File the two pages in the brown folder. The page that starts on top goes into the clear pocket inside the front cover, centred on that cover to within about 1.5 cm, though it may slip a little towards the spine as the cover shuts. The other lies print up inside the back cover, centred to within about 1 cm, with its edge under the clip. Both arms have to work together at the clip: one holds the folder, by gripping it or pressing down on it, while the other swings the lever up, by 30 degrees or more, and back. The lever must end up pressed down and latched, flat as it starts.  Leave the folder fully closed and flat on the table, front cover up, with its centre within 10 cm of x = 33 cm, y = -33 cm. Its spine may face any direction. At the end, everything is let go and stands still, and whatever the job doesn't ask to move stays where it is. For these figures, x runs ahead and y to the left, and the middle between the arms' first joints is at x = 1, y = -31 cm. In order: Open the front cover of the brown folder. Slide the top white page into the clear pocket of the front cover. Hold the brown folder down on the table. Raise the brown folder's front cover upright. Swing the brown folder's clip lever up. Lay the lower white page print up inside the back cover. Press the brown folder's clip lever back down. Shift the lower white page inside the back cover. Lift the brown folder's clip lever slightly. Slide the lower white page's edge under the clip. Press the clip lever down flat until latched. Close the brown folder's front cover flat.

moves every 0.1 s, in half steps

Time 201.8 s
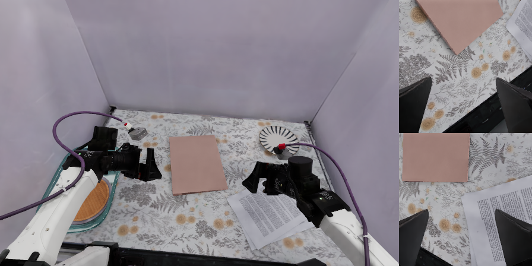C548 R556661336456559568588542521090 L464656342560567544579458456091

L512506497507502513460
L526514494516506527460
L537518491523508538460
L536514497530506542467
L527512510532502545472
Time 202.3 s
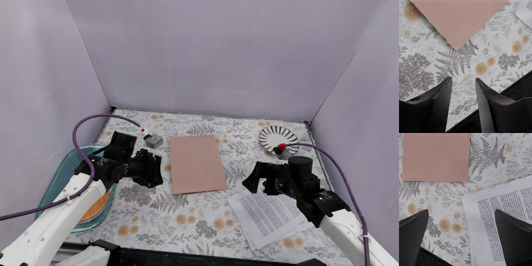C548 R556661336456559568588542521090 L471659337552574543580475445028

L521512516534498545486
L522514518534498547500
L522516518532498547500
L522518520532498547500
L522516520530496548500
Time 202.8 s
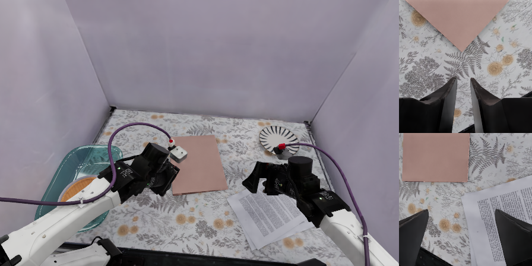C548 R556661336456559567588542521090 L478663335536579549577504436020

L522512522532498545500
L524508522532498545500
L526502524532500545500
L532496523534500543500
L534490523534502541500
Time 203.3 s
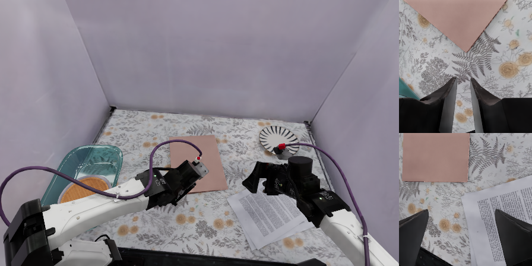C548 R556661336456559567588542521090 L483671334514582556565535432020

L532490521532502543500
L530494520530502544500
L528496518528502546500
L525500516526502548500
L523500514524502548500
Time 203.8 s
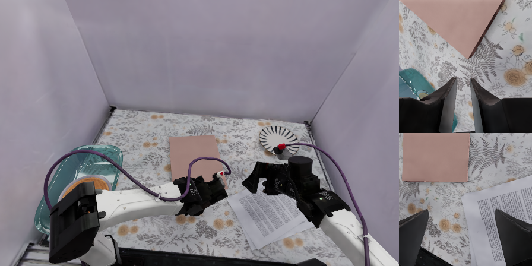C548 R556661336456559567588542521090 L491676334493576565543561433020

L521502514522504548500
L519502512522504548500
L515502513520504546500
L513500513520504542500
L509496513517504537500
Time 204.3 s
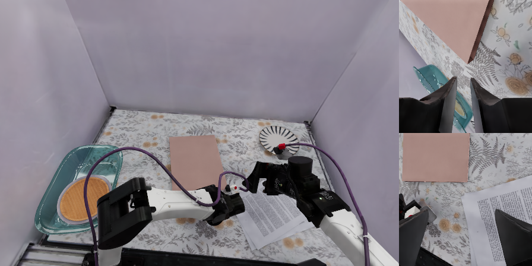C548 R556661336456559567588542521090 L496682334476568569520573435020

L505484512516502525500
L503480512516502521500
L505482512516502519500
L507488511514502521500
L507494511512504523500
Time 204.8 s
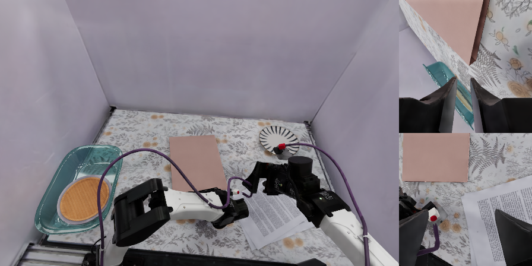C548 R556661336456559567588542521090 L497685335469563571510576436020

L507492509512504525500
L505484510514504519500
L507478509513504513500
L505474508513502507500
L505474510512502505500
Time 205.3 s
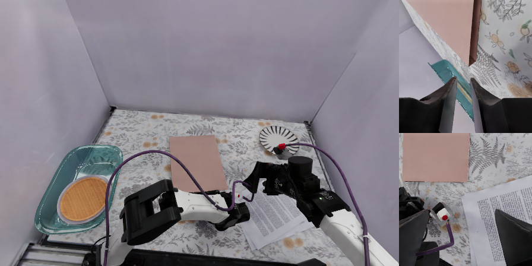C548 R556661336456559567588542521090 L497686335465560572503577437020

L507474509510502503500
L507476509510502503500
L505480508510502503500
L502486504506502503500
L498494502
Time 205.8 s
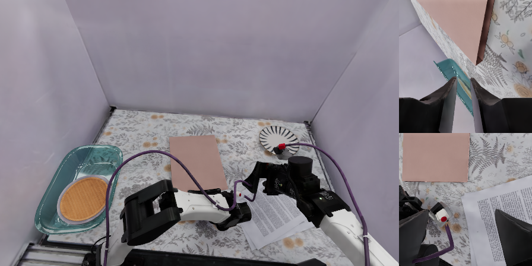C548 R556661336456559567588542521090 L498683336465556575502580440020

hold
hold
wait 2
L500518502
L500532504
L499546506
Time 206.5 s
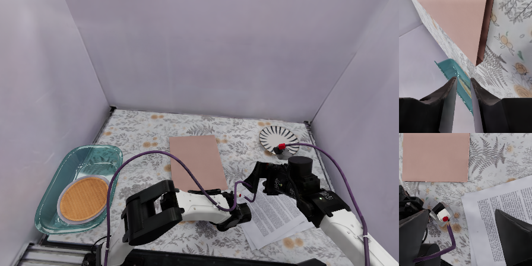C548 R556661336456559567588542521090 L498684337465556575501581441020

L497554506
L492556505
L490558505
L489548513
L488538521
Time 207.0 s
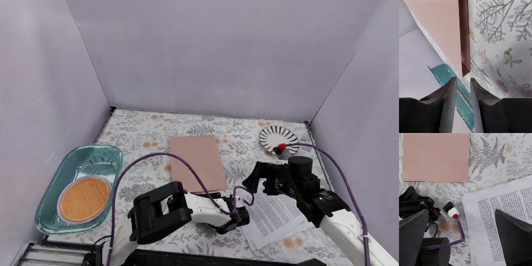C548 R556661336456559567588542521090 L499693337466556575502581441020

L487524531
L485516537
L485512539
L485512535
L484512527
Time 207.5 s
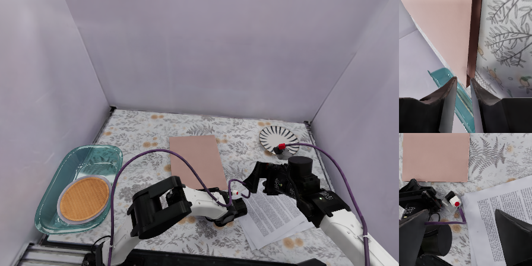C548 R556661336456559567588542521090 L498694343465556575503581441020

L486512523
L486512521
L486512521
L483512517
L483514517
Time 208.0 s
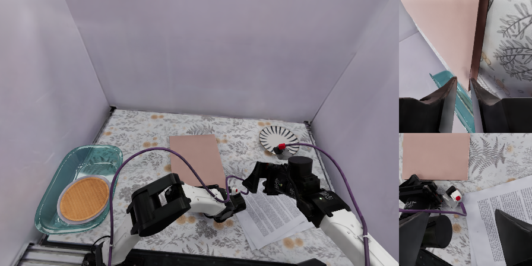C548 R556661336456559567588542521090 L498694346466556575502580441020

L483514517
L485514515
L485514511
L485514507
L486514505
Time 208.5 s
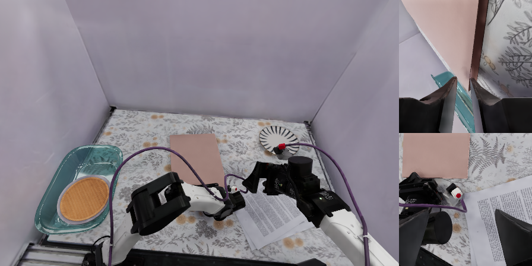C548 R556661336456559567588542521090 L498694348466556575501581441020

L486514503
L486514503
L486512503
L492508503
hold
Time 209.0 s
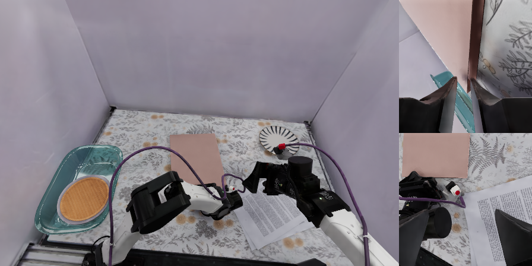C548 R556661336456559567588542521090 L496696349464556575501581441020

L502502498
L502502496
L502500496
L502500496
L502500496
L502500496
hold
L500496496
L498492496500502500500
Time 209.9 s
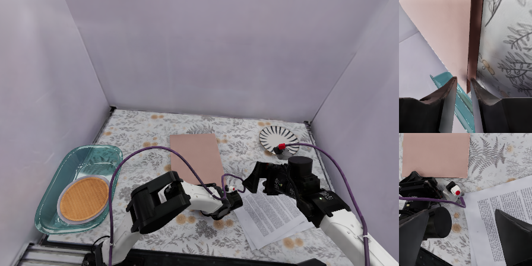C548 R556661336456559567588542521090 L496696349465556575501580440020

L498490500
L496490504
L501488510
L501490514
L503490516
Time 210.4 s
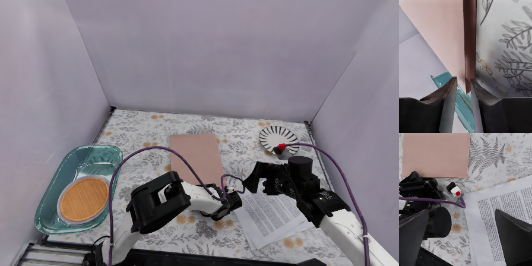C548 R556661336456559567588542521090 L495697349465556575499580440020

L500492518
L498494518
L498494518
L499492514
L499492512
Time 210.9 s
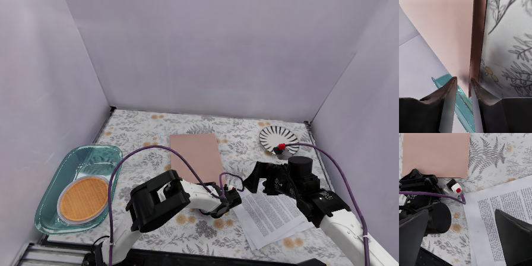C548 R556661336456559567588542521090 L495697350465556575499580440020

L499492508
L499492508
L499492508
L499492508
L499492508
L499492506
L500492502
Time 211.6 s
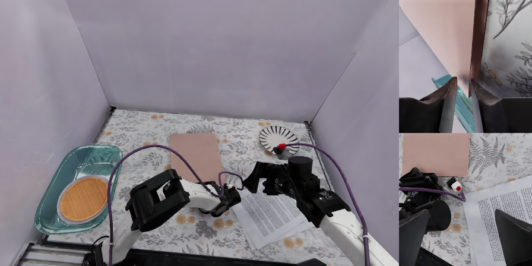C548 R556661336456559567588542521090 L495697352465556575499580440020

L500492500
L502494500
L502494500
L502494500
L502494500
L502494500
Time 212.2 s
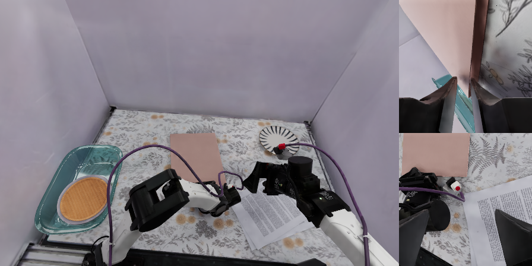C548 R556661336456559567588542521090 L495696352466556575500580440020

L502496500
hold
hold
hold
R511506507495496490460 L500500500502500500480
R519512516490490481460 L500500500502500500480
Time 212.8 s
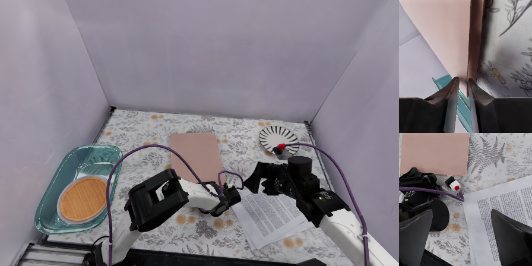C548 R557662336456561566589541521066 L495696352466556576500580441015

R528516524485486471460 L494498501513502489486
R535508531485482469475 L488496503522504480486
R537502529487480467479 L485488491533504469486
R538506525485478467490 L495480486539506463490
R540510521483478467500 L502474476544506456490
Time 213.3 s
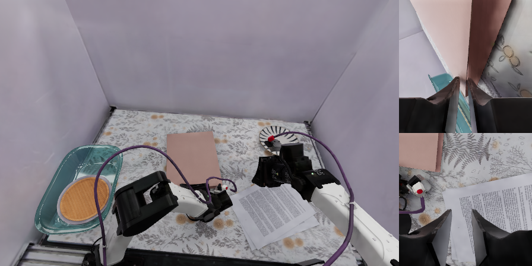C548 R561665341462574556592529525028 L489695350471550581506586449013

R542512520481478467500 L503474466544506454490
R546512520481478467500 L502474456544504450489
R546510520481476466500 L502472450544502446490
R548512518481476467500 L499472442541502440491
R548512518479476468500 L495470436539500438491
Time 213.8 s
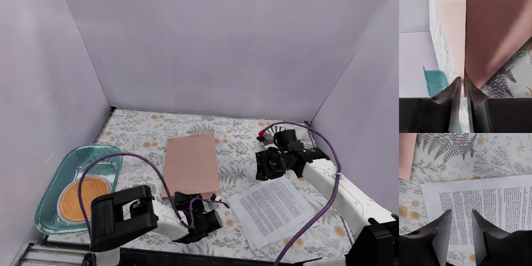C548 R567669347470587539592515537028 L485690338487534593526592470009

R550512516477476468500 L492472430535500437492
R547510514477476470500 L492472434531496437493
R541506507482482477500 L494482452524496450493
R538504503484484479500 L486486459516494456494
R536502501484486481500 L481492464513496465494
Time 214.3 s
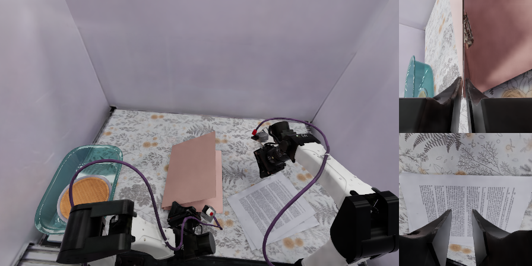C548 R572671351478594526588508547028 L484686328497523597553583482006

R535500505486486483500 L479492464509498467495
R533500505487488485500 L481494467508498473495
R532500501487490487500 L482496473506498475495
R530498501487490487500 L482498479506498479495
R528498504489490487500 L486498481504498480495
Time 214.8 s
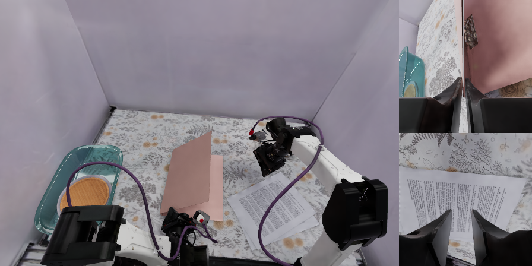C548 R575673354483597518585505553028 L481685322500521598566573484006

R528498502489492489500 L488496483504498478495
R528500502489492489500 L488496481504500480495
R526498502489494489500 L492496483502500482495
R522496500491496491500 L497498488503500486496
R520494496494498495500 L499500494501500492496
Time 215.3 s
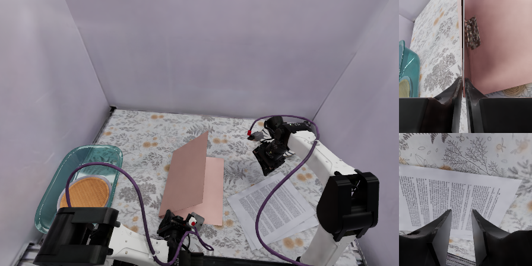C548 R576674355486598513582504557028 L479684320502519598573567485005

R517492492496500496500 L502502496
R516490495 L504502498
R516490495 L504504498
R514490495 L506504497
R512490497 L504504498
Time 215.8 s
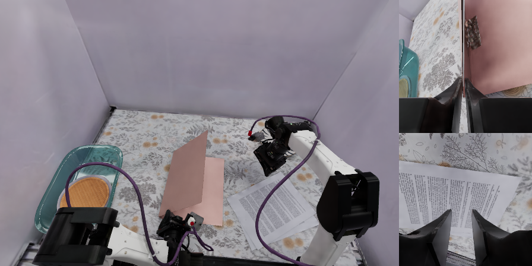C548 R577674355487598512582504557028 L479683319502519598574565486005

R508492499 L504504498
R504496500 L502504498
hold
hold
hold
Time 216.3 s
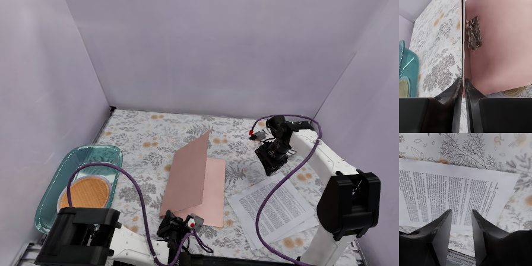C548 R578673354487599511582504557028 L479683319503518598574566486005

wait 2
L510498503498498496496
L521494506497498494496
L533492511499498486496
L543490514498498480496
R476512506 L546488520498498472496
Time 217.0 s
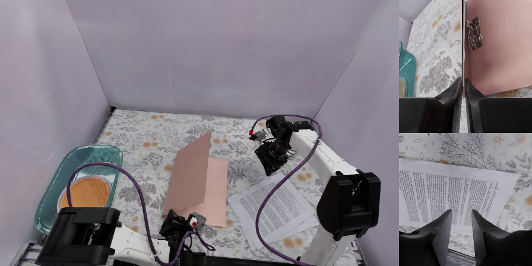C548 R578673354487599511582504557028 L482683320503517598576563486005

R453524510 L548484524497498462496
R431536514 L545482528494502452496
R415540517 L537484531494508448496
R413540518 L525486534492512449496
R417538519 L527486536489516447496
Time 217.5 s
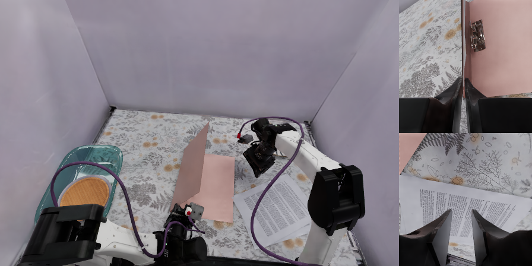C548 R567679356488599509581505559028 L486682325506518598589543487004

R425534520504506502500 L527488534490518449497
R432528522504506502500 L527490530490520453496
R442522521506506501500 L524492522491520461497
R457512516506504501500 L523496514493518470497
R463508511506504501500 L519498510494518476496
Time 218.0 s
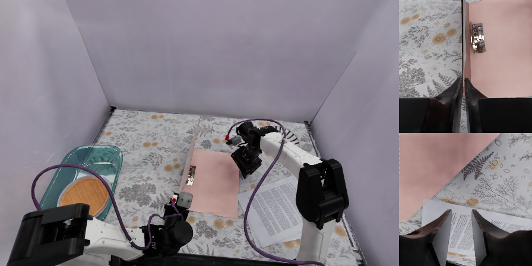C548 R558685358488599509581505558028 L487681331513519597596520483004

R467506511504504502500 L517498509494518480497
R467508511 L511498509494516482497
R469510511 L509500507495516484496
R468510507 L508500505497514486496
R468508507 L506500505497514486496
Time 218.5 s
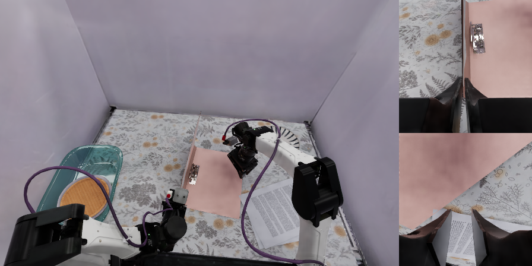C548 R554687359488599509582505557028 L487681333518520596597511479005

R468506507 L506500505497514488496
R472506506 L505500506497514488496
R476504506 L504500502497512492496
R482502506 L506500499499510494496
R484498505 L506500497500510498497
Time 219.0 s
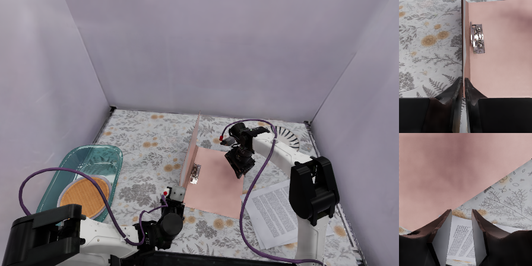C548 R552688360488599509582505557028 L487681334521521596597506477004

R486498503 L506500497500510498497
R486498503 L506500497500510498497
R486500503 L504500498500508498496
R488498503 L504500498
R490500503
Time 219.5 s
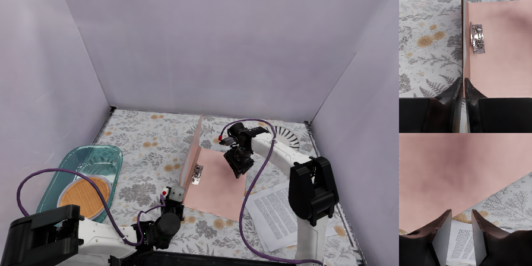C548 R551688360488599511582504557028 L488681334525521595596504474005

R496500502
hold
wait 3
R498514498 L496502500
R494528499 L494502501500498498496
R494540499 L492502501
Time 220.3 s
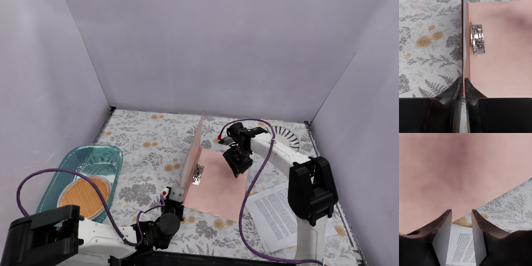C548 R550688361487598513582504556028 L488681334526521594596504473005

R497548492 L492502503498498496496
R501550488 L490502503497496494496
R505548486 L490502503497496494496
R505542486 L490502503497494494496
R505540484 L488502503497494494496
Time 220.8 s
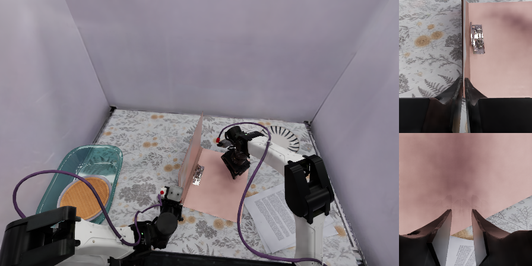C548 R549694362487598513582504556028 L488681334527521594596501472005

R506536481 L488502503497494494497
R506534479 L488502503497494492496
R508530479 L482504506494484482496
R508528479 L475506508490476473496
R508522479 L467508509485468465496
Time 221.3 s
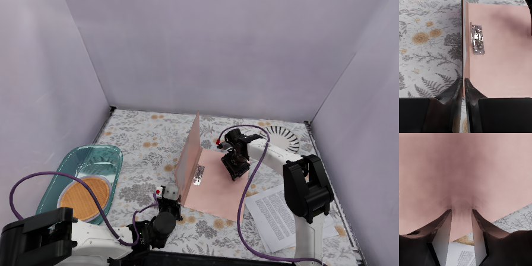C548 R549697362487598514582503556028 L487681334527521594596491474005

R508520481 L459510512483460461496
R508518479494498499500 L453514514479458462496
R506516481 L449518516477454464496
R506518479494498499500 L447518519477454466496
R506514481 L449518516475456466496
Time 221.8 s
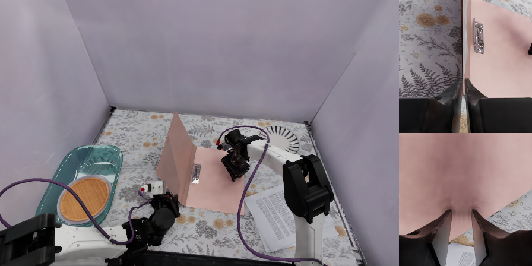C548 R549698362487598514582503556028 L483683334518528594593464493005

R507512483 L449520516473456464496
R507512483 L449522516471458464496
R504512482494498499500 L451526516469460467495
R506512479494498499500 L453528514469462467494
R506512479494498499500 L455530514467464467494
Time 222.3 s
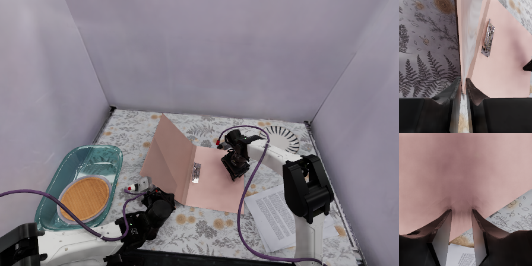C548 R549698362487598515583503556028 L479686335512541590580442516008

R508512479492498499500 L457530512467466467493
R506512477492498499500 L459532510467470465493
R506512477492498497500 L461532509469474463492
R506512475492498497500 L464536507469478463492
R508512475492498497500 L466542505467482461491
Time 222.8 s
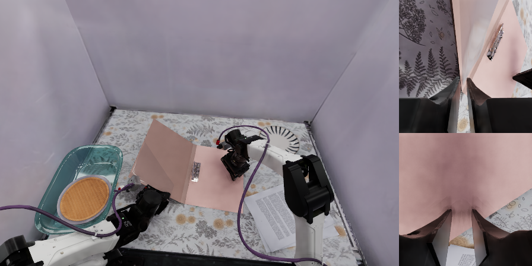C548 R549698362486598515582503556028 L475691337515555582560429536010

R508512475492498497500 L470546501469486463491
R508512475492498497500 L474540500475488466491
R510512475490500497500 L480536500479490470490
R510512475490500497500 L484528499484490481490
R510512475490500497500 L486528499485492483490
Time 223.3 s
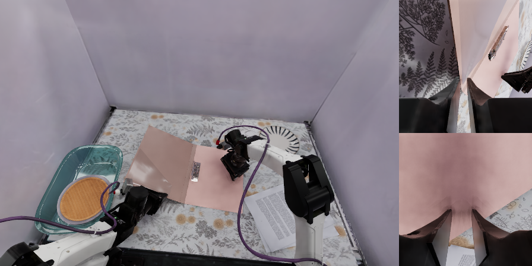C548 R549698362486598516582503557028 L473694337525559576543422546011

R510512475490498497500 L488530499485492485490
R510512475490498497500 L486532499484492479490
R510512475490498497500 L488534497484492479490
R508512475490498497500 L490528497487494485490
R508512475490500497500 L490522497487494493490
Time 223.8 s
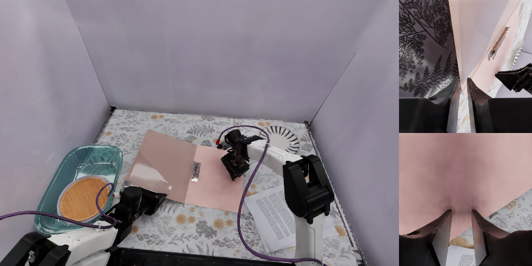C548 R549698363486598516582503557028 L472697338533559574532420550011

R508512475490500497500 L492518495490494499490
R510512475490500497500 L492518495490494503490
R510512475490498497500 L490518497492492503490
R508512475490498497500 L490518497490492503490
R508512475490498497500 L490518495492494503490
R508512475490498497500 L492516495492494503490
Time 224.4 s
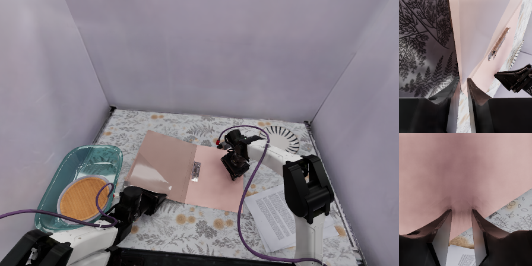C548 R549698363486598516582502557028 L472697338533560573531420551011

R508512475490500497500 L492516495492496505490
R508512475490500497500 L492514495492496505490
R508512475490498497500 L492514495494496505490
R508512475490498497500 L492514495494498505490
R510512475490498497500 L492512497495498506490
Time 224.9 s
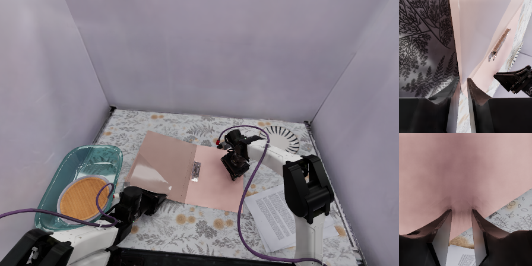C548 R549698363486598516582502557028 L472697338533560573530420553011

R508512475490500497500 L492512497497498506490
R508512475490500497500 L494510497497498506490
R508488475490498497500 L494508499
R510462475490498497500 L492508499
R516448475490484497500 L492508499
R520432478492468495500 L492508499
R525424490498454498500 L492508499
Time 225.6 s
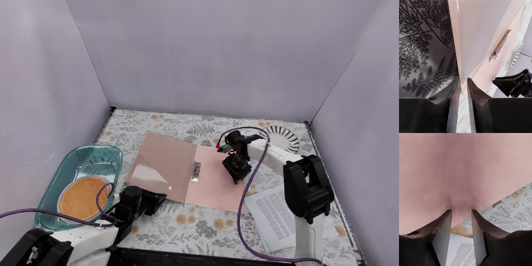C548 R551696358490599507578504562028 L472698338532561572529421554012

R530420495502446502500 L492506499
R542422494505442506500 L492508499
R550424496505442506500 L492510499
R554432495505440508500 L492512499
R555444487503440506500 L492514499
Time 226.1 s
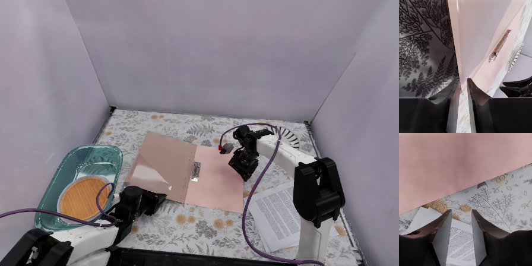C548 R559689358488599504556504583028 L472698338532561572529421554012

R555456481501438506500 L492516499
R556462475499438506500 L492518499
R554464475501436508500 L492518497
R554464477501436508500 L492516495
R552466477501438510500 L491516493
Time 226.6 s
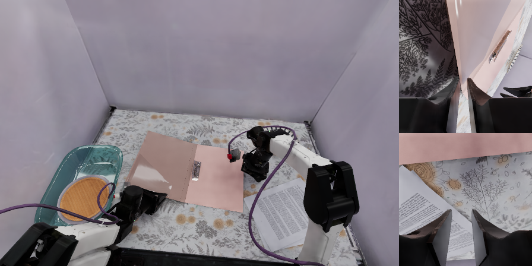C548 R569686356487599498528505596028 L472698339532561573528421554012

R552470477501438510500 L491516493499500506490
R552476475501438512500 L491516493499500506490
R550478474501438512500 L491516493501500506490
R532478479503452512500 L491516491499502506490
R526480480503454512500 L491514491499502506490
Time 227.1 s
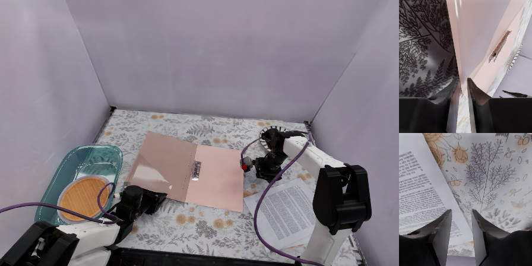C548 R580686354486599493494506600028 L472698339532560573528420554012

R520484480503458512500 L491516491499502506490
R522486480501460512500 L493516489499502506490
R519484482501472510500 L493514489499502506490
R511486485503474510500 L493514489499502506490
R505488484501476510500 L493514489499502506490
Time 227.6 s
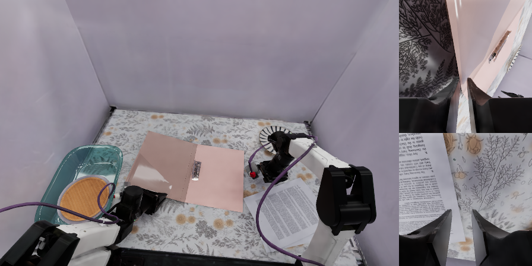C548 R584688352485598490475506597028 L472698339532560573528420554012

R505492484501478510500 L493514489499502506490
R507490489503478512500 L493514489499502506490
R507494487503480512500 L493514491499502506490
R505494490503482510500 L493514491499502506490
R501488494503486510500 L493514491499502506490
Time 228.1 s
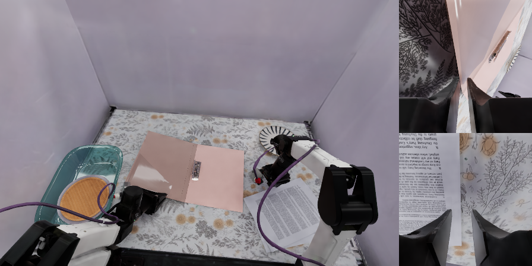C548 R586690351485598487464506593028 L472698339532560573528420553012

R498484498505492508500 L493514491499502506490
R498482498505496508500 L493514491499502506490
R498482498505498508500 L493514491499502506490
R498482496503500508500 L493514491499502506490
R498482496503500508500 L493514491499502506490
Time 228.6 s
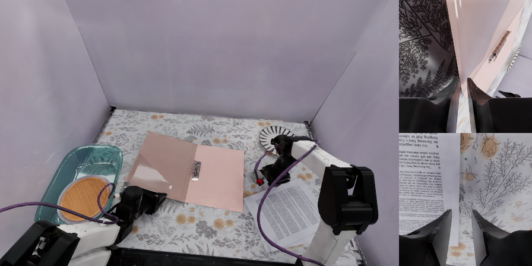C548 R586690351484598488461505592028 L472698339532560573528420553012

R497482494503500506500 L493514489499502506490
R497484494 L493514489499502506490
R497490492 L493514491499502506490
R497500492 L493514491499502506490
R499504492 L493514491499502506490
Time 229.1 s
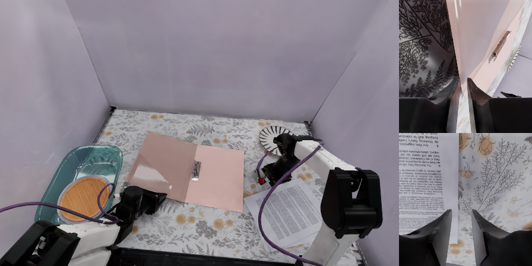C548 R586687351481598490461502592028 L472698339532560573528420553012

R502506496 L493514491499502506490
R502504498 L493514491497502506490
R502504498 L493514491497502506490
R502504500 L495514488497502506490
R502504500 L495514488499502506490
R502504500 L493514489497502506490
R502504500 L491514491497502506490
R502504500 L491514491497502506490
R500504500 L495514488497502506490
R500504500 L495514488497502506490
R500504500 L495514488497502506490
R500504500 L491514491497502506490
L491514491497502506490
L493514491497502506490
R504520498498502502500 L495514488497502506490
R507536493496504504500 L495514488497502506490
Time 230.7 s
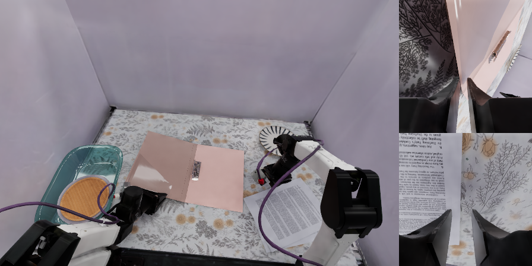C548 R586688350481598489461503592028 L472698339532560574528420553012

R508534495498504504500 L493514491497502506490
R506532503501504506500 L491514491497502506490
R503524512505504508500 L491514491497502506490
R501524512505504510500 L495514488497502506490
R501524508505502508500 L495514488497502506490
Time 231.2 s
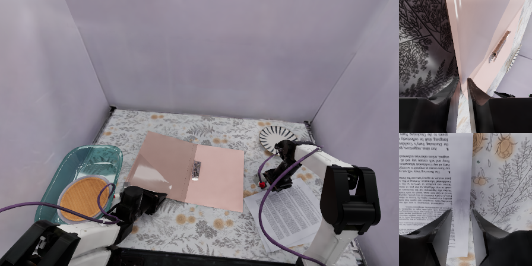C548 R588695348479597485465507593028 L472698339532560574528420553012

R499516510505500508500 L495514488497502506490
R495512512506500505500 L491514491497502506490
R493512515506500505500 L491514491497502506490
R495516512504500504500 L493514491497502506490
R495518512 L495514488497502506490
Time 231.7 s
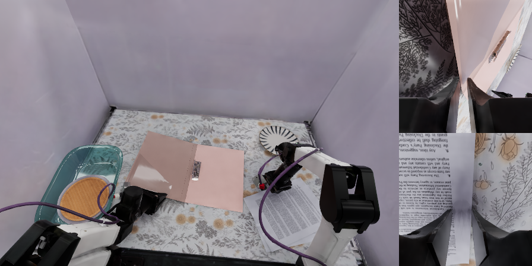C548 R588698348478596485465506593028 L472698339532560574528420553012

R495514510 L495514488497502506490
R495510510504500504500 L493514491497502506490
R495510510504500504500 L491514491497502506490
R495510510504500504500 L491514491497502506490
R495510512504500504500 L495514488497502506490
R495510510504500504500 L495514488497502506490
R495510512504500504500 L495514488497502506490
R495510510504500504500 L491514491497502506490
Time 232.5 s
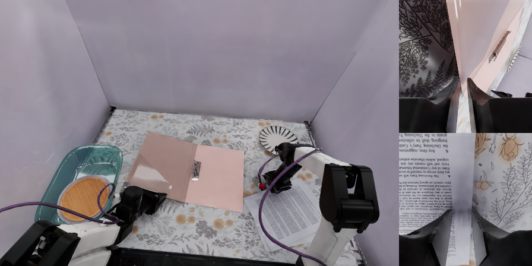C548 R588698348478596485465506593028 L472698339532560574528420553012

R495510512504500504472 L491514491497502506490
R495510510504500504472 L493514491497502506490
R495510512506498503479 L495514488497502506490
R492510519508498503491 L495514488497502506490
R492510519508498503491 L493514491497502506490
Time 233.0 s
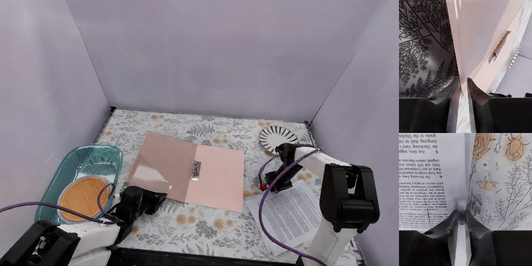C548 R589698346478596484465508594010 L472698339532560574528420553012

R492510519508498503491 L491514491497502506490
R492510519508498503491 L493514491497502506490
R492510519508498503492 L495514488497502506490
R492510519508498503492 L495514488497502506490
R492510519508498503492 L493514491497502506490
R492510519508498503492 L491514491497502506490
R492510519508498503492 L493514491497502506490
R492510519508498503492 L495514488497502506490
R492510519508498503492 L495514488497502506490
R492510519508498503492 L493514491497502506490
R492510519508498503492 L491514491497502506490
R492510519508498503492 L491514491497502506490
R492510519508498503492 L495514488497502506490
R492510519508498503492 L495514488497502506490
R492510519508498503492 L495514488497502506490
R492510519508498503492 L491514491497502506490
R492510519508498503492 L491514491497502506490
R492510519508498503492 L493514491497502506490
R492510519508498503492 L495514488497502506490
R492510519508498503492 L495514488497502506490
R492510519508498503492 L493514491497502506490
R492510519508498503492 L491514491497502506490
R492510519508498503492 L493514491497502506490
R492510519508498503492 L495514488497502506490
R492510519508498503492 L495514488497502506490
R491510517508498503492 L493514491497502506490
R492510519508498503492 L491514491497502506490
R492510519508498503492 L493514491497502506490
R491510517508498503492 L495514488497502506490
R492510519508498503492 L495514488497502506490
R491510517508498503492 L493514491497502506490
R492510519508498503492 L491514491497502506490
R492510519508498503492 L491514491497502506490
R492510519508498503492 L495514488497502506490
R491510517508498503492 L495514488497502506490
R491510517508498503492 L495514488497502506490
R491510517508498503492 L491514491497502506490
R495486508510500505492 L491514491497502506490
R498462502514502505492 L493514491497502506490
R501438494517504507492 L495514488497502506490
R505416488519506506492 L495514488497502506490
R507400485521506508492 L493514489497502506490
R504400476517504509492 L491514491497502506490
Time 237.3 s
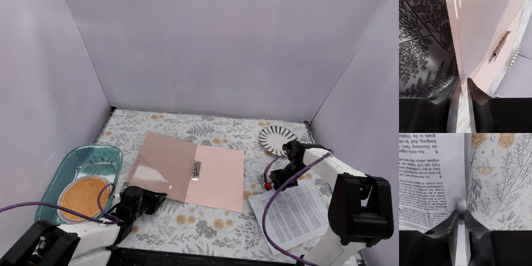C548 R591688345476597493469499595009 L472698339532560574528420553012

R500430478511502507492 L491514491497502506490
R495458484505500506492 L495514488497502506490
R491478493 L495514488497502506490
R492484499 L495514488497502506490
R492484501504498504492 L491514491497502506490
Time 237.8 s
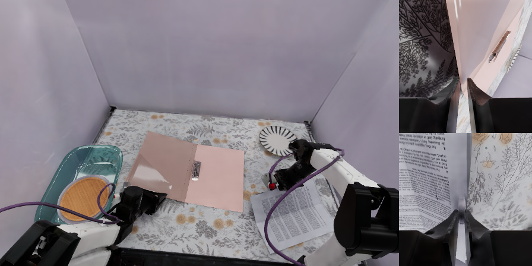C548 R591683342475597494470498595009 L472698339532560574528420553012

R492484503506498503492 L491514491497502506490
R494484505506498503492 L493514491497502506490
R494486505506500501492 L495514488497502506490
R496490504 L495514488497502506490
R498494504 L493514491497502506490
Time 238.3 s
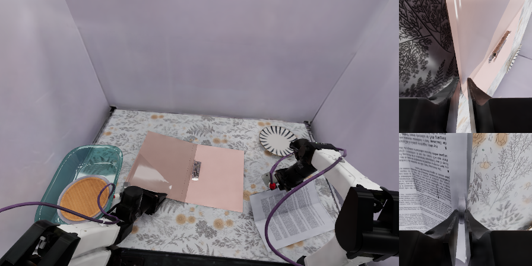C548 R591682342473596496469495595009 L472698339532560574528420553012

L491514491497502506490
L493514491497502506490
L495514488497502506490
R501472492506510497492 L495514488497502506490
R504444482512520497492 L493514491497502506490
R506428475516526497492 L491514491497502506490
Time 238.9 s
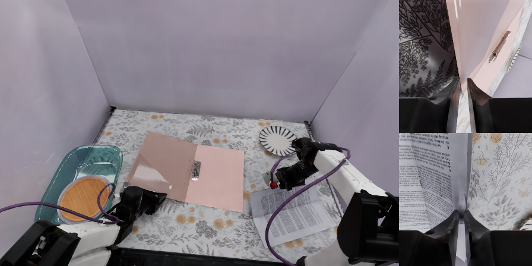C548 R591676342474596503473490596009 L472698339532560574528420553012

R505422459516530497492 L493514491497502506490
R504434448510534497492 L495514488497502506490
R505450445506534497492 L495514488497502506490
R505450443506536497492 L493514491497502506490
R505448441508536497492 L491514491497502506490
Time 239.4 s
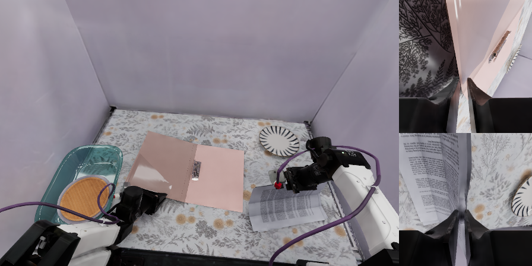C548 R590660334476595520490477597009 L472698339532560574528420553012

R505452443508534497492 L493514491497502506490
R505450441508536499492 L495514488497502506490
R505450441508536499492 L495514488497502506490
R505456445508536499492 L493514491497502506490
R503450446510536501492 L491510491497502506490
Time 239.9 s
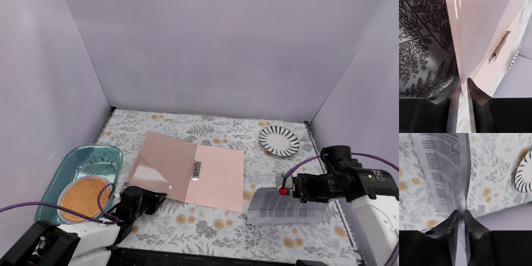C548 R589648321479592533508468594009 L472698339532560574528420553012

R504444448514538503492 L493506491497502506490
R506442453514536503492 L495502488497502506490
R487452487505538512492 L501504488497502506490
R470464521496538520492 L507504487496502504490
R454480548486540527492 L513506489
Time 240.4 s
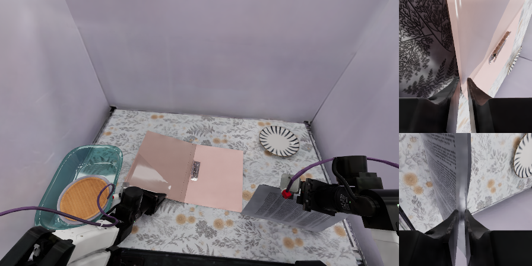C548 R585639314478588541526464590009 L472698338529560574529420553012

R449488561481544532492 L519506486
R445486563481546534492 L523506484496504500490
R441478565485546535492 L525506484496506500490
R435472566489544537492 L529506481494508499490
R430474570487544539492 L531506481494510499490
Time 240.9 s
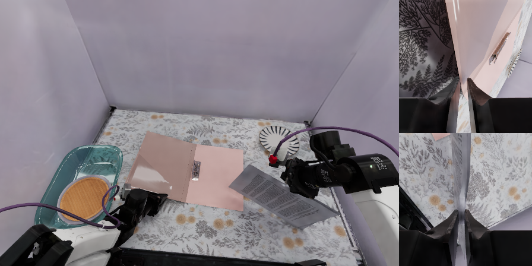C548 R575639321470590532551487585009 L473698338526560576529420553012

R428480570485542539492 L534506479494510497490
R426480573485542539492 L536506479492512497490
R424480573485540539492 L532508479492512497490
R422478575485540539492 L528510479492514497490
R422480575483538538492 L527512482492514495490
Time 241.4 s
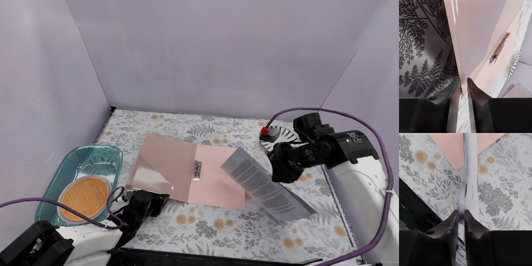C548 R563637330459587527569511572009 L475698338524559577528420553012

R420482575481538538492 L524512480492516495490
R420482575479536538492 L524512480492516497490
R420484575479536538492 L522510478492516497490
R420484575479536536492 L522512478492516497490
R420486573477536536492 L522510478492516497490
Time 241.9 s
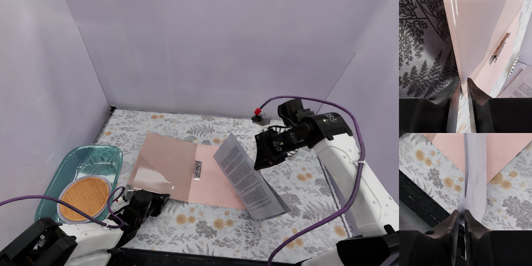C548 R552636338449583522577533554009 L475698338524559577528420553012

R418486573477534536492 L522510478492516497490
R418486575475534536492 L522510478492516497490
R418488575475534534492 L522510478492516497490
R418488575473534534492 L522510478492516497490
R420490573473532534492 L522510478492516497490
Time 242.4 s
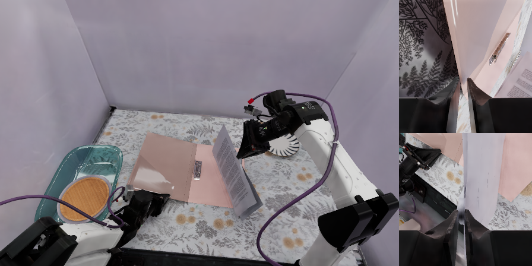C548 R539636348438576518577557526009 L475698338524559577528420553012

R420490573471532535492 L522510478492516497490
R411490568483526534492 L522510478492516497490
R401492561493522531492 L522510478492516497490
R392492555502518528492 L522510478492516497490
R389494558506518528492 L522510478492516497490
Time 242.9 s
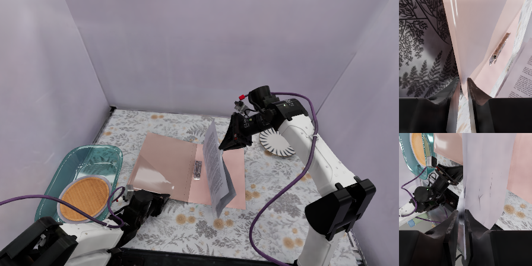C548 R524634355428567519570571509009 L475698338524559577528420553012

R391506562506518528492 L522510478492516497490
R395514567504520528492 L522510478492516497490
R396516569506520528492 L522510478492516497490
R394512571508520527492 L522510478492516497490
R394508571508520525492 L522510478492516497490
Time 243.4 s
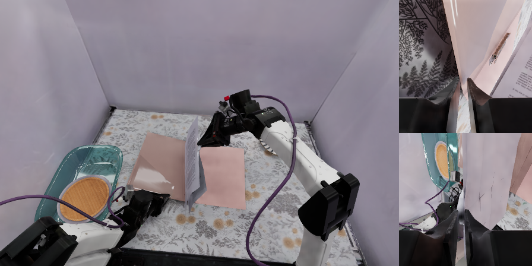C548 R507635359422558523560580504009 L475698338524559577528420553012

R394506573510522525492 L522510478492516497490
R396508573510522525492 L522510478492516497490
R396502573510522527492 L522510478492516497490
R396498573513522529492 L522510478492516497490
R396494573513522529492 L522510478492516497490
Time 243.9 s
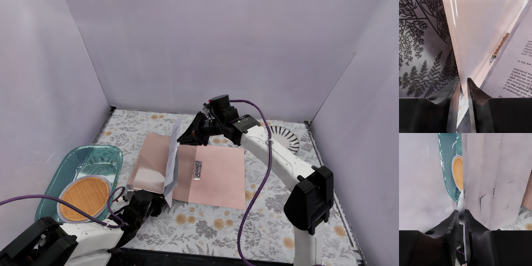C548 R488639365417548529549587497009 L475698338524559577528420553012

R396486573515522531492 L522510478492516497490
R394474573515520533492 L522510478492516497490
R394468571517520535492 L522510478492516497490
R400468569517520535492 L522510478492516497490
R425470557515518529492 L522510478492516497490
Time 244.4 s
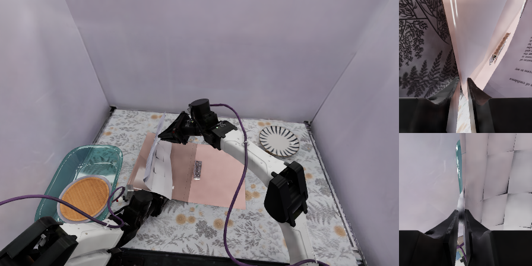C548 R470642372414537534537593494009 L475698338524559577528420553012

R436470552514516525492 L522510478492516497490
R444468549514516525492 L522510478492516497490
R444466547516514523492 L522510478492516497490
R451474542514514521492 L522510478492516497490
R459478540514512519492 L522510478492516497490
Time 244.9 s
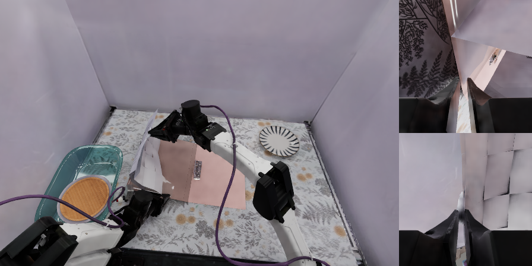C548 R462641376412530538530595493009 L475698338524559577528420553012

R465480537514512517492 L522510478492516497490
R465476533514510517492 L522510478492516497490
R467476531513510515492 L522510478492516497490
R468478529513510515492 L522510478492516497490
R468480529513510515492 L522510478492516497490
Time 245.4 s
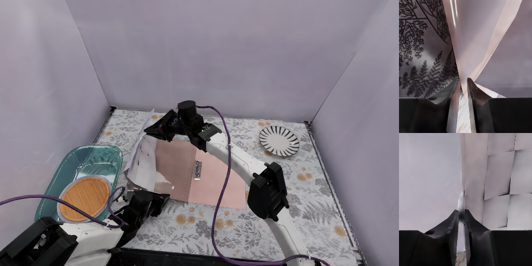C548 R458641377412527539526596493009 L475698338524559577528420553012

R474482528513508513492 L522510478492516497490
R480480526513508513492 L522510478492516497490
R486480523513508511492 L522510478492516497490
R488480523513508511492 L522510478492516497490
R488482523513508509492 L522510478492516497490
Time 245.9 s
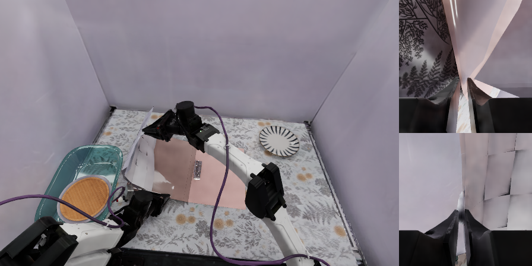C548 R456641378412525540525597493009 L475698338524559577528420553012

R488482523513508509492 L522510478492516497490
R490482519513506509492 L522510478492516497490
R491484515509504507492 L522510478492516497490
R495486508506502505492 L522510478492516497490
R496488504504502504492 L522510478492516497490
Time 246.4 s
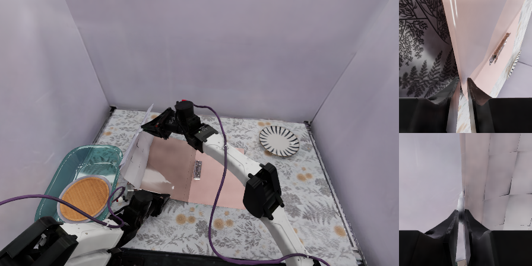C548 R455639381412520544521598497009 L475698338524559577528420553012

R500494500 L520510478492516497490
L522510478492516497490
R502502496 L522510478492516497490
R502504496 L522510478492516497490
R502506496 L522510478492516497490
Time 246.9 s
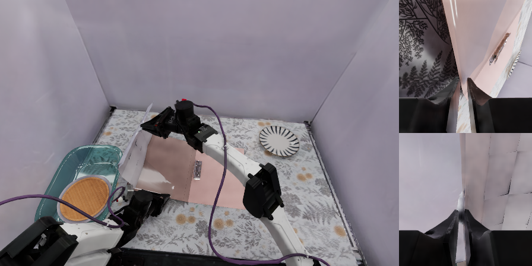C548 R454638381412519544520598498009 L475698338524559577528420553012

R502506498 L522510478492516497490
R502506496 L522510478492516497490
R502504496 L520510478492516497490
R502502498 L522510478492516497490
R502494498 L522510478492516497490
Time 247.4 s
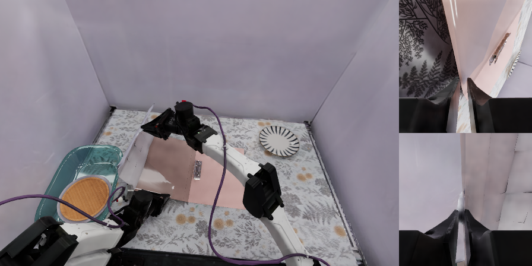C548 R455640381413520544521598497009 L475698338524559577528420553012

R502490498 L522510478492516497490
R502490498 L522510478492516497490
R502490498 L522510478492516497490
R502490498 L522510478492516497490
R502490498 L520510478492516497490
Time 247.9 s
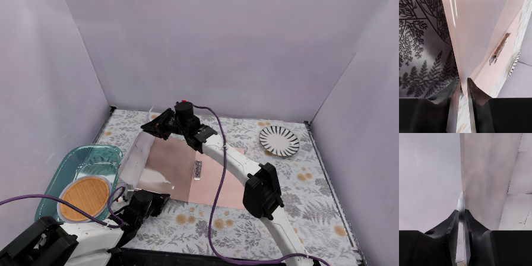C548 R455640381413520544521598497009 L475698338524559577528420553012

R502492498 L522510478492516497490
R502492498 L522510478492516497490
R502492498 L522510478492516497490
R502492498 L520510478492516497490
R502492498 L522510478492516497490
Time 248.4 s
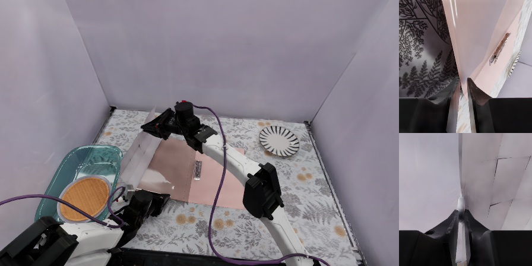C548 R455640381413520544521598497009 L475698338524559577528420553012

R502492498 L522510478492516497490
R502492500 L522510478492516497490
R500494500 L522510478492516497490
L520510478492516497490
L520510478492516497490
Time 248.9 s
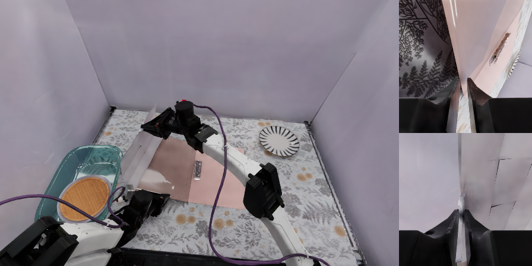C548 R455639381413520544521598497009 L475698338524559577528420553012

L520510478492516497490
L522510478492516497490
L522510478492516497490
L522510478492516497490
R510498499500506500492 L520510478492516497490
R522498498500512498492 L522510478492516497490
R547500492499510494492 L522510478492516497490
R567490488501508492492 L520510478492516497490
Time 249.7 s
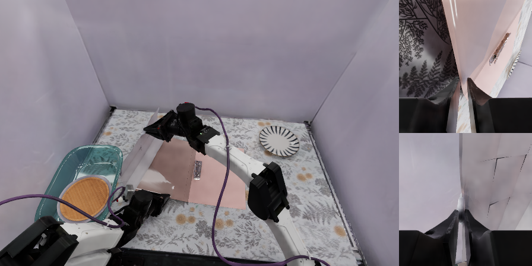C548 R457641379414524546524597494009 L475698338524559577528420553012

R583484487503504494492 L520510478492516497490
R594488492505504492492 L522510478492516497490
R595496502507504493492 L522510478492516497490
R594506500505502492492 L522508478492516497490
R592516492505498490492 L520506478492516497490
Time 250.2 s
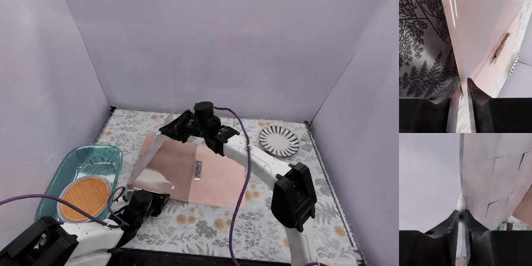C548 R473637375417528549528596492009 L475698338524559577528420553012

R589520484503496488492 L520504478492516497490
R593516482503496488492 L522502478492516497490
R597516482501496488492 L522500478492516497490
R597522480499496486492 L522498478492516497490
R596530478497496484492 L522496480492516497490
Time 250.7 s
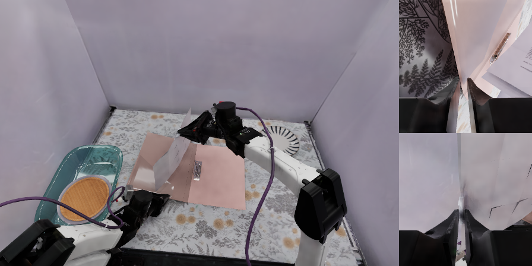C548 R492635372419532550533594493009 L475698337524560576528420554012

R596536476494494482492 L523494482494516497490
R594540474494494482492 L523492482494516495490
R596542474492494483492 L525494484494516495490
R598542471492494483492 L525494486495516494490
R596542470492494483492 L525494488495514494490
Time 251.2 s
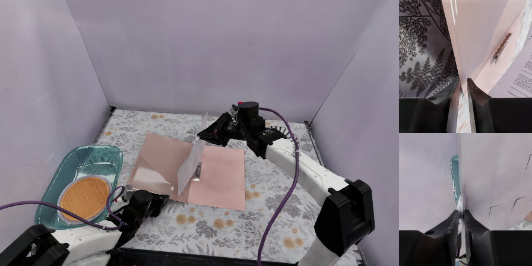C548 R507635369422538550540592493009 L475698337524561576529421554012

R596542468490494483492 L525494486495514494490
R596542468490492483492 L525494488495514494490
R593544466488492483492 L525494488495514494490
R595550466488492483492 L523496488497514494490
R595556464489492485492 L521496488497512494490
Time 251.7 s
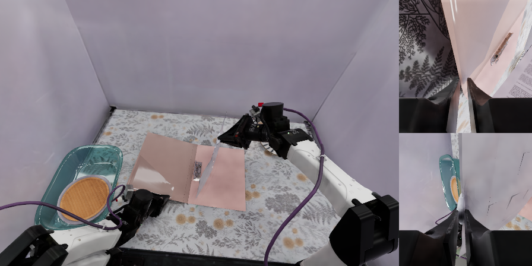C548 R527635365426545550547588492009 L475698337524562575530422555012

R589558464487492487492 L519496490499512494490
R589558466487492487492 L517496492499510494490
R587556464487492487492 L514496495499508494490
R585554465489490489492 L512494497502506496490
R587554460489490489492 L508494499
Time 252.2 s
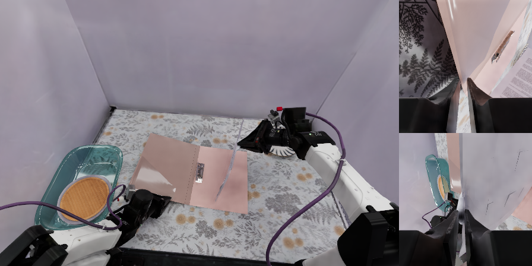C548 R545639361430551550554584490009 L477698335528563572531422555012

R587552460489490491492 L504494502
R583552461487490491492 L502494504
R583554459485490491492 L500494504
R583556457485490491492 L500494504
R571550460487490493492 L498498504
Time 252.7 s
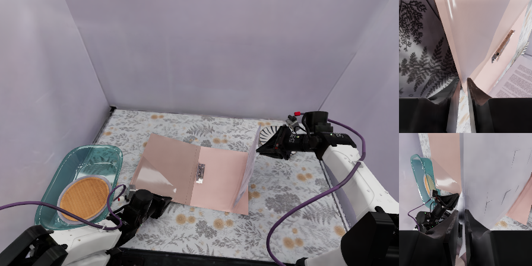C548 R561643358434556550559580488009 L477698335529563572531423555011

R571550462488490495492 L498496504
R571550462488488495492 L498496504
R565548466488490497492 L498498504
R570554468488490495492 L498498502
R570558472487490493492 L498498502
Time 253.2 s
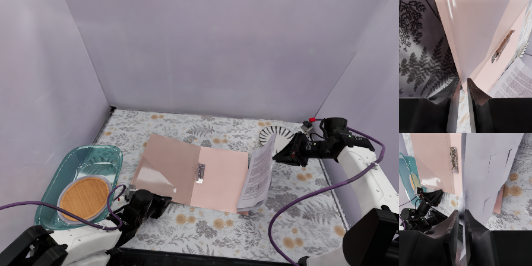C548 R577648352439563548566574487009 L477698335530563572531422555011

R562556477488490495492 L498498502
R564562478487492493492 L498498504
R566566478487492489492 L498498504
R563566481487494489492 L498498502
R567578480485494483492 L498498502
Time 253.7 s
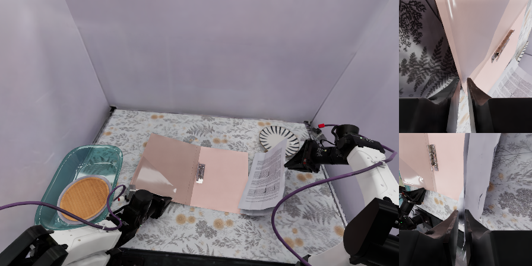C548 R589655350443568546572568487009 L477698335530562572531422554011

R566588478482496479492 L500498502
R560588479482496479492 L498498502
R562598475480498478492 L498498502
R562610473478498476492 L500498502
R560612473478498476492
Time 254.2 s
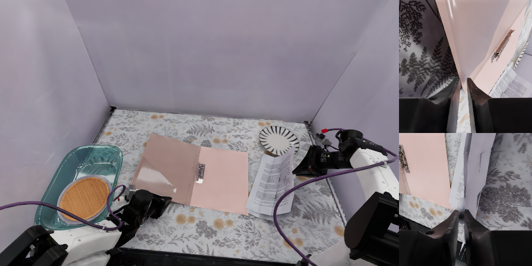C548 R598663348454577544581557486009 L477698335530562572531422554011

R562616475479498472492
R566616476479500470492
R558606477481500471492
R564608476481500469492
R562608475481500467492
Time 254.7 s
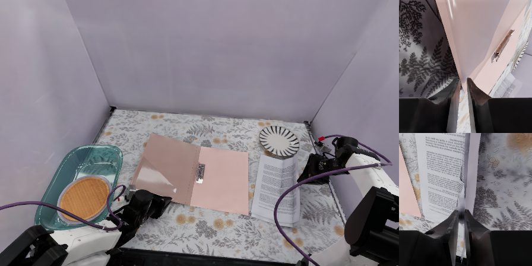C548 R609677346471587540591538483009 L477698335530562572531422554011

R556598475482500473492
R552592475482502473492
R548582476482502475492
R544578474482502477492
R534570475483500485492
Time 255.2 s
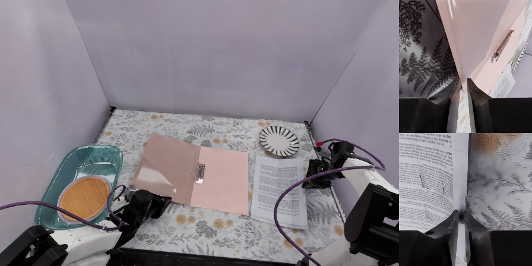C548 R616685345488592537596521481009 L477698335530562572531422554011

R528568476483500487492
R522564474483500489492
R520562472483500491492
R518562470481500492492
R514558473482500496492
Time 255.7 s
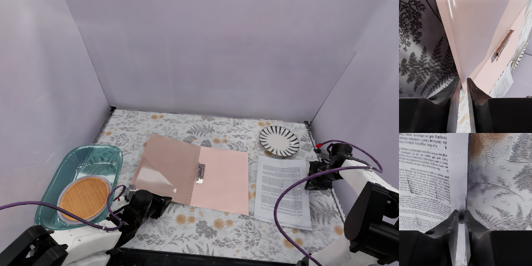C548 R621688345496593536597512480009 L477698335530562572531422554011

R512560471482500496492
R511560469482500498492
R507556469484500499492
R504552472484498501492
R502550472484498503492
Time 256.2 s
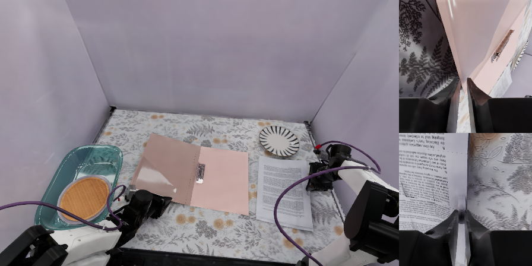C548 R622689345499594535598508480009 L477698335530562572531422554011

R500548472484500505492
R500548472484500505492
R497548470484500505492
R498544472484500505492
R498526480490500503492
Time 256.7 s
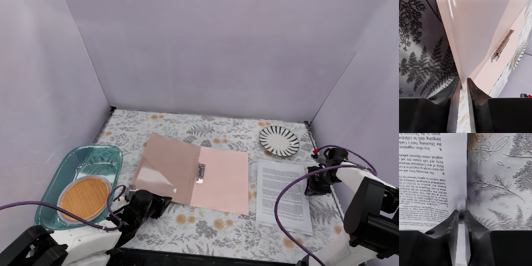C548 R622695342497596530598509480009 L477698335530562572531422554011

R501508494
hold
hold
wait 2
R498498498500500500519
R500498500500500500519
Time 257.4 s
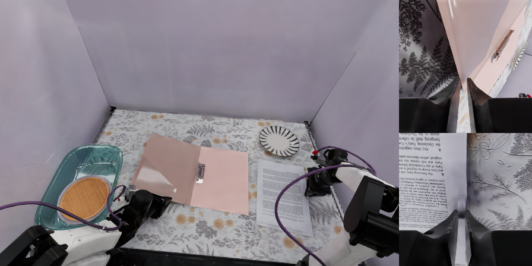C548 R622696341497596529598509480017 L477698335530562572531422554011

R500498500500500500517
hold
hold
hold
hold
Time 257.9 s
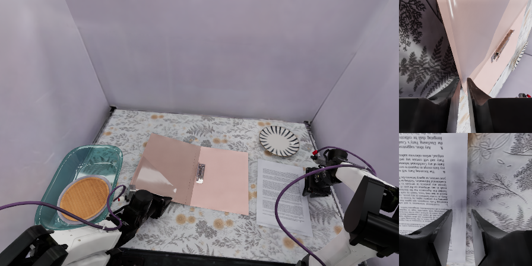C548 R622696341497596528598509480026 L477698335530562572531422554011

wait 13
R500496502
hold
hold
hold
R500496502
hold
R500496502
R500496502
R500496502
R500496502
hold
hold
hold
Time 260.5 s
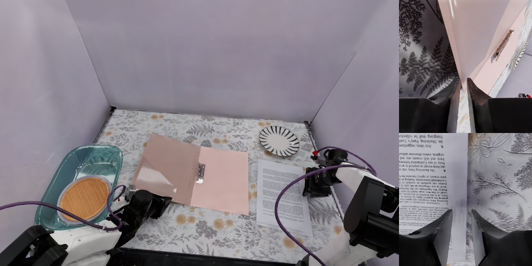C548 R622695341497596528598509480026 L477698335530562572531422554011

R500486502
R500474502
R477474508
R453480512500500496500
R431494514
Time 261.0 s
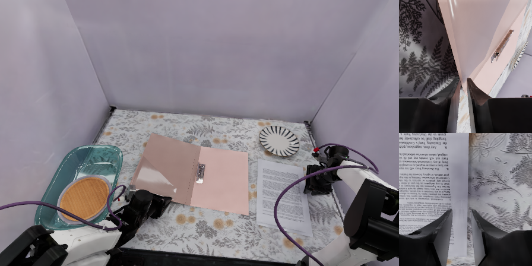C548 R620691342499596530598507480026 L477698335530562572531422554011

R421504513496502496500
R440512503496504498500
R455522496494508499500
R465528491494508499500
R467530493496508498500
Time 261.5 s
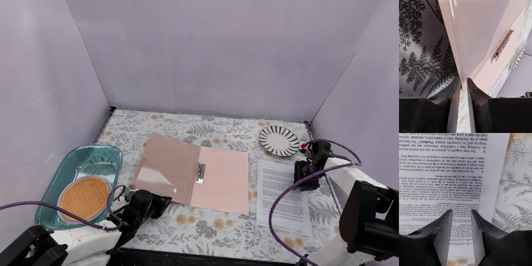C548 R610690345501596529598505481026 L477698335530562572531422554011

R467532495496506498500
R472530496
R482524498
R488530495
R491534493
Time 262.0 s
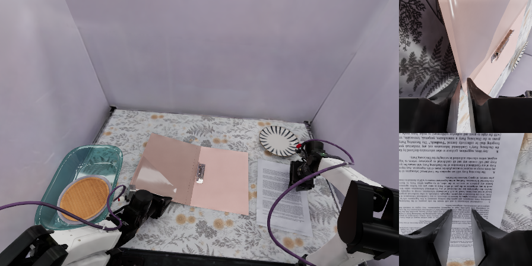C548 R607691346502596529598504480026 L477698335530562572531422554011

R491540491
R491542491
R491540491
R491536491
R491534491494500501500
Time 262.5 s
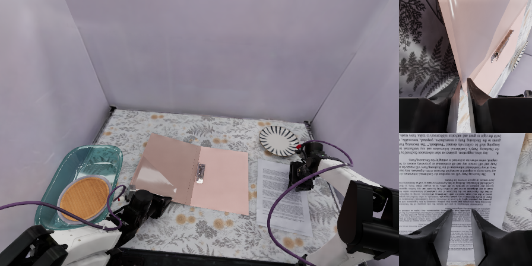C548 R607693346502595531598504479026 L477698335530562572531422554011

R491534489494500501500
R491534487492500501500
R491534487492500501500
R493530489492500501500
R495522492
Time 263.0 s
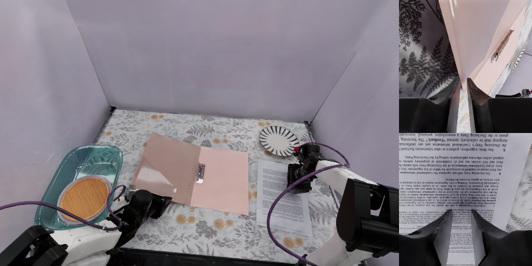C548 R606696345502596528598504480026 L477698335530562572531422554011

R500510496
hold
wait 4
R500502500
R500506500
R500508500
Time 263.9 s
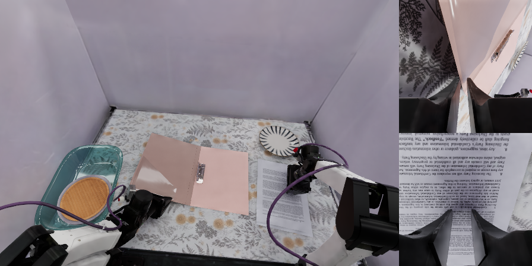C548 R606697345502596528598504479026 L477698335530562572531422554011

R500512500
R500514500
R500514500
R500512498
R506512497
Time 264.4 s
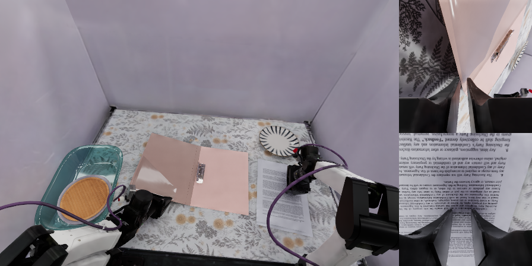C548 R606698345502596528598504479026 L477698335530562572531422554011

R514510495
R520510494
R522510494
R529508491
R535508491
R537506489
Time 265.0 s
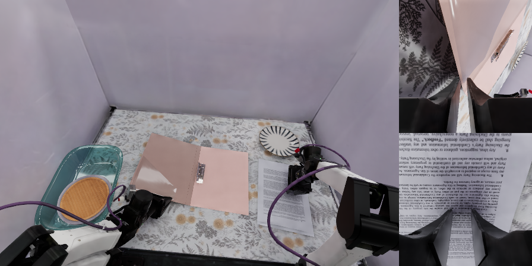C548 R607698345501596529598505479026 L478698335530562572531422554011

R539506487
R533504487
R531504487
R529504487
R525504490
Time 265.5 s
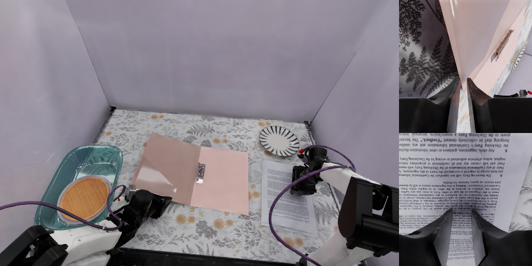C548 R612698344502596529598504479026 L478698335530562572531422554011

R521504490
R515504493
R511504493
R511504493
R500500500500500500500
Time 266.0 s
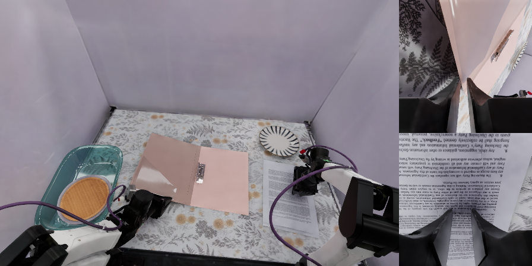C548 R613698344502596529598504479026 L478698335530562572531422554011

hold
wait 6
R488500503
R476500506
R478500504
R472500506
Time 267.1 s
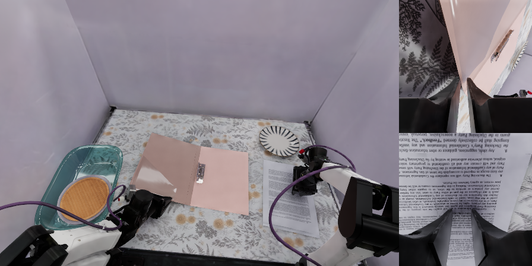C548 R612698344505596528598501479026 L478698335530562572531422554011

R468498507
R462498507
R464496507503500508500
R462494507503498510500
R458492508503498510500
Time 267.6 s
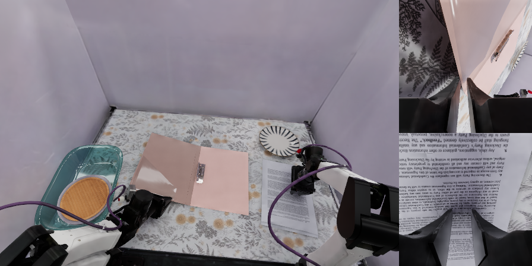C548 R611698344508596528597498478026 L478698335530562572531422554011

R455490508503498510500
R451488508503498512500
R458490506503498512500
R468488505503500512500
R474486502503500510500
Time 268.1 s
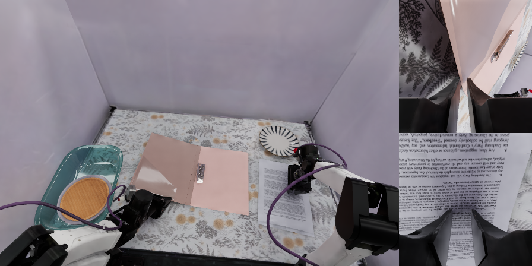C548 R608698345507596528598499478026 L478698335530562572531422554011

R476486502503500510500
R500500500500500500500
hold
hold
R496500500
R494500501
R496500500
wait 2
R498488500500500502519
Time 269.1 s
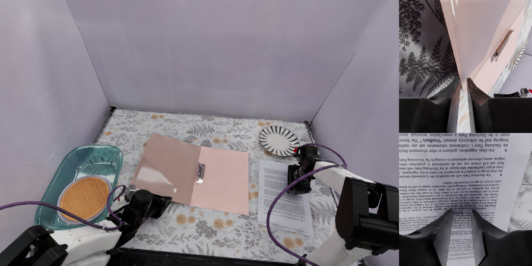C548 R608698345508596528597499477029 L478698335530562572531422554011

R498476500500500502519
R495470531496500504514
R489466559491498507500
R492466575491500507500
R489476581489500509500
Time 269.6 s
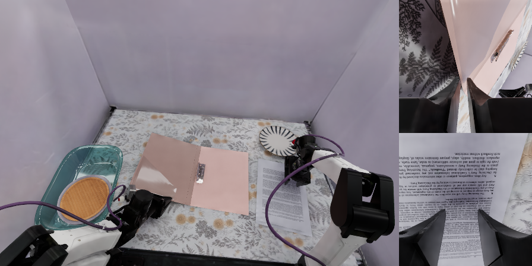C548 R608694355507597525598498479044 L478698335530562572531422554011

R488482569485502511500
R487484561485502511500
R488486565485502511500
R485490560483502510500
R487490557483502510500
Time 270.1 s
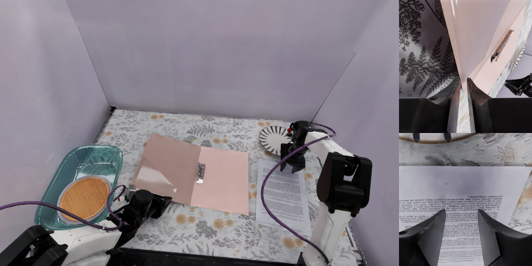C548 R608694371503598518598500479044 L478698335530562572531422554011

R489492533487502507500
R487496517487502509500
R489494513489502507500
R492494525491502507500
R492498525493502507500
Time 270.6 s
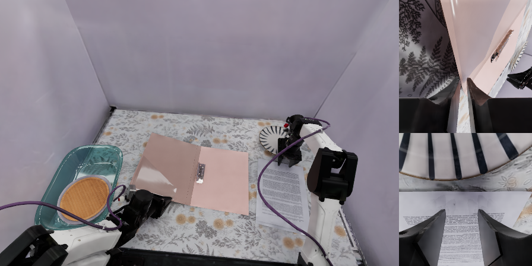C548 R608695378501599513598501479044 L478698335530562572531422554011

R489498515493502507500
R491494509493502507500
R491492511494502505500
R491492515496502504500
R491494515496502504500
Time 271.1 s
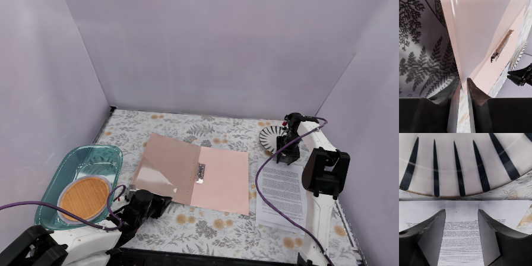C548 R608696381500600510598502479044 L478698335530562572531422554011

R491492507496502504500
R490490501496502504500
R490488497
R492486499
R492486503
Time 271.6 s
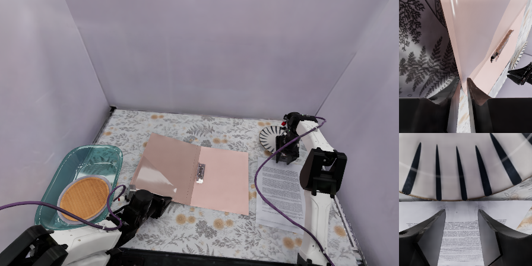C548 R607697382499600508598502479044 L478698335530562572531422554011

R492488503
R494490503
R494494501
R498500498
R500500498
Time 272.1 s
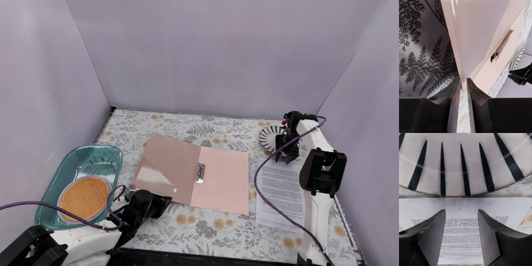C548 R607695382498600508598504478044 L478698335530562572531422554011

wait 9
R500500504
R499500510
R499502516
R500506518
R499512510
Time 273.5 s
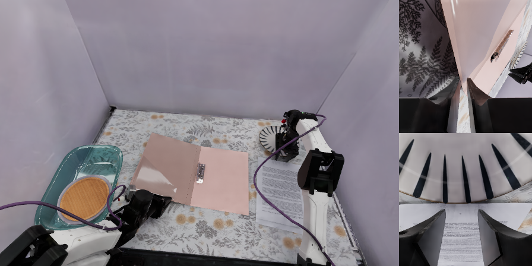C548 R607696385498600509598504478044 L478698335530562572531422554011

R496514504
R498510502
R498504502
hold
hold
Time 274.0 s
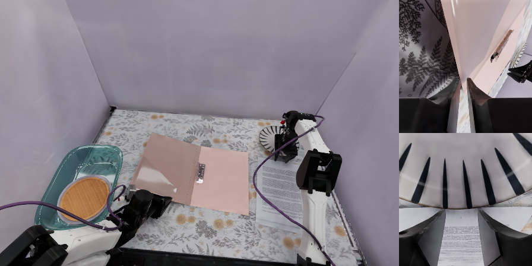C548 R607697385498600508598504478044 L478698335530562572531422554011

hold
hold
hold
hold
hold
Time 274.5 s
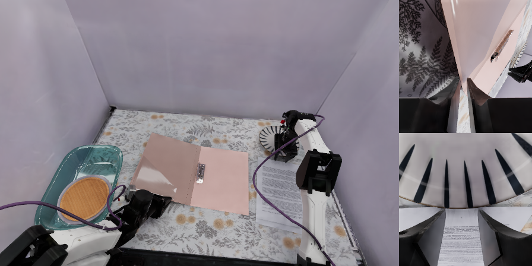C548 R607697386498600508598504478044 L478698335530562572531422554011

hold
hold
hold
hold
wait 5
R500500502
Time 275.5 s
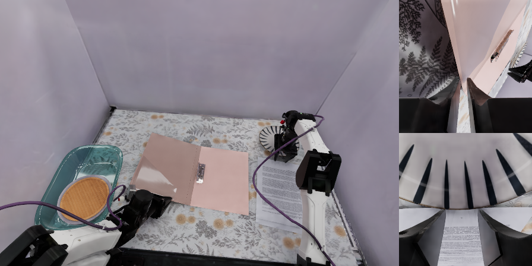C548 R606697385498600508598504478044 L478698335530562572531422554011

R500502502
R500506502
R500512500
R500514500
R500516498
R500520498
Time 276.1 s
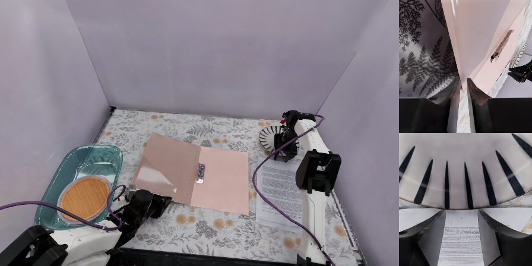C548 R606697386498600508598504478044 L478698335530562572531422554011

R500522498
R508526497
R516528495
R524530494
R526530494
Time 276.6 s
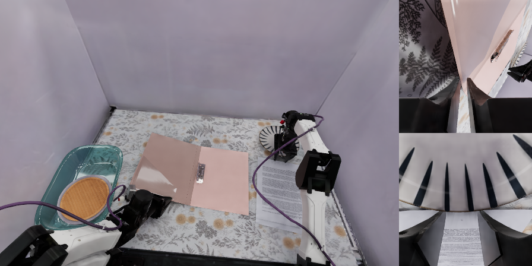C548 R606698386498600509598504478044 L478698335530562572531422554011

R534528495
R542526494
R546526494
R550524494
R552524496
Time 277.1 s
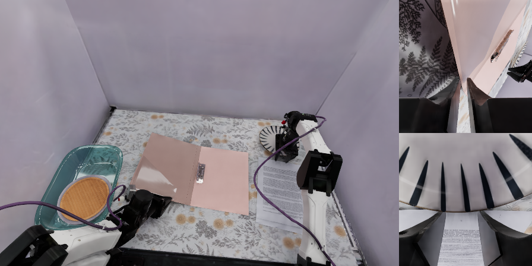C548 R608698386496600509597506479044 L478698335530562572531422554011

R554524495
R554524493
R552522494
R545522492
R542522492
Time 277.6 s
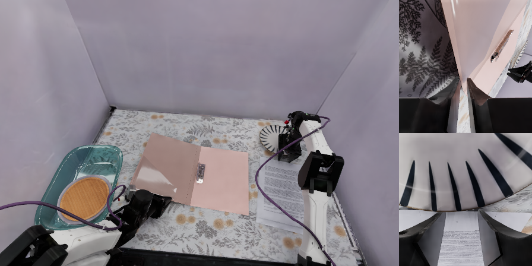C548 R612698386496599509597506478044 L478698335530562572531422554011

R536522493
R532522493
R500500500500500500500
hold
hold
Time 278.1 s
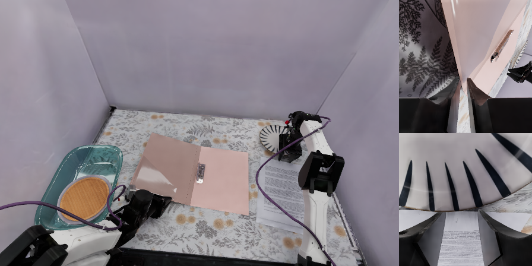C548 R612698386496599509598506479044 L478698335530562572531422554011

hold
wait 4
R500488496500500500476
R499474494500500500476
R497458488500500500482
R497444484
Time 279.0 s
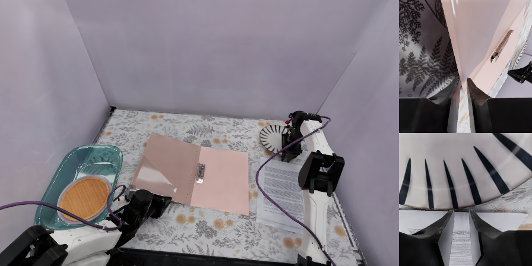C548 R612698385496600508598505479021 L478698335530562572531422554011

R489446487502484500500
R483448491506468501500
R478446496510452501500
R472446498512444501500
R468444505516438501500
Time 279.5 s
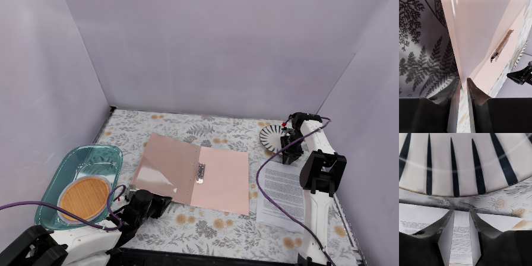C548 R612697382495600504600506495021 L478698335530562572531422554011

R465446513518436500500
R463452513518434500500
R465454515518434500500
R467456513518436500500
R469456513520436500500
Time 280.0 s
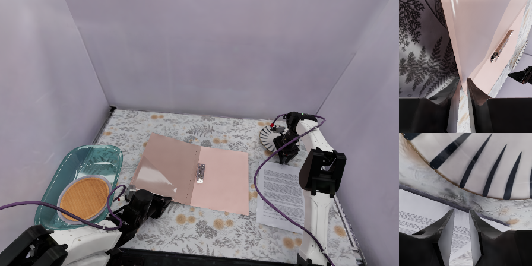C548 R608696382493600504595506530021 L478698335530562572531422554011

R467454515520436500500
R465454515522436500500
R466454519522434500500
R465458515522434500500
R466460519522434500500
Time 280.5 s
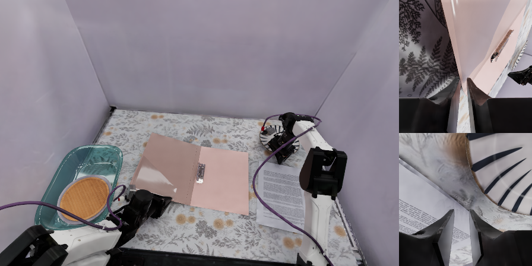C548 R604695382491599506579503561021 L478698335530562572531422554011

R465464517522436500500
R466466521522436500500
R466468521522436502500
R470464521520452502500
R474466520522452502500
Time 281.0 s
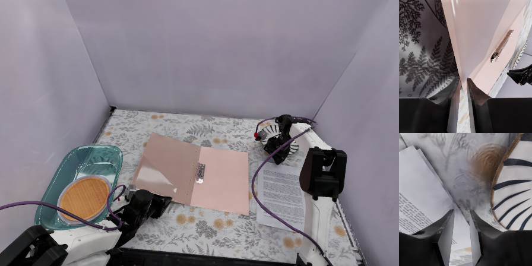C548 R602697383489599508555500583021 L478698335530562572531422554011

R474468520522450502500
R475468518520458502500
R476468522520454502500
R478472522522452502500
R477472518520458502500
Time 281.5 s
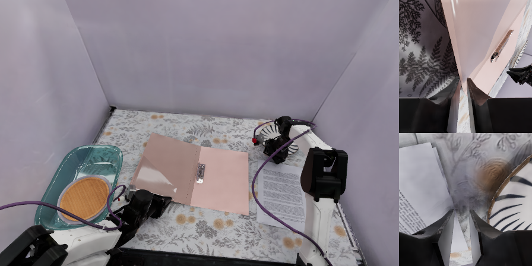C548 R601698385488599510535495594021 L478698335530562572531422554011

R479470516518468502500
R479470516514480503500
R481470514512486505500
R481472512510490505500
R481472510510492505500
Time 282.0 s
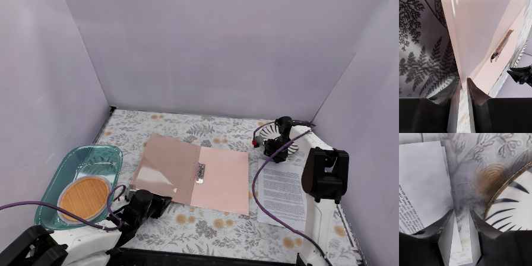C548 R601697386487598512526492596021 L478698335530562572531422554011

R483472508510494505500
R484476503506496503500
R490482503
R498494500
R502502498
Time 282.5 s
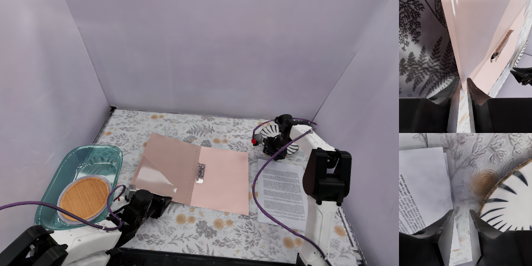C548 R598694387485598516524488596021 L478698335530562572531422554011

R504504498
R504504498
R504504498
R502502498
hold
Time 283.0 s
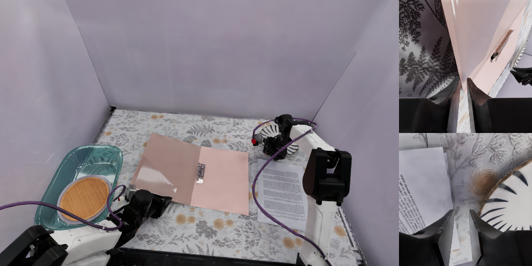C548 R598694387485598516524488596021 L478698335530562572531422554011

hold
hold
R502502502
R502506500
R502506500
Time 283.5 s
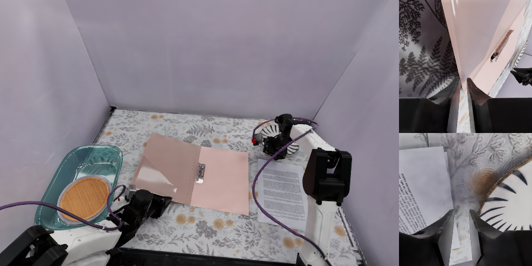C548 R598693387485598516524488596021 L478698335530562572531422554011

R502506500
R502506500
R502506500
R502506500
R502508498
R502508498
R500506498
R500504498
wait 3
R500466500
R500432500
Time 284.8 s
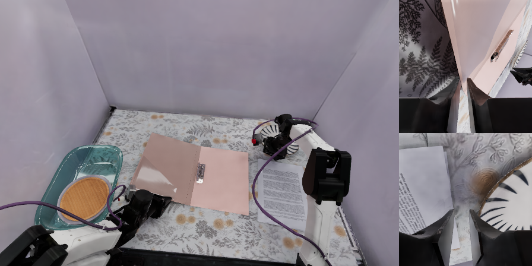C548 R598692387485598515524489597021 L478698335530562572531422554011

R510428473498516500500
R517444440494532501500
R524468406488544501500
R529464393490552501500
R538456402496558500500
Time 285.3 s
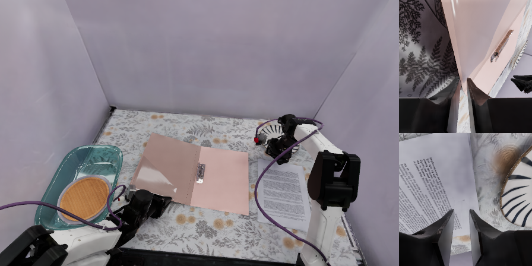C548 R599688375487599510540496592021 L478698335530562572531422554011

R544456406500560500500
R544464410502562498500
R541472412502562498500
R539476412502560498500
R539478414504560498500
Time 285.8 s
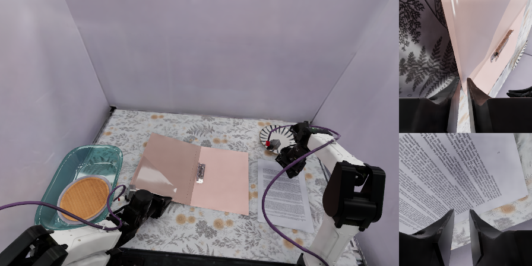C548 R605684357492599508569500573021 L478698335530562572531422554011

R539482412504560498500
R539484412504560496500
R537486413506560495500
R537490413506560495500
R536494411506560495500
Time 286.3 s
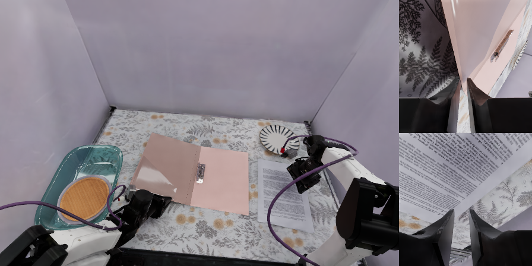C548 R610684341495600508587500548021 L478698335530562572531422554011

R539496412506560495500
R537500413505560494500
R536502411505560494500
R534504411507560493500
R535506413507558493500
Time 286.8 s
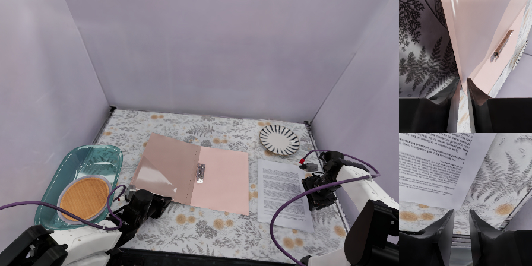C548 R616684321500600509599499511021 L478698335530562572531422554011

R527504439507542493500
R524506448505538494500
R520508454505532494500
R520510448505534494500
R518506456505528494500
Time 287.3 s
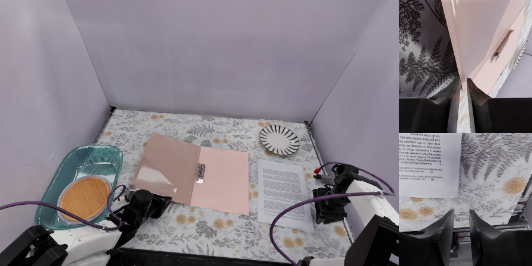C548 R619686310504600509599497489021 L478698335530562572531422554011

R514512475505518494500
R509520489506510495500
R507526493504506496500
R508520495504504496500
R508520495504504496500
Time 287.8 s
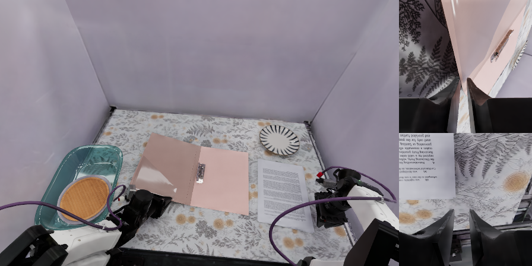C548 R620688309506599510599496485021 L478698335530562572531422554011

R508522495
R505526492
R505526494
R507522493
R507518493
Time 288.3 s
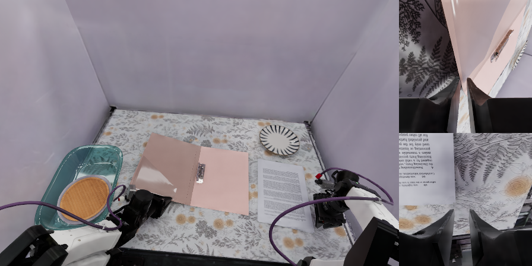C548 R620691309506599511599496485021 L478698335530562572531422554011

R505514494
R505512492
R503512490
R503512490
R503508490
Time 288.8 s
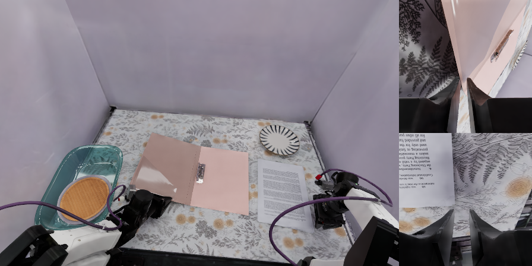C548 R620692309506599511599495484021 L478698335530562572531422554011

R504504496
hold
hold
hold
hold
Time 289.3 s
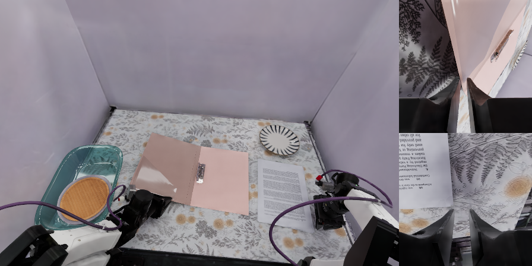C548 R621693308507599511598495483021 L478698335530562572531422554011

R500504498
R500510496
R500510496
R500512498
R502514502
R502512502
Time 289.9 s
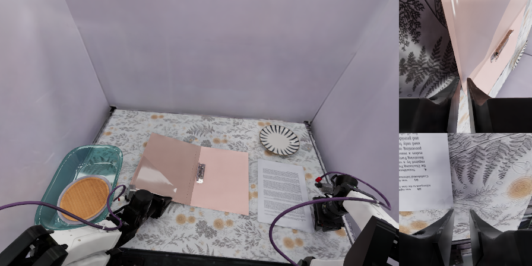C548 R620695307507599511598495482021 L478698335530562572531422554011

R502508502
R502504502
hold
hold
hold
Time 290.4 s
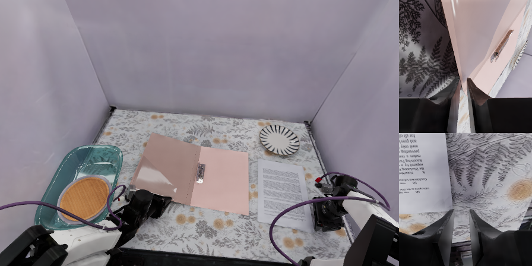C548 R621695308508599511598495482021 L478698335530562572531422554011

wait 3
R498504500
R498510500
R498516500
R498518500
R500516502
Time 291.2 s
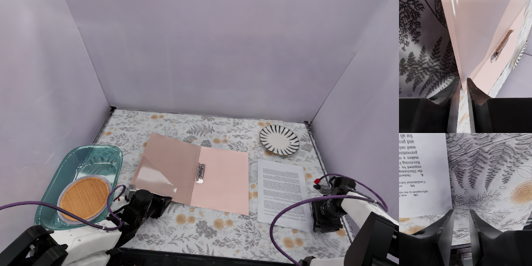C548 R620697307507599511598495482021 L478698335530562572531422554011

R500512504
R500508504
R502506504
R500504504
R500502504
R500500504
R500498504
R504496504
R506496503
R514494501
R522490500
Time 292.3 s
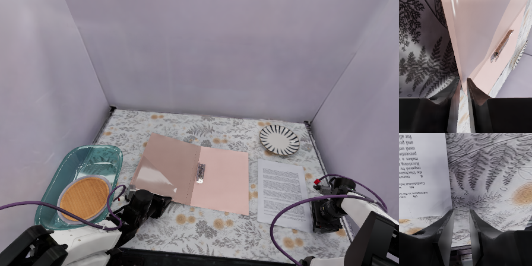C548 R621698307506599511598496482021 L478698335530562572531422554011

R530488499
R532490501
R531488507
R533490509
R533490509
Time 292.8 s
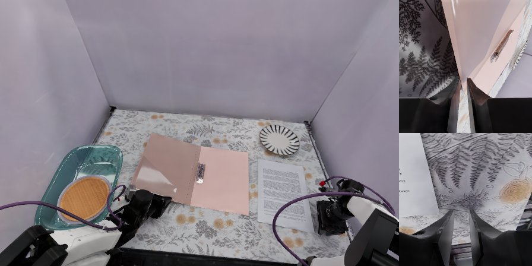C548 R625698305506599510598496481021 L478698335530562572531422554011

R535490511
R533488511
R531486511
R529486514
R527490514
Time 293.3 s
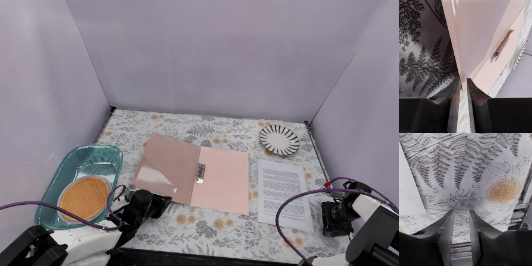C548 R629698304506599509598496481021 L478698335530562572531422554011

R529492516
R527496516
R523496516
R519496516
R517494517
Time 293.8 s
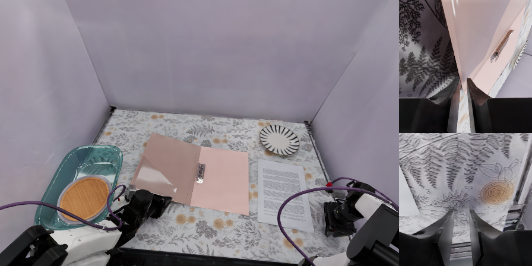C548 R631698304506599509598496482021 L478698335530562572531422554011

R515492517
R500500500500500500500
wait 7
R500486500
R500474500
R481472510
R468472521504500498500
R466472529506500495500
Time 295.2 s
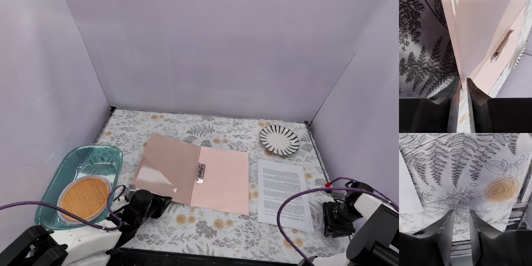C548 R629697304505600508598497483021 L478698335530562572531422554011

R465472531508500495500
R468480521504504498500
R469484515
R471486511
R475486510502504498500
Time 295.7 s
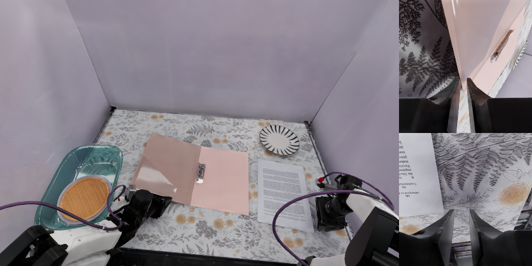C548 R624696308506599510599496483021 L478698335530562572531422554011

R477484508
R484492503
R488498499
R492504497
R494500501
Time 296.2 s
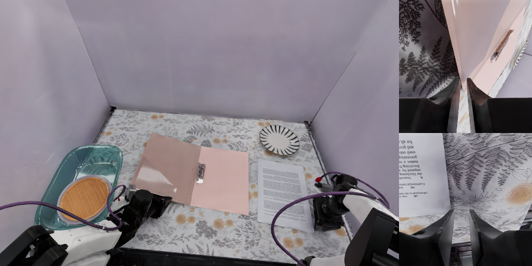C548 R621696308505599509598496482021 L478698335530562572531422554011

R499496506
R499494506
R499494506
R496494504
R496494504
R496494504
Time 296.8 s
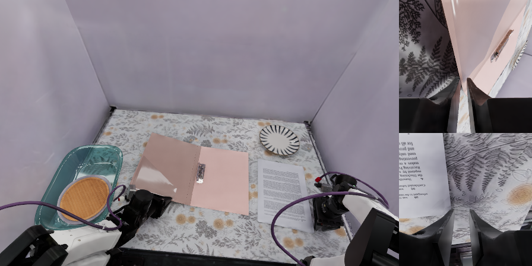C548 R621697308506599510598496482021 L478698335530562572531422554011

R498496504
R500496502
hold
hold
hold
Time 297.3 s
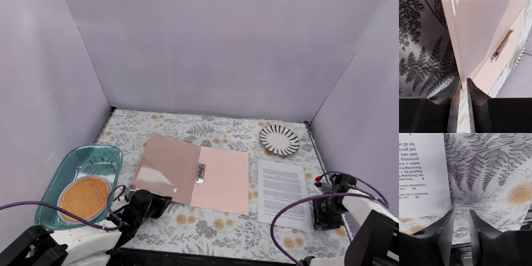C548 R621696309507599511598495482021 L478698335530562572531422554011

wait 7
R498500502
R496500504
R496502504
R496506502
R498508502
R498510500
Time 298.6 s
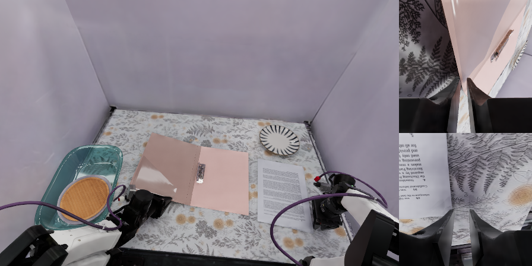C548 R621696309507599511598495482021 L478698335530562572531422554011

R500510502
R500510502
R500510502
R498510500
R498510498
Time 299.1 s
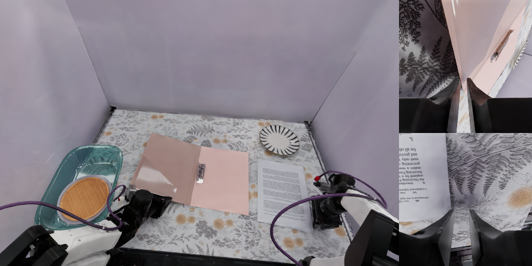C548 R621697310508599512598495482021 L478698335530562572531422554011

R498508496
R498508496
R498508496
R498506498
hold
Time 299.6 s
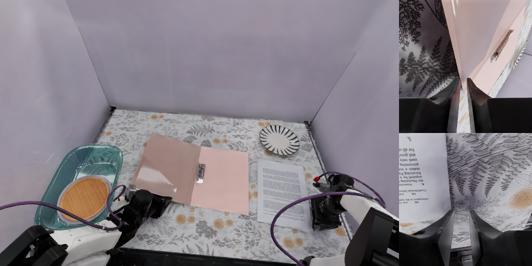C548 R621698309507599511598495482021 L478698335530562572531422554011

hold
hold
hold
hold
R504490500502500500524
R506484499502500500524
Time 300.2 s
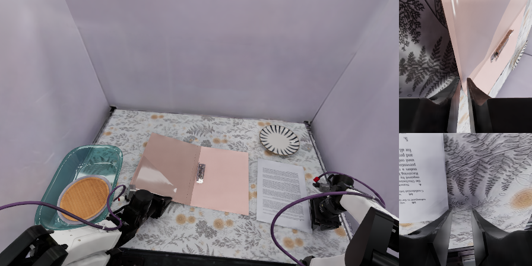C548 R621698309507599510598495482035 L478698335530562572531422554011

R506456499500500500518
R504428502
R482424524
R462430547508498497500
R442450553
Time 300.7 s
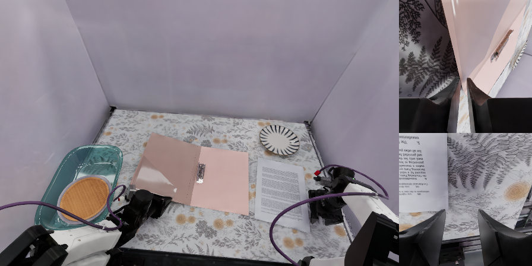C548 R618690313507599511599494484044 L478698335530562572531422554011

R433462556
R439466557504508498500
R443470561504510496500
R443476559502510496500
R441478561502510496500
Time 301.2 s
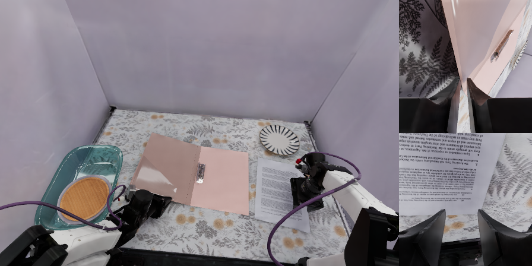C548 R604687324508599512599494486044 L478698335530562572531422554011

R445478561502510496500
R443482563504510496500
R441484563504510496500
R443488561504510496500
R441492563504510496500
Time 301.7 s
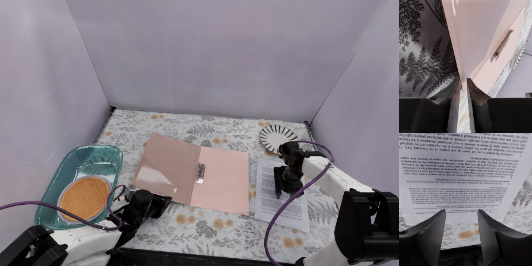C548 R591687336510599512599492486044 L478698335530562572531422554011

R443496563504508496500
R443496563504508496500
R445500561504508496500
R453502556504508496500
R460502548504506498500
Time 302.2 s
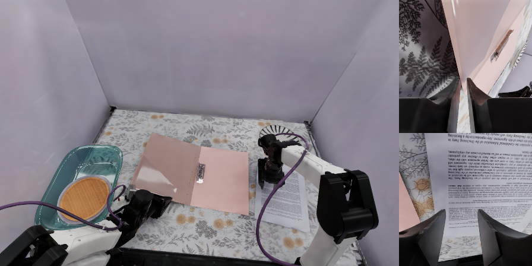C548 R580690346511599513598491485044 L478698335530562572531422554011

R469500539504506498500
R479494532504506498500
R488498525504504498500
R498504518
R503508512
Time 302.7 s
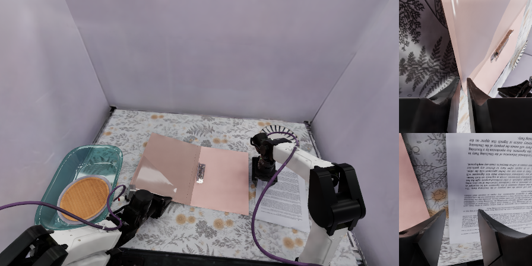C548 R575693350511599512598491483044 L478698335530562572531422554011

R505510512
R505510512
R505512508
R506512503
R506512501
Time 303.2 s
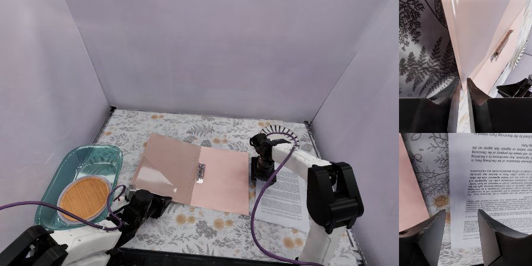C548 R574694351511598514598492483044 L478698335530562572531422554011

R508512499
R508510499
R508508499
R508504499
R506504499
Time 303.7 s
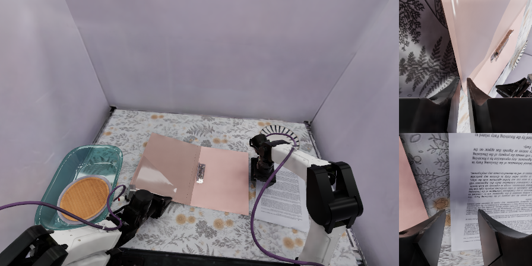C548 R574696351511598514598492483044 L478698335530562572531422554011

R506502499
R506502499
R506502499
R504502500
hold
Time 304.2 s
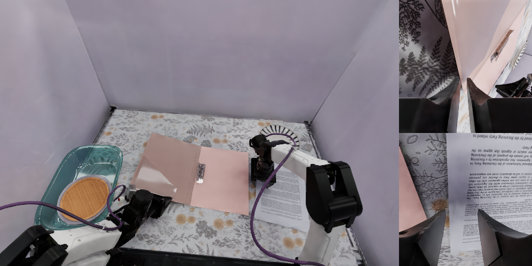C548 R575696351512598514598490483044 L478698335530562572531422554011

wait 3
R506500497
R512500497
R514500497
R518498496
R524496500
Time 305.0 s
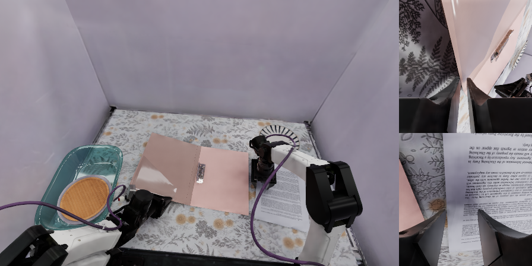C548 R576697350513598512598490483044 L478698335530562572531422554011

R524494500
R518490502
R512488505
R508488505
R508488505
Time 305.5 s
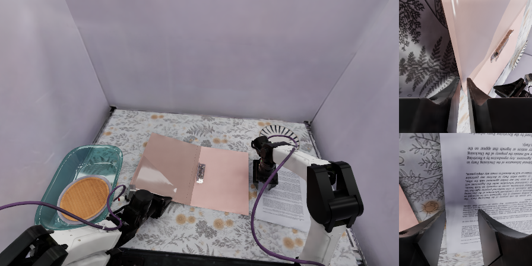C548 R577697350513598512598489483044 L478698335530562572531422554011

R508488503
R508488503
R504488504
R500488504
R496490504
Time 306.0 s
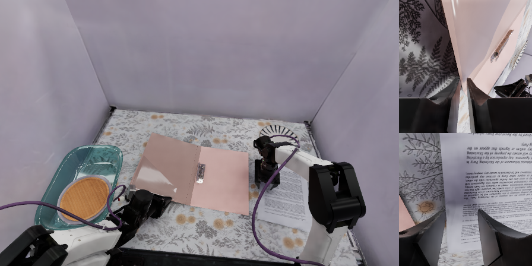C548 R579697350513598513598489483044 L478698335530562572531422554011

R496494504
R496496502
R496500502
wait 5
R498498500
R498496500
R502496500
R504496500
R508496499
R510496499
R510496499
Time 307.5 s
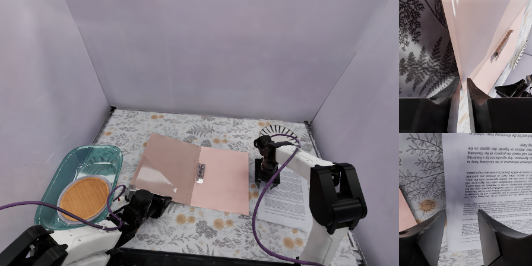C548 R579696350512598513598490483044 L478698335530562572531422554011

R510496499
R508496499
R506496499
R506496499
R504498498
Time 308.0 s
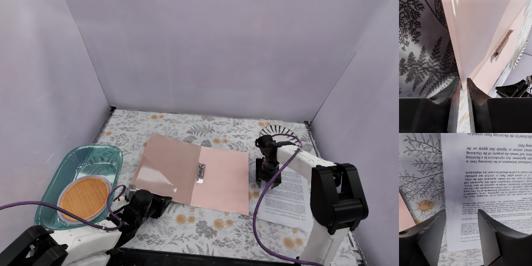C548 R580695351512598514598490483044 L478698335530562572531422554011

hold
hold
R500502496
R500504496
R500504496
R500502496
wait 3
R500500500
R500498498
R504498498
R506498497
R508498497
R512498497
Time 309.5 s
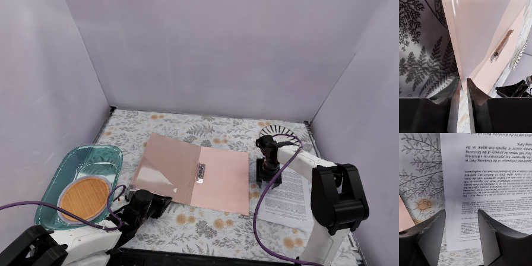C548 R580695350512598514598490483044 L478698335530562572531422554011

R510498499
R508498499
R504498500
hold
hold
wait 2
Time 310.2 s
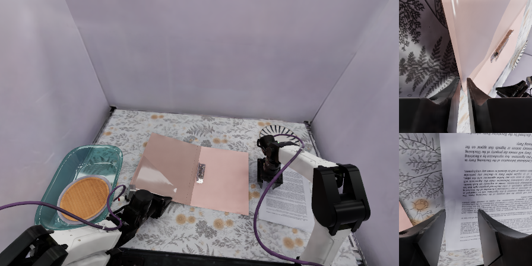C548 R581695350512598514598490483044 L478698335530562572531422554011

hold
hold
R502498500
R500496500
R502496500
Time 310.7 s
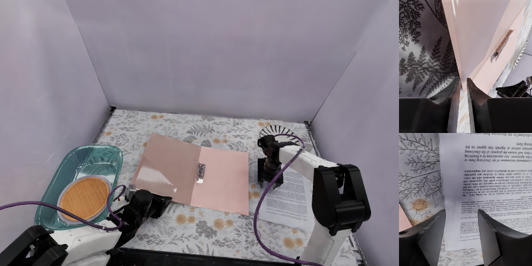C548 R582695350512598514598490483044 L478698335530562572531422554011

R506496499
R508496499
R510498497
R506498497
hold
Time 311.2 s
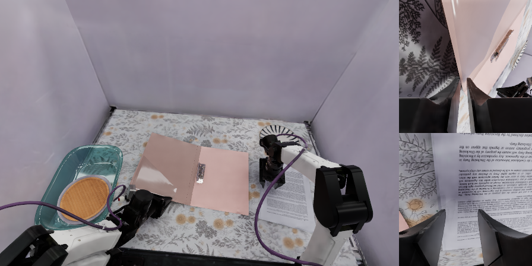C548 R583694350512598514598490482044 L478698335530562572531422554011

hold
hold
hold
hold
hold
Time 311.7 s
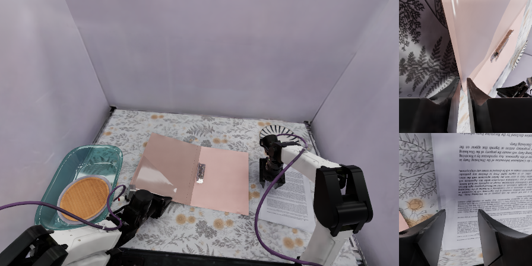C548 R583694350512598514598490483044 L478698335530562572531422554011

hold
hold
hold
hold
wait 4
R498484502500500500460
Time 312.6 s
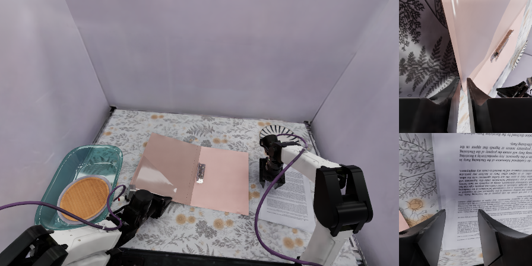C548 R583694350512598514598490483044 L478698335530562572531422554011

R498468502500500498460
R499470530502502502468
R498470564509502507500
R496480591511504511500
R500502594507504511500
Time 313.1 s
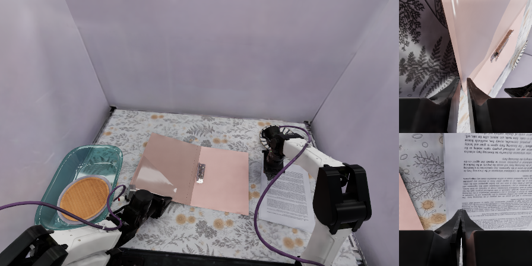C548 R583688358509598519598494481000 L478698335530562572531422554011

R499520586499504512500
R498522574497502512500
R497516558499500510500
R498512548499500508500
R498512542499500506500
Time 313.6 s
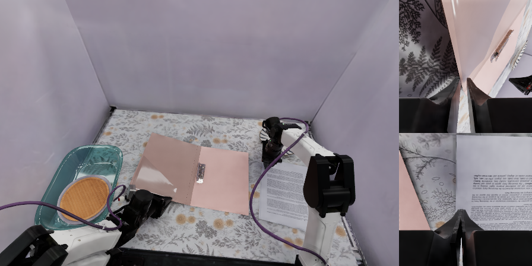C548 R583689370504598520598500480000 L478698335530562572531422554011

R498514542499500506500
R499518538499500506500
R501518530
R502518524
R502522518
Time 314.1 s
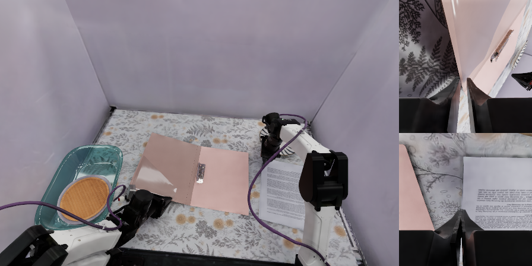C548 R582689376501598521598503480000 L478698335530562572531422554010

R501528512
R503532510
R503536510
R503534510
R503532510
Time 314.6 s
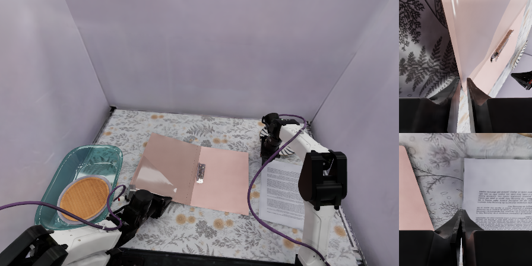C548 R582690376501598520598503480000 L478698335530562572531422554010

R503532510
R503532508
R503532508
R503530508
R503528506
R502516504
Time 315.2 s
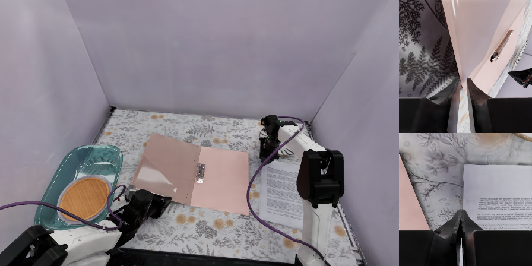C548 R583694377501598519598503480000 L478698335530562572531422554010

R500502504
hold
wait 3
R500476498
R500454500
R493454470
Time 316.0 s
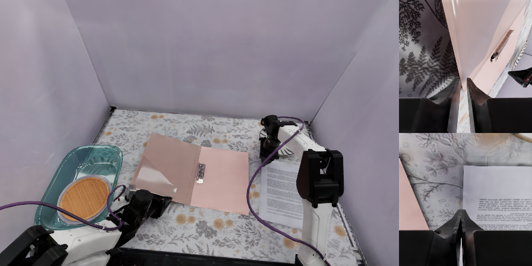C548 R583693377501598519598503480000 L478698335530562572531422554010

R485456445502502502500
R481468419
R472466412
R468464427512502501500
R464470433512502501500
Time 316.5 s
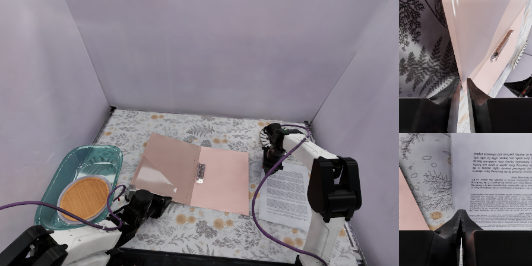C548 R581691360501599515598502479000 L478698335530562572531422554010

R464476431512502501500
R468478429510504501500
R472480428510504499500
R472480428510506499500
R472482426510506499500
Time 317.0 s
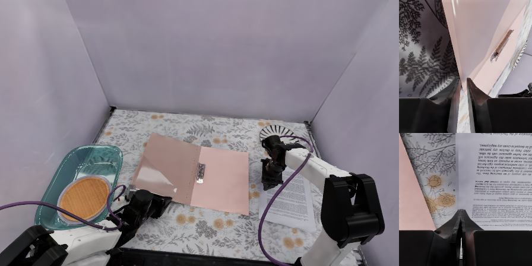C548 R576690344499599516598504479000 L478698335530562572531422554010

R476486426508506499500
R478486428508506497500
R480488435508506497500
R483490441508506497500
R486492451506506497500
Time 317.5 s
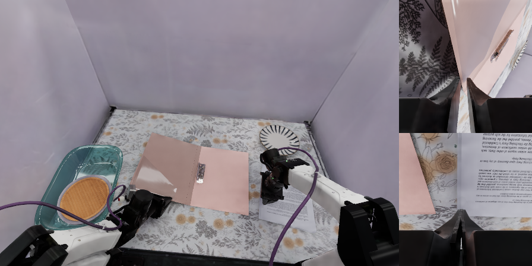C548 R572689330499598517598505479000 L478698335530562572531422554010

R491492465506506495500
R496500480506506495500
R499510490504504496500
R501510494504504496500
R500510500504504496500
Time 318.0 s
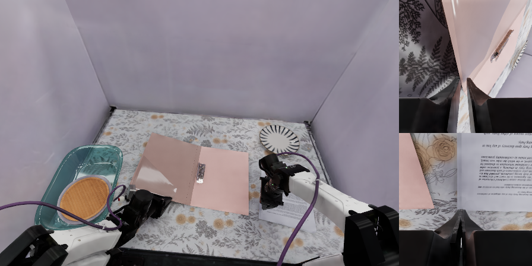C548 R571690326499598518597505478000 L478698335530562572531422554010

R500512500504504496500
R502514500
R502518498
R502520498
R502520498
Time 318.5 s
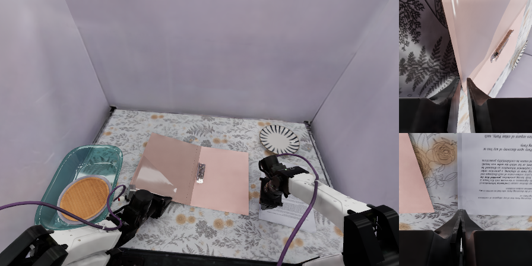C548 R571692326499598520597506478000 L478698335530562572531422554010

R502516498
R502512498
R502508498
R504508496
R503508494
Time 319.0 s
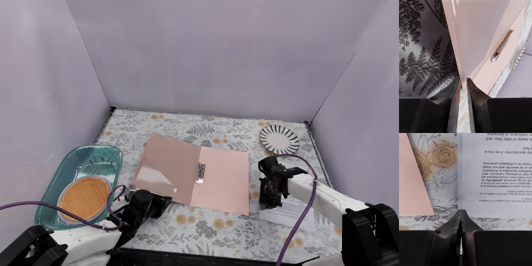C548 R571693327499598520597506478000 L478698335530562572531422554010

R503508494
R501506494
R502504496
hold
hold
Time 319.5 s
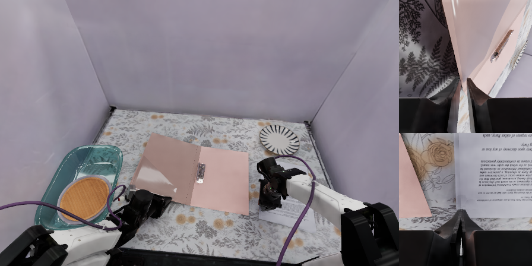C548 R571694326501598520597503477000 L478698335530562572531422554010

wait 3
R496502500
R492504501
R492508503
R496510502
R498510502
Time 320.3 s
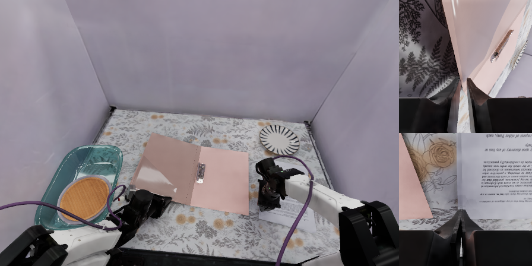C548 R570695326501598519597503477000 L478698335530562572531422554010

R500510500
R498510502
R498510502
R498508502
R498504502
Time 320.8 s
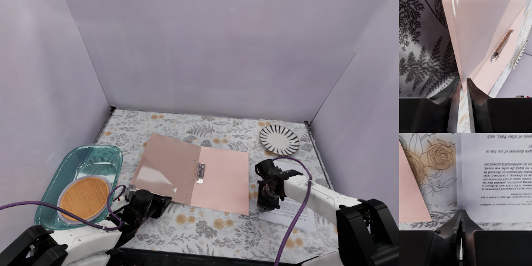C548 R570697326501598519597503477000 L478698335530562572531422554010

hold
hold
hold
hold
hold
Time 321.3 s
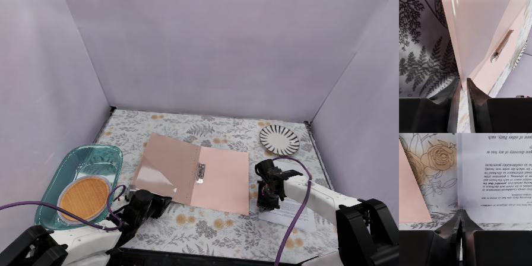C548 R570697326501598520597503477000 L478698335530562572531422554010

hold
hold
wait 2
R500502500
R500506500
R502510500
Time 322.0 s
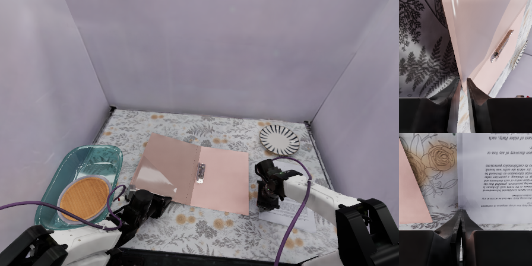C548 R570697326501598520597504477000 L478698335530562572531422554010

R502512500
R502510498
R502506500
R502504500
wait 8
R500502498500498500525
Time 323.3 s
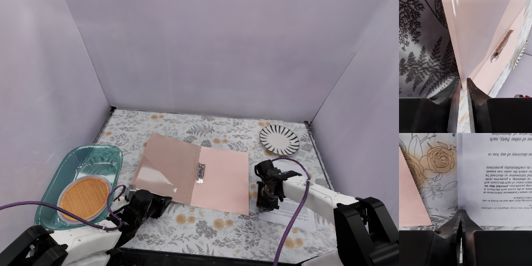C548 R570698326501598520597504477001 L478698335530562572531422554010

R500502498500498500525
R500502498500500500522
R515502493
R515502493497502494500
R515502493497502494500
R517502492497502494500
R515502493497502494500
R517502492497502494500
R517502492497502494500
R517502492497502494500
R515502493497502494500
R515502493497502494500
R515502493497502494500
R517502492497502494500
R508496497497502494500
R500490500497502494500
R500474500497502494500
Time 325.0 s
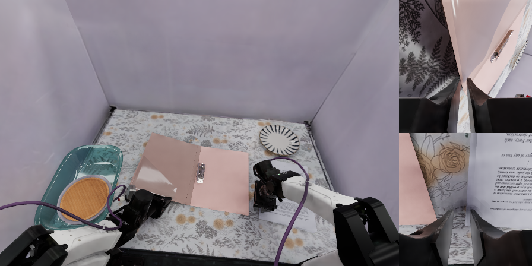C548 R568698327499598521597506479024 L478698335530562572531422554010

R502460500497502494500
R515462509497504494500
R522466520497504492500
R518470523499502494500
R522476524499502494500
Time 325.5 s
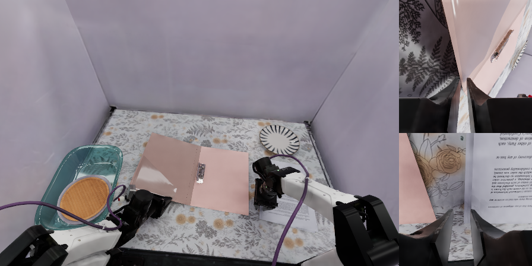C548 R569696328502598519598502478024 L478698335530562572531422554010

R526480522499502494500
R526480526501502494500
R520478524
R518476523502500496500
R516476525
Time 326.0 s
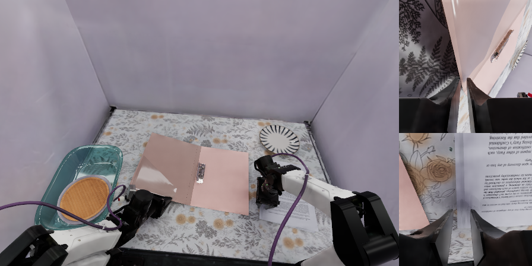C548 R572697329505598518597499477024 L478698335530562572531422554010

R520476526502500496500
R522478526501500494500
R518478523
R514478517
R509476513
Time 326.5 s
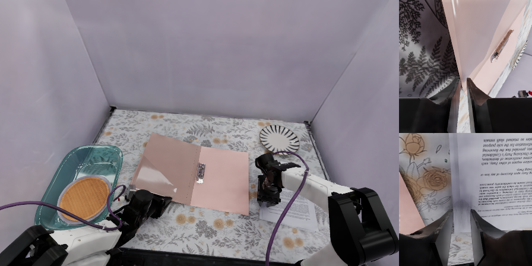C548 R574697331507598518598497478024 L478698335530562572531422554010

R509476513
R509476513
R507476513
R507480511
R505486506
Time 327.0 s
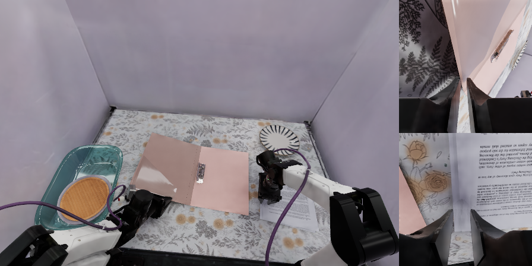C548 R575695333507598519597497478024 L478698335530562572531422554010

R502492500
R500494500
R498496502
R498496502
R498496502
R498496502
R498498502
R498498502
hold
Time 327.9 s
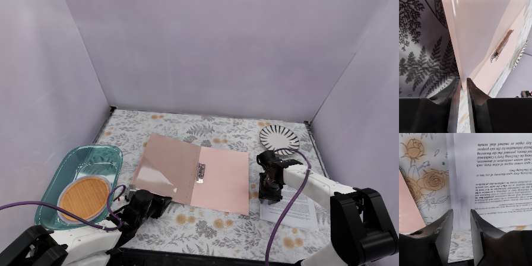C548 R575694333508598518597496478024 L478698335530562572531422554010

hold
hold
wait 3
R505502516
R512502527
R512502527
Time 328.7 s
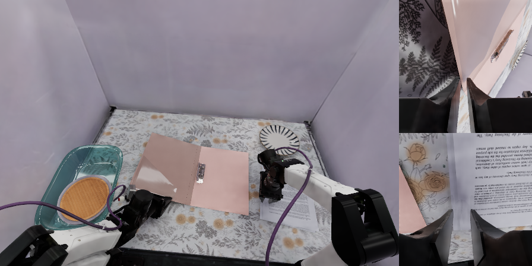C548 R576693335508598520597497477024 L478698335530562572531422554010

R515504531
R512512523
R512514523494498501500
R510512521494498501500
R505516514
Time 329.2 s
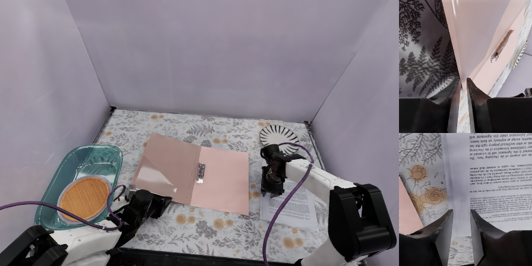C548 R578693340508597521597497476024 L478698335530562572531422554010

R501518506
R500524500494498501500
R500526500
R500528498494498501500
R500530496494498501500
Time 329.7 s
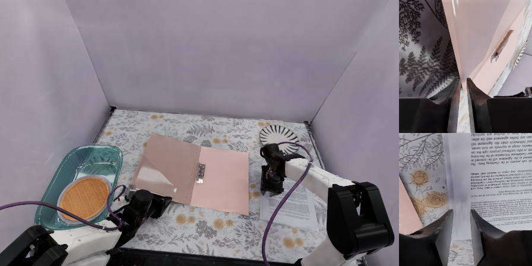C548 R578693341508597522597497477024 L478698335530562572531422554010

R499528494492498501500
R501528492492500501500
R501528488490500501500
R501526488492500501500
R501526488492500501500
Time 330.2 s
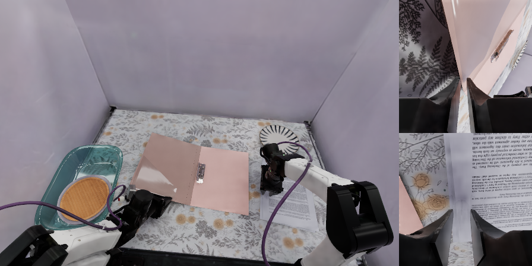C548 R578694342508597522597497477024 L478698335530562572531422554010

R501526488490500501500
R501524486490500501500
R501518486492500501500
R499508490
R499502494
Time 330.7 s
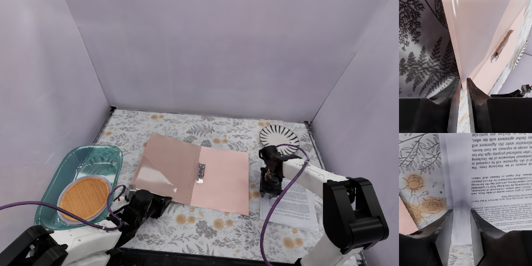C548 R578697340508598518597496477024 L478698335530562572531422554010

R498498498
hold
hold
hold
hold
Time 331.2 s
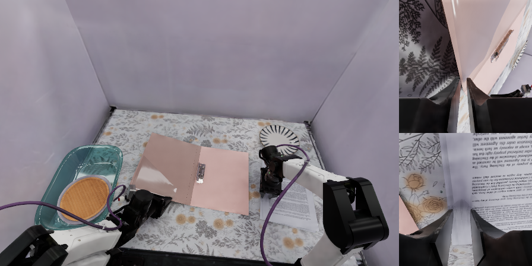C548 R578697340508598518597497477024 L478698335530562572531422554010

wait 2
R504498500
R508496499
R514496499
R516496497
R516496497
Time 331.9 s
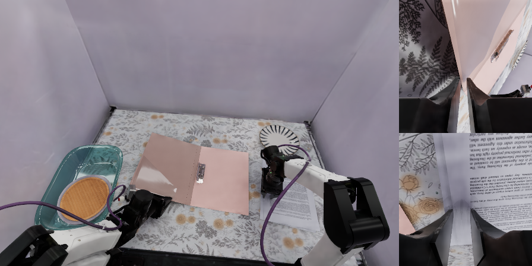C548 R580697340508598517597496477024 L478698335530562572531422554010

R514494497
R510492499
R506492501
R502490502
R502490504
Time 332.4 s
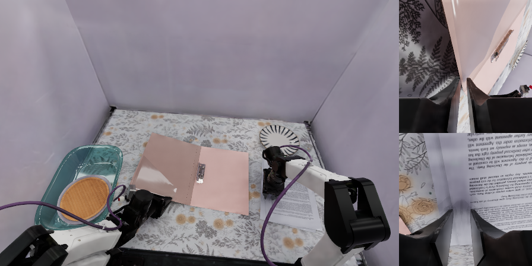C548 R581698339508598516597496477024 L478698335530562572531422554010

R502490504
R500490504
R500490502
R500494502
hold
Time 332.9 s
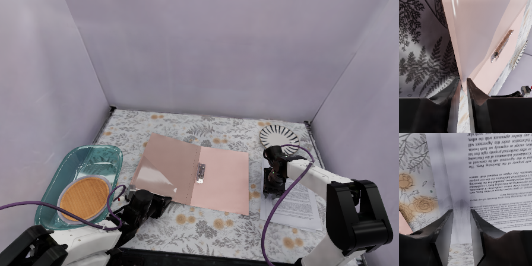C548 R581696339508598518597497477024 L478698335530562572531422554010

hold
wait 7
R506502499
R512502497
R516502497
R518502496
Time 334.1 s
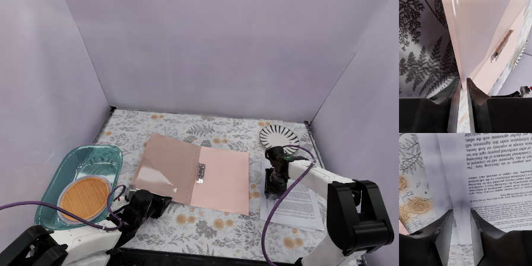C548 R583697339508598518597497476024 L478698335530562572531422554010

R516498499
R516498499
R510496499
R504494502
R498478502
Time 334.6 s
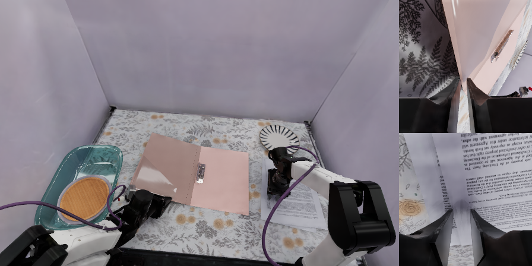C548 R586697338508598517597497476024 L478698335530562572531422554010

R496464504
R496444502
R496428504
R525434514506496501500
R554448517508494501500
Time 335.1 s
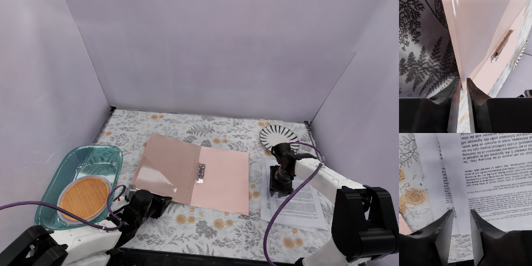C548 R586691339507598519597497477024 L478698335530562572531422554010

R571466514506494501500
R582474515508490501500
R578474521510486501500
R573472528514484501500
R577472533516484501500
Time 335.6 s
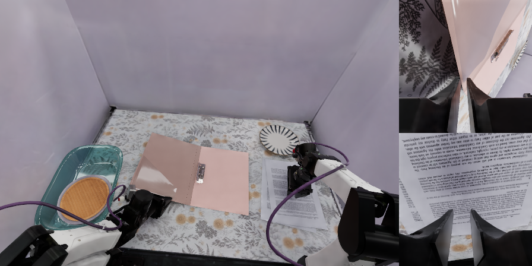C548 R604689338506598520597499477024 L478698335530562572531422554010

R582472539520484500500
R578474541520484500500
R582482539518484500500
R579490537516484501500
R575496536514484501500
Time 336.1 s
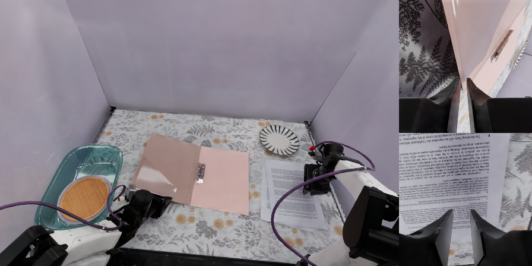C548 R620687340504596527598501481024 L478698335530562572531422554010

R553500532512486501500
R543502530512486499500
R535502529512486499500
R538504527512490501500
R536504525510492501500
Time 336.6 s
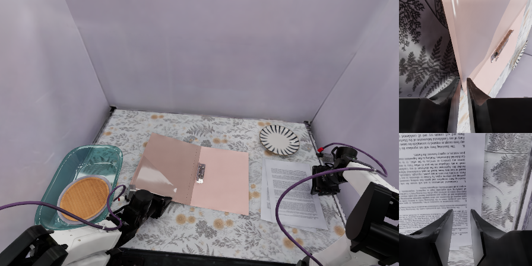C548 R627689340503595531599502485024 L478698335530562572531422554010

R530504525508492501500
R524500526508492499500
R524498528508494499500
R524498526510494499500
R526498526510496499500
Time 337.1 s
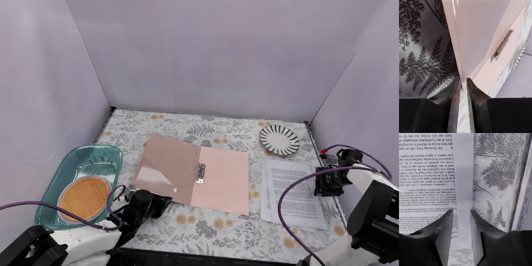C548 R632691340502595532599503487024 L478698335530562572531422554010

R522498526508496499500
R516498525506496501500
R510496525506496501500
R508494525506496501500
R508492523506498499500
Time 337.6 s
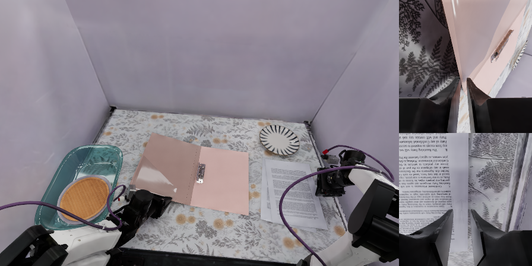C548 R633691340501594533599503488024 L478698335530562572531422554010

R508492523506498499500
R506494522
R503498514
R501500506
hold
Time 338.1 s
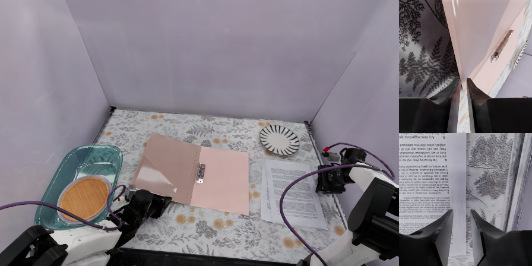C548 R634691343501593536599503489024 L478698335530562572531422554010

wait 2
R501510508
R503520514
R503526516
R503526516
R501518516
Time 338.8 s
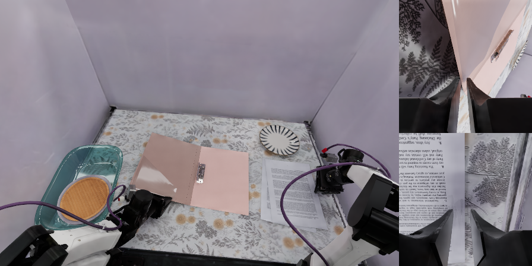C548 R635695344500594535599504489024 L478698335530562572531422554010

R499514514
R499514510
R499516506
R496518502
R492516501
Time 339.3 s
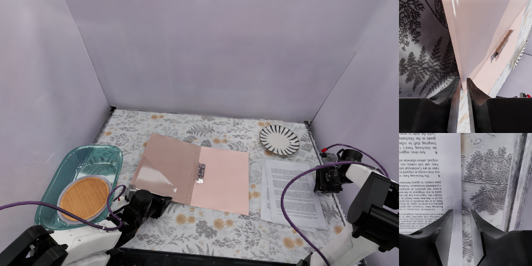C548 R637696346502593537599503489024 L478698335530562572531422554010

R490514497
R489514493
R489514491
R489514489
R489514489
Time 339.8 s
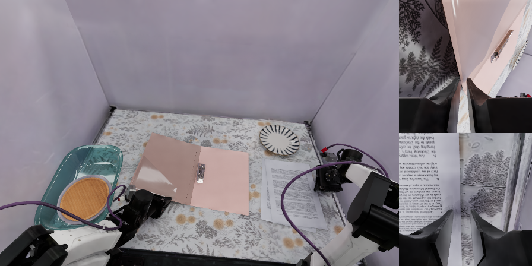C548 R637697347502593537599502489024 L478698335530562572531422554010

R489514489
R491510491
R495506494
R497504494
R497504494
R497504494
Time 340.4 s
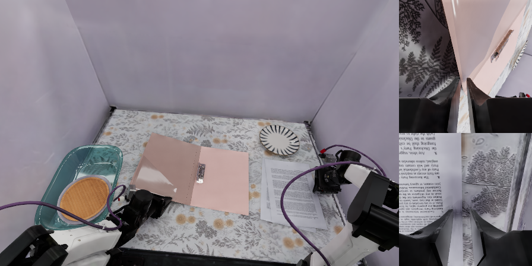C548 R636698346502593537599503489024 L478698335530562572531422554010

R497502494
R497502494
R497502494
R497502494
R497502494
R497502494
R497502494
R497502494
R497502494
R498502496
R498502496
R498502496
R498502496
R498502496498498500476
R498502498500498500476
R502502498500500500484
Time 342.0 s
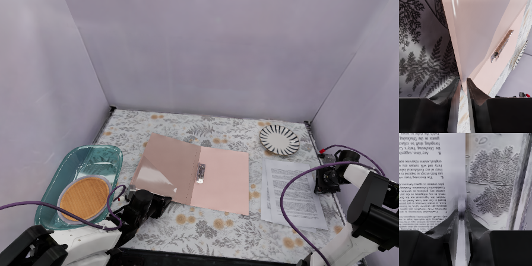C548 R635698346501593536599503489008 L478698335530562572531422554010

R502502498500500500492
R502500498500500500493
R502502498500500500492
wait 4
R486460497501498510492
R470418499502498518492
R452378502504498528492
R443342515511500531492
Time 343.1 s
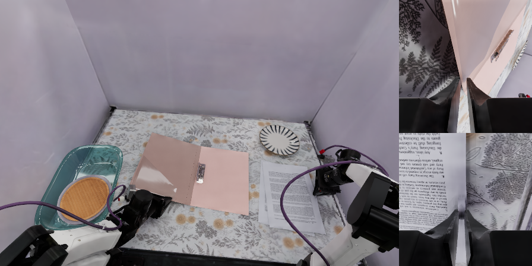C548 R631693342492595530599512488008 L478698335530562572531422554010

R462358529518500521493
R455356532520500520492
R440362527518500525492
R426350530517500529492
R444370531520500520493
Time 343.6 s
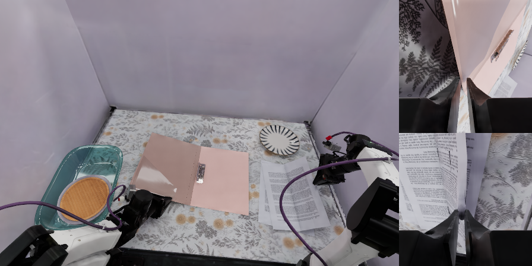C548 R622673345479592532596526488008 L478698335530562572531422554010

R440366529520502522492
R432364526518502525492
R419348533521502528492
R438374531520500522492
R428380526518500527492
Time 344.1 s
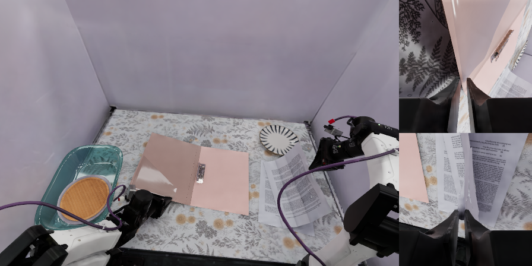C548 R610655348467588535592539489008 L478698335530562572531422554010

R423380521515502529492
R412388530517502529492
R403408536516502527492
R400438533514502525492
R405444534514504523492
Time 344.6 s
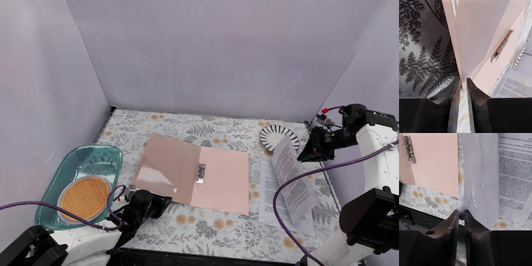C548 R595644351456583535585551488008 L478698335530562572531422554010

R411440538518508521492
R413438540522508520493
R411436540526508520492
R407436540528506520492
R411434542528506520492
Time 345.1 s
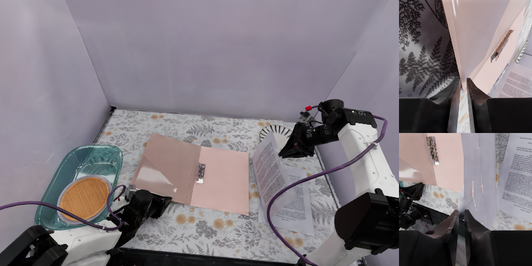C548 R578642354450579535580558484008 L478698335530562572531422554010

R409434544528506522492
R409438544528506522492
R411440542528506522492
R407436544528506522492
R406432546530506524492
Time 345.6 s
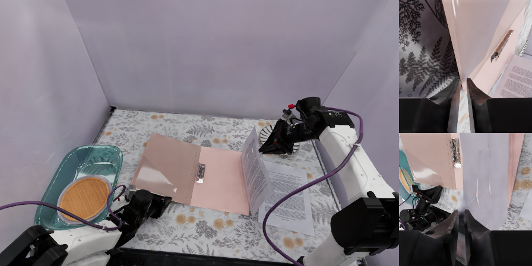C548 R562641357444575537575564483008 L478698335530562572531422554010

R410432546530506524492
R409436544528506524492
R409434544530506524492
R412434546530506524492
R412438546530506524492
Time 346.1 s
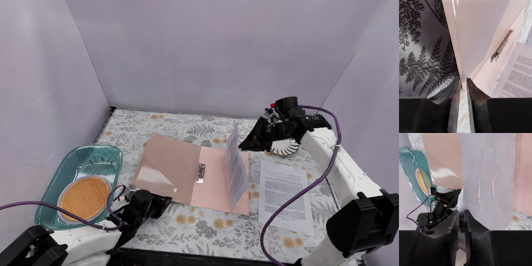C548 R543640361437567539567572483008 L478698335530562572531422554010

R410438550528508524492
R414442550528508524492
R410444550528508524492
R408454552526506524492
R412456554524506524492
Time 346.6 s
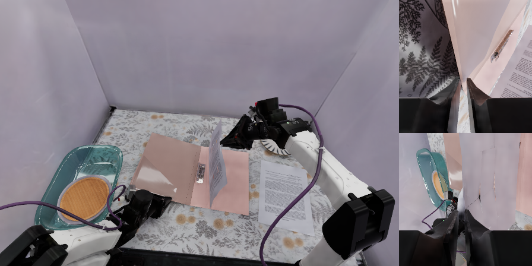C548 R528638363433560543560578485008 L478698335530562572531422554010

R408458554522506524492
R408454552522506526492
R412450550524506526492
R406444550526506526492
R404438550526506528492
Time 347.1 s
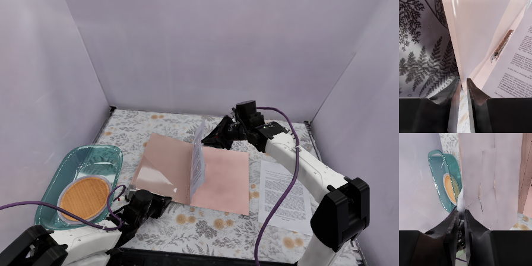C548 R510642366428554544553583484008 L478698335530562572531422554010

R408436552526506528492
R404426552529506530492
R402414555531506533492
R404404554533506533492
R400404553533504535492
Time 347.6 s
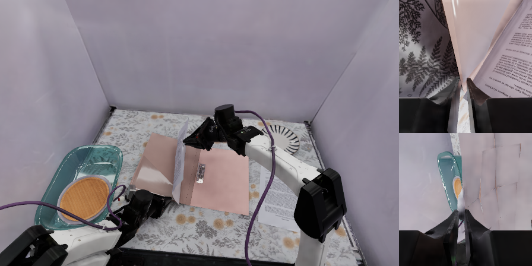C548 R495645369425549545547587484008 L478698335530562572531422554010

R400406551531504535492
R406408548531504533492
R404408546529504536492
R401404545529504536492
R405402544529504536492
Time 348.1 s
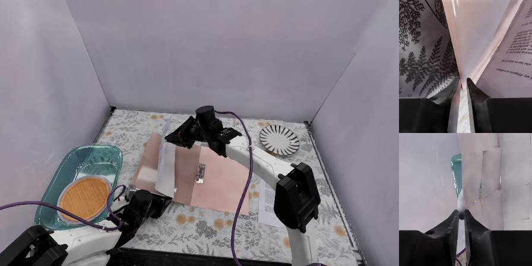C548 R476646374421540546538592486008 L478698335530562572531422554010

R411406542529504534492
R421408537527504530492
R433410536526506528492
R450410530524506526492
R460412528524504524492
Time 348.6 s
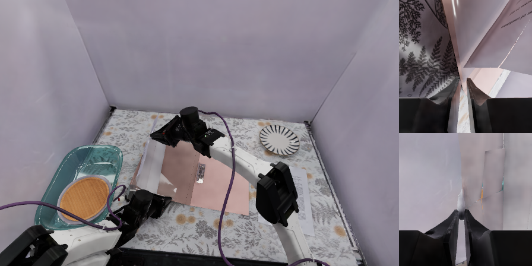C548 R463646376419534548532594488008 L478698335530562572531422554010

R464412525524504524493
R464410525524502524492
R470416523524502522493
R474416520522502520493
R473418518522502520493
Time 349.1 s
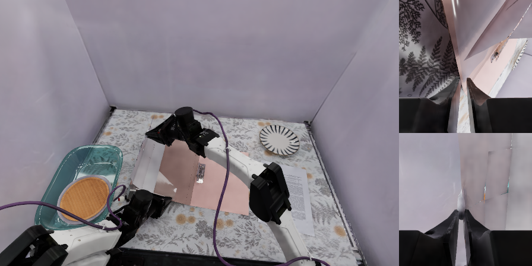C548 R458646378418531549529595489008 L478698335530562572531422554010

R473418516522502520492
R475422516520502520492
R481426514520502518492
R485424515520502518492
R491420515520502518493
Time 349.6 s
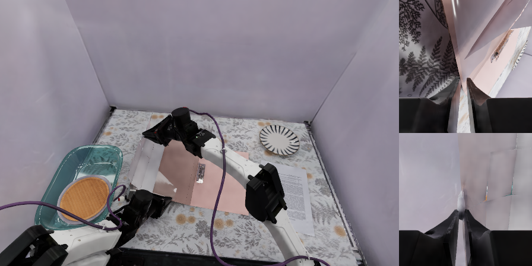C548 R455647379418530549528595489008 L478698335530562572531422554010

R493416515522502518492
R493418513522502518492
R493418513522502518493
R493422513519502516493
R495434508517500515493
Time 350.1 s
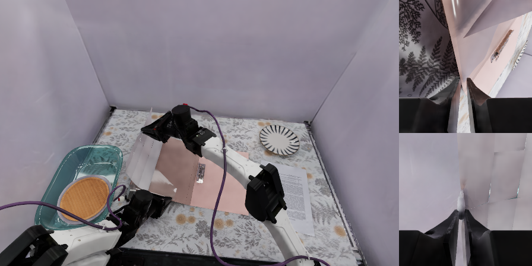C548 R455640380417523551524597494008 L478698335530562572531422554010

R497456506511500509492
R498486502504500504493
hold
R500504500
R502506500
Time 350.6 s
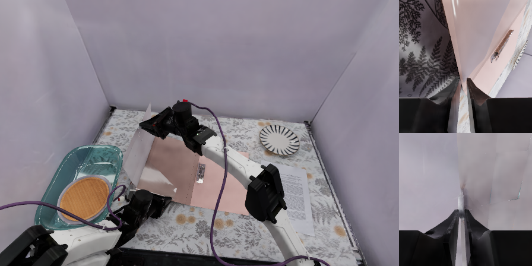C548 R454636381417518552520598498008 L478698335530562572531422554010

R502506500
R500506498
R500506498
R500506498
R500506500
R500506500
R502506500
R500506500
R500506500
R500506500
R500506500
R500506500
R500506500
R502512500
R504520500
R510524499
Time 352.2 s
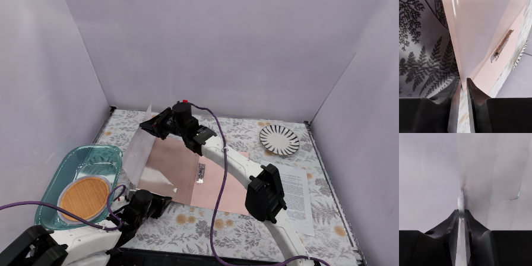C548 R454638381417520552521598497008 L478698335530562572531422554010

R516526497
R524510494502498498492
R529484491506498499493
R542460492510498499493
R556446495512498499493
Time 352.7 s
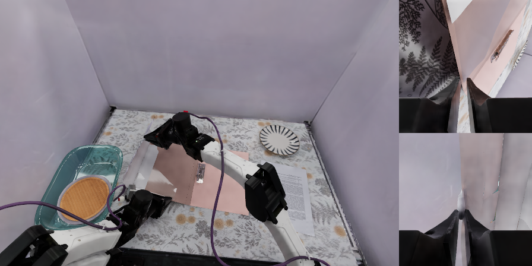C548 R456652379419530550529595490008 L478698335530562572531422554010

R566442498514500499493
R572448498512498497492
R576470495512498495493
R578488491510496495492
R578508491510496495492
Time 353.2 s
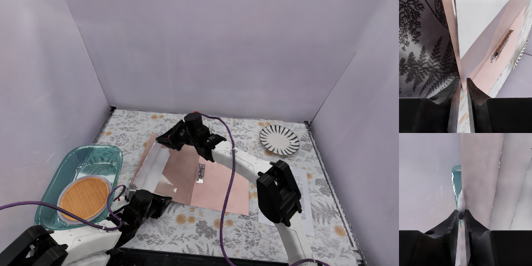C548 R467654378422535551535593490008 L478698335530562572531422554010

R574516492510496497492
R564508495512496499493
R562504495514496501492
R560500495514494503492
R562502495514494503492
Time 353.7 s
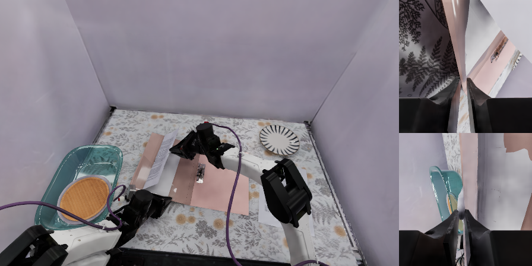C548 R481670376425543550543589487008 L478698335530562572531422554010

R566504498514494505492
R566508498514496505493
R566510498514496505492
R544488498517494507493
R544486502517494507492
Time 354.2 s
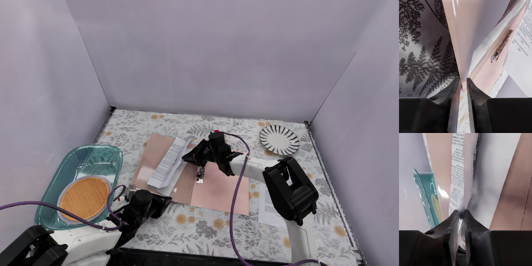C548 R493682376426546550546588486008 L478698335530562572531422554010

R547488504517494507493
R560508503512494505492
R572516516510496505492
R575514528512494505492
R559508527512494505492
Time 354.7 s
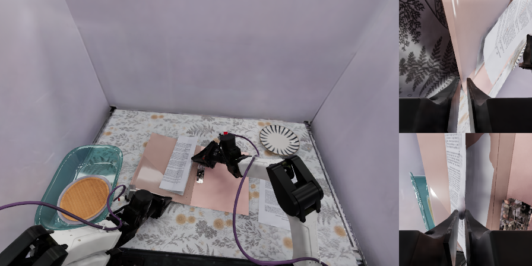C548 R504686379426543552545589490008 L478698335530562572531422554010

R549520536508494503492
R542536543504492502492
R534536541502492502492
R527520562504492504493
R522506574506494505492
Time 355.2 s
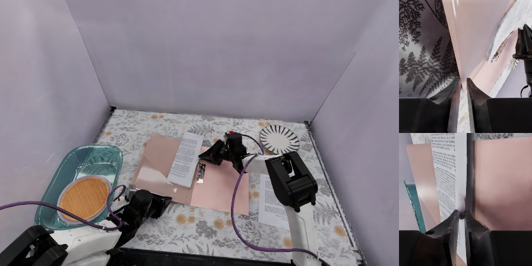C548 R511694388426543552545589491008 L478698335530562572531422554010

R505496578506494505493
R494496571502494504492
R493500539498494500492
R491498533498494500492
R494500529496494500492
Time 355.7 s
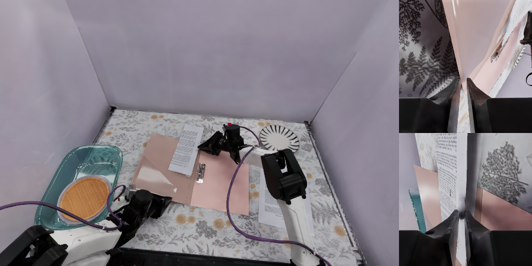C548 R510694401425540553544590493008 L478698335530562572531422554010

R491500535
R496502522
R499504516
R501500512
R500496518
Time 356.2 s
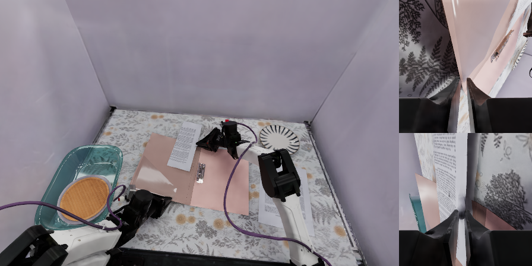C548 R508694406425541552544590493008 L478698335530562572531422554010

R500496518
R499498516
R499498516
R501498514
R503498510
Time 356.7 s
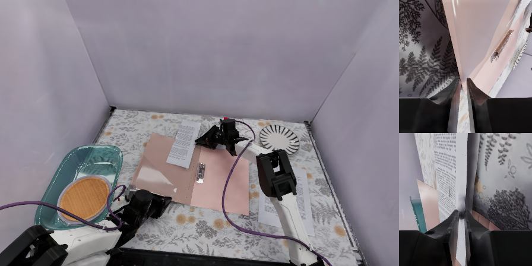C548 R506694410425541552544590493008 L478698335530562572531422554010

R504496504
R506496499
R506496499
R504494500
R504494500
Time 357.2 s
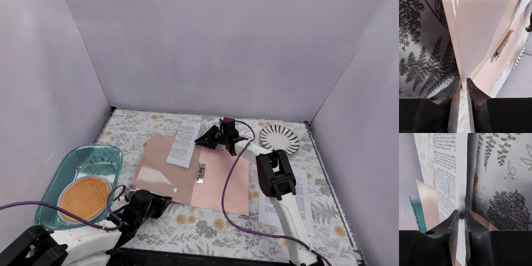C548 R506695409425542551544589492008 L478698335530562572531422554010

R504494502
R506496503
R506498503
R504502502
hold
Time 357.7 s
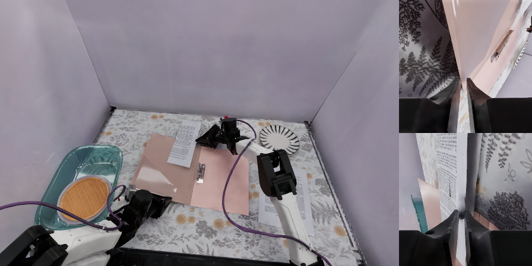C548 R507694410424541550543590493008 L478698335530562572531422554010

hold
hold
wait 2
R493472487502500502492
R488446475502500504492
R483420461503500506492
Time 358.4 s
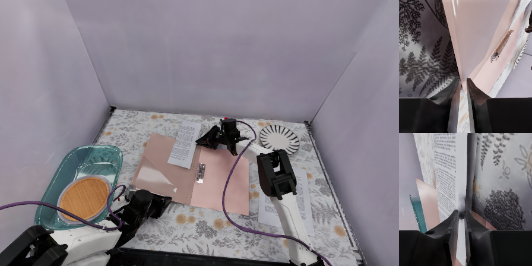C548 R508696408424542549544589491008 L478698335530562572531422554010

R481412467505500508492
R475378470509502511492
R467364469511502511492
R466366457509502511492
R471392466507502509492
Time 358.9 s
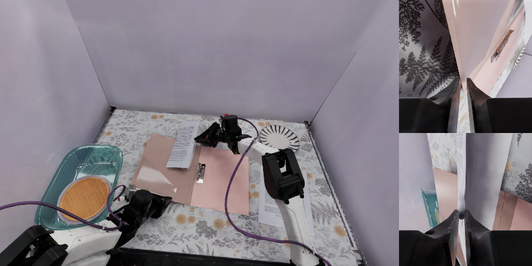C548 R505684404423539549541591492008 L478698335530562572531422554010

R473396464507504509492
R475402464505504510492 L500502500
R470398454503504510492
R477404466505504508492
R475396464505506510492 L500504500
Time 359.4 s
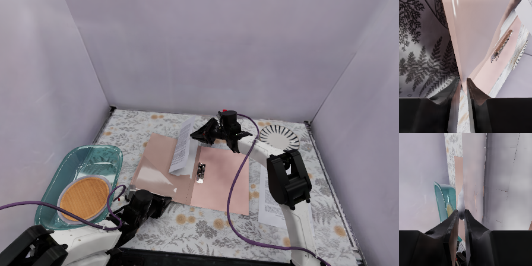C548 R501671399421535549537593494008 L478698335530562572531422554010

R470398456503504510492 L500504500
R468398451501506508492 L500506500
R474416458501504506492 L500506498
R474414456501506508492 L498506498
R472414456499506508492 L498508496
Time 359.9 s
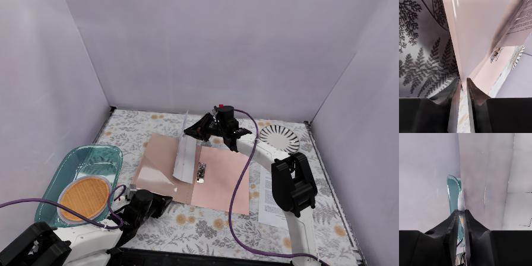C548 R494656392418530549533594497008 L478698335530562573531421554010

R465408449499506508492 L498508496
R476420460501506506492 L498508496
R472410458503506508493 L496508496
R468402457503506510492 L498508496
R462392453503506510492 L497506494
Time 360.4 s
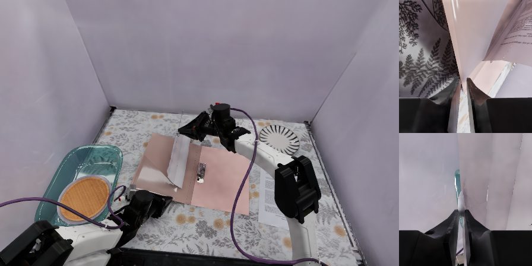C548 R488649386418530549532595495008 L478698335530561573530421553010

R473398462505506510492 L497506494
R454404474508506517492 L498506496
R439418485508508523492 L498506496
R435432490508508523492 L498504496
R424440501510508527492 L498504498
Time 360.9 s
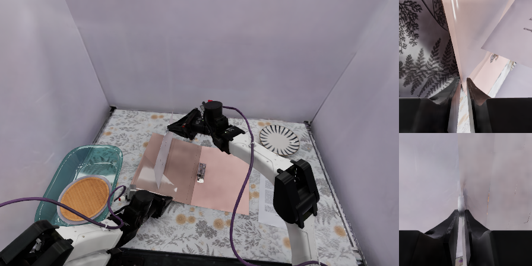C548 R478638381416523549525597497008 L478698335530561573530421553010

R412458502508506527492 L498504498
R418474505506506526492 L500504496
R418478505504508526492 L500504496
R418466505504508528492 L500504496
R424454505509508529492 L498504498
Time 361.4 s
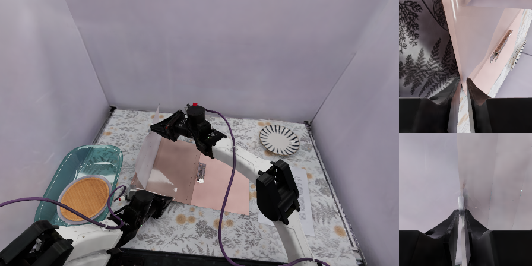C548 R462638381414513549514599498008 L478698335530561573530421553010

R430456506509508529492
R438466505506508526492 L498504498
R447470511506508524492
R457472510504508522492
R464474507504506520492
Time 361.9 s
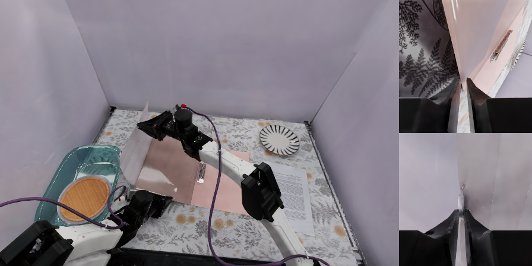C548 R451638382413504550505600500008 L478698335530561573530421553010

R470472505504506518492
R474470504504506518492
R476472502503506516492
R480474500503506514492
R480476500503504514492
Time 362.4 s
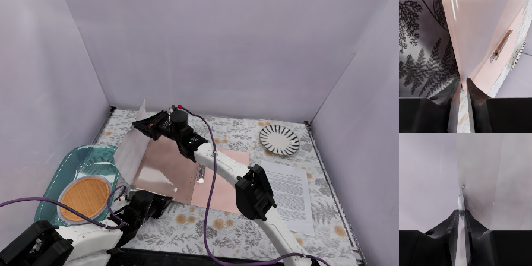C548 R447637383414499551500600501008 L478698335530561573530421553010

R480476500503504514492
R484476499503504514492
R488478499503504512492
R492478497503504510492
R494476497503506510492
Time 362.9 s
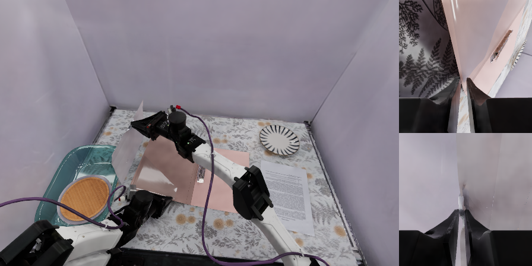C548 R445638384414497551497600501008 L478698335530561573530421553010

R494474497503504510492
R494476497503504508493
R495480494503504508492
R498484496503502506492
R500490500
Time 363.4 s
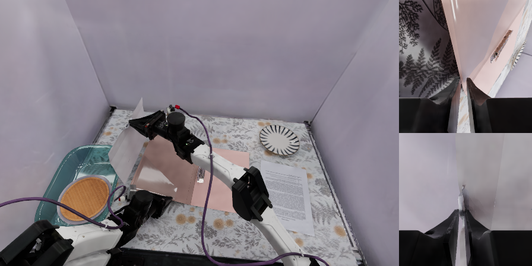C548 R444635383415493552493600503008 L478698335530561573530421553010

hold
hold
hold
hold
hold
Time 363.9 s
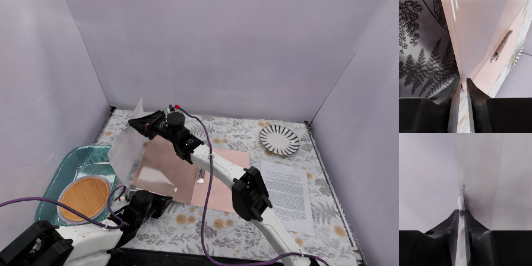C548 R444634383415492552493600503008 L478698335530561573530421553010

hold
hold
hold
hold
hold
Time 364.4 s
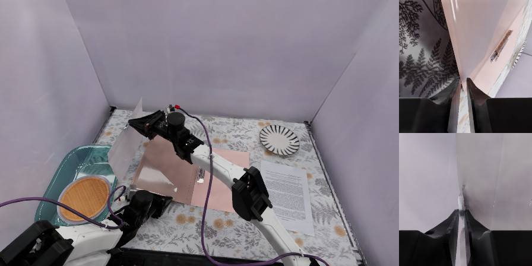C548 R444634383415492552493600503008 L478698335530561573530421553010

hold
hold
hold
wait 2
R500520502498500496492
R503538506
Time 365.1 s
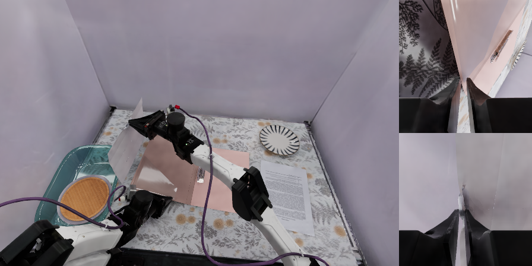C548 R444635383415493552493600503008 L478698335530561573530421553010

R505556510497502490492
R507574509497502484493
R529570510498502476493
R551566510497502470493
R577554507499502466493
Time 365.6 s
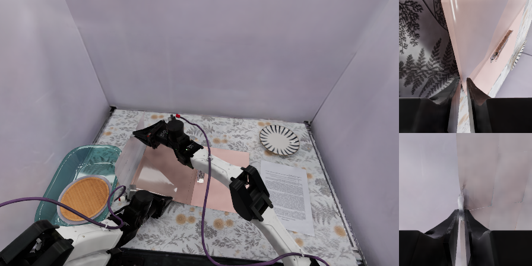C548 R444650382415505552504600497008 L478698335530561573530421553010

R599512508503500470493
R595472506510500479492
R593464502512500481492
R588482494510498479493
R585510487504496476492
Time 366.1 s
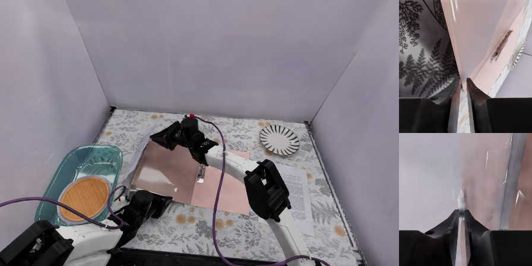C548 R462657383418522552523597494008 L478698335530561573530421553010

R587528488502496474492
R590534492502498474492
R588532492504498476492
R586532491504498480492
R583530489507496483492
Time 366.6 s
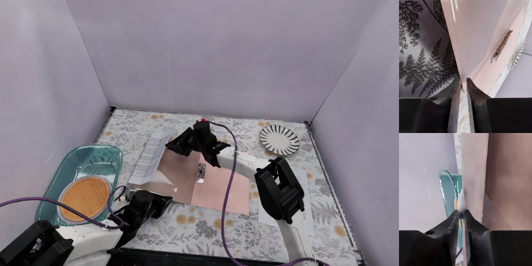C548 R477668380422537551538592490008 L478698335530561573530421553010

R583530489507496485493
R582526491507496491492
R582520495512496495493
R578512497514496499493
R576510501514496503493
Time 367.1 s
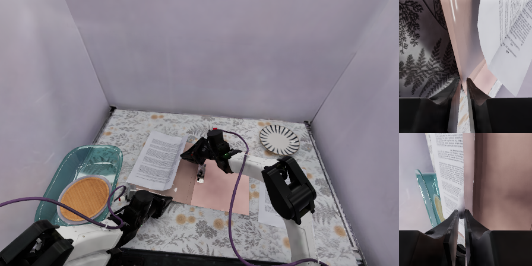C548 R492681377426546549545588486008 L478698335530561573530421553010

R573510504516496505492
R563504505516496505492
R562508517516496505492
R563508529516496505492
R551502530514496505492
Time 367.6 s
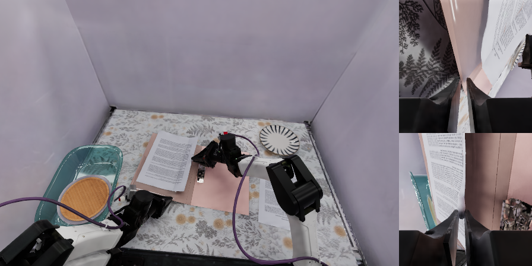C548 R504686379426543551544589489008 L478698335530561573530421553010

R550520544510496503492
R544540550506494501493
R532544545504494500492
R529536562504494500492
R524520572508496501493
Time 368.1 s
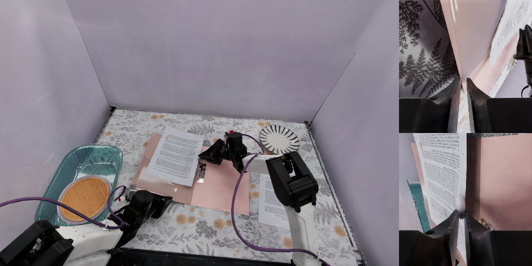C548 R511692388425542551544589490008 L478698335530561573530421553010

R509506582508494501492
R503510578
R495514563
R494516551
R497518538496496496492
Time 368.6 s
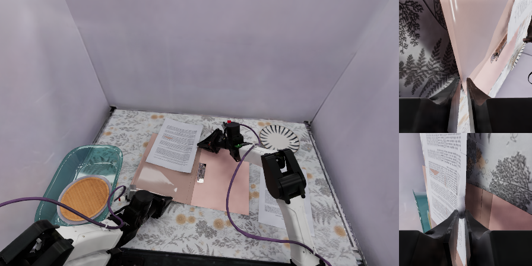C548 R509691403424539552542590495008 L478698335530561573530421553010

R502520524496498496492
R504520520
R506518518
R504516524
R504514524
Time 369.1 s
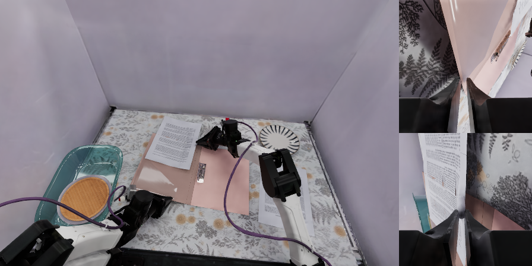C548 R507692407424540552543590494008 L478698335530561573530421553010

R504516522
R506514520
R506514520
R507514513
R509514509
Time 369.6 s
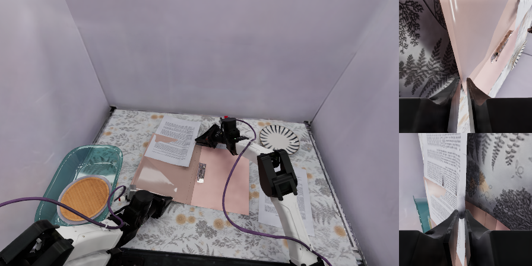C548 R506692410424540552543590493008 L478698335530561573530421553010

R510516505
R510514505
R510514505
R510512505
R508508503
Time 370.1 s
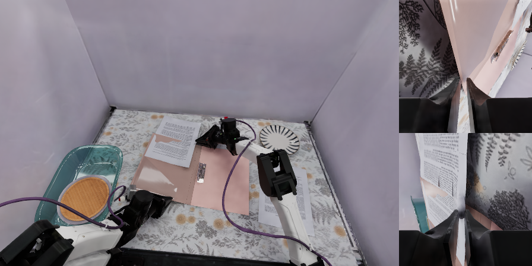C548 R507694410424541551544590493008 L478698335530561573530421553010

R506500503
R500496502
R498494500
R496496500
hold
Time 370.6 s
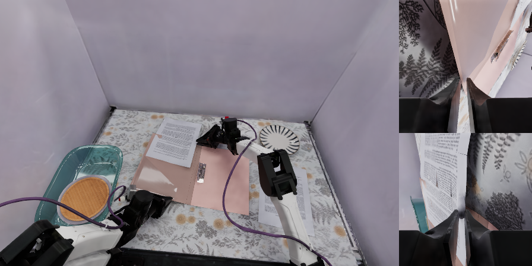C548 R508694410424541551544590493008 L478698335530561573530421553010

hold
hold
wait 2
R495506486497500494492
R494508474497500488492
R488510457497500484492
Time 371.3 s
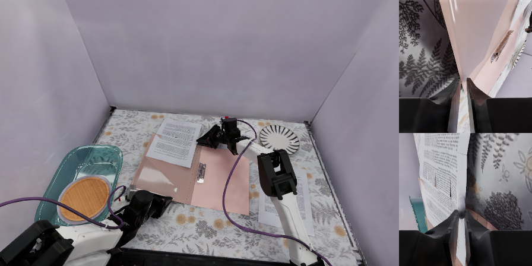C548 R508695410425542551545589493008 L478698335530561573530421553010

R489508441496500480492
R484492429496502478492
R477484422498500478492
R481484439498500482492
R487486447501500484492
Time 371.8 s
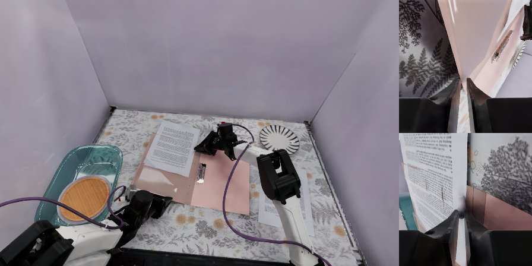C548 R505697399429551549554584491008 L478698335530561573530421554010

R496486456501502484492
R498488452499504484492
R501488462499504486493
R497488464499502488492
R497488466499502488492
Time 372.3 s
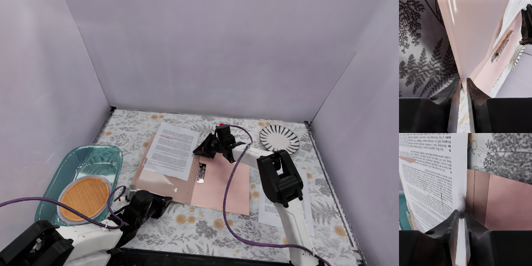C548 R504697395432555549558581490008 L478698335530561573530421554010

R499488464499502490492
R499488460499502488492
R497488460499502488492
R497488462499500488492
R499488466499500490492
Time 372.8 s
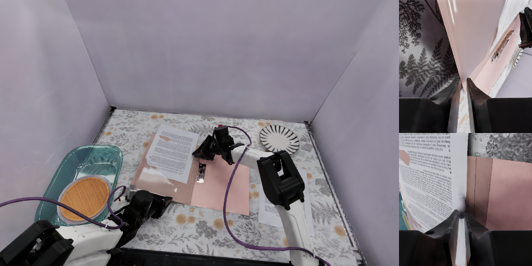C548 R503697392434557549561578490008 L478698335530561573530421554010

R502488472497500492492
R504488476497502494492
R504490478
R504488480
R502488480
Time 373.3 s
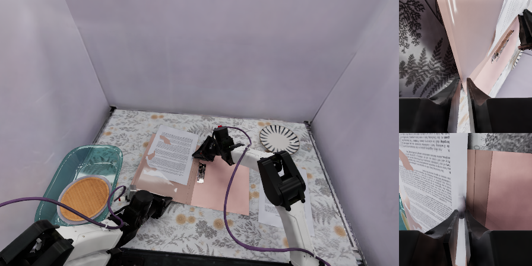C548 R504697389435559548563577489008 L478698335530561573531421554010

R501488484
R499488494
R500488502
R503492506
R503494506
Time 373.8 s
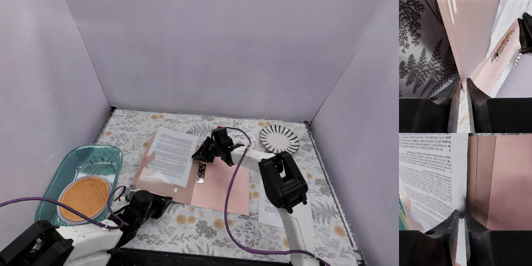C548 R503696387436561548564576489008 L478698335530561573531421554010

R500496504
R498496504
R498496502
R498496502
R498496502
R498496502
R498496502
R498496502
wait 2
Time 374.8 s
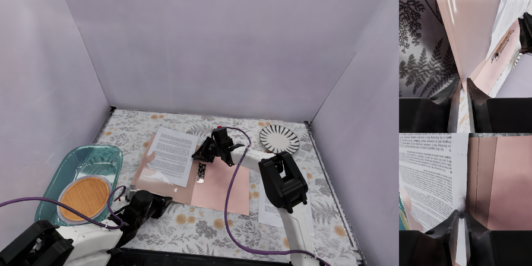C548 R503695387436560548564576489008 L478698335530561573531421554010

hold
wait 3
R497502488500500498492
R494502478500500496492
R491502469499500494492
R489500467499500492492
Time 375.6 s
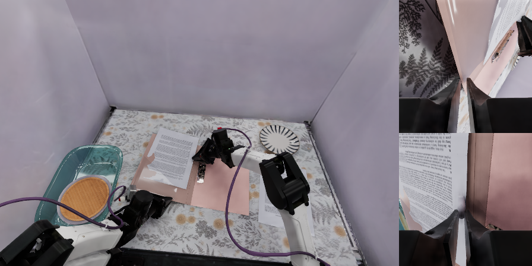C548 R503695384437561548565575489008 L478698335530561573531421554010

R487500465499500492492
R489504467499502492492
R495508468497502490492
R498510474497502492492
R498510478497502492492
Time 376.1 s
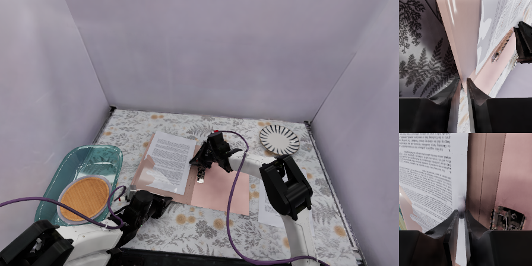C548 R500694379439563548568573490008 L478698335530561573531421554010

R503510484497502494492
R503510484495502494492
R501510484495502494492
R500510480495502494492
R498512478495502492492
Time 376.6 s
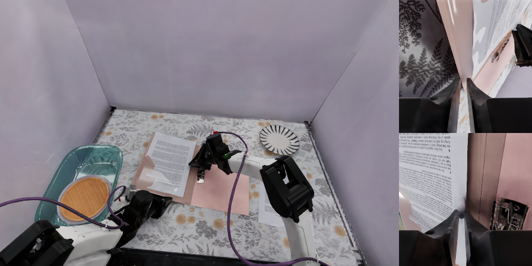C548 R500694376441564548570571491008 L478698335530561573531421554010

R500512482495502494492
R503512488495502494492
R507514491494504497492
R505514494494504497492
R506512495494502497492
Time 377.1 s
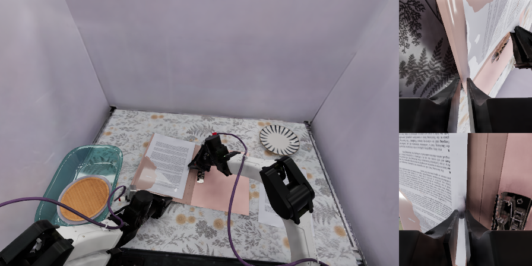C548 R499694374441565548570570491008 L478698335530561573531421554010

R506512495496502496492
R506510495496502496492
R504508496
R502508498
R502504500
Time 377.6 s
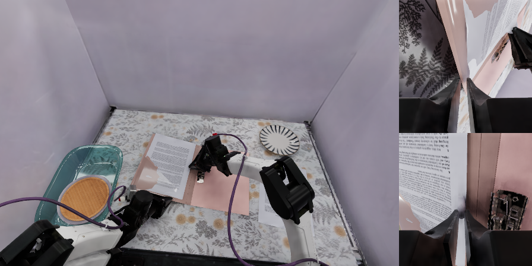C548 R500695374443567548571569489008 L478698335530561573531421554010

hold
hold
hold
hold
L502498502500500500514
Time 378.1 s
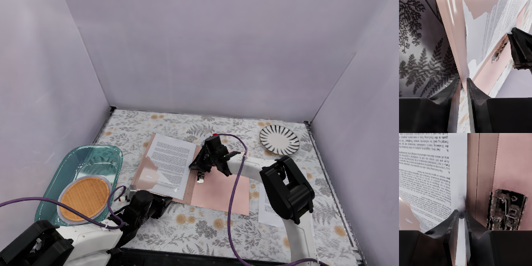C548 R500696374443567547571569488008 L478699335530562573531422554011

L502496502
R498502496 L502494504
R495502492 L503488508502498496492
R495502488 L503490506502498496491
R495502484 L505488506502498496494
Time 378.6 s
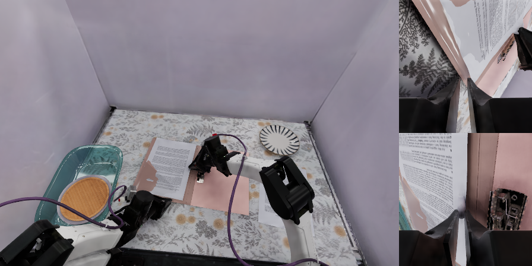C548 R499696373443567547572569488008 L477700334529564571534424555012

R497502486 L507482509505498494500
R500500500500500500492 L500500500500500500500
R500500500
hold
L502498500
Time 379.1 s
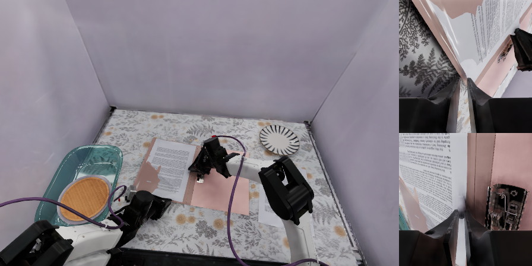C548 R499697372443568546572568488008 L477700334529564571534424555012

L502496500
L500494500
L500494500
L500494502
L502494504
L502494504
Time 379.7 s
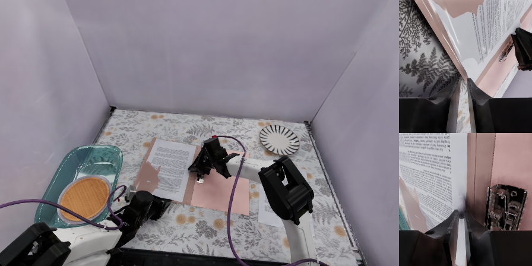C548 R499697372443568547572569488008 L477700333529565571535424555012

L502494504
L502494504
L502494504
L502494504
L502494504
L500494504
L502494504
L502494504
L502494504
R500500500498500498520 L502488504
R500500500498500498520 L502482504
R500500500498500498517 L502476504
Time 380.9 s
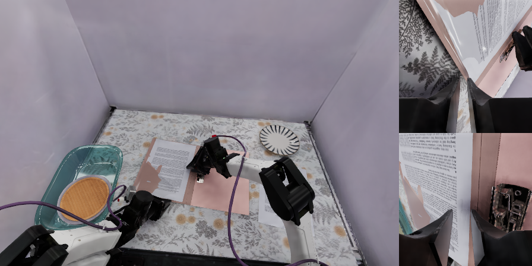C548 R499696372443567547571569488026 L476700333529566570536425556012

R504510498 L503470508
R502510498 L507470511503498494500
R502510498 L509472515505498494500
R502510498 L514472519507498491500
R502508500 L514472519509498489500
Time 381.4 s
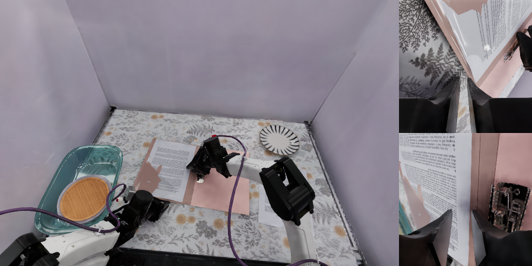C548 R499696372443568547572569487027 L475700331527568568538428558012

R502508500 L514470519509498489500
R500508500 L514470519509498489500
R500508500 L514472519509498489500
R500508500 L514472519509498489500
R500508502 L512474517509498491500
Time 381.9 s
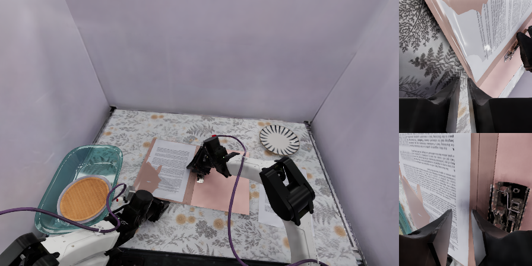C548 R499696372443568546572568487027 L475700331527569568538428558012

R500508500 L512474517509498491500
R500508500 L512476517509498491500
R500508500 L511476515507498491500
R500506500 L511478515507498491500
R500506500 L509476515507496491500
R500506500 L509480515507496493500
R500506500 L507480515507498493500
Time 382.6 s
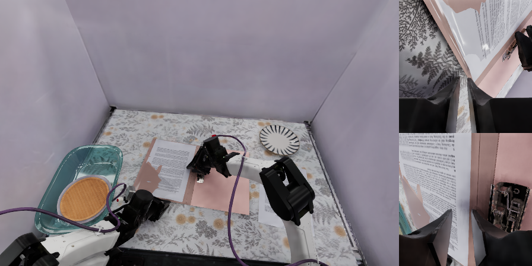C548 R499696372443568547572568488027 L476699332528568568536427558012

R500506500 L507486511506498495500
R500506500 L503490508
R500506498 L502494504
R502506498
R502506498
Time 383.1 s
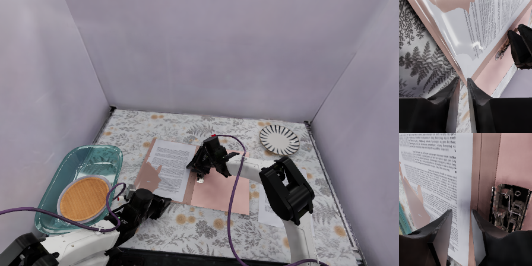C548 R499696372443568547572569488027 L477697333529566570534425556012

R502506498 L496502500
R502506496 L496502500
R502506496 L496502500
R502506496
R502506496
R502506496
R512486495 L499502494500498500516
R522466494 L501502488500494498516
R519448492 L502502482500490496511
R515428491 L500504478500488496500
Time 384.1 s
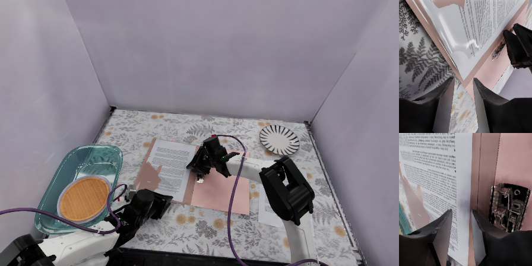C548 R499696371444569546572568488027 L478696333529563572532423555028

R521426482501500484500 L494512474498486496500
R524426478504502472500 L486520473496484498500
R526424476511504461500 L483528469494484499500
R524422474514504455500 L481530467492484501500
R522422472514504453500 L480532474492486503500
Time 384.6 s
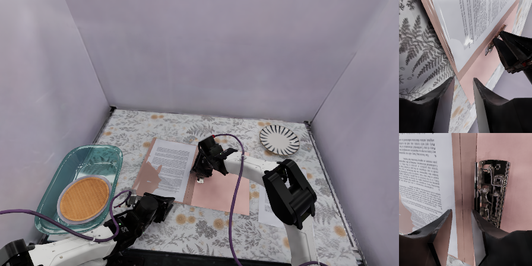C548 R503695365461582543586549485027 L481693330528560575525420555028

R528426477516504450500 L476532480492490505500
R527428492515506467500 L475534486492492505500
R530438493513506469500 L477532486493494507500
R528446494512506473500 L479534484493496507500
R522444496512506473500 L481530484493498507500
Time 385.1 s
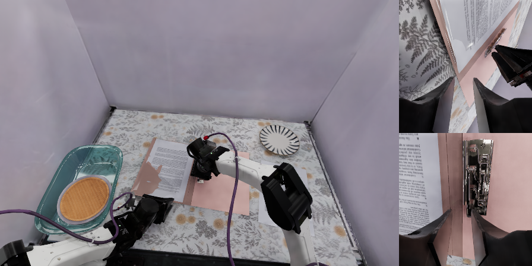C548 R507693360483588544596526486027 L479695330525561575523421556028

R514446503512506481500 L483528485493498507500
R508458501513504483500 L491518491494500505500
R510474503510504481500 L498506496
R510484505508506477500
R509486507508506475500
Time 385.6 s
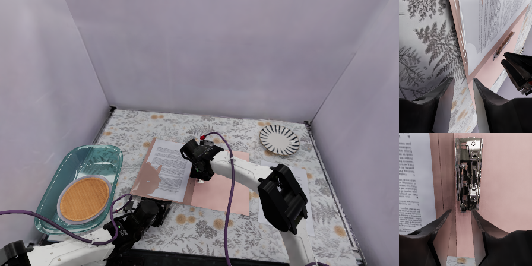C548 R508693359495589546598512486027 L478697328523563574524423559028

R507480507509504483500
R506472505509504489500
R507464509510506497500
R501462512510504501500
R499460514510504503500
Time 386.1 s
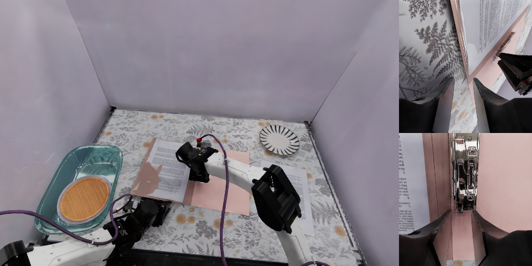C548 R509695358502589546599504487027 L478697328523563574524423559028

R497462514508504503500
R497462512508504505500
R497466510506504505500
R498476504504502504500
R498478504504502504500
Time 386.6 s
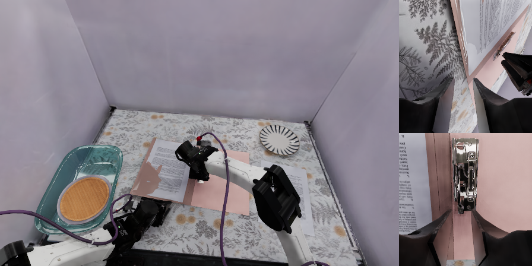C548 R508693359503588547599504486027 L478697328523563574524423559028

R498478504505502506500
R496480504505502506500
R496484502
R498496502
R500508500
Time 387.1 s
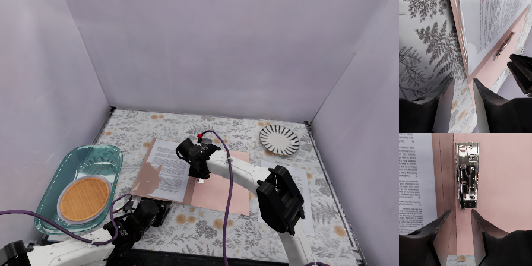C548 R508689359501587550599507485027 L478697328523563574524423559028

R500510500
R500510500
R500510500
R500510500
R500510500
R502510498
R502510498
R504510498
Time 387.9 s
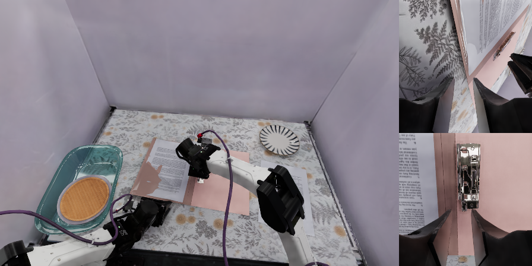C548 R508689360501587550599508485027 L478697328523563574524423559028

R504510498
R504510498
R504510498
R503522494
R503532492496498496500
R503532494
R500530496
R498532496
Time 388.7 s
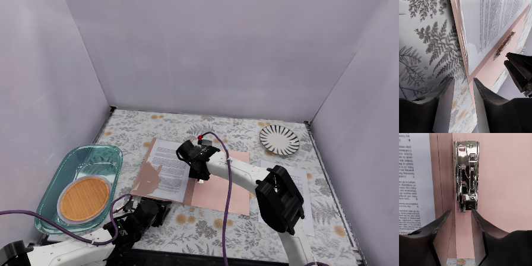C548 R508691359501587550599507485027 L478697328523563574524423559028

R499536492
R499532492
R497530494
R496528496
R496530496
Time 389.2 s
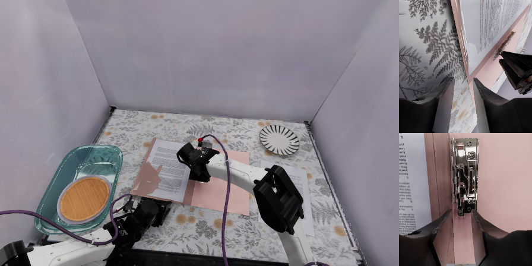C548 R508695359501587550599507485027 L478697328523564574524423559028

R495532494
R497528494
R497522494
R497516494
R497514494
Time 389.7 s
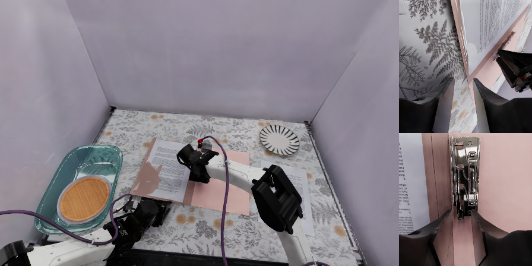C548 R508697359501587550599507485027 L478697328523563574524423559028

R497514494
R497514494
R499514494
R500512496
R500510496
R500506496
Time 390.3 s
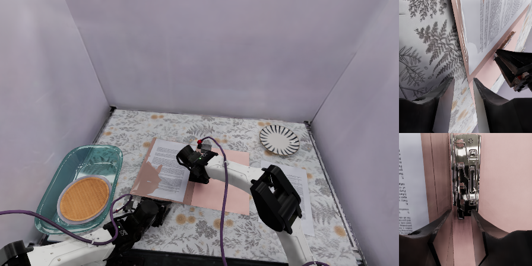C548 R508697359501587549599507486027 L478697328523564574524423559028

R500506496
R500506498
R500506498498500498473
R500506498498500498473
R500506498496500498483
R500506496496500498490
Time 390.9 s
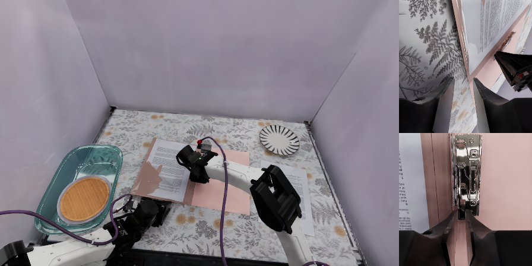C548 R508697359502587550599506486011 L478697328523564574524423559028

R500506496496500500490
R498506496496500500490
R498506496
R498506496
R498506496
R498506496
R498506496
R498506496
R498506496
R498506496
R498502496494500501490
R498498496490500501490
R498494496488500501490
R498490496486500501490
R500488496484500503490
R500484496484500505490
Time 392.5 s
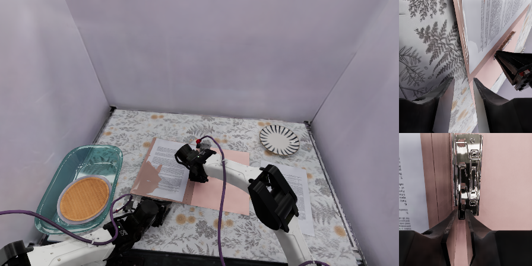C548 R508698359503588547599504486011 L478697328523564574524423559028

R502484496486500505490
R502484496488500505490
R502484496490500505490
R500482496492500505490
R500482496492500505490
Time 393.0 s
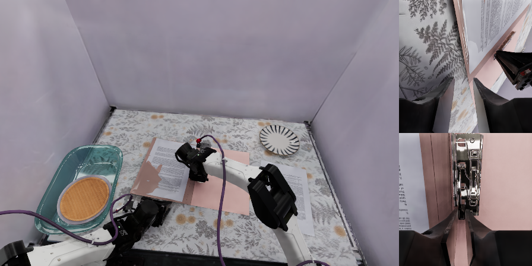C548 R508697359503589545599504485011 L478697328523563574524423559028

R500482498492500505490
R500482498494500505490
R500486500
R500490502
R498490504
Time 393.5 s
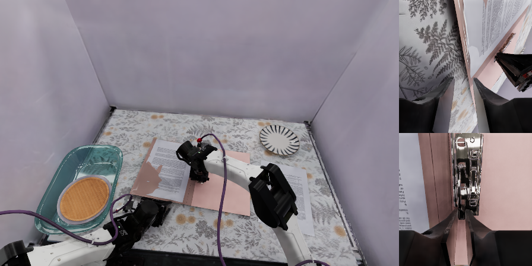C548 R508697358502591541599504485011 L478697328523563574524423559028

R498490504
R498490504
R498490504
R498490504
R498490504
R498492504
R498492504
R498492504
R498492504
R498492504
R498492504
R498492504
R498492504
R498492504
R498492504
R498488504
R498484504
R498480504
R498476504
R498476504
R498480504
R498484504
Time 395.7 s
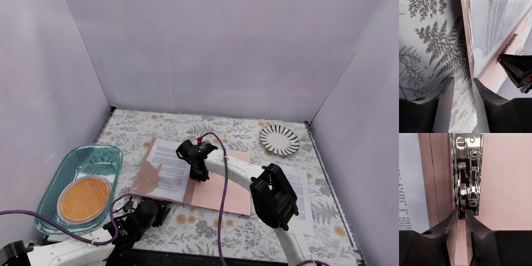C548 R508695358502591541599505485011 L478697328523563574524423559028

R498488504
R498488504
R498490504
R498490504
R500494502
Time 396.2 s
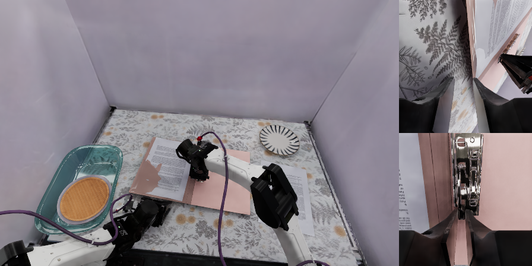C548 R508694358501591541599505485011 L478697328523563574524423559028

R500496502
hold
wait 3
L502492502
L502486502
L505486514
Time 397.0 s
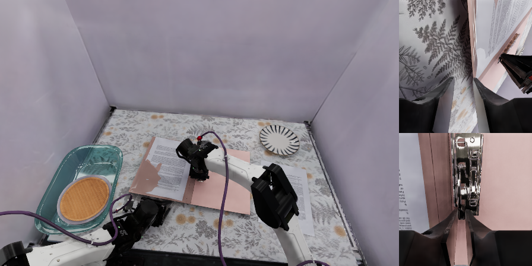C548 R508694358501591541599505485011 L478696328524563574524422558028

L506490526
L504496524
L502500526
L506492526
L509488529
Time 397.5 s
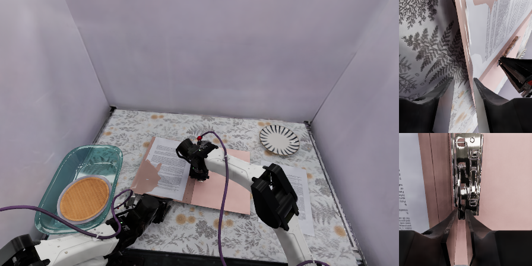C548 R508694358501591541599505485011 L478697331523564573525424559028

L510484527506500495500
L508494521
L508496519
L506500522
L506502522
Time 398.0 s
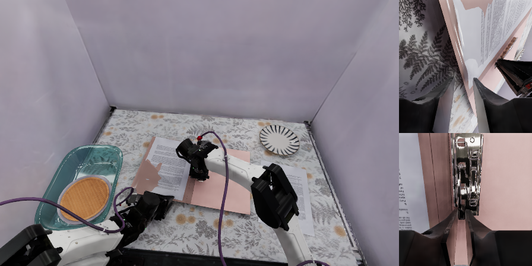C548 R508693358501591541599505485011 L479697334524564573525423559028

L504500518
L503494514
L501494508
R496500498 L499494508
L499496506
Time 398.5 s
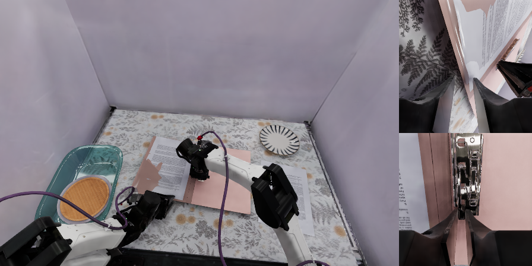C548 R508693359502591542599505485011 L480698335524563574525423558028

R498502496 L499496506
R498502496 L499496506
R500504496 L500496504
R500502496 L500496504
R500504496 L502498502
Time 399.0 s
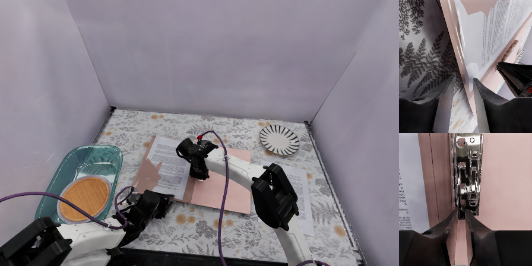C548 R508693359502591542599505485011 L479698335524563574525423558028

R500504496
R500504496
R500504496
R500502496
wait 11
L500498502
L501494506
L503492508
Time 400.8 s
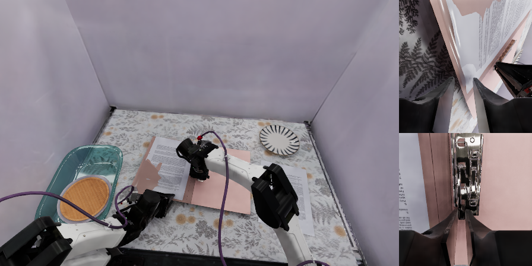C548 R508693359501591542599505485011 L480697336524563574524422558028

L501494508
hold
L496504500
L496504500
L496504500
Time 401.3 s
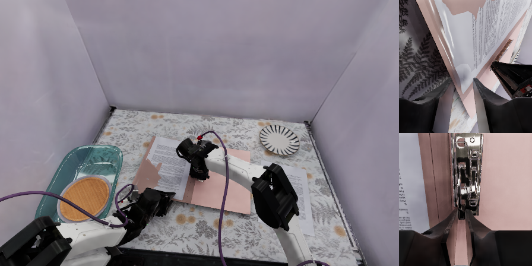C548 R508693359501591542599505485011 L480696337524562574524422558028

L496504500
L498504498
hold
hold
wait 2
L500502498498500500484
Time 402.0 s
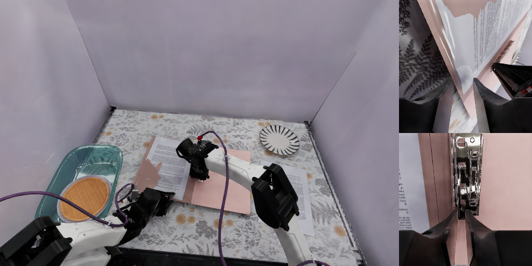C548 R508693359501591542599505485011 L480697337524563574524423558026

L500500498500500500484
L500500500500500500488
L500498502502500500494
L500496502502500500494
L500496502502500500494
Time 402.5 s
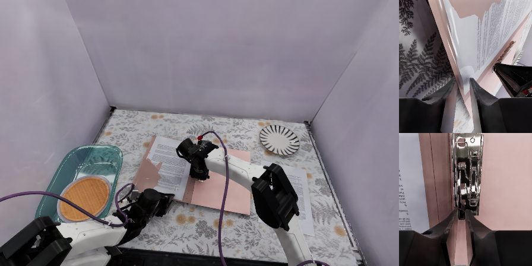C548 R508693359502591542599505484011 L480697337523564573525423559018

L500498502500500500504
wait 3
R500508500 L500500500
R500514500 L500502500
R500520500 L500504500
R500524500 L500508500
R498522500 L500508500
R498524502 L500508500
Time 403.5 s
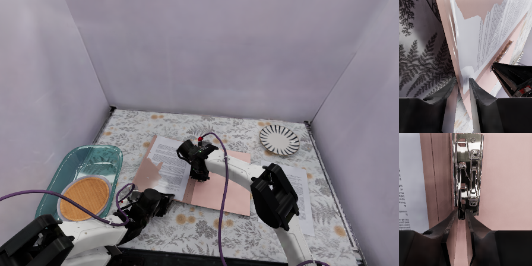C548 R509695359502591542599505484011 L480697337523564573525423559017

R498526502 L500506500
R498526502 L500506500
R498526500 L500506500
R498524500 L500506498
R498524500 L498504498
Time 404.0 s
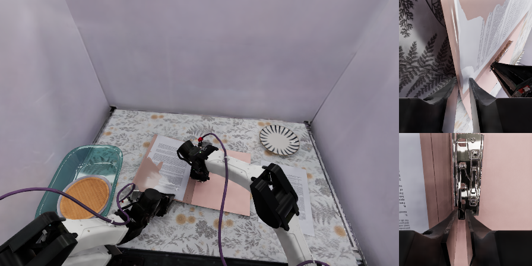C548 R509696359502590543599505484011 L480698337523564573525423559016

R496522498 L498504498
R496520498 L498504496
R496520498 L498504496
R498520498 L498504496
R498520498 L498504496
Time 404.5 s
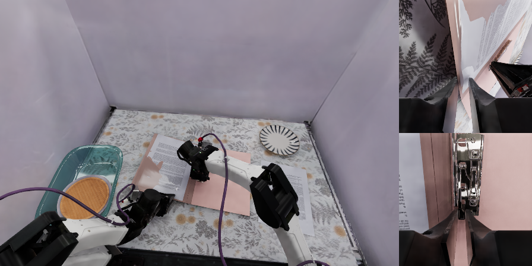C548 R509696359502590543599506485011 L480698337524563574524423558016

R498518498 L498504496
R498516498 L498504498
R498516498 L498504498
R500514498
R500512498
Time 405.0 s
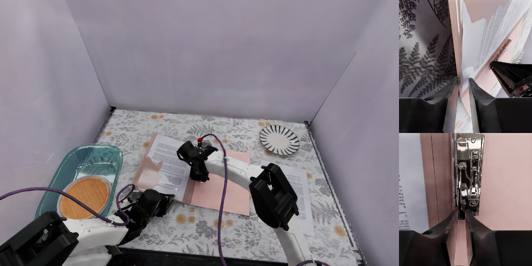C548 R508697359501590543599506485011 L480698337523564574525423559016

R502510498
R502510498
R502508498
R502508498
R502508498498500498517 L502498500500500498490
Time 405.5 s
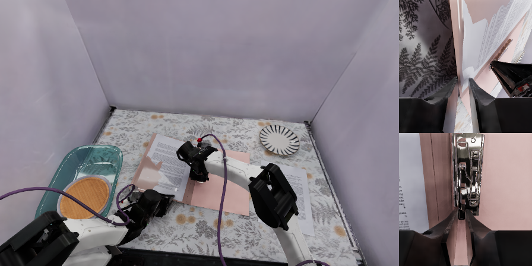C548 R508697359501590543599506485011 L480699337523564573525423559016

R504506498498500498517
R504506498498500498515
R516508495497502494500
R518508494497502494500
R516508495497502494500
R516508495497502494500
R516508495497502494500
R516508495497502494500
R516508495497502494500
R516508495497502494500
R516508495497502494500
R516508495497502494500
R516508495497502494500
R516508495497502494500
R516482495497502494500
R516456495497502494500
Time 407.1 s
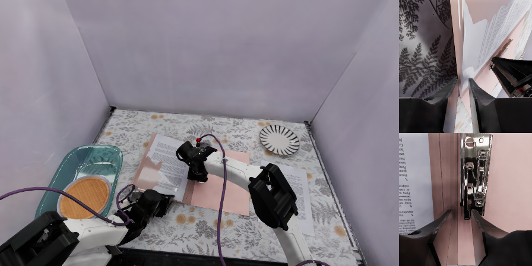C548 R506697359498590543599509486027 L480699337523564573525423559015

R519452492499502508500
R519450492502500524500
R521452490505500540500
R521448492506500550500
R514446499509498555500
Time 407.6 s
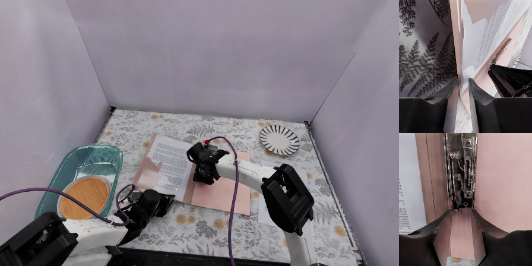C548 R510696356488590542597520485027 L480698337525563573524423559015

R503446506511498559500
R504446504511498557500 L496504500
R504446504513498557500 L494504501
R500448504513498559500 L494504501
R500450504513496561500 L494504501
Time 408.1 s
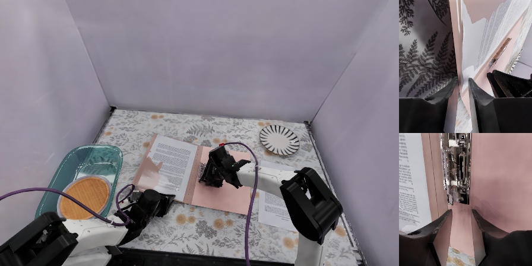C548 R514695354457579544584553487027 L481698337525563573524423559015

R498456504511496561500 L496504500
R495462506511496559500 L494504501
R493462507510496543500 L494504501
R493462507510498527500 L496504500
R491464507509498515500 L496504500
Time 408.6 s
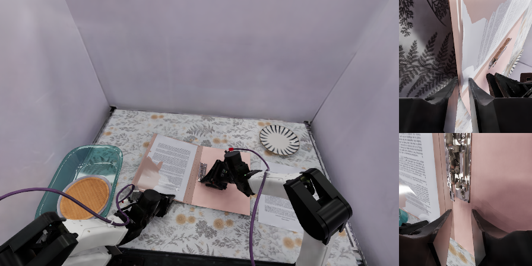C548 R514695354438565545568573489027 L480698337525563574525423558015

R493464509509500509500 L496504500
R495466510507500507500 L496504500
R495466512507502507500 L496504500
R497466512506502505500 L496504500
R497468512508502505500 L496504498
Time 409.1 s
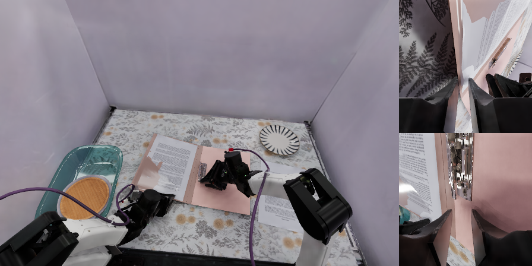C548 R514695354437564544566574488027 L480698337525563574524422558015

R499470512508502505500 L498504498
R499472510508500503500 L498504498
R499478508506500503500 L498504498
R500490504 L498504498
L498504498
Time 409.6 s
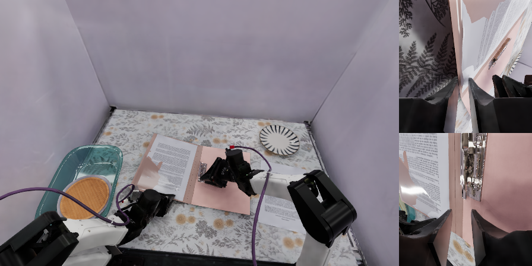C548 R514691355436560547565576491027 L480698337525563574524422558015

L498504498
L498504498
L498504498
L498504498
L498504498
L498502498
hold
L498502498
L498504498
L498502498
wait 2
R498508502 L498504498
R496514502500502498500 L498506498
R494518505 L500506498
R492524505 L500508498
R492530505498504498500 L500510498
R490534505 L500510498
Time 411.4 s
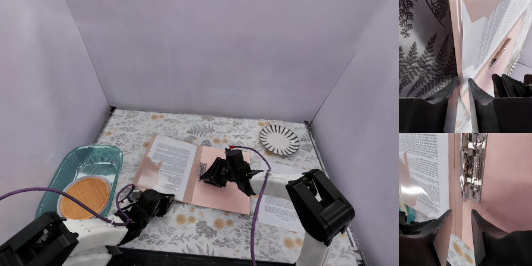C548 R513691356435560548564576492027 L480698337524563574524422558015

R492526505 L500506500
R492520503 L500506498
R492516501 L500504498
R492514501 L500504496
R494514501 L500506496
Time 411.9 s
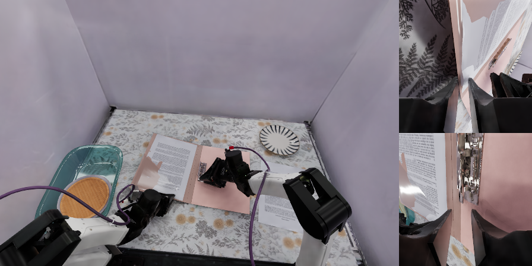C548 R513693356436560548564576491027 L480698337524563574524422558015

R496514500 L500506496
R496508500 L500506496
R496500500
R496496502
R498496502 L500504496
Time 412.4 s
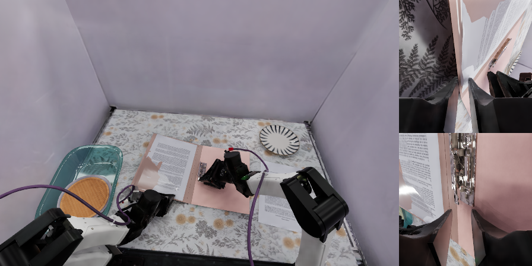C548 R513695356437561548565575489027 L480699337524562574524422558015

R498496504 L500506496
R498496504 L500506496
R498496502 L500504496
L500502496
L500504496
L498506496
L500504496
L500504496
L500504496
L500504496
L500504496
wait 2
R492502505
R487506507
R481506508
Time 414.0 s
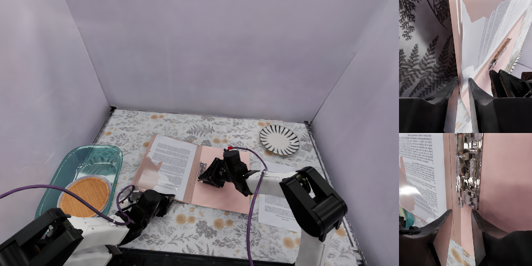C548 R511694357436560548564576490027 L480699337524562574524422558015

R480510504
R480508502
R480504504
R480498504
R480496504
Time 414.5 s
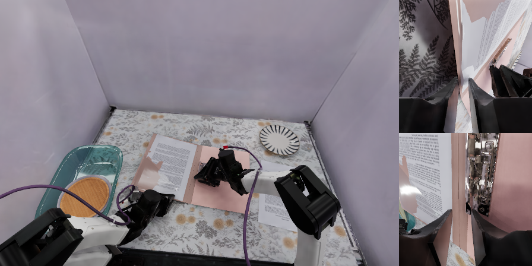C548 R507694359436560549564576491027 L480699337524563574524422558015

R478494502
R474492502
R479486508
R483480515
R494476529
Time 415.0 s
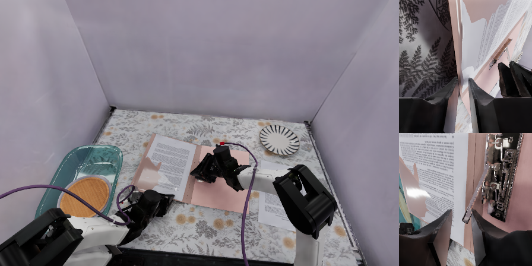C548 R503690362437559550564576491027 L480699337523563574524422558015

R501478540
R510488549494498499500
R519500555492498497500
R529512560492498495500 L504498500
R531522558492498495500
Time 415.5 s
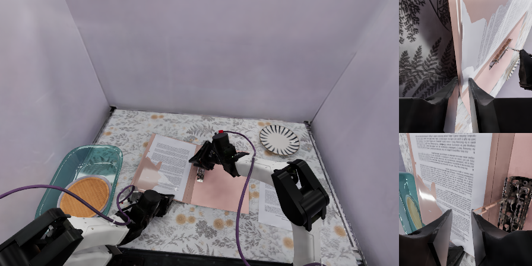C548 R502685374436557551563577491027 L480699337523563574524422558015

R528530550492496495500
R526532542492494495500
R522528526492494495500
R528496502494494495500
R534464481494496497500
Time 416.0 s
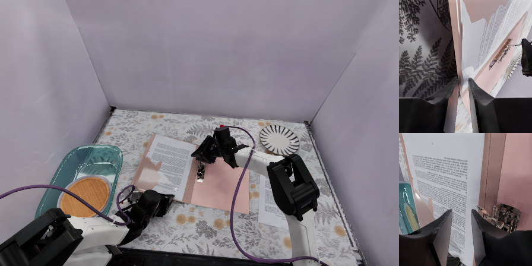C548 R504688382437559550564576490027 L480699337523563574524422558015

R530462479496496496500
R527460482
R519464488
R517474488
R515480489
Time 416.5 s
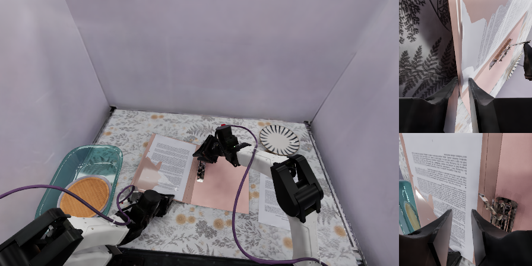C548 R506685381437561549565575489027 L480699337523563574524422558015

R515480489
R513480491
R511486493
R507500491
R503514492
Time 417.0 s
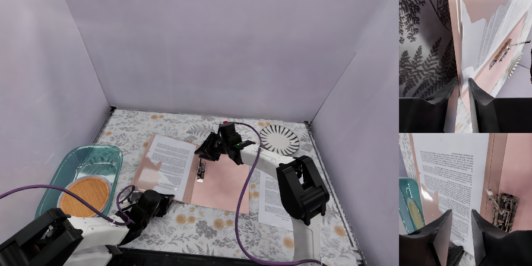C548 R507680381436559549564576491027 L480699337523563574524422558015

R501518492
R500512496
R498508500
R498506500
R498506500
R498506500
R498506500
R498506500
R498506500
R498506500
R498506500
R498506500
R498506500
R498506500
R498506500
R528498500497502492500
R558490497494502482500
R586484495494504474500
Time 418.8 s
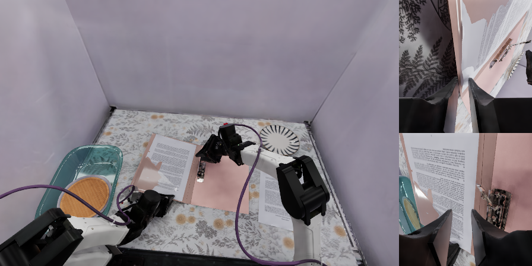C548 R510684378439564546567573488027 L480699337523563574524423559015

R578476499496504478500
R585458505500504476500
R587444505504502476500
R597440504506500471500
R579438509508502479500
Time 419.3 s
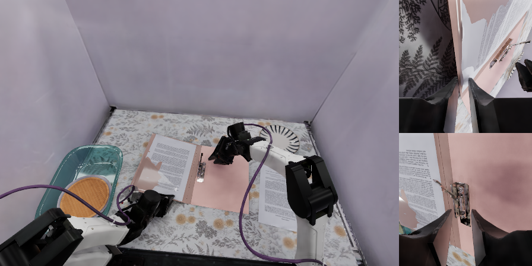C548 R525686377450576542577561482027 L480699337523563574524423559015

R583442509508502477500
R585448507506500475500
R599452504503500470500
R581448507506502477500
R587450505506502475500
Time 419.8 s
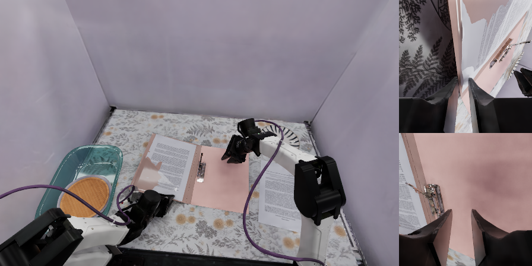C548 R539685377461583540585549480027 L480699337523563574524423559015

R589452502506500473500
R601454503503500470500
R583452507506502475500
R587456505506502475500
R588462500504500474500
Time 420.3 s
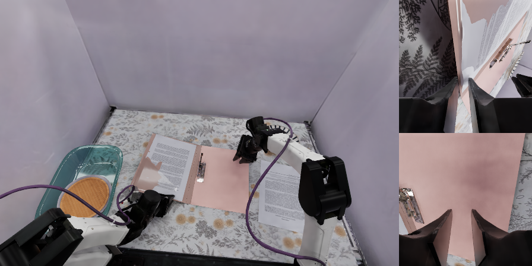C548 R552686376473588538590537479027 L480699337523563574524423559015

R602464499503500470500
R585460503504502476500
R587464505506502473500
R587466505504500472500
R593470504503500470500
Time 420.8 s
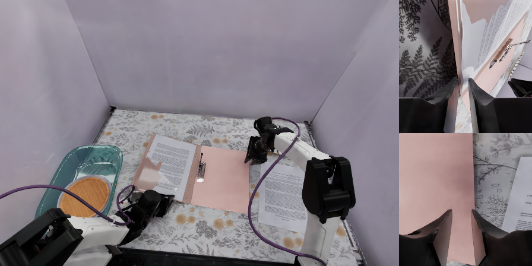C548 R566688375485592535595523478027 L480699337523563574524423559015

R585470505504502474500
R575480506504502476500
R561488505502500478500
R552494504502500480500
R548500502500502480500
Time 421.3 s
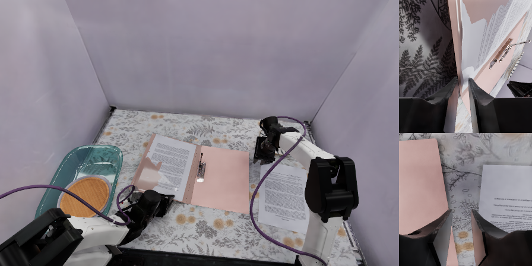C548 R575688376496593536597513478027 L480699337523563574524423559015

R546504500500502482500
R542506500499502484500
R540510499499502486500
R538514497497504486500
R538518497497504486500
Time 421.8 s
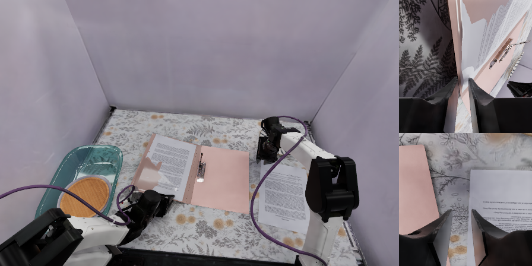C548 R579689376501593536597507479027 L480699337523563574524423559015

R536518495495504488500
R532514495495504490500
R528508496497504492500
R524504496497502492500
R522504496497502494500
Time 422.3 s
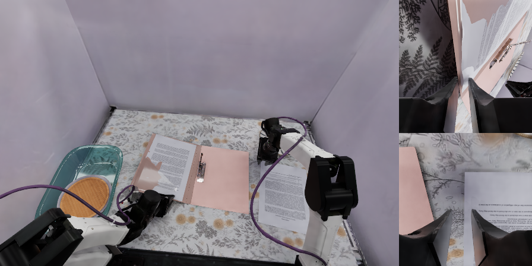C548 R581690376503593535597505478027 L480699337523563574524423559015

R522504494497502494500
R518504494497504494500
R514504495
R506502495
R500502496
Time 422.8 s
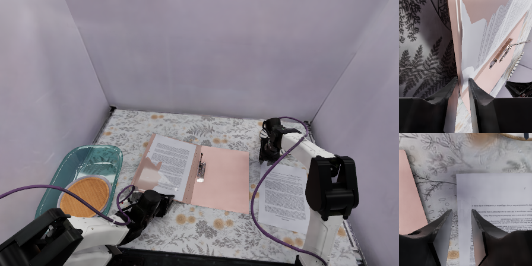C548 R583690376506593535597502477027 L480699337523563574524423559015

R498502496
R498502496
R498502496
R498500496
hold
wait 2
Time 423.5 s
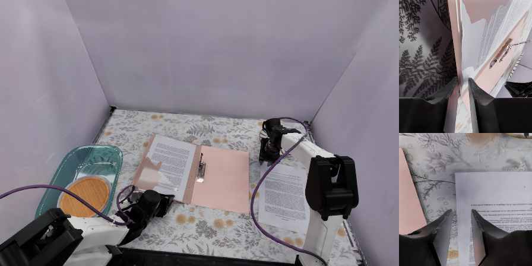C548 R583691376507594534597502477027 L480699337523563574524423559015

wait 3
R496510502
R496520502
R496528502
R494530505
R493524511
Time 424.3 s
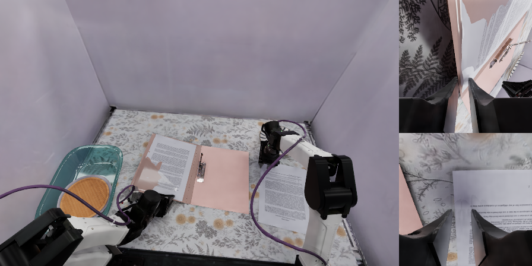C548 R583695374507595532597501477027 L480699337523563574524423559015

R493518515506498501500
R493516515506498501500
R493518513506498501500
R493516513
R493510511
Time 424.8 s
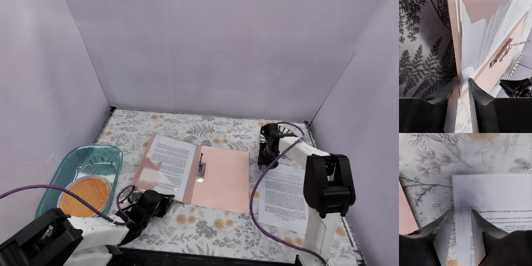C548 R583698375507594532597501477027 L480699337523563574524423559015

R493504513
R493502511
R493502511
R493502511
R495502508
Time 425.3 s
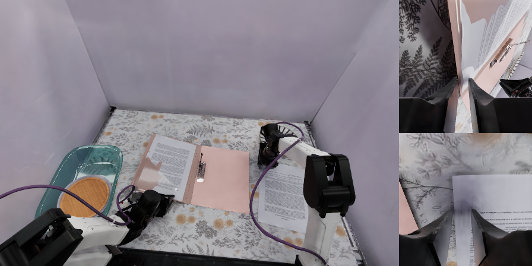C548 R583698375507594533597501477027 L480699337523563574524423559015

R495502506
R496502504
R496502502
hold
hold
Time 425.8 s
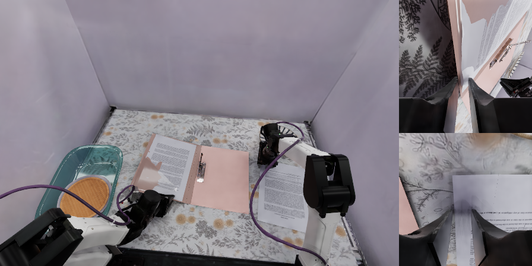C548 R583698376506594535597502477027 L480699337523563574524423559015

R498502498500500500473
R498502498498500500473
R500502496498500500483
R507504491496502498493
R507502491496502498493
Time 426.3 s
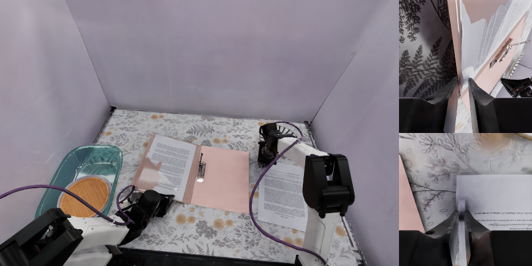C548 R582698377505593536597503478008 L480699337523563574524423559015

R507502491496502498493
R507502491
R507502491
R507502491
R505502494
R505502494
R505502494
R506502495
R504500498
R498484498500500502493
R494464499
R474448504501492508493
R455430510503484514493
R426428522508474521493
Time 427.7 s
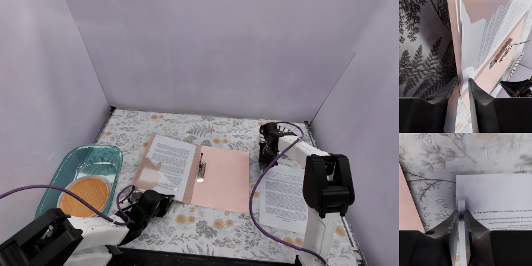C548 R582697374505595530598502478008 L480699337523563574524423559015

R399428541514466527493
R403436542518468523493
R392448545516466523493
R386464546514466525493
R394470547514470523492
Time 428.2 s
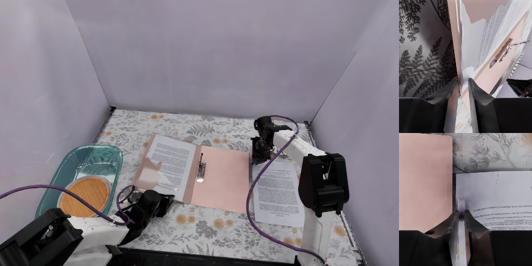C548 R570691377492595531599511492008 L480699337523563574524423559015

R388474550514476525493
R384476550514484525493
R388472554516488525492
R384476554516498525493
R382480552514506525493
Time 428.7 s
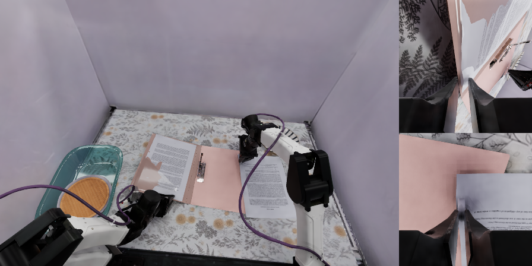C548 R556694382483594530598518498008 L480699337523563574524423559015

R382480554516512523493
R378482553516514523493
R384480548516516523493
R394476549518516523493
R412474546518512521493
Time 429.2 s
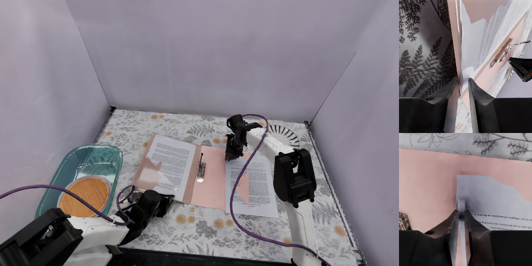C548 R541696386480593532596524489008 L480699337523563574524423559015

R421478541517510517493
R425480537515506515493
R425482535515502513493
R426484530515500513492
R432486524513498511493
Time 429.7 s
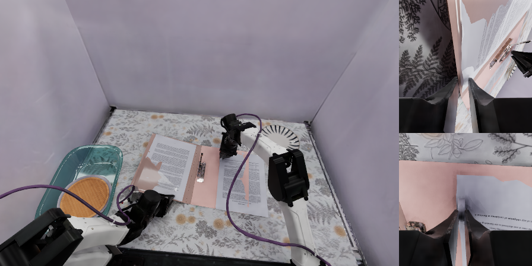C548 R536697389481592535595526484008 L480699337523563574524423559015

R436486522511498511493
R434486522511496511493
R435488518509496511493
R441488511509496511493
R447488509507496511493
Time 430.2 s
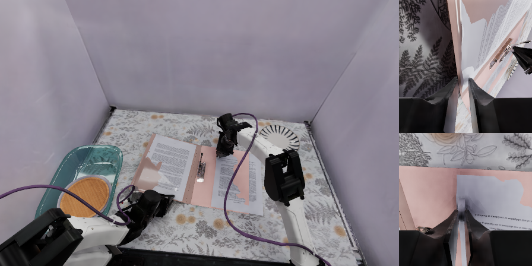C548 R533697391481591537595526483008 L480699337523563574524423559015

R450488506507496511493
R453488508507494511493
R453486508507494511493
R453486508507494511493
R457488508507494509493
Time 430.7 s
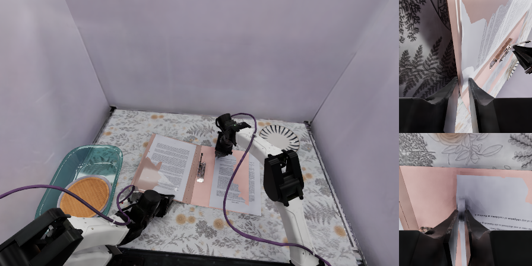C548 R530697391481590538595527483008 L480699337523563574524423559015

R464488507507494509493
R481488508505496508493
R495490508
R505490510
R505490508
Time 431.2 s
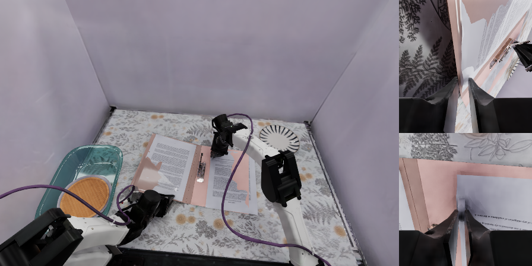C548 R525697391476589538594531487008 L480699337523563574524423559015

R505490508
R505490508
R507492507
R505492508
R505492506
R505492506
R504494504
R504494504
R504494504
R504494502
R504496502
R504498500
R504498500
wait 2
R488498503
R476498506
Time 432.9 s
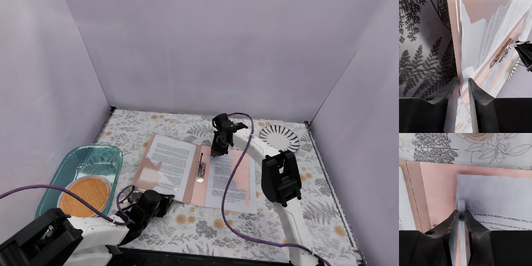C548 R525695392475588540594532487008 L480699337523563574524423559015

R474498506
R470510501
R473532488490500495493
R473542484488500495493
R472540480488498495493
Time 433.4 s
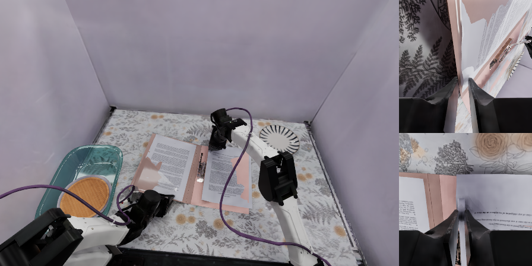C548 R523692397475586544593534487008 L480699337523563574524423559015

R472536478488498495493
R474532480490498495493
R475532484490500497493
R476536480490500497493
R478534480490500497493
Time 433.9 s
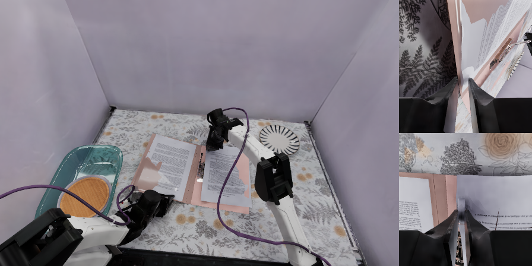C548 R520693397475587543593533487008 L480699337523563574524423559015

R482534479490498497493
R484530479490498497493
R484530479492498497493
R484530479492498497492
R484530479492498497493
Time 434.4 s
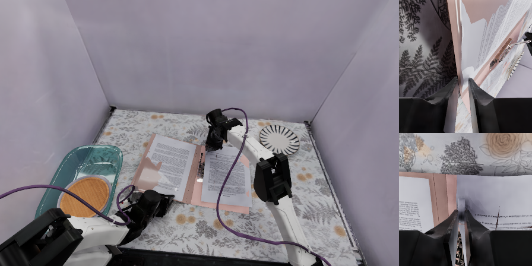C548 R519693396476587543594533487008 L480699337523563574524423559015

R486530481492498497493
R493524485492498499492
R499510494
R502496502
R500494500
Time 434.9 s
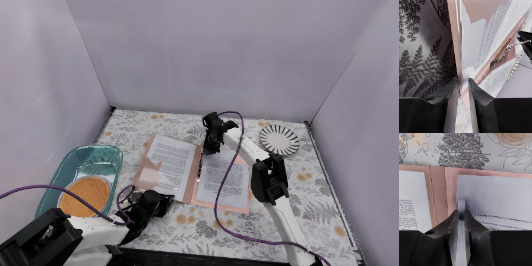C548 R517697394476589539594531487008 L480699337523563574524423559015

hold
hold
hold
R516500499
R528500500500500498493
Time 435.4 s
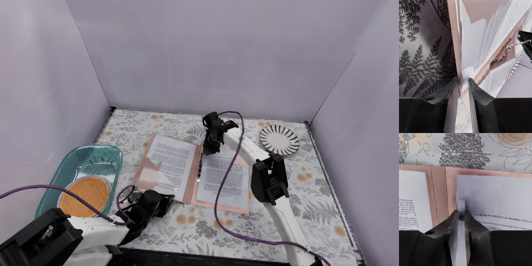C548 R517697394476589539594531487008 L480699337523563574524423559015

R534500499
R540494501
R544494500499502494493
R550494500499502492492
R552496500499502490493
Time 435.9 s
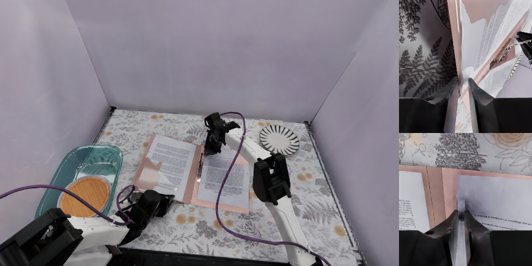C548 R518697394475588539594533487008 L480699337523563574524423559015

R554496497499502490493
R556496497499502490493
R552496498499502490493
R546496498499502490493
R540496497499502490493
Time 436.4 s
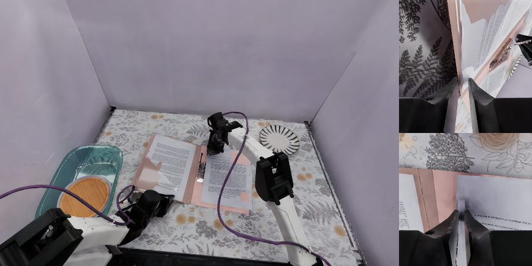C548 R521697394475589539594532487008 L480699337523563574524423559015

R536496495499502492493
R536496495499500492493
R534496495499500492493
R532496497499502492493
R524496498499502494493
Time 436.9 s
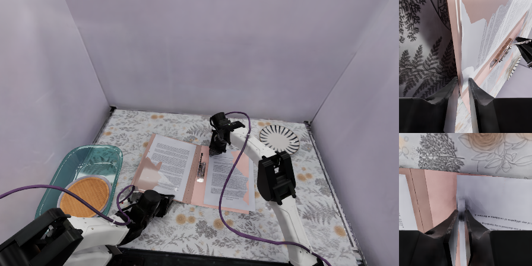C548 R524697394477589539594530487008 L480699337523563574524423559015

R514496497
R506496497
hold
R496496500
R496496500
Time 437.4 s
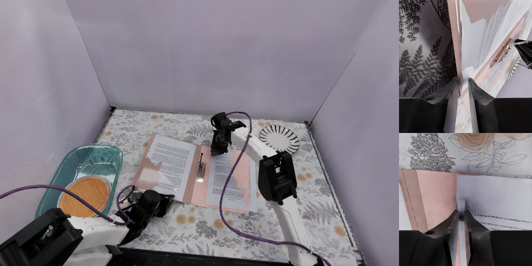C548 R526697393479590538595528486008 L480699337523563574524423559015

R494496501
R494496501
R494496501
R494496501
R494496501
R494496501
R494496501
R494496501
R496496500
R496496500
R496496500
R496496500
R496496500
R490496501
R484496499
R480496498
R476496498
R476496498
R470496499
R474496502
R483498508
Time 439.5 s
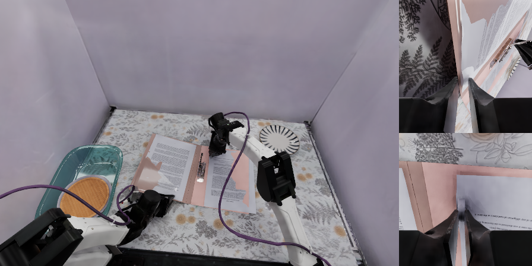C548 R523696392479590537595528487008 L480699337523563574524423559015

R489500511
R493504511
R493504513
R493504513
R493504513
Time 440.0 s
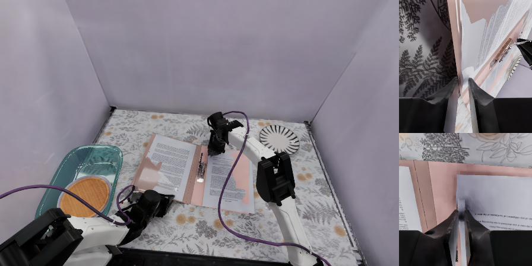C548 R522695392478590538595528487008 L480699337523563574524423559015

R495510508
R498516504
R500520500
R500520500
R500514500
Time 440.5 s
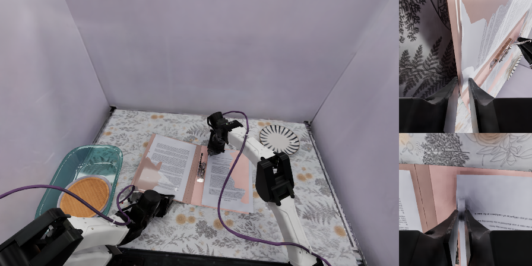C548 R522696393479590539595528486008 L480699337523563574524423559015

R500506502
hold
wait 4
R496504498
R494504499
R490504499
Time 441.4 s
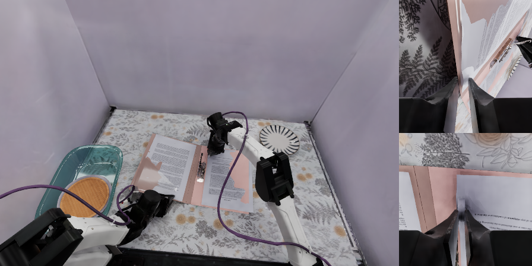C548 R522697393479590539595528486008 L480699337523563574524423559015

R486502503500498500493
R482496504
R482498500
R489498493
R495500492
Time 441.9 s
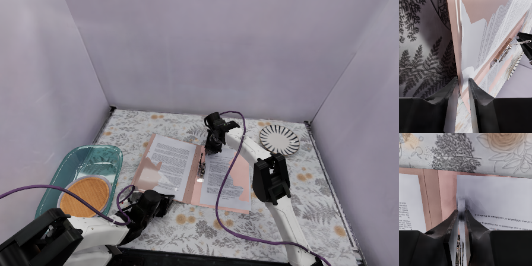C548 R519697394478589540595529488008 L480699337523563574524423559015

R501500492
R501500494
R503498494
R503498494
R501498494
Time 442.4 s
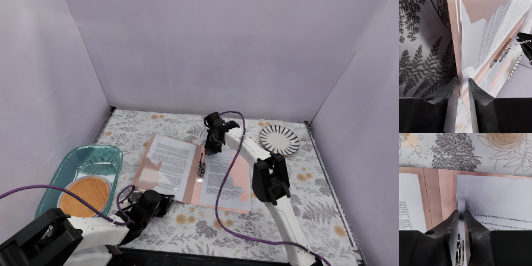C548 R519697394478589539595529487008 L480699337523563574524423559015

R502500496
hold
hold
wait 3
R496498500
R494498501500502502493
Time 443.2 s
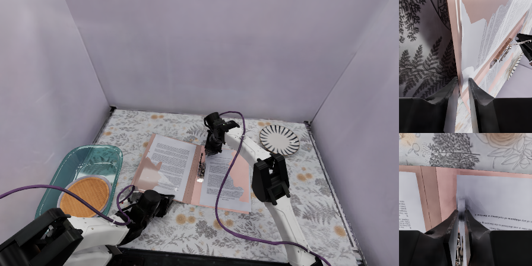C548 R519697393479590539595528487008 L480699337523563574524423559015

R492498503
R492500503
R492500503500502502493
R494502501
R496500498
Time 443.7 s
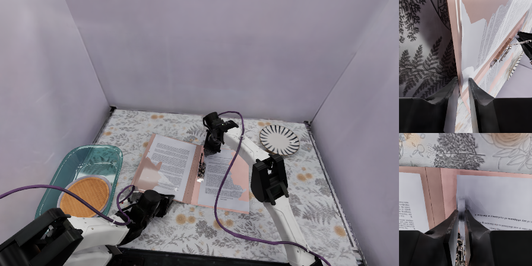C548 R518697394478589539595529486008 L480699337523563574524423559015

hold
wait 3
R498498502500502500493
R496500502
R494500503
R494502501
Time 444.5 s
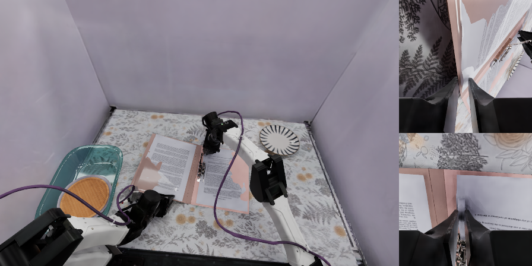C548 R517697394478589540594529485008 L480699337523563574524423559015

R496502498
hold
hold
hold
R500500500500500500514
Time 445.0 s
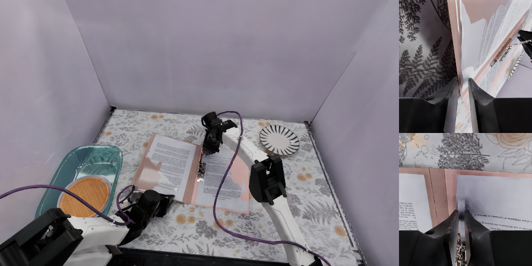C548 R517697394479589539594529485009 L480699337523563574524423559015

R500498500500500500508
R500498500500500500506
hold
R504488500
R506476499
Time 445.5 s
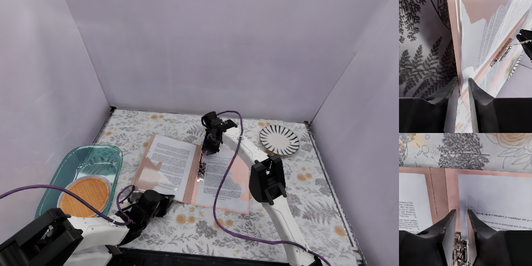C548 R517696394479589539594529485016 L480699337523563574524423559015

R508460499503500514500
R508448499506498528500
R498452498507496540500
R487432513514498549500
R476434526519498555500
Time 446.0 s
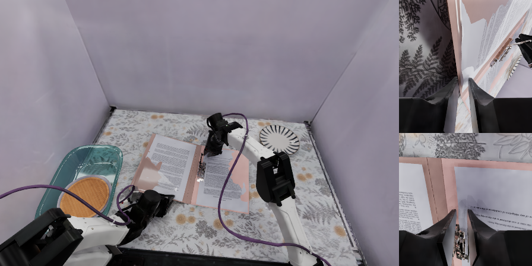C548 R518696392469587538591539484016 L480699337523563574524423559015

R466436529519498557500
R470436525518498545500
R470430527520498542500
R472426526520498542500
R476428520520496540500
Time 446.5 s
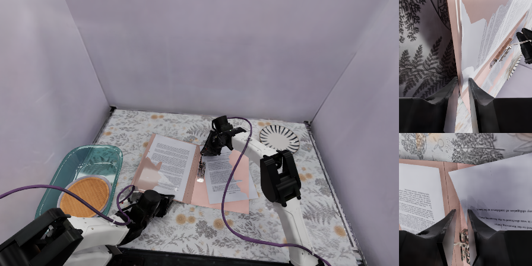C548 R513696393452578541580557485016 L480699337523563574524423559015

R480426522518498543500
R480426522520498544500
R482426520518496541500
R485426517517496533500
R489426515516496525500
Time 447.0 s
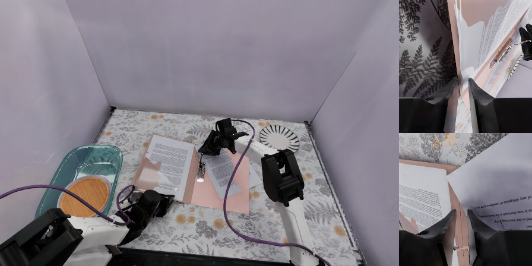C548 R511695395441568543570570486016 L480699337523563574524423559015

R495432510516496519500
R501440506513496515500
R503440506511496513500
R503442508511498511500
R501454508511498507500
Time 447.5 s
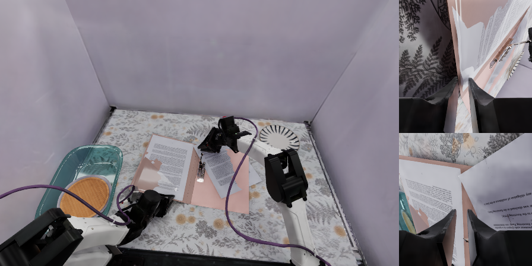C548 R511688396436562546565575490016 L480699337523563574524423559015

R500478502506498503500
R500506496
R501522494
R502522496494500497500
R502518498
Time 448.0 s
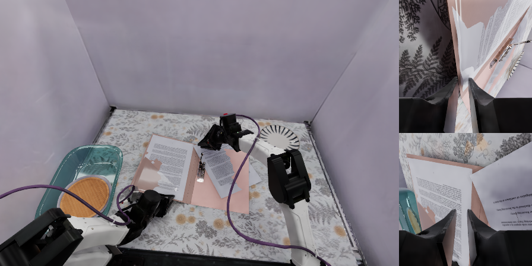C548 R510685397434559547564577493016 L480699337523563574524423559015

R502518498
R502516498
R502516498
R500514500
R500512502
R500512502
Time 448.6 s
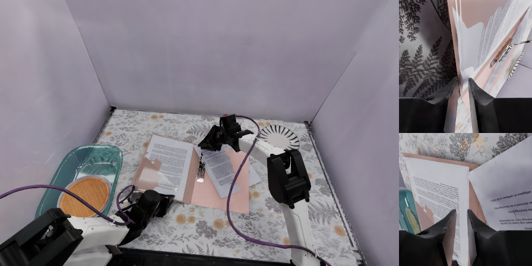C548 R511686396435561546564576491016 L480699337523563574524423559015

R498506504
R498500504
R499494506
R498494504
R498496502
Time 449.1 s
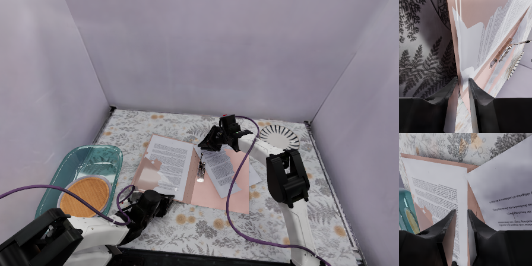C548 R510687396435561545565576491016 L480699337523563574524423559015

hold
hold
R525490490505494486511
R550478480510488473511
R564472456511482463509
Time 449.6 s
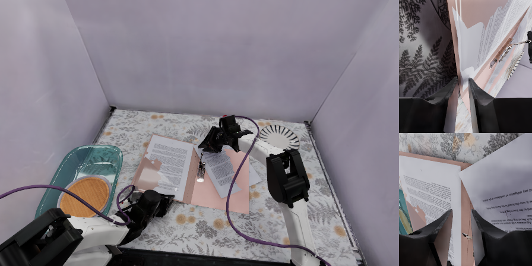C548 R512689395437564544568573492026 L480699337523563574524423559015

R573454441512480457500
R570444422514478457500
R560448408514476455500
R549470397510474453500
R539488392508472451500
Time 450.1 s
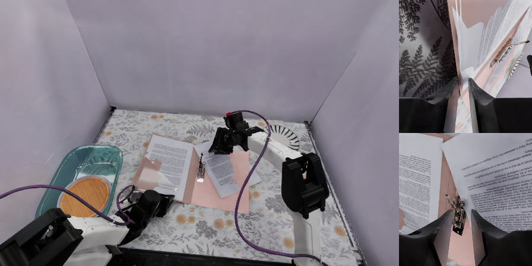C548 R524682384450575543585552508026 L480699337523563574524423559015

R526502385504470451500
R522508382504468451500
R520508386502470454500
R523508392504470453500
R521502422503480466500
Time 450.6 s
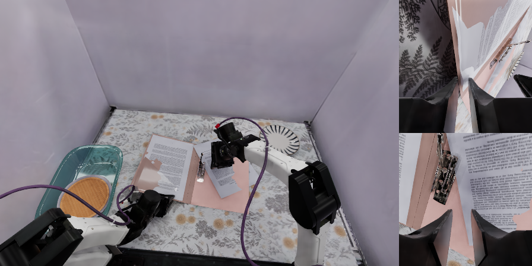C548 R525684365464586536592528526026 L480699337523563574524423559015

R522508428501482468500
R521512436501484470500
R522516434499484470500
R521510444500488476500
R516508452500488480500
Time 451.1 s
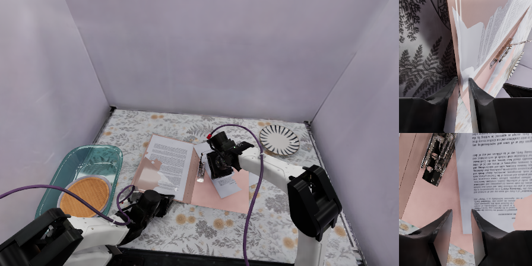C548 R525688357473591533592514537026 L480699337523563574524423559015

R517508462501490484500
R515510465501492484500
R515512467499492484500
R515512469499492486500
R515514469497492486500
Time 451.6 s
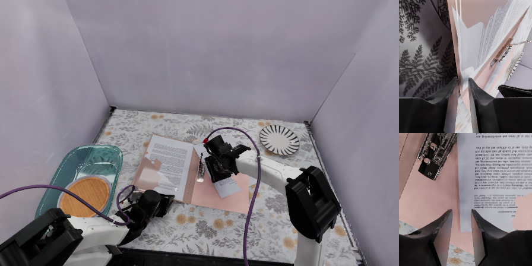C548 R526689354478592532591508541026 L480699337523563574524423559015

R515518465497492486500
R513520467497494486500
R515518469497496488500
R514512475497498490500
R516510479495500492500
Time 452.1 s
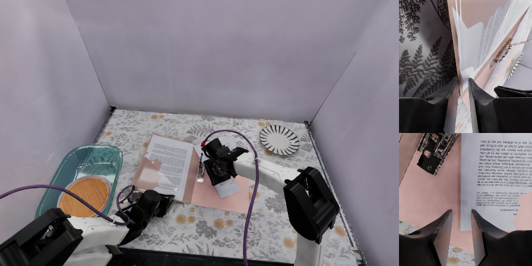C548 R526691352480593532590504544026 L480699337523563574524423559015

R514510481495500492500
R514510479495500492500
R512508479495500494500
R514508481495500494500
R511506483
R505498492
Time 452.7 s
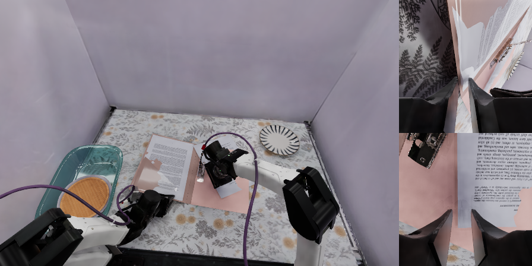C548 R528693350483594529590502544026 L480699337523563574524423559015

R500492498
R498490500
R498490502
R498492502
R498494502
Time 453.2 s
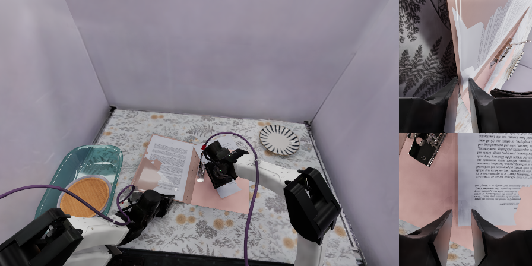C548 R528692350483594530590502544026 L480699337523563574524423559015

hold
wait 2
R500510498
R500516498
R500522498
R496520502
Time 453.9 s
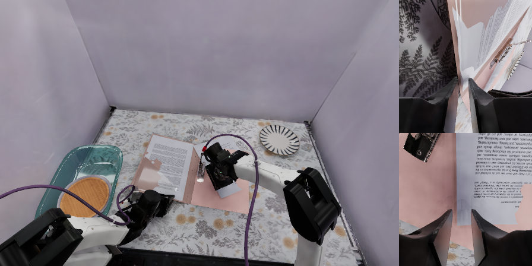C548 R529694348484594529590502544026 L480699337523563574524423559015

R493520507
R493520507
R493522509
R493520509
R493516509
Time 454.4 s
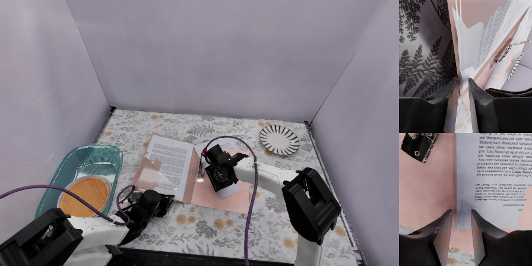C548 R529696348483594529590502544026 L480699337523563574524423559015

R495514508
R495514506
R496514504
R496514502
R498514502
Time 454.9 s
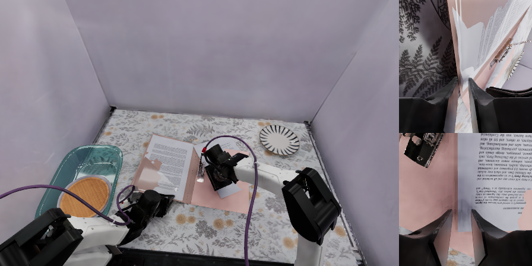C548 R528696349482593531590503544026 L480699337523563574524423559015

R500516500
R502514498
R502508498
hold
hold
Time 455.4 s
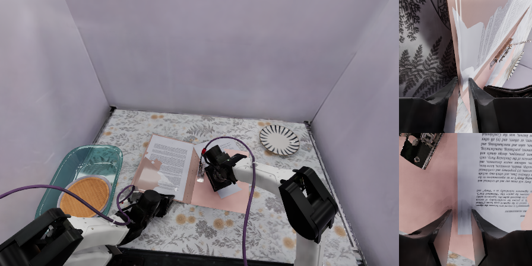C548 R528697349482594530590502544026 L480699337523563574524423559015

hold
R500500500500500500474
R500500498500500500474
R500500498500500500483
R502500498500500498492
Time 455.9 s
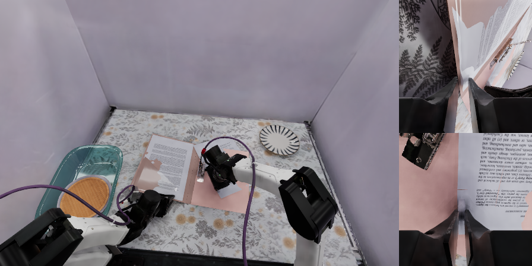C548 R527697349482594530590503544008 L480699337523563574524423559015

R504500500500500498492
R502500500500500500492
R504500500
R502500498
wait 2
R502494498
R502492498
R500490496500502500493
R497490494500506500492
R495490492500510500492
R495490490500514500492
R493490487498520500492
R488490483498522502492
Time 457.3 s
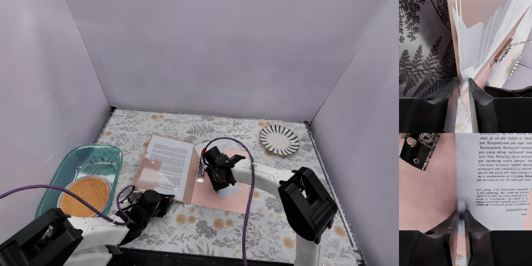C548 R527698349485593532592501540008 L480699337523563574524423559015

R486490481498526502492
R482490479496526504492
R476490478496528504492
R470490478497528506493
R464490479495528506492
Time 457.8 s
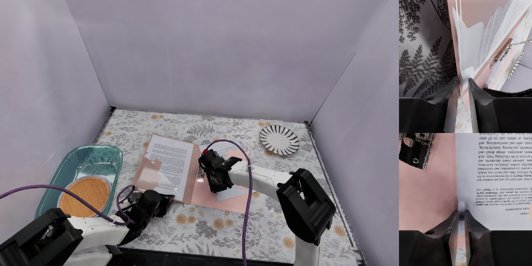C548 R526698347491593535596499528008 L480699337523563574524423559015

R458490484497530506492
R459492493499530506492
R464492501500532504492
R468492505500532504492
R468492505500532502493
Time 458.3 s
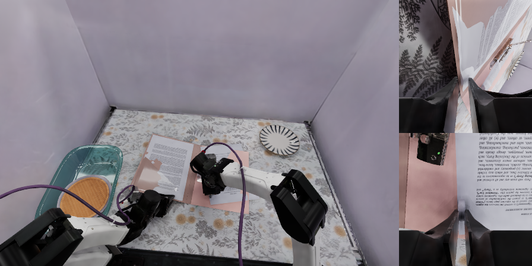C548 R519697343494594534599502513008 L480699337523563574524423559015

R466492505500532502492
R466492505500530502492
R468492505500530502492
R474492504502528502492
R478492506502522500492
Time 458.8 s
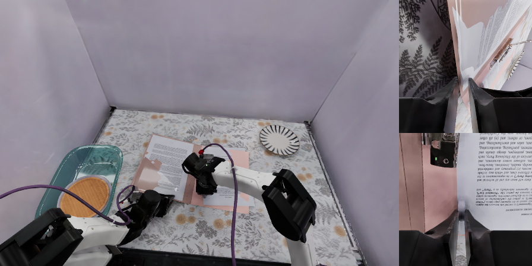C548 R514697343498594535600502498008 L480699337523563574524423559015

R480492506502522500492
R479492508502520500492
R483492510502516500492
R485492509502516500492
R487492509502514500492
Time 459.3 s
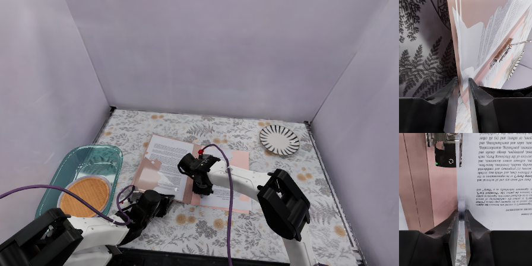C548 R511698343502594535599502490008 L480699337523563574524423559015

R487490509502512500492
R489490507502508500492
R493492507502506500492
R493492509
R495492508
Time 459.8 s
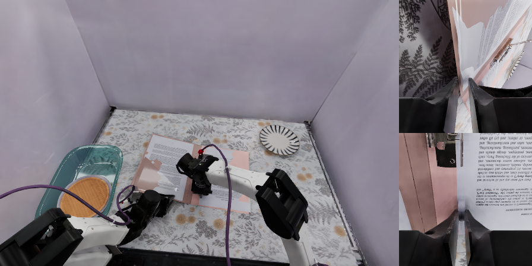C548 R511697343503594534599502487008 L480699337523563574524423559015

R493492509
R495492508
R497494506
R500496504
hold
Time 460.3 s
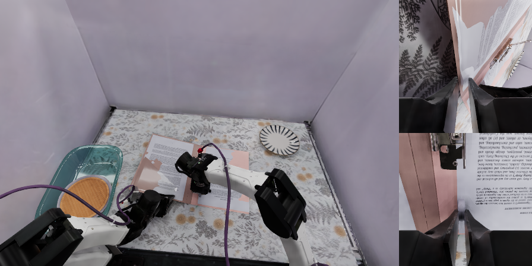C548 R510697344503594535599502486008 L480699337523563574524423559015

hold
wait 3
R496498500
R494498503
R492498503
R492502501
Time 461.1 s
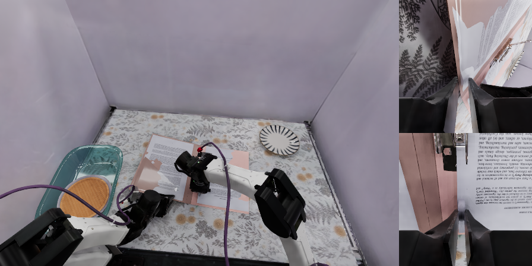C548 R509696345503593536599502486008 L480699337523563574524423559015

R494504499498502500492
R494504499
R494502499
R494500499
R496500496
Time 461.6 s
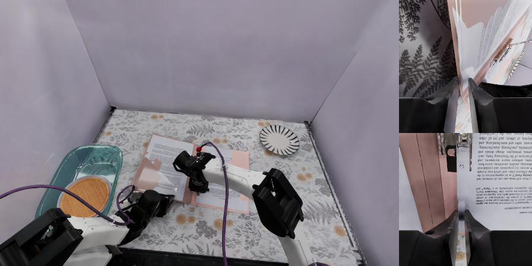C548 R508696345503593535599502485008 L480699337523563574524423559015

R496502496
R498502496
R498502498
R498502498
hold
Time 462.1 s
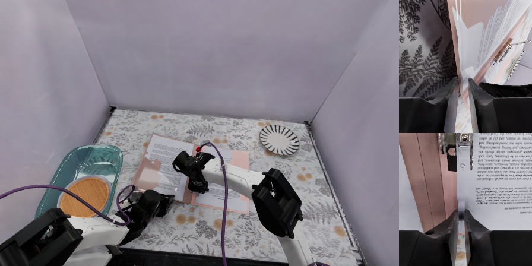C548 R508696345504594535599502485008 L480699337523563574524423559015

hold
R500500498500500500521
R500500500500500500520
R500500500500500500518
hold
hold
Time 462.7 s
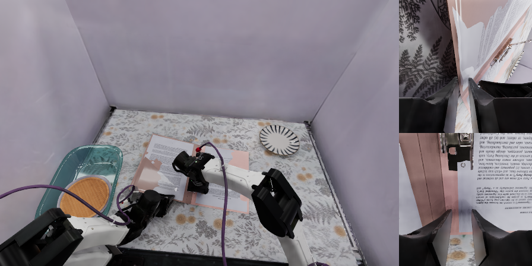C548 R508696345504594535599502485027 L480699337523563574524423559015

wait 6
R500490500
R500480500
R500466500
R500456498
R502444498
R504434496
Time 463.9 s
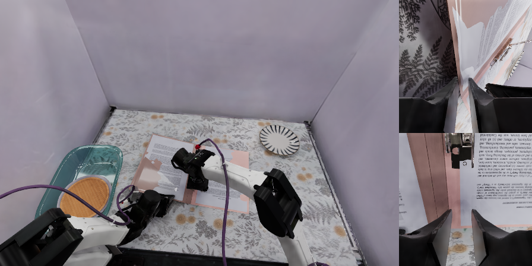C548 R507691345504594535599502485027 L480699337523563574524423559015

R504444496
R506460495
R507474493
R506478495
R504476498
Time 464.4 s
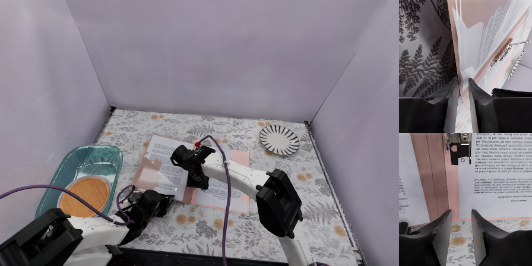C548 R507688345505594534599500484027 L480699337523563574524423559015

R502476498
R500476500
R498476500505500506500
R498480500
R500488500
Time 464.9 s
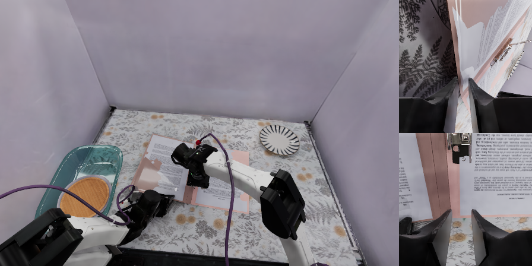C548 R507685345503593536599503485027 L480699337523563574524423559015

hold
R504512498
R502516496
R502516496
R502514498
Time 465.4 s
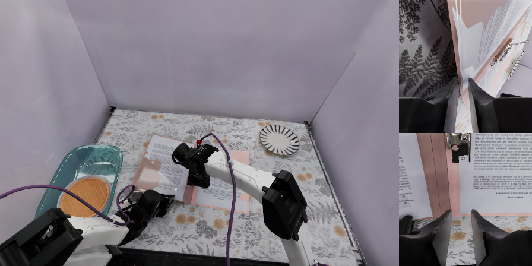C548 R508684345503593535599503485027 L480699337523563574524423559015

R500510500
R498508502
R498504502
R498504500
R498504500
R500504500
R500504500
R500504500
R500504500
R500504500
R510496525501500510500
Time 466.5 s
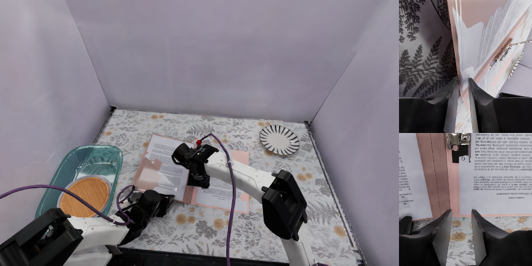C548 R507685345503593536599503485027 L480699337523563574524423559015

R520486550504500522500
R528480564505498530500
R535464583507498538500
R528442594514496543500
R512436587516492545500
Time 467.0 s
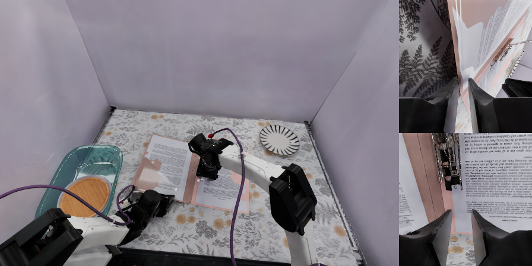C548 R514687355493593535597514481027 L480699337523563574524423559015

R505440586516490545500
R505448586516490545500
R505454582514490543500
R504458588516490545500
R500464590514490545500
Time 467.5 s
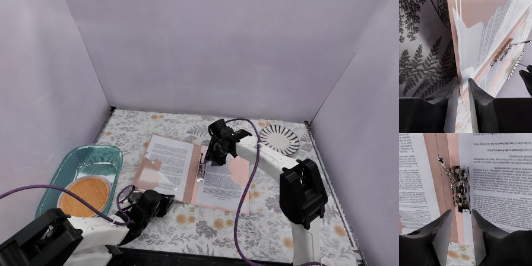C548 R519681372470586541590540481027 L480699337523563574524423559015

R494472589514490543500
R486486596514490543500
R477490602516488545500
R472486599516488545500
R456492590518490547500
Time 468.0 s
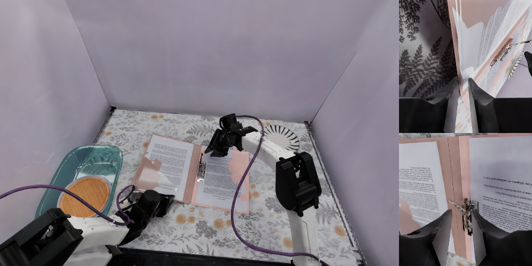C548 R519685387453577543579558483027 L480699337523563574524423559015

R441498579518490549500
R435498566518492547500
R444494545517492537500
R458484526516494525500
R469478513516496519500
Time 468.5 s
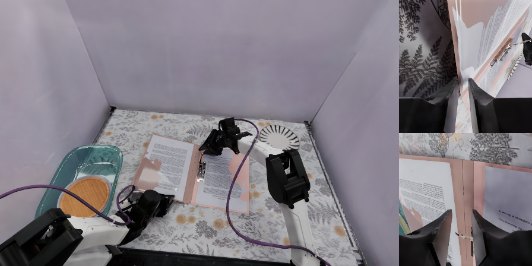C548 R512691394440566545569572487027 L480699337523563574524423559015

R472490496513496513500
R478498476507496509500
R477488464509494509500
R475460470511494509500
R477446470511494507500
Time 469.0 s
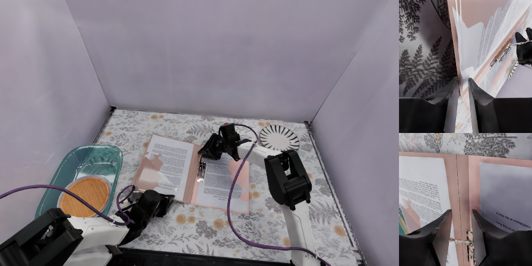C548 R512695391439563547566574487027 L480699337523563574524423559015

R476440458506492505500
R476436450506492505500
R474436434504492504500
R474438426504494504500
R475450424506496503500
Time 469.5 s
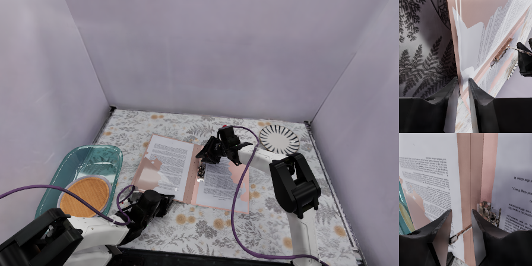C548 R509690380438564545567573487027 L480699337523563574524423559015

R480456427506498505500
R483456437511500507500
R481456441513500507500
R483456465513500507500
R486464473513500509500
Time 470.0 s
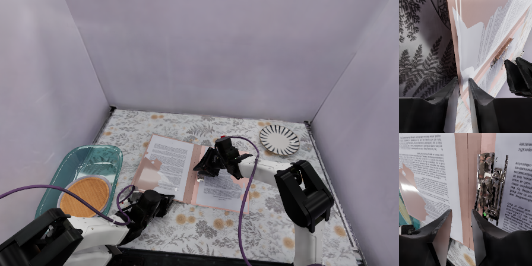C548 R506690365438566542568572487027 L480699337523563574524423559015

R490472483515500509500
R497476486513500509500
R495474488513500507500
R492468497515500509500
R492468495515500509500
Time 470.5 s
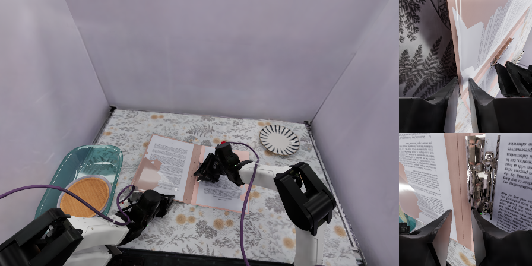C548 R507694361438566543568572486027 L480699337523563574524423559015

R490466495515498509500
R490468499515498509500
R490470501515498509500
R492474501513498507500
R492478501511500507500
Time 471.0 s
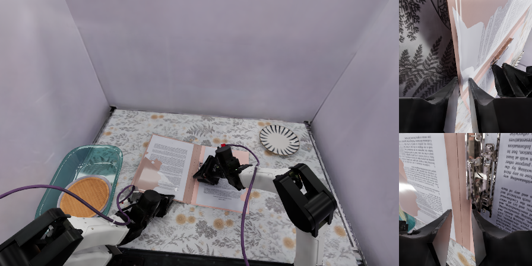C548 R506695359437564544566574488027 L480699337523563574524423559015

R494480501510500505500
R496480500508500505500
R498480502508498503500
R498480502508498501500
R498480502508498501500
R498480502506498501500
R498480502506498501500
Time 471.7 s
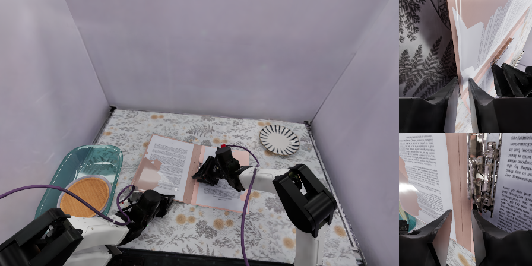C548 R506695359437563545565575488027 L480699337523563574524423559015

R498480502506498501500
R498482502506498503500
R498486502
R496494502
R496498502
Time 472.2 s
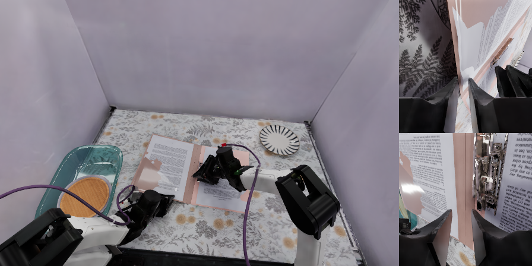C548 R506692359436561547565575490027 L480699337523563574524423559015

hold
hold
hold
hold
hold
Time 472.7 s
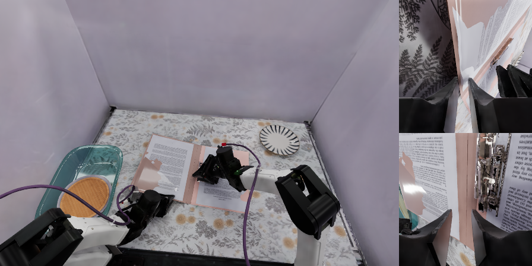C548 R506692359436560547564576491027 L480699337523563574524423559015

hold
R500486500
R500468500
R530464499497500492500
R558460503497500486500
R575462506498500482500
R595470512496502480500
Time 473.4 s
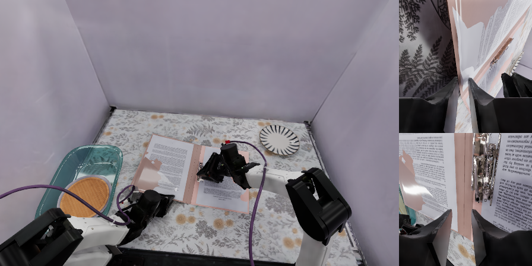C548 R512687359439564547568572491027 L480699337523563574524423559015

R603482509494500476500
R598488502492498477500
R598486500492496477500
R596482500494496478500
R593478502496496478500
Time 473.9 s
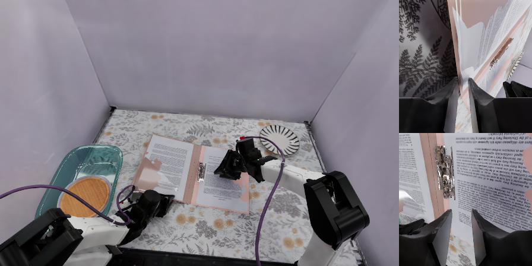C548 R531687360449573546578562488027 L480699337523563574524423559015

R595480502496496478500
R595482502494496478500
R595484502494496478500
R597498502494498476500
R594508500494498476500
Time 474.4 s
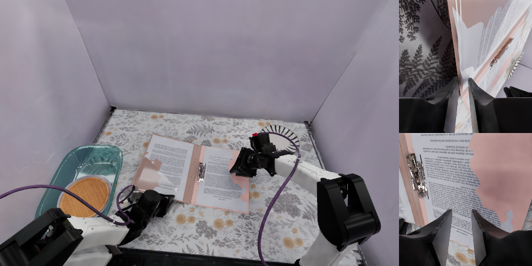C548 R547686361458579544585552487027 L480699337523563574524423559015

R588514500494498476500
R562522501494498482500
R538530501497498488500
R518536500495498492500
R512546499496500496500
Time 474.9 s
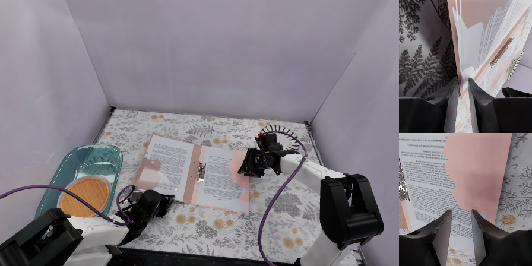C548 R555688362463582544588546490027 L480699337524563574524423559015

R512548495494502497500
R511552491492502497500
R512546495492502497500
R512540497492502497500
R512542495492502497500
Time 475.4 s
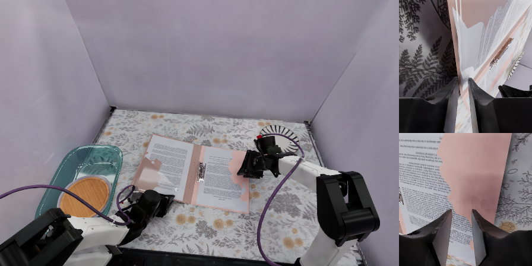C548 R555692362463582544588546490027 L480699337524563574524423559015

R511544491492504497500
R513540491492504497500
R513540491492504497500
R513538491492504497500
R513538489490504497500
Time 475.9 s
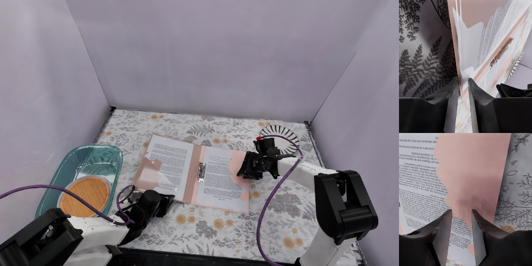C548 R555694362463581544588546491027 L480699337524563574524423559015

R513536487490504497500
R513534489490504497500
R513530489490504497500
R513530489490504499500
R513530489490504499500
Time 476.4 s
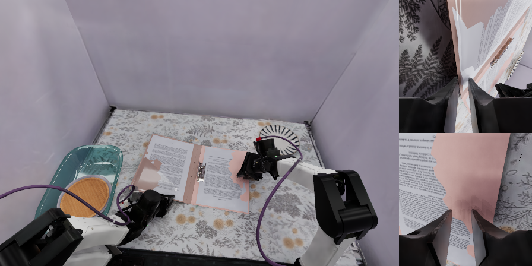C548 R555695362463582544589546490027 L480699337524563574524423559015

R513530489490504497500
R511526491492504497500
R509516491494502499500
R509516491494502499500
R509516491494502499500
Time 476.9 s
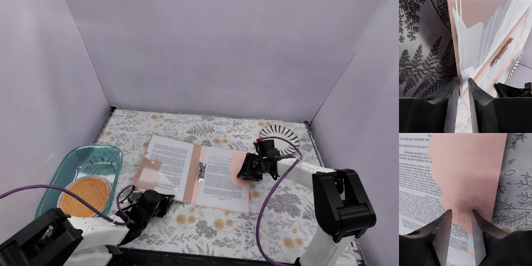C548 R555696362462582543588546490027 L480699337524563574524423559015

R507516491494502497500
R507516491494502497500
R507516491494502497500
R507518491494502497500
R507522491494502497500
R507522491494502497500 L500494500
R507522491494502497500 L500488500
R507522491494502495500 L500486500503500508490
R509522491494502495500 L502486500506500518490
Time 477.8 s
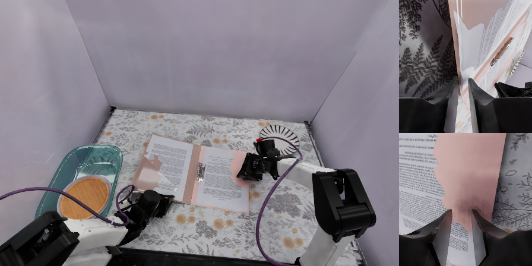C548 R555696362461581543588547490027 L480699336523564573525423559015

R511522491494502495500 L502484504508498525490
R511522491494502495500 L502484504511498531490
R509522491494502495500 L504478504513500537490
R509522489493502493500 L502474504514500543490
R507522487493502493500 L504468504518502551490
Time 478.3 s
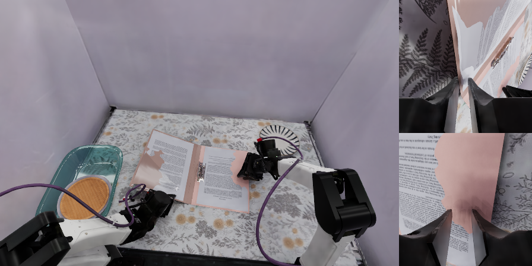C548 R556696362461581544588547490027 L481696336511562577539426554014

R507522487493502493500 L504464504521504554490
R507522487493502493500 L508464503523506556490
R507522487494502495500 L508460505525506554490
R507522487494502495500 L512460505527508554490
R507522487493502493500 L515460507529510552490
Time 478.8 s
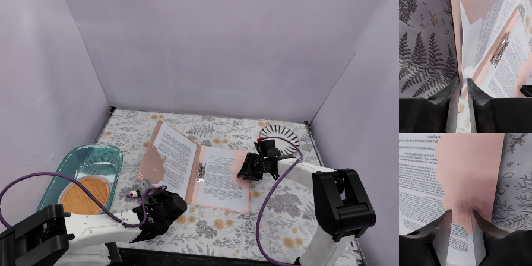C548 R556696362461581544588547490027 L483691336498554584564436542012

R507522485493502493500 L514464505529512552490
R507522485493502493500 L516464505527512552490
R507522485492502495500 L518466504525512554490
R507522485492502495500 L522468504523512556490
R505522486492502495500 L524470504521512556490
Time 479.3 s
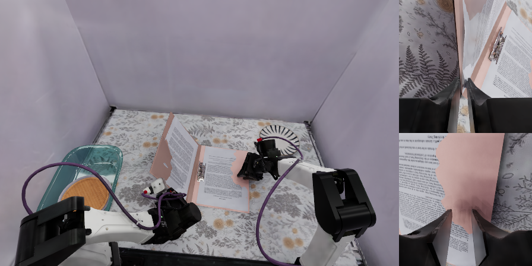C548 R556696363462581544588547490027 L487686336491540591585455528010

R505522486492500495500 L524470502521512554491
R505522486492500495500 L526472502519512555491
R505522484492500495500 L526474500519512555492
R505522484492500495500 L528476502517512555492
R505522484492500495500 L530478499517512555492
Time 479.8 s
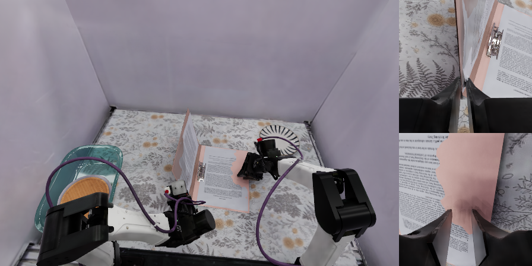C548 R556696363462581544588547490027 L492684335489528595597484516009

R505522484492500495500 L532480499515514553492
R505522484492500495500 L534480499515514553492
R505522484492500495500 L534482499513514553493
R505522484492500495500 L536484499513514553493
R505522484492500495500 L536486499511514553493
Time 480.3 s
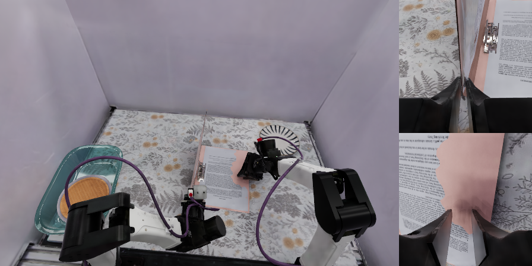C548 R556696363462581544588547490027 L497683335492519598599516505008

R505522484492500495500 L538488499511514553493
R505522484492500495500 L538490499509512553493
R505522484492500495500 L538492499509510553493
R505506484492500495500 L538496499508510551493
R505488484492500495500 L536498499508508551493
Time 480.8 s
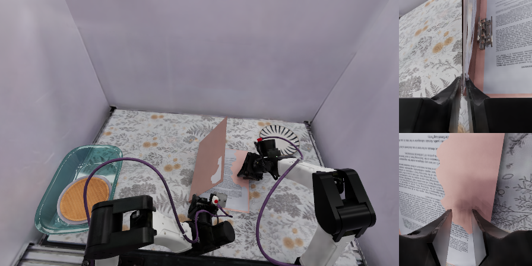C548 R556696363462581544588547490027 L503684334495514599586550497008

R528470479492500495500 L536498499506508548493
R552452475492500495500 L534500499506506548493
R552450479494500495500 L526494500507504532492
R563438483 L520486500507502513493
R559428489504496498500 L518478500506500495492
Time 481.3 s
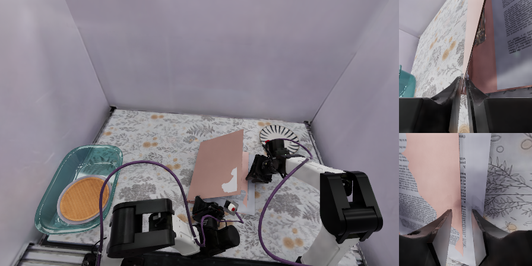C548 R565696359466586539589543483027 L506687334496512599566575493008

R556416497510492501500 L518474500507498483492
R562406503514492503500 L518476500506498479492
R558408503514490505500 L518476500506498479493
R552414500512490505500 L518476500506498479493
R530424501510488505500 L514478499506496479493
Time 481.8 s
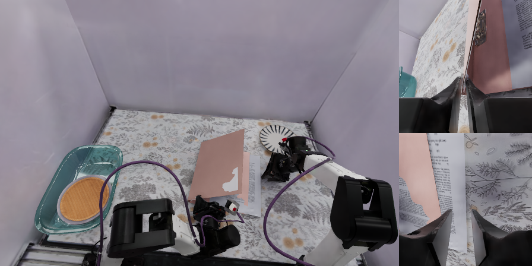C548 R581689356468586539589542480027 L507686334497511599566575493008

R520428500510488505500 L512480499505496484493
R514430501512488505500 L508484499505496488493
R516430503512490505500 L504486502503496490492
R516432505514492503500 L498490500501498494493
R511430509514492503500 L496494500
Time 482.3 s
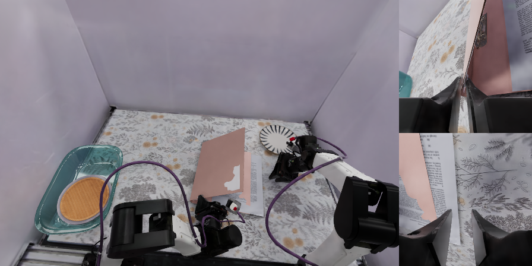C548 R587686355467587537589542481027 L508684334497510599571571495008

R505434510514492505500 L496494500
R505434512514492505500 L496496500
R505436512514492505500 L496500500
R505436510514492503500 L496502500
R501440510514492503500 L496502500
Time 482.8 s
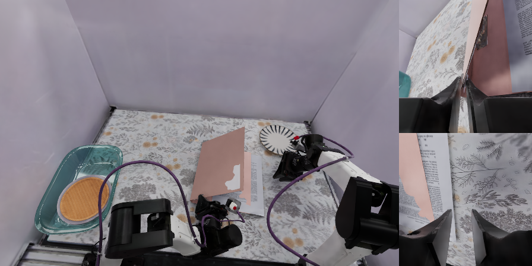C548 R590684354467587537589542482027 L509684334497510599572569495008

R495442510514494505500 L496502500
R491444513514494505500 L496502500
R489444515514494505500 L496502500
R489444515516494503500
R489444515516494503500
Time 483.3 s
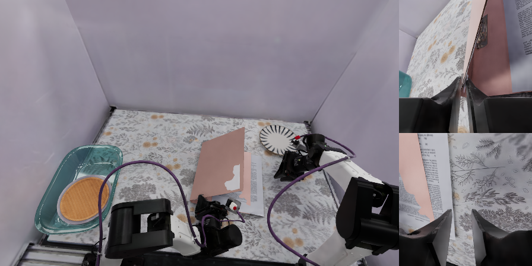C548 R591683354466586537589543483027 L508684334497510599571570495008

R491450515514494503500
R493466509510496503500
R494488503
R496506496
R497510494
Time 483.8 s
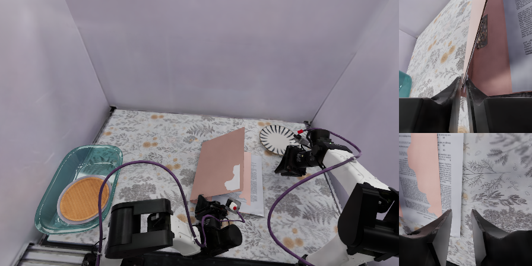C548 R590676356464583543589545488027 L508684334497510599571570495008

R500510496
R500510496
R500510496
R500510496
R500510496
R500508496
R500508496
R500508498
R500506498
R500506500
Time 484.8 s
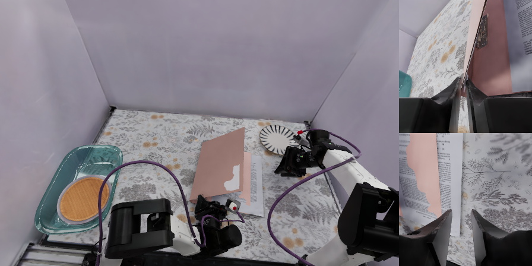C548 R590677356464583542589545488027 L508684334497510599571570495008

R500504500
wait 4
L496500500501498488493
L492498501500496476493
L488496501499494464493
L486494503498494452492
L484494503496496452493
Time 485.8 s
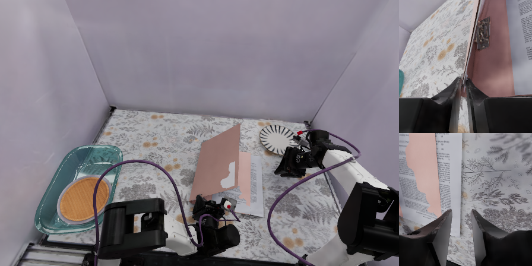C548 R590677355464583541588545487027 L506683333497510599580560497008

L482500506494496454493
L489502507495498462493
L491506507493498464493
L491508507493500464493
L491510507491500465492
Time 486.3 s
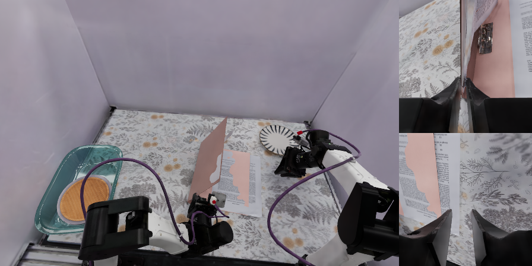C548 R590677356464583542589545487027 L502681334496512599591541498008

L495510506492502475493
L502512504494502482493
L506514503495502490493
L508514503495502492493
L508514503495502494493
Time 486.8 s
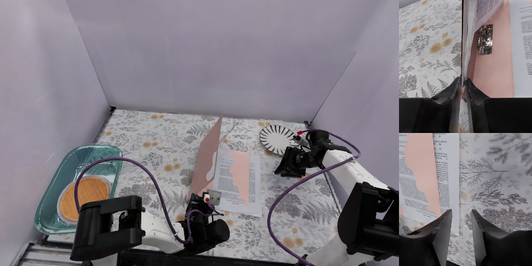C548 R590677356464583542589545487027 L501681334497513599594535499008

L508514501495504494493
L506514501496504496493
L506514501496504496493
L504512502
L502512502
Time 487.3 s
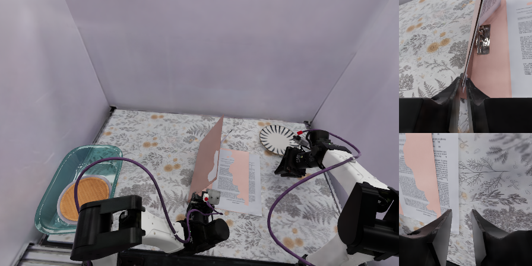C548 R590677356464583542589545487027 L502681334497514599595532498008

L502512500
L502512498
L502510498
L500510498
L500510498
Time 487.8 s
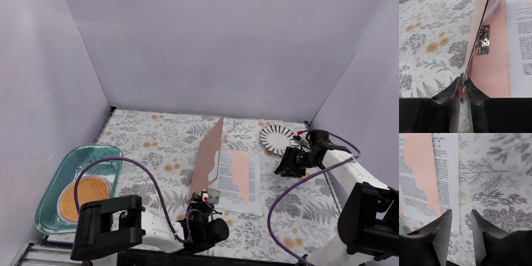C548 R590677356464583542589545487027 L502681335497514599595531498008

L500508498
L500508498
L500508498
L500508498
L500508498
L498506498
L498506498
L498506498
L498506498
L498506498
L498504498
L498504498
L498504498
L498504498
L490500501497500492493
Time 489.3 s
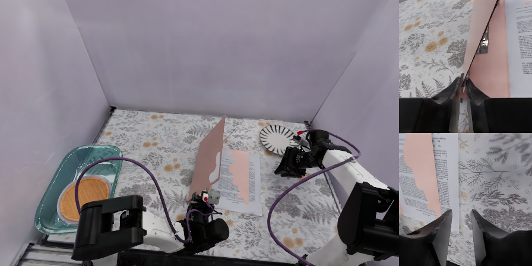C548 R590677356464583542589545487027 L502682334498514599595530498008

L484496501494500480493
R473504512 L478494502494500472493
R446508523500502502500 L480494502493502470493
R423510533500502504500 L486488503495502468493
R434508528 L496480502500500474493
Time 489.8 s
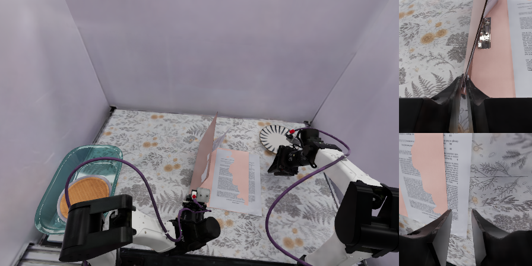C548 R582678358462583540589545489027 L498685334501520598598519495008

R440508531501508506500 L494474505502498472493
R441506535503510506500 L492474505502498472493
R429508542503510506500 L489474507501496470493
R441504535504508504500 L491472507502496474493
R437500540504508504500 L493472507502496474493
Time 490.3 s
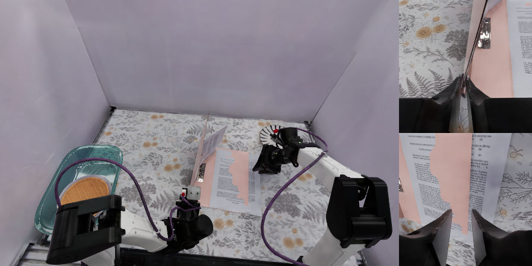C548 R568682362460583539587547488027 L496685335504523597600506495008

R438494546506510503500 L491472507504498472493
R434496552506510505500 L489472507503496470493
R444496545506508503500 L491472507504496474493
R447496539506508503500 L497472508504496476493
R459492536506508503500 L499472508504498478493
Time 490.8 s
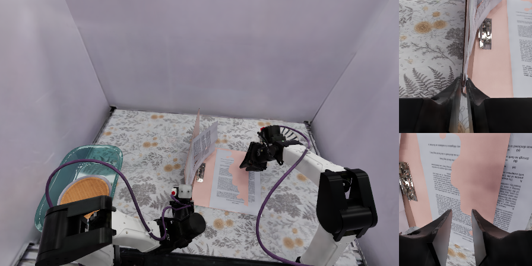C548 R556684366459582540586549487027 L493686335506525597600495495008

R463490537506508503500 L497472508504498478493
R467490535506506503500 L499470506506498479492
R473492530506506503500 L501470506506498481493
R476492524506506501500 L503468506507496483493
R480490522506504501500 L503468508507496485493
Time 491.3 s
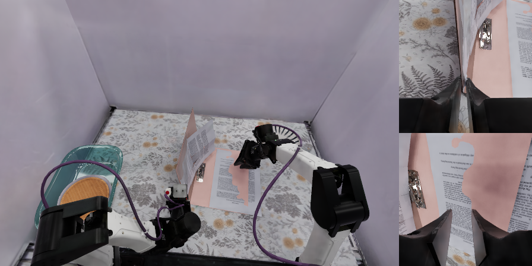C548 R551685370459581541585550485027 L492686335508526596599488495008

R482488524506504501500 L503468508507496485493
R482488526506504501500 L501468508507496485493
R482490524506504501500 L501468508507496485492
R486490521506504501500 L501468506507496487493
R491490517506502501500 L503466506507496489493
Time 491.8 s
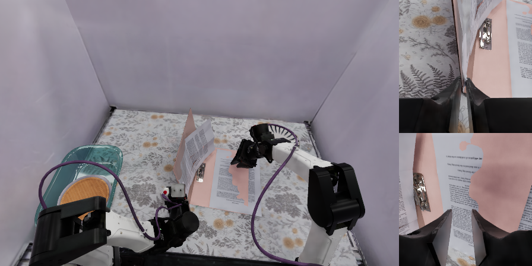C548 R548685371459581542585551485027 L492687335509526596599485495008

R495488516506502501500 L503466506507496489493
R497488516506502501500 L503466508507496491493
R497488516 L503466508509496491493
R499488516 L503468508509496493493
R499490514 L501472508507496493493
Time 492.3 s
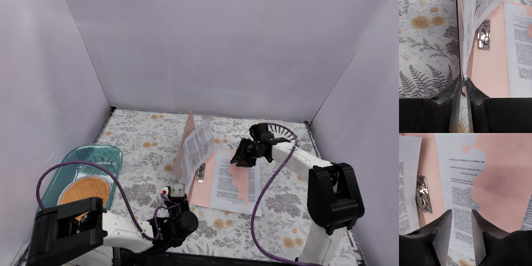C548 R547684372459580543584552485027 L492686335510526596598483495008

R499492508 L501474508507494493493
R500498504 L501478508507494493493
L501484506506494495493
L502490504504496498493
L502494502
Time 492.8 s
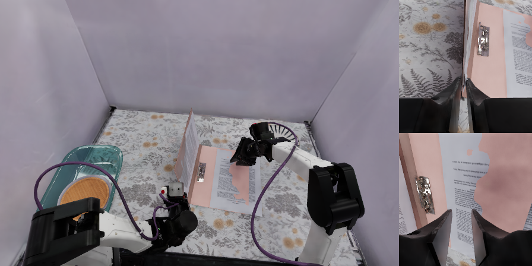C548 R547684373458580544584552485027 L492683336508523597598481496008

L504496502
L506498499
L506500499
L506502499
L506502499
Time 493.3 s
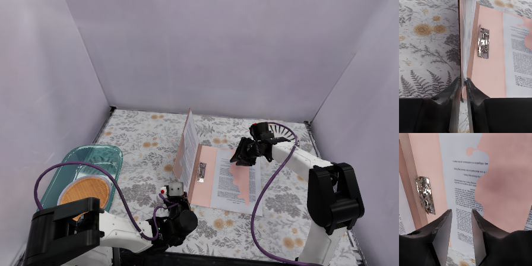C548 R547684373458580544584552485027 L492682336507522597598480497008

L504504500
L502506498
L502506498
L500506498
L500506498
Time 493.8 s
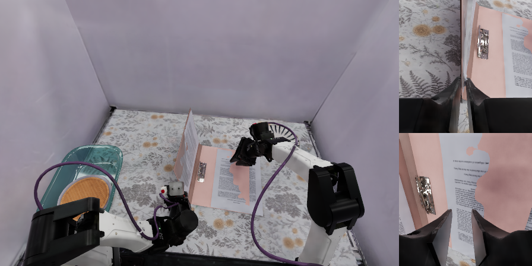C548 R547684373458580544584552485027 L492682336507522597598480497008

L500506498
L500506498
L500506498
L500504498
L500504498
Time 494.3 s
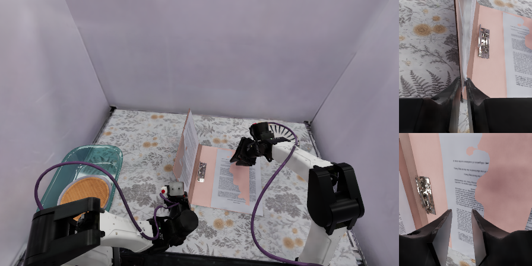C548 R547684373458580544584552485027 L492682336507522597598481497008

hold
hold
hold
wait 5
R500500498500500500495 L490504501499500486493
R500500500500500500495 L482508504496498474493
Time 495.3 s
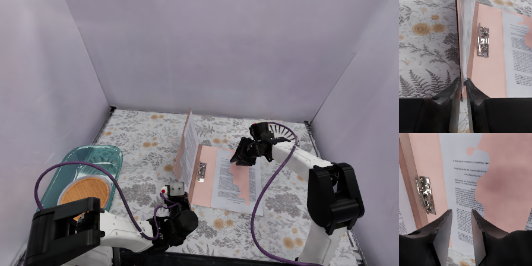C548 R547684373458580544584552485025 L492683336508523597598480496008

R473500486499502492495 L476510504495498464493
R446502475501502484500 L474508504494496458493
R439502471502502482500 L480504504495498464493
R431500466502504480500 L480506504495498464493
R443500469504510476500 L480508504495498464493
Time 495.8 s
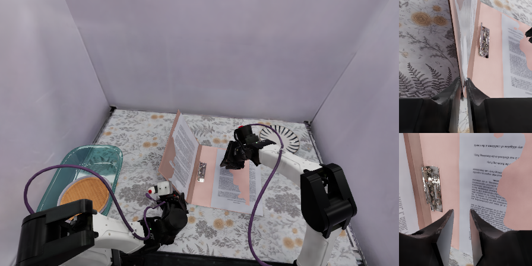C548 R534685368464582544589545489023 L489685337512525596592461499008

R462498477502514478500 L482506504495498468493
R458498476504514476500 L482508504495498468493
R450502474504512476500 L480508502495496468493
R460510475502512476500 L482508502496496472493
R455522472500512474500 L486504501498498480493
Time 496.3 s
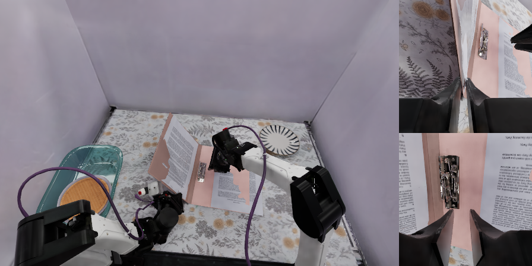C548 R521684363474584548593535489023 L486687337515526595584446502008

R464526473498514474500 L490502501499498490493
R468524479500514474500 L492500501499498494493
R489518485500512478500 L492500501
R497518488500512480500 L492500501
R501520490498510482500 L492498501
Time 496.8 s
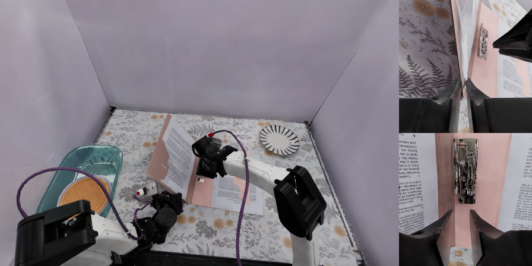C548 R511687360484586549596525488023 L486688337516527595582443503008

R499520494498510482500 L492498501
R499522494499508484500 L494498501
R503520492499508484500 L496498500
R501516490499506486500
R501514492501506486500
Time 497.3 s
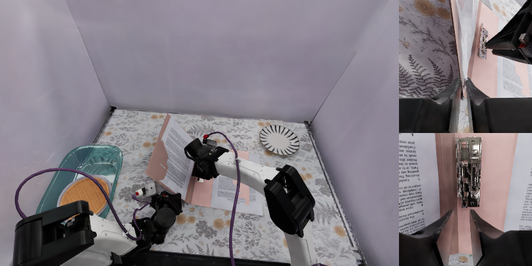C548 R508690360490586549597520486023 L486688337516527595582443503008

R503512494501506488500
R505514494499506488500
R509510493499506488500
R514508495499506490500
R518506494499506490500
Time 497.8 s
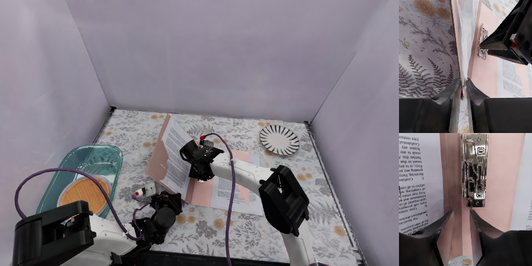C548 R506692359492586550597518485023 L486688337516527595582443503008

R518504494499506492500
R518504496499504492500
R516504497499504492500
R514504497499504494500
R510504497
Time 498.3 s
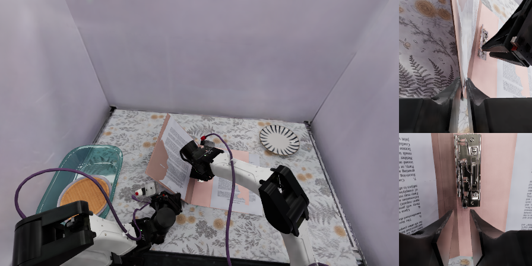C548 R508692359495587550597515483023 L485687337515526595582443503008

R506502497
R504502498
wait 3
R498510500500496500500
R498516500
R496522502500494500500
R496524502498494500500
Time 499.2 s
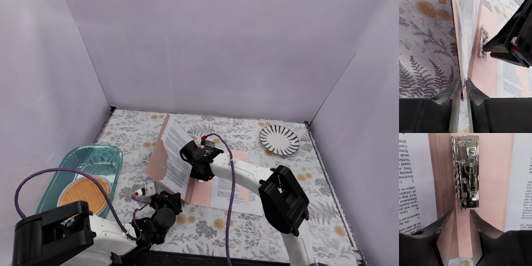C548 R508692360496586550597515482023 L485687337515526595582443503008

R498528500498494498500
R500530498498494498500
R498528498498494500500
R500526498
R500524498
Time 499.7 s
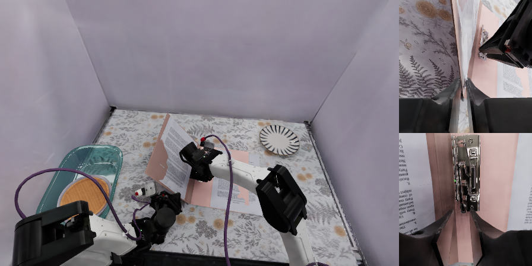C548 R508695360496586550597514483023 L485687337514526595582443503008

R500520496498494500500
R500518496
R500516496
R500516496
R498514496
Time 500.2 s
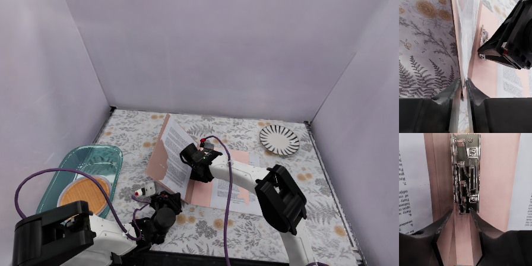C548 R508696360496586550598514484023 L485687337514526595582443503008

R498510496
R496506496
R498502496
hold
hold
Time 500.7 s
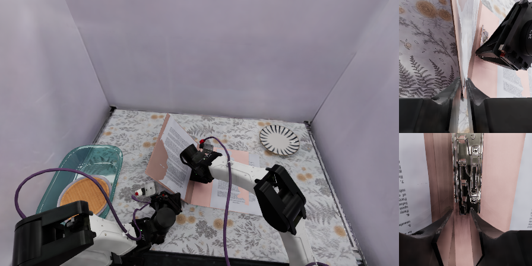C548 R507697359494587549598514486023 L485687337514526595582443503008

hold
hold
R502498502500500500495
R502498502500500500495
R502498502500500500493
R500498500500500500493
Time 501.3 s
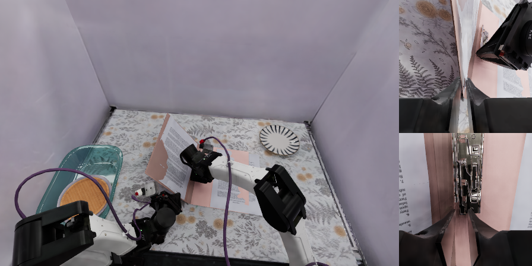C548 R507697359494587549598514486016 L485687337514526595582443503008

R500498500500500500493
R500498500500500500494
R500498502500502500495
R500498502500502500495
R500498502500502500495
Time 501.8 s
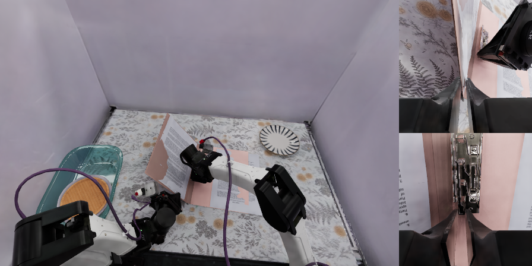C548 R508697359494587549598514486011 L485687337514526595582443503008

R500490500500500500506
R500484498
R500474500
R500464502
R503452508
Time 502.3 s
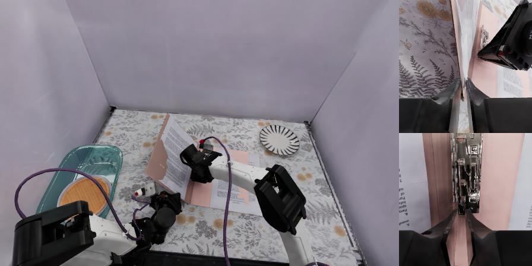C548 R508697359495587549598513486011 L485687337514526595582443503008

R501442512
R500432522
R499428530 L498506500
R497436530506502505500 L496510498
R506458522504502502506
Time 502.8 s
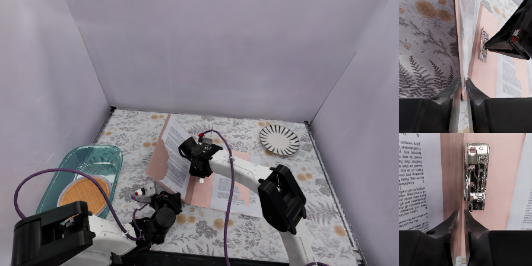C548 R506690361494587549598514487008 L485687337515526595582442503008

R513478511
R511480511
R509478513502502502506
R507478515
R505478514
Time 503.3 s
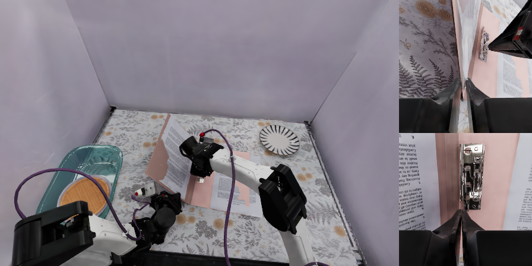C548 R508689361495587548598513486001 L485687337515526595582442503008

R501482510502500502506
R498486504
R498490500
R498496498
R498496498
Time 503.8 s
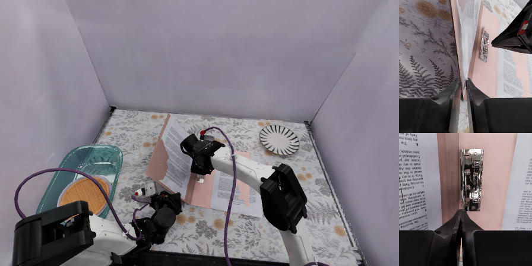C548 R508688362495587549598513486000 L485687337515526595582443503008

R498496498
R498496500
R498496500
R498496500
R498496500
R498496500
R498496500
hold
R498496500
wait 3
R498496500
R504498496503500514527
R507498491502498528527
R513502487501498540521
R515506493502498548500
R508512499502498552500
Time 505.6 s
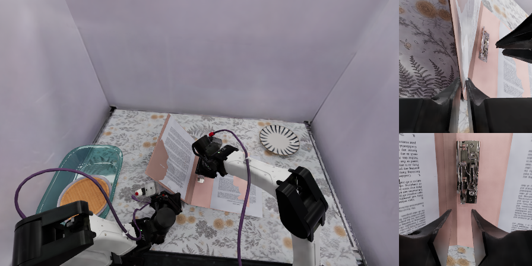C548 R512686359481585549595529486027 L485687337515526595582443503008

R500518496502496552500
R492520495503494554500
R489518493503494556500
R488518495503494556500
R486516497503496558500
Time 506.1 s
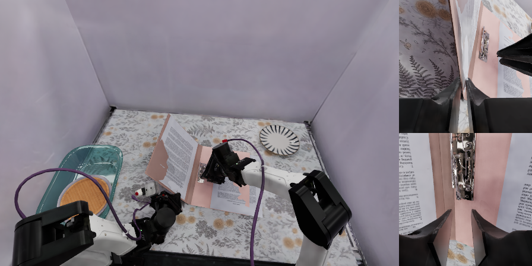C548 R515690356457577548583554488027 L485687337515526595582443503008

R480516502503494558500
R478516500503494558500
R476512504504494544500
R476516502503496530500
R476526502500496518500
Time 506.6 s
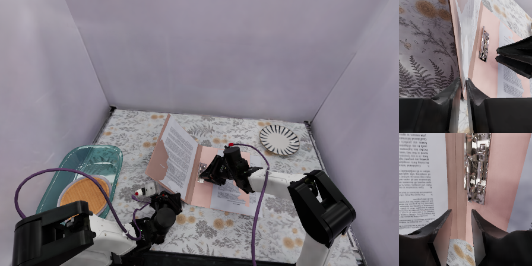C548 R513689358439561550567574492027 L485687337515526595582443503008

R484542495497498508500
R487556489492498503500
R487558487490498501500
R489552487492498501500
R493548489492500501500
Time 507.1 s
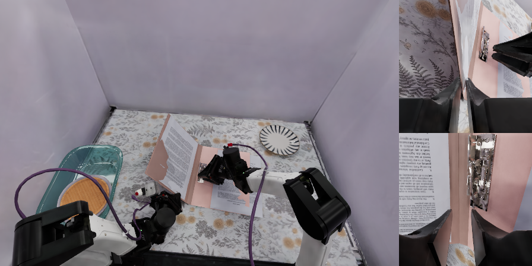C548 R511691359437560550565576492027 L485687337515526595582443503008

R493542489492500501500
R495540488494498501500
R497542488492498501500
R497542488494498501500
R499538486492498499500
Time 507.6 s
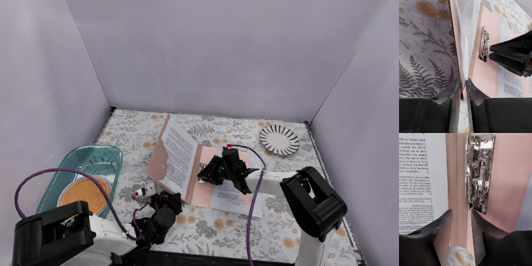C548 R511693359437560550565576491027 L485687337515526595582443503008

R499528486494498499500
R499512490
R500504496
hold
hold
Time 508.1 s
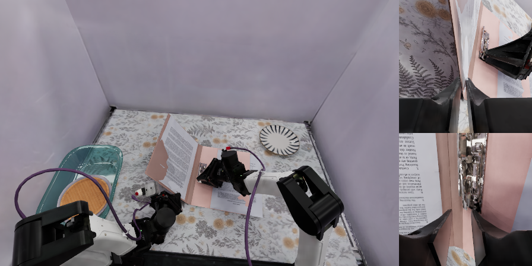C548 R510695357436560548565576490027 L485687337515526595582443503008

hold
R500504500
R496506500
R492506503
R486502505
R482500506
R479498508
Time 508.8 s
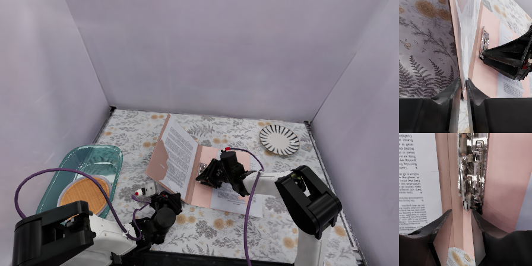C548 R509696357436560548564576490027 L485687337515526595582443503008

R481496510
R483492512
R489492509
R491492509
R493492511
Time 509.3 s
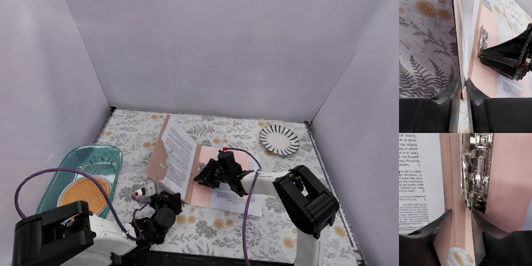C548 R507696357435560546564576491027 L485687337515526595582443503008

R495492512
R495492514
R497492512
R497492512
R499492510
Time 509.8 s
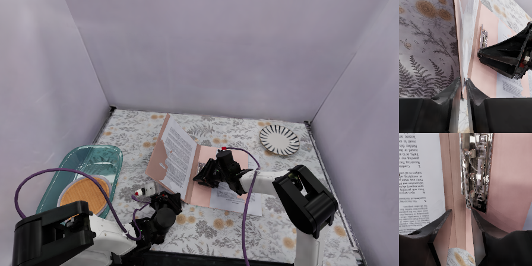C548 R506696357436562546565575489027 L485687337515526595582443503008

R499492510
R499492508
R499492508
R499492506
R498494504
R496494502
R496494502
R496494502
R498494504
R498494504
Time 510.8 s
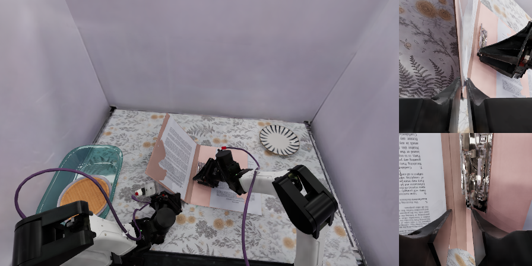C548 R506696358437562547565575490027 L485687337515526595582443503008

R498496502
R498496500
hold
hold
hold
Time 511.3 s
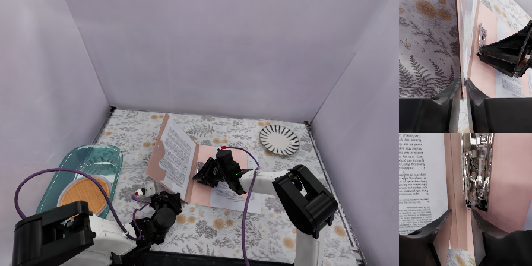C548 R506695358436561547565575490027 L485687337515526595582443503008

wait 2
R502502498500500504500
R504504498501500508500
R504506502501500514500
R508512505502500518500
R506516503500500518500
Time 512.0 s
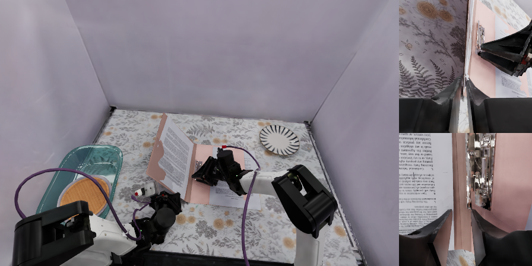C548 R505694359432555549560580493027 L485687337514526596582443504008

R504518502497500516500
R504512500497502512500 L504500500
R508506499497502510500 L504500500
R512504497497502508500 L504500500
R512504497497502508500 L506500499
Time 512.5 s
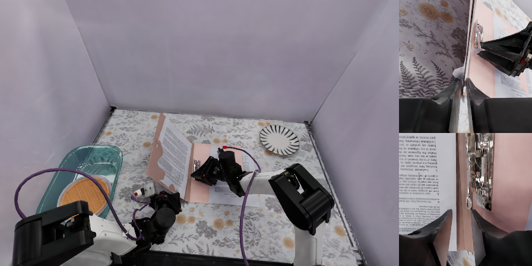C548 R504693360429550550554584494027 L484687337513526596582443504008

R514508495497502506500 L506500499
R514510495 L506500499
R514512495 L506500499
R513514493 L506500499
R515516493 L504500500
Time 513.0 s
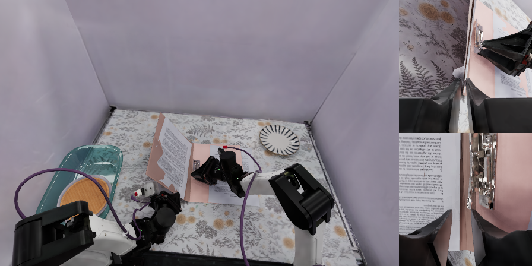C548 R503692360427547550552585495027 L484687337513526596582443504008

R513516493 L504500500
R511516493494500499500
R507514493494500497500
R506512495
R504512496
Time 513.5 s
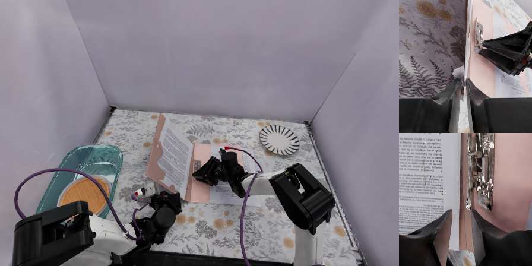C548 R505693360427547550551586494027 L485687337515526595582443503008

R504512496
R504512496
R504510496
R502508496
R500506498 L496498502
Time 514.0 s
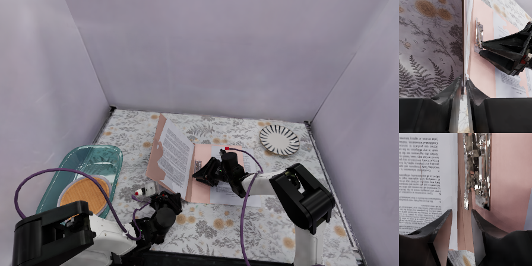C548 R505694360428549549552585492027 L485688337515527595582443503008

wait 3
R498496502
R498494502
R498494502
R498494502
R498494502
R498494502
R498494502
R498496500 L500498500504498500493
R498496500 L500498500508496499493
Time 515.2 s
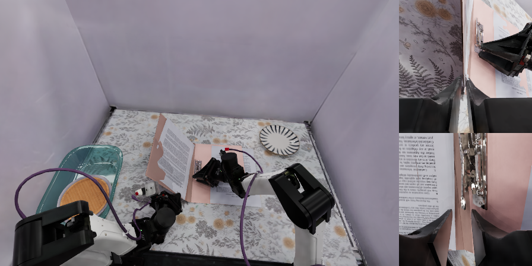C548 R505695359428550549552585491027 L485688337515526595582443503008

R498496500 L498498500510494499493
R498496502 L496496500512492499493
R498496500 L496494498512492499493
R498496500 L494494497514492499493
R498496500 L492494497512492499493
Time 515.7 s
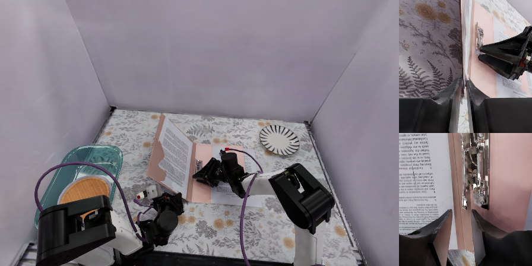C548 R505695359428550549552585491027 L486688337511521597582443503008

R498496502 L490492497508494497493
R498496500 L488492497506496497493
R498496500 L488492497
R498496502 L488494497
R498496502 L488496497
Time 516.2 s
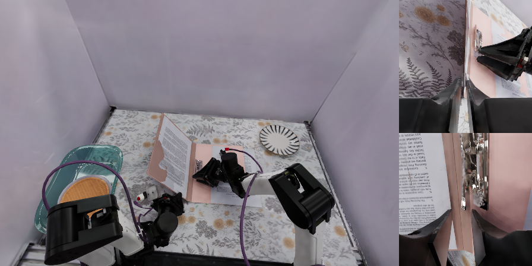C548 R505695359428550549552585491027 L486687337510519598582442502008

R498496500 L490498499
R498496500 L494498499
R498496500
R498496500
R498496502
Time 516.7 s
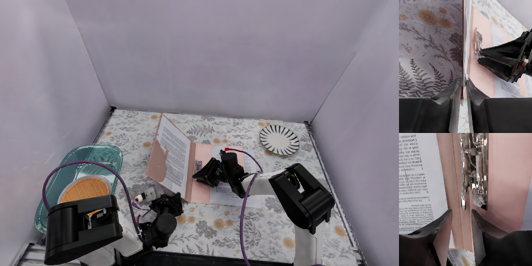C548 R505695359428550549552585491027 L485687337509517598581442503008

R498496500
R498496500
R498496500
hold
R491498507502486498500
R481500514502472496500
R473496518499472494500
R479508514495480492500
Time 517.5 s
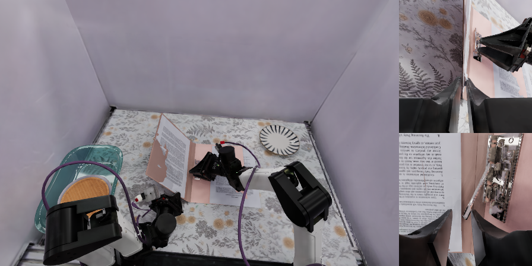C548 R501690364424546546553585501027 L485687337509517598581442503008

R496514504489488491500 L502504500
R504510502487494491500 L502504500
R507500511487496493500 L502504500
R510494517488496495500 L502504500
R512496519490498497500 L502504500
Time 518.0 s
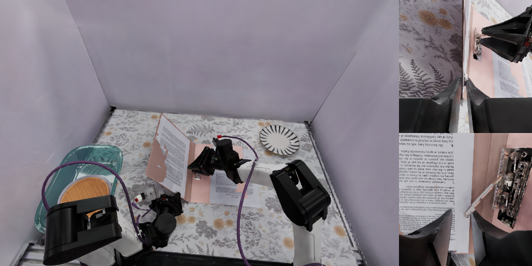C548 R500687366424549543555584501027 L485687337509517598581442503008

R513502515490498497500 L502504500
R512516503490498497500 L502504500
R510522497488496497500
R510524497490498497500
R510522497490498497500
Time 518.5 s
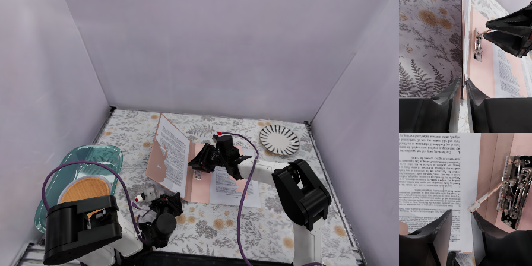C548 R500684368424549543555584501027 L485687337509517598581442503008

R510524499490498497500
R510524499490498497500
R510522499492500499500
R508518497494500499500
R504510496
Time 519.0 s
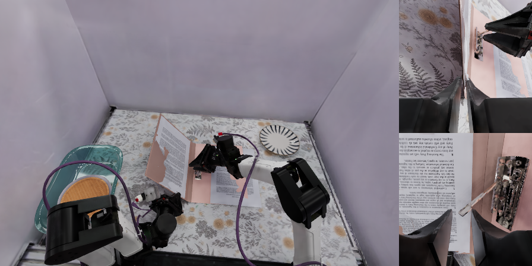C548 R501686369424551541556583499027 L485687337509518598582442503008

R499506494
R500504496
R500504498
R500504498
R500504498
R500504498
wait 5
R501496510
R502488524
R503486538
R502476552
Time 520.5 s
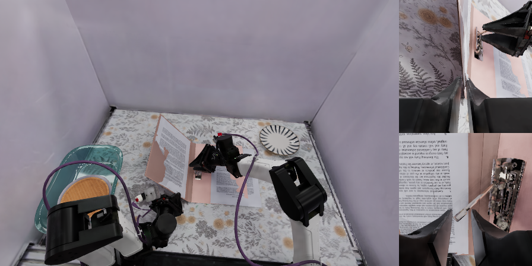C548 R502687370425553539556583497027 L485687337510518598582442502008

R514468541504500500500
R522466524504498496500
R546464502502498482500
R564454493501498470500
R584444493505498463500
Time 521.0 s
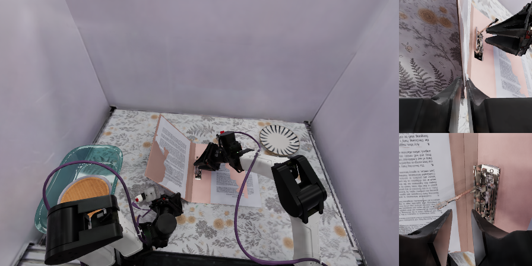C548 R508689371429561536563577493027 L485687337510518598582442502008

R596432498509500463500
R604434501511502463500
R608450499509502461500
R608462495507502459500
R608466493507500459500
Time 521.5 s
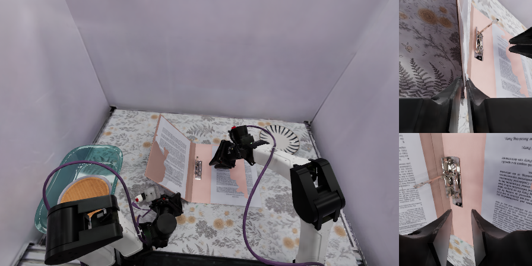C548 R526686370444575536578562493027 L485687337510518598582442502008

R608462495507500459500
R610458497509500459500
R610458497509500459500
R610460495509500459500
R610462495507500459500
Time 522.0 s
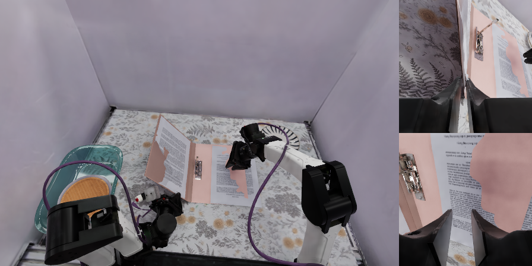C548 R544686368462586535590543492027 L485687337510518598582442502008

R610466495507500459500
R612470494506500457500
R610472495506500457500
R604474493507500459500
R584474493505500467500
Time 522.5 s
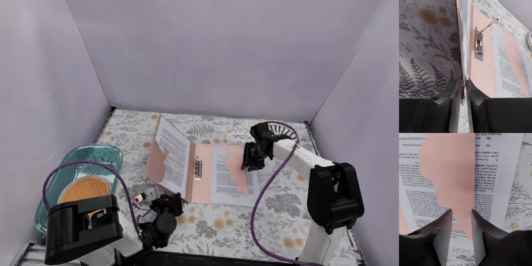C548 R560687367480592535597524493027 L485687337510518598582442502008

R570484492504500472500
R559494489502500474500
R553500487502500476500
R549502486500500478500
R543498492502502480500
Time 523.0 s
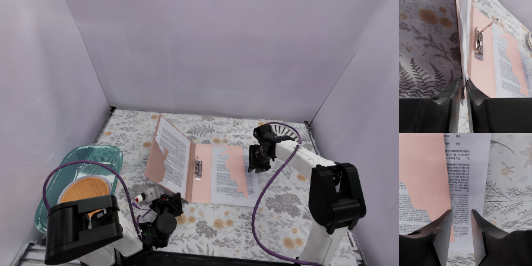C548 R567690366490594533599513494027 L485687337510518598582442502008

R538494499504502482500
R536496499505502484500
R534498497503502486500
R534500497503502486500
R532498499503504486500
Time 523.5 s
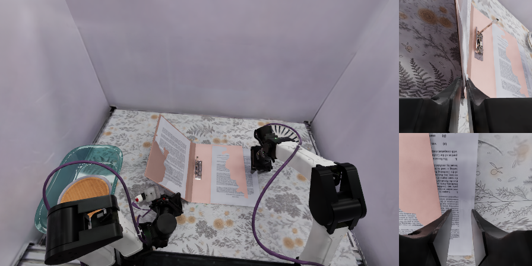C548 R571691365495594534600507494027 L485687337510518598582442502008

R528496500503504488500
R522494498503504490500
R520494498503502492500
R520494496501502492500
R518490498501502494500
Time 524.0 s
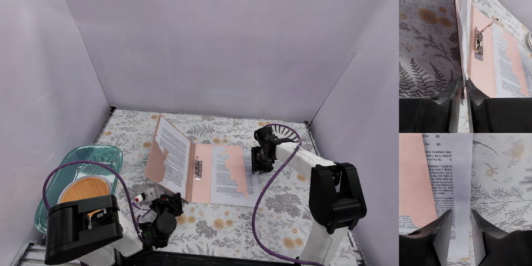C548 R572692365498594534600504494027 L485687337510518598582442502008

R516490499501502494500
R510490499
R506490497
R502490498
R500490498
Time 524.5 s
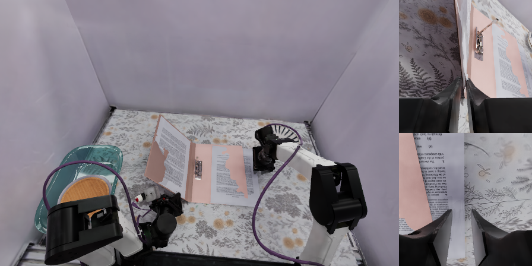C548 R574692366501594534600502493027 L485687337510518598582442502008

R498492498
R498494498
R498496498
hold
hold
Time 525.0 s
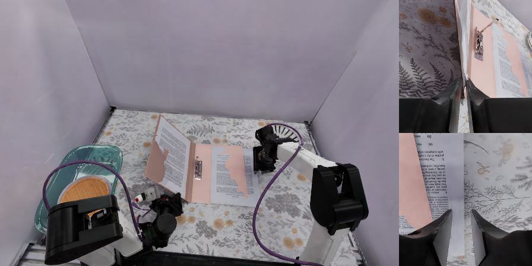C548 R574691365501594534600502493027 L485687337510518598582442502008

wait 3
R498510504
R497520506
R497526508
R497532508
R497536506
R498542502
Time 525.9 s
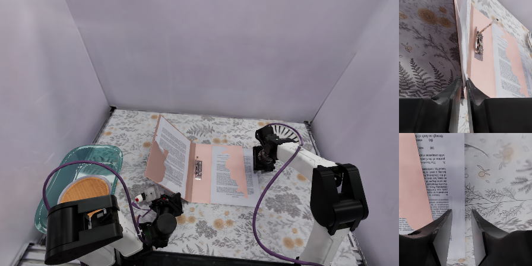C548 R574691366500593536600502493027 L485687337510518598581442502008

R498546502
R498550500
R498550500
R498546500
R498542498
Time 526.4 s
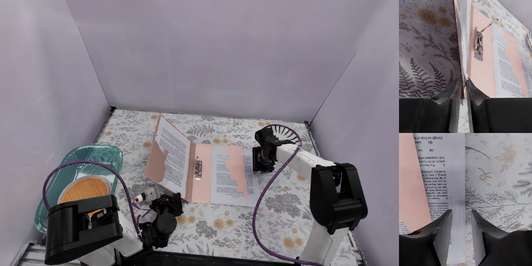C548 R574693366500593537600502493027 L485687337510518598581442502008

R498540498
R498538498
R498538496
R499534494
R500522496
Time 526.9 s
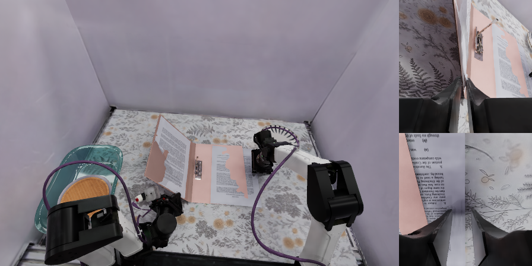C548 R574697366501594535600502493027 L485687337510518598581442502008

R498506500
hold
hold
hold
hold
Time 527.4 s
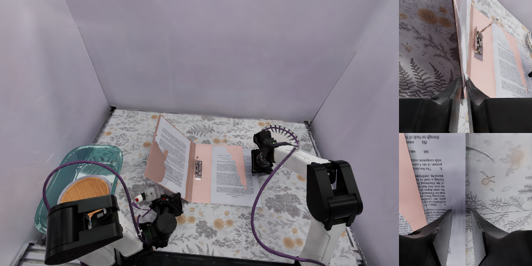C548 R574698366501594535600502493027 L485687337510518598581442502008

R498500498500500500473
R498500498500500500473
R500500498500500500483
R500500496498500500493
R500500496498500500493
R500500496498500500493
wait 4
R498496498
R498492500
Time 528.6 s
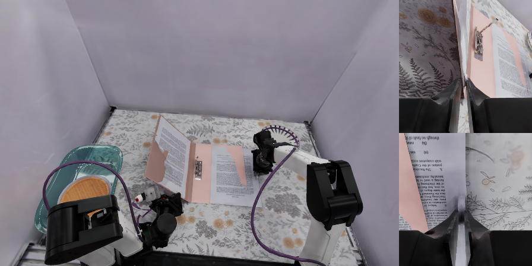C548 R574698366500594535600502493008 L485687337510518598581442502008

R486490505
R477488510500498500493
R463488515
R456488522
R462488521
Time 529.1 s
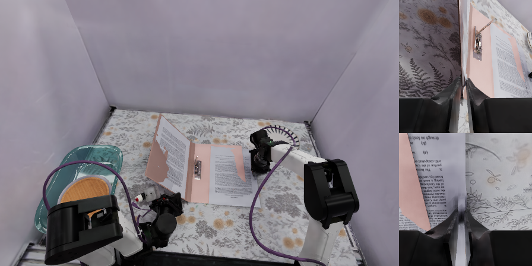C548 R572698366502594533600500494008 L485687337510518598581442502008

R458488524504498504493
R458488522505498506493
R454488522505498508493
R458488520507498507493
R461488517505500508492
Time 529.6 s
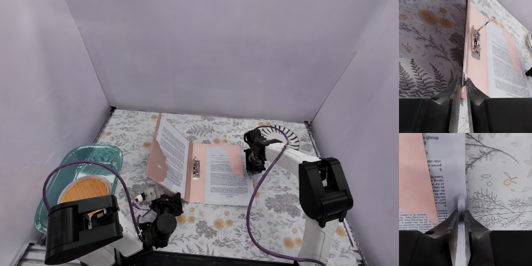C548 R567698367502594533600499495008 L485687337509518598581442503008

R469488519505502506493
R474488520505502506493
R471488519506500505493
R471488519506500505493
R475490518506500505493
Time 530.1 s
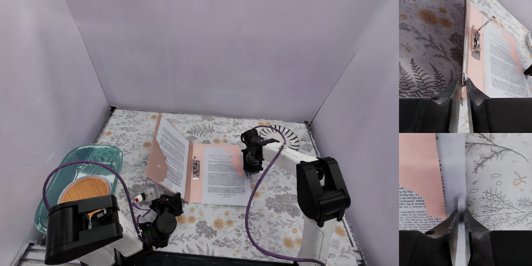C548 R564698367502594533600500495008 L485687337509518598581442503008

R480490520506502503493
R484490519506502503493
R486488519506502503493
R486488519506500503493
R486488519506500503492
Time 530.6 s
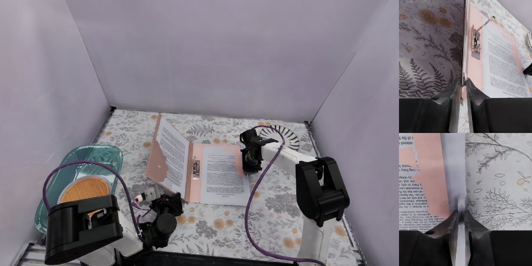C548 R563698368501594533600500495008 L485687337510518598581442502008

R490490519504500504493
R493490515
R499492510
R500494504
R502496500
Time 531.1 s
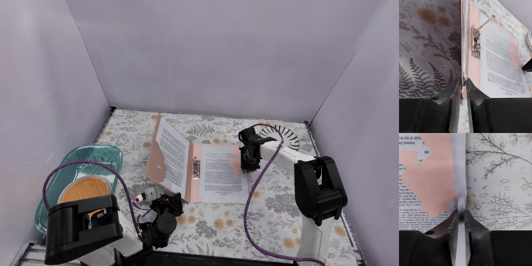C548 R561697369500594534600502495008 L485687337510518598581442502008

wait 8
R506498501
R510498503
R514498505
R519496506
R519498506
R519498506
R514498505
R512498505
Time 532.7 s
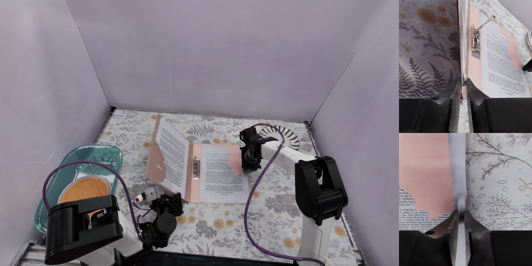C548 R562697370499594534600502495008 L485687337510518598581442502008

R512498505
R510498505
R506498503
R502498502
hold
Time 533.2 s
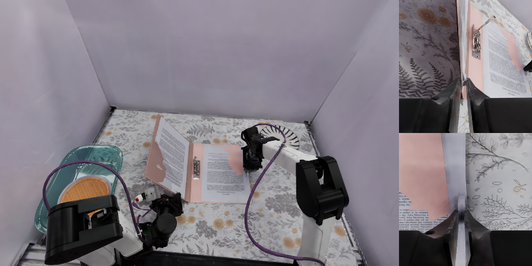C548 R564697370500594534600502495008 L485687337510518598581442502008

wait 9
R498498502502500500521
R498498502502500500521
R500498500502500500518
hold
hold
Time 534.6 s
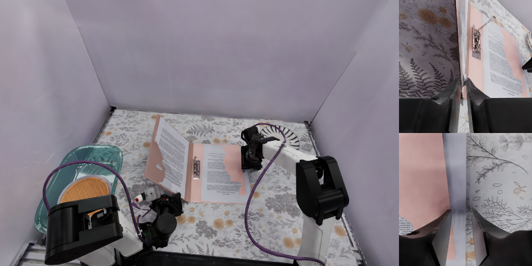C548 R563697371499594535600502495028 L485687337510518598581442502008

hold
hold
R502502496
R502504496
R501506494
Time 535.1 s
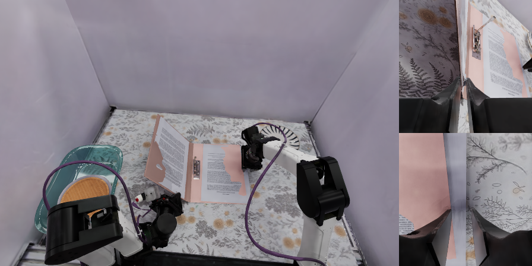C548 R563696371499593536600503495028 L485687337510518598581442502008

R502504496
R500504496
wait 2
R500488500
R500476500
R500454500
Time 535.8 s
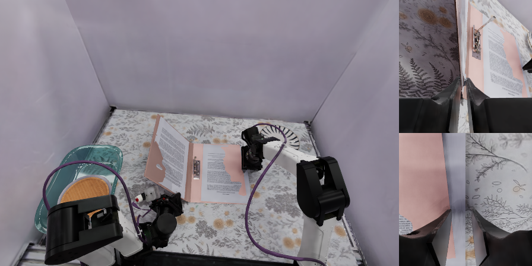C548 R564696370500594535600502495028 L485687337510518598581442502008

R500434502
R470430497
R443436491502500502500
R422452477
R407470470498500502500
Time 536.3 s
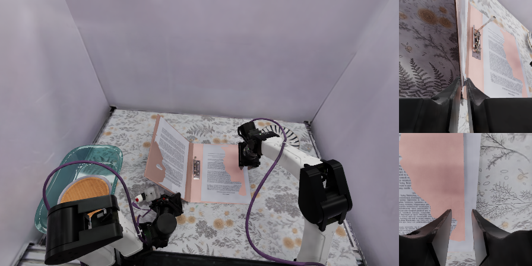C548 R556688368498594535600503497028 L485687337510518598581442502008

R409478470498504504500
R414480475500508504500
R441480487500508502500
R441484491502508502500
R437490487500508502500
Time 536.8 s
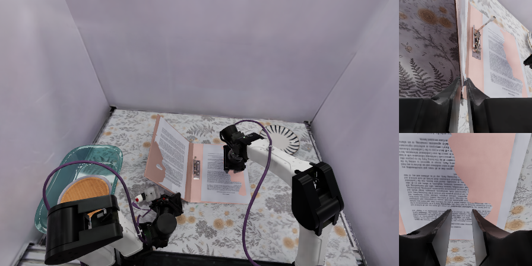C548 R541685363496593535600505499028 L485687337510518598581442502008

R424500480500508500500
R436502483498506500500
R432512484498506500500
R434524484496508498500
R432530484494510497500
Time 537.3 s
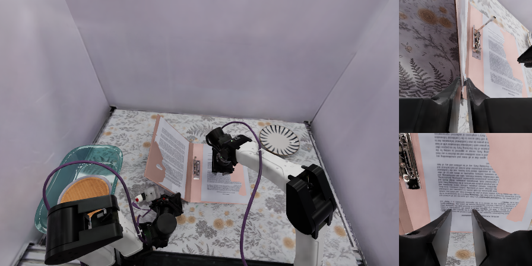C548 R528683359493592537600508498028 L485687337510518598581442502008

R445530487494508497500
R448532484496506496500
R463534489496506496500
R469536495498508496500
R472536498498506496500
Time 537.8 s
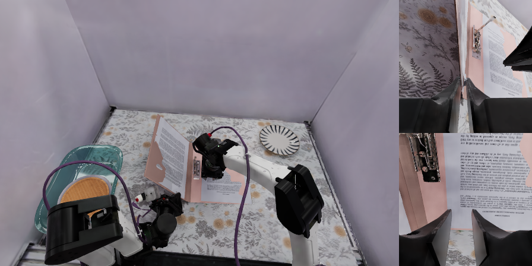C548 R519686355493593536600509498028 L485687337510518598581442502008

R474532500498506496500
R474528504
R472526506
R474526506
R476526506
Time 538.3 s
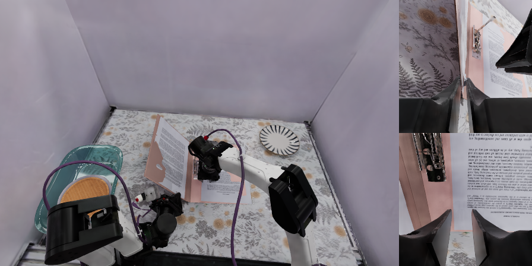C548 R515689354493593535600508497028 L485687337510518598581442502008

R478526506
R482522506
R487518507
R491516511
R493516511
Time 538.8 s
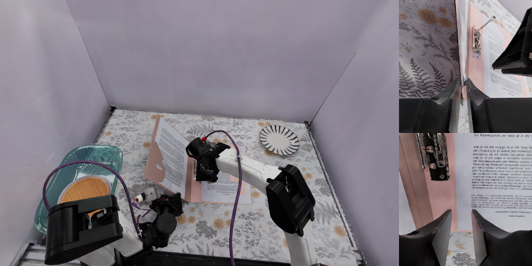C548 R514690353494593535600508496028 L485687337510518598581442502008

R493516511
R491516511
R493516509
R496512502
R500504500
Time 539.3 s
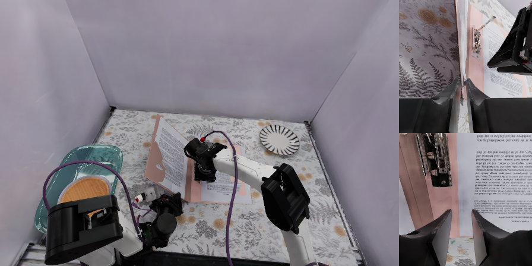C548 R513692354495593535600507495028 L485687337510518598581442502008

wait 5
R502508498
R502516498
R502522498
R502528498
R502530496
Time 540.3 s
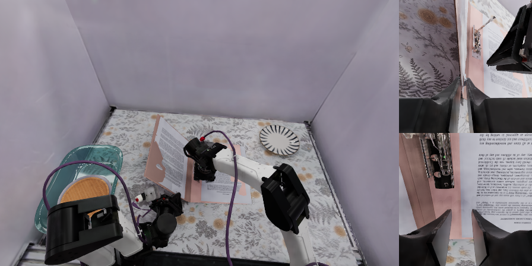C548 R512692355494593537600508495028 L485687337510518598581442502008

R505536494
R507542491
R509542489
R509536489
R509530489
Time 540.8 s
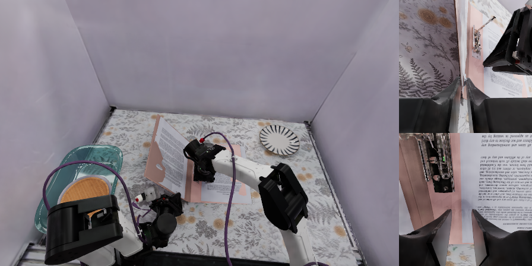C548 R512694355494593537600508495028 L485687337510518598581442502008

R509524491
R509524489
R509524489
R507520489
R504512496
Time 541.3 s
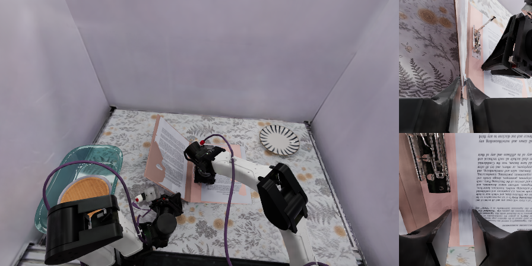C548 R513697354495593536600507495028 L485687337510518598581442502008

R502506498
hold
hold
hold
hold
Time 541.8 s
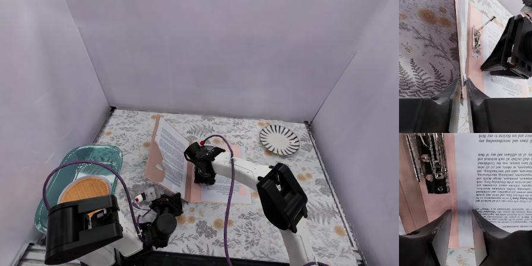C548 R513697354495593536600507495028 L485687337510518598581442502008

R500500498500500502472
R500502500500500502472
R500502498498498502483
R501502494498498500493
R501500492498498500493
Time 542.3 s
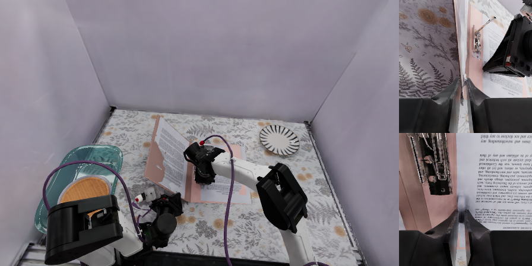C548 R512698355495593537600508495008 L485687337510518598581442502008

R501500492498498500493
R501500494
R503500494
R503502494
R504502496
R503502494
R503500494
R501500494
R501500494
R502496496
R502492498
R498492498
R492492497
R486494497
R484494499
R480492500
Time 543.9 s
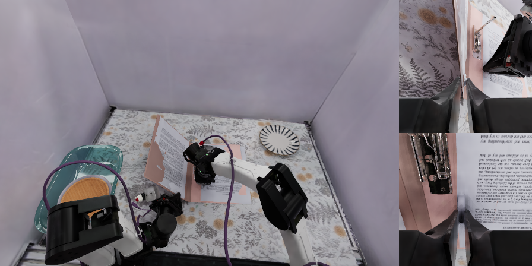C548 R512698354495593536600507495008 L485687337510518598581442502008

R476494502
R478494504
R482494506
R486494505
R489494507
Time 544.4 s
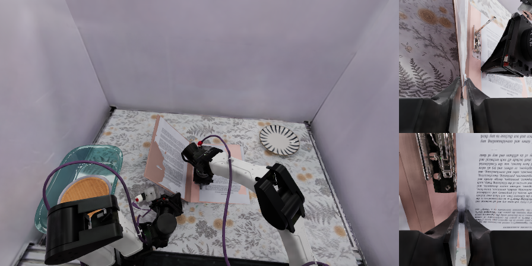C548 R511698354495593536600507496008 L485687337510518598581442502008

R488492505
R488492505
R490494505
R494494505
R498494504
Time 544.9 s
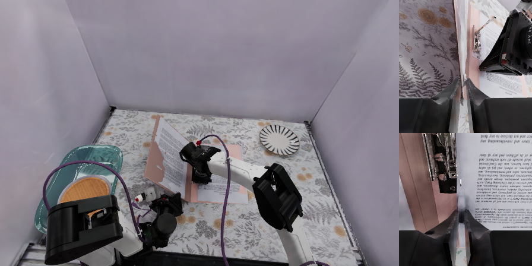C548 R509697354495593536600507495008 L485687337510518598581442502008

R500494504
R500496504
R500496502
R498496502
hold
R498496500
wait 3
R496498500
R490498501500498500493
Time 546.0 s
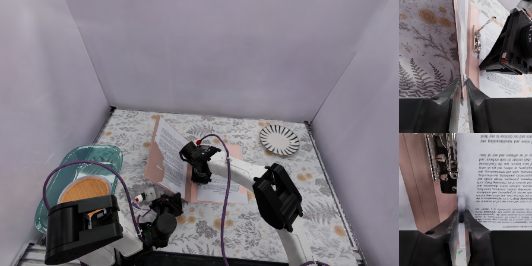C548 R509697355495593536600507495008 L485687337510518598581442502008

R486500501500496500493
R482502502
R488510499
R490510499
R494508499
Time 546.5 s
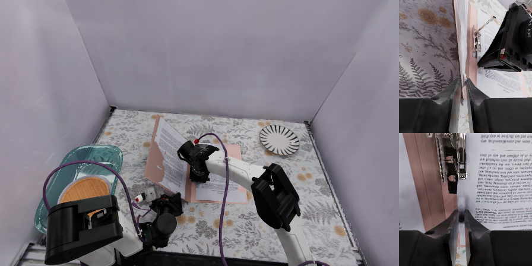C548 R507696355494593536600508496008 L485687337510518598581442502008

R498506498
R500506498
R500506498
R500506498
R500506498
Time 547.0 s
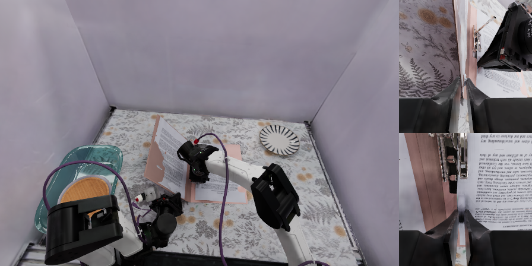C548 R506696355494593536600508497008 L485687337510518598581442502008

R500506500
hold
hold
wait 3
R498500502500498500492
hold
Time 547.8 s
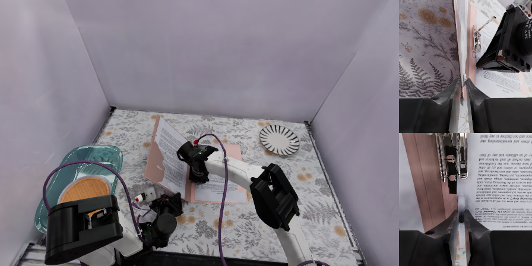C548 R506697355494593535600507497008 L485687337510518598581442502008

R496500500500496500493
R496500500
hold
hold
hold
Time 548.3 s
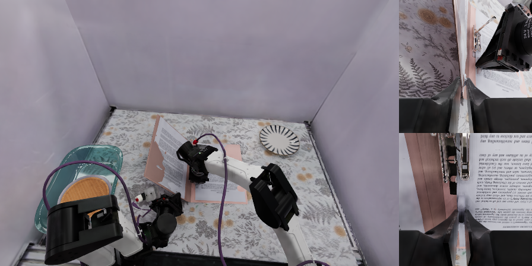C548 R506697355494593535600507498008 L485687337510518598581442502008

hold
hold
hold
hold
hold
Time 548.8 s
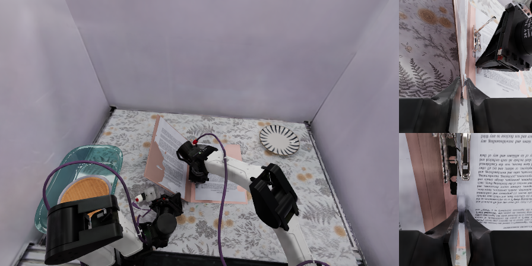C548 R506697355494593535600507498009 L485687337510518598581442502008

hold
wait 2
R500500498500498500520
R500500498500498500520
R500500498500498500518
R502500500
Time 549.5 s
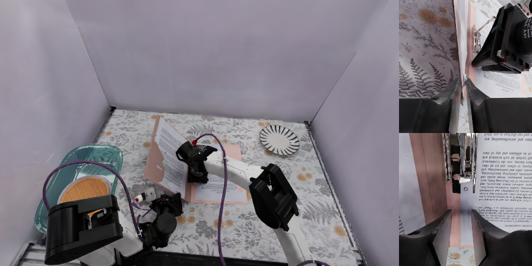C548 R505697355493593535600508499027 L485687337510518598581442502008

R504502504
R504502504
R502500504
R502500502
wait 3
R500492500
R500482500
R502466500
R502450500
R504444502501502514500
R506442503503502530500
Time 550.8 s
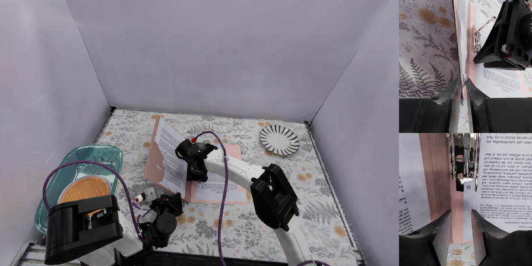C548 R505694355491593535600509500027 L485687337510518598581442502008

R510444505502500542500
R515438517505502554500
R511436533509502559500
R505444534509500561500
R499450534509498561500
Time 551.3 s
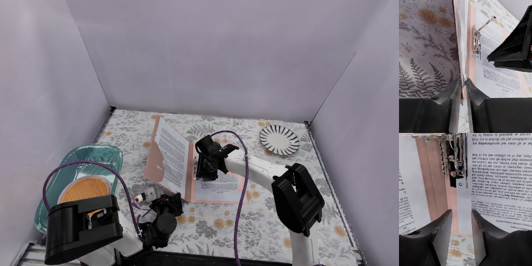C548 R510690356472589535595531497027 L485687337510518598581442502008

R497452532509496563500
R499452534509496563500
R501448534510496565500
R499444534510496567500
R499440532510496567500
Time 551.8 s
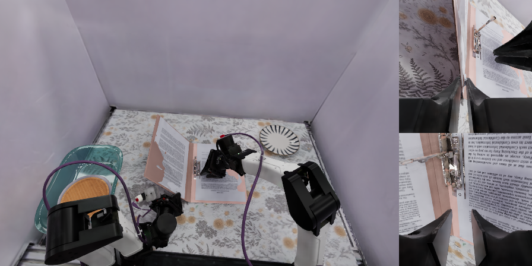C548 R514691361447577535581558496027 L485687337510518598581442502008

R490440551511496553500
R484440572511496537500
R479448562510494525500
R480464566507496515500
R491482555501496510500
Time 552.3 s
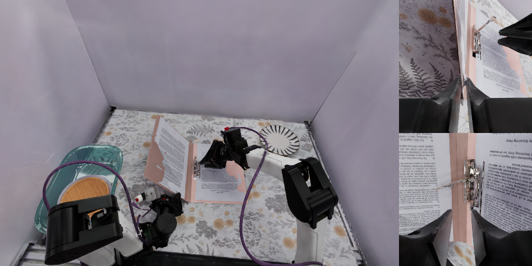C548 R513685372432563538568573500027 L485687337510518598581442502008

R497488556499498508500
R503490540499498506500
R507494530
R504494524
R501490530
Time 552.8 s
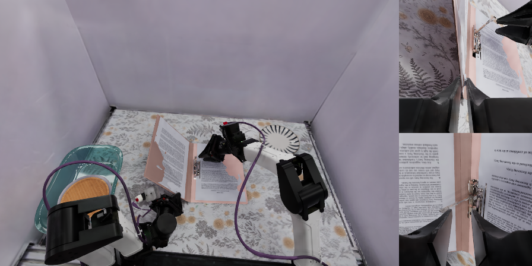C548 R512685379432562539567574500027 L485687337510518598581442502008

R502492528
R506492524
R508492521
R506492522
R506492522
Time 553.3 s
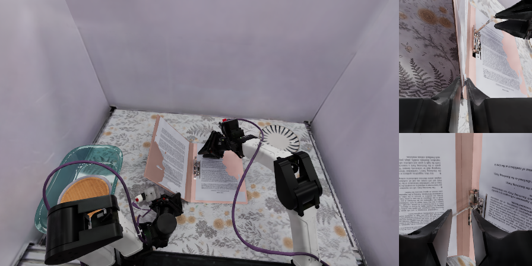C548 R512685384431562539567574500027 L485687337510518598581442502008

R505494516
R507494509
R506492503
R506490505
R506490505
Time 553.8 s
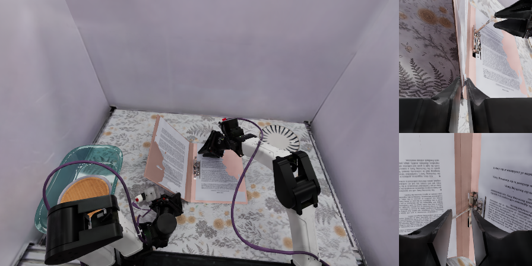C548 R512685385431562538567574499027 L485687337510518598581442502008

R506490505
R505490506
R502494504
hold
hold
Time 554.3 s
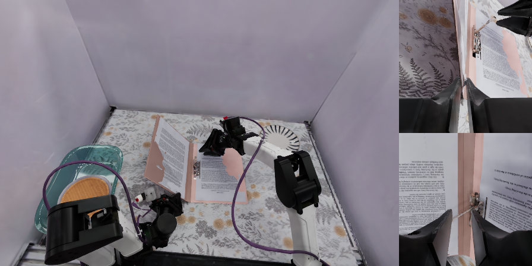C548 R512684386430561538565576500027 L485687337510518598581442502008

R498504498
hold
hold
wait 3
R470500497
R441500495
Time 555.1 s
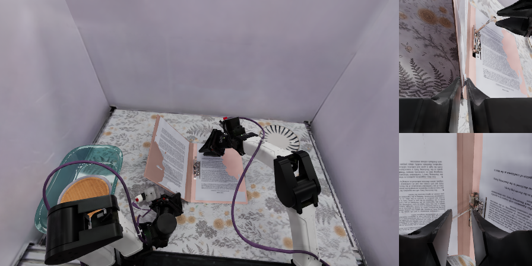C548 R512684386430561538565576500027 L485687337510518598581442502008

R429500492
R428502484
R452504474
R478500474498508500500
R495500464500508500500
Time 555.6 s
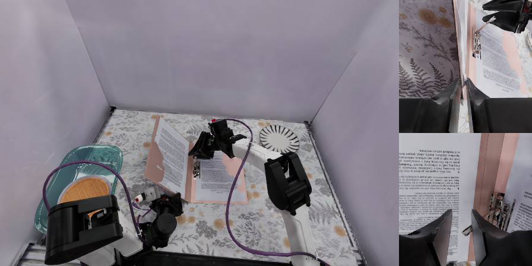C548 R501686382429561534566575501027 L485687337510518598581442502008

R506498449500510500500
R500482434504508502500
R494460434510506505500
R486452455512504505500
R487466463511504507500
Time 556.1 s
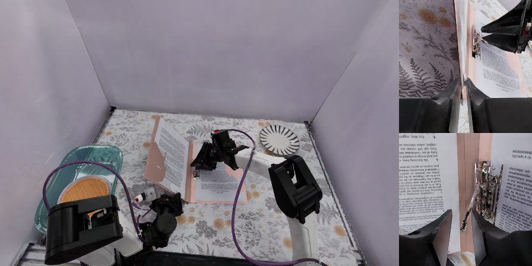C548 R503689371431564534568574497027 L485687337510518598581442502008

R491480471511504507500
R495486470508504505500
R494486472508504505500
R494478482510504505500
R499478484510504505500
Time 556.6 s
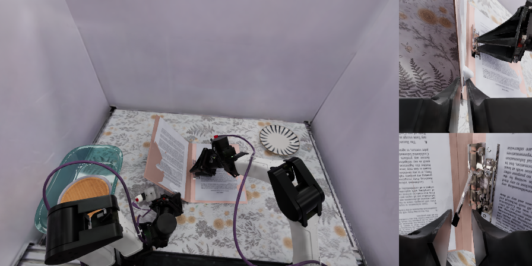C548 R503693365431564534567574497027 L485687337510518598581442502008

R499476488510504505500
R497478492510504505500
R499482490508506505500
R499484488508506503500
R499484490506506503500
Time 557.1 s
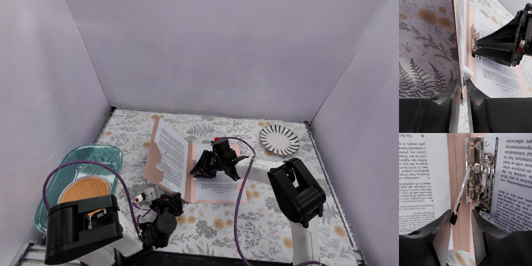C548 R503694364430562535566575499027 L485687337510518598581442502008

R499486490506504501500
R499486492506504501500
R501486494506504501500
R501486494504504502500
R501486494504504502500
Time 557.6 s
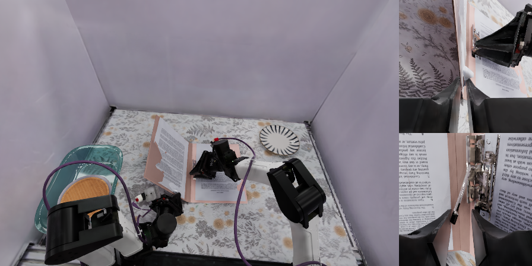C548 R502694364430562535566575499027 L485687337510518598581442502008

R501486494504504502500
R501486494504504502500
R501486494504504500500
R500482498
R498484502
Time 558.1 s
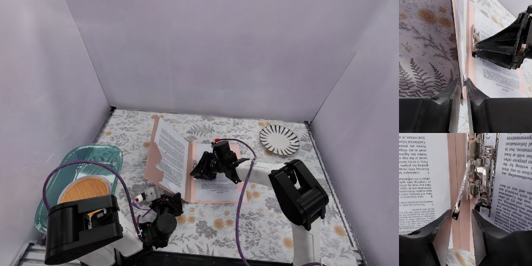C548 R503693362431562537566575499027 L485687337510518598581442502008

R498490504
hold
R500504498
R500504498
R500504498
R500504498
R500504498
R500504498
R500504498
R500504498
R500504498
R500504498
R500504498
hold
R500504498
R500504500
R500504500
R512492499
R524480500
R526466500
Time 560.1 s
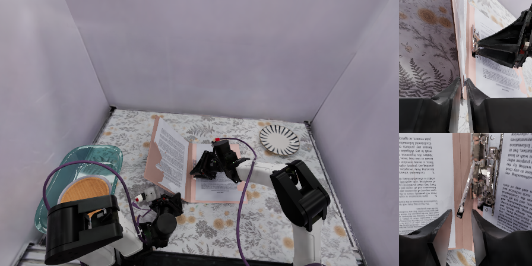C548 R503692362431562537566575499027 L485687337510518598581442502008

R524450498
R510442503
R497442506
R481458508
R467466511
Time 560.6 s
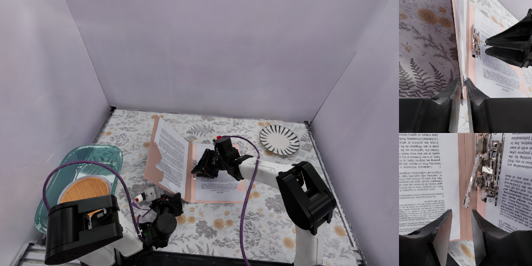C548 R504688362431563536567575498027 L485687337510518598581442502008

R473480512506500503500
R479496512
R491514513
R497522514
R499526514
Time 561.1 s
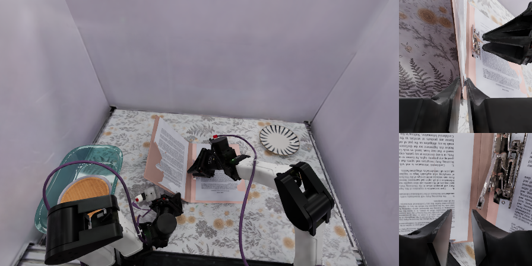C548 R500686361429561537565576501027 L485687337510518598581442502008

R503530510
R505534506
R504536504
R504534504
R505534506
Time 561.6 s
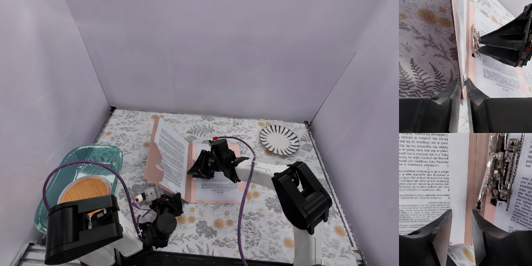C548 R500689361429560536565576501027 L485687337510518598581442502008

R505534508
R505528510
R505524510
R505520510
R505516510
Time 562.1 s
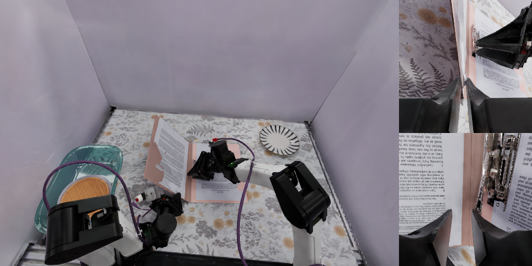C548 R500691360429561536565576500027 L485687337510518598581442502008

R505518510
R505516510
R505516510
R505512508
R506506503
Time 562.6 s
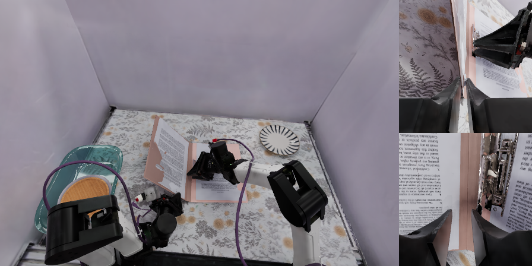C548 R500692361429560537565576501027 L485687337510518598581442502008

R506502501
R506502501
R504500502
R504500500
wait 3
R502484498
R502470498
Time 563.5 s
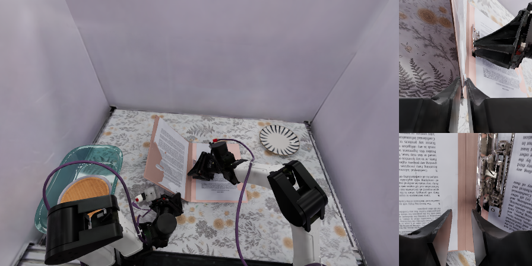C548 R500693361430561537565576500027 L485687337510518598581442502008

R536446495
R568418496
R590408498
R594412494506496503500
R583436485504490504500
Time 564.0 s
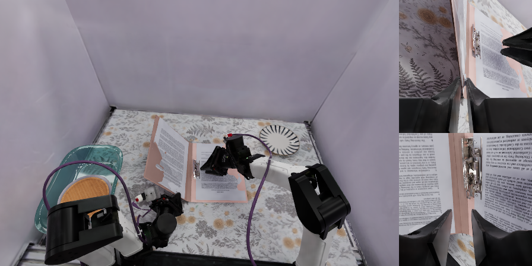C548 R514685363433562541566575496027 L485687337510518598581442502008

R576462473500488502500
R578474469500486502500
R578470471502486502500
R576462475504486504500
R576458477506486503500
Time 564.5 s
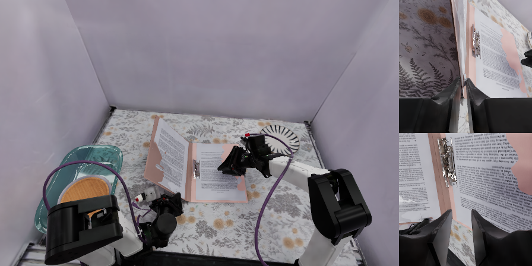C548 R534682362434563540567574494027 L485687337510518598581442502008

R574462476506486503500
R576468473504486504500
R576472471504486504500
R574474472504484504500
R574474470504484504500
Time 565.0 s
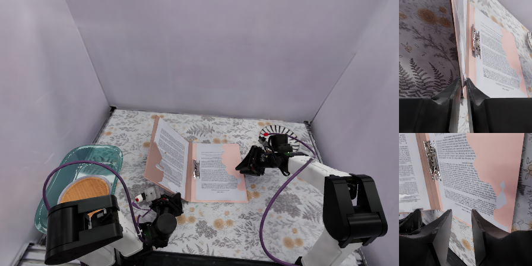C548 R552681361434564540567574493027 L485687337510518598581442502008

R572472472505484506500
R566468474506484505500
R540464480508484505500
R529462487508484505500
R522458494510484505500
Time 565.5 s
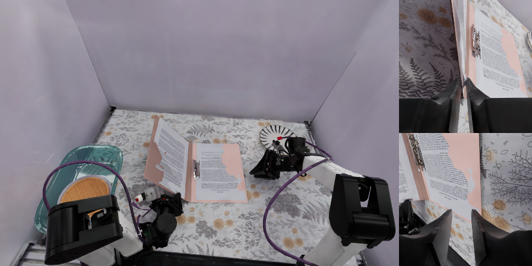C548 R565682357434565538568573492027 L485687337510518598581442502008

R524456500511486507500
R524462500511490507500
R516468499509490507500
R508472499507490507500
R506472499507488507500
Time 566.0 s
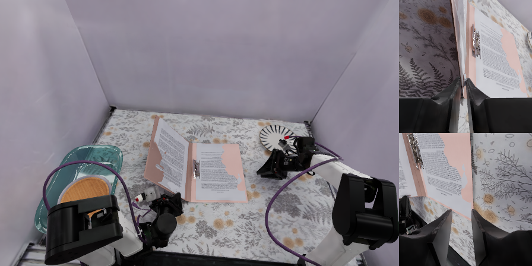C548 R572681357434564538568573495027 L485687337510518598581442502008

R506470503507490507500
R506474503507490507500
R504478502505492508500
R498478502505492508500
R494476505505492508500
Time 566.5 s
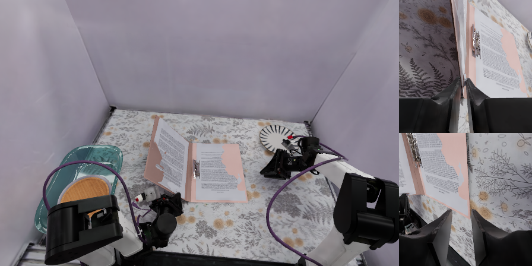C548 R575680356433564538568573495027 L485687337510518598581442502008

R491476507505492508500
R489476507505492508500
R489476507505492508500
R488476505505492508500
R490480505505494506500
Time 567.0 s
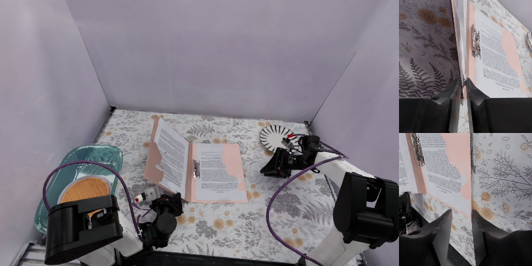C548 R575679357432563538567574497027 L485687337510518598581442502008

R492488501503496506500
R494496499
R496498498
hold
hold
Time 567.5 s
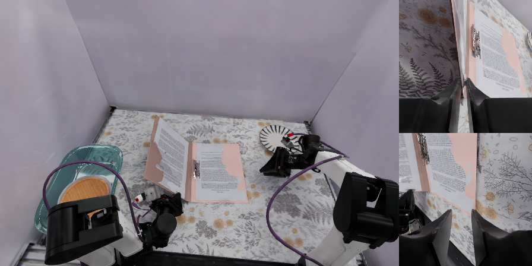C548 R574677357430561537565576499027 L485687337510518598581442502008

hold
L508492499499498516493
L518486500501496530493
L526482500500494546493
L526482500501492554493
L518488500501492560493
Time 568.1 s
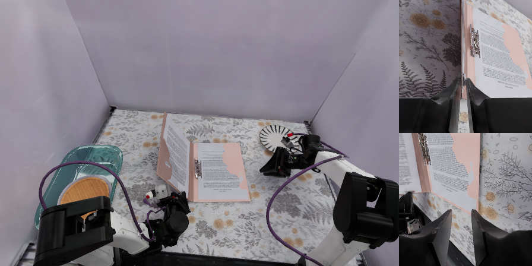C548 R574677357430561537565576499027 L491684337506519598590456503008

L512490501502490564493
L512492501502490564493
L516494499502492566493
L514500497502492568493
L512502497502494568493
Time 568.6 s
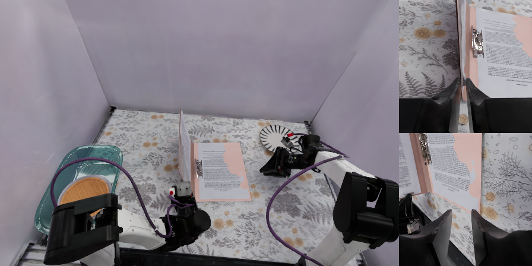C548 R574677357430561537565576499027 L496682338497518598599486505008

L502504496500494552493
L500504496500496550493
L500502496502496546493
L504502498502496548493
L504502498502496548493
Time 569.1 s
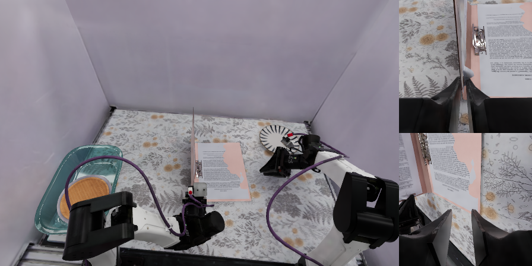C548 R574677357430561537565576499027 L499682338494517598600506505008

L502502498502496548493
L502500498504494548493
L498500496504494542493
L492498497505496532493
L486496497504496522493
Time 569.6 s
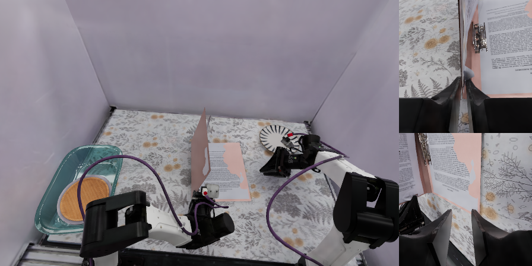C548 R574677357430561537565576499027 L502683337490516598597525505008

L484494497505496516493
L486496497505496514493
L486494497505496514493
L488496499505496512493
L490496499503496508493
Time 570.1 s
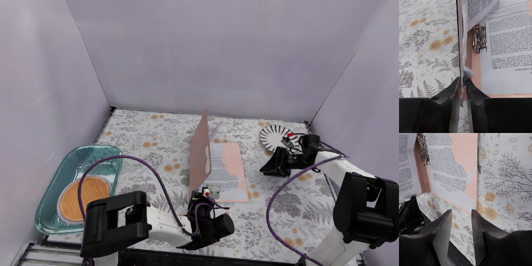C548 R574677357430561537565576499027 L501682337489515598595531506008

L492498501
L496498500
L502496502
L506496501
L506496501501500494493
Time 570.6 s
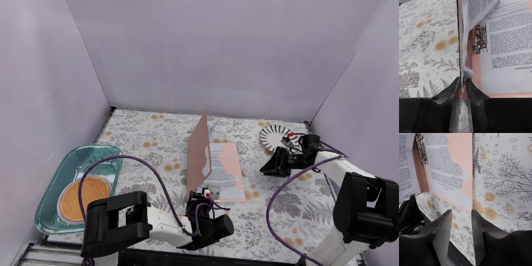C548 R574677357430561537565576499027 L499682337487514598593535507008

L506498501501500494493
L506498501501500494493
L506498501
L506498501
L504498502
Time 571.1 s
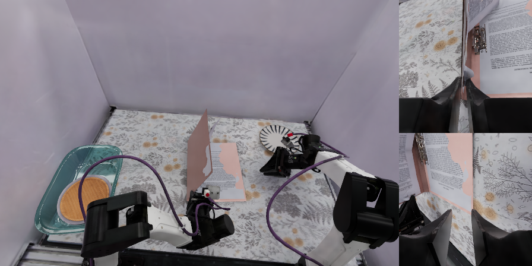C548 R574677357430561537565576499027 L500682337487513598594533508008

hold
hold
hold
hold
hold
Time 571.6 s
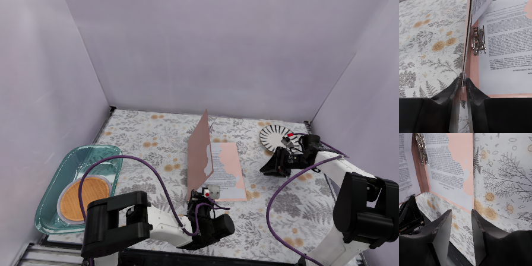C548 R574677357430561537565576499027 L501681337488513598595531508008

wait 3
L504504500499498516493
L512508499499498530493
L518510500500498542493
L518512498498498550493
L514514497498498552493
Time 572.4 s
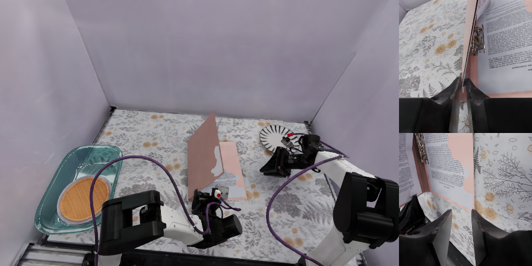C548 R574677357430561537565576499027 L504682338484511598588546509008

L514514495497498556493
L510514495497500556493
L505514494497500556493
L503514494493506553493
L506514495488510551493
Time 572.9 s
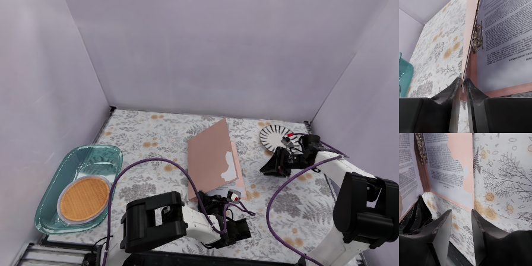C548 R574677357430561537565576499027 L508685338482508598571570508008

L502510496489510539493
L506514495483514536493
L510516495479518534493
L512516495478516528493
L514518495474518528493
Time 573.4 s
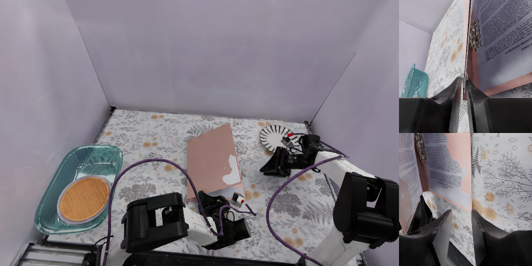C548 R574677357430561537565576499027 L509686338485510598556583500008

L516520495470518529492
L516518495474516522493
L516516495477514514493
L516512495483512508493
L514512495484510503493
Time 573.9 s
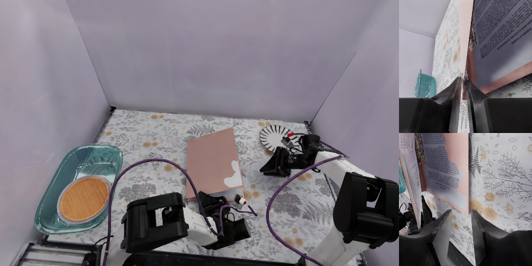C548 R574677357430561537565576499027 L509686338487514598545589493008

L514510497486510499493
L514510495486508497493
L514510497488508497493
L512506497490506495493
L510500497494504495493
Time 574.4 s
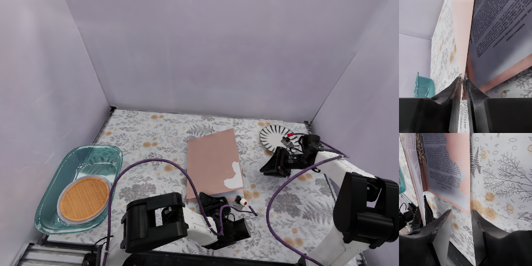C548 R574677357430561537565576499027 L510688338489520597544589487008

L506498497497502494493
L504496498
hold
hold
hold
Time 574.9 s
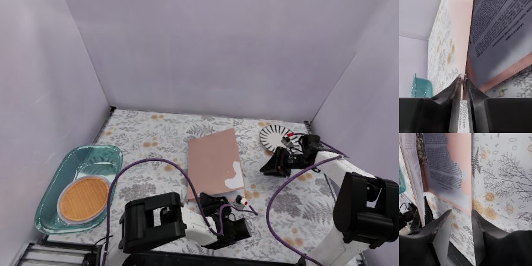C548 R574677357430561537565576499027 L511688338491522597545588485008

hold
hold
hold
hold
hold
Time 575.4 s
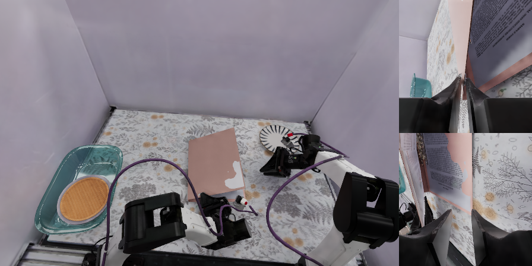C548 R574677357430561537565576499027 L511688338491522597546588485008

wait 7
L500504502493502511493
L502510500486506521493
L504516500478510530493
L502526498471512537493
L500536498465514541493
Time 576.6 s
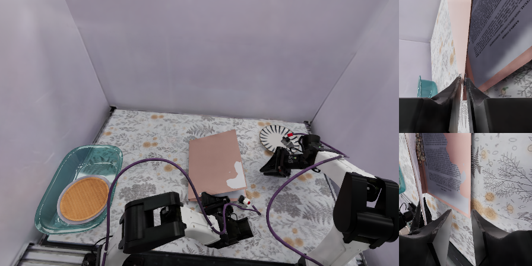C548 R574677357430561537565576499027 L512686338491525596537590480008

L500542496462514543493
L497552494458514546493
L495558494456512548493
L492564495454510548493
L488568495452508548492
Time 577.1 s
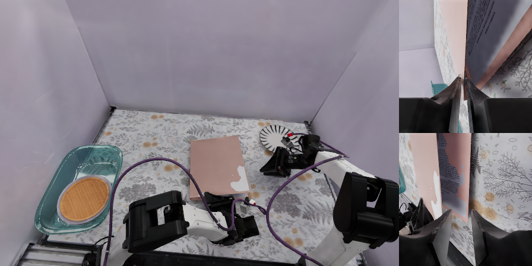C548 R574677357430561537565576499027 L515687338490536593518592466009

L483564493457506538492
L481562494464504529492
L479560492470504521492
L481560492471502517492
L483560493473502512492
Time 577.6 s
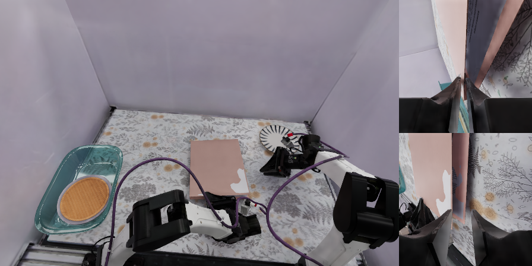C548 R574677357430561537565576499027 L515687338487539591508592461009

L483560493473500512492
L485556493475500510492
L489548493476500506492
L497532492482502500491
L503520492486502495491
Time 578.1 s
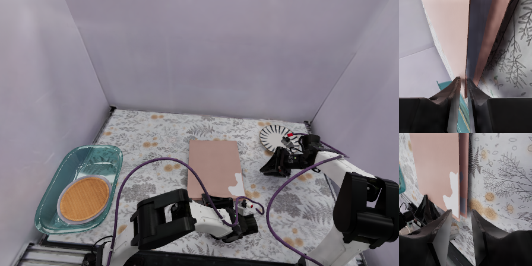C548 R574677357430561537565576499027 L512692338483545588502589455011

L505516492490502495490
L505512492492502495490
L503506494
L503504494
L504500496
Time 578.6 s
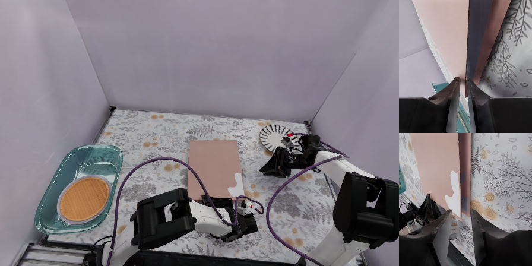C548 R574677357430561537565576499027 L512695338484549586503587451012

L504496498
L504494498
L502494500
L502494500
L500494502
L502494500
L502492502
L502494502
L502494502
L502494502
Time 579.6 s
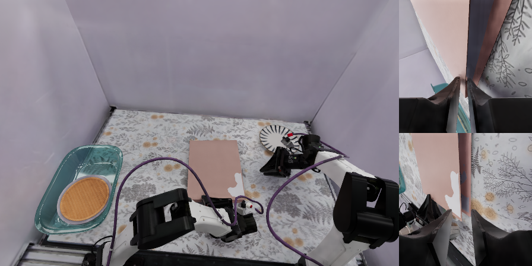C548 R574677357430561537565576499027 L512695337485550585504587450012

L500494502
L500496502
L500496502
L500496502
L500496502
L500496502502500502514
L500494500502500502514
L500494502504500502513
L497486506508498503500
L497484506510498503500
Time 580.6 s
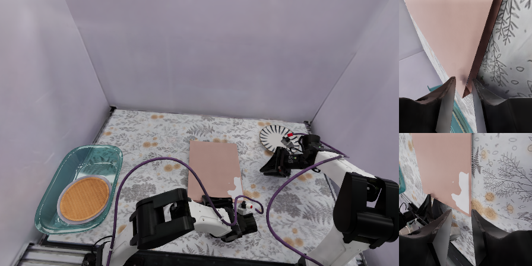C548 R574677357430561537565576499027 L513696337485553583505584447024

L497484506510498503500
L497486506508498503500
L499486506508500503500
L500490504506500501500
L500492504
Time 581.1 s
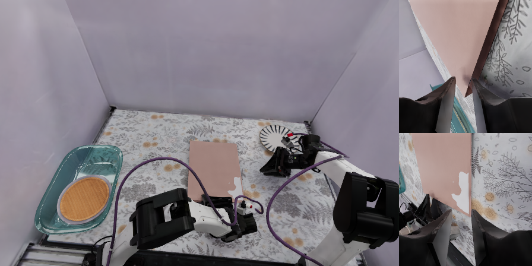C548 R574677357430561537565576499027 L512695337485551585504586449025

L500494502
L502494502
L502496502
hold
hold
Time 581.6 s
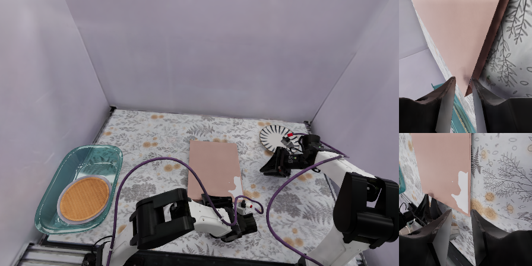C548 R574677357430561537565576499027 L512694337484550585503587450025

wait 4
L503500488
L502500476
L501500464
L498500458
L495470442
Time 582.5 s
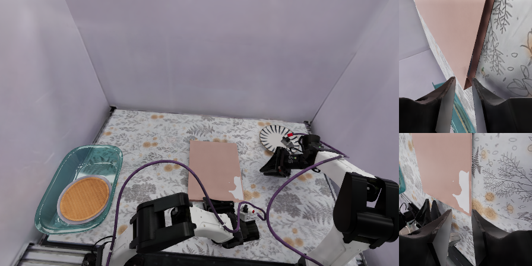C548 R574677357430561537565576499027 L514693333486548586503587451025

L492438426
L490396433496494500500
L484366449496494500500
L474400474496492504500
L465448489495492508500
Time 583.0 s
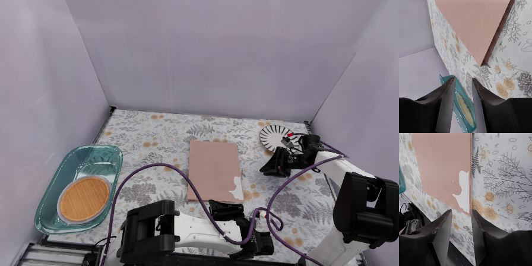C548 R574677357430561537565576499027 L517674323490548587508588452025

L463494493495494514500
L471516494493494515500
L478518496495496510500
L482518498495496508500
L486518497495496506500
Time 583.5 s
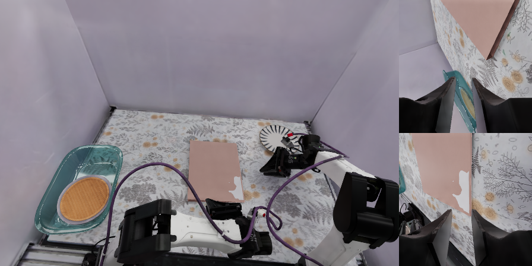C548 R574677357430561537565576499027 L514672323487548587506588453025

L488520497495498506500
L490520497494498505500
L494520497494498505500
L496516498494498505500
L498512498
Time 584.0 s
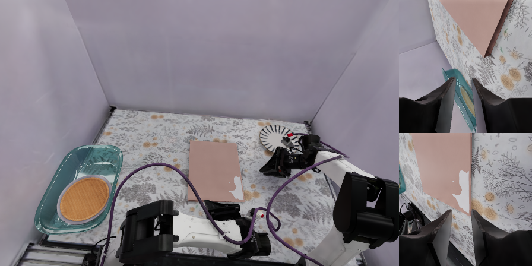C548 R574677357430561537565576499027 L513674322485549586504587451025

L498504500
hold
L500496502
L500496502
L500496502
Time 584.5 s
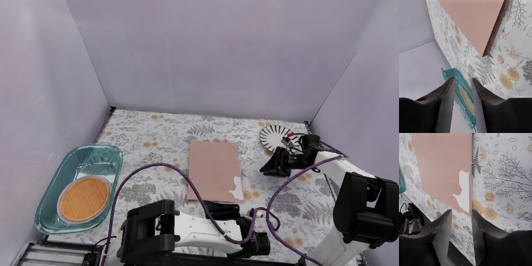C548 R574677357430561537565576499027 L513675322485550585504587450025

L502496502
L502496500
L502496500
L502496500
L502496500
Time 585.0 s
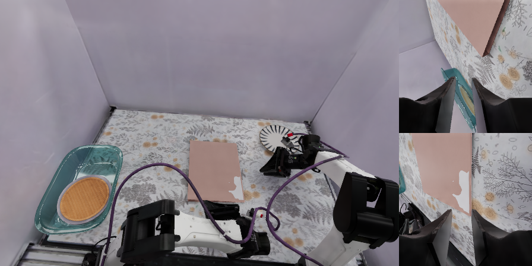C548 R574677357430561537565576499027 L513675322485550585503587450025

L502496500
L502496500
L502496500
L502496500
L502496500
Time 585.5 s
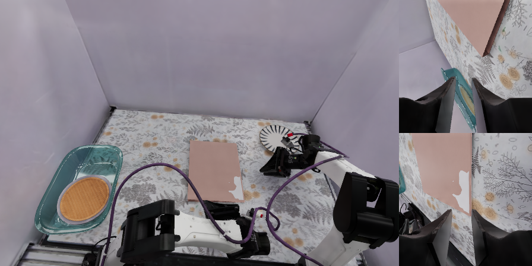C548 R574677357430561537565576499027 L513675322484550585503587450025

L502496500
L502496500
L502496500
L502496500
L502496500
L502496500
L502496500
L502496500
done
